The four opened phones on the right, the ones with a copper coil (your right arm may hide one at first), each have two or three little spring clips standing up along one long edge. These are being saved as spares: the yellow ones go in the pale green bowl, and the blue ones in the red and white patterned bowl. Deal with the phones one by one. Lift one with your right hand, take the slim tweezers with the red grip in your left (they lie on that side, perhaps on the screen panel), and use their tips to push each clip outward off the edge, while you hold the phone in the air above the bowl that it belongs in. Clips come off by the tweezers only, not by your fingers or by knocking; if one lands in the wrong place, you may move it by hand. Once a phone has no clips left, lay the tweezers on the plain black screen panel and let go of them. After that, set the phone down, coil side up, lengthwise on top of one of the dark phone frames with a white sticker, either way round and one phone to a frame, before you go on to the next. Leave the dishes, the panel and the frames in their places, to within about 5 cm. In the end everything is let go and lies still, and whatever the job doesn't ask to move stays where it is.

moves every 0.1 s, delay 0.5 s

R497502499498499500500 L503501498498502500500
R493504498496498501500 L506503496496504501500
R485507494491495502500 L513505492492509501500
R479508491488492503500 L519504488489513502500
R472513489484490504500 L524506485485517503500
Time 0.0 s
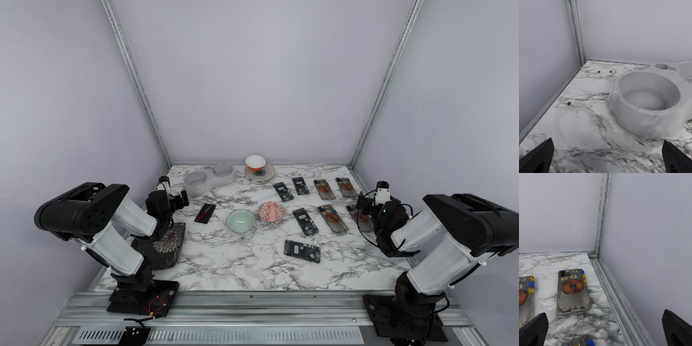C539 R622632383533505594594487468095 L406641398481522596598499520095

R469523487480488505500 L528511482482520504500
R466533487475488505500 L531518481478522504500
R466535487473487505500 L533520481477523504500
R465531487474488505500 L534517483477523504500
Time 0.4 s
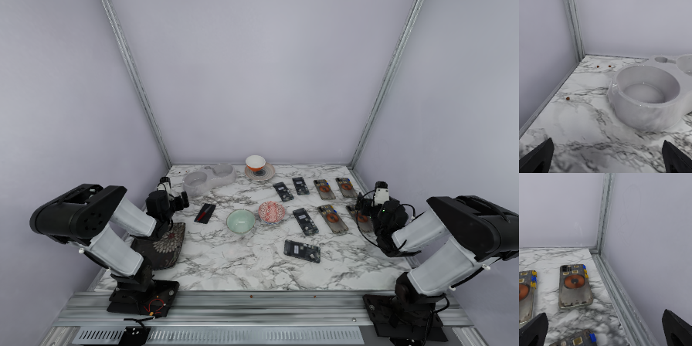C539 R622633383532508594594486469095 L407643397482526595598500519095

R466525489475488505500 L535512483479523504500
R465524488476488505500 L535511482479524504500
R466523487476488506500 L535510481480524503500
R467521486477489506500 L533508481481523503500
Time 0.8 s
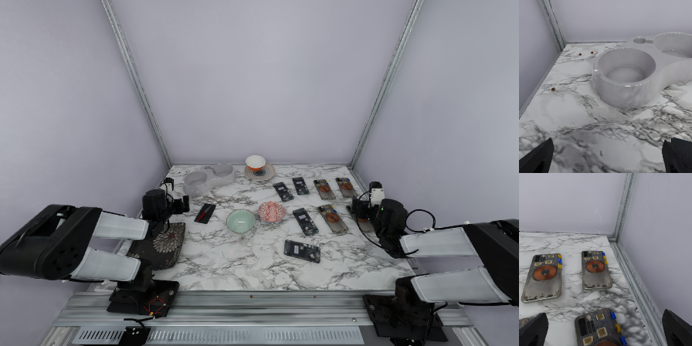C539 R613634379522520596597487480095 L412643392495537593600503505095

R470517487480490506500 L531505482483522503500
R475511490484492505500 L527503485486519502500
R479509492487493504500 L523502487488516502500
R482507494489494504500 L520502489490514501500
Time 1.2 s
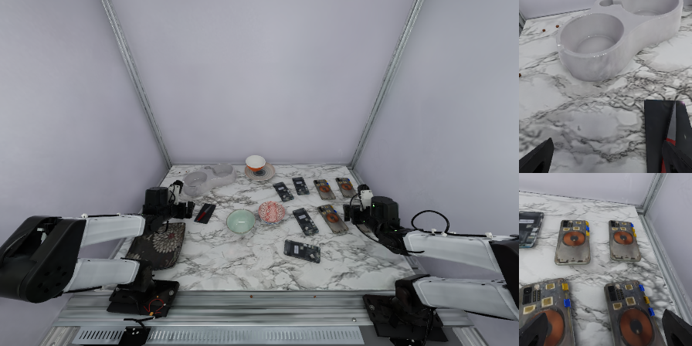C539 R602642375507545589599488498095 L420649386511558581598505483095

R483504496491495504500 L518501491492513501500
R485501498493496504500 L517498494494511500500
R486498499494496503500 L516496496495511500500
R489496501496497503500 L514494498497509500500
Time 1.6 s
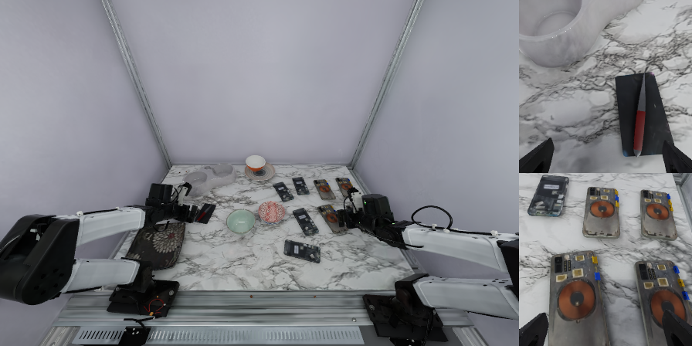C539 R594648371496561579599493510095 L427651381522570568594503466095

R489496501496497503500 L513494499497509500500
R489497501496498503500 L514495498497509499500
R488497502497498503500 L514494499497508499500
R490496503498498503500 L513494500498507499500
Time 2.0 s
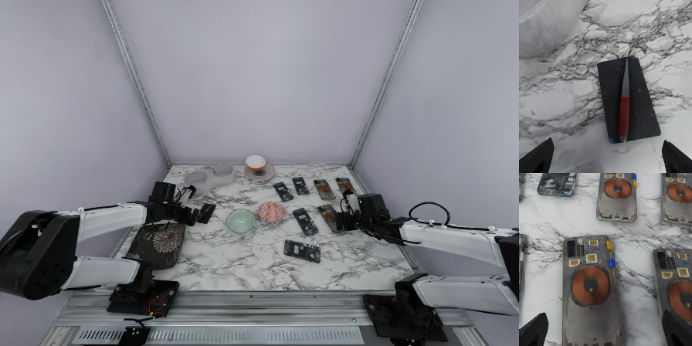C539 R590651369492568573599496515095 L430654377526577559591501458095

R493494504 L511492501500506499500
R495492505 L509492502501505499500
R495491506 L508492503501505499500
R495491506 L509491503501505499500
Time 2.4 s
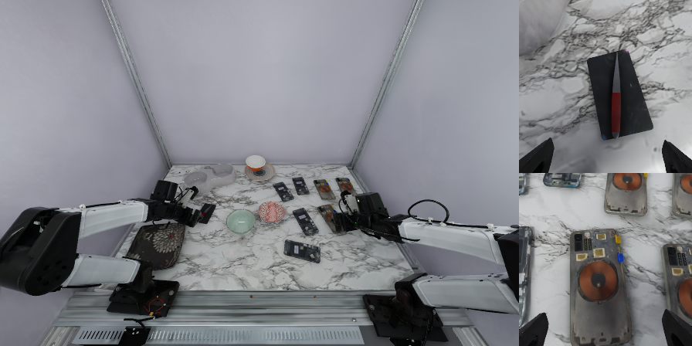C539 R588652368490571569598498517095 L431654376528579554589500455095

R496491506 L508492503501504499500
R497492506 L505495502501503499500
R498496503 L502499500
hold
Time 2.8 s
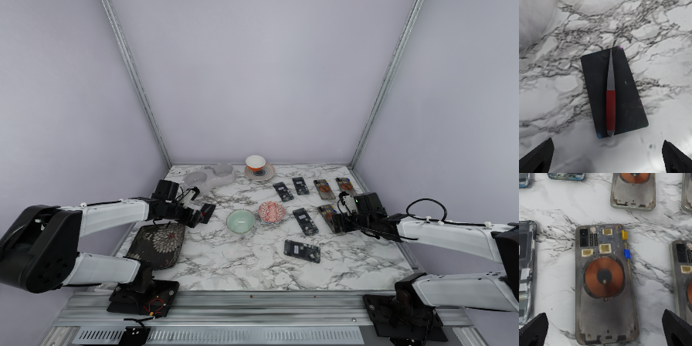C539 R587653367488573567598499519095 L432655375529581552588499453095

hold
hold
hold
hold
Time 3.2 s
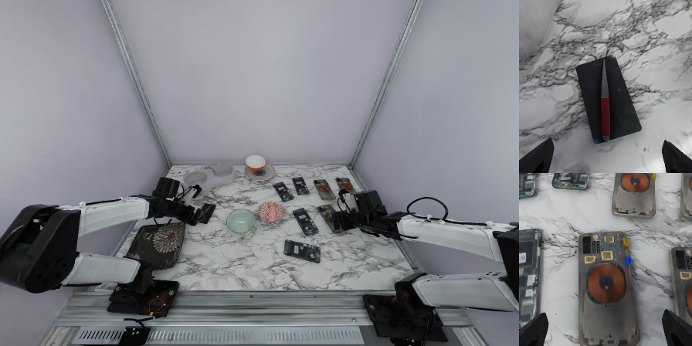C539 R586651369486572568598500519095 L435652376532580552586499449095

R500508501500499499500 L499504502500498500460
R501517503500498499500 L500507503500498500460
R501528506500496499500 L501514507500497500460
R501536507502494500500 L503518511501496500472
R502534505503495500500 L504521513502495500477
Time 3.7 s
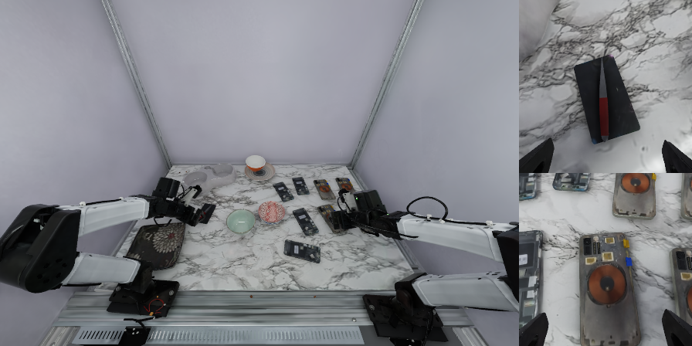C539 R586651369486572568598501519095 L435652376532580551586498449095

R502526505505496500500 L503522512503494500491
R499514507507497501500 L500520509504494500500
R500510508507498501500 L498517507504494500500
R502509503505498500500 L498514505504495500500
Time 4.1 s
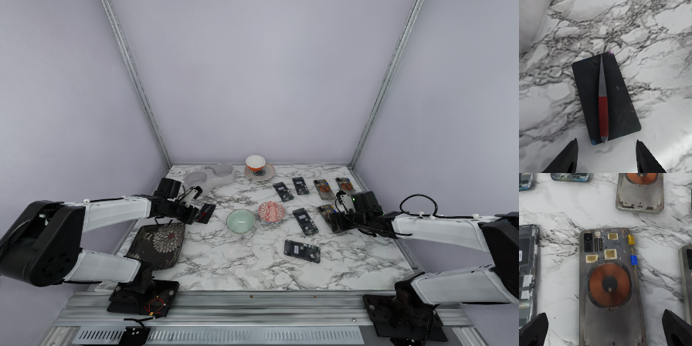C539 R585656369485574565598501521095 L435655377532581549586498449044

R504509498 L498514504503496500500
R505509493500499499461 L498514501503496500500
R505509492498499499461 L497514500502497500500
R505496492498499499474 L497510499502497500500
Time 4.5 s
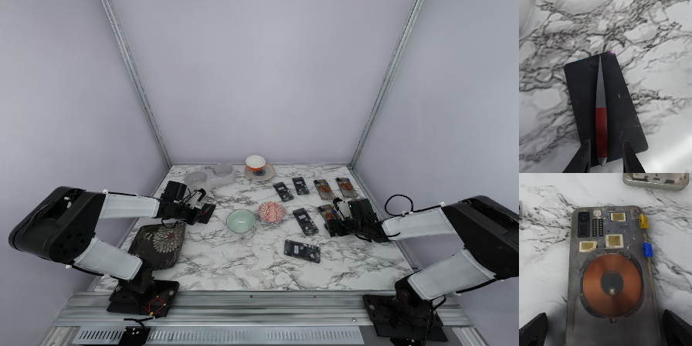C539 R585665371483574565597501524095 L437661379531581549587497450028

R505483491498499499484 L497508498501497501500
R505484491498499499484 L496508495500497501472
R504486495499500499484 L496508494499497501472
R502492501 L496508494499497501484
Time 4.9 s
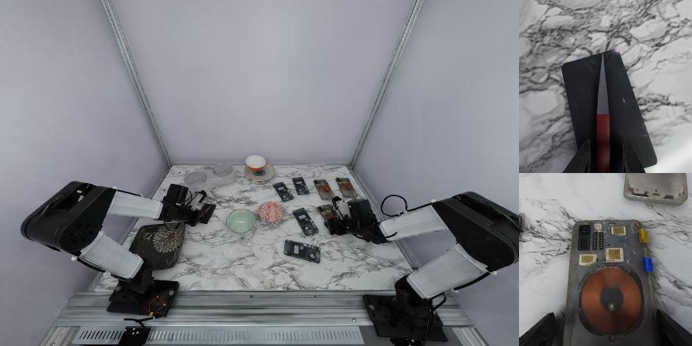C539 R585665373482571568597501524082 L437664380531581551587497451028

R502496503 L496508493499497501492
R501492506 L496508494499497501492
R500490508504500500490 L496508493498498501492
R500481508504500500490 L496502492496498501492
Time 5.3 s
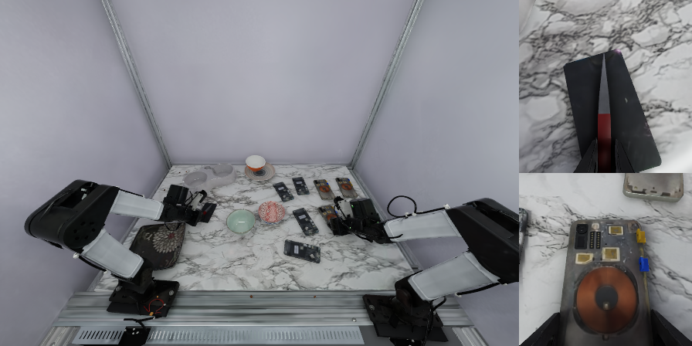C539 R585662370482572567597501525072 L437665382531579553587498451013

R500473507504500500490 L496497492496499502492
R500453505503500500490 L496483492496499502492
R500438503 L497469493496500502492
R494435498 L501451496
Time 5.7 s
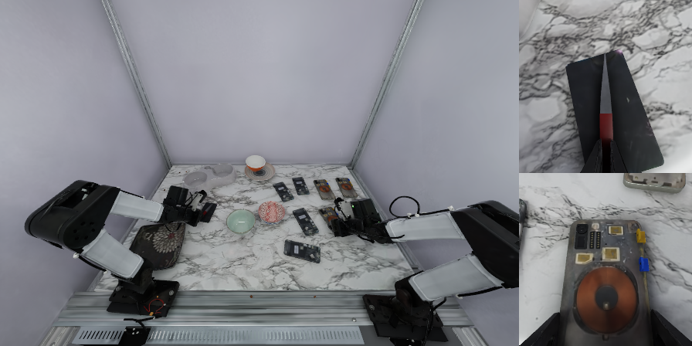C539 R586663369482574564597501525072 L437665382531577555588499452009

R487442492497499498490 L506435504500501499492
R476467485494497497490 L513434504499503496492
R467487481492496497490 L518442499496503494492
R463502481492497497490 L524458492491505492492
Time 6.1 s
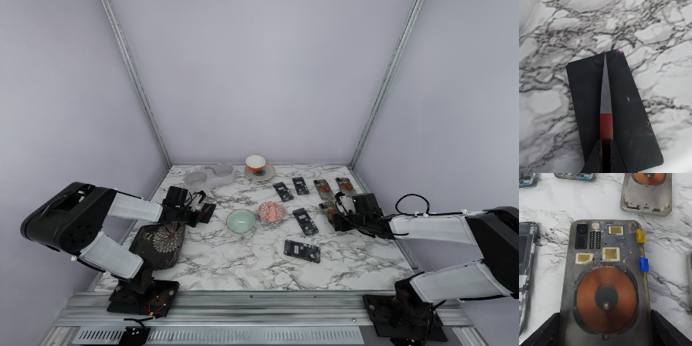C539 R585654372482571568597501525072 L436665380529579553589498454009

R462506486494499497490 L531466488489506490492
R460505491497500498490 L535469488489506488492
R459502494499500499490 L538472489489506487492
R459499496501501500490 L539474489488506487492
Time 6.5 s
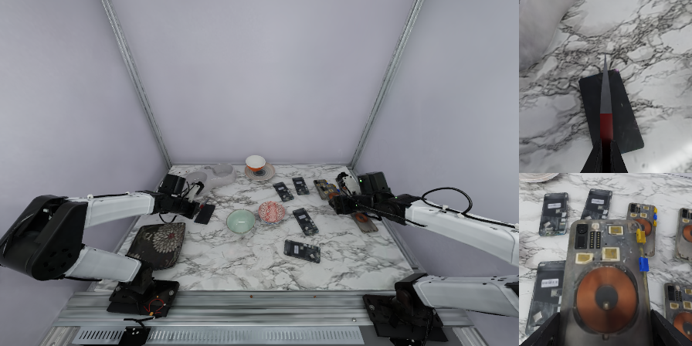C539 R579632373478568570596501529072 L437650380529580553589498454009

R458498498502501500490 L539474490488506486492
R458499498502501500490 L540471491489506485492
R457500498502500501490 L540470491490506485492
R457499499503500501490 L541469491490506485492
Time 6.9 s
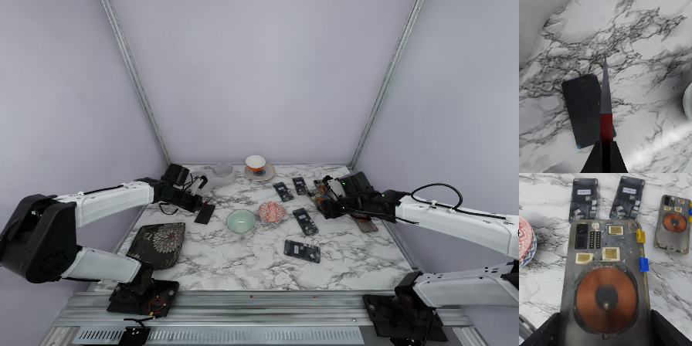C539 R566634368475573564593500536072 L444642377535583543587489451009

R456499499503500502490 L541469491489506485492
R454499500504500502490 L541469491489506484492
R452499500504500503490 L541470490489506484492
R452500500504499503490 L542470489489507484492
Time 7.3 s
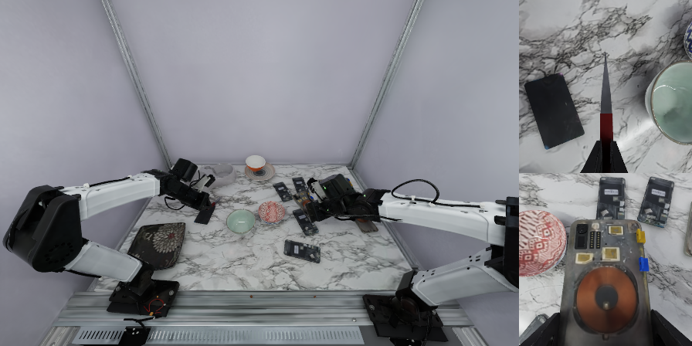C539 R552635366473574561591500541072 L453639374543585530583475450009

R452500499504499503490 L543470489489507484492
R453501499504499503490 L543470490489507483492
R453502499504499503490 L543471489488507483492
R458502499504500503490 L543472489488507483492
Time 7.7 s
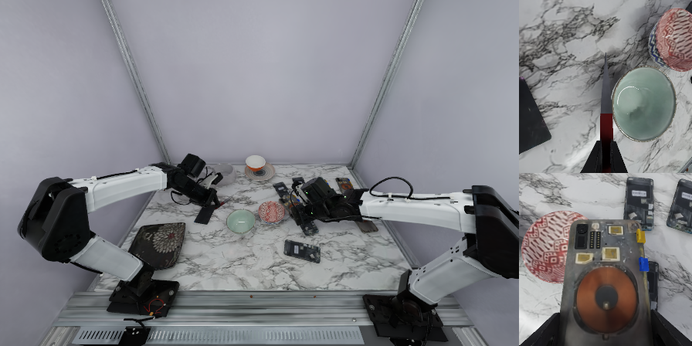C539 R538637365471575559589499545072 L463635371552583519579462451009

R463502500504500503490 L544472489488507483492
R476498501504501503490 L543474489489506483492
R486495502504502503490 L540476491491506483492
R494494503504503502490 L533476495495505485492
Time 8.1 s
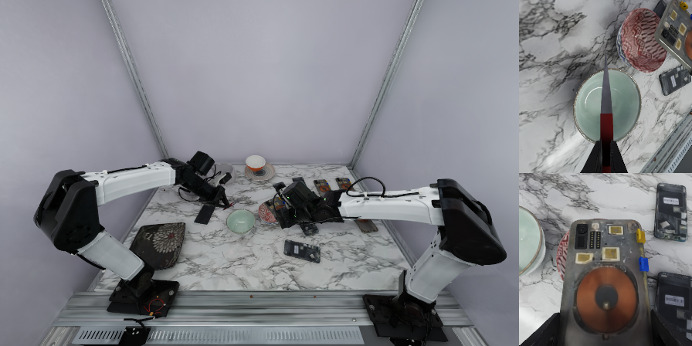C539 R524639363468575557587499550073 L473632368560580507572449453009

R495493503504503502490 L527479501498504486492
R495493503504503502490 L524482505501504488492
R495494502504503502490 L520482506502503489492
R496496501503502502490 L518485506503503490492
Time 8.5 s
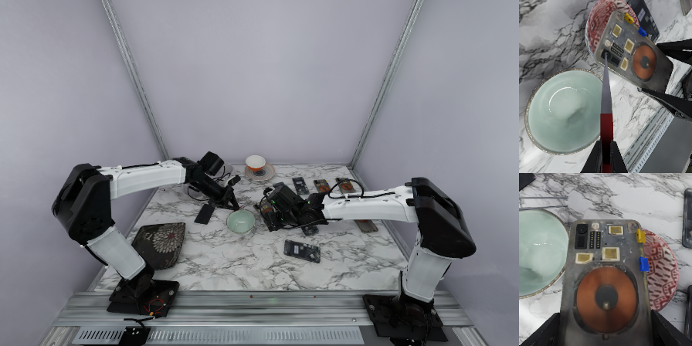C539 R514642363466575556585500552073 L482632364566575495567439458009

R497497501502502502490 L516486506503503490492
R499499502 L515488505503503491492
L513490504502504492492
L511493502502504492492
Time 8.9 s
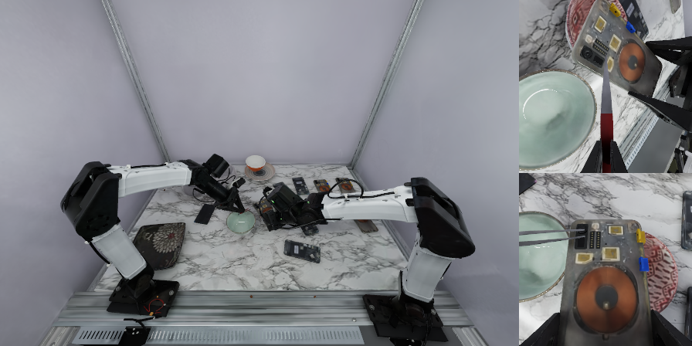C539 R514641363466574558586499552073 L488633362570571488563432463009

L510494501502504493492
L510495501502504493492
L510494501501503494492
L509493500501503494492
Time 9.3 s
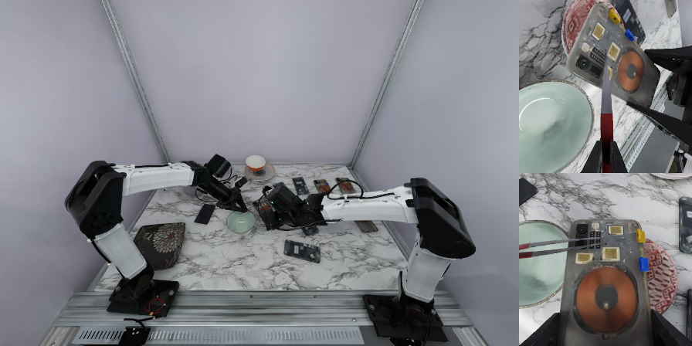C539 R513640363465572560587500550073 L490633363571569489562431462009

L507493499501503494492
L506492499500503495492
L506492499500503495492
L505492498500503495492
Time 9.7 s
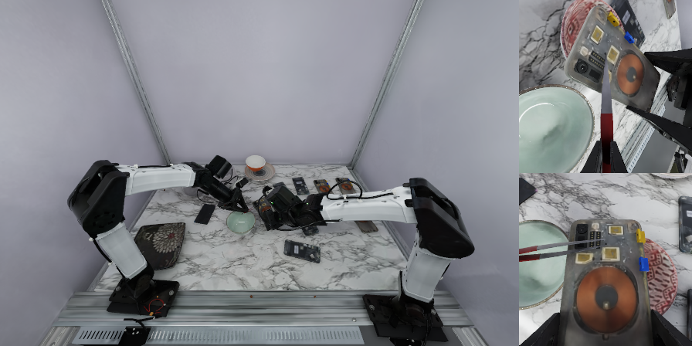C539 R513640363466572560587500550073 L491634364572568490560430461009

L505492499500503496492
L505492500501502496492
L504493501501502497492
L503493502502501498492
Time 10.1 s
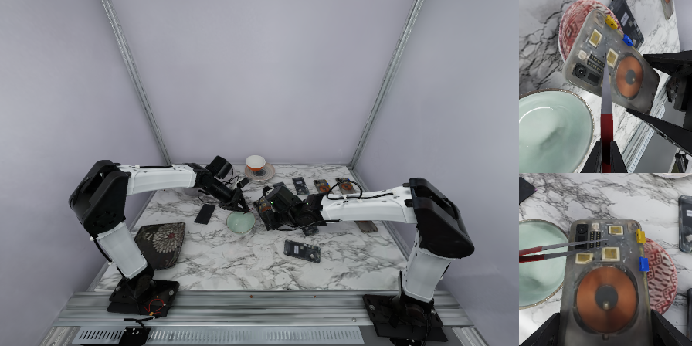C539 R513641363466572560587500550073 L492634364573568490560430461009

L502494502
L502495503
L502495503
L502495503
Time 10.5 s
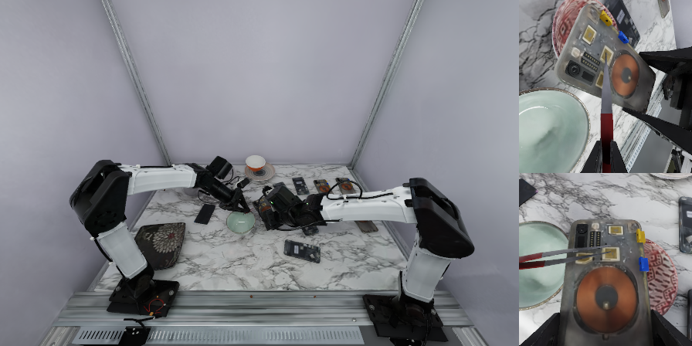C539 R513640364466572560587500550073 L492634363574566487558428461009

L502496503
L501497502
hold
hold
hold
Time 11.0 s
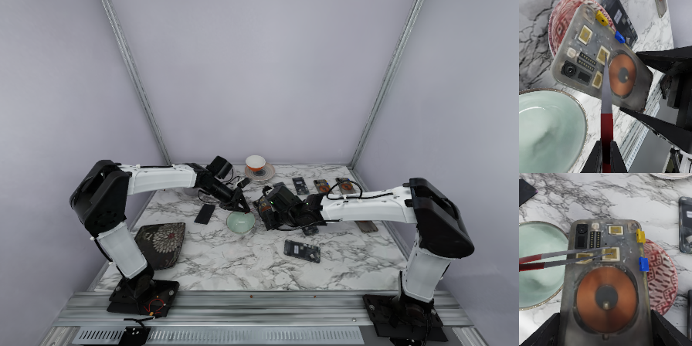C539 R513640364466572560587500550073 L493633363575565487557427461009

hold
L499496502499502500492
L499491503498504500492
L501493498498505501492
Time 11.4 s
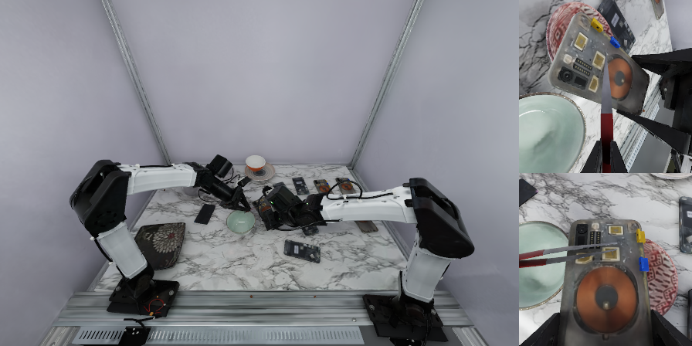C539 R513640363465572560587500550073 L493632364575565488556427460009

L501501489495505502492
L499512486494503503492
L499517488493502503492
L499520491494501502492
L499523494494501502492
L499524495495500502492
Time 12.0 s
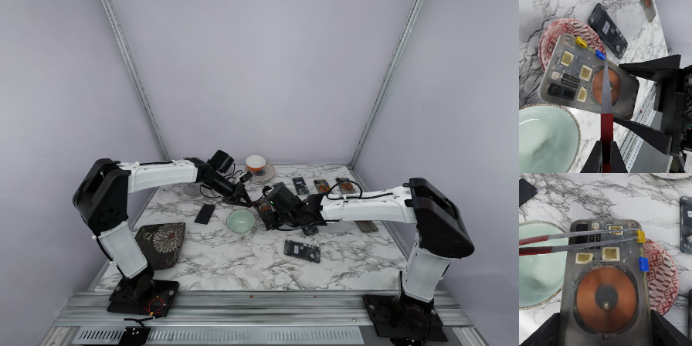C539 R512640363465572560587500550073 L495628365576564488553428455009

L499525495495500502492
L498522494495500502492
L498518494495500502492
L497515494495500502492
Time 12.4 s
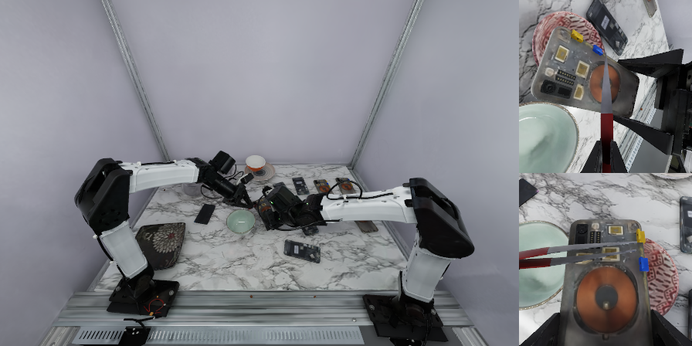C539 R512640363465572560587500550073 L496629364575564486553428455009

L497514493495500502492
L499514495495500502492
L502513496495500502492
L505512498495500502492
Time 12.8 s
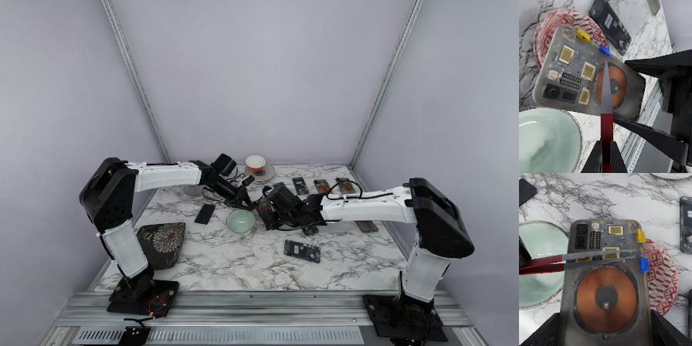C539 R512640363465572560587500550073 L496632364575564485553428455009

L507508500496500501492
L509504503497499500492
R498498501 L509501505497499500492
R497497501 L508500504497499500492
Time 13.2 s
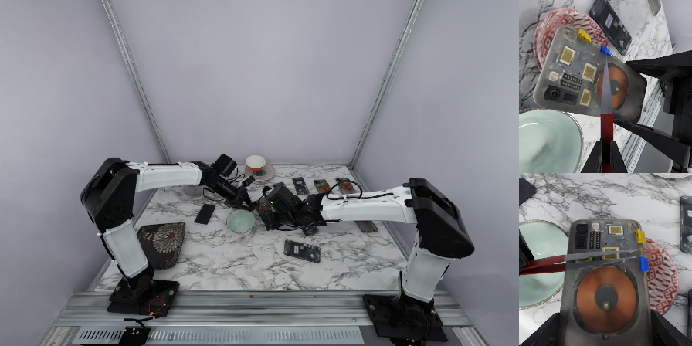C539 R513640363466572560587500550073 L497633365575565485553428455009

R497497501 L507500504497498501492
R497497502 L508500504498498501492
R498496502 L507500504
R498497502 L505499504
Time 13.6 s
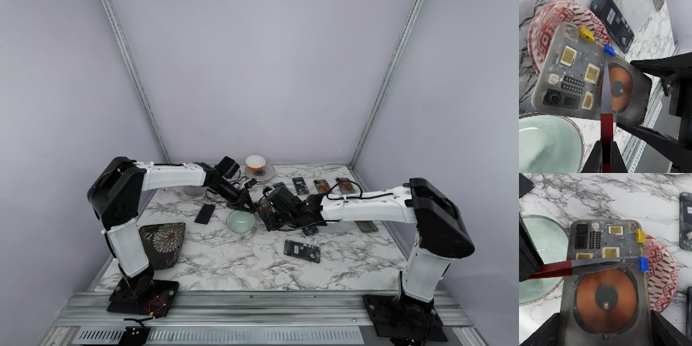C539 R513641363467573559587499550073 L498636364574565483553428455009

R498498501 L503498504
R499498501 L502498504498498501492
L501499503498498501492
L500501502498498502492
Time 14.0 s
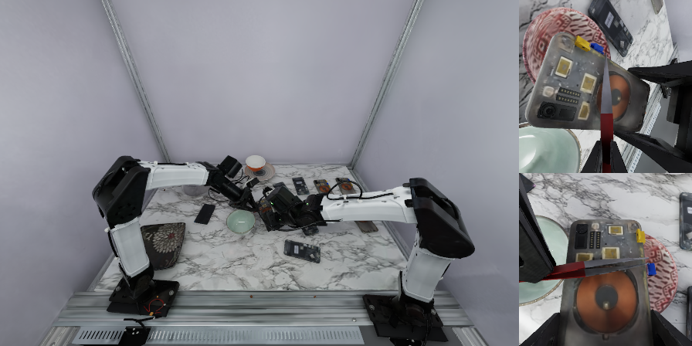C539 R513641363466573559587499550073 L501636365574564482552427456009

L499502501497498502492
L499502501497498502492
L499502501497498502492
L499501501498498502492
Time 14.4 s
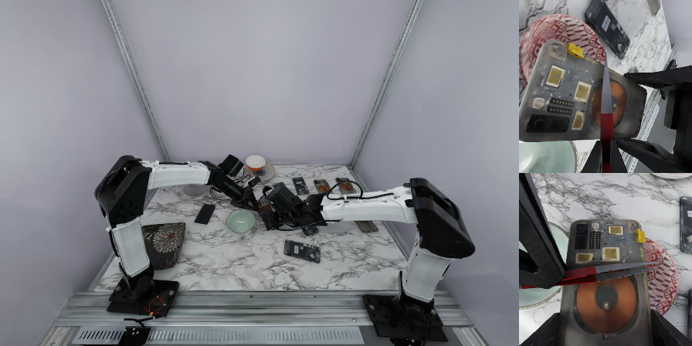C539 R513640363465572560587500550072 L502635366575564483552427455009

L498501500
L498501500
hold
hold
hold
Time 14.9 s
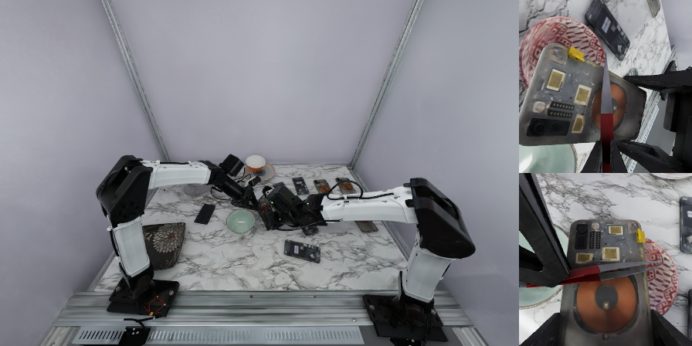C539 R513640363465572560587500550072 L502635366575564483552427456009

hold
L493498497
L487494493
R500500500 L477488488
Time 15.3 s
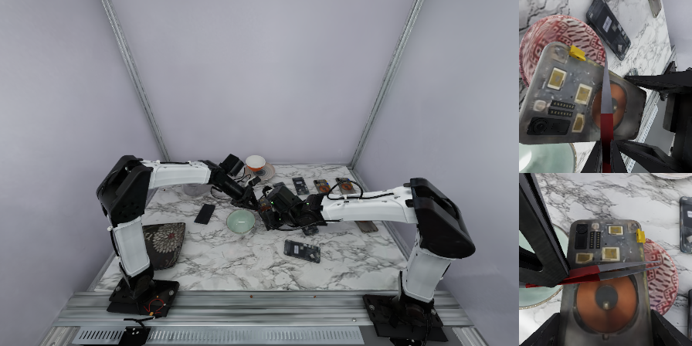C539 R513640363465572560587500550072 L502635366575564482553427458009

R499500500 L468482482
R490500495 L460479480
R482500490 L456479483
R472500485 L454485485
R465503483 L454491483500503498492
R465511483499502498490 L455495479499504498492
R468515483499504496490 L456495477499505497492
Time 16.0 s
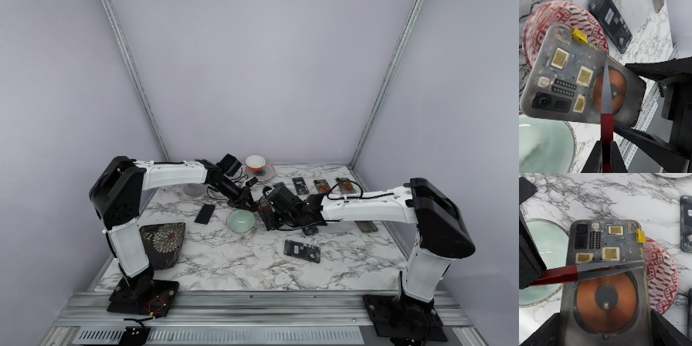C539 R513640363465572560587500550072 L498632363573566482555427459009

R470515483499504496490 L457497475499505496492
R470513483499505497490 L458498474499505496492
R482512490499505497490 L471499477499505496492
R485512492499505497490 L476501477499505495492
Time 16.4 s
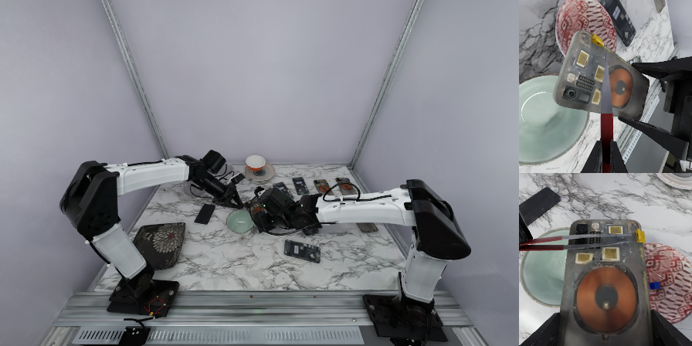C539 R503637358461570560585502553072 L485628362573567486557429459009

R488513493499505496490 L479502479499505495492
R485512493500505497490 L478504479499504495492
R489513496500504497490 L483501483499503495492
R492515493500503496490 L488502484500504494492
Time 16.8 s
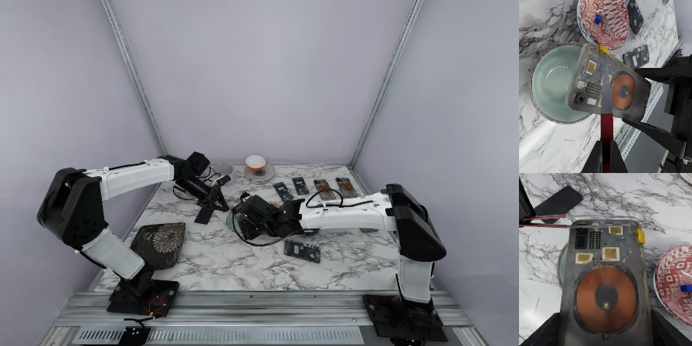C539 R492637352461571559584501554072 L472627359572568486558430460009

R494514495500503496490 L492503485500504494492
R493513497500504497490 L492505486499503494492
R493513497500504497490 L494504488499502495492
R496513498500504497490 L498504490500502495492
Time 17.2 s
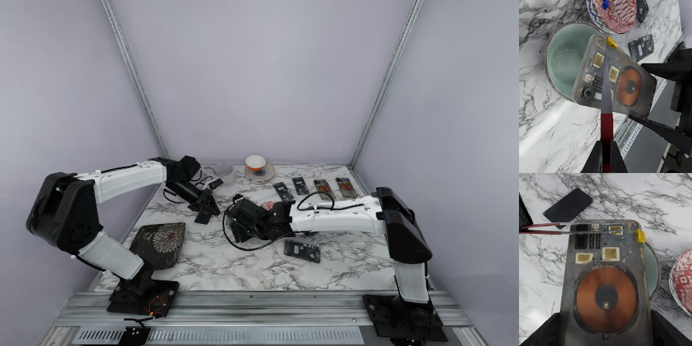C539 R486637350462571559585502553072 L465629356571568484558430459009

R498511500500503497490 L502504492500502495492
R500510501501503498490 L504506494500502495492
R500509503501503498490 L505505496500501495492
R500508503501503499490 L503504497500501495492
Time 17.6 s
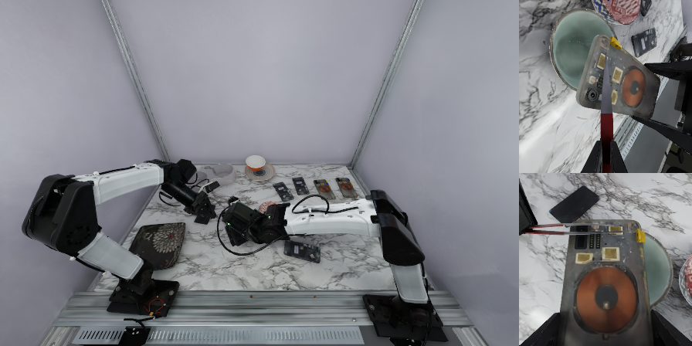C539 R483638348462571559585501553072 L462631354571568483557429458009

R499508503501503499490 L503504496500501495492
R499508503501503499490 L503503495499501496492
R500507501 L503503495499501496492
R500505500 L503502495499501496492
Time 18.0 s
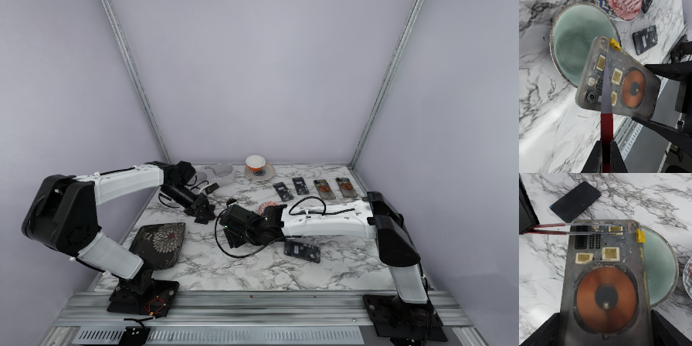C539 R482639347463572559585500552072 L461632354572567482557429458009

L503501496499501496492
L503499497500501496492
L502498499501500497492
L501498499
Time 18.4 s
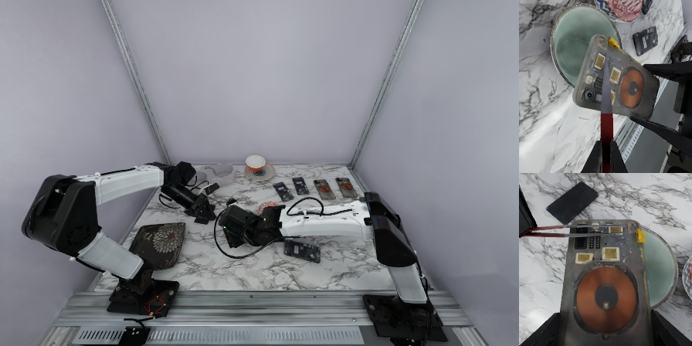C539 R482639347465572560586500551072 L461633354572567483556429458009

hold
L500497500
L499497500
hold
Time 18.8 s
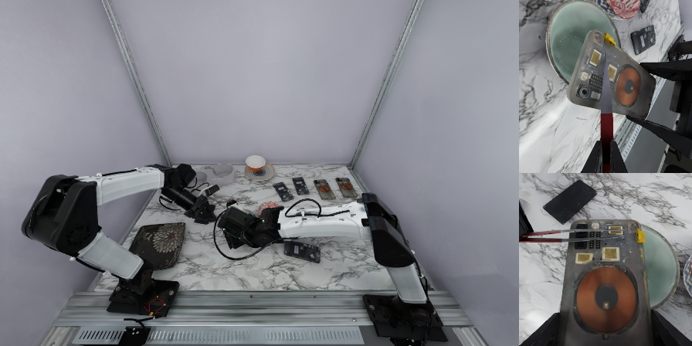C539 R482641348466572561587499550072 L462634353574565482554427459009

hold
hold
hold
hold
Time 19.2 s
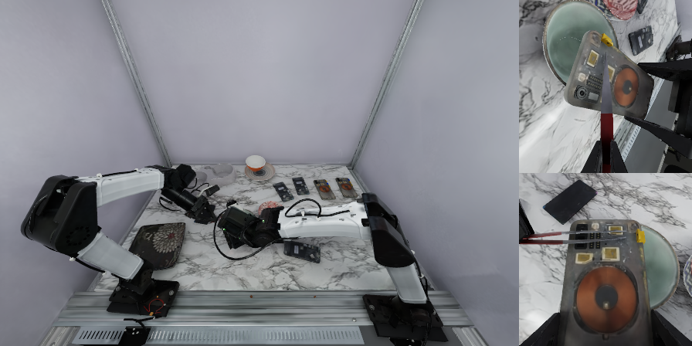C539 R482641348466572561587499550072 L462633353574564482553426458009

L499505501
L499510501
L499514502
L500517502
L500513504
L500511504
L499509504
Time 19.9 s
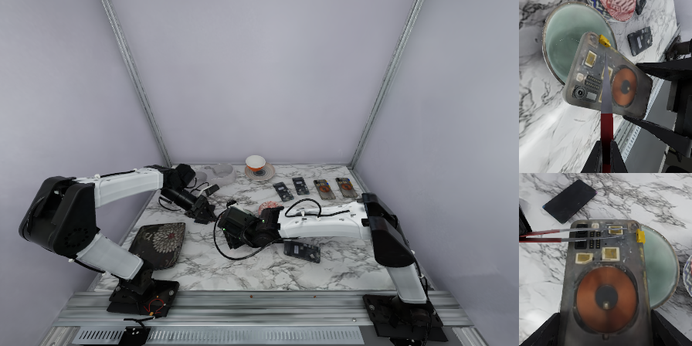C539 R482641347466572560587499550072 L462633353575564482553427458009

L500509502
L502509503
L505508504
L506507506
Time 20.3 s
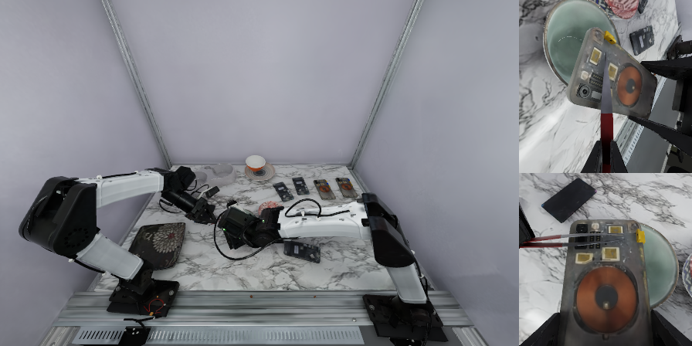C539 R483641347467572560587499550072 L462635352575564483553427457009

R498498500 L508506506
R498498500 L509505507498500502492
R497497501 L510504508498500503492
R497497501 L510503509498499503492
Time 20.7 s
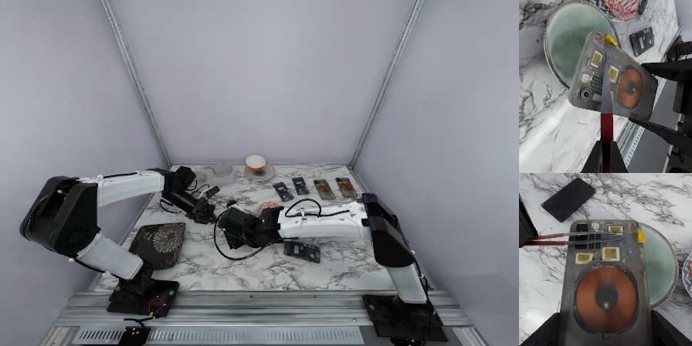C539 R483641347467573560587498550072 L463636353575563483552426457009

R497496501 L510503510499499503492
R497496501 L507503509500499503492
R496496501 L506501509500499503492
R496495501 L505499509501499503492
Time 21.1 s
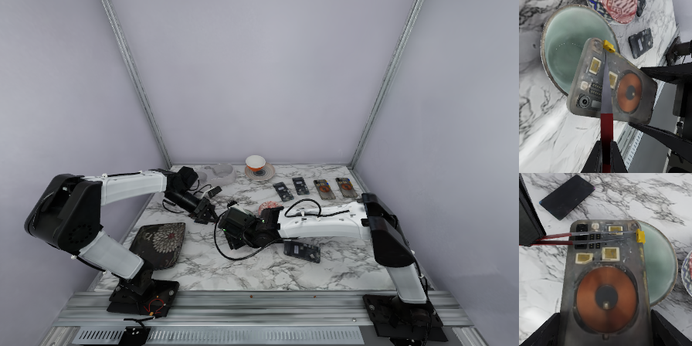C539 R483642347468573560587498550072 L464636354576562482551426457009

R496496501 L505497509501499503492
R497496501 L505496508501499504492
L504498507501499504492
R503501499 L502501506500499504492
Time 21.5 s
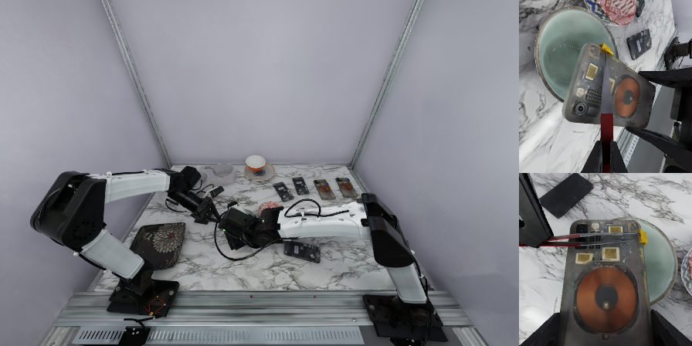C539 R484642347468574560587498549072 L466637354576562481551425458009

R506502499 L501502505500499504492
R506503499 L501502505500499504492
R506502499 L501502505500499504492
R506502499 L500502505500499504492
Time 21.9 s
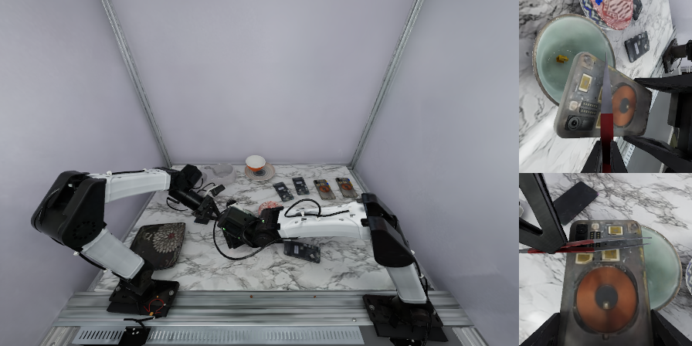C539 R481640348465571561587500550072 L467635355577562481550425457009

R505502499 L499502503500499503492
R505502499 L498502502
R504501499 L498501500
R503501499
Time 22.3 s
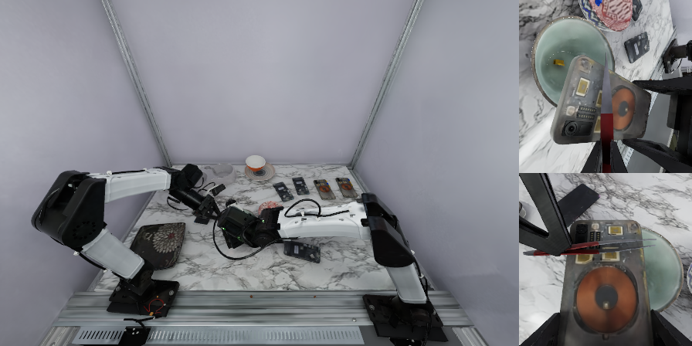C539 R481640348464571561587501550072 L468635355576562481550425457009

R502500500
hold
hold
hold
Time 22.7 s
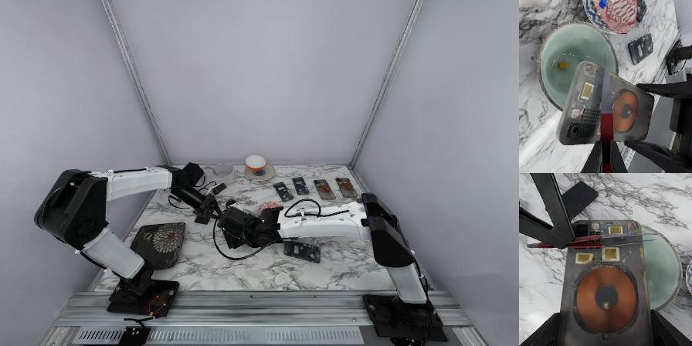C539 R482641348465572560587500550072 L468635357575564482553427457009

hold
L497492498
L493484497
L482480498503497502492
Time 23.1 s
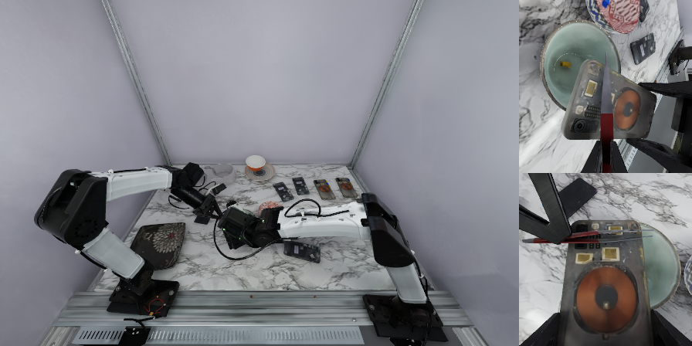C539 R482641347466572560587499550072 L468636357574565483554427457009

L473478500507495505492
R508497503 L463481503513491510492
R516497506500501500490 L458484505516489513492
R529495510500502500490 L457491509518488516492
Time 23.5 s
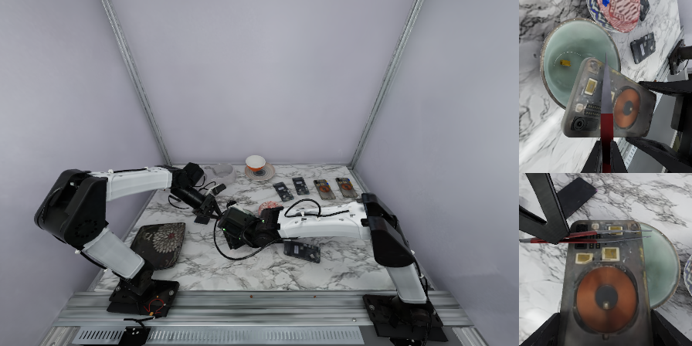C539 R482641347466573560587499550072 L467635356574565482554427458009

R536495513499503501490 L457499512517487517492
R541495519499503501490 L462509516516486519492
R542496522499504501490 L465517519515485519492
R540498520499503501490 L472524527516484519492
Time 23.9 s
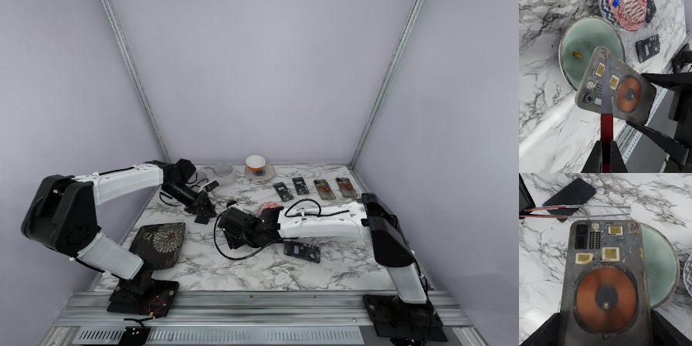C539 R483641347466573560587499550072 L460631357571570489561432460009

R538501517498502501490 L476525536518483519492
R538503515497501501490 L481525544520482519492
R538503515497501500490 L485523547522483518492
R538503515497501501490 L485523550523482518492
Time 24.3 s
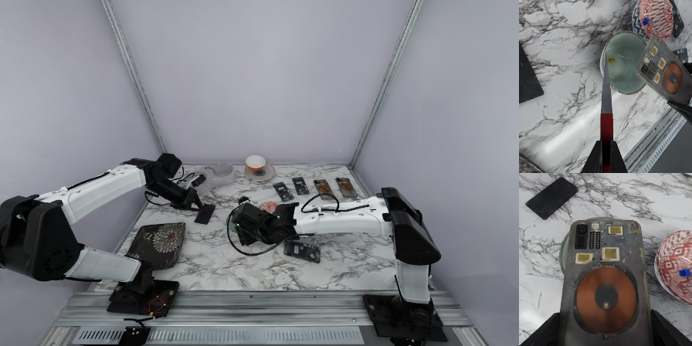C539 R494638350469572561588498547072 L449628360559580509575449459009

R537503515497500501490 L484524552523481518492
R538506514496500500490 L485527548521483516492
R538507514496500500490 L487529544520484513492
R537510514496500500490 L490532534517488508492
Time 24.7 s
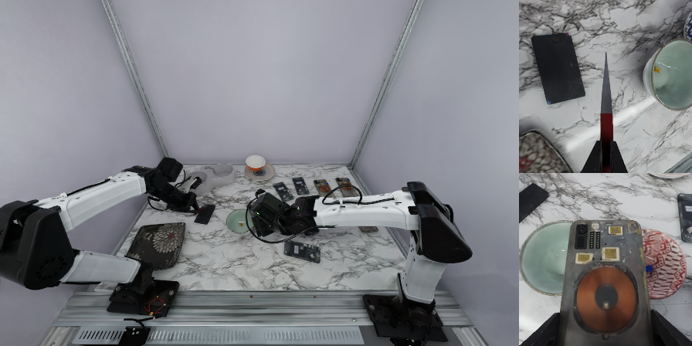C539 R506635354471572563590498543072 L443636365543587523587466464009

R537514513496500500490 L494534526514491505492
R537518513496500500490 L497529520512495502492
R536520513496500500490 L500523518512497500492
R534524513496500501490 L501516516511498499492
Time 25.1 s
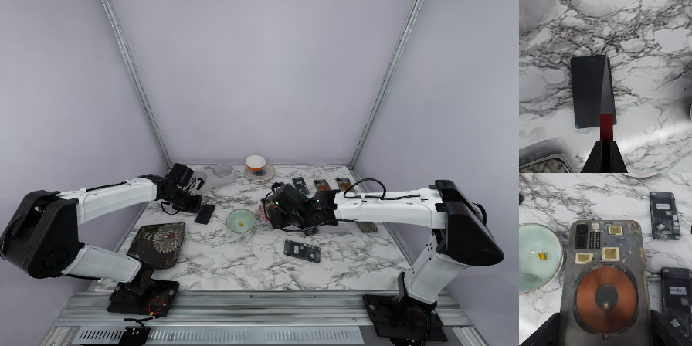C539 R521632360474572564592499538072 L440646376521589541596490473009

R532526512497500501490 L502512514510498498492
R529532511497500501490 L502506512509498499492
R526535511497499501490 L501501510508498499492
R520539510497499502490 L500499507507498499520
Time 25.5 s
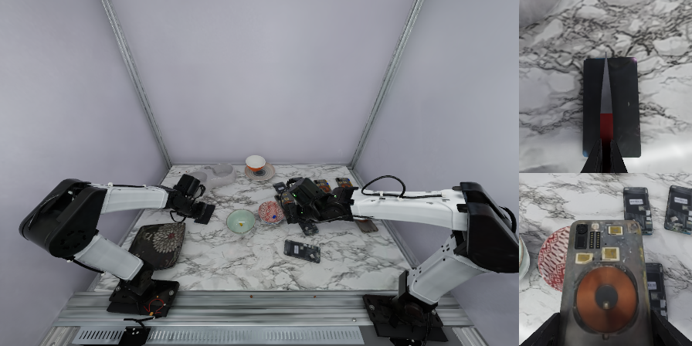C539 R535633364478573564594499534072 L437659380511588546598498480009

R516542510498499503490 L500499505506499500520
R506539507498498503490 L499494504505499500518
R499538505499497503490 L499488503505499500500
R494529503498497503490 L498477500504499500500
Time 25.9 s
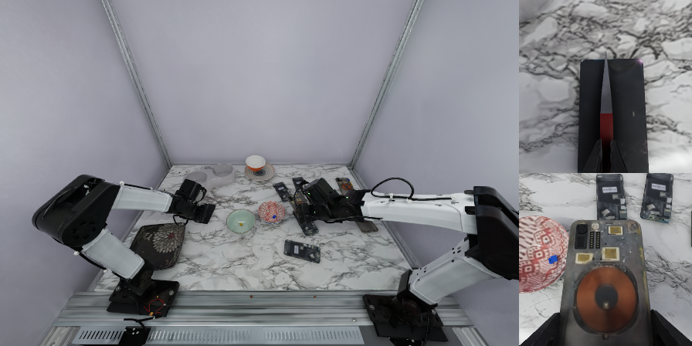C539 R548639367482575564595498530072 L438663382512586549598498480009

R494522501498497502490 L498466496504499500500
R495515501498497502490 L498463495504499500500
R496513501498497502490 L499464496505499499500
R497515499497497501490 L499476498503499500500
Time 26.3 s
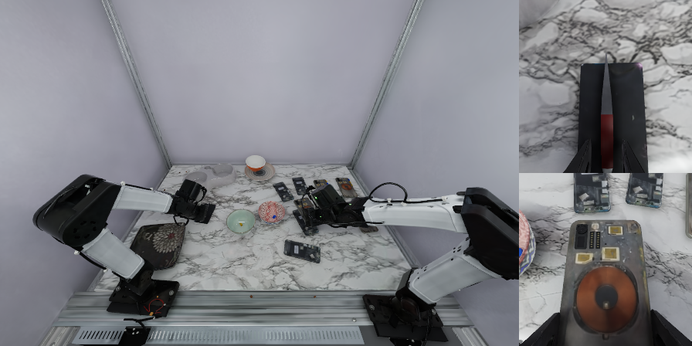C539 R555648369483575564596498527072 L438663383512585551598498480027

R498516498496498501490 L499486499
R499523498496498500490 L500490502
R500525498497499500490 L501489505504499500500
R500519499 L501489506504499499500
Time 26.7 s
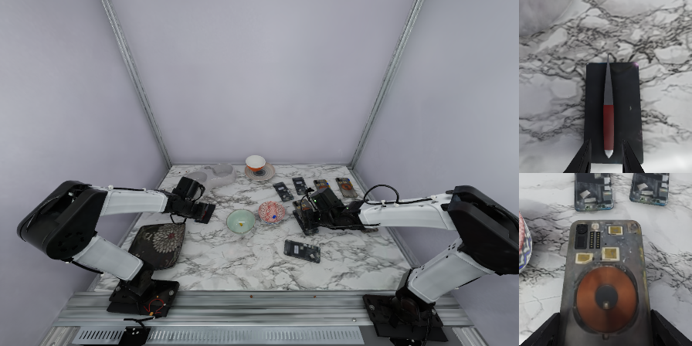C539 R554650370482574565596499528072 L438657381512584552598498481027

R499513500 L502488507505499499500
R498507502 L502489506504500499500
R498508503 L502490506504500499500
R499509501 L501493504
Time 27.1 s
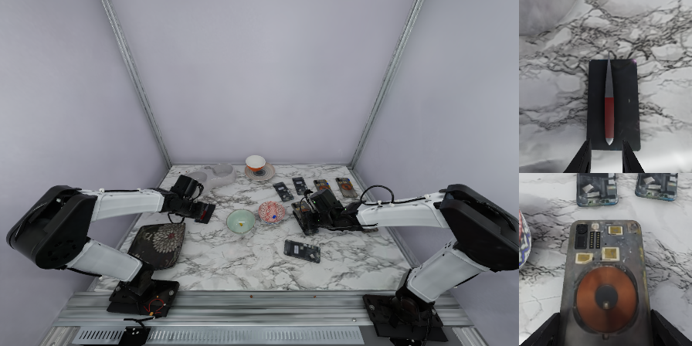C539 R554654370480575563596501529072 L437655379511585551598499481027

R499509501 L500497502
R499508501
R499509501
R500507501
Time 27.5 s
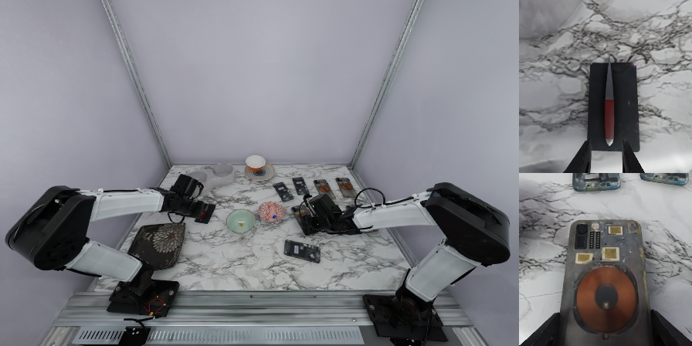C539 R554659370480576562595501530072 L437653380511584553598499481027

R501505500
R502505498
R502504498499500499516
R502504498499500499516
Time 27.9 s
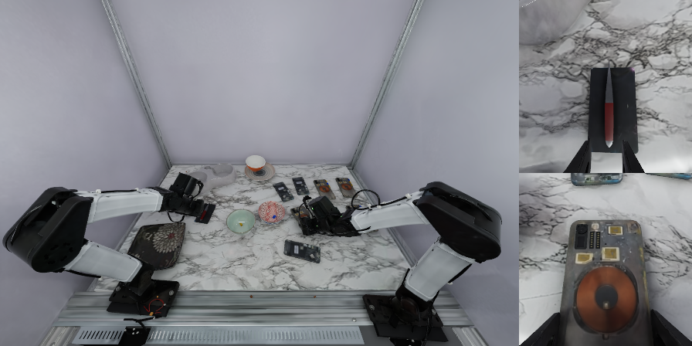C539 R554662370480576562595501530072 L437652381512583554598499481027

R502504498499500499515
R503505497
R502505497
R502504498
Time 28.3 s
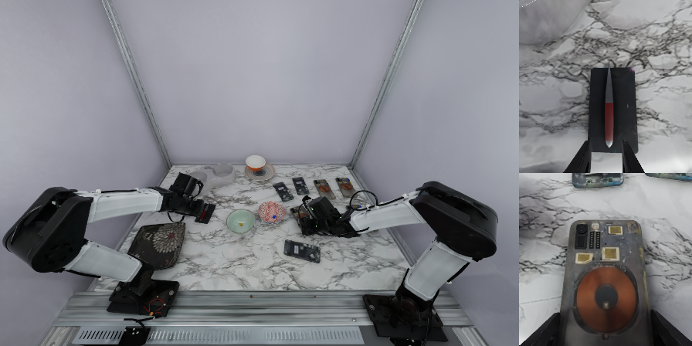C539 R553662371479575563595502530073 L437652381512583554598499481027

hold
hold
hold
hold
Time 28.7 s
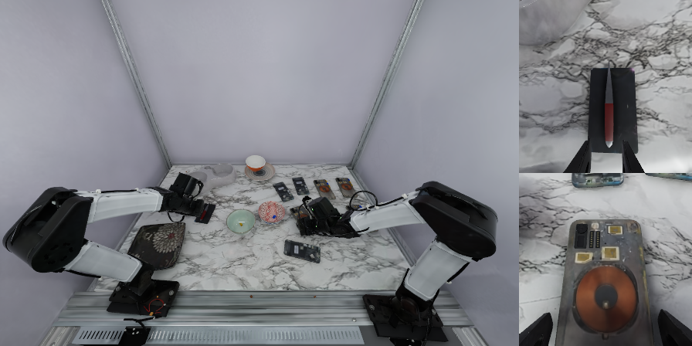C539 R553663370479575563595502530088 L437652381512583554598498481027

R500491500
R500483500
R501468500
R499452501
R497445504
R508451504
R522465501499502499500
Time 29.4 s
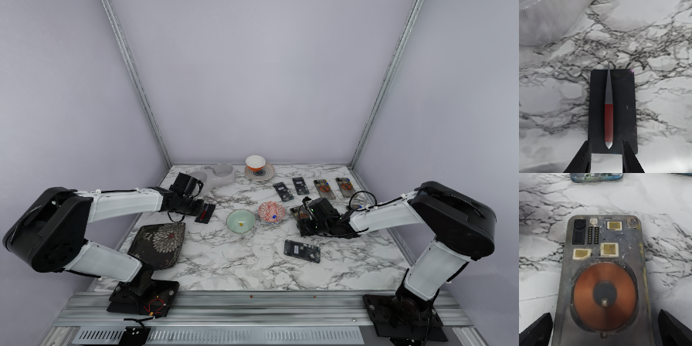C539 R554663370480576562595501530088 L437652381512583554598498481027

R537484498498503498500
R541493498499503498500
R542501496
R543508494499501499500
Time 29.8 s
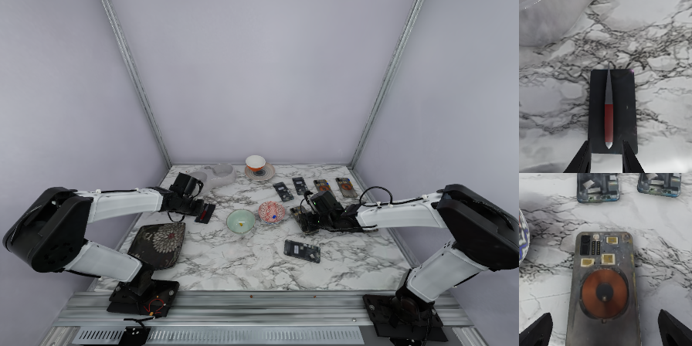C539 R554655370479575563595501530088 L437652381512583554598498481027

R540507496 L501509502502499500500
R537503498502500501500 L503516506503499500500
R535499501503500502500 L503524507504499500500
R534498502504499502500 L502532507504498501500
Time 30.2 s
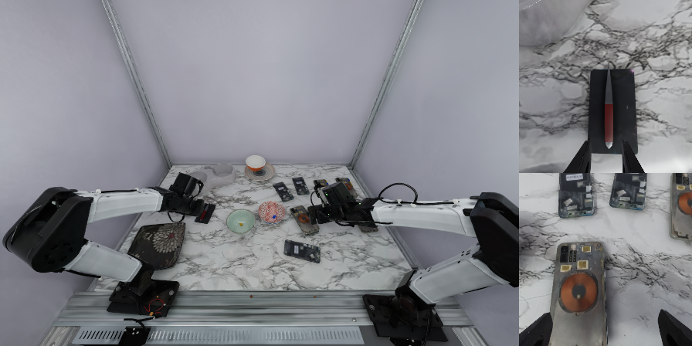C539 R564647371482574565597501525088 L437652381512583554598498481027

R534499503504499502500 L501531504503498501500
R534500503504499501500 L502525504503498501500
R533500503504498501500 L501519504
R533500503505498501500 L501518502
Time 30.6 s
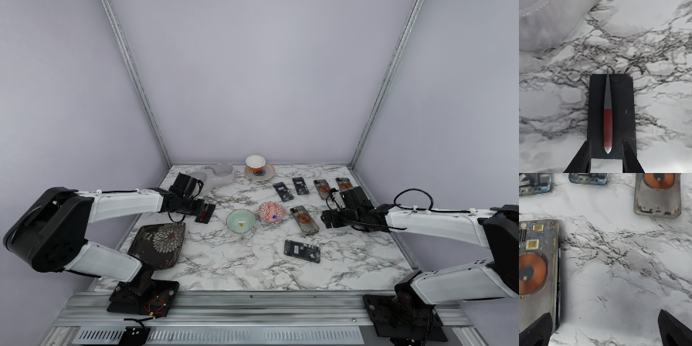C539 R580652369487576563598500520088 L438653382513581557598498481027

R533499504505498502500 L500516499
R531499503505497502500 L499513497
R519496505505496502500 L499510497
R514496504505495501500 L499509496
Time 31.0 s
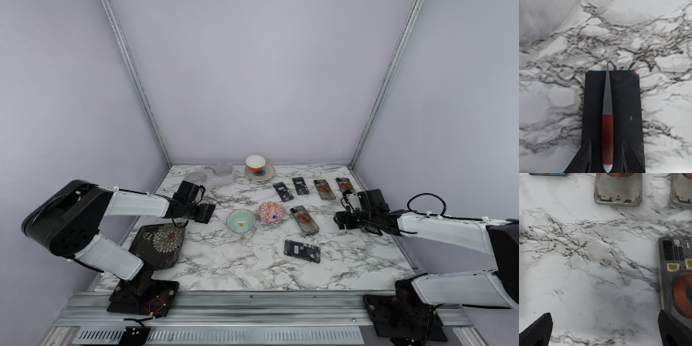C539 R593654369490576564599500515088 L438660384512580559598499481027

R510498504504495501500 L498511494497499501500
R512500503503497501500 L498511493497499501500
R512501503503497501500 L498511494497499501500
R506499503503497501500 L498507496
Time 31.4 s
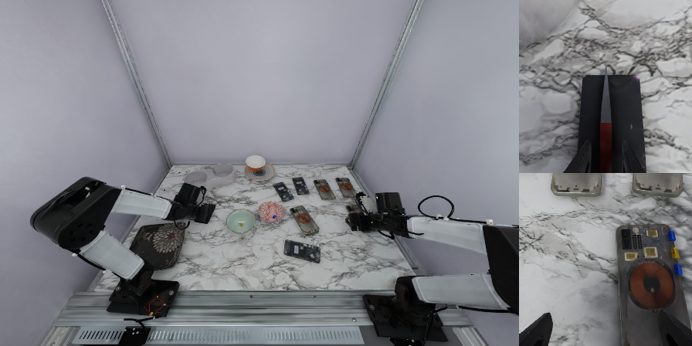C539 R607656368493575565599500511088 L439662385512579561598499481027

R504498503503497502500 L499503499
R502497503503497502500
R504498503502497502500
R504498502502498501500
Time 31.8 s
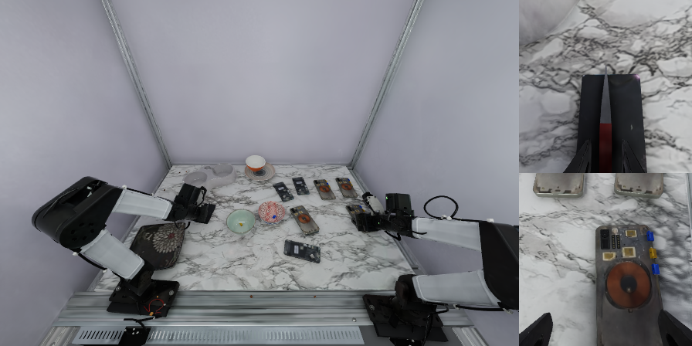C539 R613656369493574567599500511088 L439663384512579560598499481027

R504499502502498501500
R503497503502498501500
R501497503502498502500
R498497503502497502500
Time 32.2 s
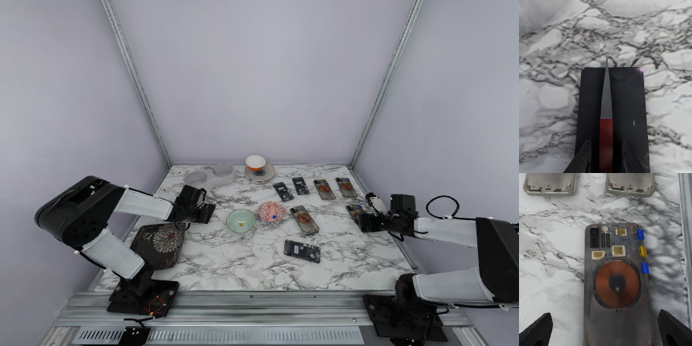C539 R616657369493573567599500511088 L438665384511580559598499482027

R496496504502497502500
R496495504502497501500
R496495504502498501500
R497495504503498501500
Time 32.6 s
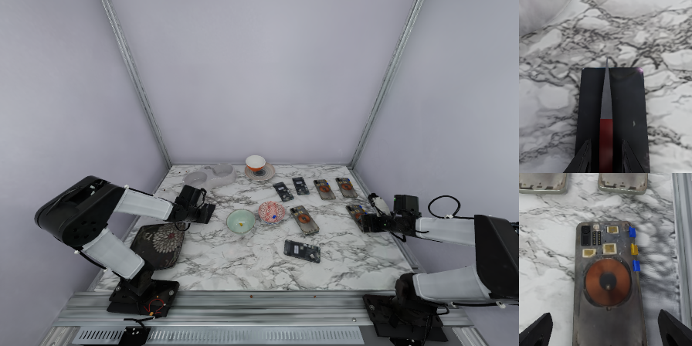C539 R618658369493574567599500510088 L438665384511580559598499482027

R497495504503499501500
R498495503
R499497502
R499498501
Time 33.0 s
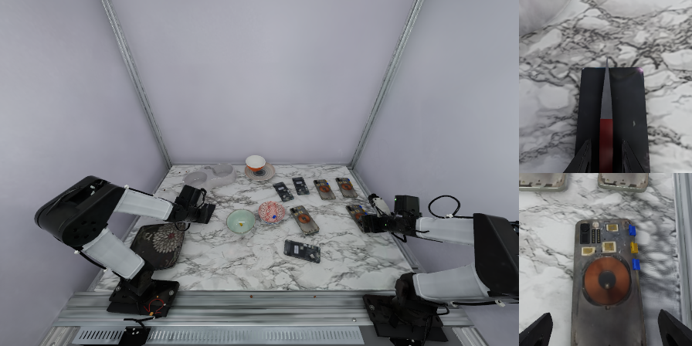C539 R618658368492574567599500511088 L438665384511580559598499482027

R499498501
hold
hold
hold
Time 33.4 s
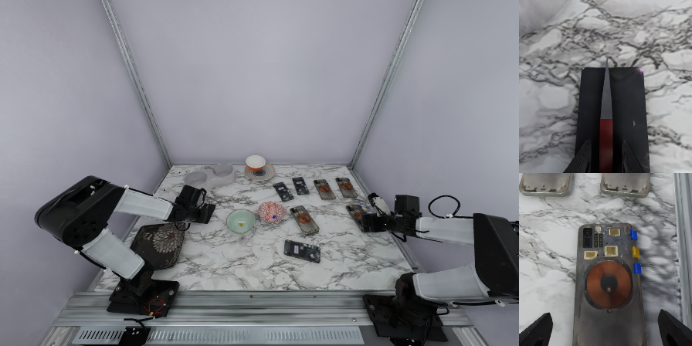C539 R618657369491572568599501512088 L438665384511580559598499482027

hold
hold
hold
hold
R502509501
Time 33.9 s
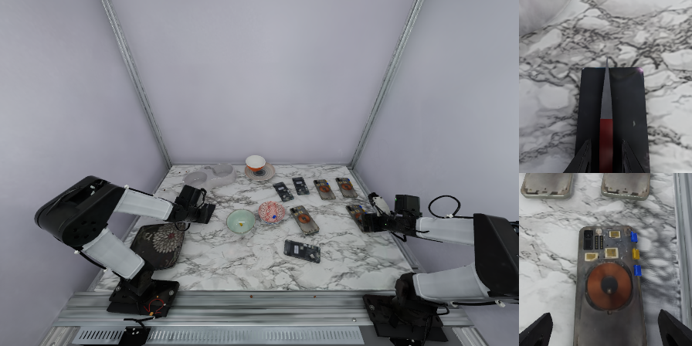C539 R618657369491572569599500512088 L438665384511580559598499482027

R503517503499500500500
R503524503 L500500500500500500486
R501528501 L500500500500500500486
R501524500 L500501500500500500490
R502519502
R502512503 L501502500
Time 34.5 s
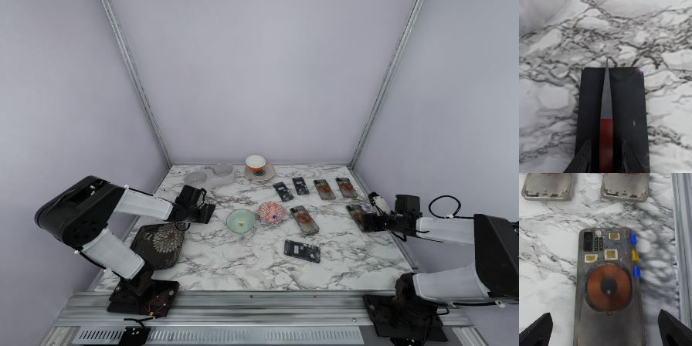C539 R618657370491571570599500512088 L438665384511580559598499482027

R501509500 L500503500
R500509496498499501468 L500504500
R500509494497499501468 L500505500
R501496494497500501478 L500505500
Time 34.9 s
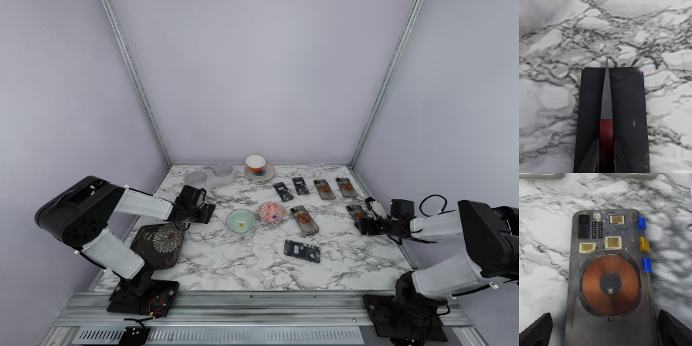C539 R618665370491573568599501512088 L438665384511580559598499482014

R501483494497500501484 L500505500
R500483494497500500484 L500505499499500501486
R501485498498500500484 L499505498498500501486
R502490503 L499505498498500501491
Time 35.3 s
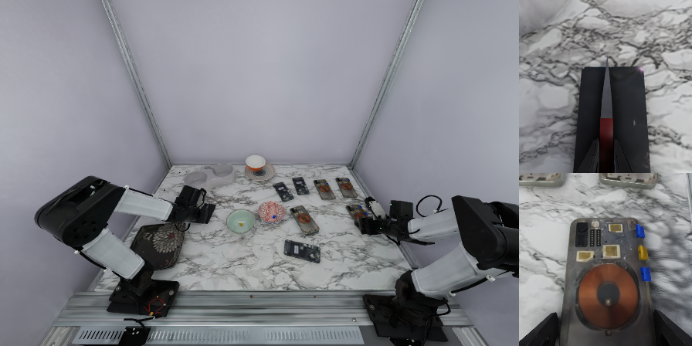C539 R618665372491570571599500513075 L438665384512579560598499482014

R502495503 L499505497498500501492
R503494505 L499505496498500501492
R503484507 L499501496
R503475508 L498497495
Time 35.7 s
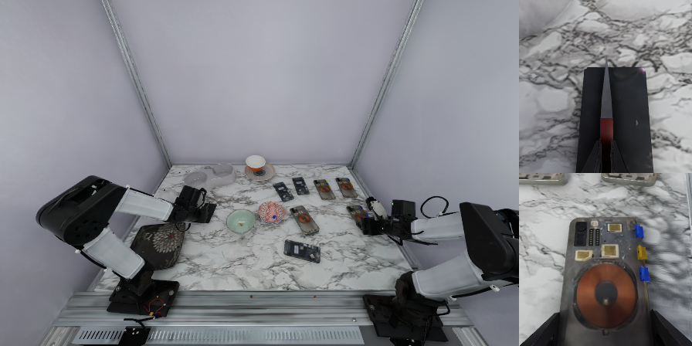C539 R618662370490572569599501513072 L439665384512579561598499482009

R503462506 L498491495
R502454502 L499485495
R501455499 L499480496
R494453495498499500490 L500467500
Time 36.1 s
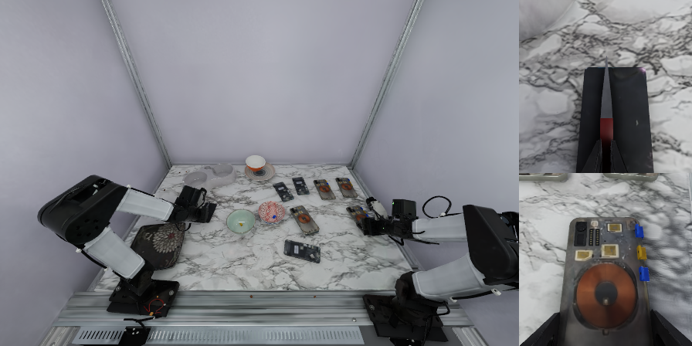C539 R617663368490573567599502513072 L439665385512578561598499482009

R486454492496498501490 L502455504
R474463490495497501490 L506443507503501498492
R465472489495496500490 L508437508503501496492
R459489487495497501490 L513442503501503495492
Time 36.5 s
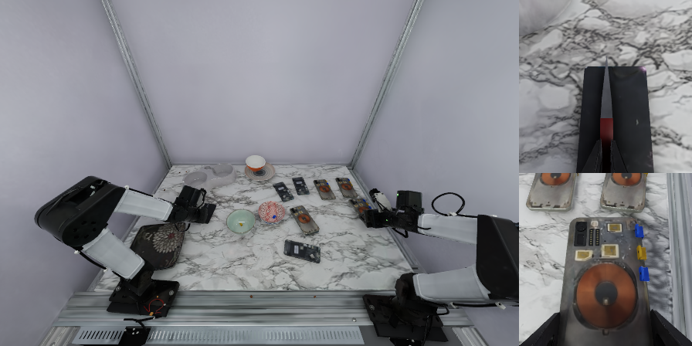C539 R618651372491570570599500513072 L438665383511580559598500482009

R460499487494498500490 L517449498498504493492
R461501490496500500490 L521459494495506492492
R462499494498500500490 L526466492494508490492
R463498496500501500490 L530469492494509488492
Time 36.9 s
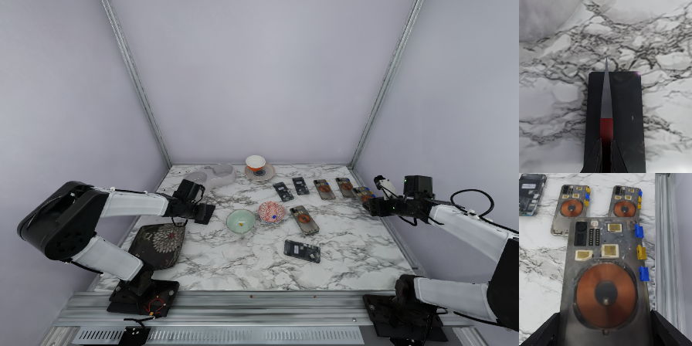C539 R615635372489569572599499516072 L438657383510582557598500482009

R464496497501501500490 L533472491494509487492
R464496498502501500490 L534473492494509486492
R463496499502501500490 L536474493494510486492
R462495501502502500490 L536475493494510486492
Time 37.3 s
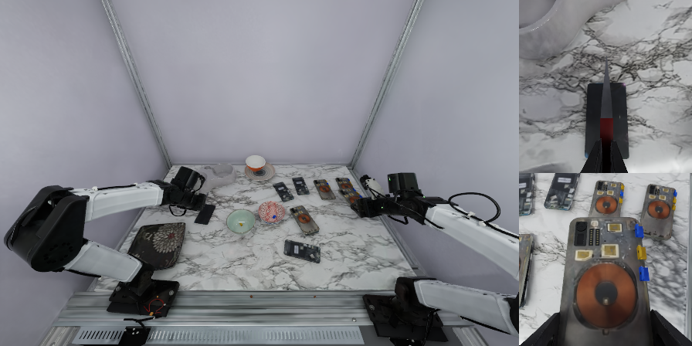C539 R600634369483573567597501524072 L441646383514583554598497480009

R461493504503502500490 L536474493494510486492
R461491505504502500490 L536473492494510486492
R461490506505502501490 L536472492493510485492
R460491506506502501490 L537472492493510485492
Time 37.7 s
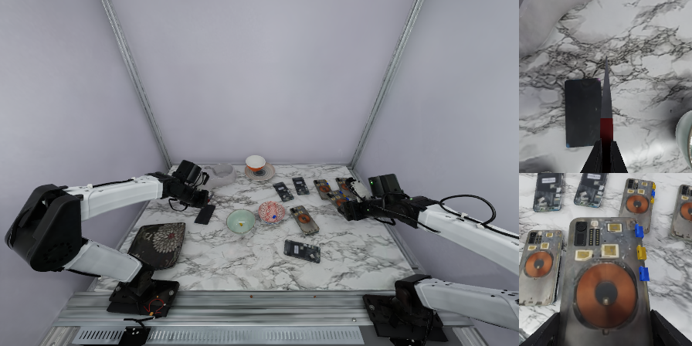C539 R586634366479574564595502530072 L447641380524585546596487474009

R459491507506501502490 L537473491493510485492
R458491507506501502490 L537473491493510485492
R457491507506501503490 L537472490493510485492
R456491506506501503490 L537471491493510485492
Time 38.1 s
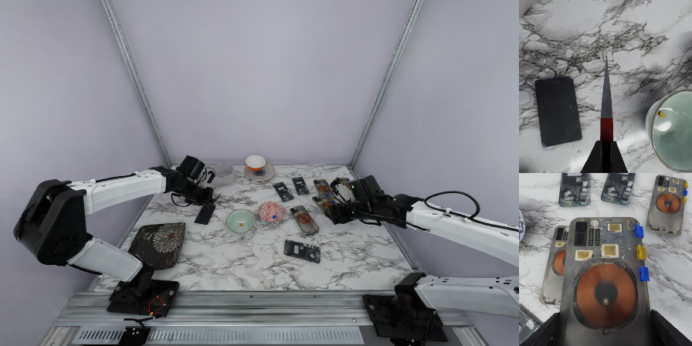C539 R574636364477576561594501534072 L454638378534586538592478469009

R455492506506501503490 L537471490493511484492
R456493506506500503490 L537472489493511484492
R455493506506500503490 L536473489493511484492
R455494505506500503490 L537473488493511484492
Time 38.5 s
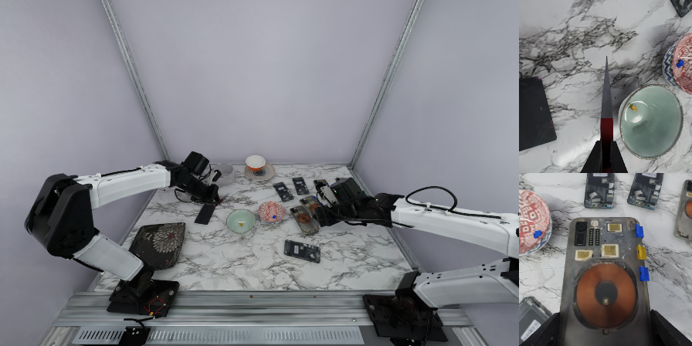C539 R560637362475576559592500539072 L463635376545585526587465464009

R454495504506500503490 L538472488493511484492
R454496504506500503490 L538473488492511484492
R454496504506500503490 L538474488492511483492
R454496504506500503490 L537476488492511483492
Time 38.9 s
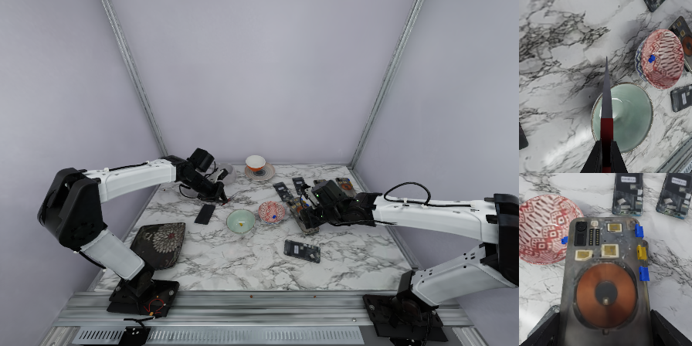C539 R546638361472576558590500544072 L470632374555582515580454462009

R455496504506500503490 L535477488493510484492
R468494505505501503490 L529476491496508486492
R473494505505501503490 L527476494498507487492
R477494505505501503490 L526477497499506487492
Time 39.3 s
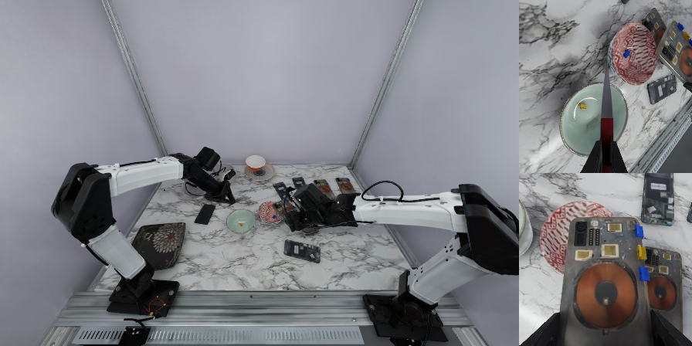C539 R533640360469576557588500548072 L479630371563578503572443460009

R480493505505502503490 L524478500501506488492
R486494504505502502490 L522481501502505489492
R492493504505502502490 L520483503503504489492
R495491506505503502490 L519484504503504490492
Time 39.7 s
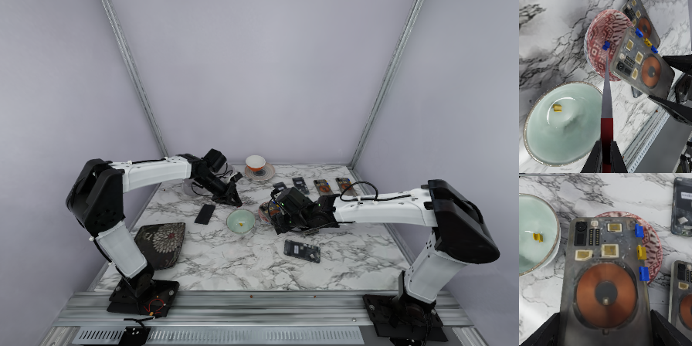C539 R521642360467576556586500551072 L484631368568573493566435462009

R495491506505503502490 L519488504503503491492
R495491506505503502490 L516488502503503492492
R496492505504503502490 L516487502503503492492
R497495503503502502490 L515488502503503492492
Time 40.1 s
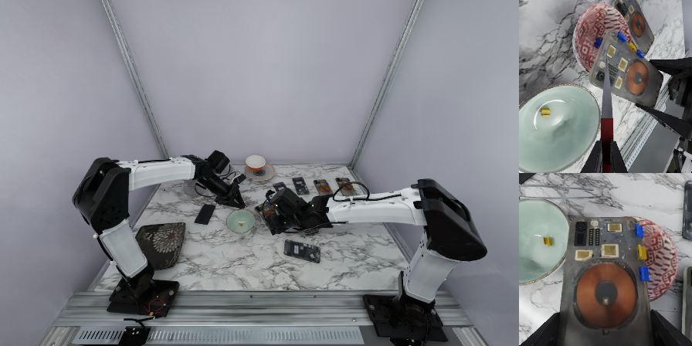C539 R516642359465576556585500553072 L488632367570571488563432463009

R499498502 L514490501502503493492
L514493501502503493492
L513494500502503493492
L512493499501503493492
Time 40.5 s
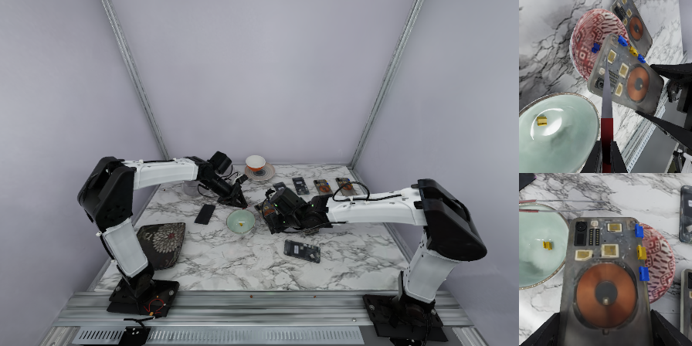C539 R516641360466574558586500551072 L490633368571569488561431462009

L510492498501503494492
L509491497500503494492
L508490496500503495492
L508490496500503495492
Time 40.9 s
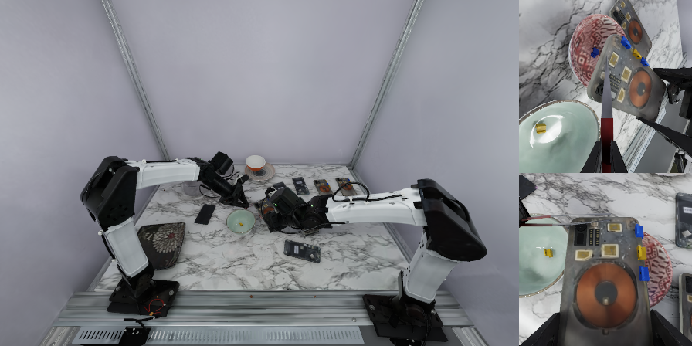C539 R515640361466572560587500550072 L491634369572569489561430462009

L508490496500503495492
L507491496500502495492
L506491498501502496492
R501501499 L504493500501501497492
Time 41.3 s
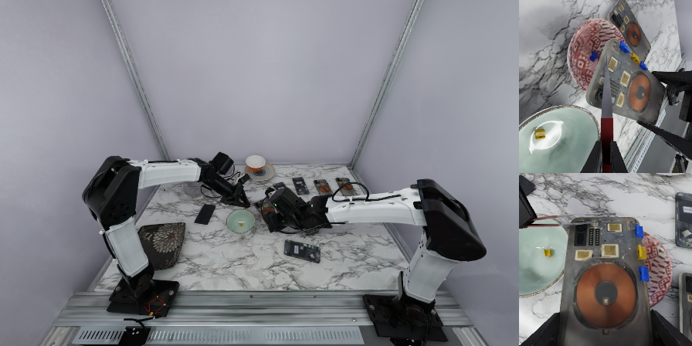C539 R515640361466572560587500550072 L492635370573568489560430461009

R501502499 L502495500
R501502499 L501495501
R501502499 L501496501
R501502499 L500497501
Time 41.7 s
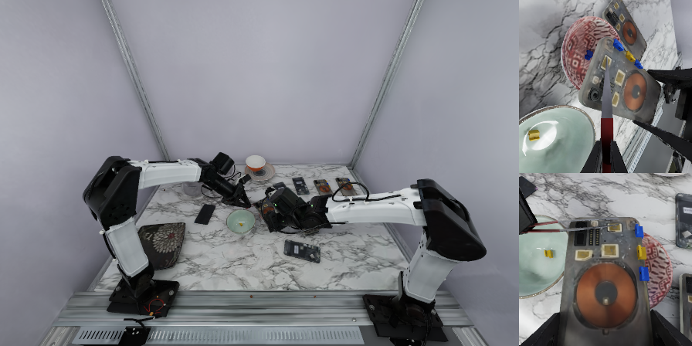C539 R515640361465572560587500550072 L493634369574566487557428461009

R501502499 L500497501
R501502499 L500497501
R501501499 L500497501
R501502499 L500497501
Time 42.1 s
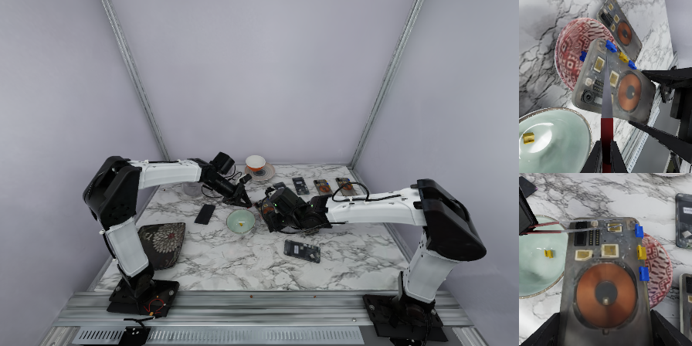C539 R515640361465572560587500550072 L494633369575565487556427460009

R501501499 L500497501
R501502499 L500497501
L500497501
L500497501
L500497501
L500497501
L500497501
L500497501
L501500499
L502504497
L502508497
L501514498
L498519498
L496524497
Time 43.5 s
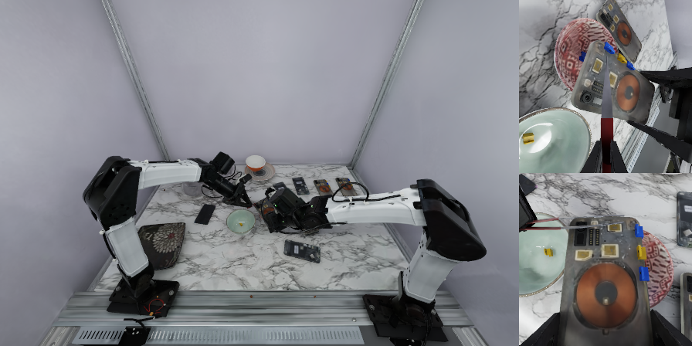C539 R515640361465572560587500550072 L494633369575565487556427460009

L495523497498499502492
L496520497498499502492
L496517497498499503492
L496516497498499503492
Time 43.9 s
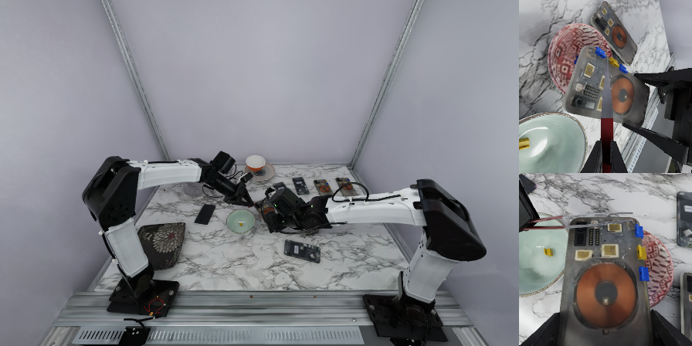C539 R515640361465572560587500550072 L496632369576563488554427458009

L498516498497499503492
L501515500497499503492
L504514502497499503492
L507514504498500503492
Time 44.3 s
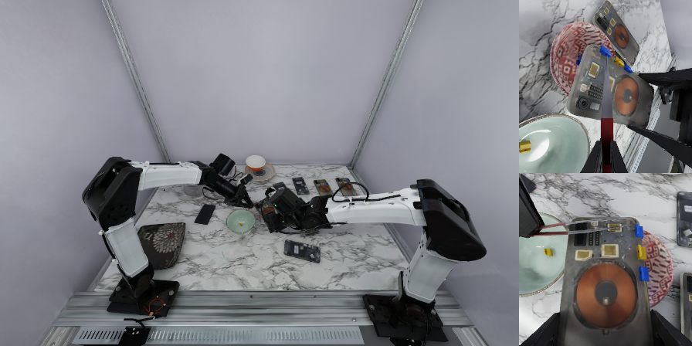C539 R515640361465572560587500550072 L496634369577563488553427458009

L509513506498499503492
L510512509498499503492
L510510510
L510509511
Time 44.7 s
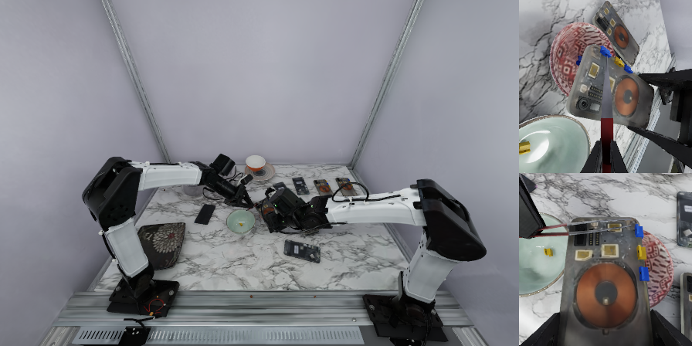C539 R515640361465572560587500550072 L496634369577563488553427458009

L508510509
L505508508
L503507506
L502506505
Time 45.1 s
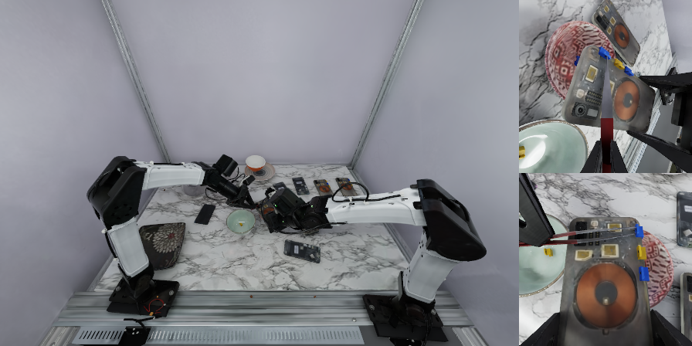C539 R515640361465572560587500550072 L498635369576563487554427459009

L502506504499499503492
L501509503498499503492
L500510502498499503492
L500510502497499503492
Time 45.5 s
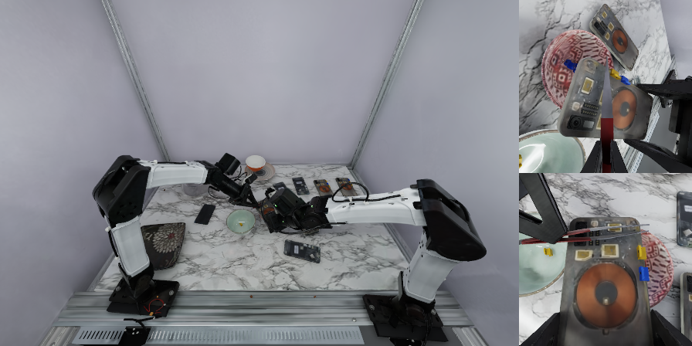C539 R515640361466572560587500550072 L500634370577563488554427458009

L500510502498499503492
L500510502498500503492
L500510502498500503492
L500510502498500503492
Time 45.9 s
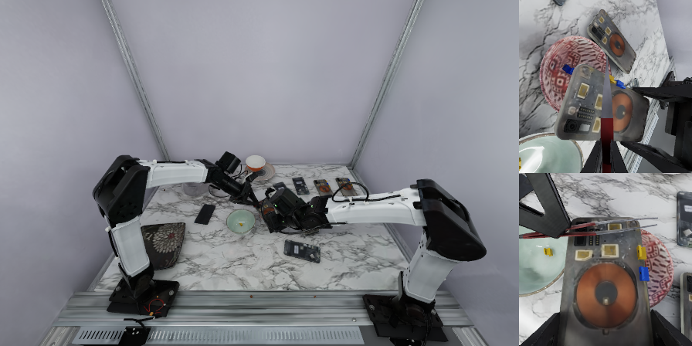C539 R515640361466572560587500550072 L501633371577563489553427458009

L499509501498500503492
L498506499
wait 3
L493494497500501500492
L487490495499503501492
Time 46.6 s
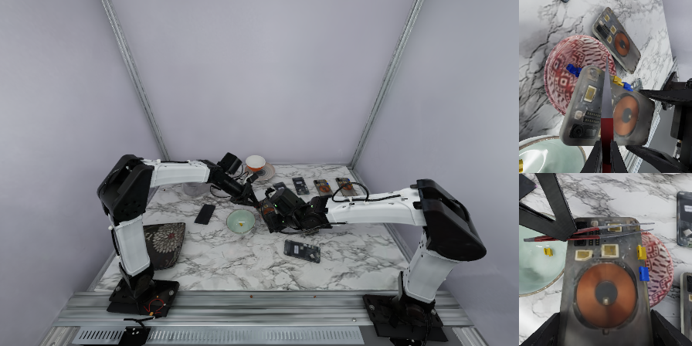C539 R515640361466572560587500550072 L501635372576564488555427460009

L479483488498504501492
L472476482497505501492
L483479472498504500492
L496482463498503498492
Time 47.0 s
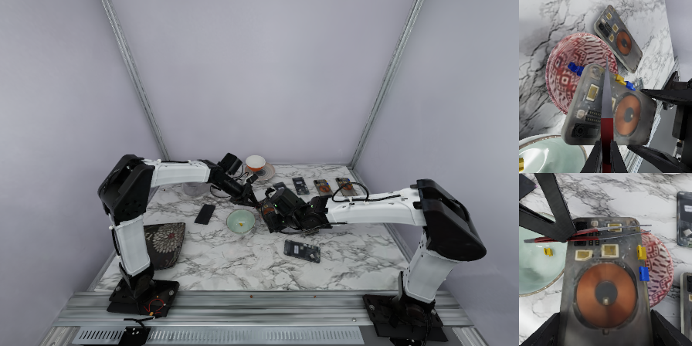C539 R515640361466572560587500550072 L501636372575565487556427460009

L508488462499503497492
L512497462498502498492
L509503479
L504506494500497498492
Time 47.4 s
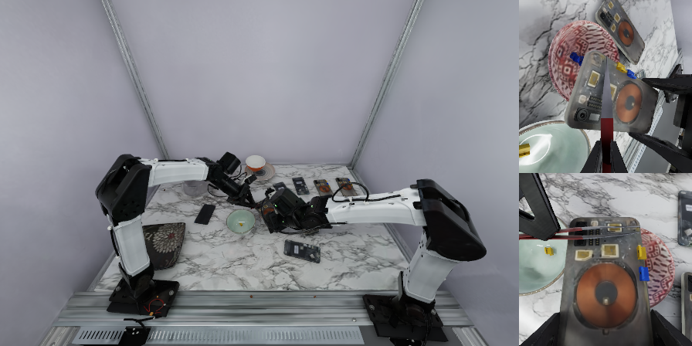C539 R515641361465572559586500550072 L498635370573567484557429459009

L501507502501496497492
L501507504501497497492
L501509504501497498492
L501510504501498498492
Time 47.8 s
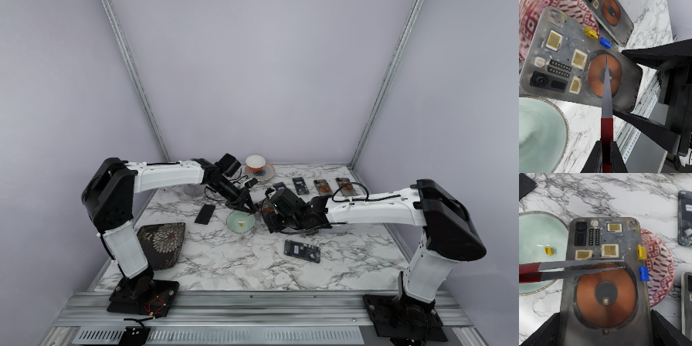C539 R515641361465572559586500550072 L499631359571567479555428457009

L500510503
L499510502
L499509501
L498509501
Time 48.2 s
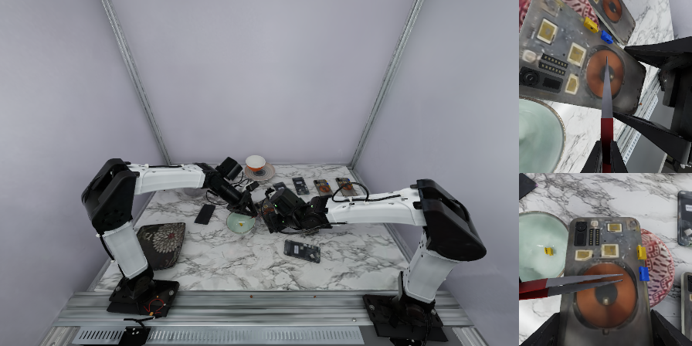C539 R515641361465572560586500550072 L500633358572566480555428458009

L501510502
L503509503
L506508505
L508505506
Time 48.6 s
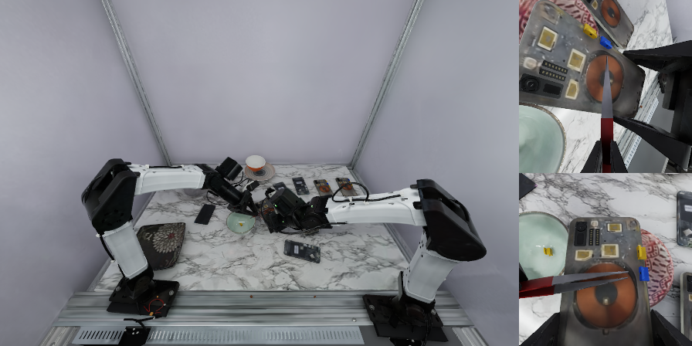C539 R515641361466572560587500550072 L500634359573566482554428456009

L510504507
R499498501 L511503507
R498498501 L508502505
R498498501 L508501504
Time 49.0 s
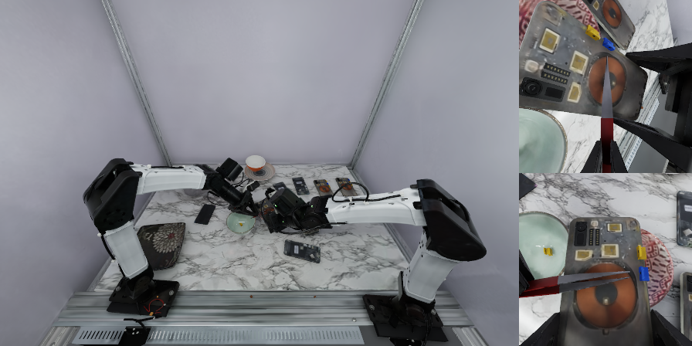C539 R515641361466572560587500550072 L501635359573566482554428457009

R496497500 L508501505
R496498500 L508501505
R496498500 L507500504
R497498500 L504499503
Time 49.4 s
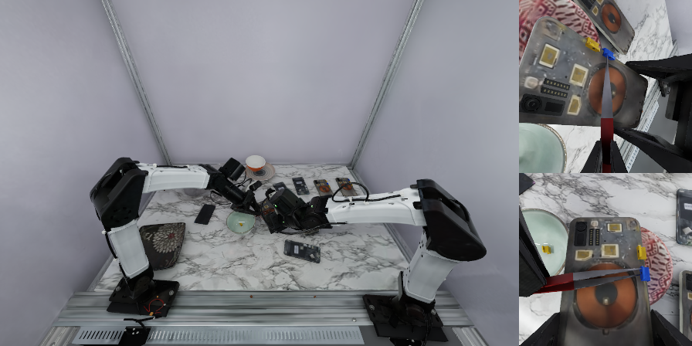C539 R516641361466573560587499550072 L503635361574565482553427457009

R498499500 L503499502
R499499499 L502500501
hold
hold
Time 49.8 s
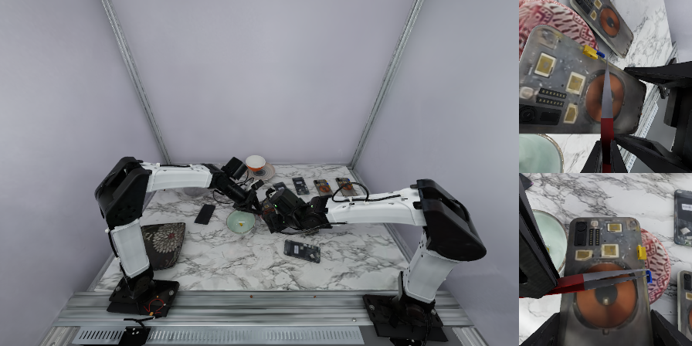C539 R516641361467573560587499549072 L505635362574565482553427457009

hold
hold
hold
hold
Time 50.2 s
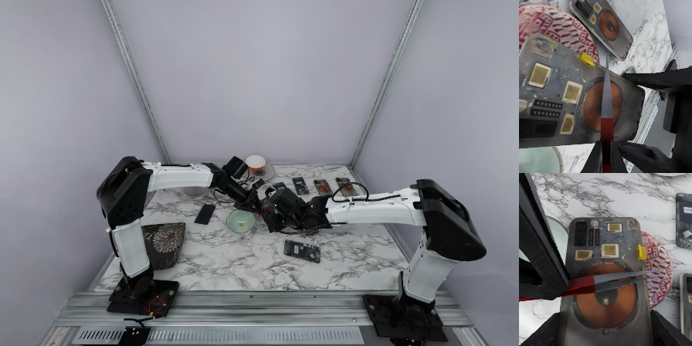C539 R515640361465572561587500550072 L506635363574565482553428456009

hold
L493497496
L487493492
R501501499 L477486486
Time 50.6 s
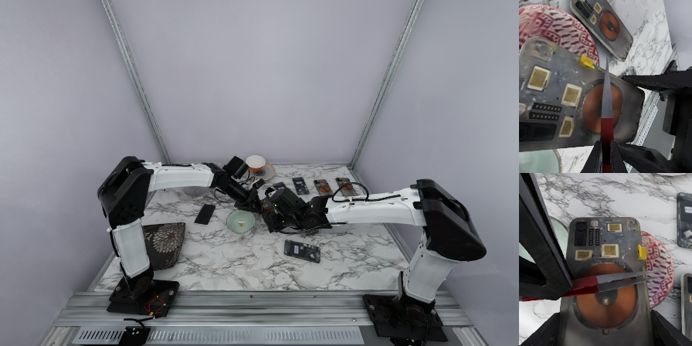C539 R515640361465572560587500550072 L506635363574565482554427457009

R500500500 L467480481
R490500496 L457478481
R480500492 L453477485
R469500488 L451483490
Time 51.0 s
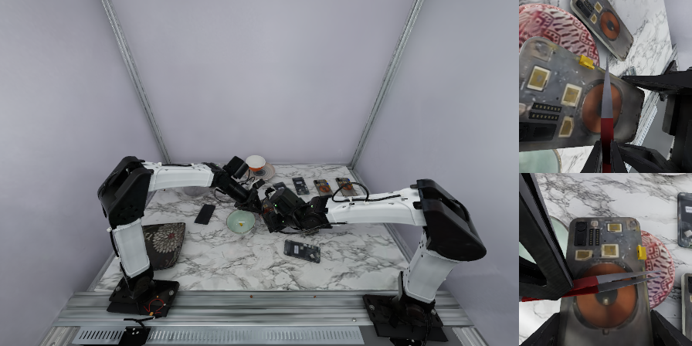C539 R515640361465572560587501550072 L506635363574565482554427458009

R463505487 L451488488501502498492
R465514487498503496490 L452493484500504497492
R468517487498504495490 L453494482500504497492
R469516487498505496490 L453495480500505496492
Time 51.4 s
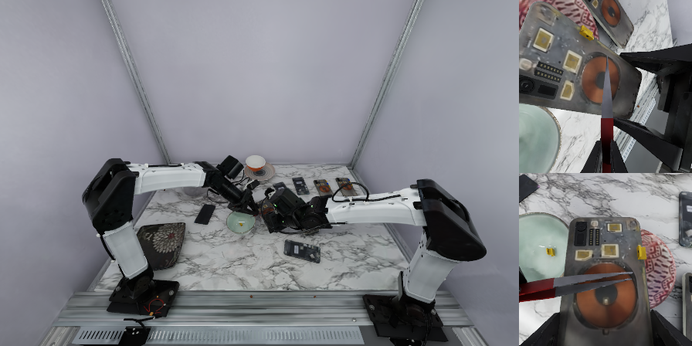C539 R514640360464572560586501551072 L499631358572567482556428460009

R469515487499505496490 L454497479501505496492
R471514488499505496490 L458500478501505495492
R475514490499505496490 L464502478501505495492
R481515492499505496490 L471502479500505495492
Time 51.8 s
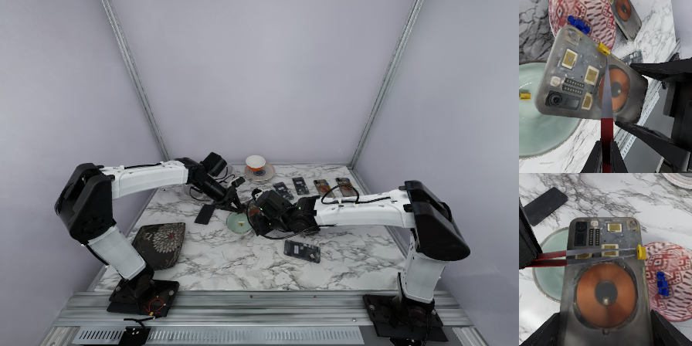C539 R501637356461570559584502554072 L485628358572568484559429461009

R492516496499504495490 L482499483501505495492
R494516498500504495490 L486501485501505495492
R495516498500504495490 L489503486501504494492
R493515498500504496490 L489504488500503494492
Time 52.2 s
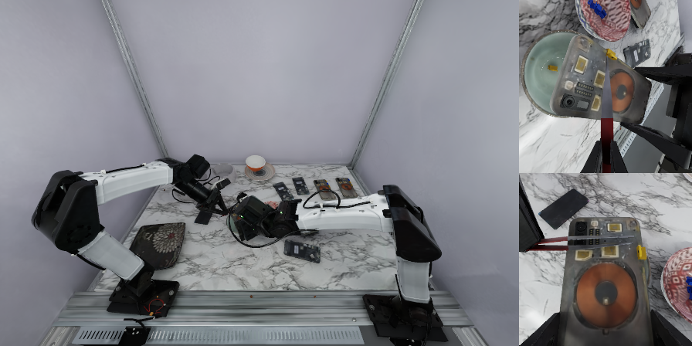C539 R489637351461570559584502554072 L472629356571569484559430461009

R492514497500504497490 L490504488500502495492
R496512499500504497490 L495504491501502495492
R498510501501504497490 L499505493501502495492
R499509502501503498490 L502505495501501495492
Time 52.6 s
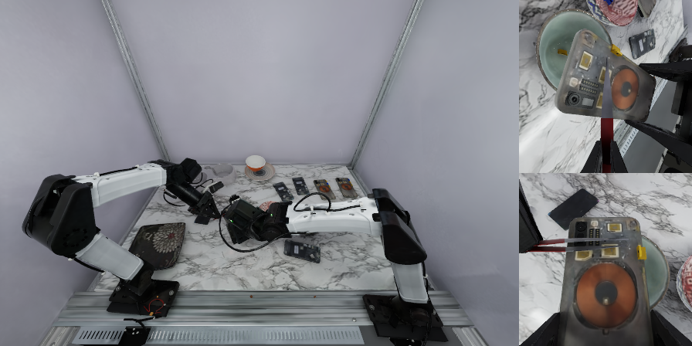C539 R484637349461571559585502553072 L466630353571569483558430459009

R499508504502503499490 L503505496501501496492
R499507504502503499490 L502504497501501496492
R499507504502503499490 L501503498501500496492
R498507503501503500490 L501503497500500497492
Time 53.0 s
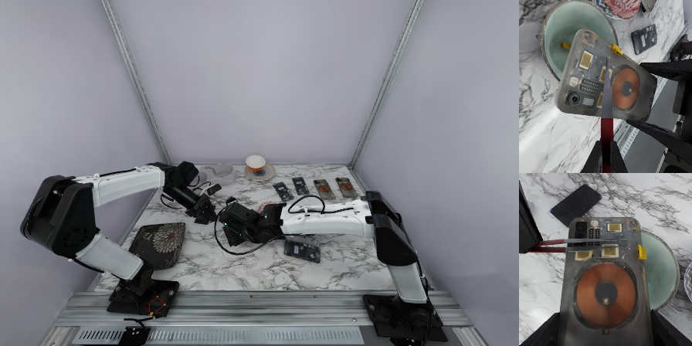C539 R482639348463573558585501553072 L463632352571568482557429459009

R499506502 L500503496500500497492
R499504500 L500502496500500497492
L500502496500500497492
L501501497500501497492
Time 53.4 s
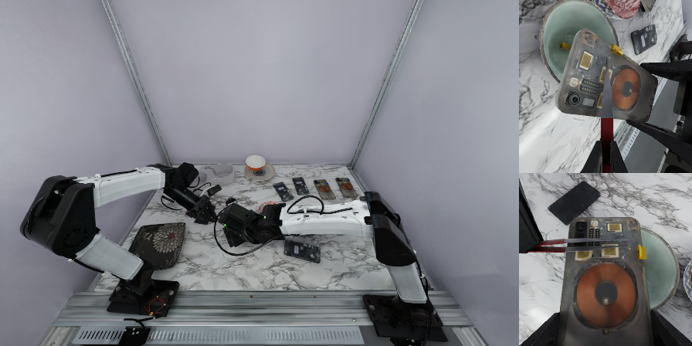C539 R482639348464573558585500553072 L464633352572567482556428459009

L501497499501501497492
L501496499501500497492
L501497499
L501497499
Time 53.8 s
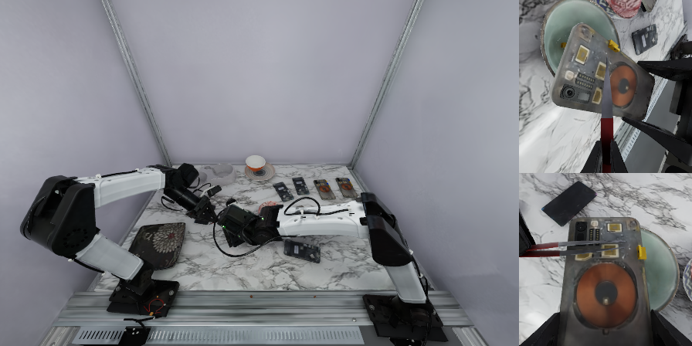C539 R482641349466572560587499550072 L463634352572567482556428459009

L501497501
L500498501
hold
hold
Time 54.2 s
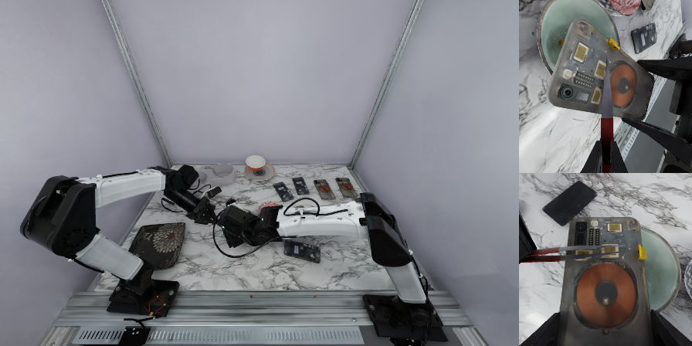C539 R482641349466572560587499550072 L464635351573566481555427459009

L500502501
L499505502
L499508502
L499510501
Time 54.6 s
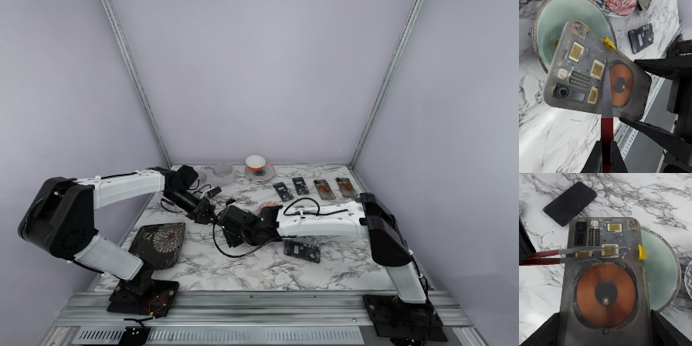C539 R481641349466572560587499550072 L464634351574565481554427459009

L498510501
L499508501
L499506501
L499506500
L501506501
L504506503
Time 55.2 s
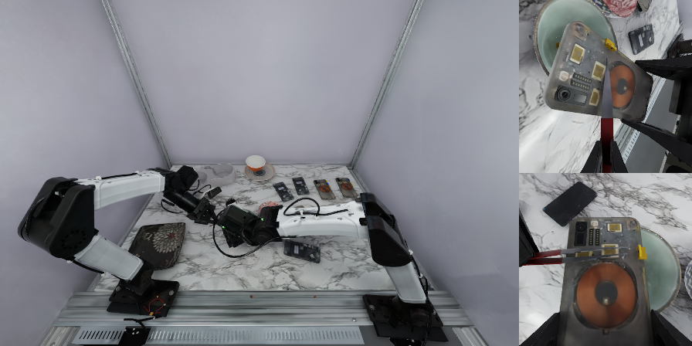C539 R481641349466572560587499550072 L464635351574565482554427458009

L507505504
L509505506
L510504507497499502492
L511503507498500502492
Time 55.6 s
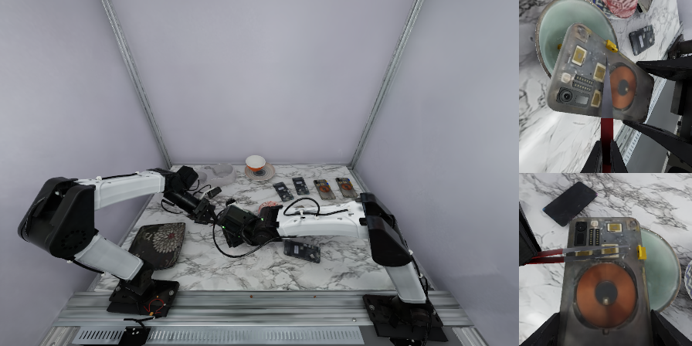C539 R481641349466572560587499550072 L464635352574565483553427457009

L509502507498499502492
R499498501 L509501507498499503492
R498498501 L510501509499499503492
R498497501 L509501509
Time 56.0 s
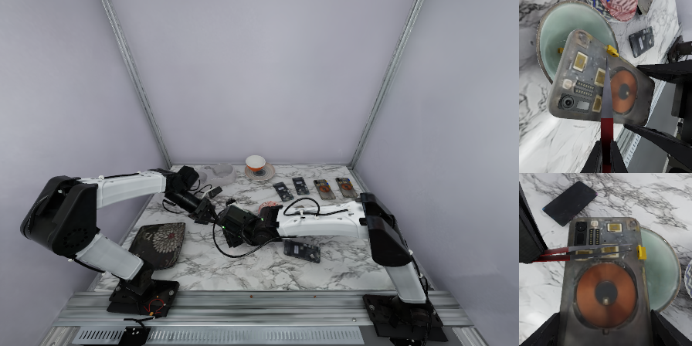C539 R482641349466573560587499550072 L465636353575564483553427457009

R498497501 L507500509
R498498501 L505499508
R499498501 L504498507500498503492
L504498507500499503492
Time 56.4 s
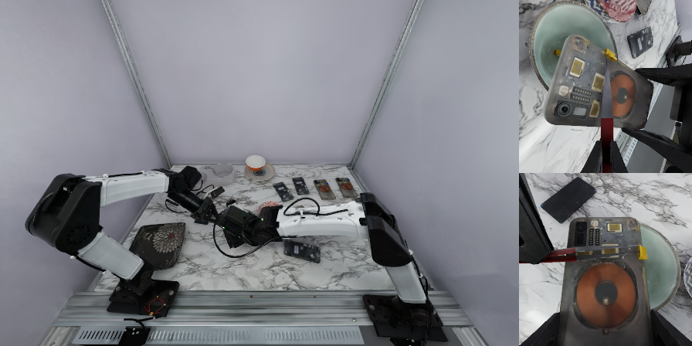C539 R482641348467573559587499550072 L467636353575564481552426458009

R502501500 L504499506500499503492
R502501500 L503499506500499503492
R503501500 L503500505500499503492
R503501500 L503500505500499503492
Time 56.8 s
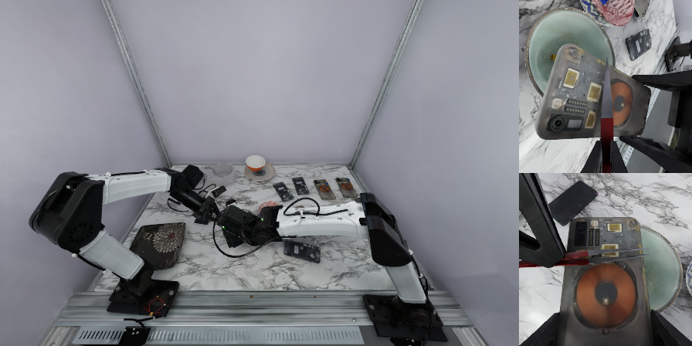C539 R481641348465572560587500550072 L468636354575563481552426458009

R503501500 L503500505500499503492
R503502500 L502501505500499503492
R503501500 L500502504500499503492
R503501499 L499502502
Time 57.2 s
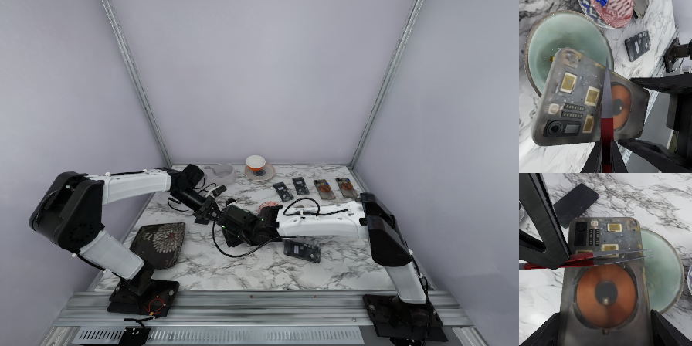C539 R481640349465572560587501550072 L469635354575563481552426458009

R503501499
R503501499
R503501500
R502501500
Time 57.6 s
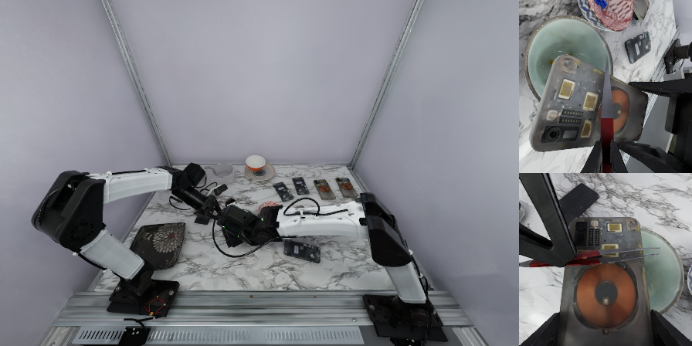C539 R481640349465572560586501550072 L470635355575564482553426458009

hold
hold
hold
L496492498
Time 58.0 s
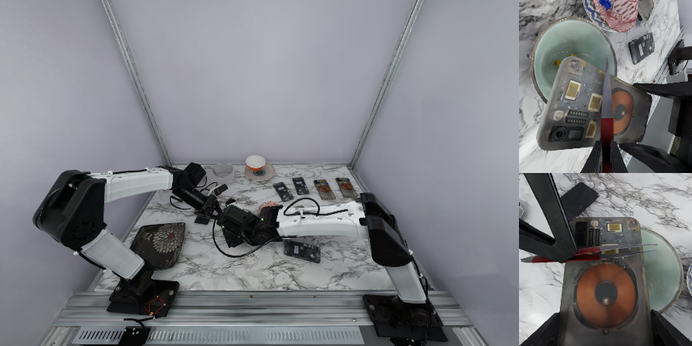C539 R481641348465572560586500550072 L469635356574565482554427458009

L491484496
L480481498503497503492
L470480499507494506492
R507500507500501500490 L459484502511489511492
R513499513500502499490 L454488504514487514492
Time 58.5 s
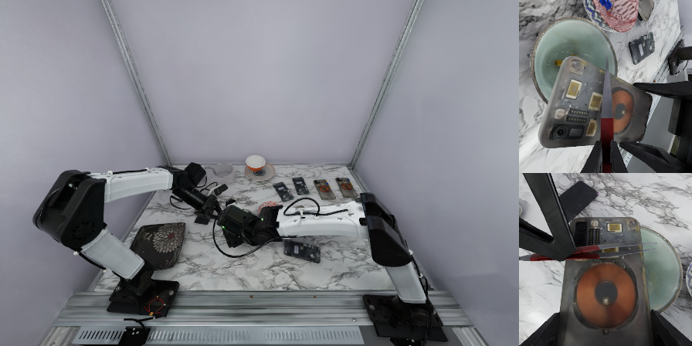C539 R481641348465572560586500550072 L469635356573565482555427458009

R522499522500503499490 L453497508515485517492
R527497531500505500490 L454505511514484519492
R532497539500506501490 L458516516513483520492
R530496541500506502490 L462523520512482521492
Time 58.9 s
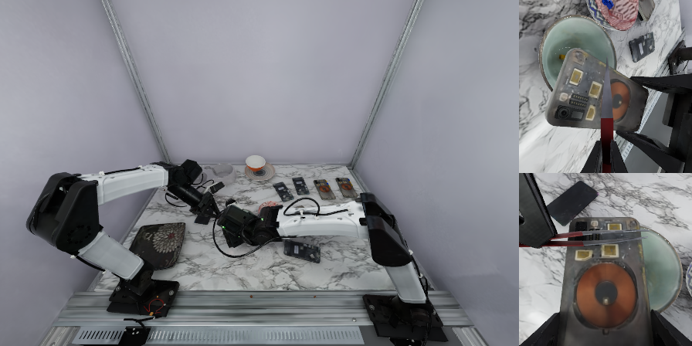C539 R481641348465572560586500550072 L465631355572568485558430459009

R527497538499504503490 L468529529513481520492
R525498534499503503490 L474529538515480520492
R524499533498502503490 L477528544517480519492
R524499533498503503490 L481527547519480519492
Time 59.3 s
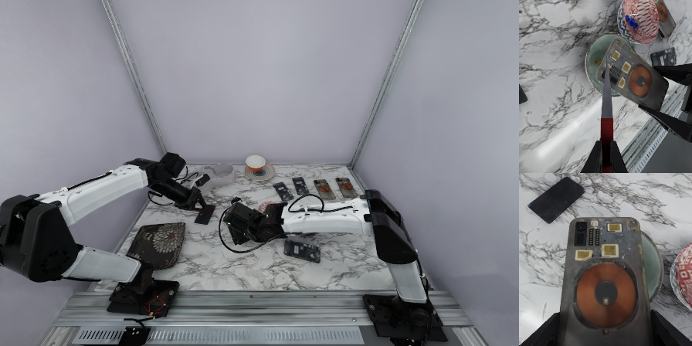C539 R488641353470574561588497548072 L454626359563577507572445457009

R524500533498503504490 L481528549519480519492
R525500533499503504490 L480529550519479519492
R525502533499502503490 L481531547519480517492
R524502534499502503490 L482533543518482514492
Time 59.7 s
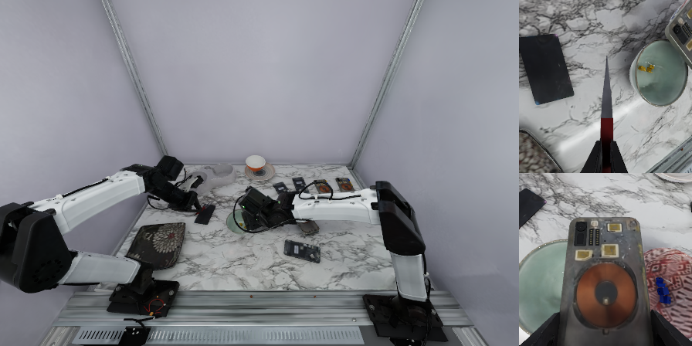C539 R499640364475573563591496541072 L446633364545586523586464464009

R523502534499502504490 L485537532515486510492
R524503534499502504490 L489539525513489506492
R524504533498502504490 L493534518511493503492
R524504534499502504490 L495528514510495501492
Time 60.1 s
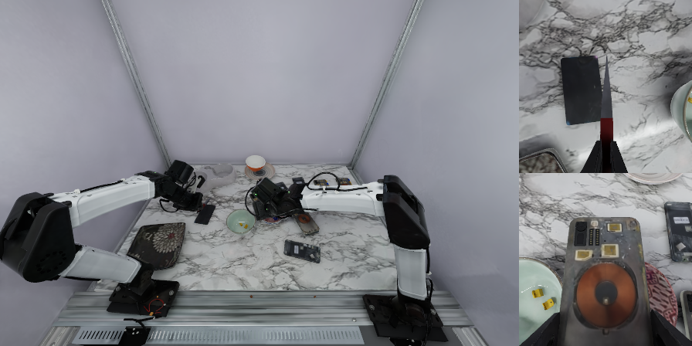C539 R509640374479574564594496535072 L443642375525588539595485473009

R523504534499502504490 L497520513509496500492
R524506534499501503490 L497516511508496500492
R524508534499501503490 L497511509507497500492
R523510534499501503490 L496507506506497500492
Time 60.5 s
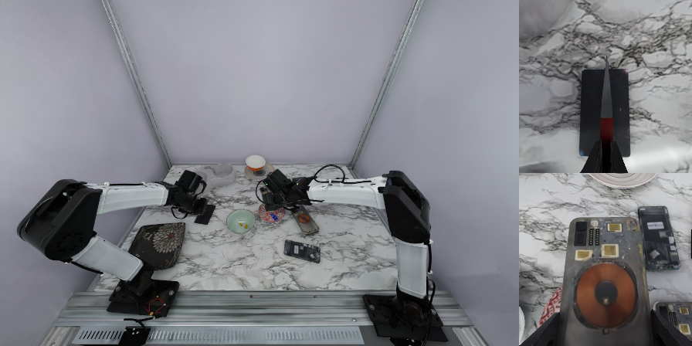C539 R519641384483574565596496529072 L440655381511587548598497482009

R523513535499502503490 L496503504505497500520
R522516535498502503490 L495502503504497501520
R521519536498502503490 L495497502503497501518
R521522538498501502490 L494492501503498501500
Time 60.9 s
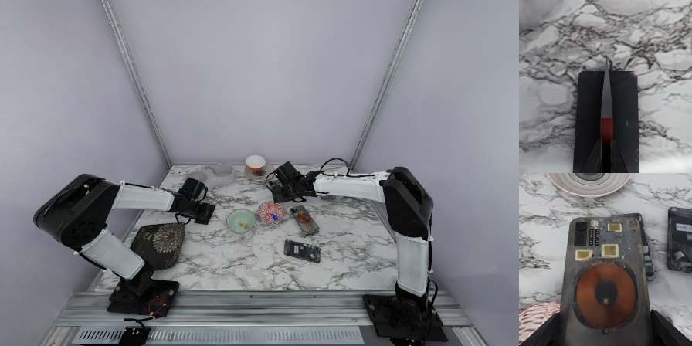C539 R529641394486575565597497524072 L440662383510586551599498484009

R520520540499501503490 L494481497503498501500
R519516541500501503490 L494470494503498501500
R519513542500502504490 L494466492503498501500
R518513542500502504490 L496468492
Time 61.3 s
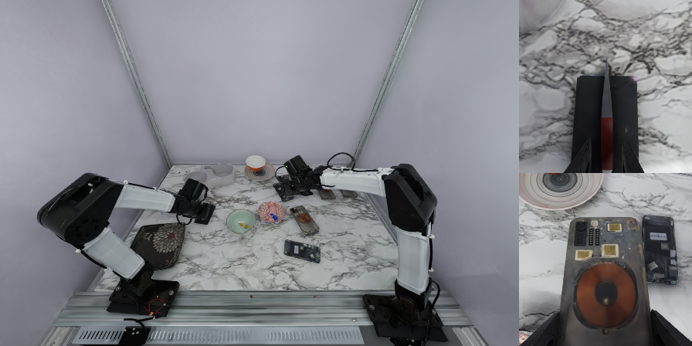C539 R539641403490575566598497518072 L440662384511584553599497484027

R518516541500502504490 L496480495
R519520538500501503490 L496490496
R511519528499500503490 L496494499
R504523520500498503490 L497493501
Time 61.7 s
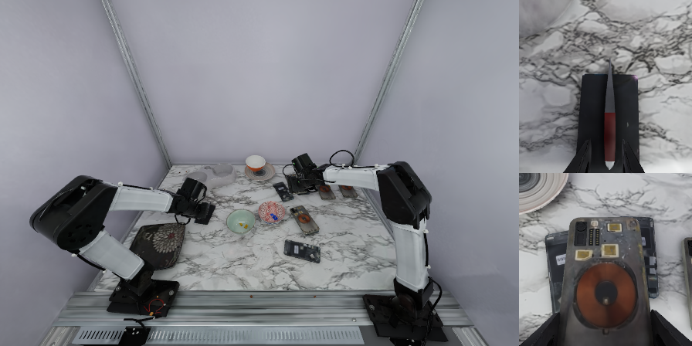C539 R549646412494576565599496513072 L439659383510584554599498484027

R496524515500497504490 L497491503
R492520512501497504490 L498491504
R493519510500497504490 L498491504
R495516508500498503490 L499492504
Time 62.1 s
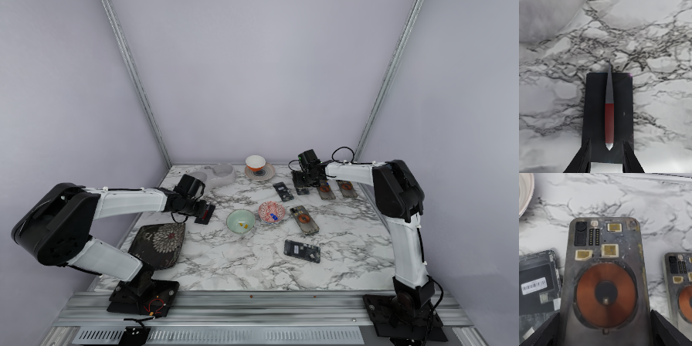C539 R558648422498576565600496508072 L439654381510584554599498484027

R495514507500498503490 L499495502
R496514507500498503490
R496514507500498503490
R497521505499498503490
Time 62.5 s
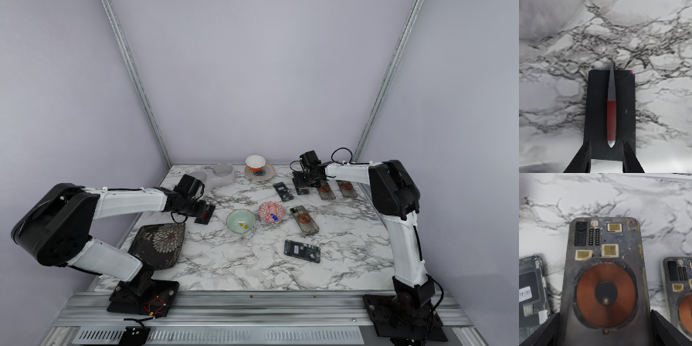C539 R559651425498576565600497507072 L439654381509584554599499485027

R499523504
R499518502
R500515500
R500514499
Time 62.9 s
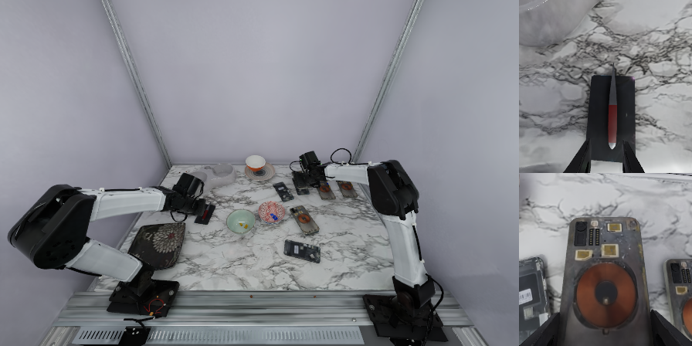C539 R559652425497576566600497508072 L438652382509583556599499486027

R500514498
R501514498
R501515497
R501514497
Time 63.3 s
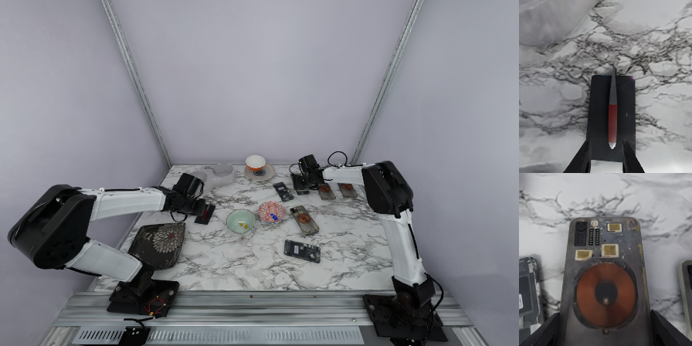C539 R558657427495576565600500509072 L438652382509583555599499486027

R501515497
R501513497
R501510497
R502508496
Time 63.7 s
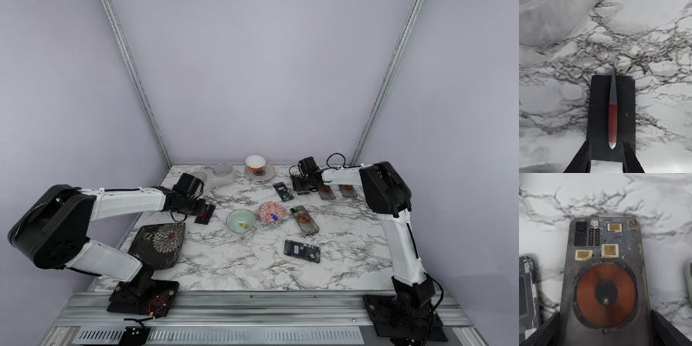C539 R558660427494575566600500509072 L438652382509583555599499486027

R502508496498500499514
R502508495498500499511
R502508495498500499509
R502509495
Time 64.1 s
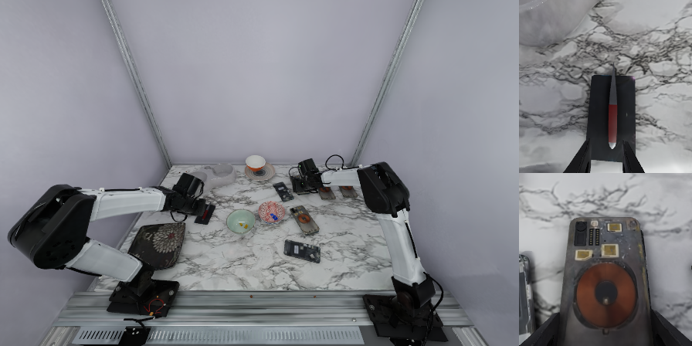C539 R558662428494575566600500509072 L438652382509583556599499486027

R502508495
R501505497
R501504497
R501503498
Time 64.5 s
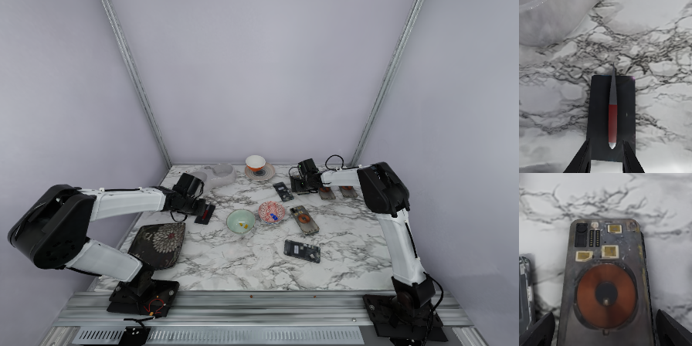C539 R558662428494574567600500509083 L438652382509583556599499486027

R501503498
R501503498
R501502498
R501502498
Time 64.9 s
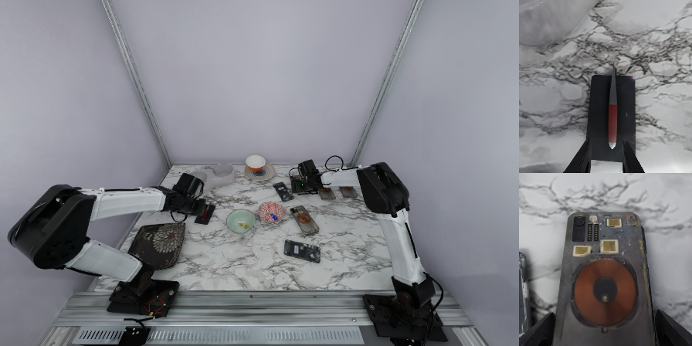C539 R558663427494575566600500509082 L438652382509583556599499486027

R501502498
R501502498
R501501499
R500501499
hold
R500493499
R500485499
R500469500 L502507502
R498451503 L504513505502501500500
R498443505503500501500 L505516506503501500500
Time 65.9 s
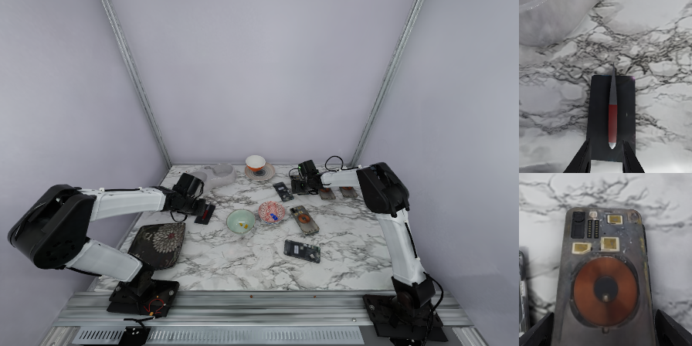C539 R558664427494575565600500509082 L438652382509583556599499486027

R506438504504500502509 L505523506504501500500
R514435503505500503509 L505529505504501500500
R526449499504500503506 L505528504504501501500
R534464497503501503500 L504524503503501501500
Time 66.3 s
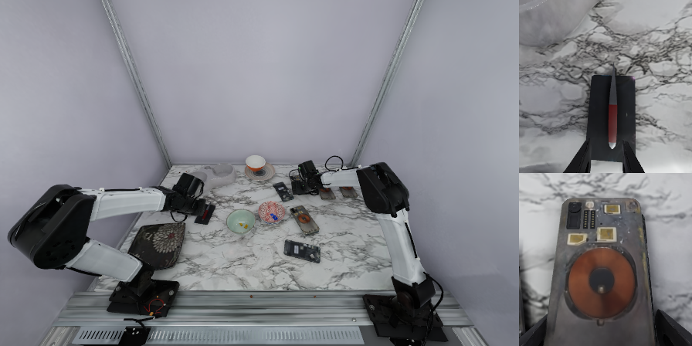C539 R559665425495578562600498509082 L439652382509583556599499486027

R537481493501500503500 L503519503503500501500
R536492490500499502500 L501517502503500501500
R532493492501498502500 L500515500
R529488495503498503500 L499513498
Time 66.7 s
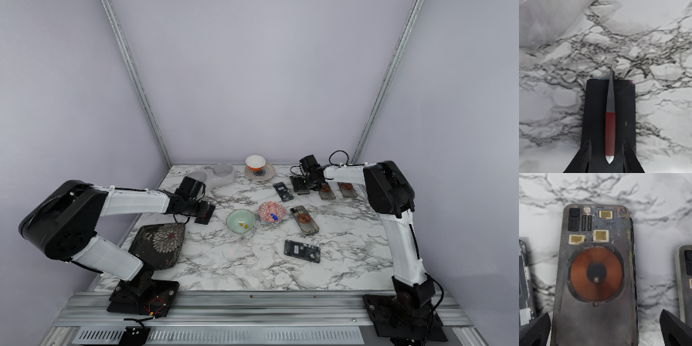C539 R561657424497580560600497509091 L440657384510581557599498486027

R518478503506498504500 L499508498
R516479503506498503500 L499507497
R512481504506498503500 L498509496
R511481503506498503500 L498509495
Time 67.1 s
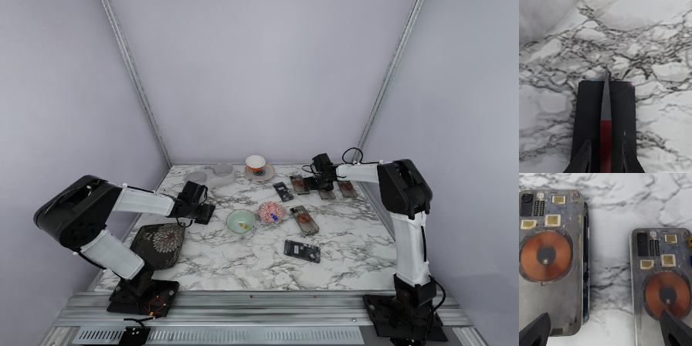C539 R574658419498584555600497507091 L441662385510580559599498485027

R511478505507499503500 L498509495
R507475509508499503500 L498505497
R505474510509499503500
R503475510509499503500
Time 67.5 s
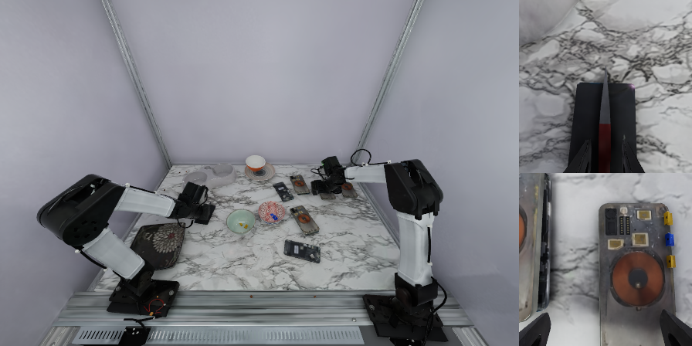C539 R582660416499585552600498506091 L441662386511579560599498485027

R504476509508499503500
R505476509508499503500
R506476509508499503500
R505477508508499502500
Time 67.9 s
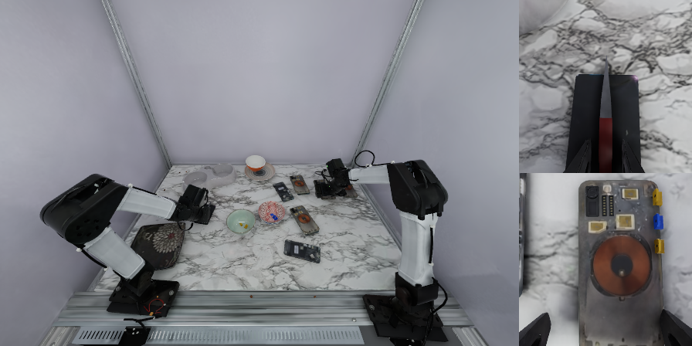C539 R587663413498587549600498506091 L440665384509580559599500485027

R501476509508499502500
R498474511509499502500
R497473512509499503500
R497473512509499503500
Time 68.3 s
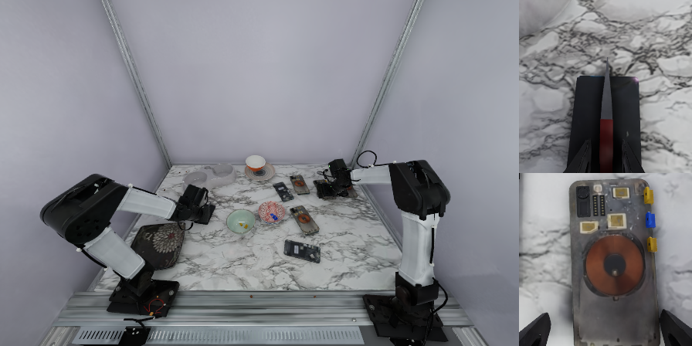C539 R589663413498587549600499507091 L440665384509580560599500485027

R497473512509499503500
R497475511508500502500
R499482508506500502500
R499494504
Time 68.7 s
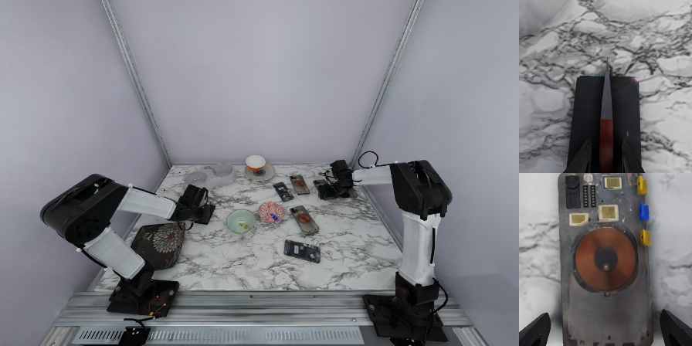C539 R591664412498587548600498507091 L440665384509580560599500485027

R500502502
R500505500
R500505499
R500505499
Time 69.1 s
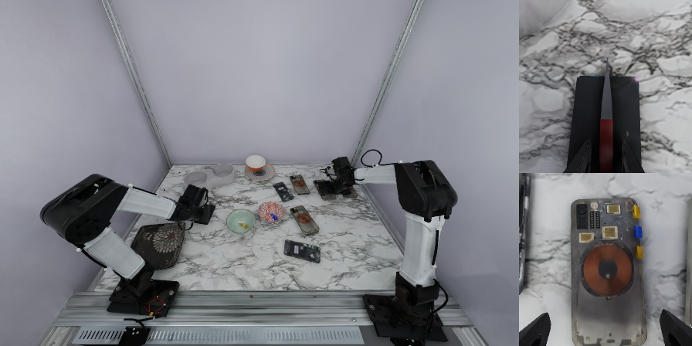C539 R590658414496584554600500508091 L440665384509580560599500485027

R500505499
R501505499
R500505499
R500505499
R500504499
R500504499
R500504499
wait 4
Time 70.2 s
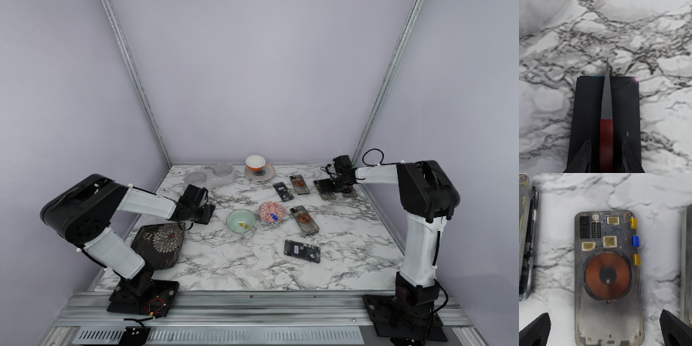C539 R590657415495583556600500508091 L440665384509580560599500485027

R500499501502500500500
R501499502505499500500
R501499505510499501500
R502498506514498501500
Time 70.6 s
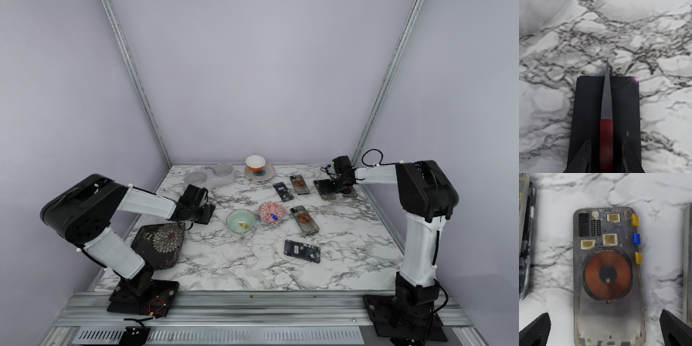C539 R590657415496583555600500508091 L440665384509580560599500485027

R502496509515498501500
R501491513517498501500
R499491515515498501500
R498496512512498501500
R498502509508498501500 L501500500500500499486
R499509506505499501500 L501501500500500499486
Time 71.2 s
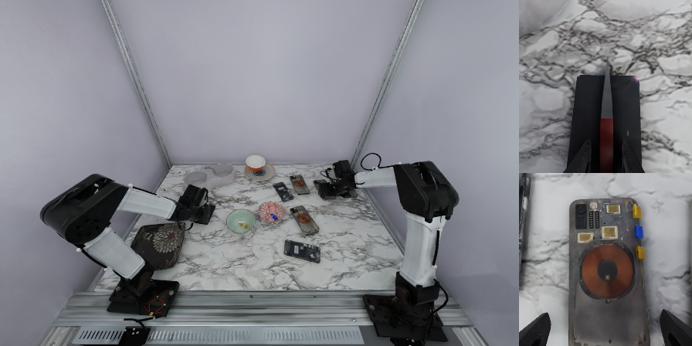C539 R590662414495581558600500508091 L440665384509580559599500485027

R500516503503499500500 L500501500500500500490
R500517502 L500502500
R500510502 L500503500
R501509500 L500504500
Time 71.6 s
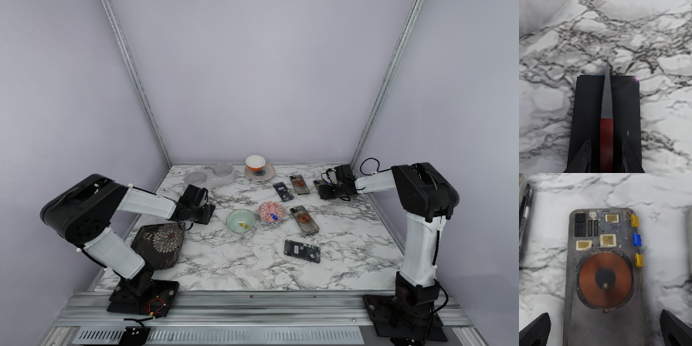C539 R591662416494576565600500509091 L440665384509580559599500485027

R501509496499500500464 L500505501
R501509495498500500464 L500506500
R501496494498500500477 L500506500
R502484494498500499484 L500505500
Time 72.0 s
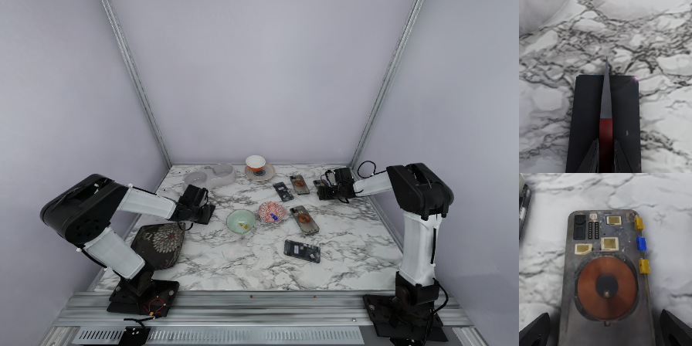C539 R590665418493573568600500510091 L440665384509580559599500485014

R501484494498500499484 L500505500500500500486
R501484494498500499484 L500505500500500500486
R501485496 L499505499500500500491
R501486498 L499505498499500500492
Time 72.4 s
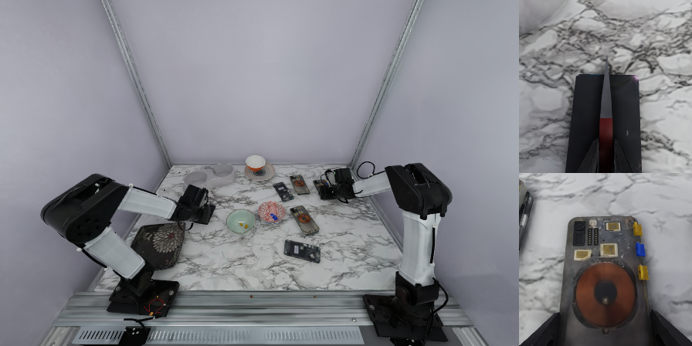C539 R590665419493571570600500510072 L440665384509580559599500485014

R501486499 L498505497498500501492
R501477499 L498500496
R500469500 L498496496
R500455503 L498488496
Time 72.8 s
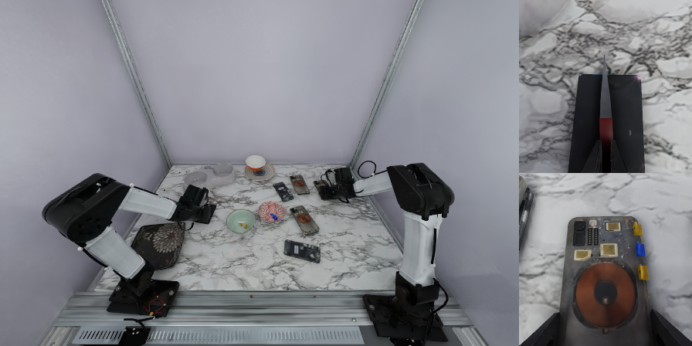C539 R590664418493572569600500510072 L441665385510579560599499485009

R498442508504499501490 L498481496
R498433512506499501490 L498475496
R491427507507498501490 L500459500
R486428499506498501490 L503444506503500498492
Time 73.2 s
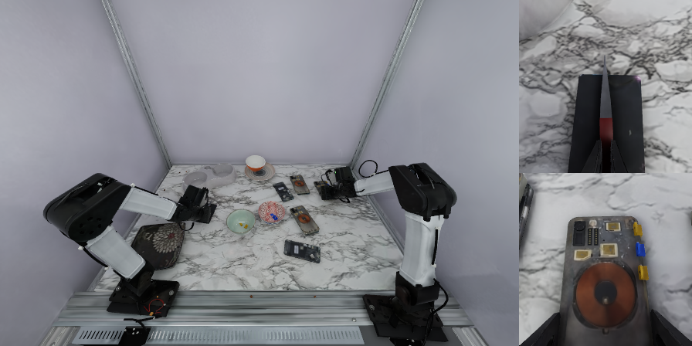C539 R591664416494574567600500510072 L441665385510578561599499485009

R476442489504496501490 L509434508503501496492
R468455483503495501490 L513432505502503495492
R470470487503495501490 L510452501500503496492
R468481485503496501490 L513463494497504495492
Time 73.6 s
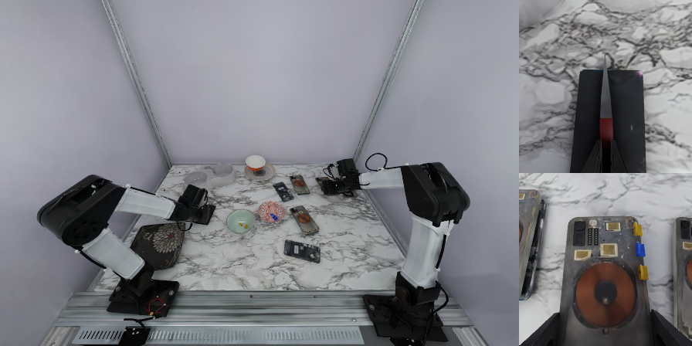C539 R591652415494575565600500510072 L439664382508582557599501485009

R470486484504497501490 L518469491495506493492
R465487480504496501490 L526467491494508490492
R462488475504496501490 L532463493496509487492
R459488475505495501490 L534466492495509486492
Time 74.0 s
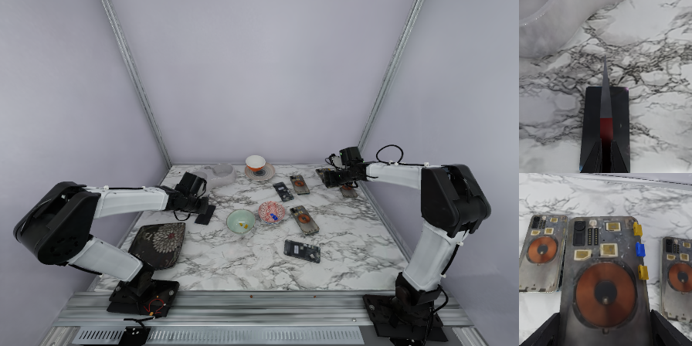C539 R588639413492574566599500512072 L441651384510581558599499484009

R461490475505496501490 L534470490494509486492
R463492476505497501490 L535470490493509486492
R463491477505497501490 L536470490493510486492
R463491477505498502490 L536472490493510486492
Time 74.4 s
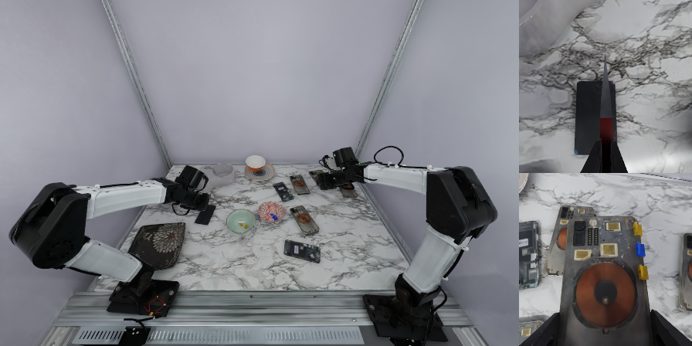C539 R577636405487575564598500520072 L445645382516584551598494479009

R463491477505498502490 L536473489492510486492
R464493476504498502490 L536473488492510486492
R464494476504498502490 L536472489492510485492
R465495476504498502490 L536471488492511485492
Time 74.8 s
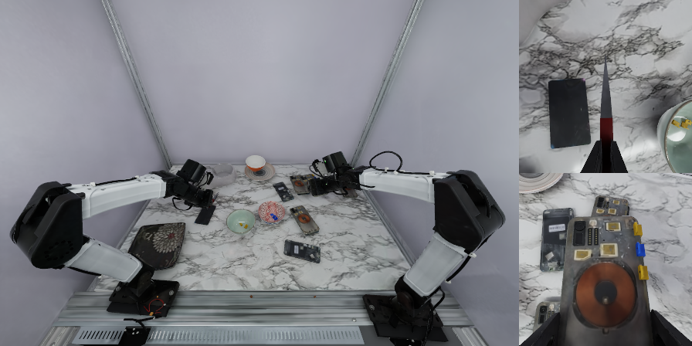C539 R564636396482575563596500528072 L453640379529586543595482473009

R465496476504497502490 L536471488492511485492
R465497476504498502490 L537471488492511485492
R464497476504498502490 L538471487492511485492
R464499476504498502490 L537471486492511485492
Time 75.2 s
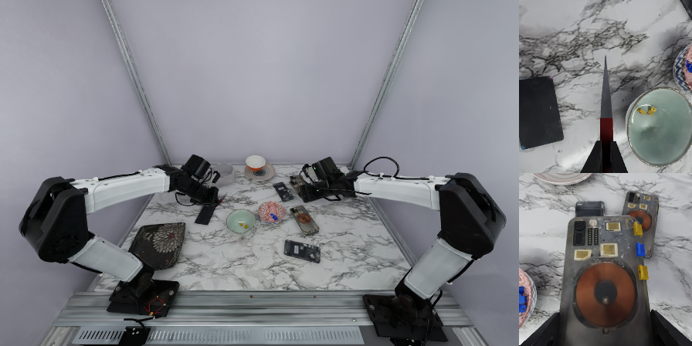C539 R552636388478575562594500534072 L462636376540586532590470467009

R463501476504498502490 L537471486492511484492
R464504477504498502490 L537472486492511484492
R463506478503498502490 L538473486492511484492
R461508479503498502490 L539474486492511484492
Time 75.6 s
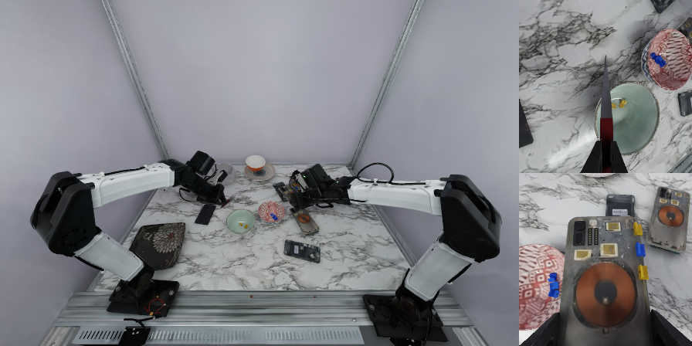C539 R541636379474575560592500540072 L470633372551584520583458463009

R460507480504498502490 L539474486492511483492
R468500490505500503490 L530475490495508486492
R470494494505500505490 L528475492496508486492
R470489498506501506490 L529474494497508485492
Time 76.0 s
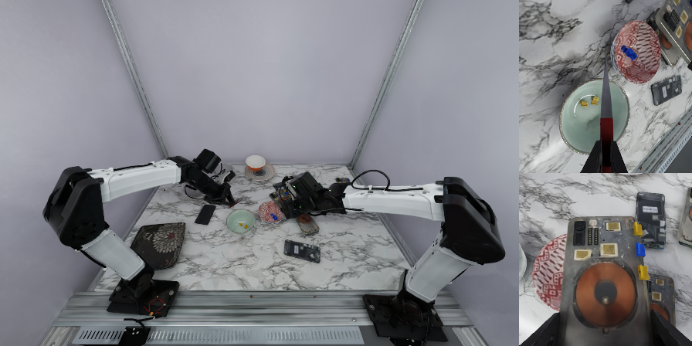C539 R531636371470574559589500546072 L478631369559580509576448461009

R475488502506502506490 L526474497499507487492
R479489504506502506490 L525479499500506488492
R483490505505502505490 L522482502501504489492
R486489508505503505490 L521485504502503490492
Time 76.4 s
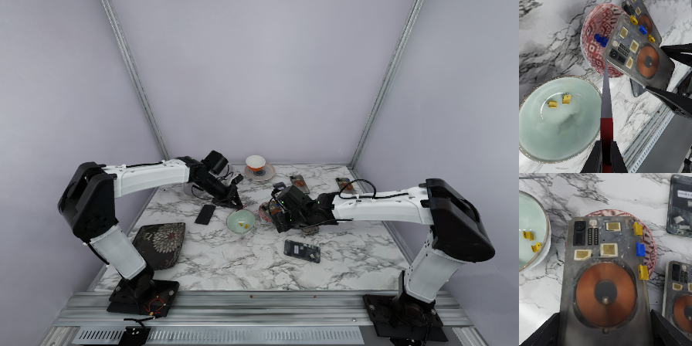C539 R522643361469577555585498552072 L486631364566575495568437462009

R487489508505503505490 L519488505503503491492
R487489508505503505490 L516487504503503492492
R488491506505502505490 L514488503503503492492
R491493504504501504490 L513489503502502493492
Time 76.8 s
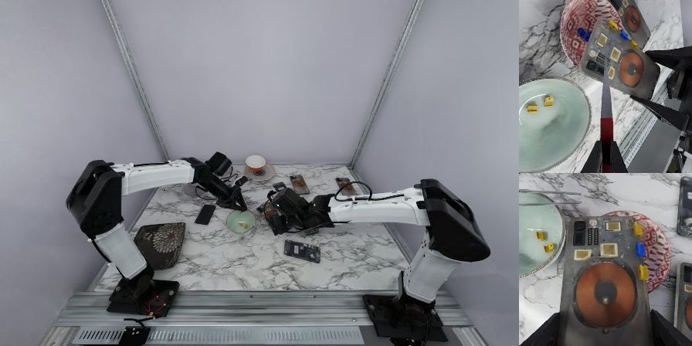C539 R519643359468577555585498553072 L490631363570571488563432462009

R494495503503501503490 L513491502502502493492
R498498502 L512494501502502494492
L512495501502503494492
L511495500501503495492
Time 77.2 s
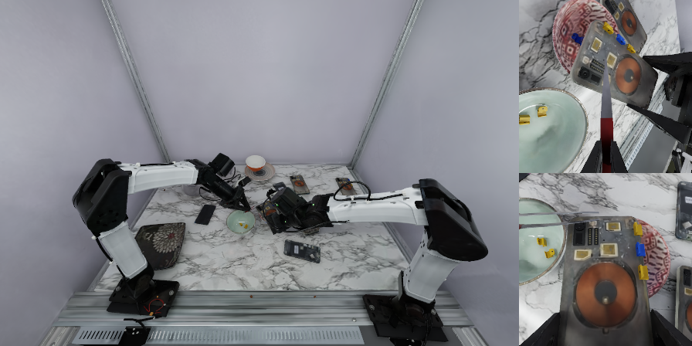C539 R517642360467575557586499551072 L493632364571569488561430462009

L509493500501502495492
L508491499501502495492
L507490498501502495492
L506490498501502496492
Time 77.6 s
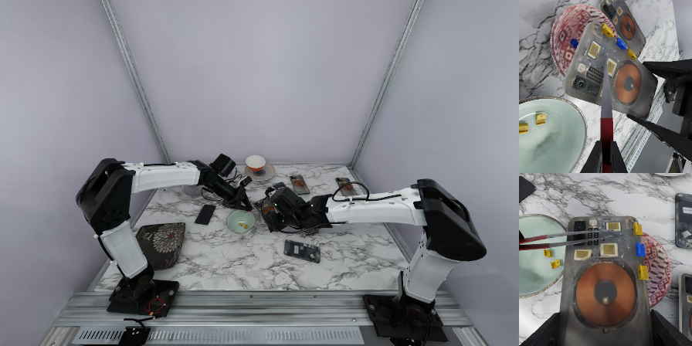C539 R515640361466572560587500550072 L495633365572568489560430461009

L506490498501502496492
L505490498501502496492
L505490499501502496492
L503492500501501497492
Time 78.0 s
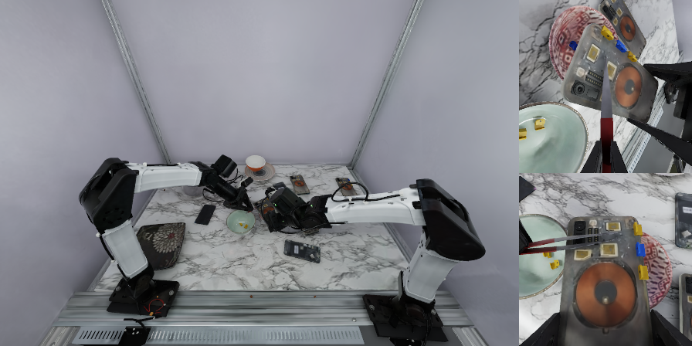C539 R515640362466572561587500550072 L496634365573567489559429461009

L502493500
L501494501
L501495501
L500495501
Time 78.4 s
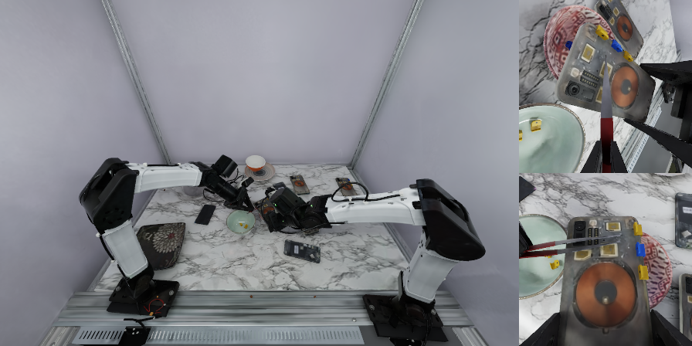C539 R515640362466572561587500550072 L496634365574566488557428460009

L501495501
L501495501
L501495501
L500495501
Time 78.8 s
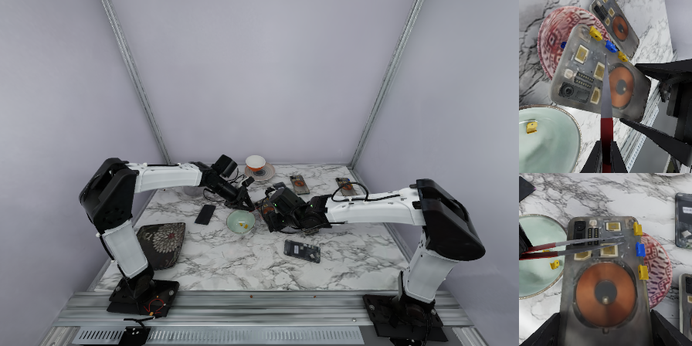C539 R515640362466572561587500550072 L497633365575565487556427460009

L500496502
L500496502
L500496502
L500497501
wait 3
L499502500
L499502500
L499502500
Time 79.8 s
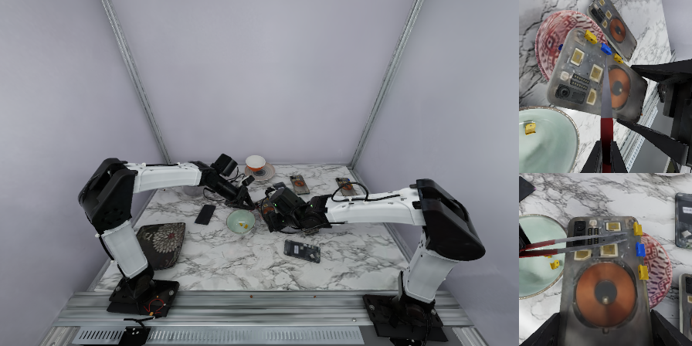C539 R515640362466572561587500550072 L497632365575564487555427459009

L499502500
L499502500
L499502500
L501503498
L502504496
L502509496
L502515496
L501520497
L499525497
L499522498
L499518499
L499515499
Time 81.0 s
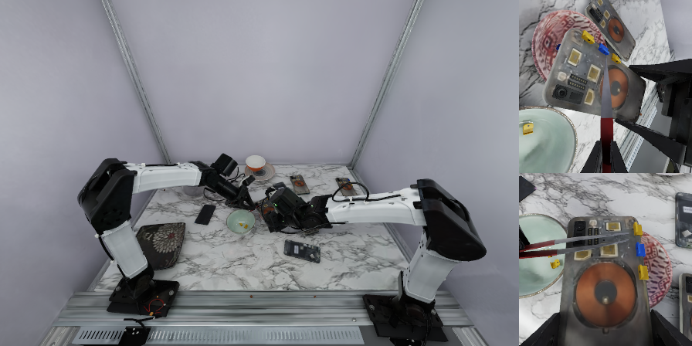C539 R515640361466572560587500550072 L498632364576564487555427459009

L499516498
L501516499498500503492
L503516500498499503492
L506515502498499503492
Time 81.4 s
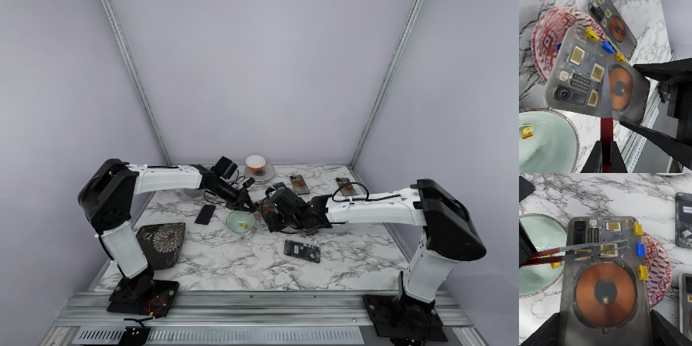C539 R515640361466572560587500550072 L498634364576563488554427458009

L508514504498499503492
L509513506498499502492
L510509509
R499498501 L511507510
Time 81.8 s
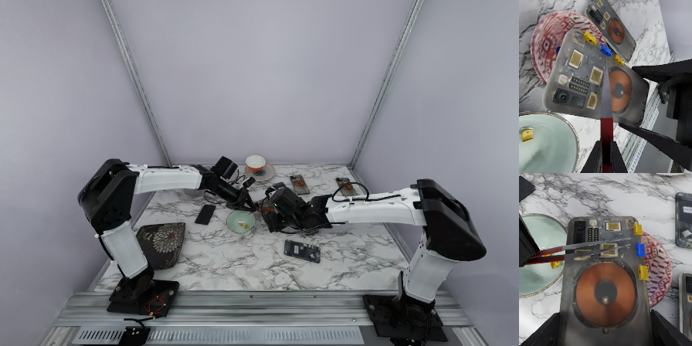C539 R515640361466572560587500550072 L498634364577563488554427458009

R498497501 L511506510
R498497501 L509506508
R497497501 L507504507
R497497501 L506502506
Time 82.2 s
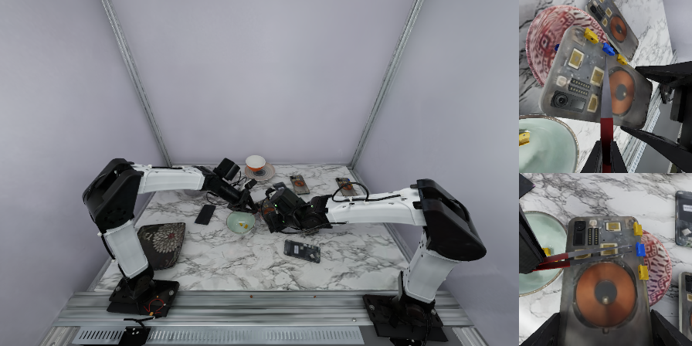C539 R516641361466573560587499550072 L500636364576564487554427459009

R498497501 L505500505
R498497501 L505500504
R498497501 L503503503
R498497501 L502505502499500503492
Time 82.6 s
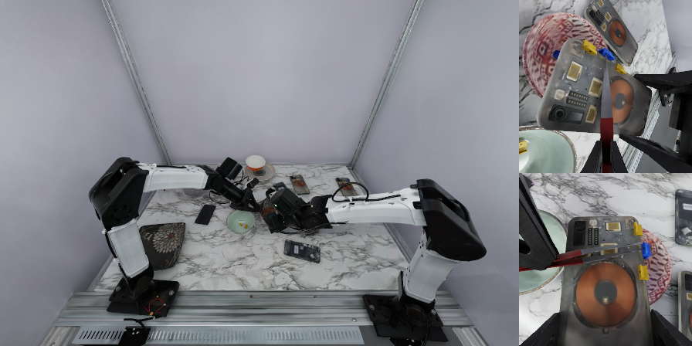C539 R516641361467573560587499550072 L502636366576563487554427459009

R498497501 L501507502498500503492
R498498501 L501507501498500503492
R499498501 L501508501498500503492
R499498501 L500509501498500503492
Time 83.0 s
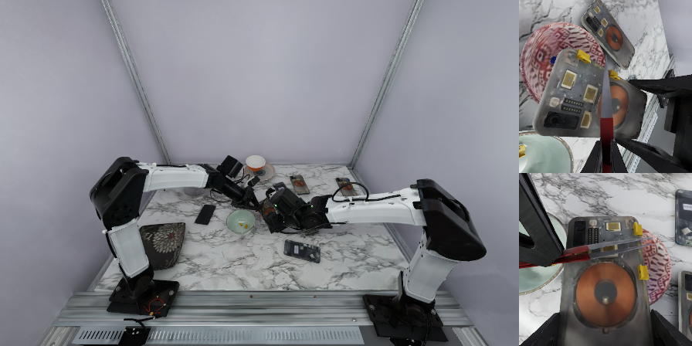C539 R516641361466573560587499550072 L503634366577563488554427458009

R499498501 L500508501498500503492
L500506500
hold
hold
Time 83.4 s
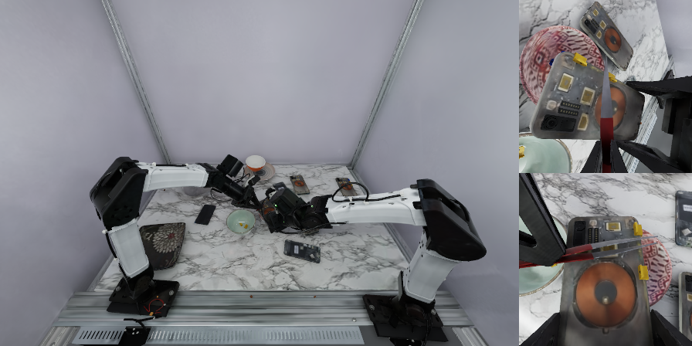C539 R516641361466572560587499550072 L503634367577563489553427458009

hold
R499498500
hold
L493496496
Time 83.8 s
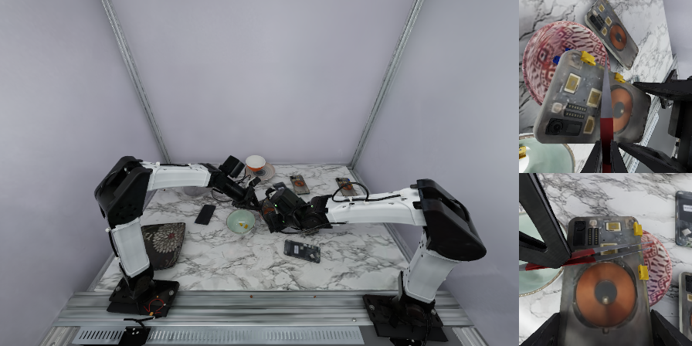C539 R516641361466572560587499550072 L504636367576564487555427460009

L487492492
R498499500 L477486487
R497498500 L467480481
R488500495 L457479481
R480503489 L452480484499501500492
R472507484 L451486487
R470516482498501495490 L451492484497504499492
R474525483497503493490 L451497479496505500492
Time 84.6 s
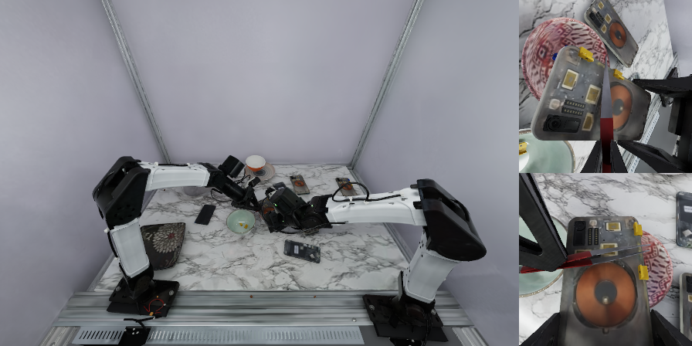C539 R515640361466572560587500550072 L503635366575565487556428459009

R476525484497504492490 L451498477495506499492
R477524484497505492490 L452498477496505498492
R478525484497505492490 L452500477497505498492
R481526484497505491490 L455503477497504498492
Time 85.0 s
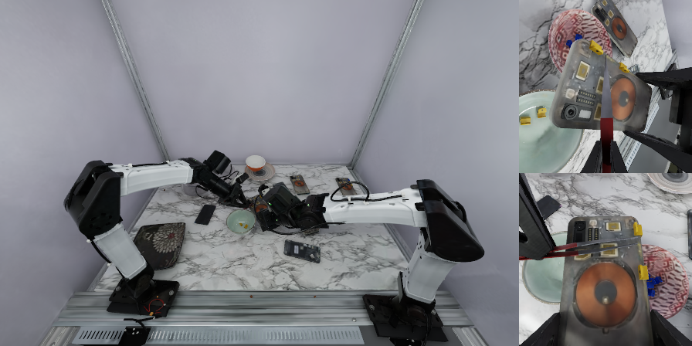C539 R506634358459568561585503553072 L490628364574566489557429458009

R486526485497505491490 L460505479497504499492
R491526488498505491490 L466506480497504499492
R501525493498505491490 L477505484498503499492
R503525495499505491490 L481507486
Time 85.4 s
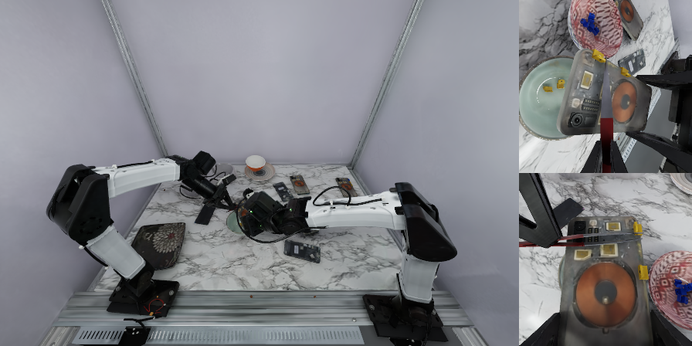C539 R494634354458568560584504554072 L478628361573566485556429458009

R504523496499505491490 L484508488
R503523498500505491490 L484509489
R503522498500505492490 L484510489497499499492
R506520499501504492490 L489510491497499500492
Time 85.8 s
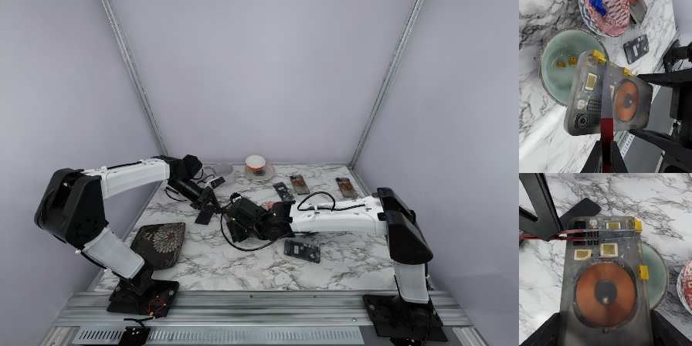C539 R483634349458569559584505554072 L466628358573566481554428457009

R509519501501504493490 L493510494497498500492
R510518502501504493490 L497511496497498500492
R510517503501504493490 L498512497497498500492
R510517503501504493490 L498512497497498500492
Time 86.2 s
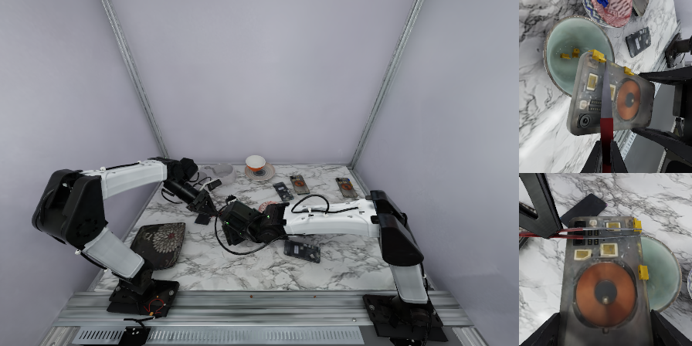C539 R481635347459570558584505553072 L463630356573566480553428455009

R509517503501504493490 L497511497497497501492
R509516503501504494490 L496511498497497501492
R509514502500503495490 L496510497496497501492
R507511500499502496490 L496508498497497501492
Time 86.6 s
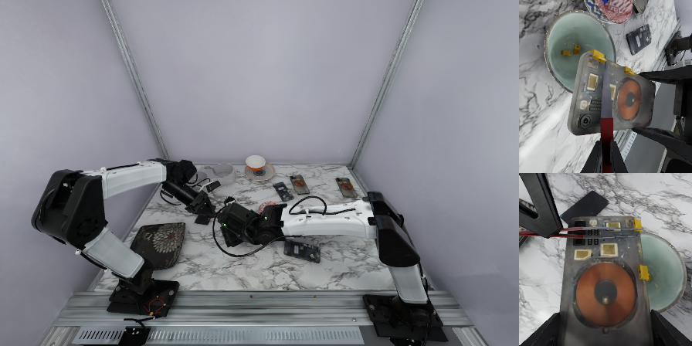C539 R480636346460571558584504554072 L462631355573565479552427455009

R504508499 L497507497496497500492
R501506499 L497506497497498500492
R500504499 L499503498
R499502499
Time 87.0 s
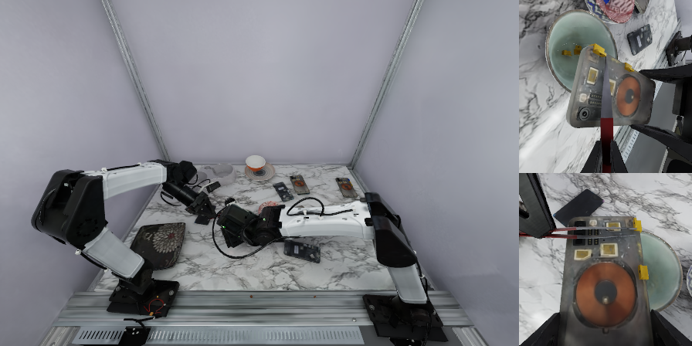C539 R481638347463571560586501551072 L462632355573565480552427455009

hold
hold
hold
hold
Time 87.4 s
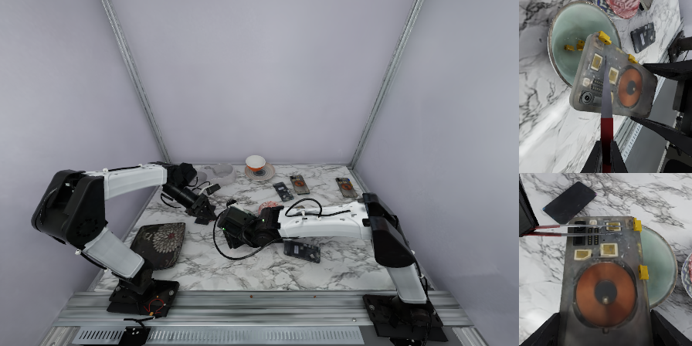C539 R482640347467572561587499549072 L461634354573565479553427457009

hold
L498500502
L496501504
L496506504
L499510502
L500509500
L500507499
R498497501 L500505500
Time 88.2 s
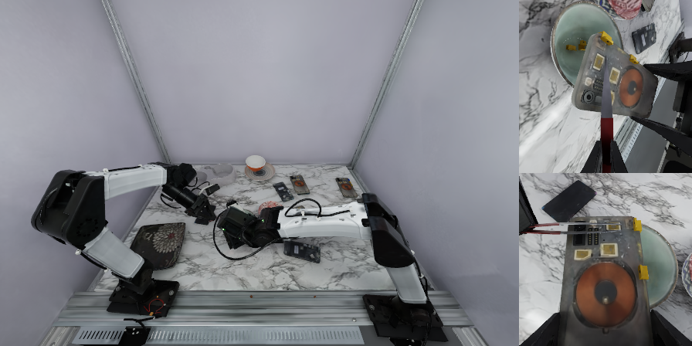C539 R482640347467572561587499549072 L461634355573565479554427458009

R498497501 L500504500
R498497501 L503503502
R498497501 L505503503
R498497501 L508503505
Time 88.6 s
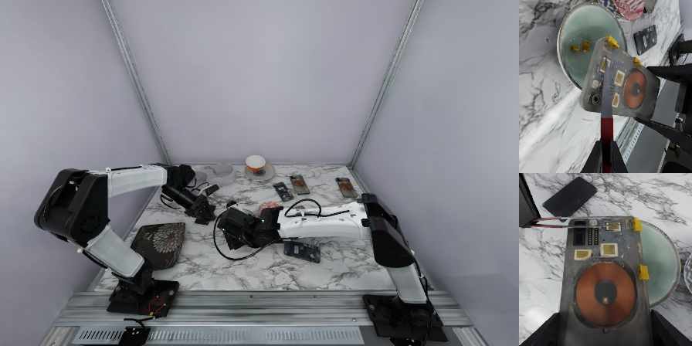C539 R482641347467573559587499550072 L460636356574564480553426459009

R498496501 L509502507
R498496501 L511501507
R498495501 L512500508
R497495502 L509499508
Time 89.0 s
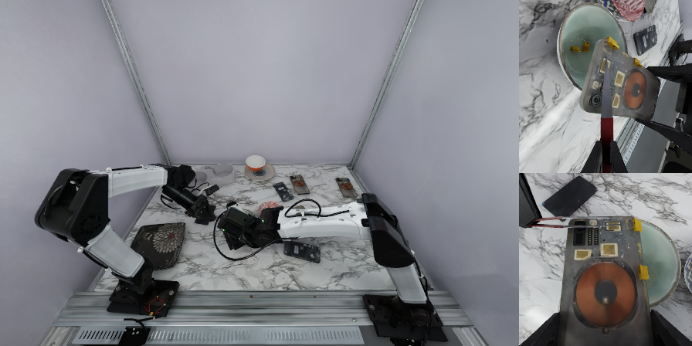C539 R483641347467573559587499550072 L461636356574564480553426459009

R497495502 L509498508
R497495502 L509498509
R497495501 L509498509
R497495501 L508497509502500502492
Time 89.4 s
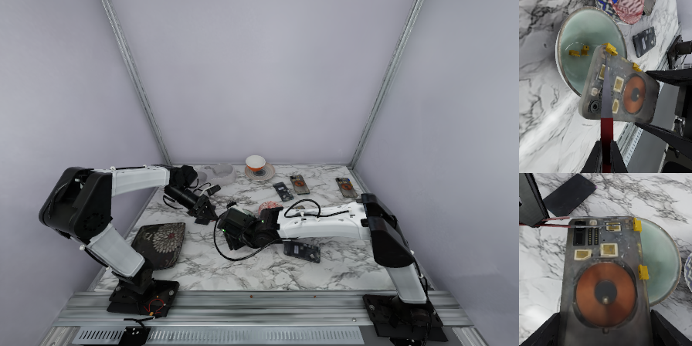C539 R483642347467574559587498550072 L462637357575563479552425459009

R497495501 L507497508502500502492
R497495501 L506496508502500502492
R497495501 L506495508503500502492
R497495500 L506495507503501502492
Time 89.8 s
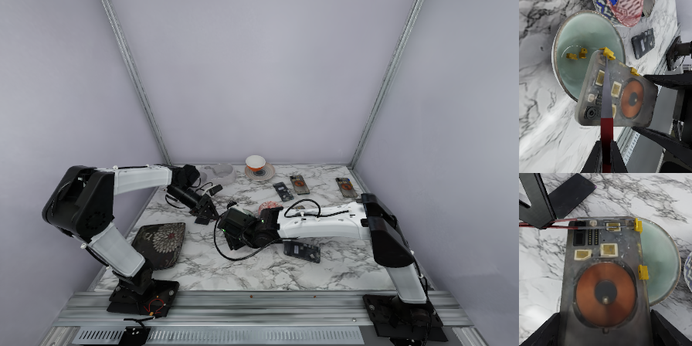C539 R483642347468574559587498550072 L464637357575563478552425460009

R499497500 L505497506503501502492
R502498499 L503498504502501503492
R503500499 L503499504501501503492
R503500499 L503499503501501503492
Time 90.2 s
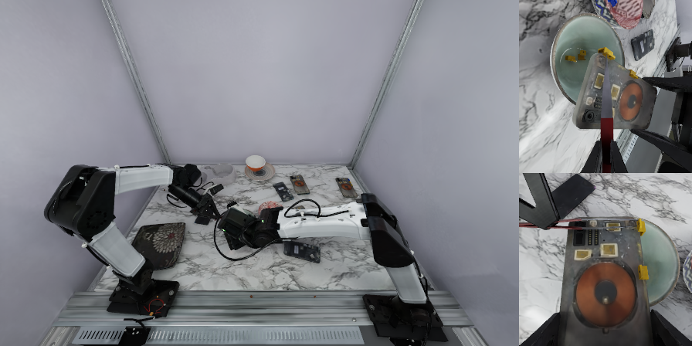C539 R483642347468574559587498549072 L465637358575563478552424460009

R503500499 L502499503
R504500499
R504500499
R504500499
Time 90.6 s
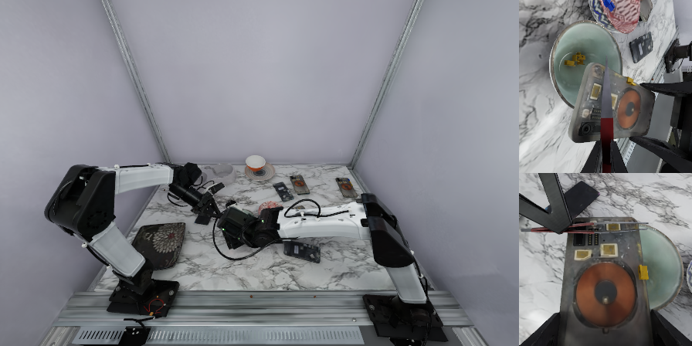C539 R481641347465572560586500550072 L465636359575563479552425459009

R503500499
R504500499
R503500500
R503500500
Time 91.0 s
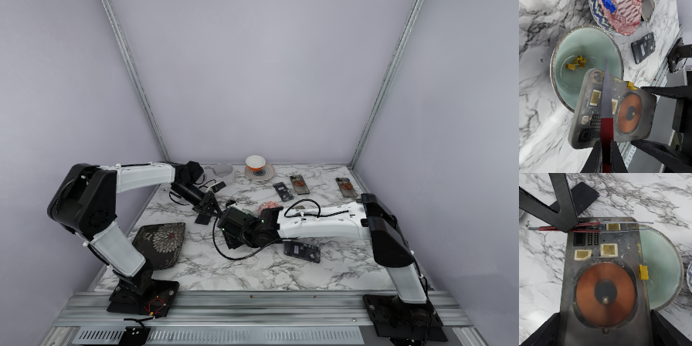C539 R481641347465572560586500550072 L466636360574564479553426458009

R502500500
hold
hold
hold
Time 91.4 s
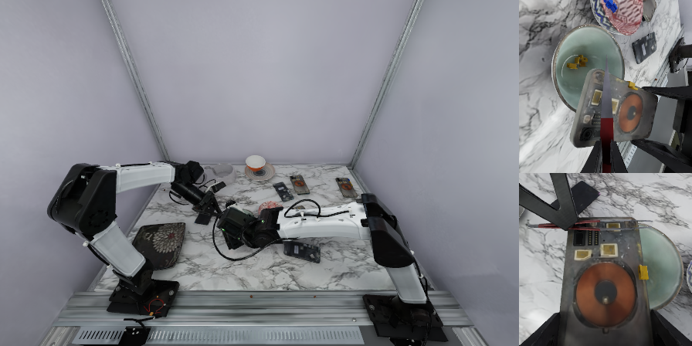C539 R481641347465572560586500550072 L466636360573565479553427458009

hold
L494494496
L487489492
L482484484
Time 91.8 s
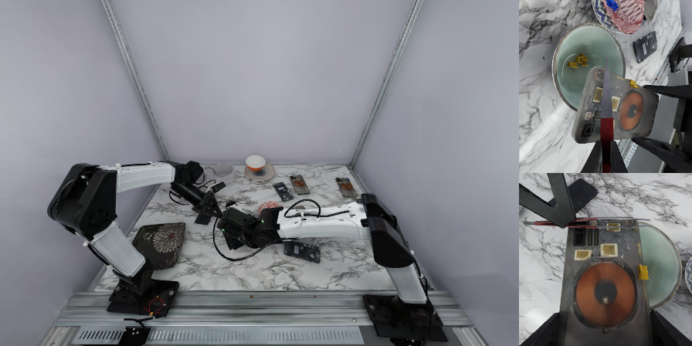C539 R482641347466573560586499550072 L466636360573565479554427458009

L478479476
L491482466503501498492
L504490459503501498492
L512500458
L516504465
L512507485
L507510498502497499492
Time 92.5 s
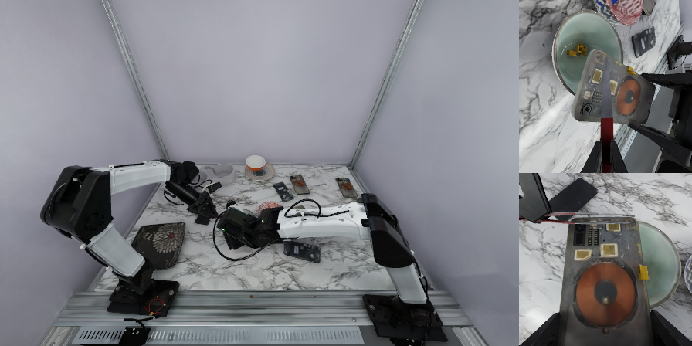C539 R482641347466573560587499550072 L462632357573565479555426460009

L504513505502497499492
L503515506503498499492
L503517505
L503518505
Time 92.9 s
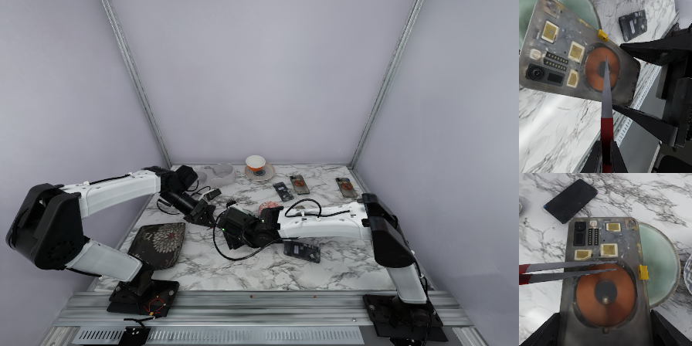C539 R482641347466573560587499550072 L464631344572565477553426458009

L502515504
L501511502
L500509501
L500509500
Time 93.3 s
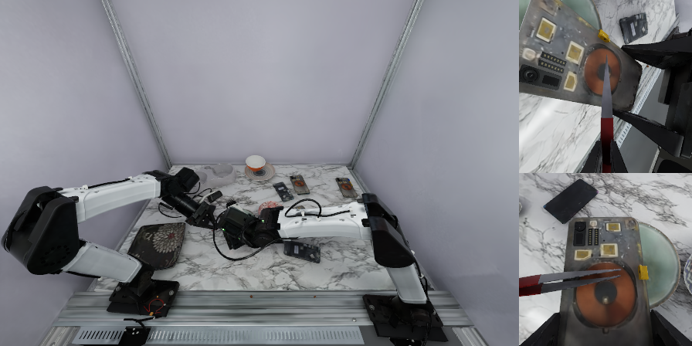C539 R482641347466573560587499550072 L466633344573564479554426460009

L502508501
L505508502
L507507504
L508506505
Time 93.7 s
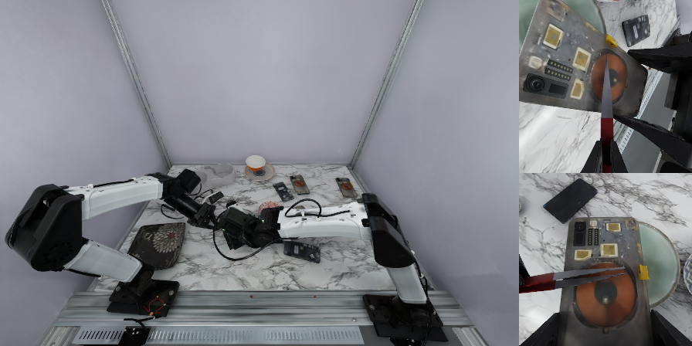C539 R482641347466573560587499550072 L466635345574564479553426459009

L508506506
L508505506
R498499501 L506504506
R497498501 L506503507
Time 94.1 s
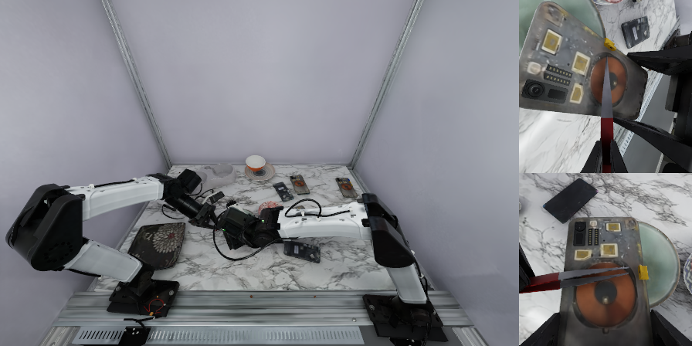C539 R482641347467573560587499550072 L468635345574564480552426458009

R496498501 L507502508
R496498501 L507502508
R496498501 L506501508
R497498501 L504500507
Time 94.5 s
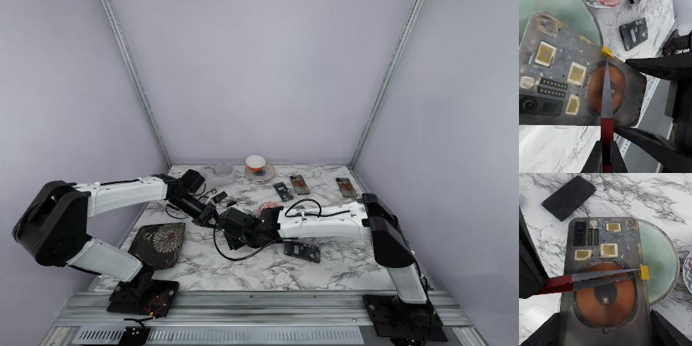C539 R483641346467574559587498550072 L470636346575563479551425458009

L502500506501499503492
L501501504
R502502500 L500502503
R503502500 L499502502
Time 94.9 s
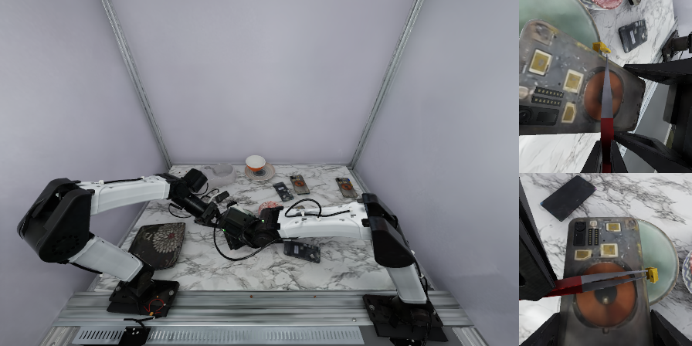C539 R483641347467573560587499550072 L472636347575563479551425458009

R503502500 L499503502
R503502499 L499502502
R503502499 L499502502
R503502499 L499502501
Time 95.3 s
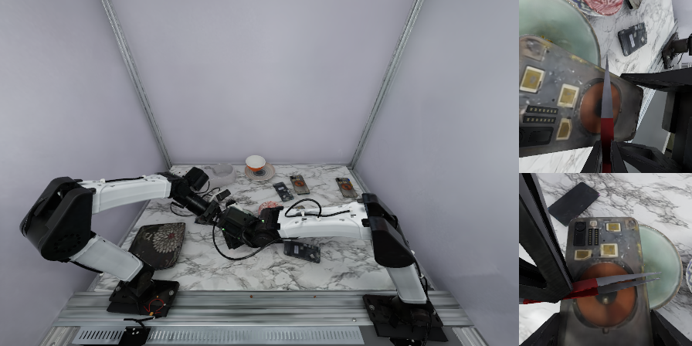C539 R481640347465572560587500550072 L473635348575563479552425458009

R503502500 L498502501
R503502500 L498502500
R503502499 L498502500
R502502499 L498502500
R502502499 L499502500
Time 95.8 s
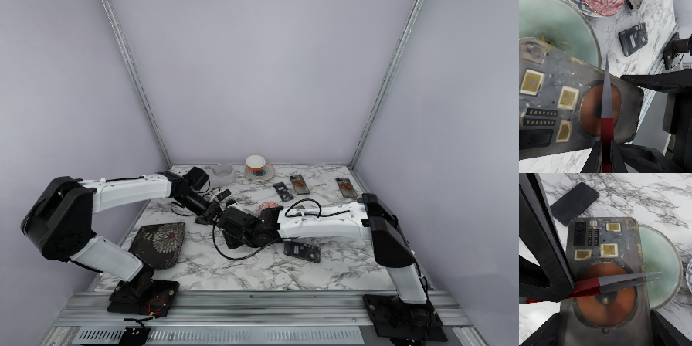C539 R481640347465572560587500550072 L473635348574564480552426457009

R503502500 L494494499
R503502500 L489486498
R502502500 L477482499503496504492
R502502500 L467480499506493507492
R507501507 L458481502511490509492
R512500514 L455483504514489511492
R520499524499502499490 L457489511517489513492
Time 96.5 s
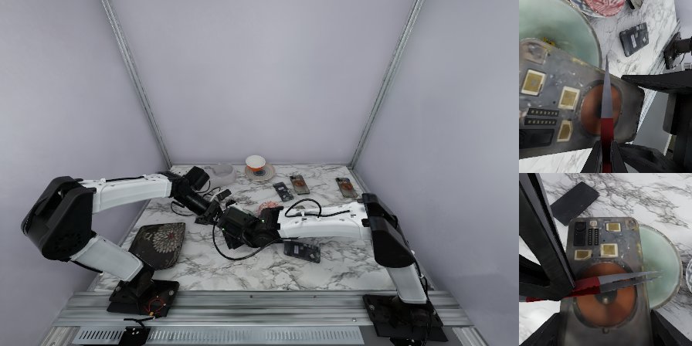C539 R481640347465572560586500550072 L473635348573565480553427458009

R527497534499503499490 L459496516517489514492
R530494541499503501490 L465504525518488515492
R528493541498502502490 L470510532518487516492
R525495537497501503490 L477515538518487516492
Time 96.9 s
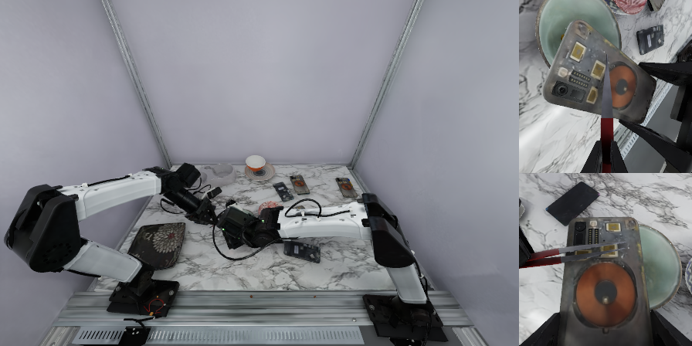C539 R482640347465572560586499550072 L463632349567573489565434462009

R522496535497500503490 L481517545519486515492
R522498533497499503490 L484516551520486514492
R523499534497499502490 L487517554520486513492
R523498534497499503490 L489518554520486513492
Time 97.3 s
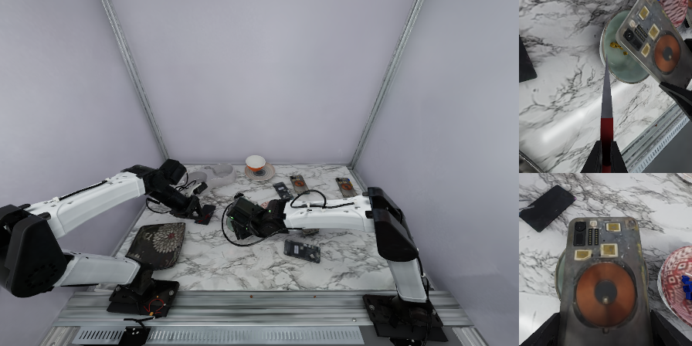C539 R490639357471573562589496546072 L451632354554584507580452463009

R522497535497499503490 L489516555521486513492
R522499534497499503490 L491518552521487512492
R522501534497499503490 L492520550521487510492
R522503533497499503490 L495527539518491506492
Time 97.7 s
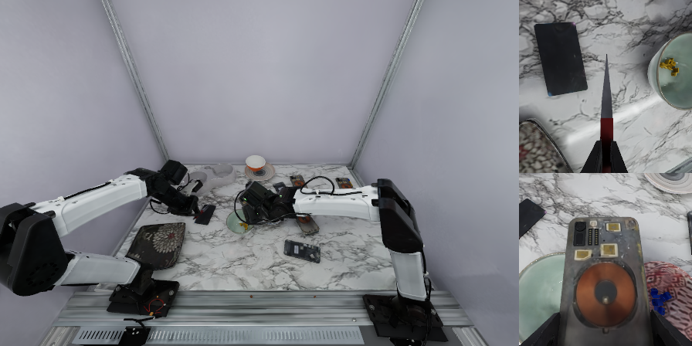C539 R499637369473573563590496543072 L443638364535591524591473470009

R522504534497499504490 L499531530515494503492
R521507534497499504490 L503528523513497499492
R520509534497499504490 L507522519512499497492
R519513534497499504490 L509514518511500495492
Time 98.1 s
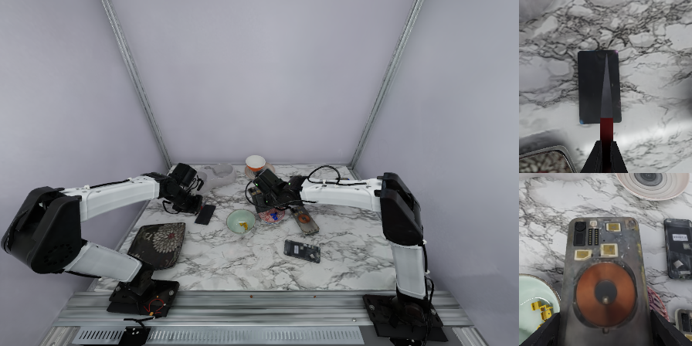C539 R508637380476574563592496539072 L439647376515591538598492480009

R518517535497499503490 L510510516511501495492
R517523536497499503490 L510503514509502495492
R515528537497499503490 L509500510508502495492
R514530537497499503490 L507498506505502496520
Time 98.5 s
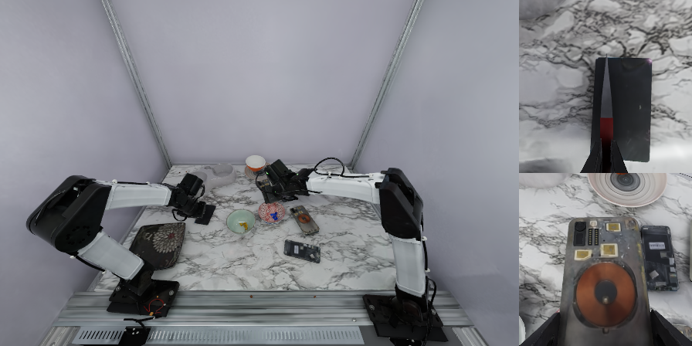C539 R517637391478574563593496536072 L436660380504590544599502486009

R513527538498499504490 L507498505505502496520
R511526537499498505490 L507492504504502496518
R510528536499498505490 L507486504504502496500
R503530527499498505490 L506475500504502496500
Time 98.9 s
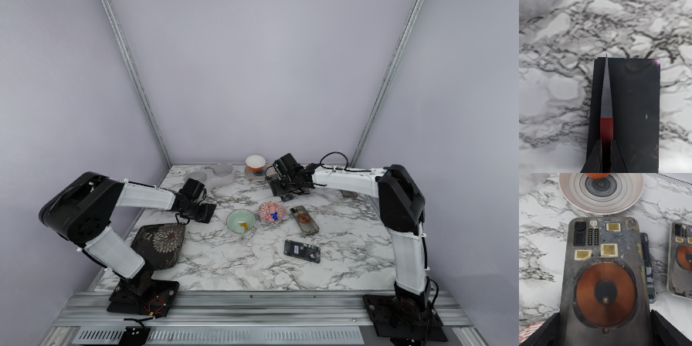C539 R526639401481575564594496533072 L437664383505587548599502487009

R497532518499497505490 L506464497504502496500
R492524510500497505490 L506460496504502496500
R490515506500496505490 L507461498504502496500
R492511504500497505490 L506473500503502497500
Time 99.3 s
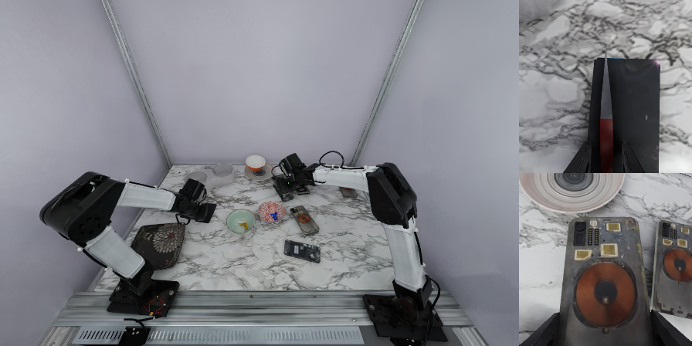C539 R534646411484576562595496530072 L437664383505587549599502487027

R493513502499497504490 L505483500502502497500
R494514501498497504490 L506487501502502497500
R494515500497497504490 L507486504504502497500
R496522500497497503490 L508485506505502496500
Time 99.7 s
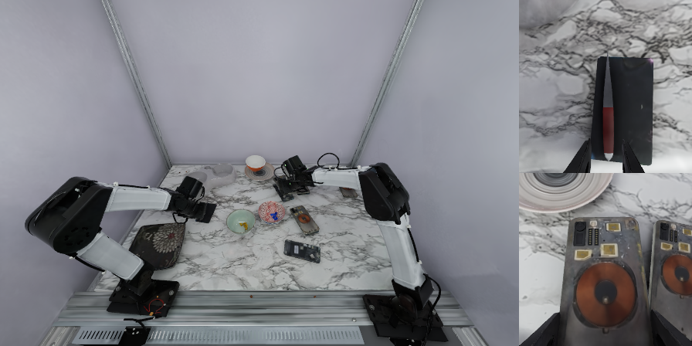C539 R537652416484577562596496529072 L436659381505587550599501487027

R499527499497498501490 L508484507505502496500
R501524499 L507485507505501496500
R502519499 L506489506504501497500
R501513501 L505494503
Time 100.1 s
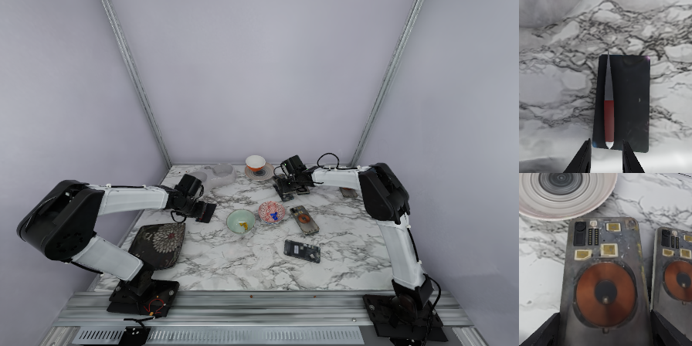C539 R536651417482575564595497530072 L436656380505587549599502487027

R501511501 L503499501
R501511501 L502500501
R502513500
R502513500
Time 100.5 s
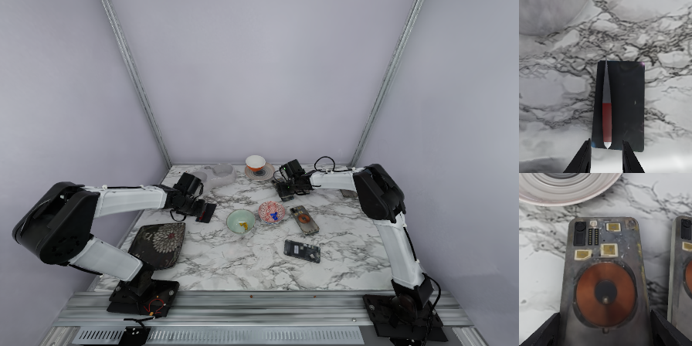C539 R534658417479576561595500532072 L437653381507586551599500486027

R503513499
R503511499
R503508499
R503507499
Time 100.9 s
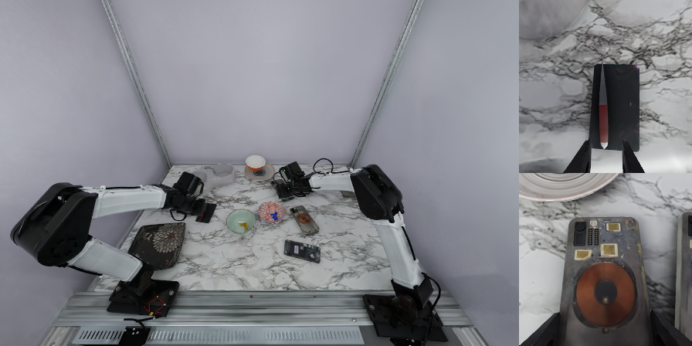C539 R534660417479576562595500532072 L438653381508585552599499486027

R503507499499501500514
R503507499499501500511
R503507498499501499509
R504508497
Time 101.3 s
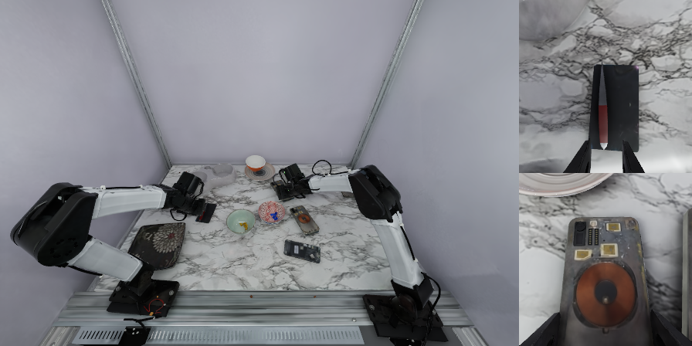C539 R534662417478575562595500532072 L438653381508585552599499486027

R504508497
R504507498
R503505498
R503502499
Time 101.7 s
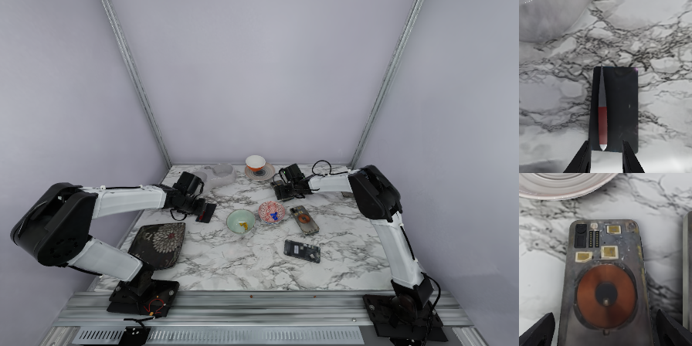C539 R534662418478574563595501532083 L438652382509585552599499486027

R502501499
hold
hold
hold
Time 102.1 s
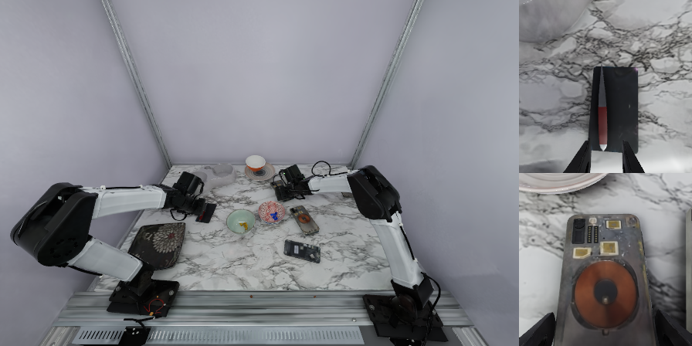C539 R534663417478575562595500532082 L438652382509585552599499486027

hold
hold
hold
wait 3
R498490500
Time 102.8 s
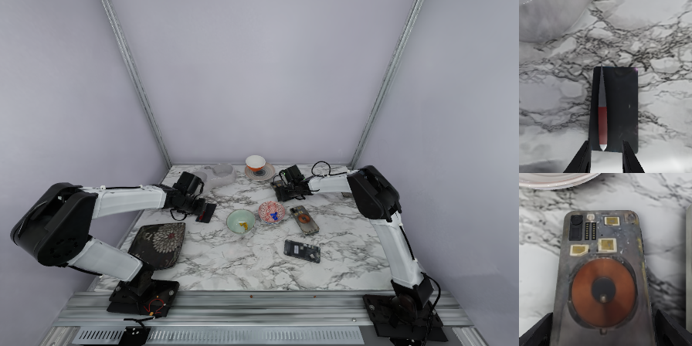C539 R534664417479576562595500532082 L438652382509585552599499486027

R497481499
R497466500
R496450502
R495439504502500503500
R505435505504501504509
R515436506506502504509
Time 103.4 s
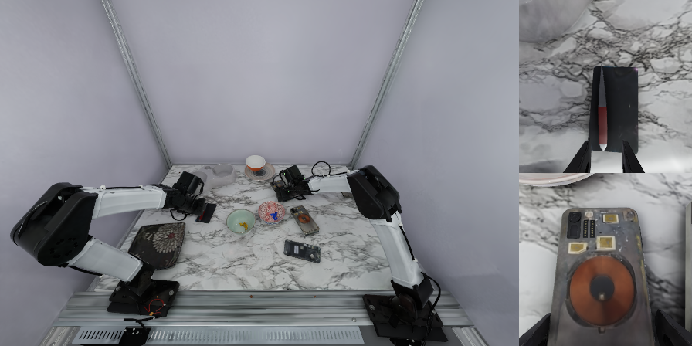C539 R535664416480576561595499532082 L438652382509585552599499486027

R530452506505504504506
R540468506504504503500
R531483502503503502500
R529490502503502502500
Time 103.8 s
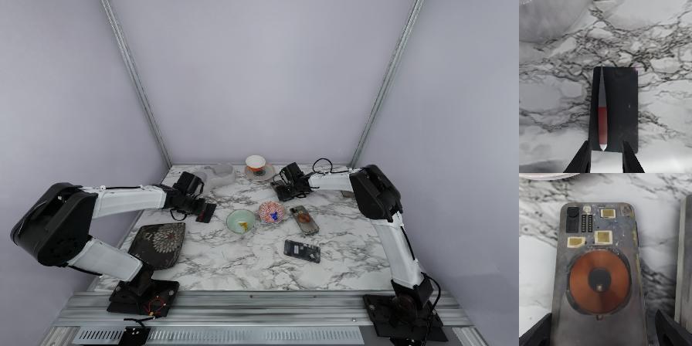C539 R536661415482579558595498532084 L438652382509585552599499486027

R524487504505500503500
R527482505507500504500
R534477510508502505500
R535475512509502505500
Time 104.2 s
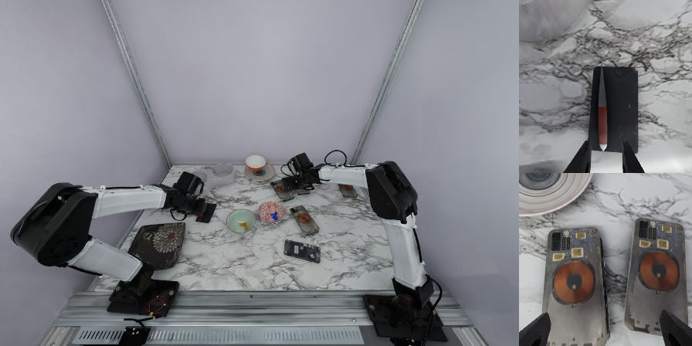C539 R546651417485578561597499525091 L438652382509585552599499486027

R533476512509502505500
R531480510509501504500
R531482509509501504500
R532482510509500504500 L498508502502499500500
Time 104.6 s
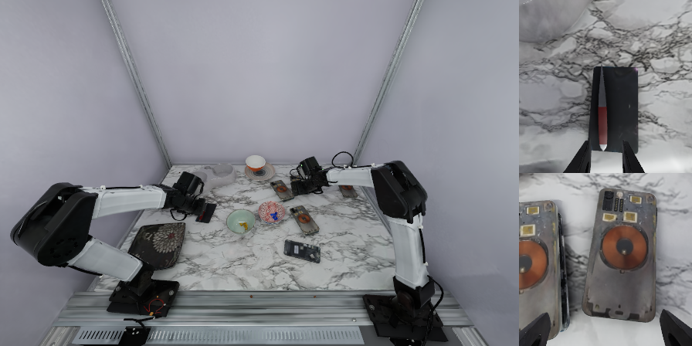C539 R558656415490580559598498521091 L438652382509585552599499486027

R533481511509501504500 L497515504505498500500
R533479512509501504500 L496523505507497500500
R532480512509501503500 L496525507509496500500
R532481511509500503500 L499519510509497499500
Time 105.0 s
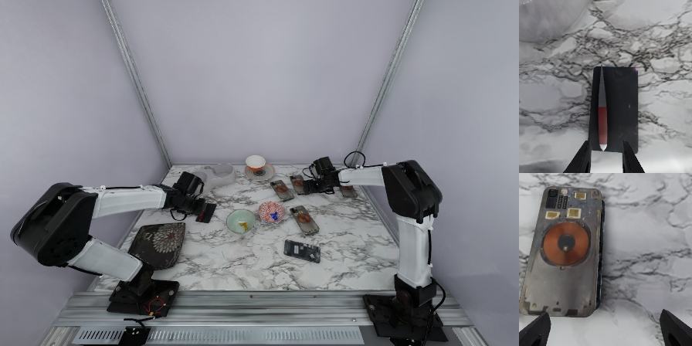C539 R572656416494579561599498513091 L438652382509585552599499486027

R532482511509500503500 L502512511509498498500
R533482510509500503500 L503508511508499498500
R534482511509500502500 L503507509506499498500
R533481512509500502500 L503505506504499498500
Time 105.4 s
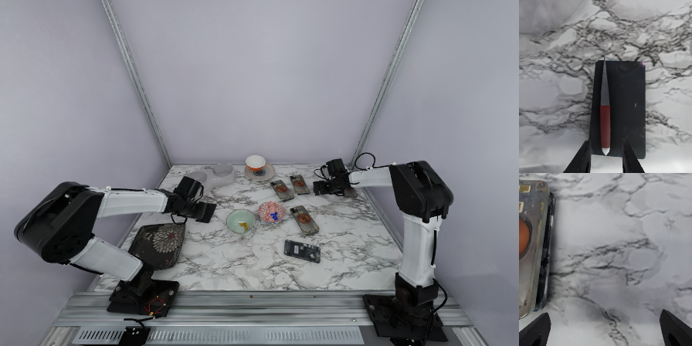C539 R586658417497579562600498507091 L437658381507584553599500487027

R531481512509500502500 L502502505503499499500
R519480511509498502500 L501500502
R515483510508498501500
R511484509508497501500
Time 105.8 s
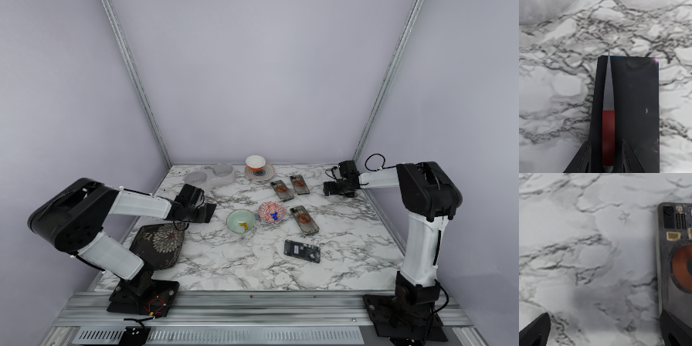C539 R599660417501578562600499501091 L436664382506582557599501489027

R511484510507497501500
R512485509507498501500
R507486509506497501500
R503486509507497501500
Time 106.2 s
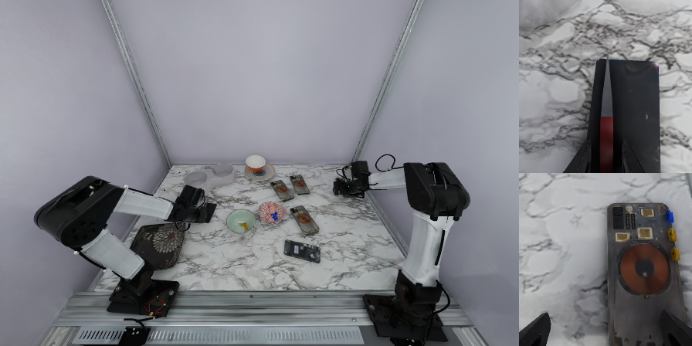C539 R611660418504577563600499495091 L437665383507580559599500489027

R501487509506496501500
R503488509506497501500
R504489508506497501500
R505489509506497501500
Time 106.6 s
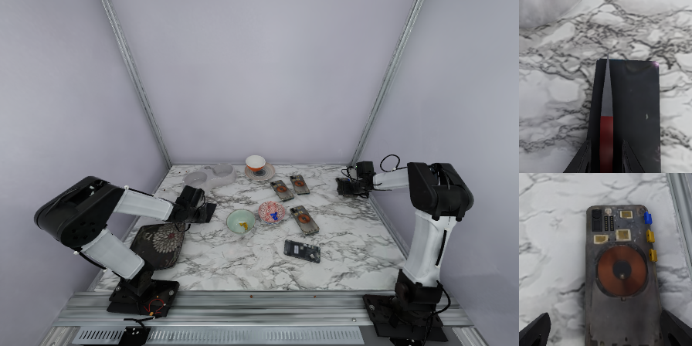C539 R617660418505576564600499493091 L437665383506580560599500490027

R503490509505497501500
R499491508505496501500
R496491508505496501500
R494491508505496501500
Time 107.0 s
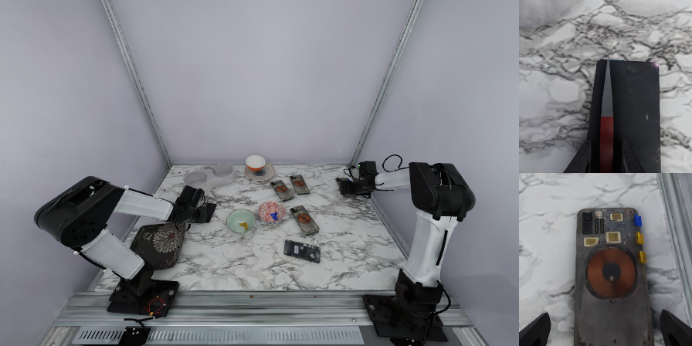C539 R619660418505576565600499493091 L437665383506580560599500490027

R494491508505496501500
R494491508505496501500
R495492507504497501500
R496494505503498501500
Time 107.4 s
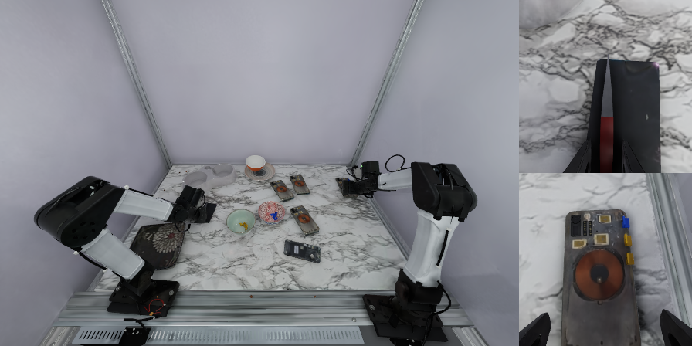C539 R622660418506575566600499492091 L437665383506580560599500490027

R498495503
R499496502
R499497501
R500498501
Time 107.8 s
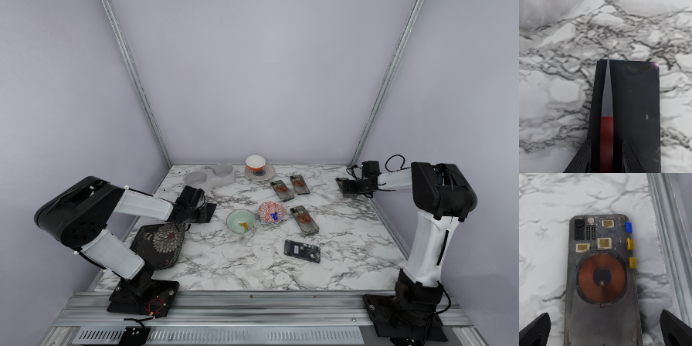C539 R621659419505574567600500493091 L437665383506580560599500490027

R500498501
R500498501
R500498501
R500498501
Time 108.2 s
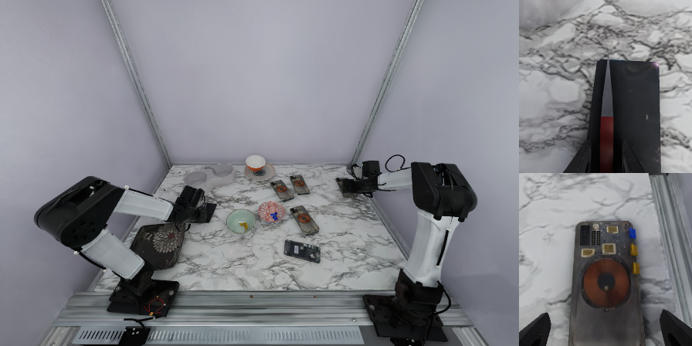C539 R620658420503573569600501495091 L437665383506580560599500490027

R500498501
R500498501
R500498501
R500498501
R500505503
R501512505
R501518506 L500501500500500500486
R501525505 L500501500500500500486
R501527503 L500501500500500500490
R501525502 L500502500
R500518501 L501503500
R500515499 L500504500
R500513497499500500464 L500505500
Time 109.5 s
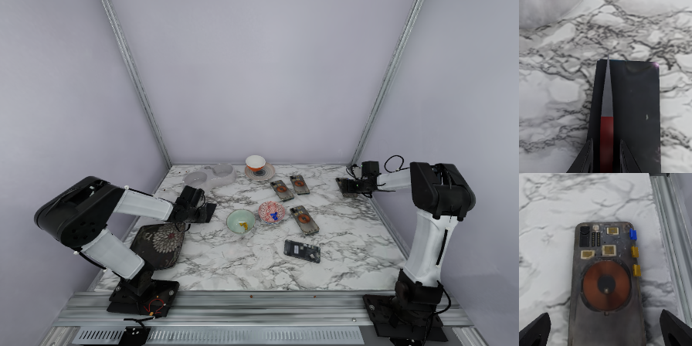C539 R620660421503572569600501495091 L437665383506580560599500490019

R500513496498500500464 L499506499
R500501495498500500476 L499506498
R500488495497500500484 L499506497
R500488495498500500484 L498506495498500500486
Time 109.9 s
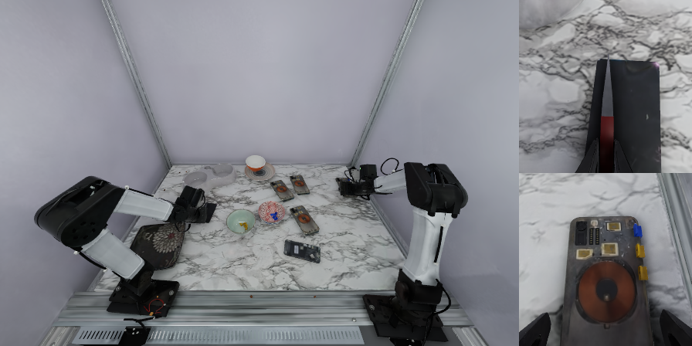C539 R621664423503572570600501495091 L437665383506579560599500490014

R500489495497500500484 L498506495497500500486
R500490496 L498506495497501500491
R500490497 L498506495497501501492
R500490498 L498506495497501501492
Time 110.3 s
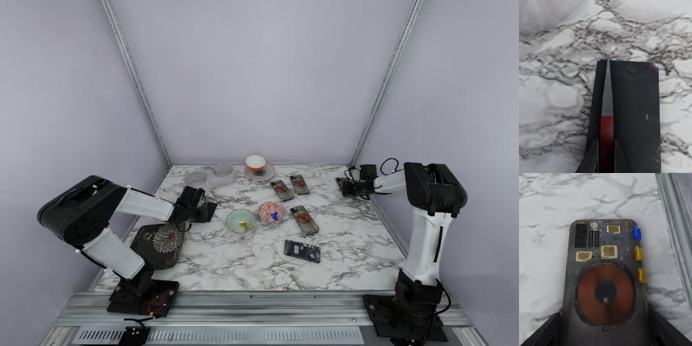C539 R621663423503571570600501495072 L437665384507578562599499490014

R500481498 L498502495497500501492
R500473499 L498499495497500500492
R500460501 L498493495
R500448504503500499490 L498488495497500501492
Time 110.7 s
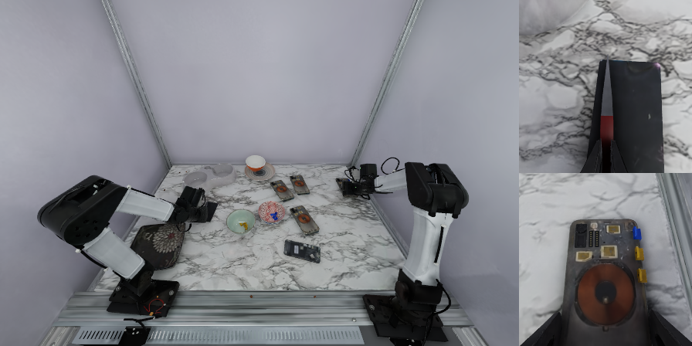C539 R621663422503572569600501495072 L437665385507578562599499490009

R500443505504500499490 L498483495
R494438500504499499490 L499472499
R487439494502497500490 L501460503
R477452486501496500490 L505448506502501498492
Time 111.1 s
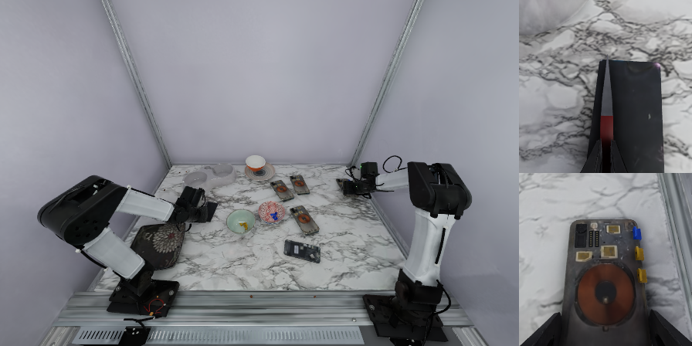C539 R620661420503575566600501495072 L437665385507578562599499490009

R469463481500495500490 L507438510504501496492
R461479478500494500490 L512438508503503495492
R460493475499494500490 L515443504501504494492
R461504473499495500490 L518453501499505493492
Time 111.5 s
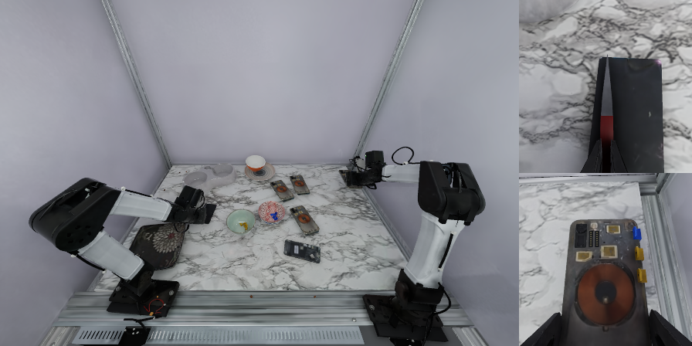C539 R621647421503573568600501495072 L436665382505581558599501490009

R463508472498496500490 L521460498498506492492
R464506473499496500490 L526465497497508490492
R464502475501496500490 L530467497498508489492
R464500476502496500490 L532467498498509488492
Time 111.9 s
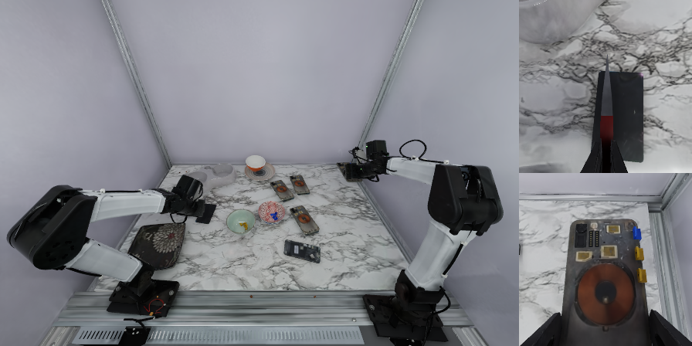C539 R611632417498572570600501502072 L438652382507582557599499488009

R464501476502497500490 L533468498498509487492
R464501478502497500490 L533469499498509487492
R465502478502497501490 L533470499497509487492
R465502478502497501490 L534472498497509487492
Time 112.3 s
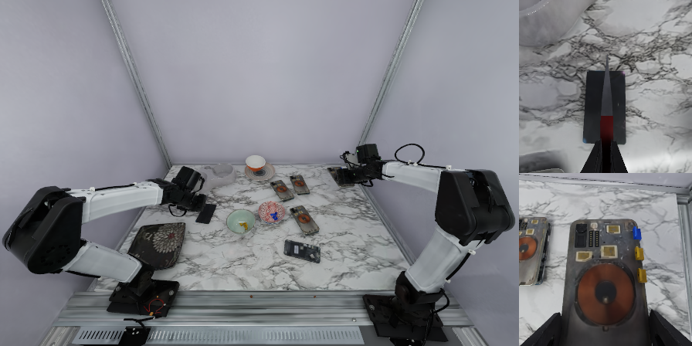C539 R598633408493574567600500509072 L441646380513585550599494484009

R466502478502497501490 L534471498496509487492
R465502478502497501490 L534471497497509487492
R465502478502498501490 L535470497497509486492
R465504478501498500490 L535470497497509486492
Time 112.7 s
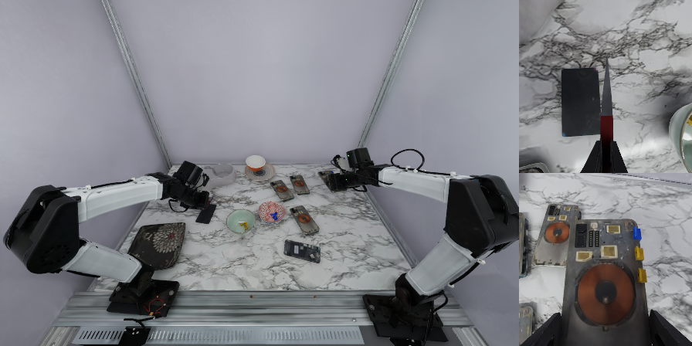C539 R586633400489574567599500517072 L448641378524587544596484477009

R466505478501498500490 L535470497496509486492
R467506478501498500490 L535469497497509486492
R468508477501498500490 L535469496497510486492
R468508477501498500490 L534469495497510486492
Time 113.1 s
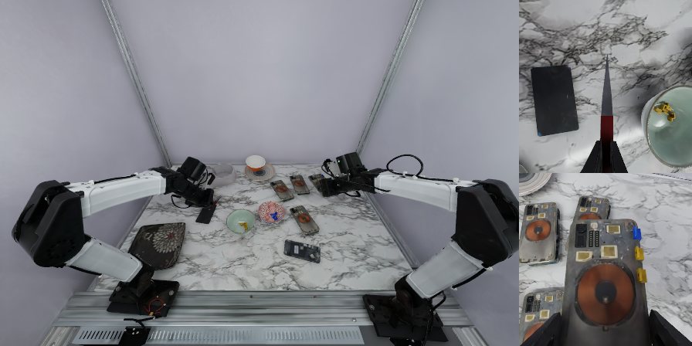C539 R573632393483573566597500524072 L456639375535587535593475472009

R468508477501498500490 L535469496496510486492
R468508478501499500490 L535469496496510486492
R468509478501499500490 L536470494496510485492
R468511479501499500490 L536471493496510485492
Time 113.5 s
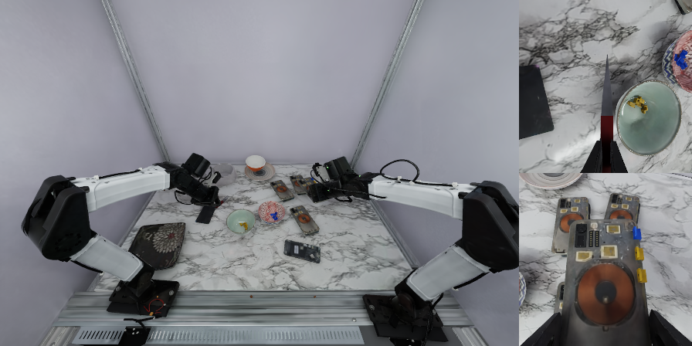C539 R561632386479573565595500531072 L463636373544586526588464468009

R467514479500499499490 L536471493496510485492
R466516480500499499490 L537471494496510485492
R464516481500498499490 L537471494496511484492
R464512483501499500490 L536472493496511484492
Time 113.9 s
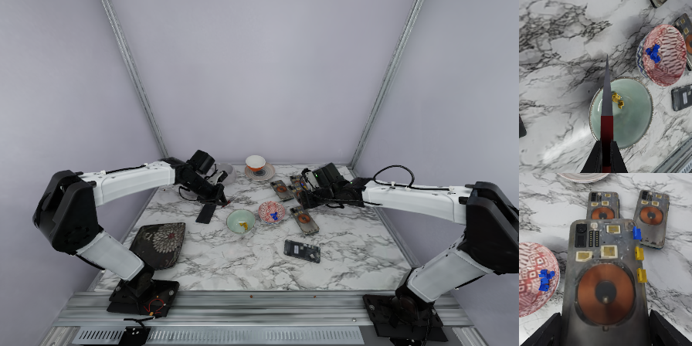C539 R549633378474573563593500538072 L470633371553583516582455465009

R462507485503499501490 L536473493496510484492
R459504486503499502490 L536474493496510484492
R460504487503499502490 L535474495497509484492
R471503494503500502490 L529473499500507486492
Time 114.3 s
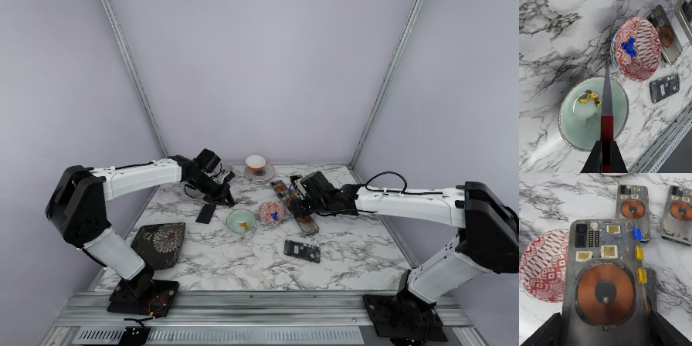C539 R539635370470573561590500543072 L477631369560580506576446463009

R477503496503501502490 L526474502502506487492
R480502498503502502490 L524475504504506487492
R481501500504502502490 L522476505504505488492
R485500503504502502490 L521480506505504489492
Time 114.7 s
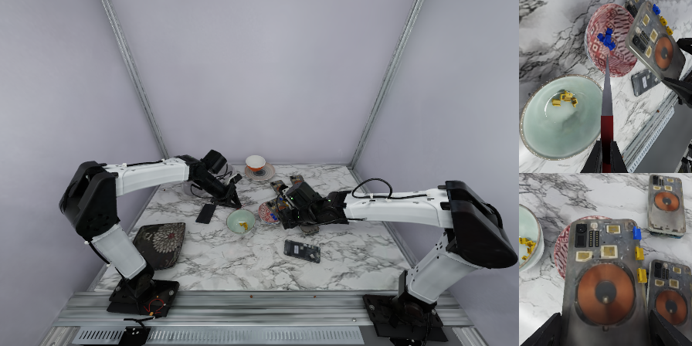C539 R526639361467575558587500550072 L485631365566574493568436463009

R491500504503503502490 L520482507505503490492
R494499507503503502490 L520484508506503491492
R494499508503504502490 L519487508505503491492
R494499508503503502490 L516486507505503492492
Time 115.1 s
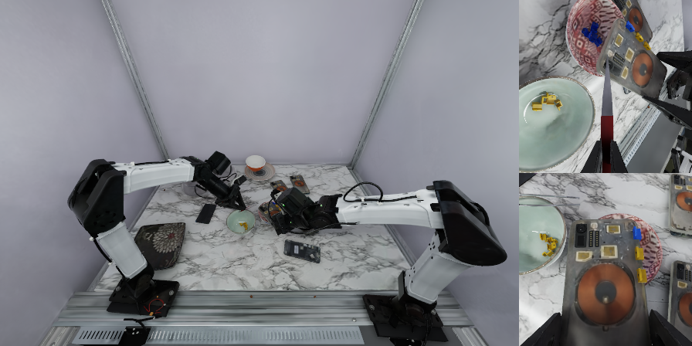C539 R520640358465575557585500552072 L489631364569571487563431464009

R494499507503503502490 L515486506505503492492
R496499505502502502490 L515487505505502492492
R497498503 L515488505504502492492
R498498501 L514491505504502493492
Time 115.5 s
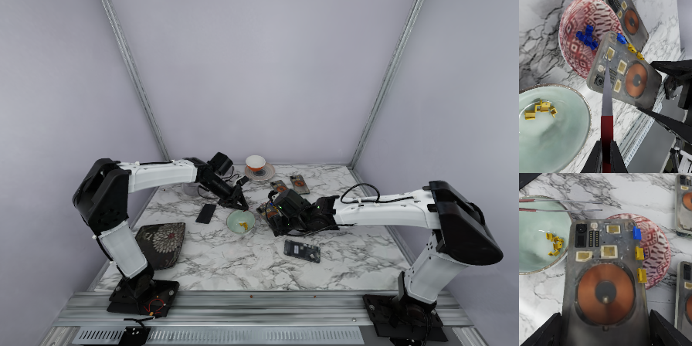C539 R518640357465575557585499553072 L491632364571569487561430463009

L513493504503503494492
L512492503503503494492
R500501498 L511489502503503494492
L510488501503502494492
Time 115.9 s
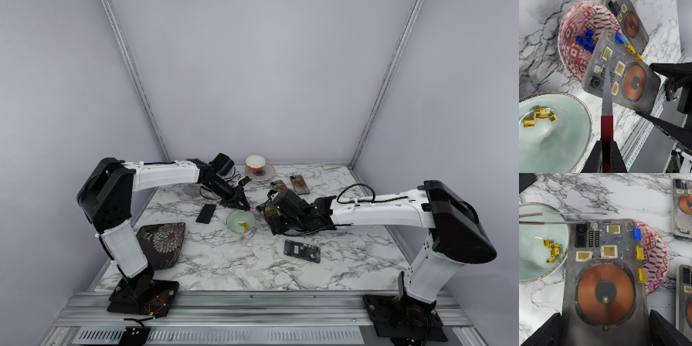C539 R517640359466573559586499550072 L493633366572569487561430462009

L509487501503502494492
L509487501503502494492
L509487501503502494492
L508487501503502495492
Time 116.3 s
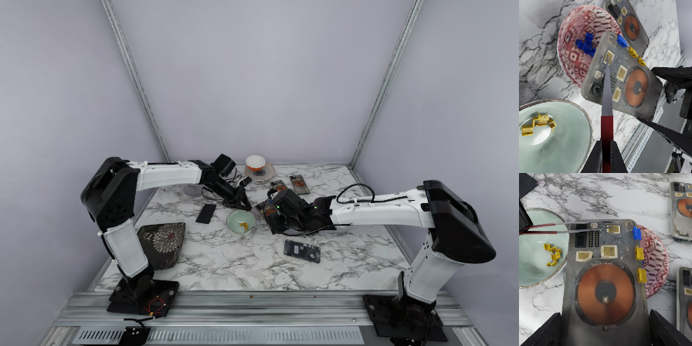C539 R517640359466572560587500550072 L494635366572568487560429462009

L506489501503502496492
L504491501502501497492
L502492502502501498492
L501493502
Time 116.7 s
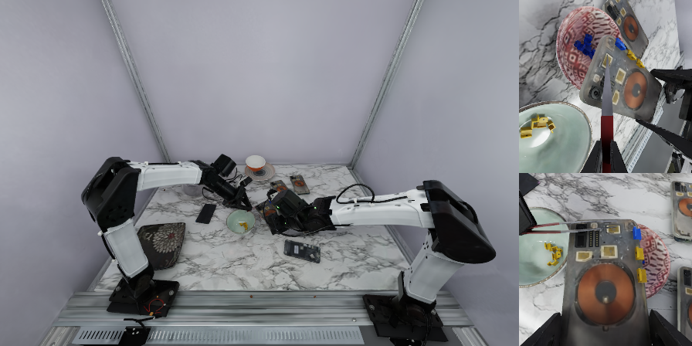C539 R517640359466572560587500550072 L494635367572568487560429462009

L501493502
L501494502
L500494502
L500496501
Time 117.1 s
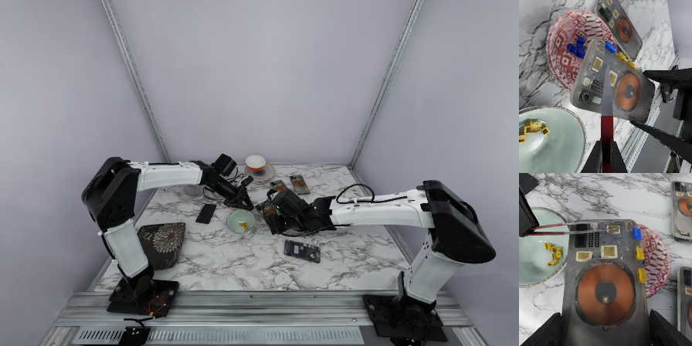C539 R517640359466572560587500550072 L496634366574566487557428461009

L499498500
hold
hold
hold
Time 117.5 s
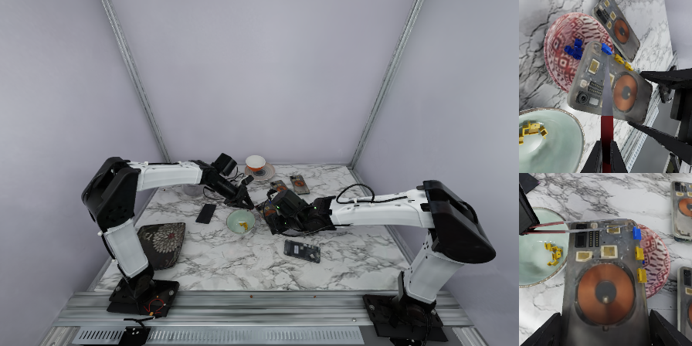C539 R517640359466572560587500550072 L496633367575565487556427460009

hold
hold
hold
hold
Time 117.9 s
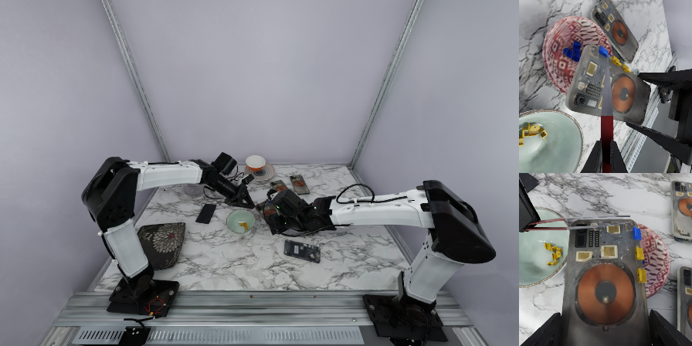C539 R517640359466572560587500550072 L497632367575565487556427460009

hold
hold
hold
hold
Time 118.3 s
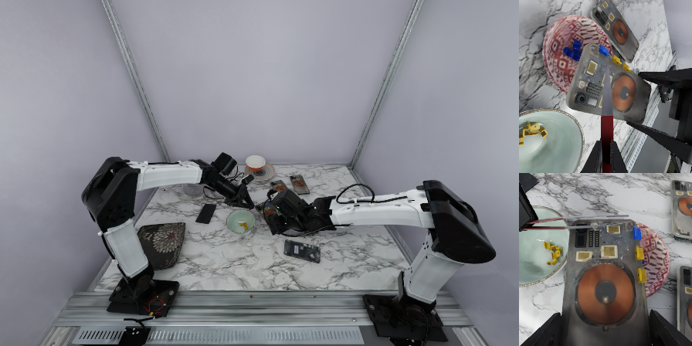C539 R517640359466573560587500550072 L497632367575565487556428459009

hold
L500505500
L500509500
L501514499
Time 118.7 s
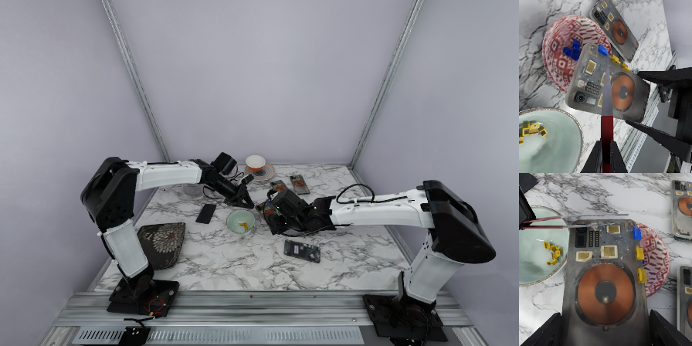C539 R517640359466573560587500550072 L496632367575565487556428459009

L501519499
L501523498
L500527497
L501523498
L501520498
L501517499
L500518498
L503518499497499502492
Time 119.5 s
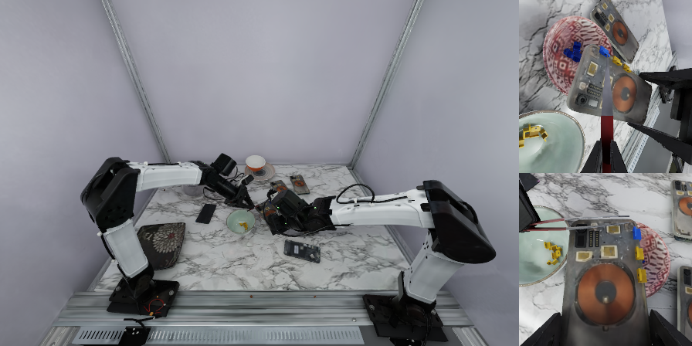C539 R517640359466573560587500550072 L497633367576564488555427458009

L506518501497499502492
L509517503497499502492
L510516505497499502492
L508512506498499502492
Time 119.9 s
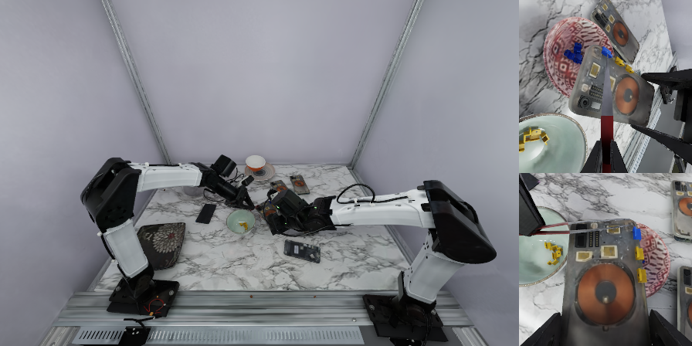C539 R517640359466573560587500550072 L497634367576564489554427457009

L509508508
L510506509
L510506509
L509505508
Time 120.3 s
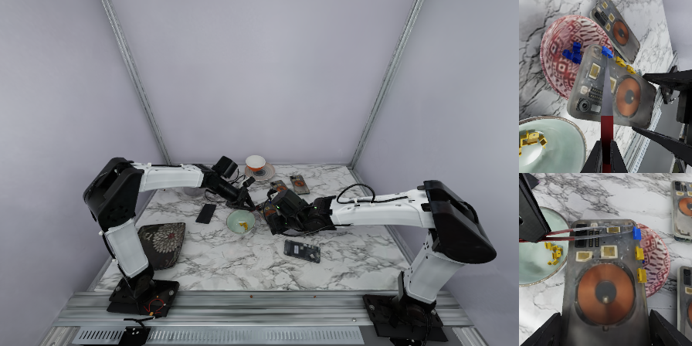C539 R517640359466573560587500550072 L498636366576564488554427458009

L506504506499498502492
L504503505498498502492
L504503505498498502492
L503504504498498502492
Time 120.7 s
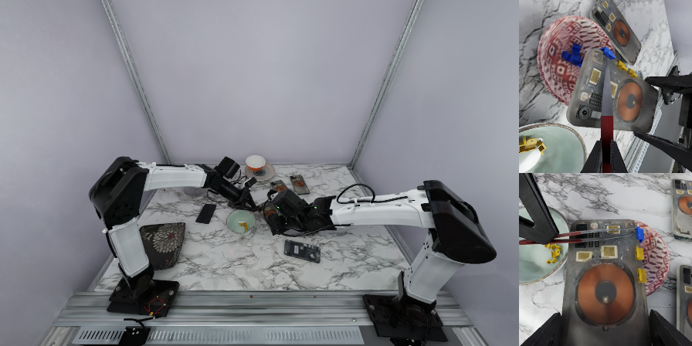C539 R517640358466573559587499550072 L500637367576564487554427458009

L502507503497498503492
L501509502497498503492
L501509502497498503492
L501509502497498503492
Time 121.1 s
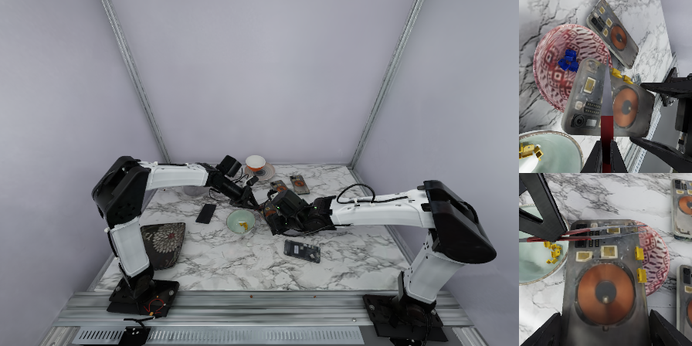C539 R517640358466573559587499550072 L501636368576563487553427457009

L501509502497498503492
L501508501498499503492
L500506501
L500503500
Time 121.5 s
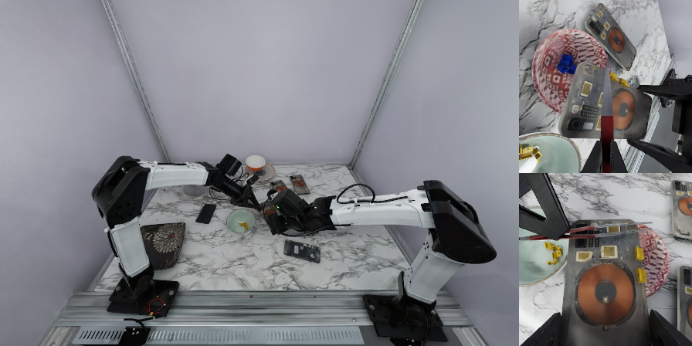C539 R517640359466573560587500550072 L502634369577563488553427457009

hold
hold
hold
L494496496
L488491493
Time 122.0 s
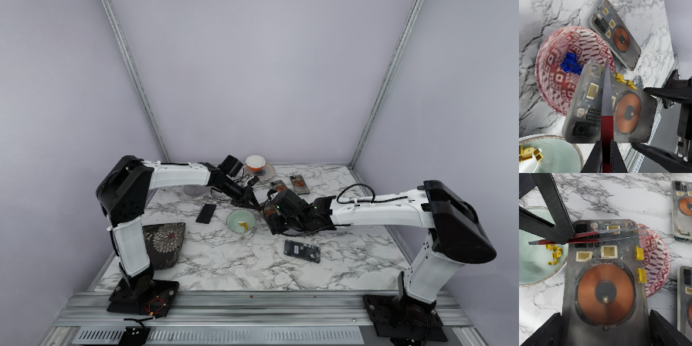C539 R517640359466573560587500550072 L502636369576564487555427459009

L478483487
L469476482
R489500498 L460474479
R478500495 L454475480501501499492
R466500491 L451484481
R463510488499501497490 L451491479498504500492
R466519487498502493490 L453496475497505499492
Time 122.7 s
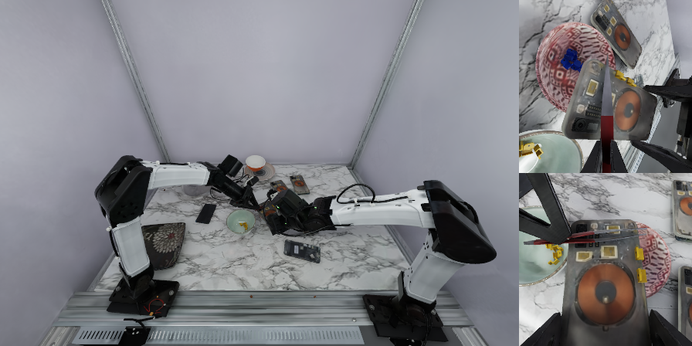C539 R517640358465573559586500550072 L501635368575565487556428460009

R470522488497503492490 L455496473497506498492
R471520489498504492490 L455498470497506498492
R471518489498504493490 L456499470498506497492
R474518489498504493490 L460502470498506497492
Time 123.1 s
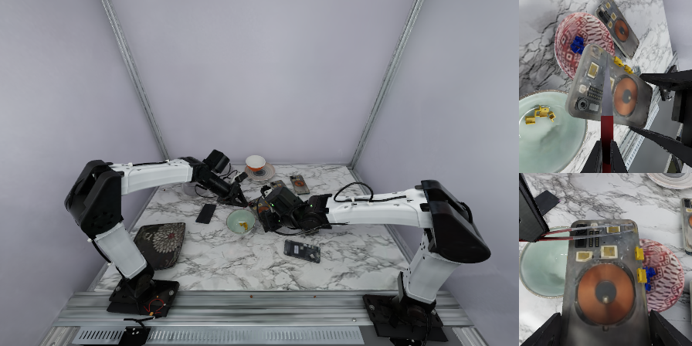C539 R507634358460569561585504552072 L489628365574566490558429460009

R479520491498504492490 L465504470498506497492
R485521492499504492490 L472503472498506496492
R496521496499504492490 L482501477498505496492
R499520498500504492490 L487503480498505496492
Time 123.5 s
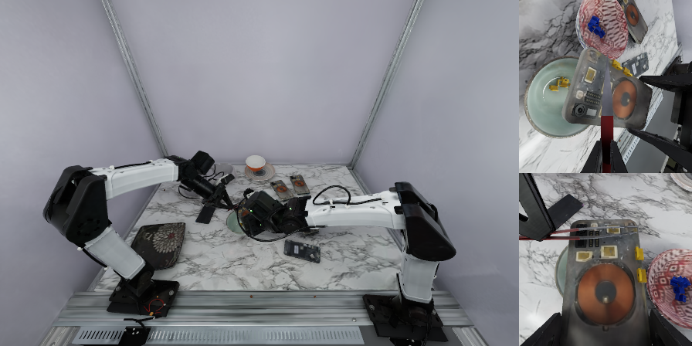C539 R493634354459569560584504553072 L476628362573568488559430460009

R500518499500504492490 L490505482498504496492
R497517499500503493490 L489507483498503495492
R496517498500503493490 L489507483497502496492
R499515499501503494490 L492505484497502496492
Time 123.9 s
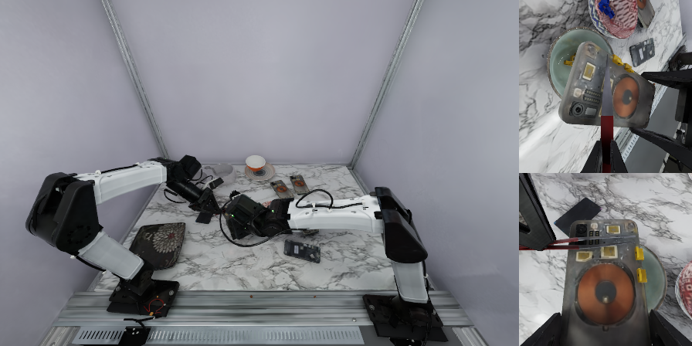C539 R483634351459570559585505553072 L465629357572568486559430459009

R502513501501503495490 L497504487498502497492
R504511502501503496490 L500505489498501497492
R505511502501503496490 L501507491498501497492
R505511502501503496490 L501509493498500497492
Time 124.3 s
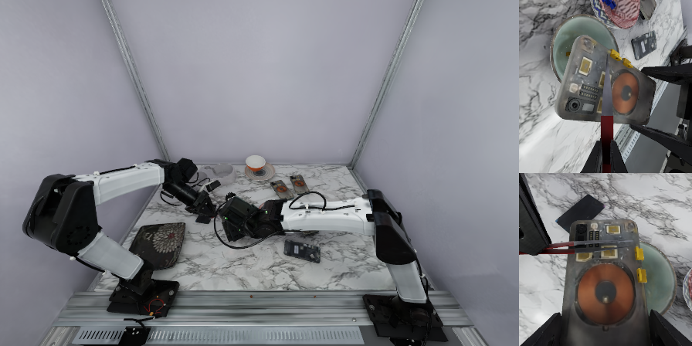C539 R480636350461571559585503553072 L462631355572568484557430458009

R504511503501503496490 L501508493498500497492
R504509502502503496490 L500507493498500498492
R504508502501502497490 L500505492497500498492
R504506500501501497490 L500504492497500498492
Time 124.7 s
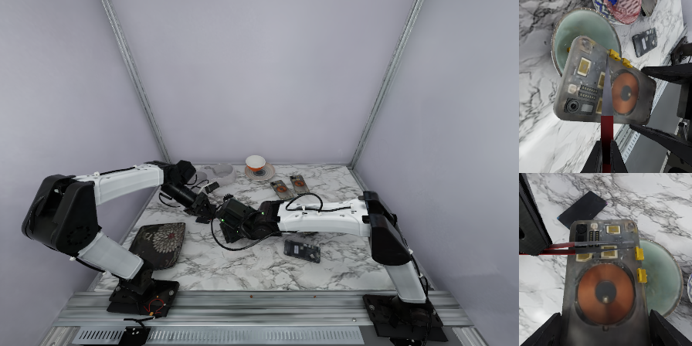C539 R479636349462572558585503553072 L462632355572567483556429458009

R503506499 L500504492497500498492
R503506499 L500504492497500498492
R502505499 L500503493497500498492
R501502500 L501500495
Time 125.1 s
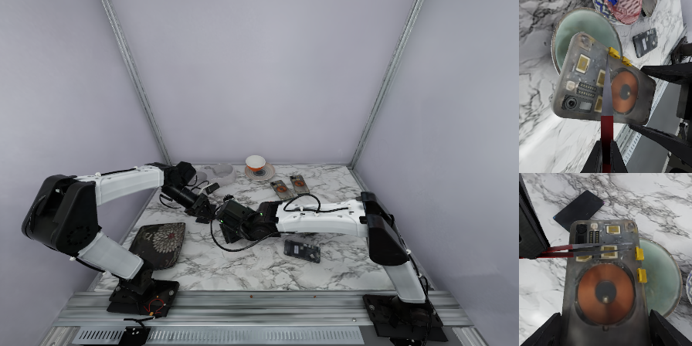C539 R479637350464572560586501551072 L462633355572567484556429457009

L501498497
L500498498
L500498499
L500498500
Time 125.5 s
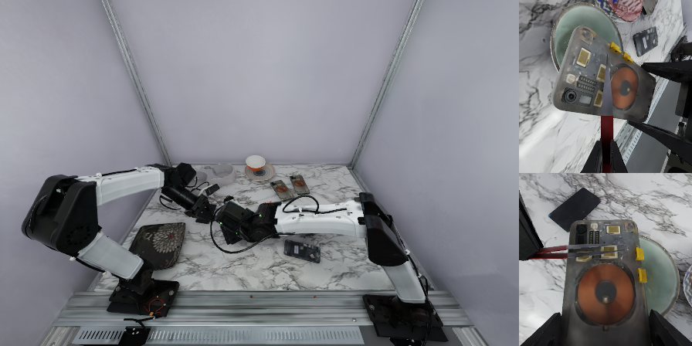C539 R480639350466572560586499550072 L462634354573567483556428458009

L500498500
L500498500
L500498500
hold
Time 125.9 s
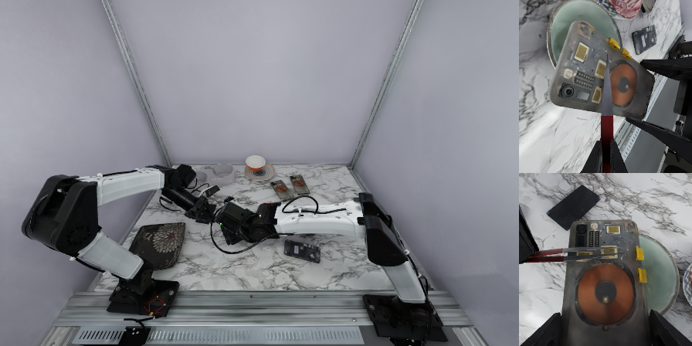C539 R480639350466572560586498550072 L462634353573566482555427459009

hold
hold
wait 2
L500503500
L500507501
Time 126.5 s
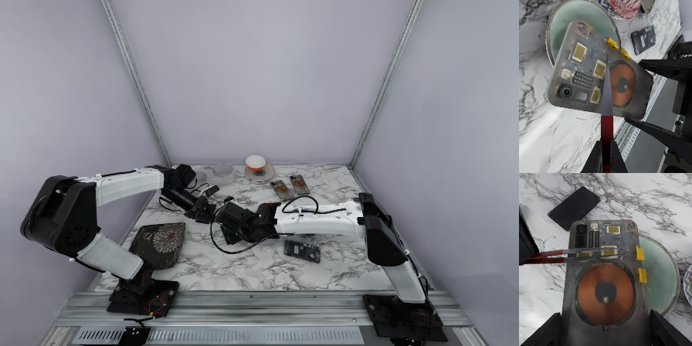C539 R480639350466572560586499550072 L462634353573565482555427459009

L500507501
L500506502
L504504505
L507503507
L510503509
L512503510
L511503511
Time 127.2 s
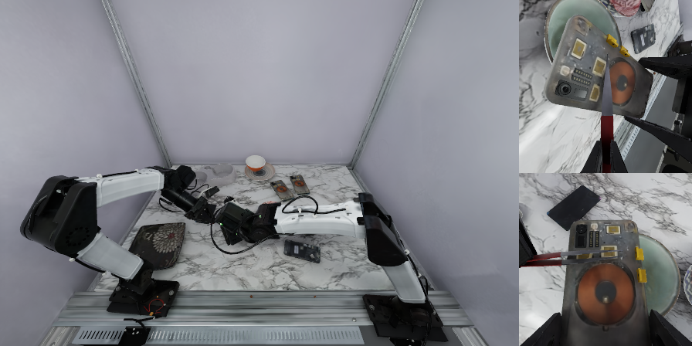C539 R480639350466572560586498550072 L462635352574565481555426460009

L511503513
R499498500 L511502514
R499498500 L511502514
R499498500 L510500514503500501492
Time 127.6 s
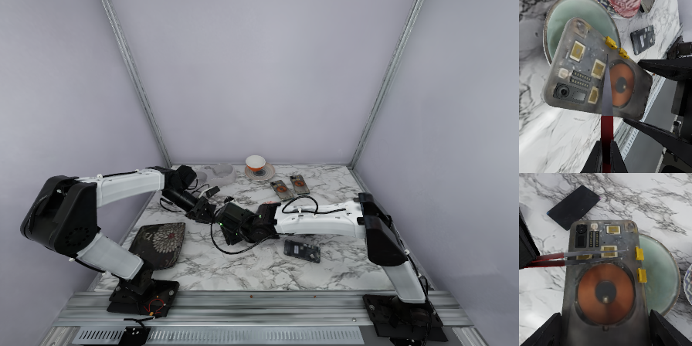C539 R480639350466572560586498550072 L463635352574565481555426460009

R498497500 L509499513504500501492
R498497500 L508499514504501501492
R498497500 L507500514505501501492
R498497500 L506500514505501501492
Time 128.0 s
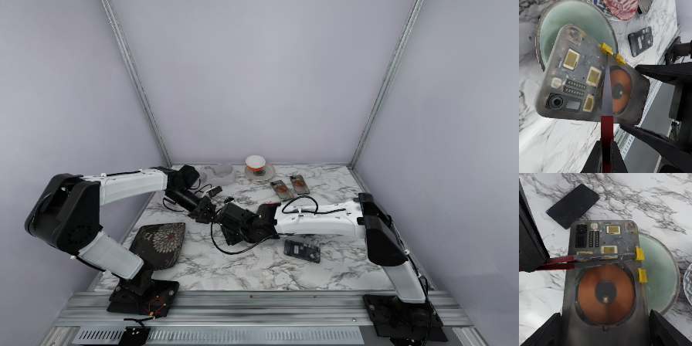C539 R480640350467573560586498550072 L465635353575564480554425461009

R498497500 L505500513505501501492
R498497500 L505500512505501501492
R499497500 L504500511505501501492
L502501508504500502492
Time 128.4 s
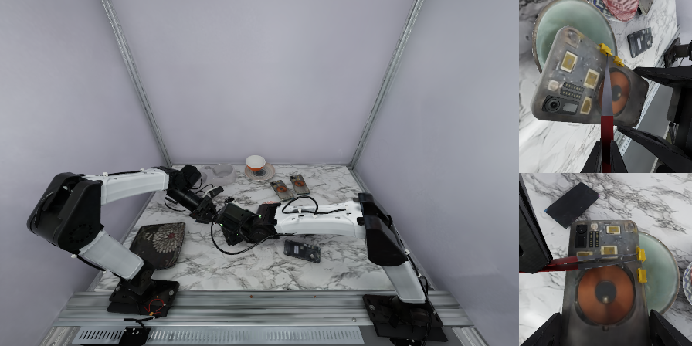C539 R481640350467573560586498550072 L466635353574564480554425463009

R502500500 L499502504
R503501499 L499502501
R503500499
R502500499
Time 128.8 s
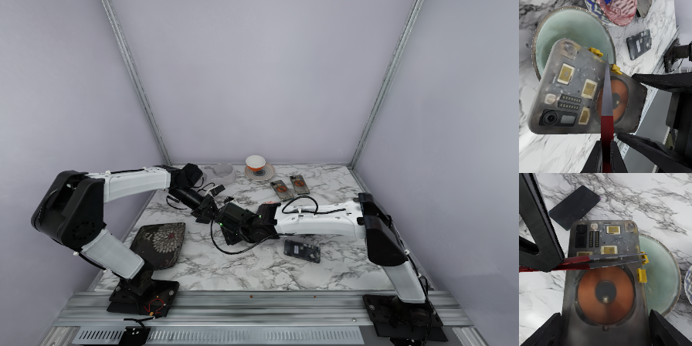C539 R480639350466572560586499550072 L467634354574564480554425462009

R503500500
R503501499
R502500499
hold
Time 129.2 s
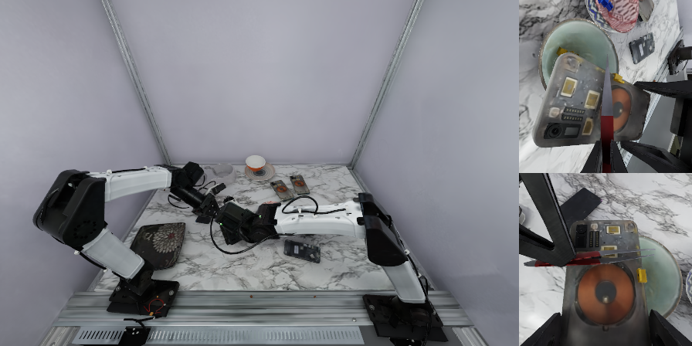C539 R479639350465572560586500550072 L468635356574565482554427458009

hold
hold
hold
hold
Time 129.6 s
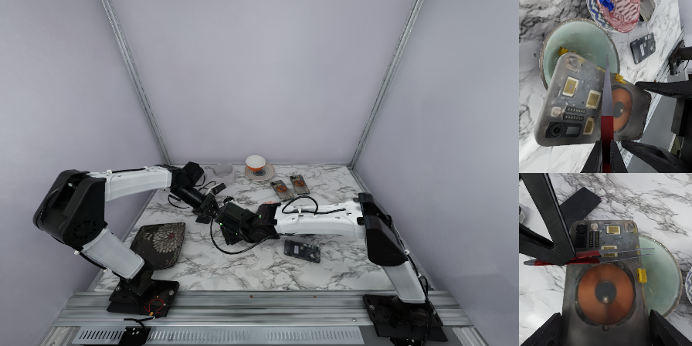C539 R480639350465572560586499550072 L468635356573566483555428458009

hold
hold
hold
L493495495
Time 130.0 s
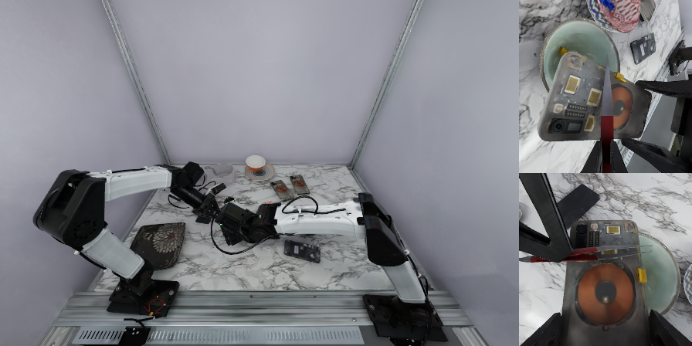C539 R480640350466573560586498550072 L468635356573566483555428459009

L486490491
L480485483
L477480476
L487485472
L498495468
L502507476497501499492
L504513486496501500492
L503513499
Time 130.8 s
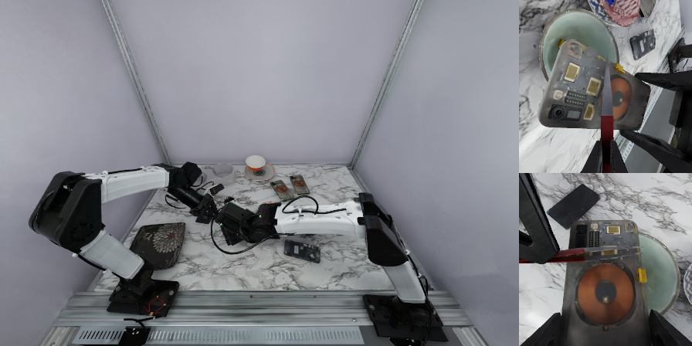C539 R480639350466573560586498550072 L465633354573566482556428459009

L504514504
L504516503
L504517503
L503513503
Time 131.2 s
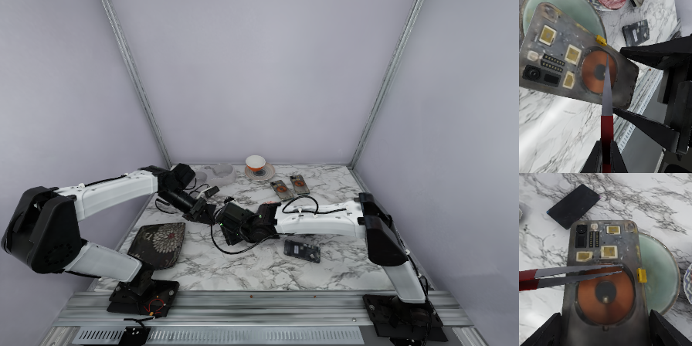C539 R480639350466573560586498550072 L463630346573566482555428458009

L502509502
L501507502
L500507500
L503506501
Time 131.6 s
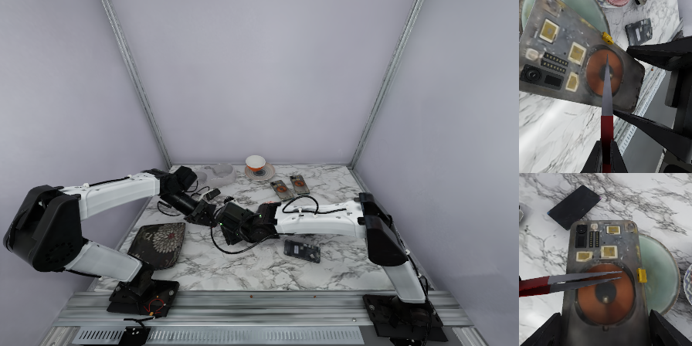C539 R480639350466572560586499550072 L464633347573566482555427458009

L506506503
L508505504
L509505505
R498499501 L509503506
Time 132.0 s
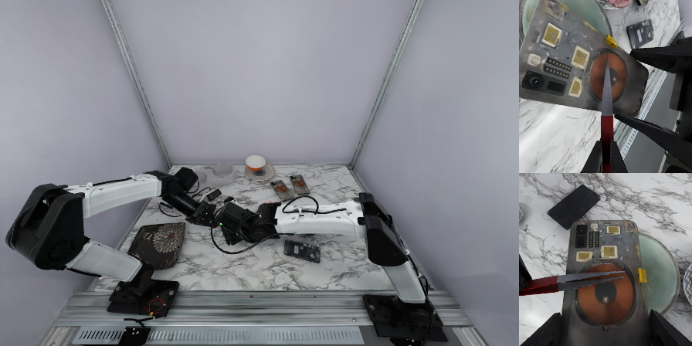C539 R480639350466573560586499550072 L464634347573565482554427458009

R497498501 L509502507
R497498502 L506502507
R497498502 L506501508
R497497502 L507501509
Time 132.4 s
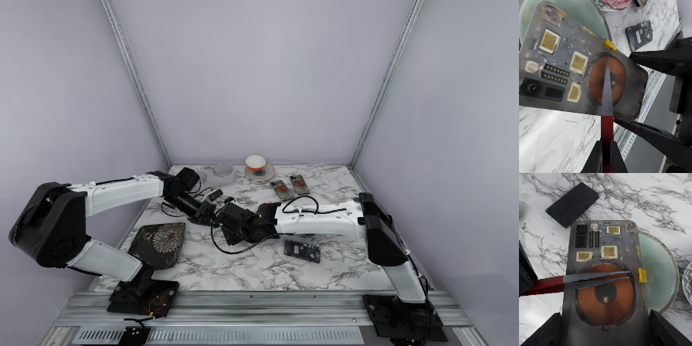C539 R481640350467573560586498550072 L466635348574565482553427457009

R497498501 L507501509
R497498501 L506500509
R498499501 L504498508
L502499506501498502492
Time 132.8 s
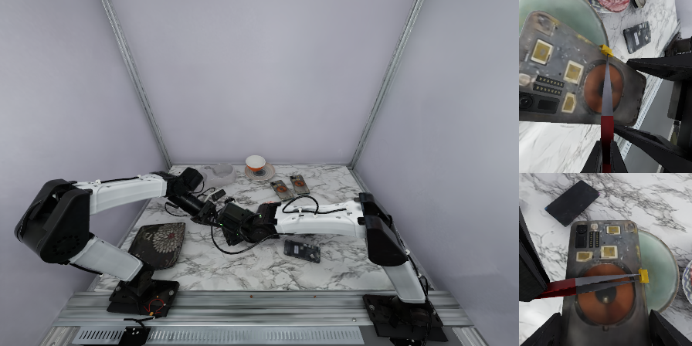C539 R481640349467574559586498551072 L468635348574564481553426458009

R502501501 L501500505
R503502501 L500501505
R503502500 L500501504
R503502500 L499501504
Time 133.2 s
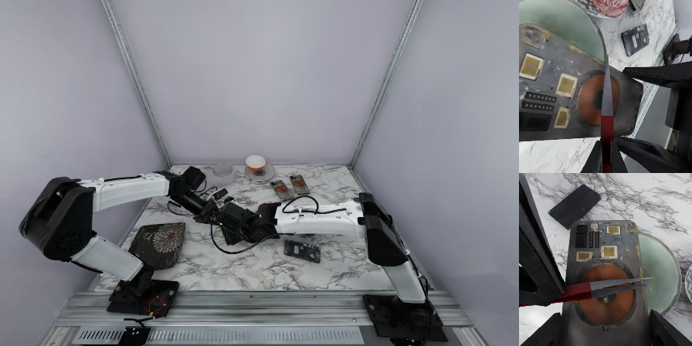C539 R480639350465572560586500551072 L470635349575564480552426458009

R503502500 L499501504
R503502500 L499501504
R503502500 L499501504
R503502500 L499501503
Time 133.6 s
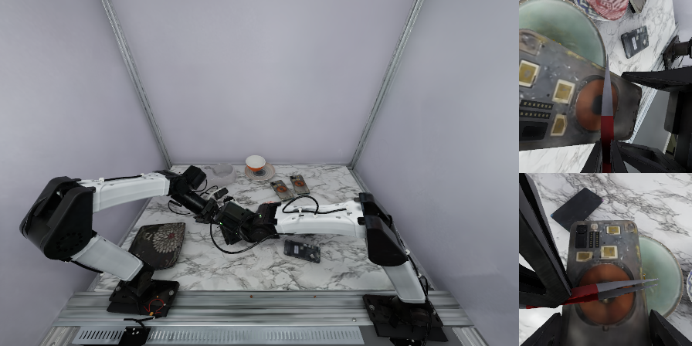C539 R479639350465572560586500551072 L471634350575564481553426459009

R503502500 L499501502
R503502500
R503502500
R503502500
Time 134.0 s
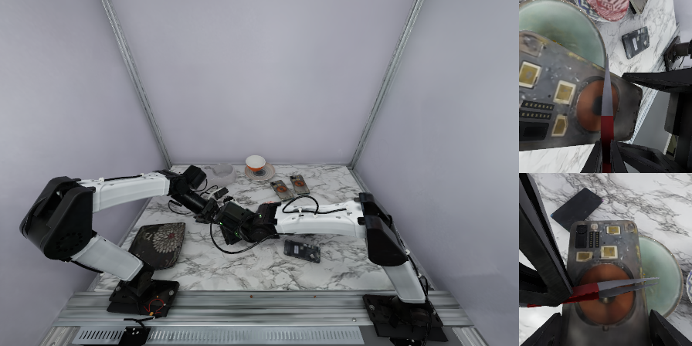C539 R479639350465572560586500551072 L471634350574564482553426459009

R502502500
R502502499
R502502499
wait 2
L495492498
L491484496
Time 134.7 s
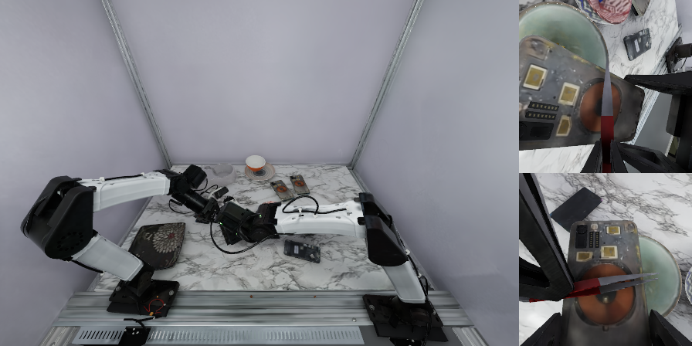C539 R480639350465572560586499551072 L471635351574565482554427458009

L480480497502497504492
L470478498506494506492
R509500497499497500490 L461480500511491510492
R517499494498494500490 L456482501515489512492
R530497491498489500490 L457489507516488514492
R533491488498486502490 L459497511516488516492
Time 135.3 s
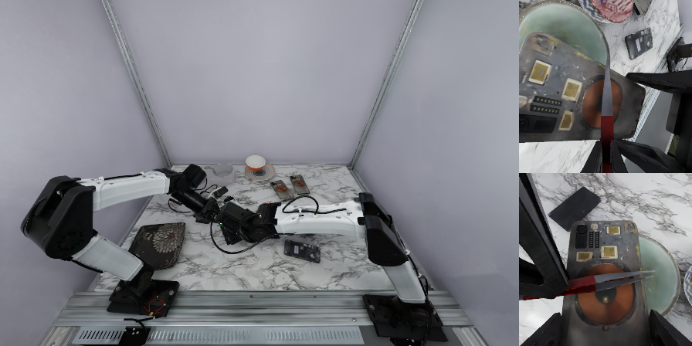C539 R480639350466572561586499550072 L470634351573566482556428460009

R534490489498483504490 L466507518515487517492
R533492492497482504490 L471514524515486517492
R531497493497481504490 L477521531515485517492
R531503491497480503490 L482522540517484516492
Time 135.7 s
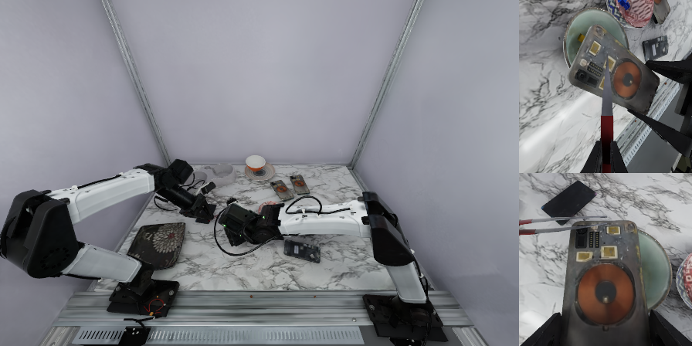C539 R485640349467573560585496552072 L459629353566575497568438461009

R532507490497480503490 L486521546519483516492
R532508489497479503490 L489521549520484516492
R531508490497479503490 L490522551520483516492
R530508490497478503490 L489520552521483515492
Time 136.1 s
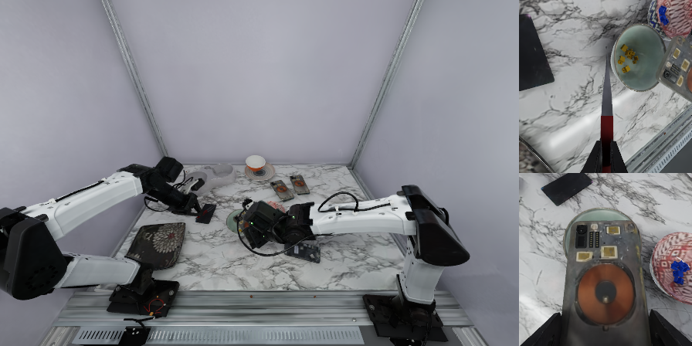C539 R499636345461573556579495562072 L448631358552584515582456463009

R530511490496478503490 L490522549520484513492
R530513489496477502490 L491524545519485511492
R530516488496477502490 L495529534516489507492
R530518488496476502490 L499533526514493504492
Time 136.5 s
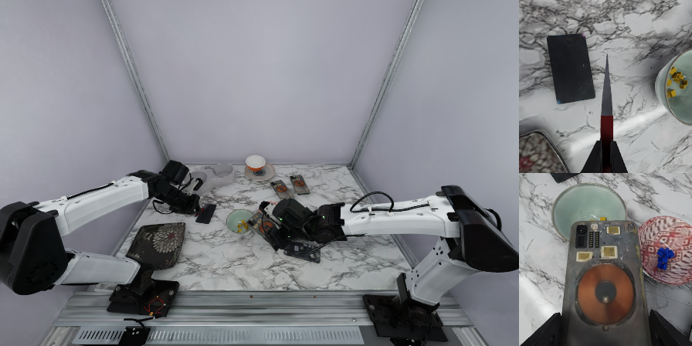C539 R514637343454574548569496572072 L443639368532589532593477471009

R530520487496476503490 L502528518512496500492
R530521487496476503490 L505523515511498498492
R528523487496476503490 L507515514510499497492
R526523486496475503490 L508511513509500496492
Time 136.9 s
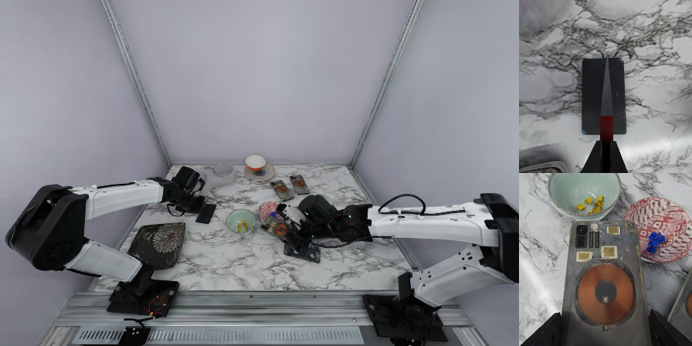C539 R528639342448575541558496581072 L440650379512589545598496482009

R515526486496479503490 L507504510508500496492
R506528485495482504490 L506500507506500497492
R496521484495486504490 L505499503505501497520
R491513488495489505490 L504499502504501498520
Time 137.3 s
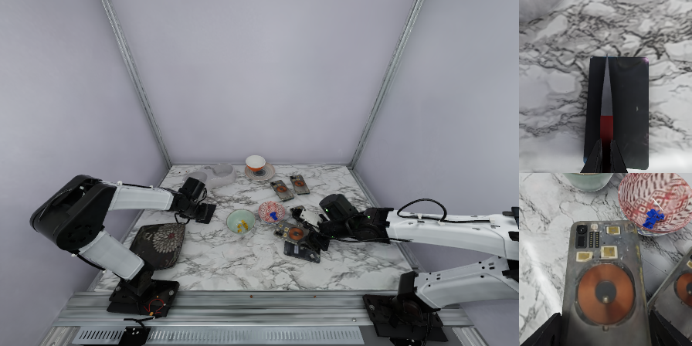C539 R542644341444576532546496589072 L438662381505587549599501487009

R490506492496492506490 L504499502504501498518
R491504493496494506490 L504499502503501498500
R492506493495495505490 L504498501503501498500
R494507492494495504490 L504498501
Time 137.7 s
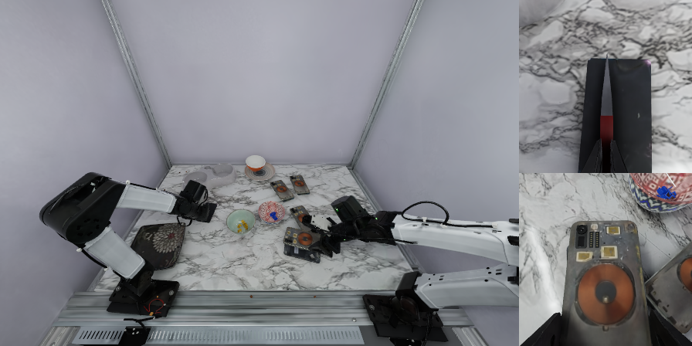C539 R550650340441577525535496594072 L439664383506585552599500487009

R494506492494495503490 L503492501
R495503493495496503490 L502486501
R496500494497497503490 L501475498
R497498496499498502490 L500466495
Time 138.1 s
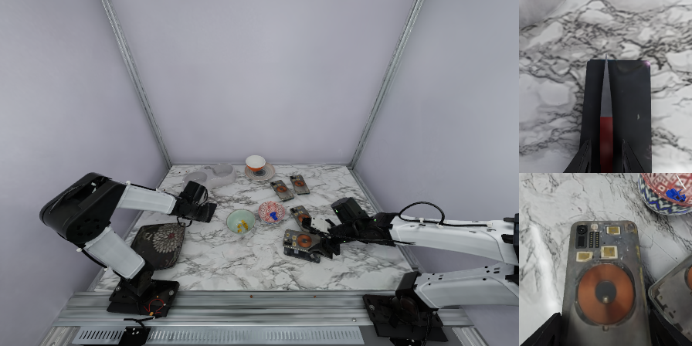C539 R549651340439576523531495595072 L439664384507584554599500487027

R499499498 L500467495
R500507500 L501470496
R501513500 L500478494
R501514500 L499484493
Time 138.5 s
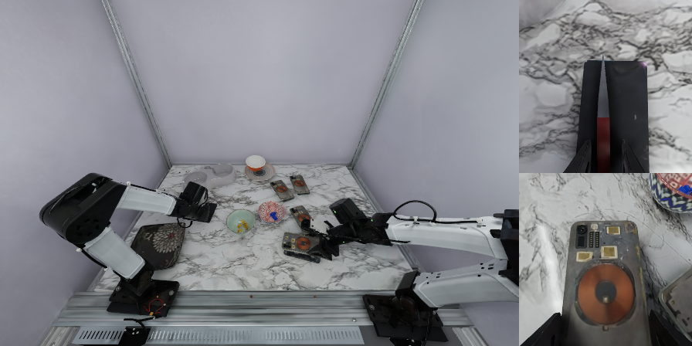C539 R548653338437576518528500596072 L440664384508583555599500486027

R501514501 L499486496
R499510503 L499487500
R498509504 L500489502
R499508503 L501488503
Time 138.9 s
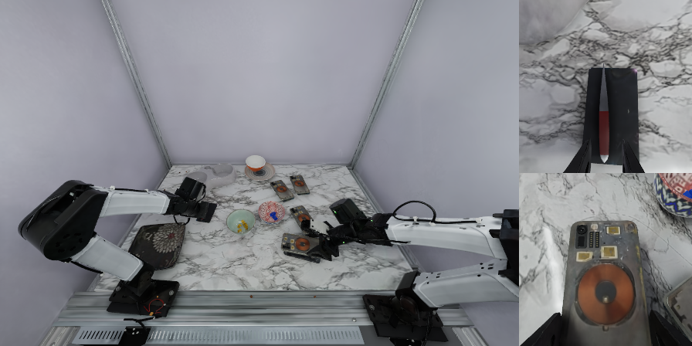C539 R547653338436575517526501596072 L440656382509582556599499486027

R499507502 L501488503
R499507502 L501489503
R500509502 L500493501
R500508502 L499498500
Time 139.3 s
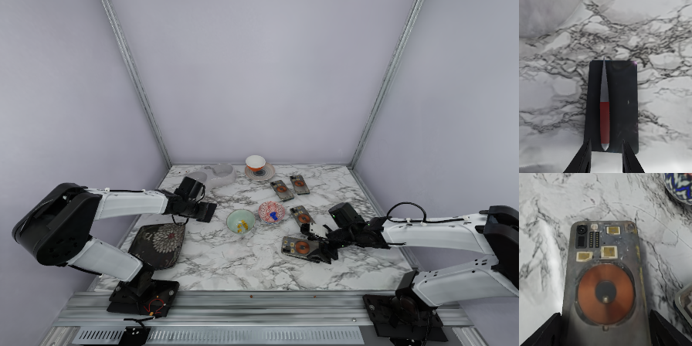C539 R548657337436575516526502596072 L439656380509583555599499486027

R500504502
R501502501
R502502501500501499514
R502502501500501499511
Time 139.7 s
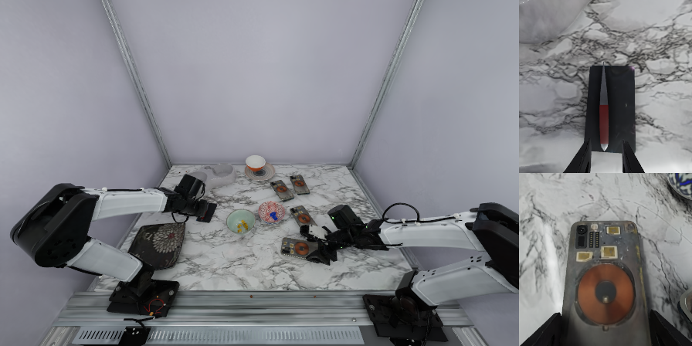C539 R548660337436575516526502596072 L440653381509583555599499486027

R502502501500501499510
R502503500
R503504499
R503504499
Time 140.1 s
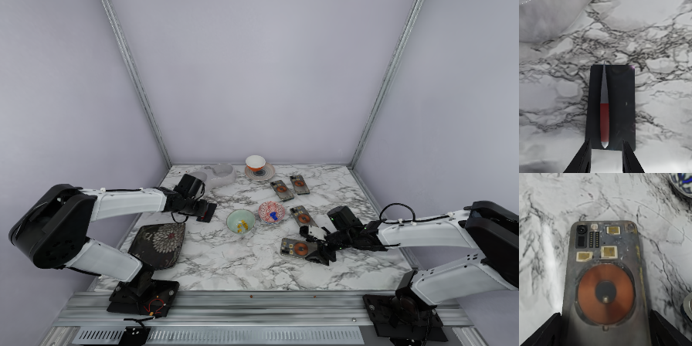C539 R547661338435574516526501597072 L440653381509583555599499486027

R503503499
R502502500
R502502500
R502502500
R501502500
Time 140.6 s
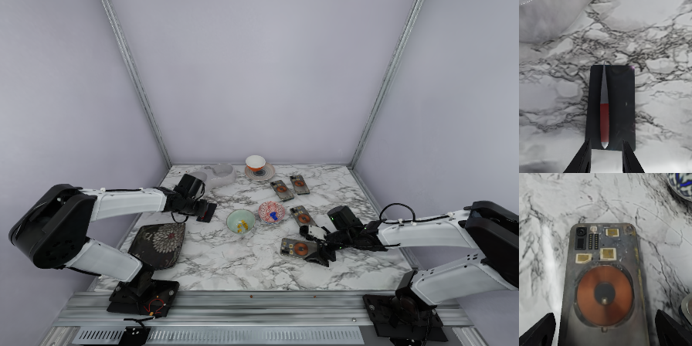C539 R547661338435574517526501597083 L440653381509583555599499486027

R501502500
hold
hold
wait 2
R500493499
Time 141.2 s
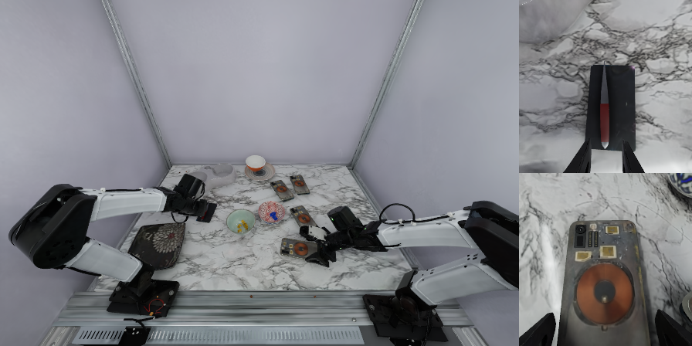C539 R547661338435574517526501596083 L439653381509583555599499486027

R500486499
R500468499
R497450502
R500438504
R506437501
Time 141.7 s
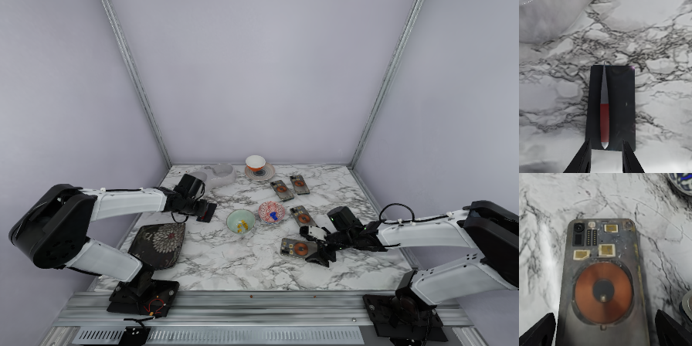C539 R548661338436575517527501596083 L440653381509583555599499486027

R515456495
R519472491496499498500
R514486490496498498500
R507492492497497499500
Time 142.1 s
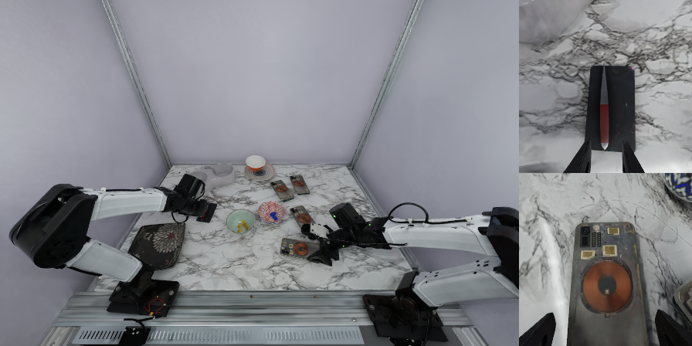C539 R548654337436575517527501596083 L440653381509583555599499486027

R500490495499497501500
R496488499501497503500
R495486501502497504500
R494485502502497504500
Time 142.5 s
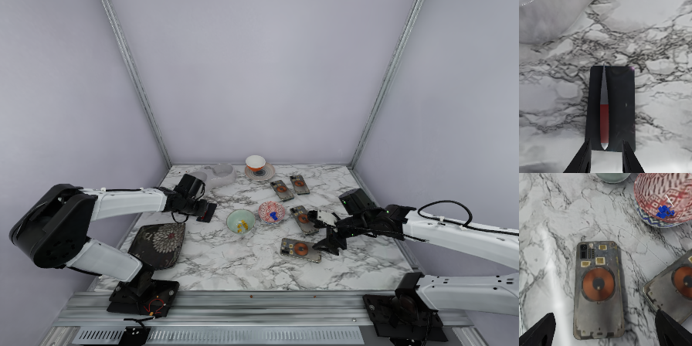C539 R551641339436574521529499596083 L440653381509583555599499486027

R494486502502498504500
R496490501501499503500
R498496500
hold
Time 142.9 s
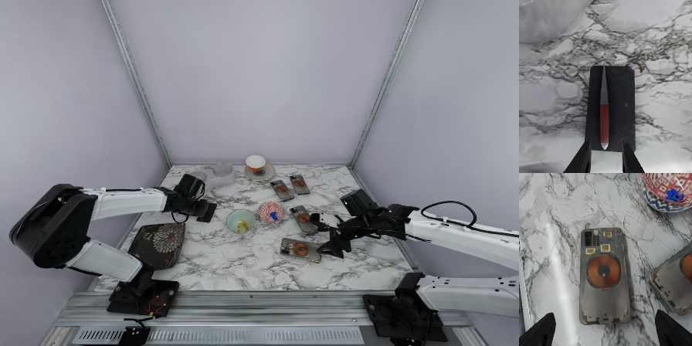C539 R554642336439577517529502596083 L440653381509583555599499486027

hold
hold
hold
hold
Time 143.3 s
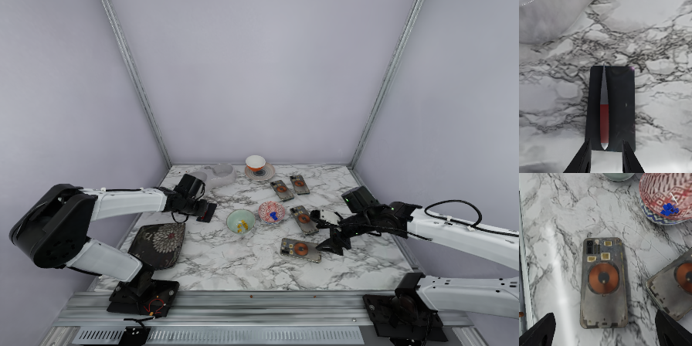C539 R552639337436575517527501596083 L440653381509583555599499486027

hold
hold
hold
hold
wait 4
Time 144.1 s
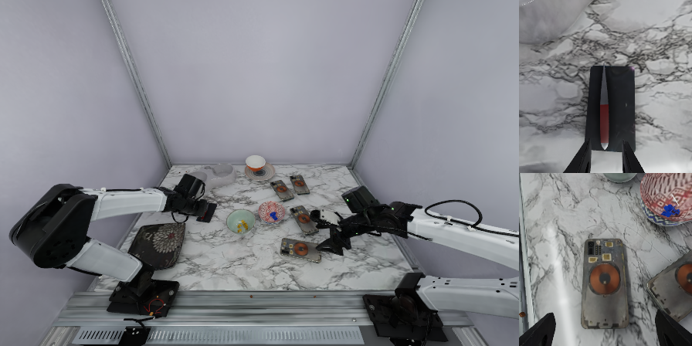C539 R552639336436575517527502596083 L440653381509583555599499486027

hold
hold
hold
hold
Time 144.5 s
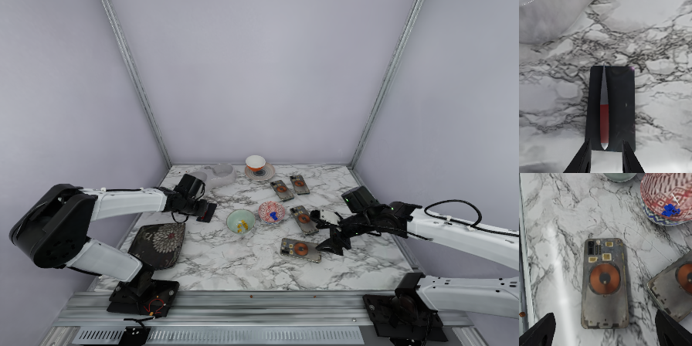C539 R552639336436575517527502596083 L440653381509583555599499486027

done
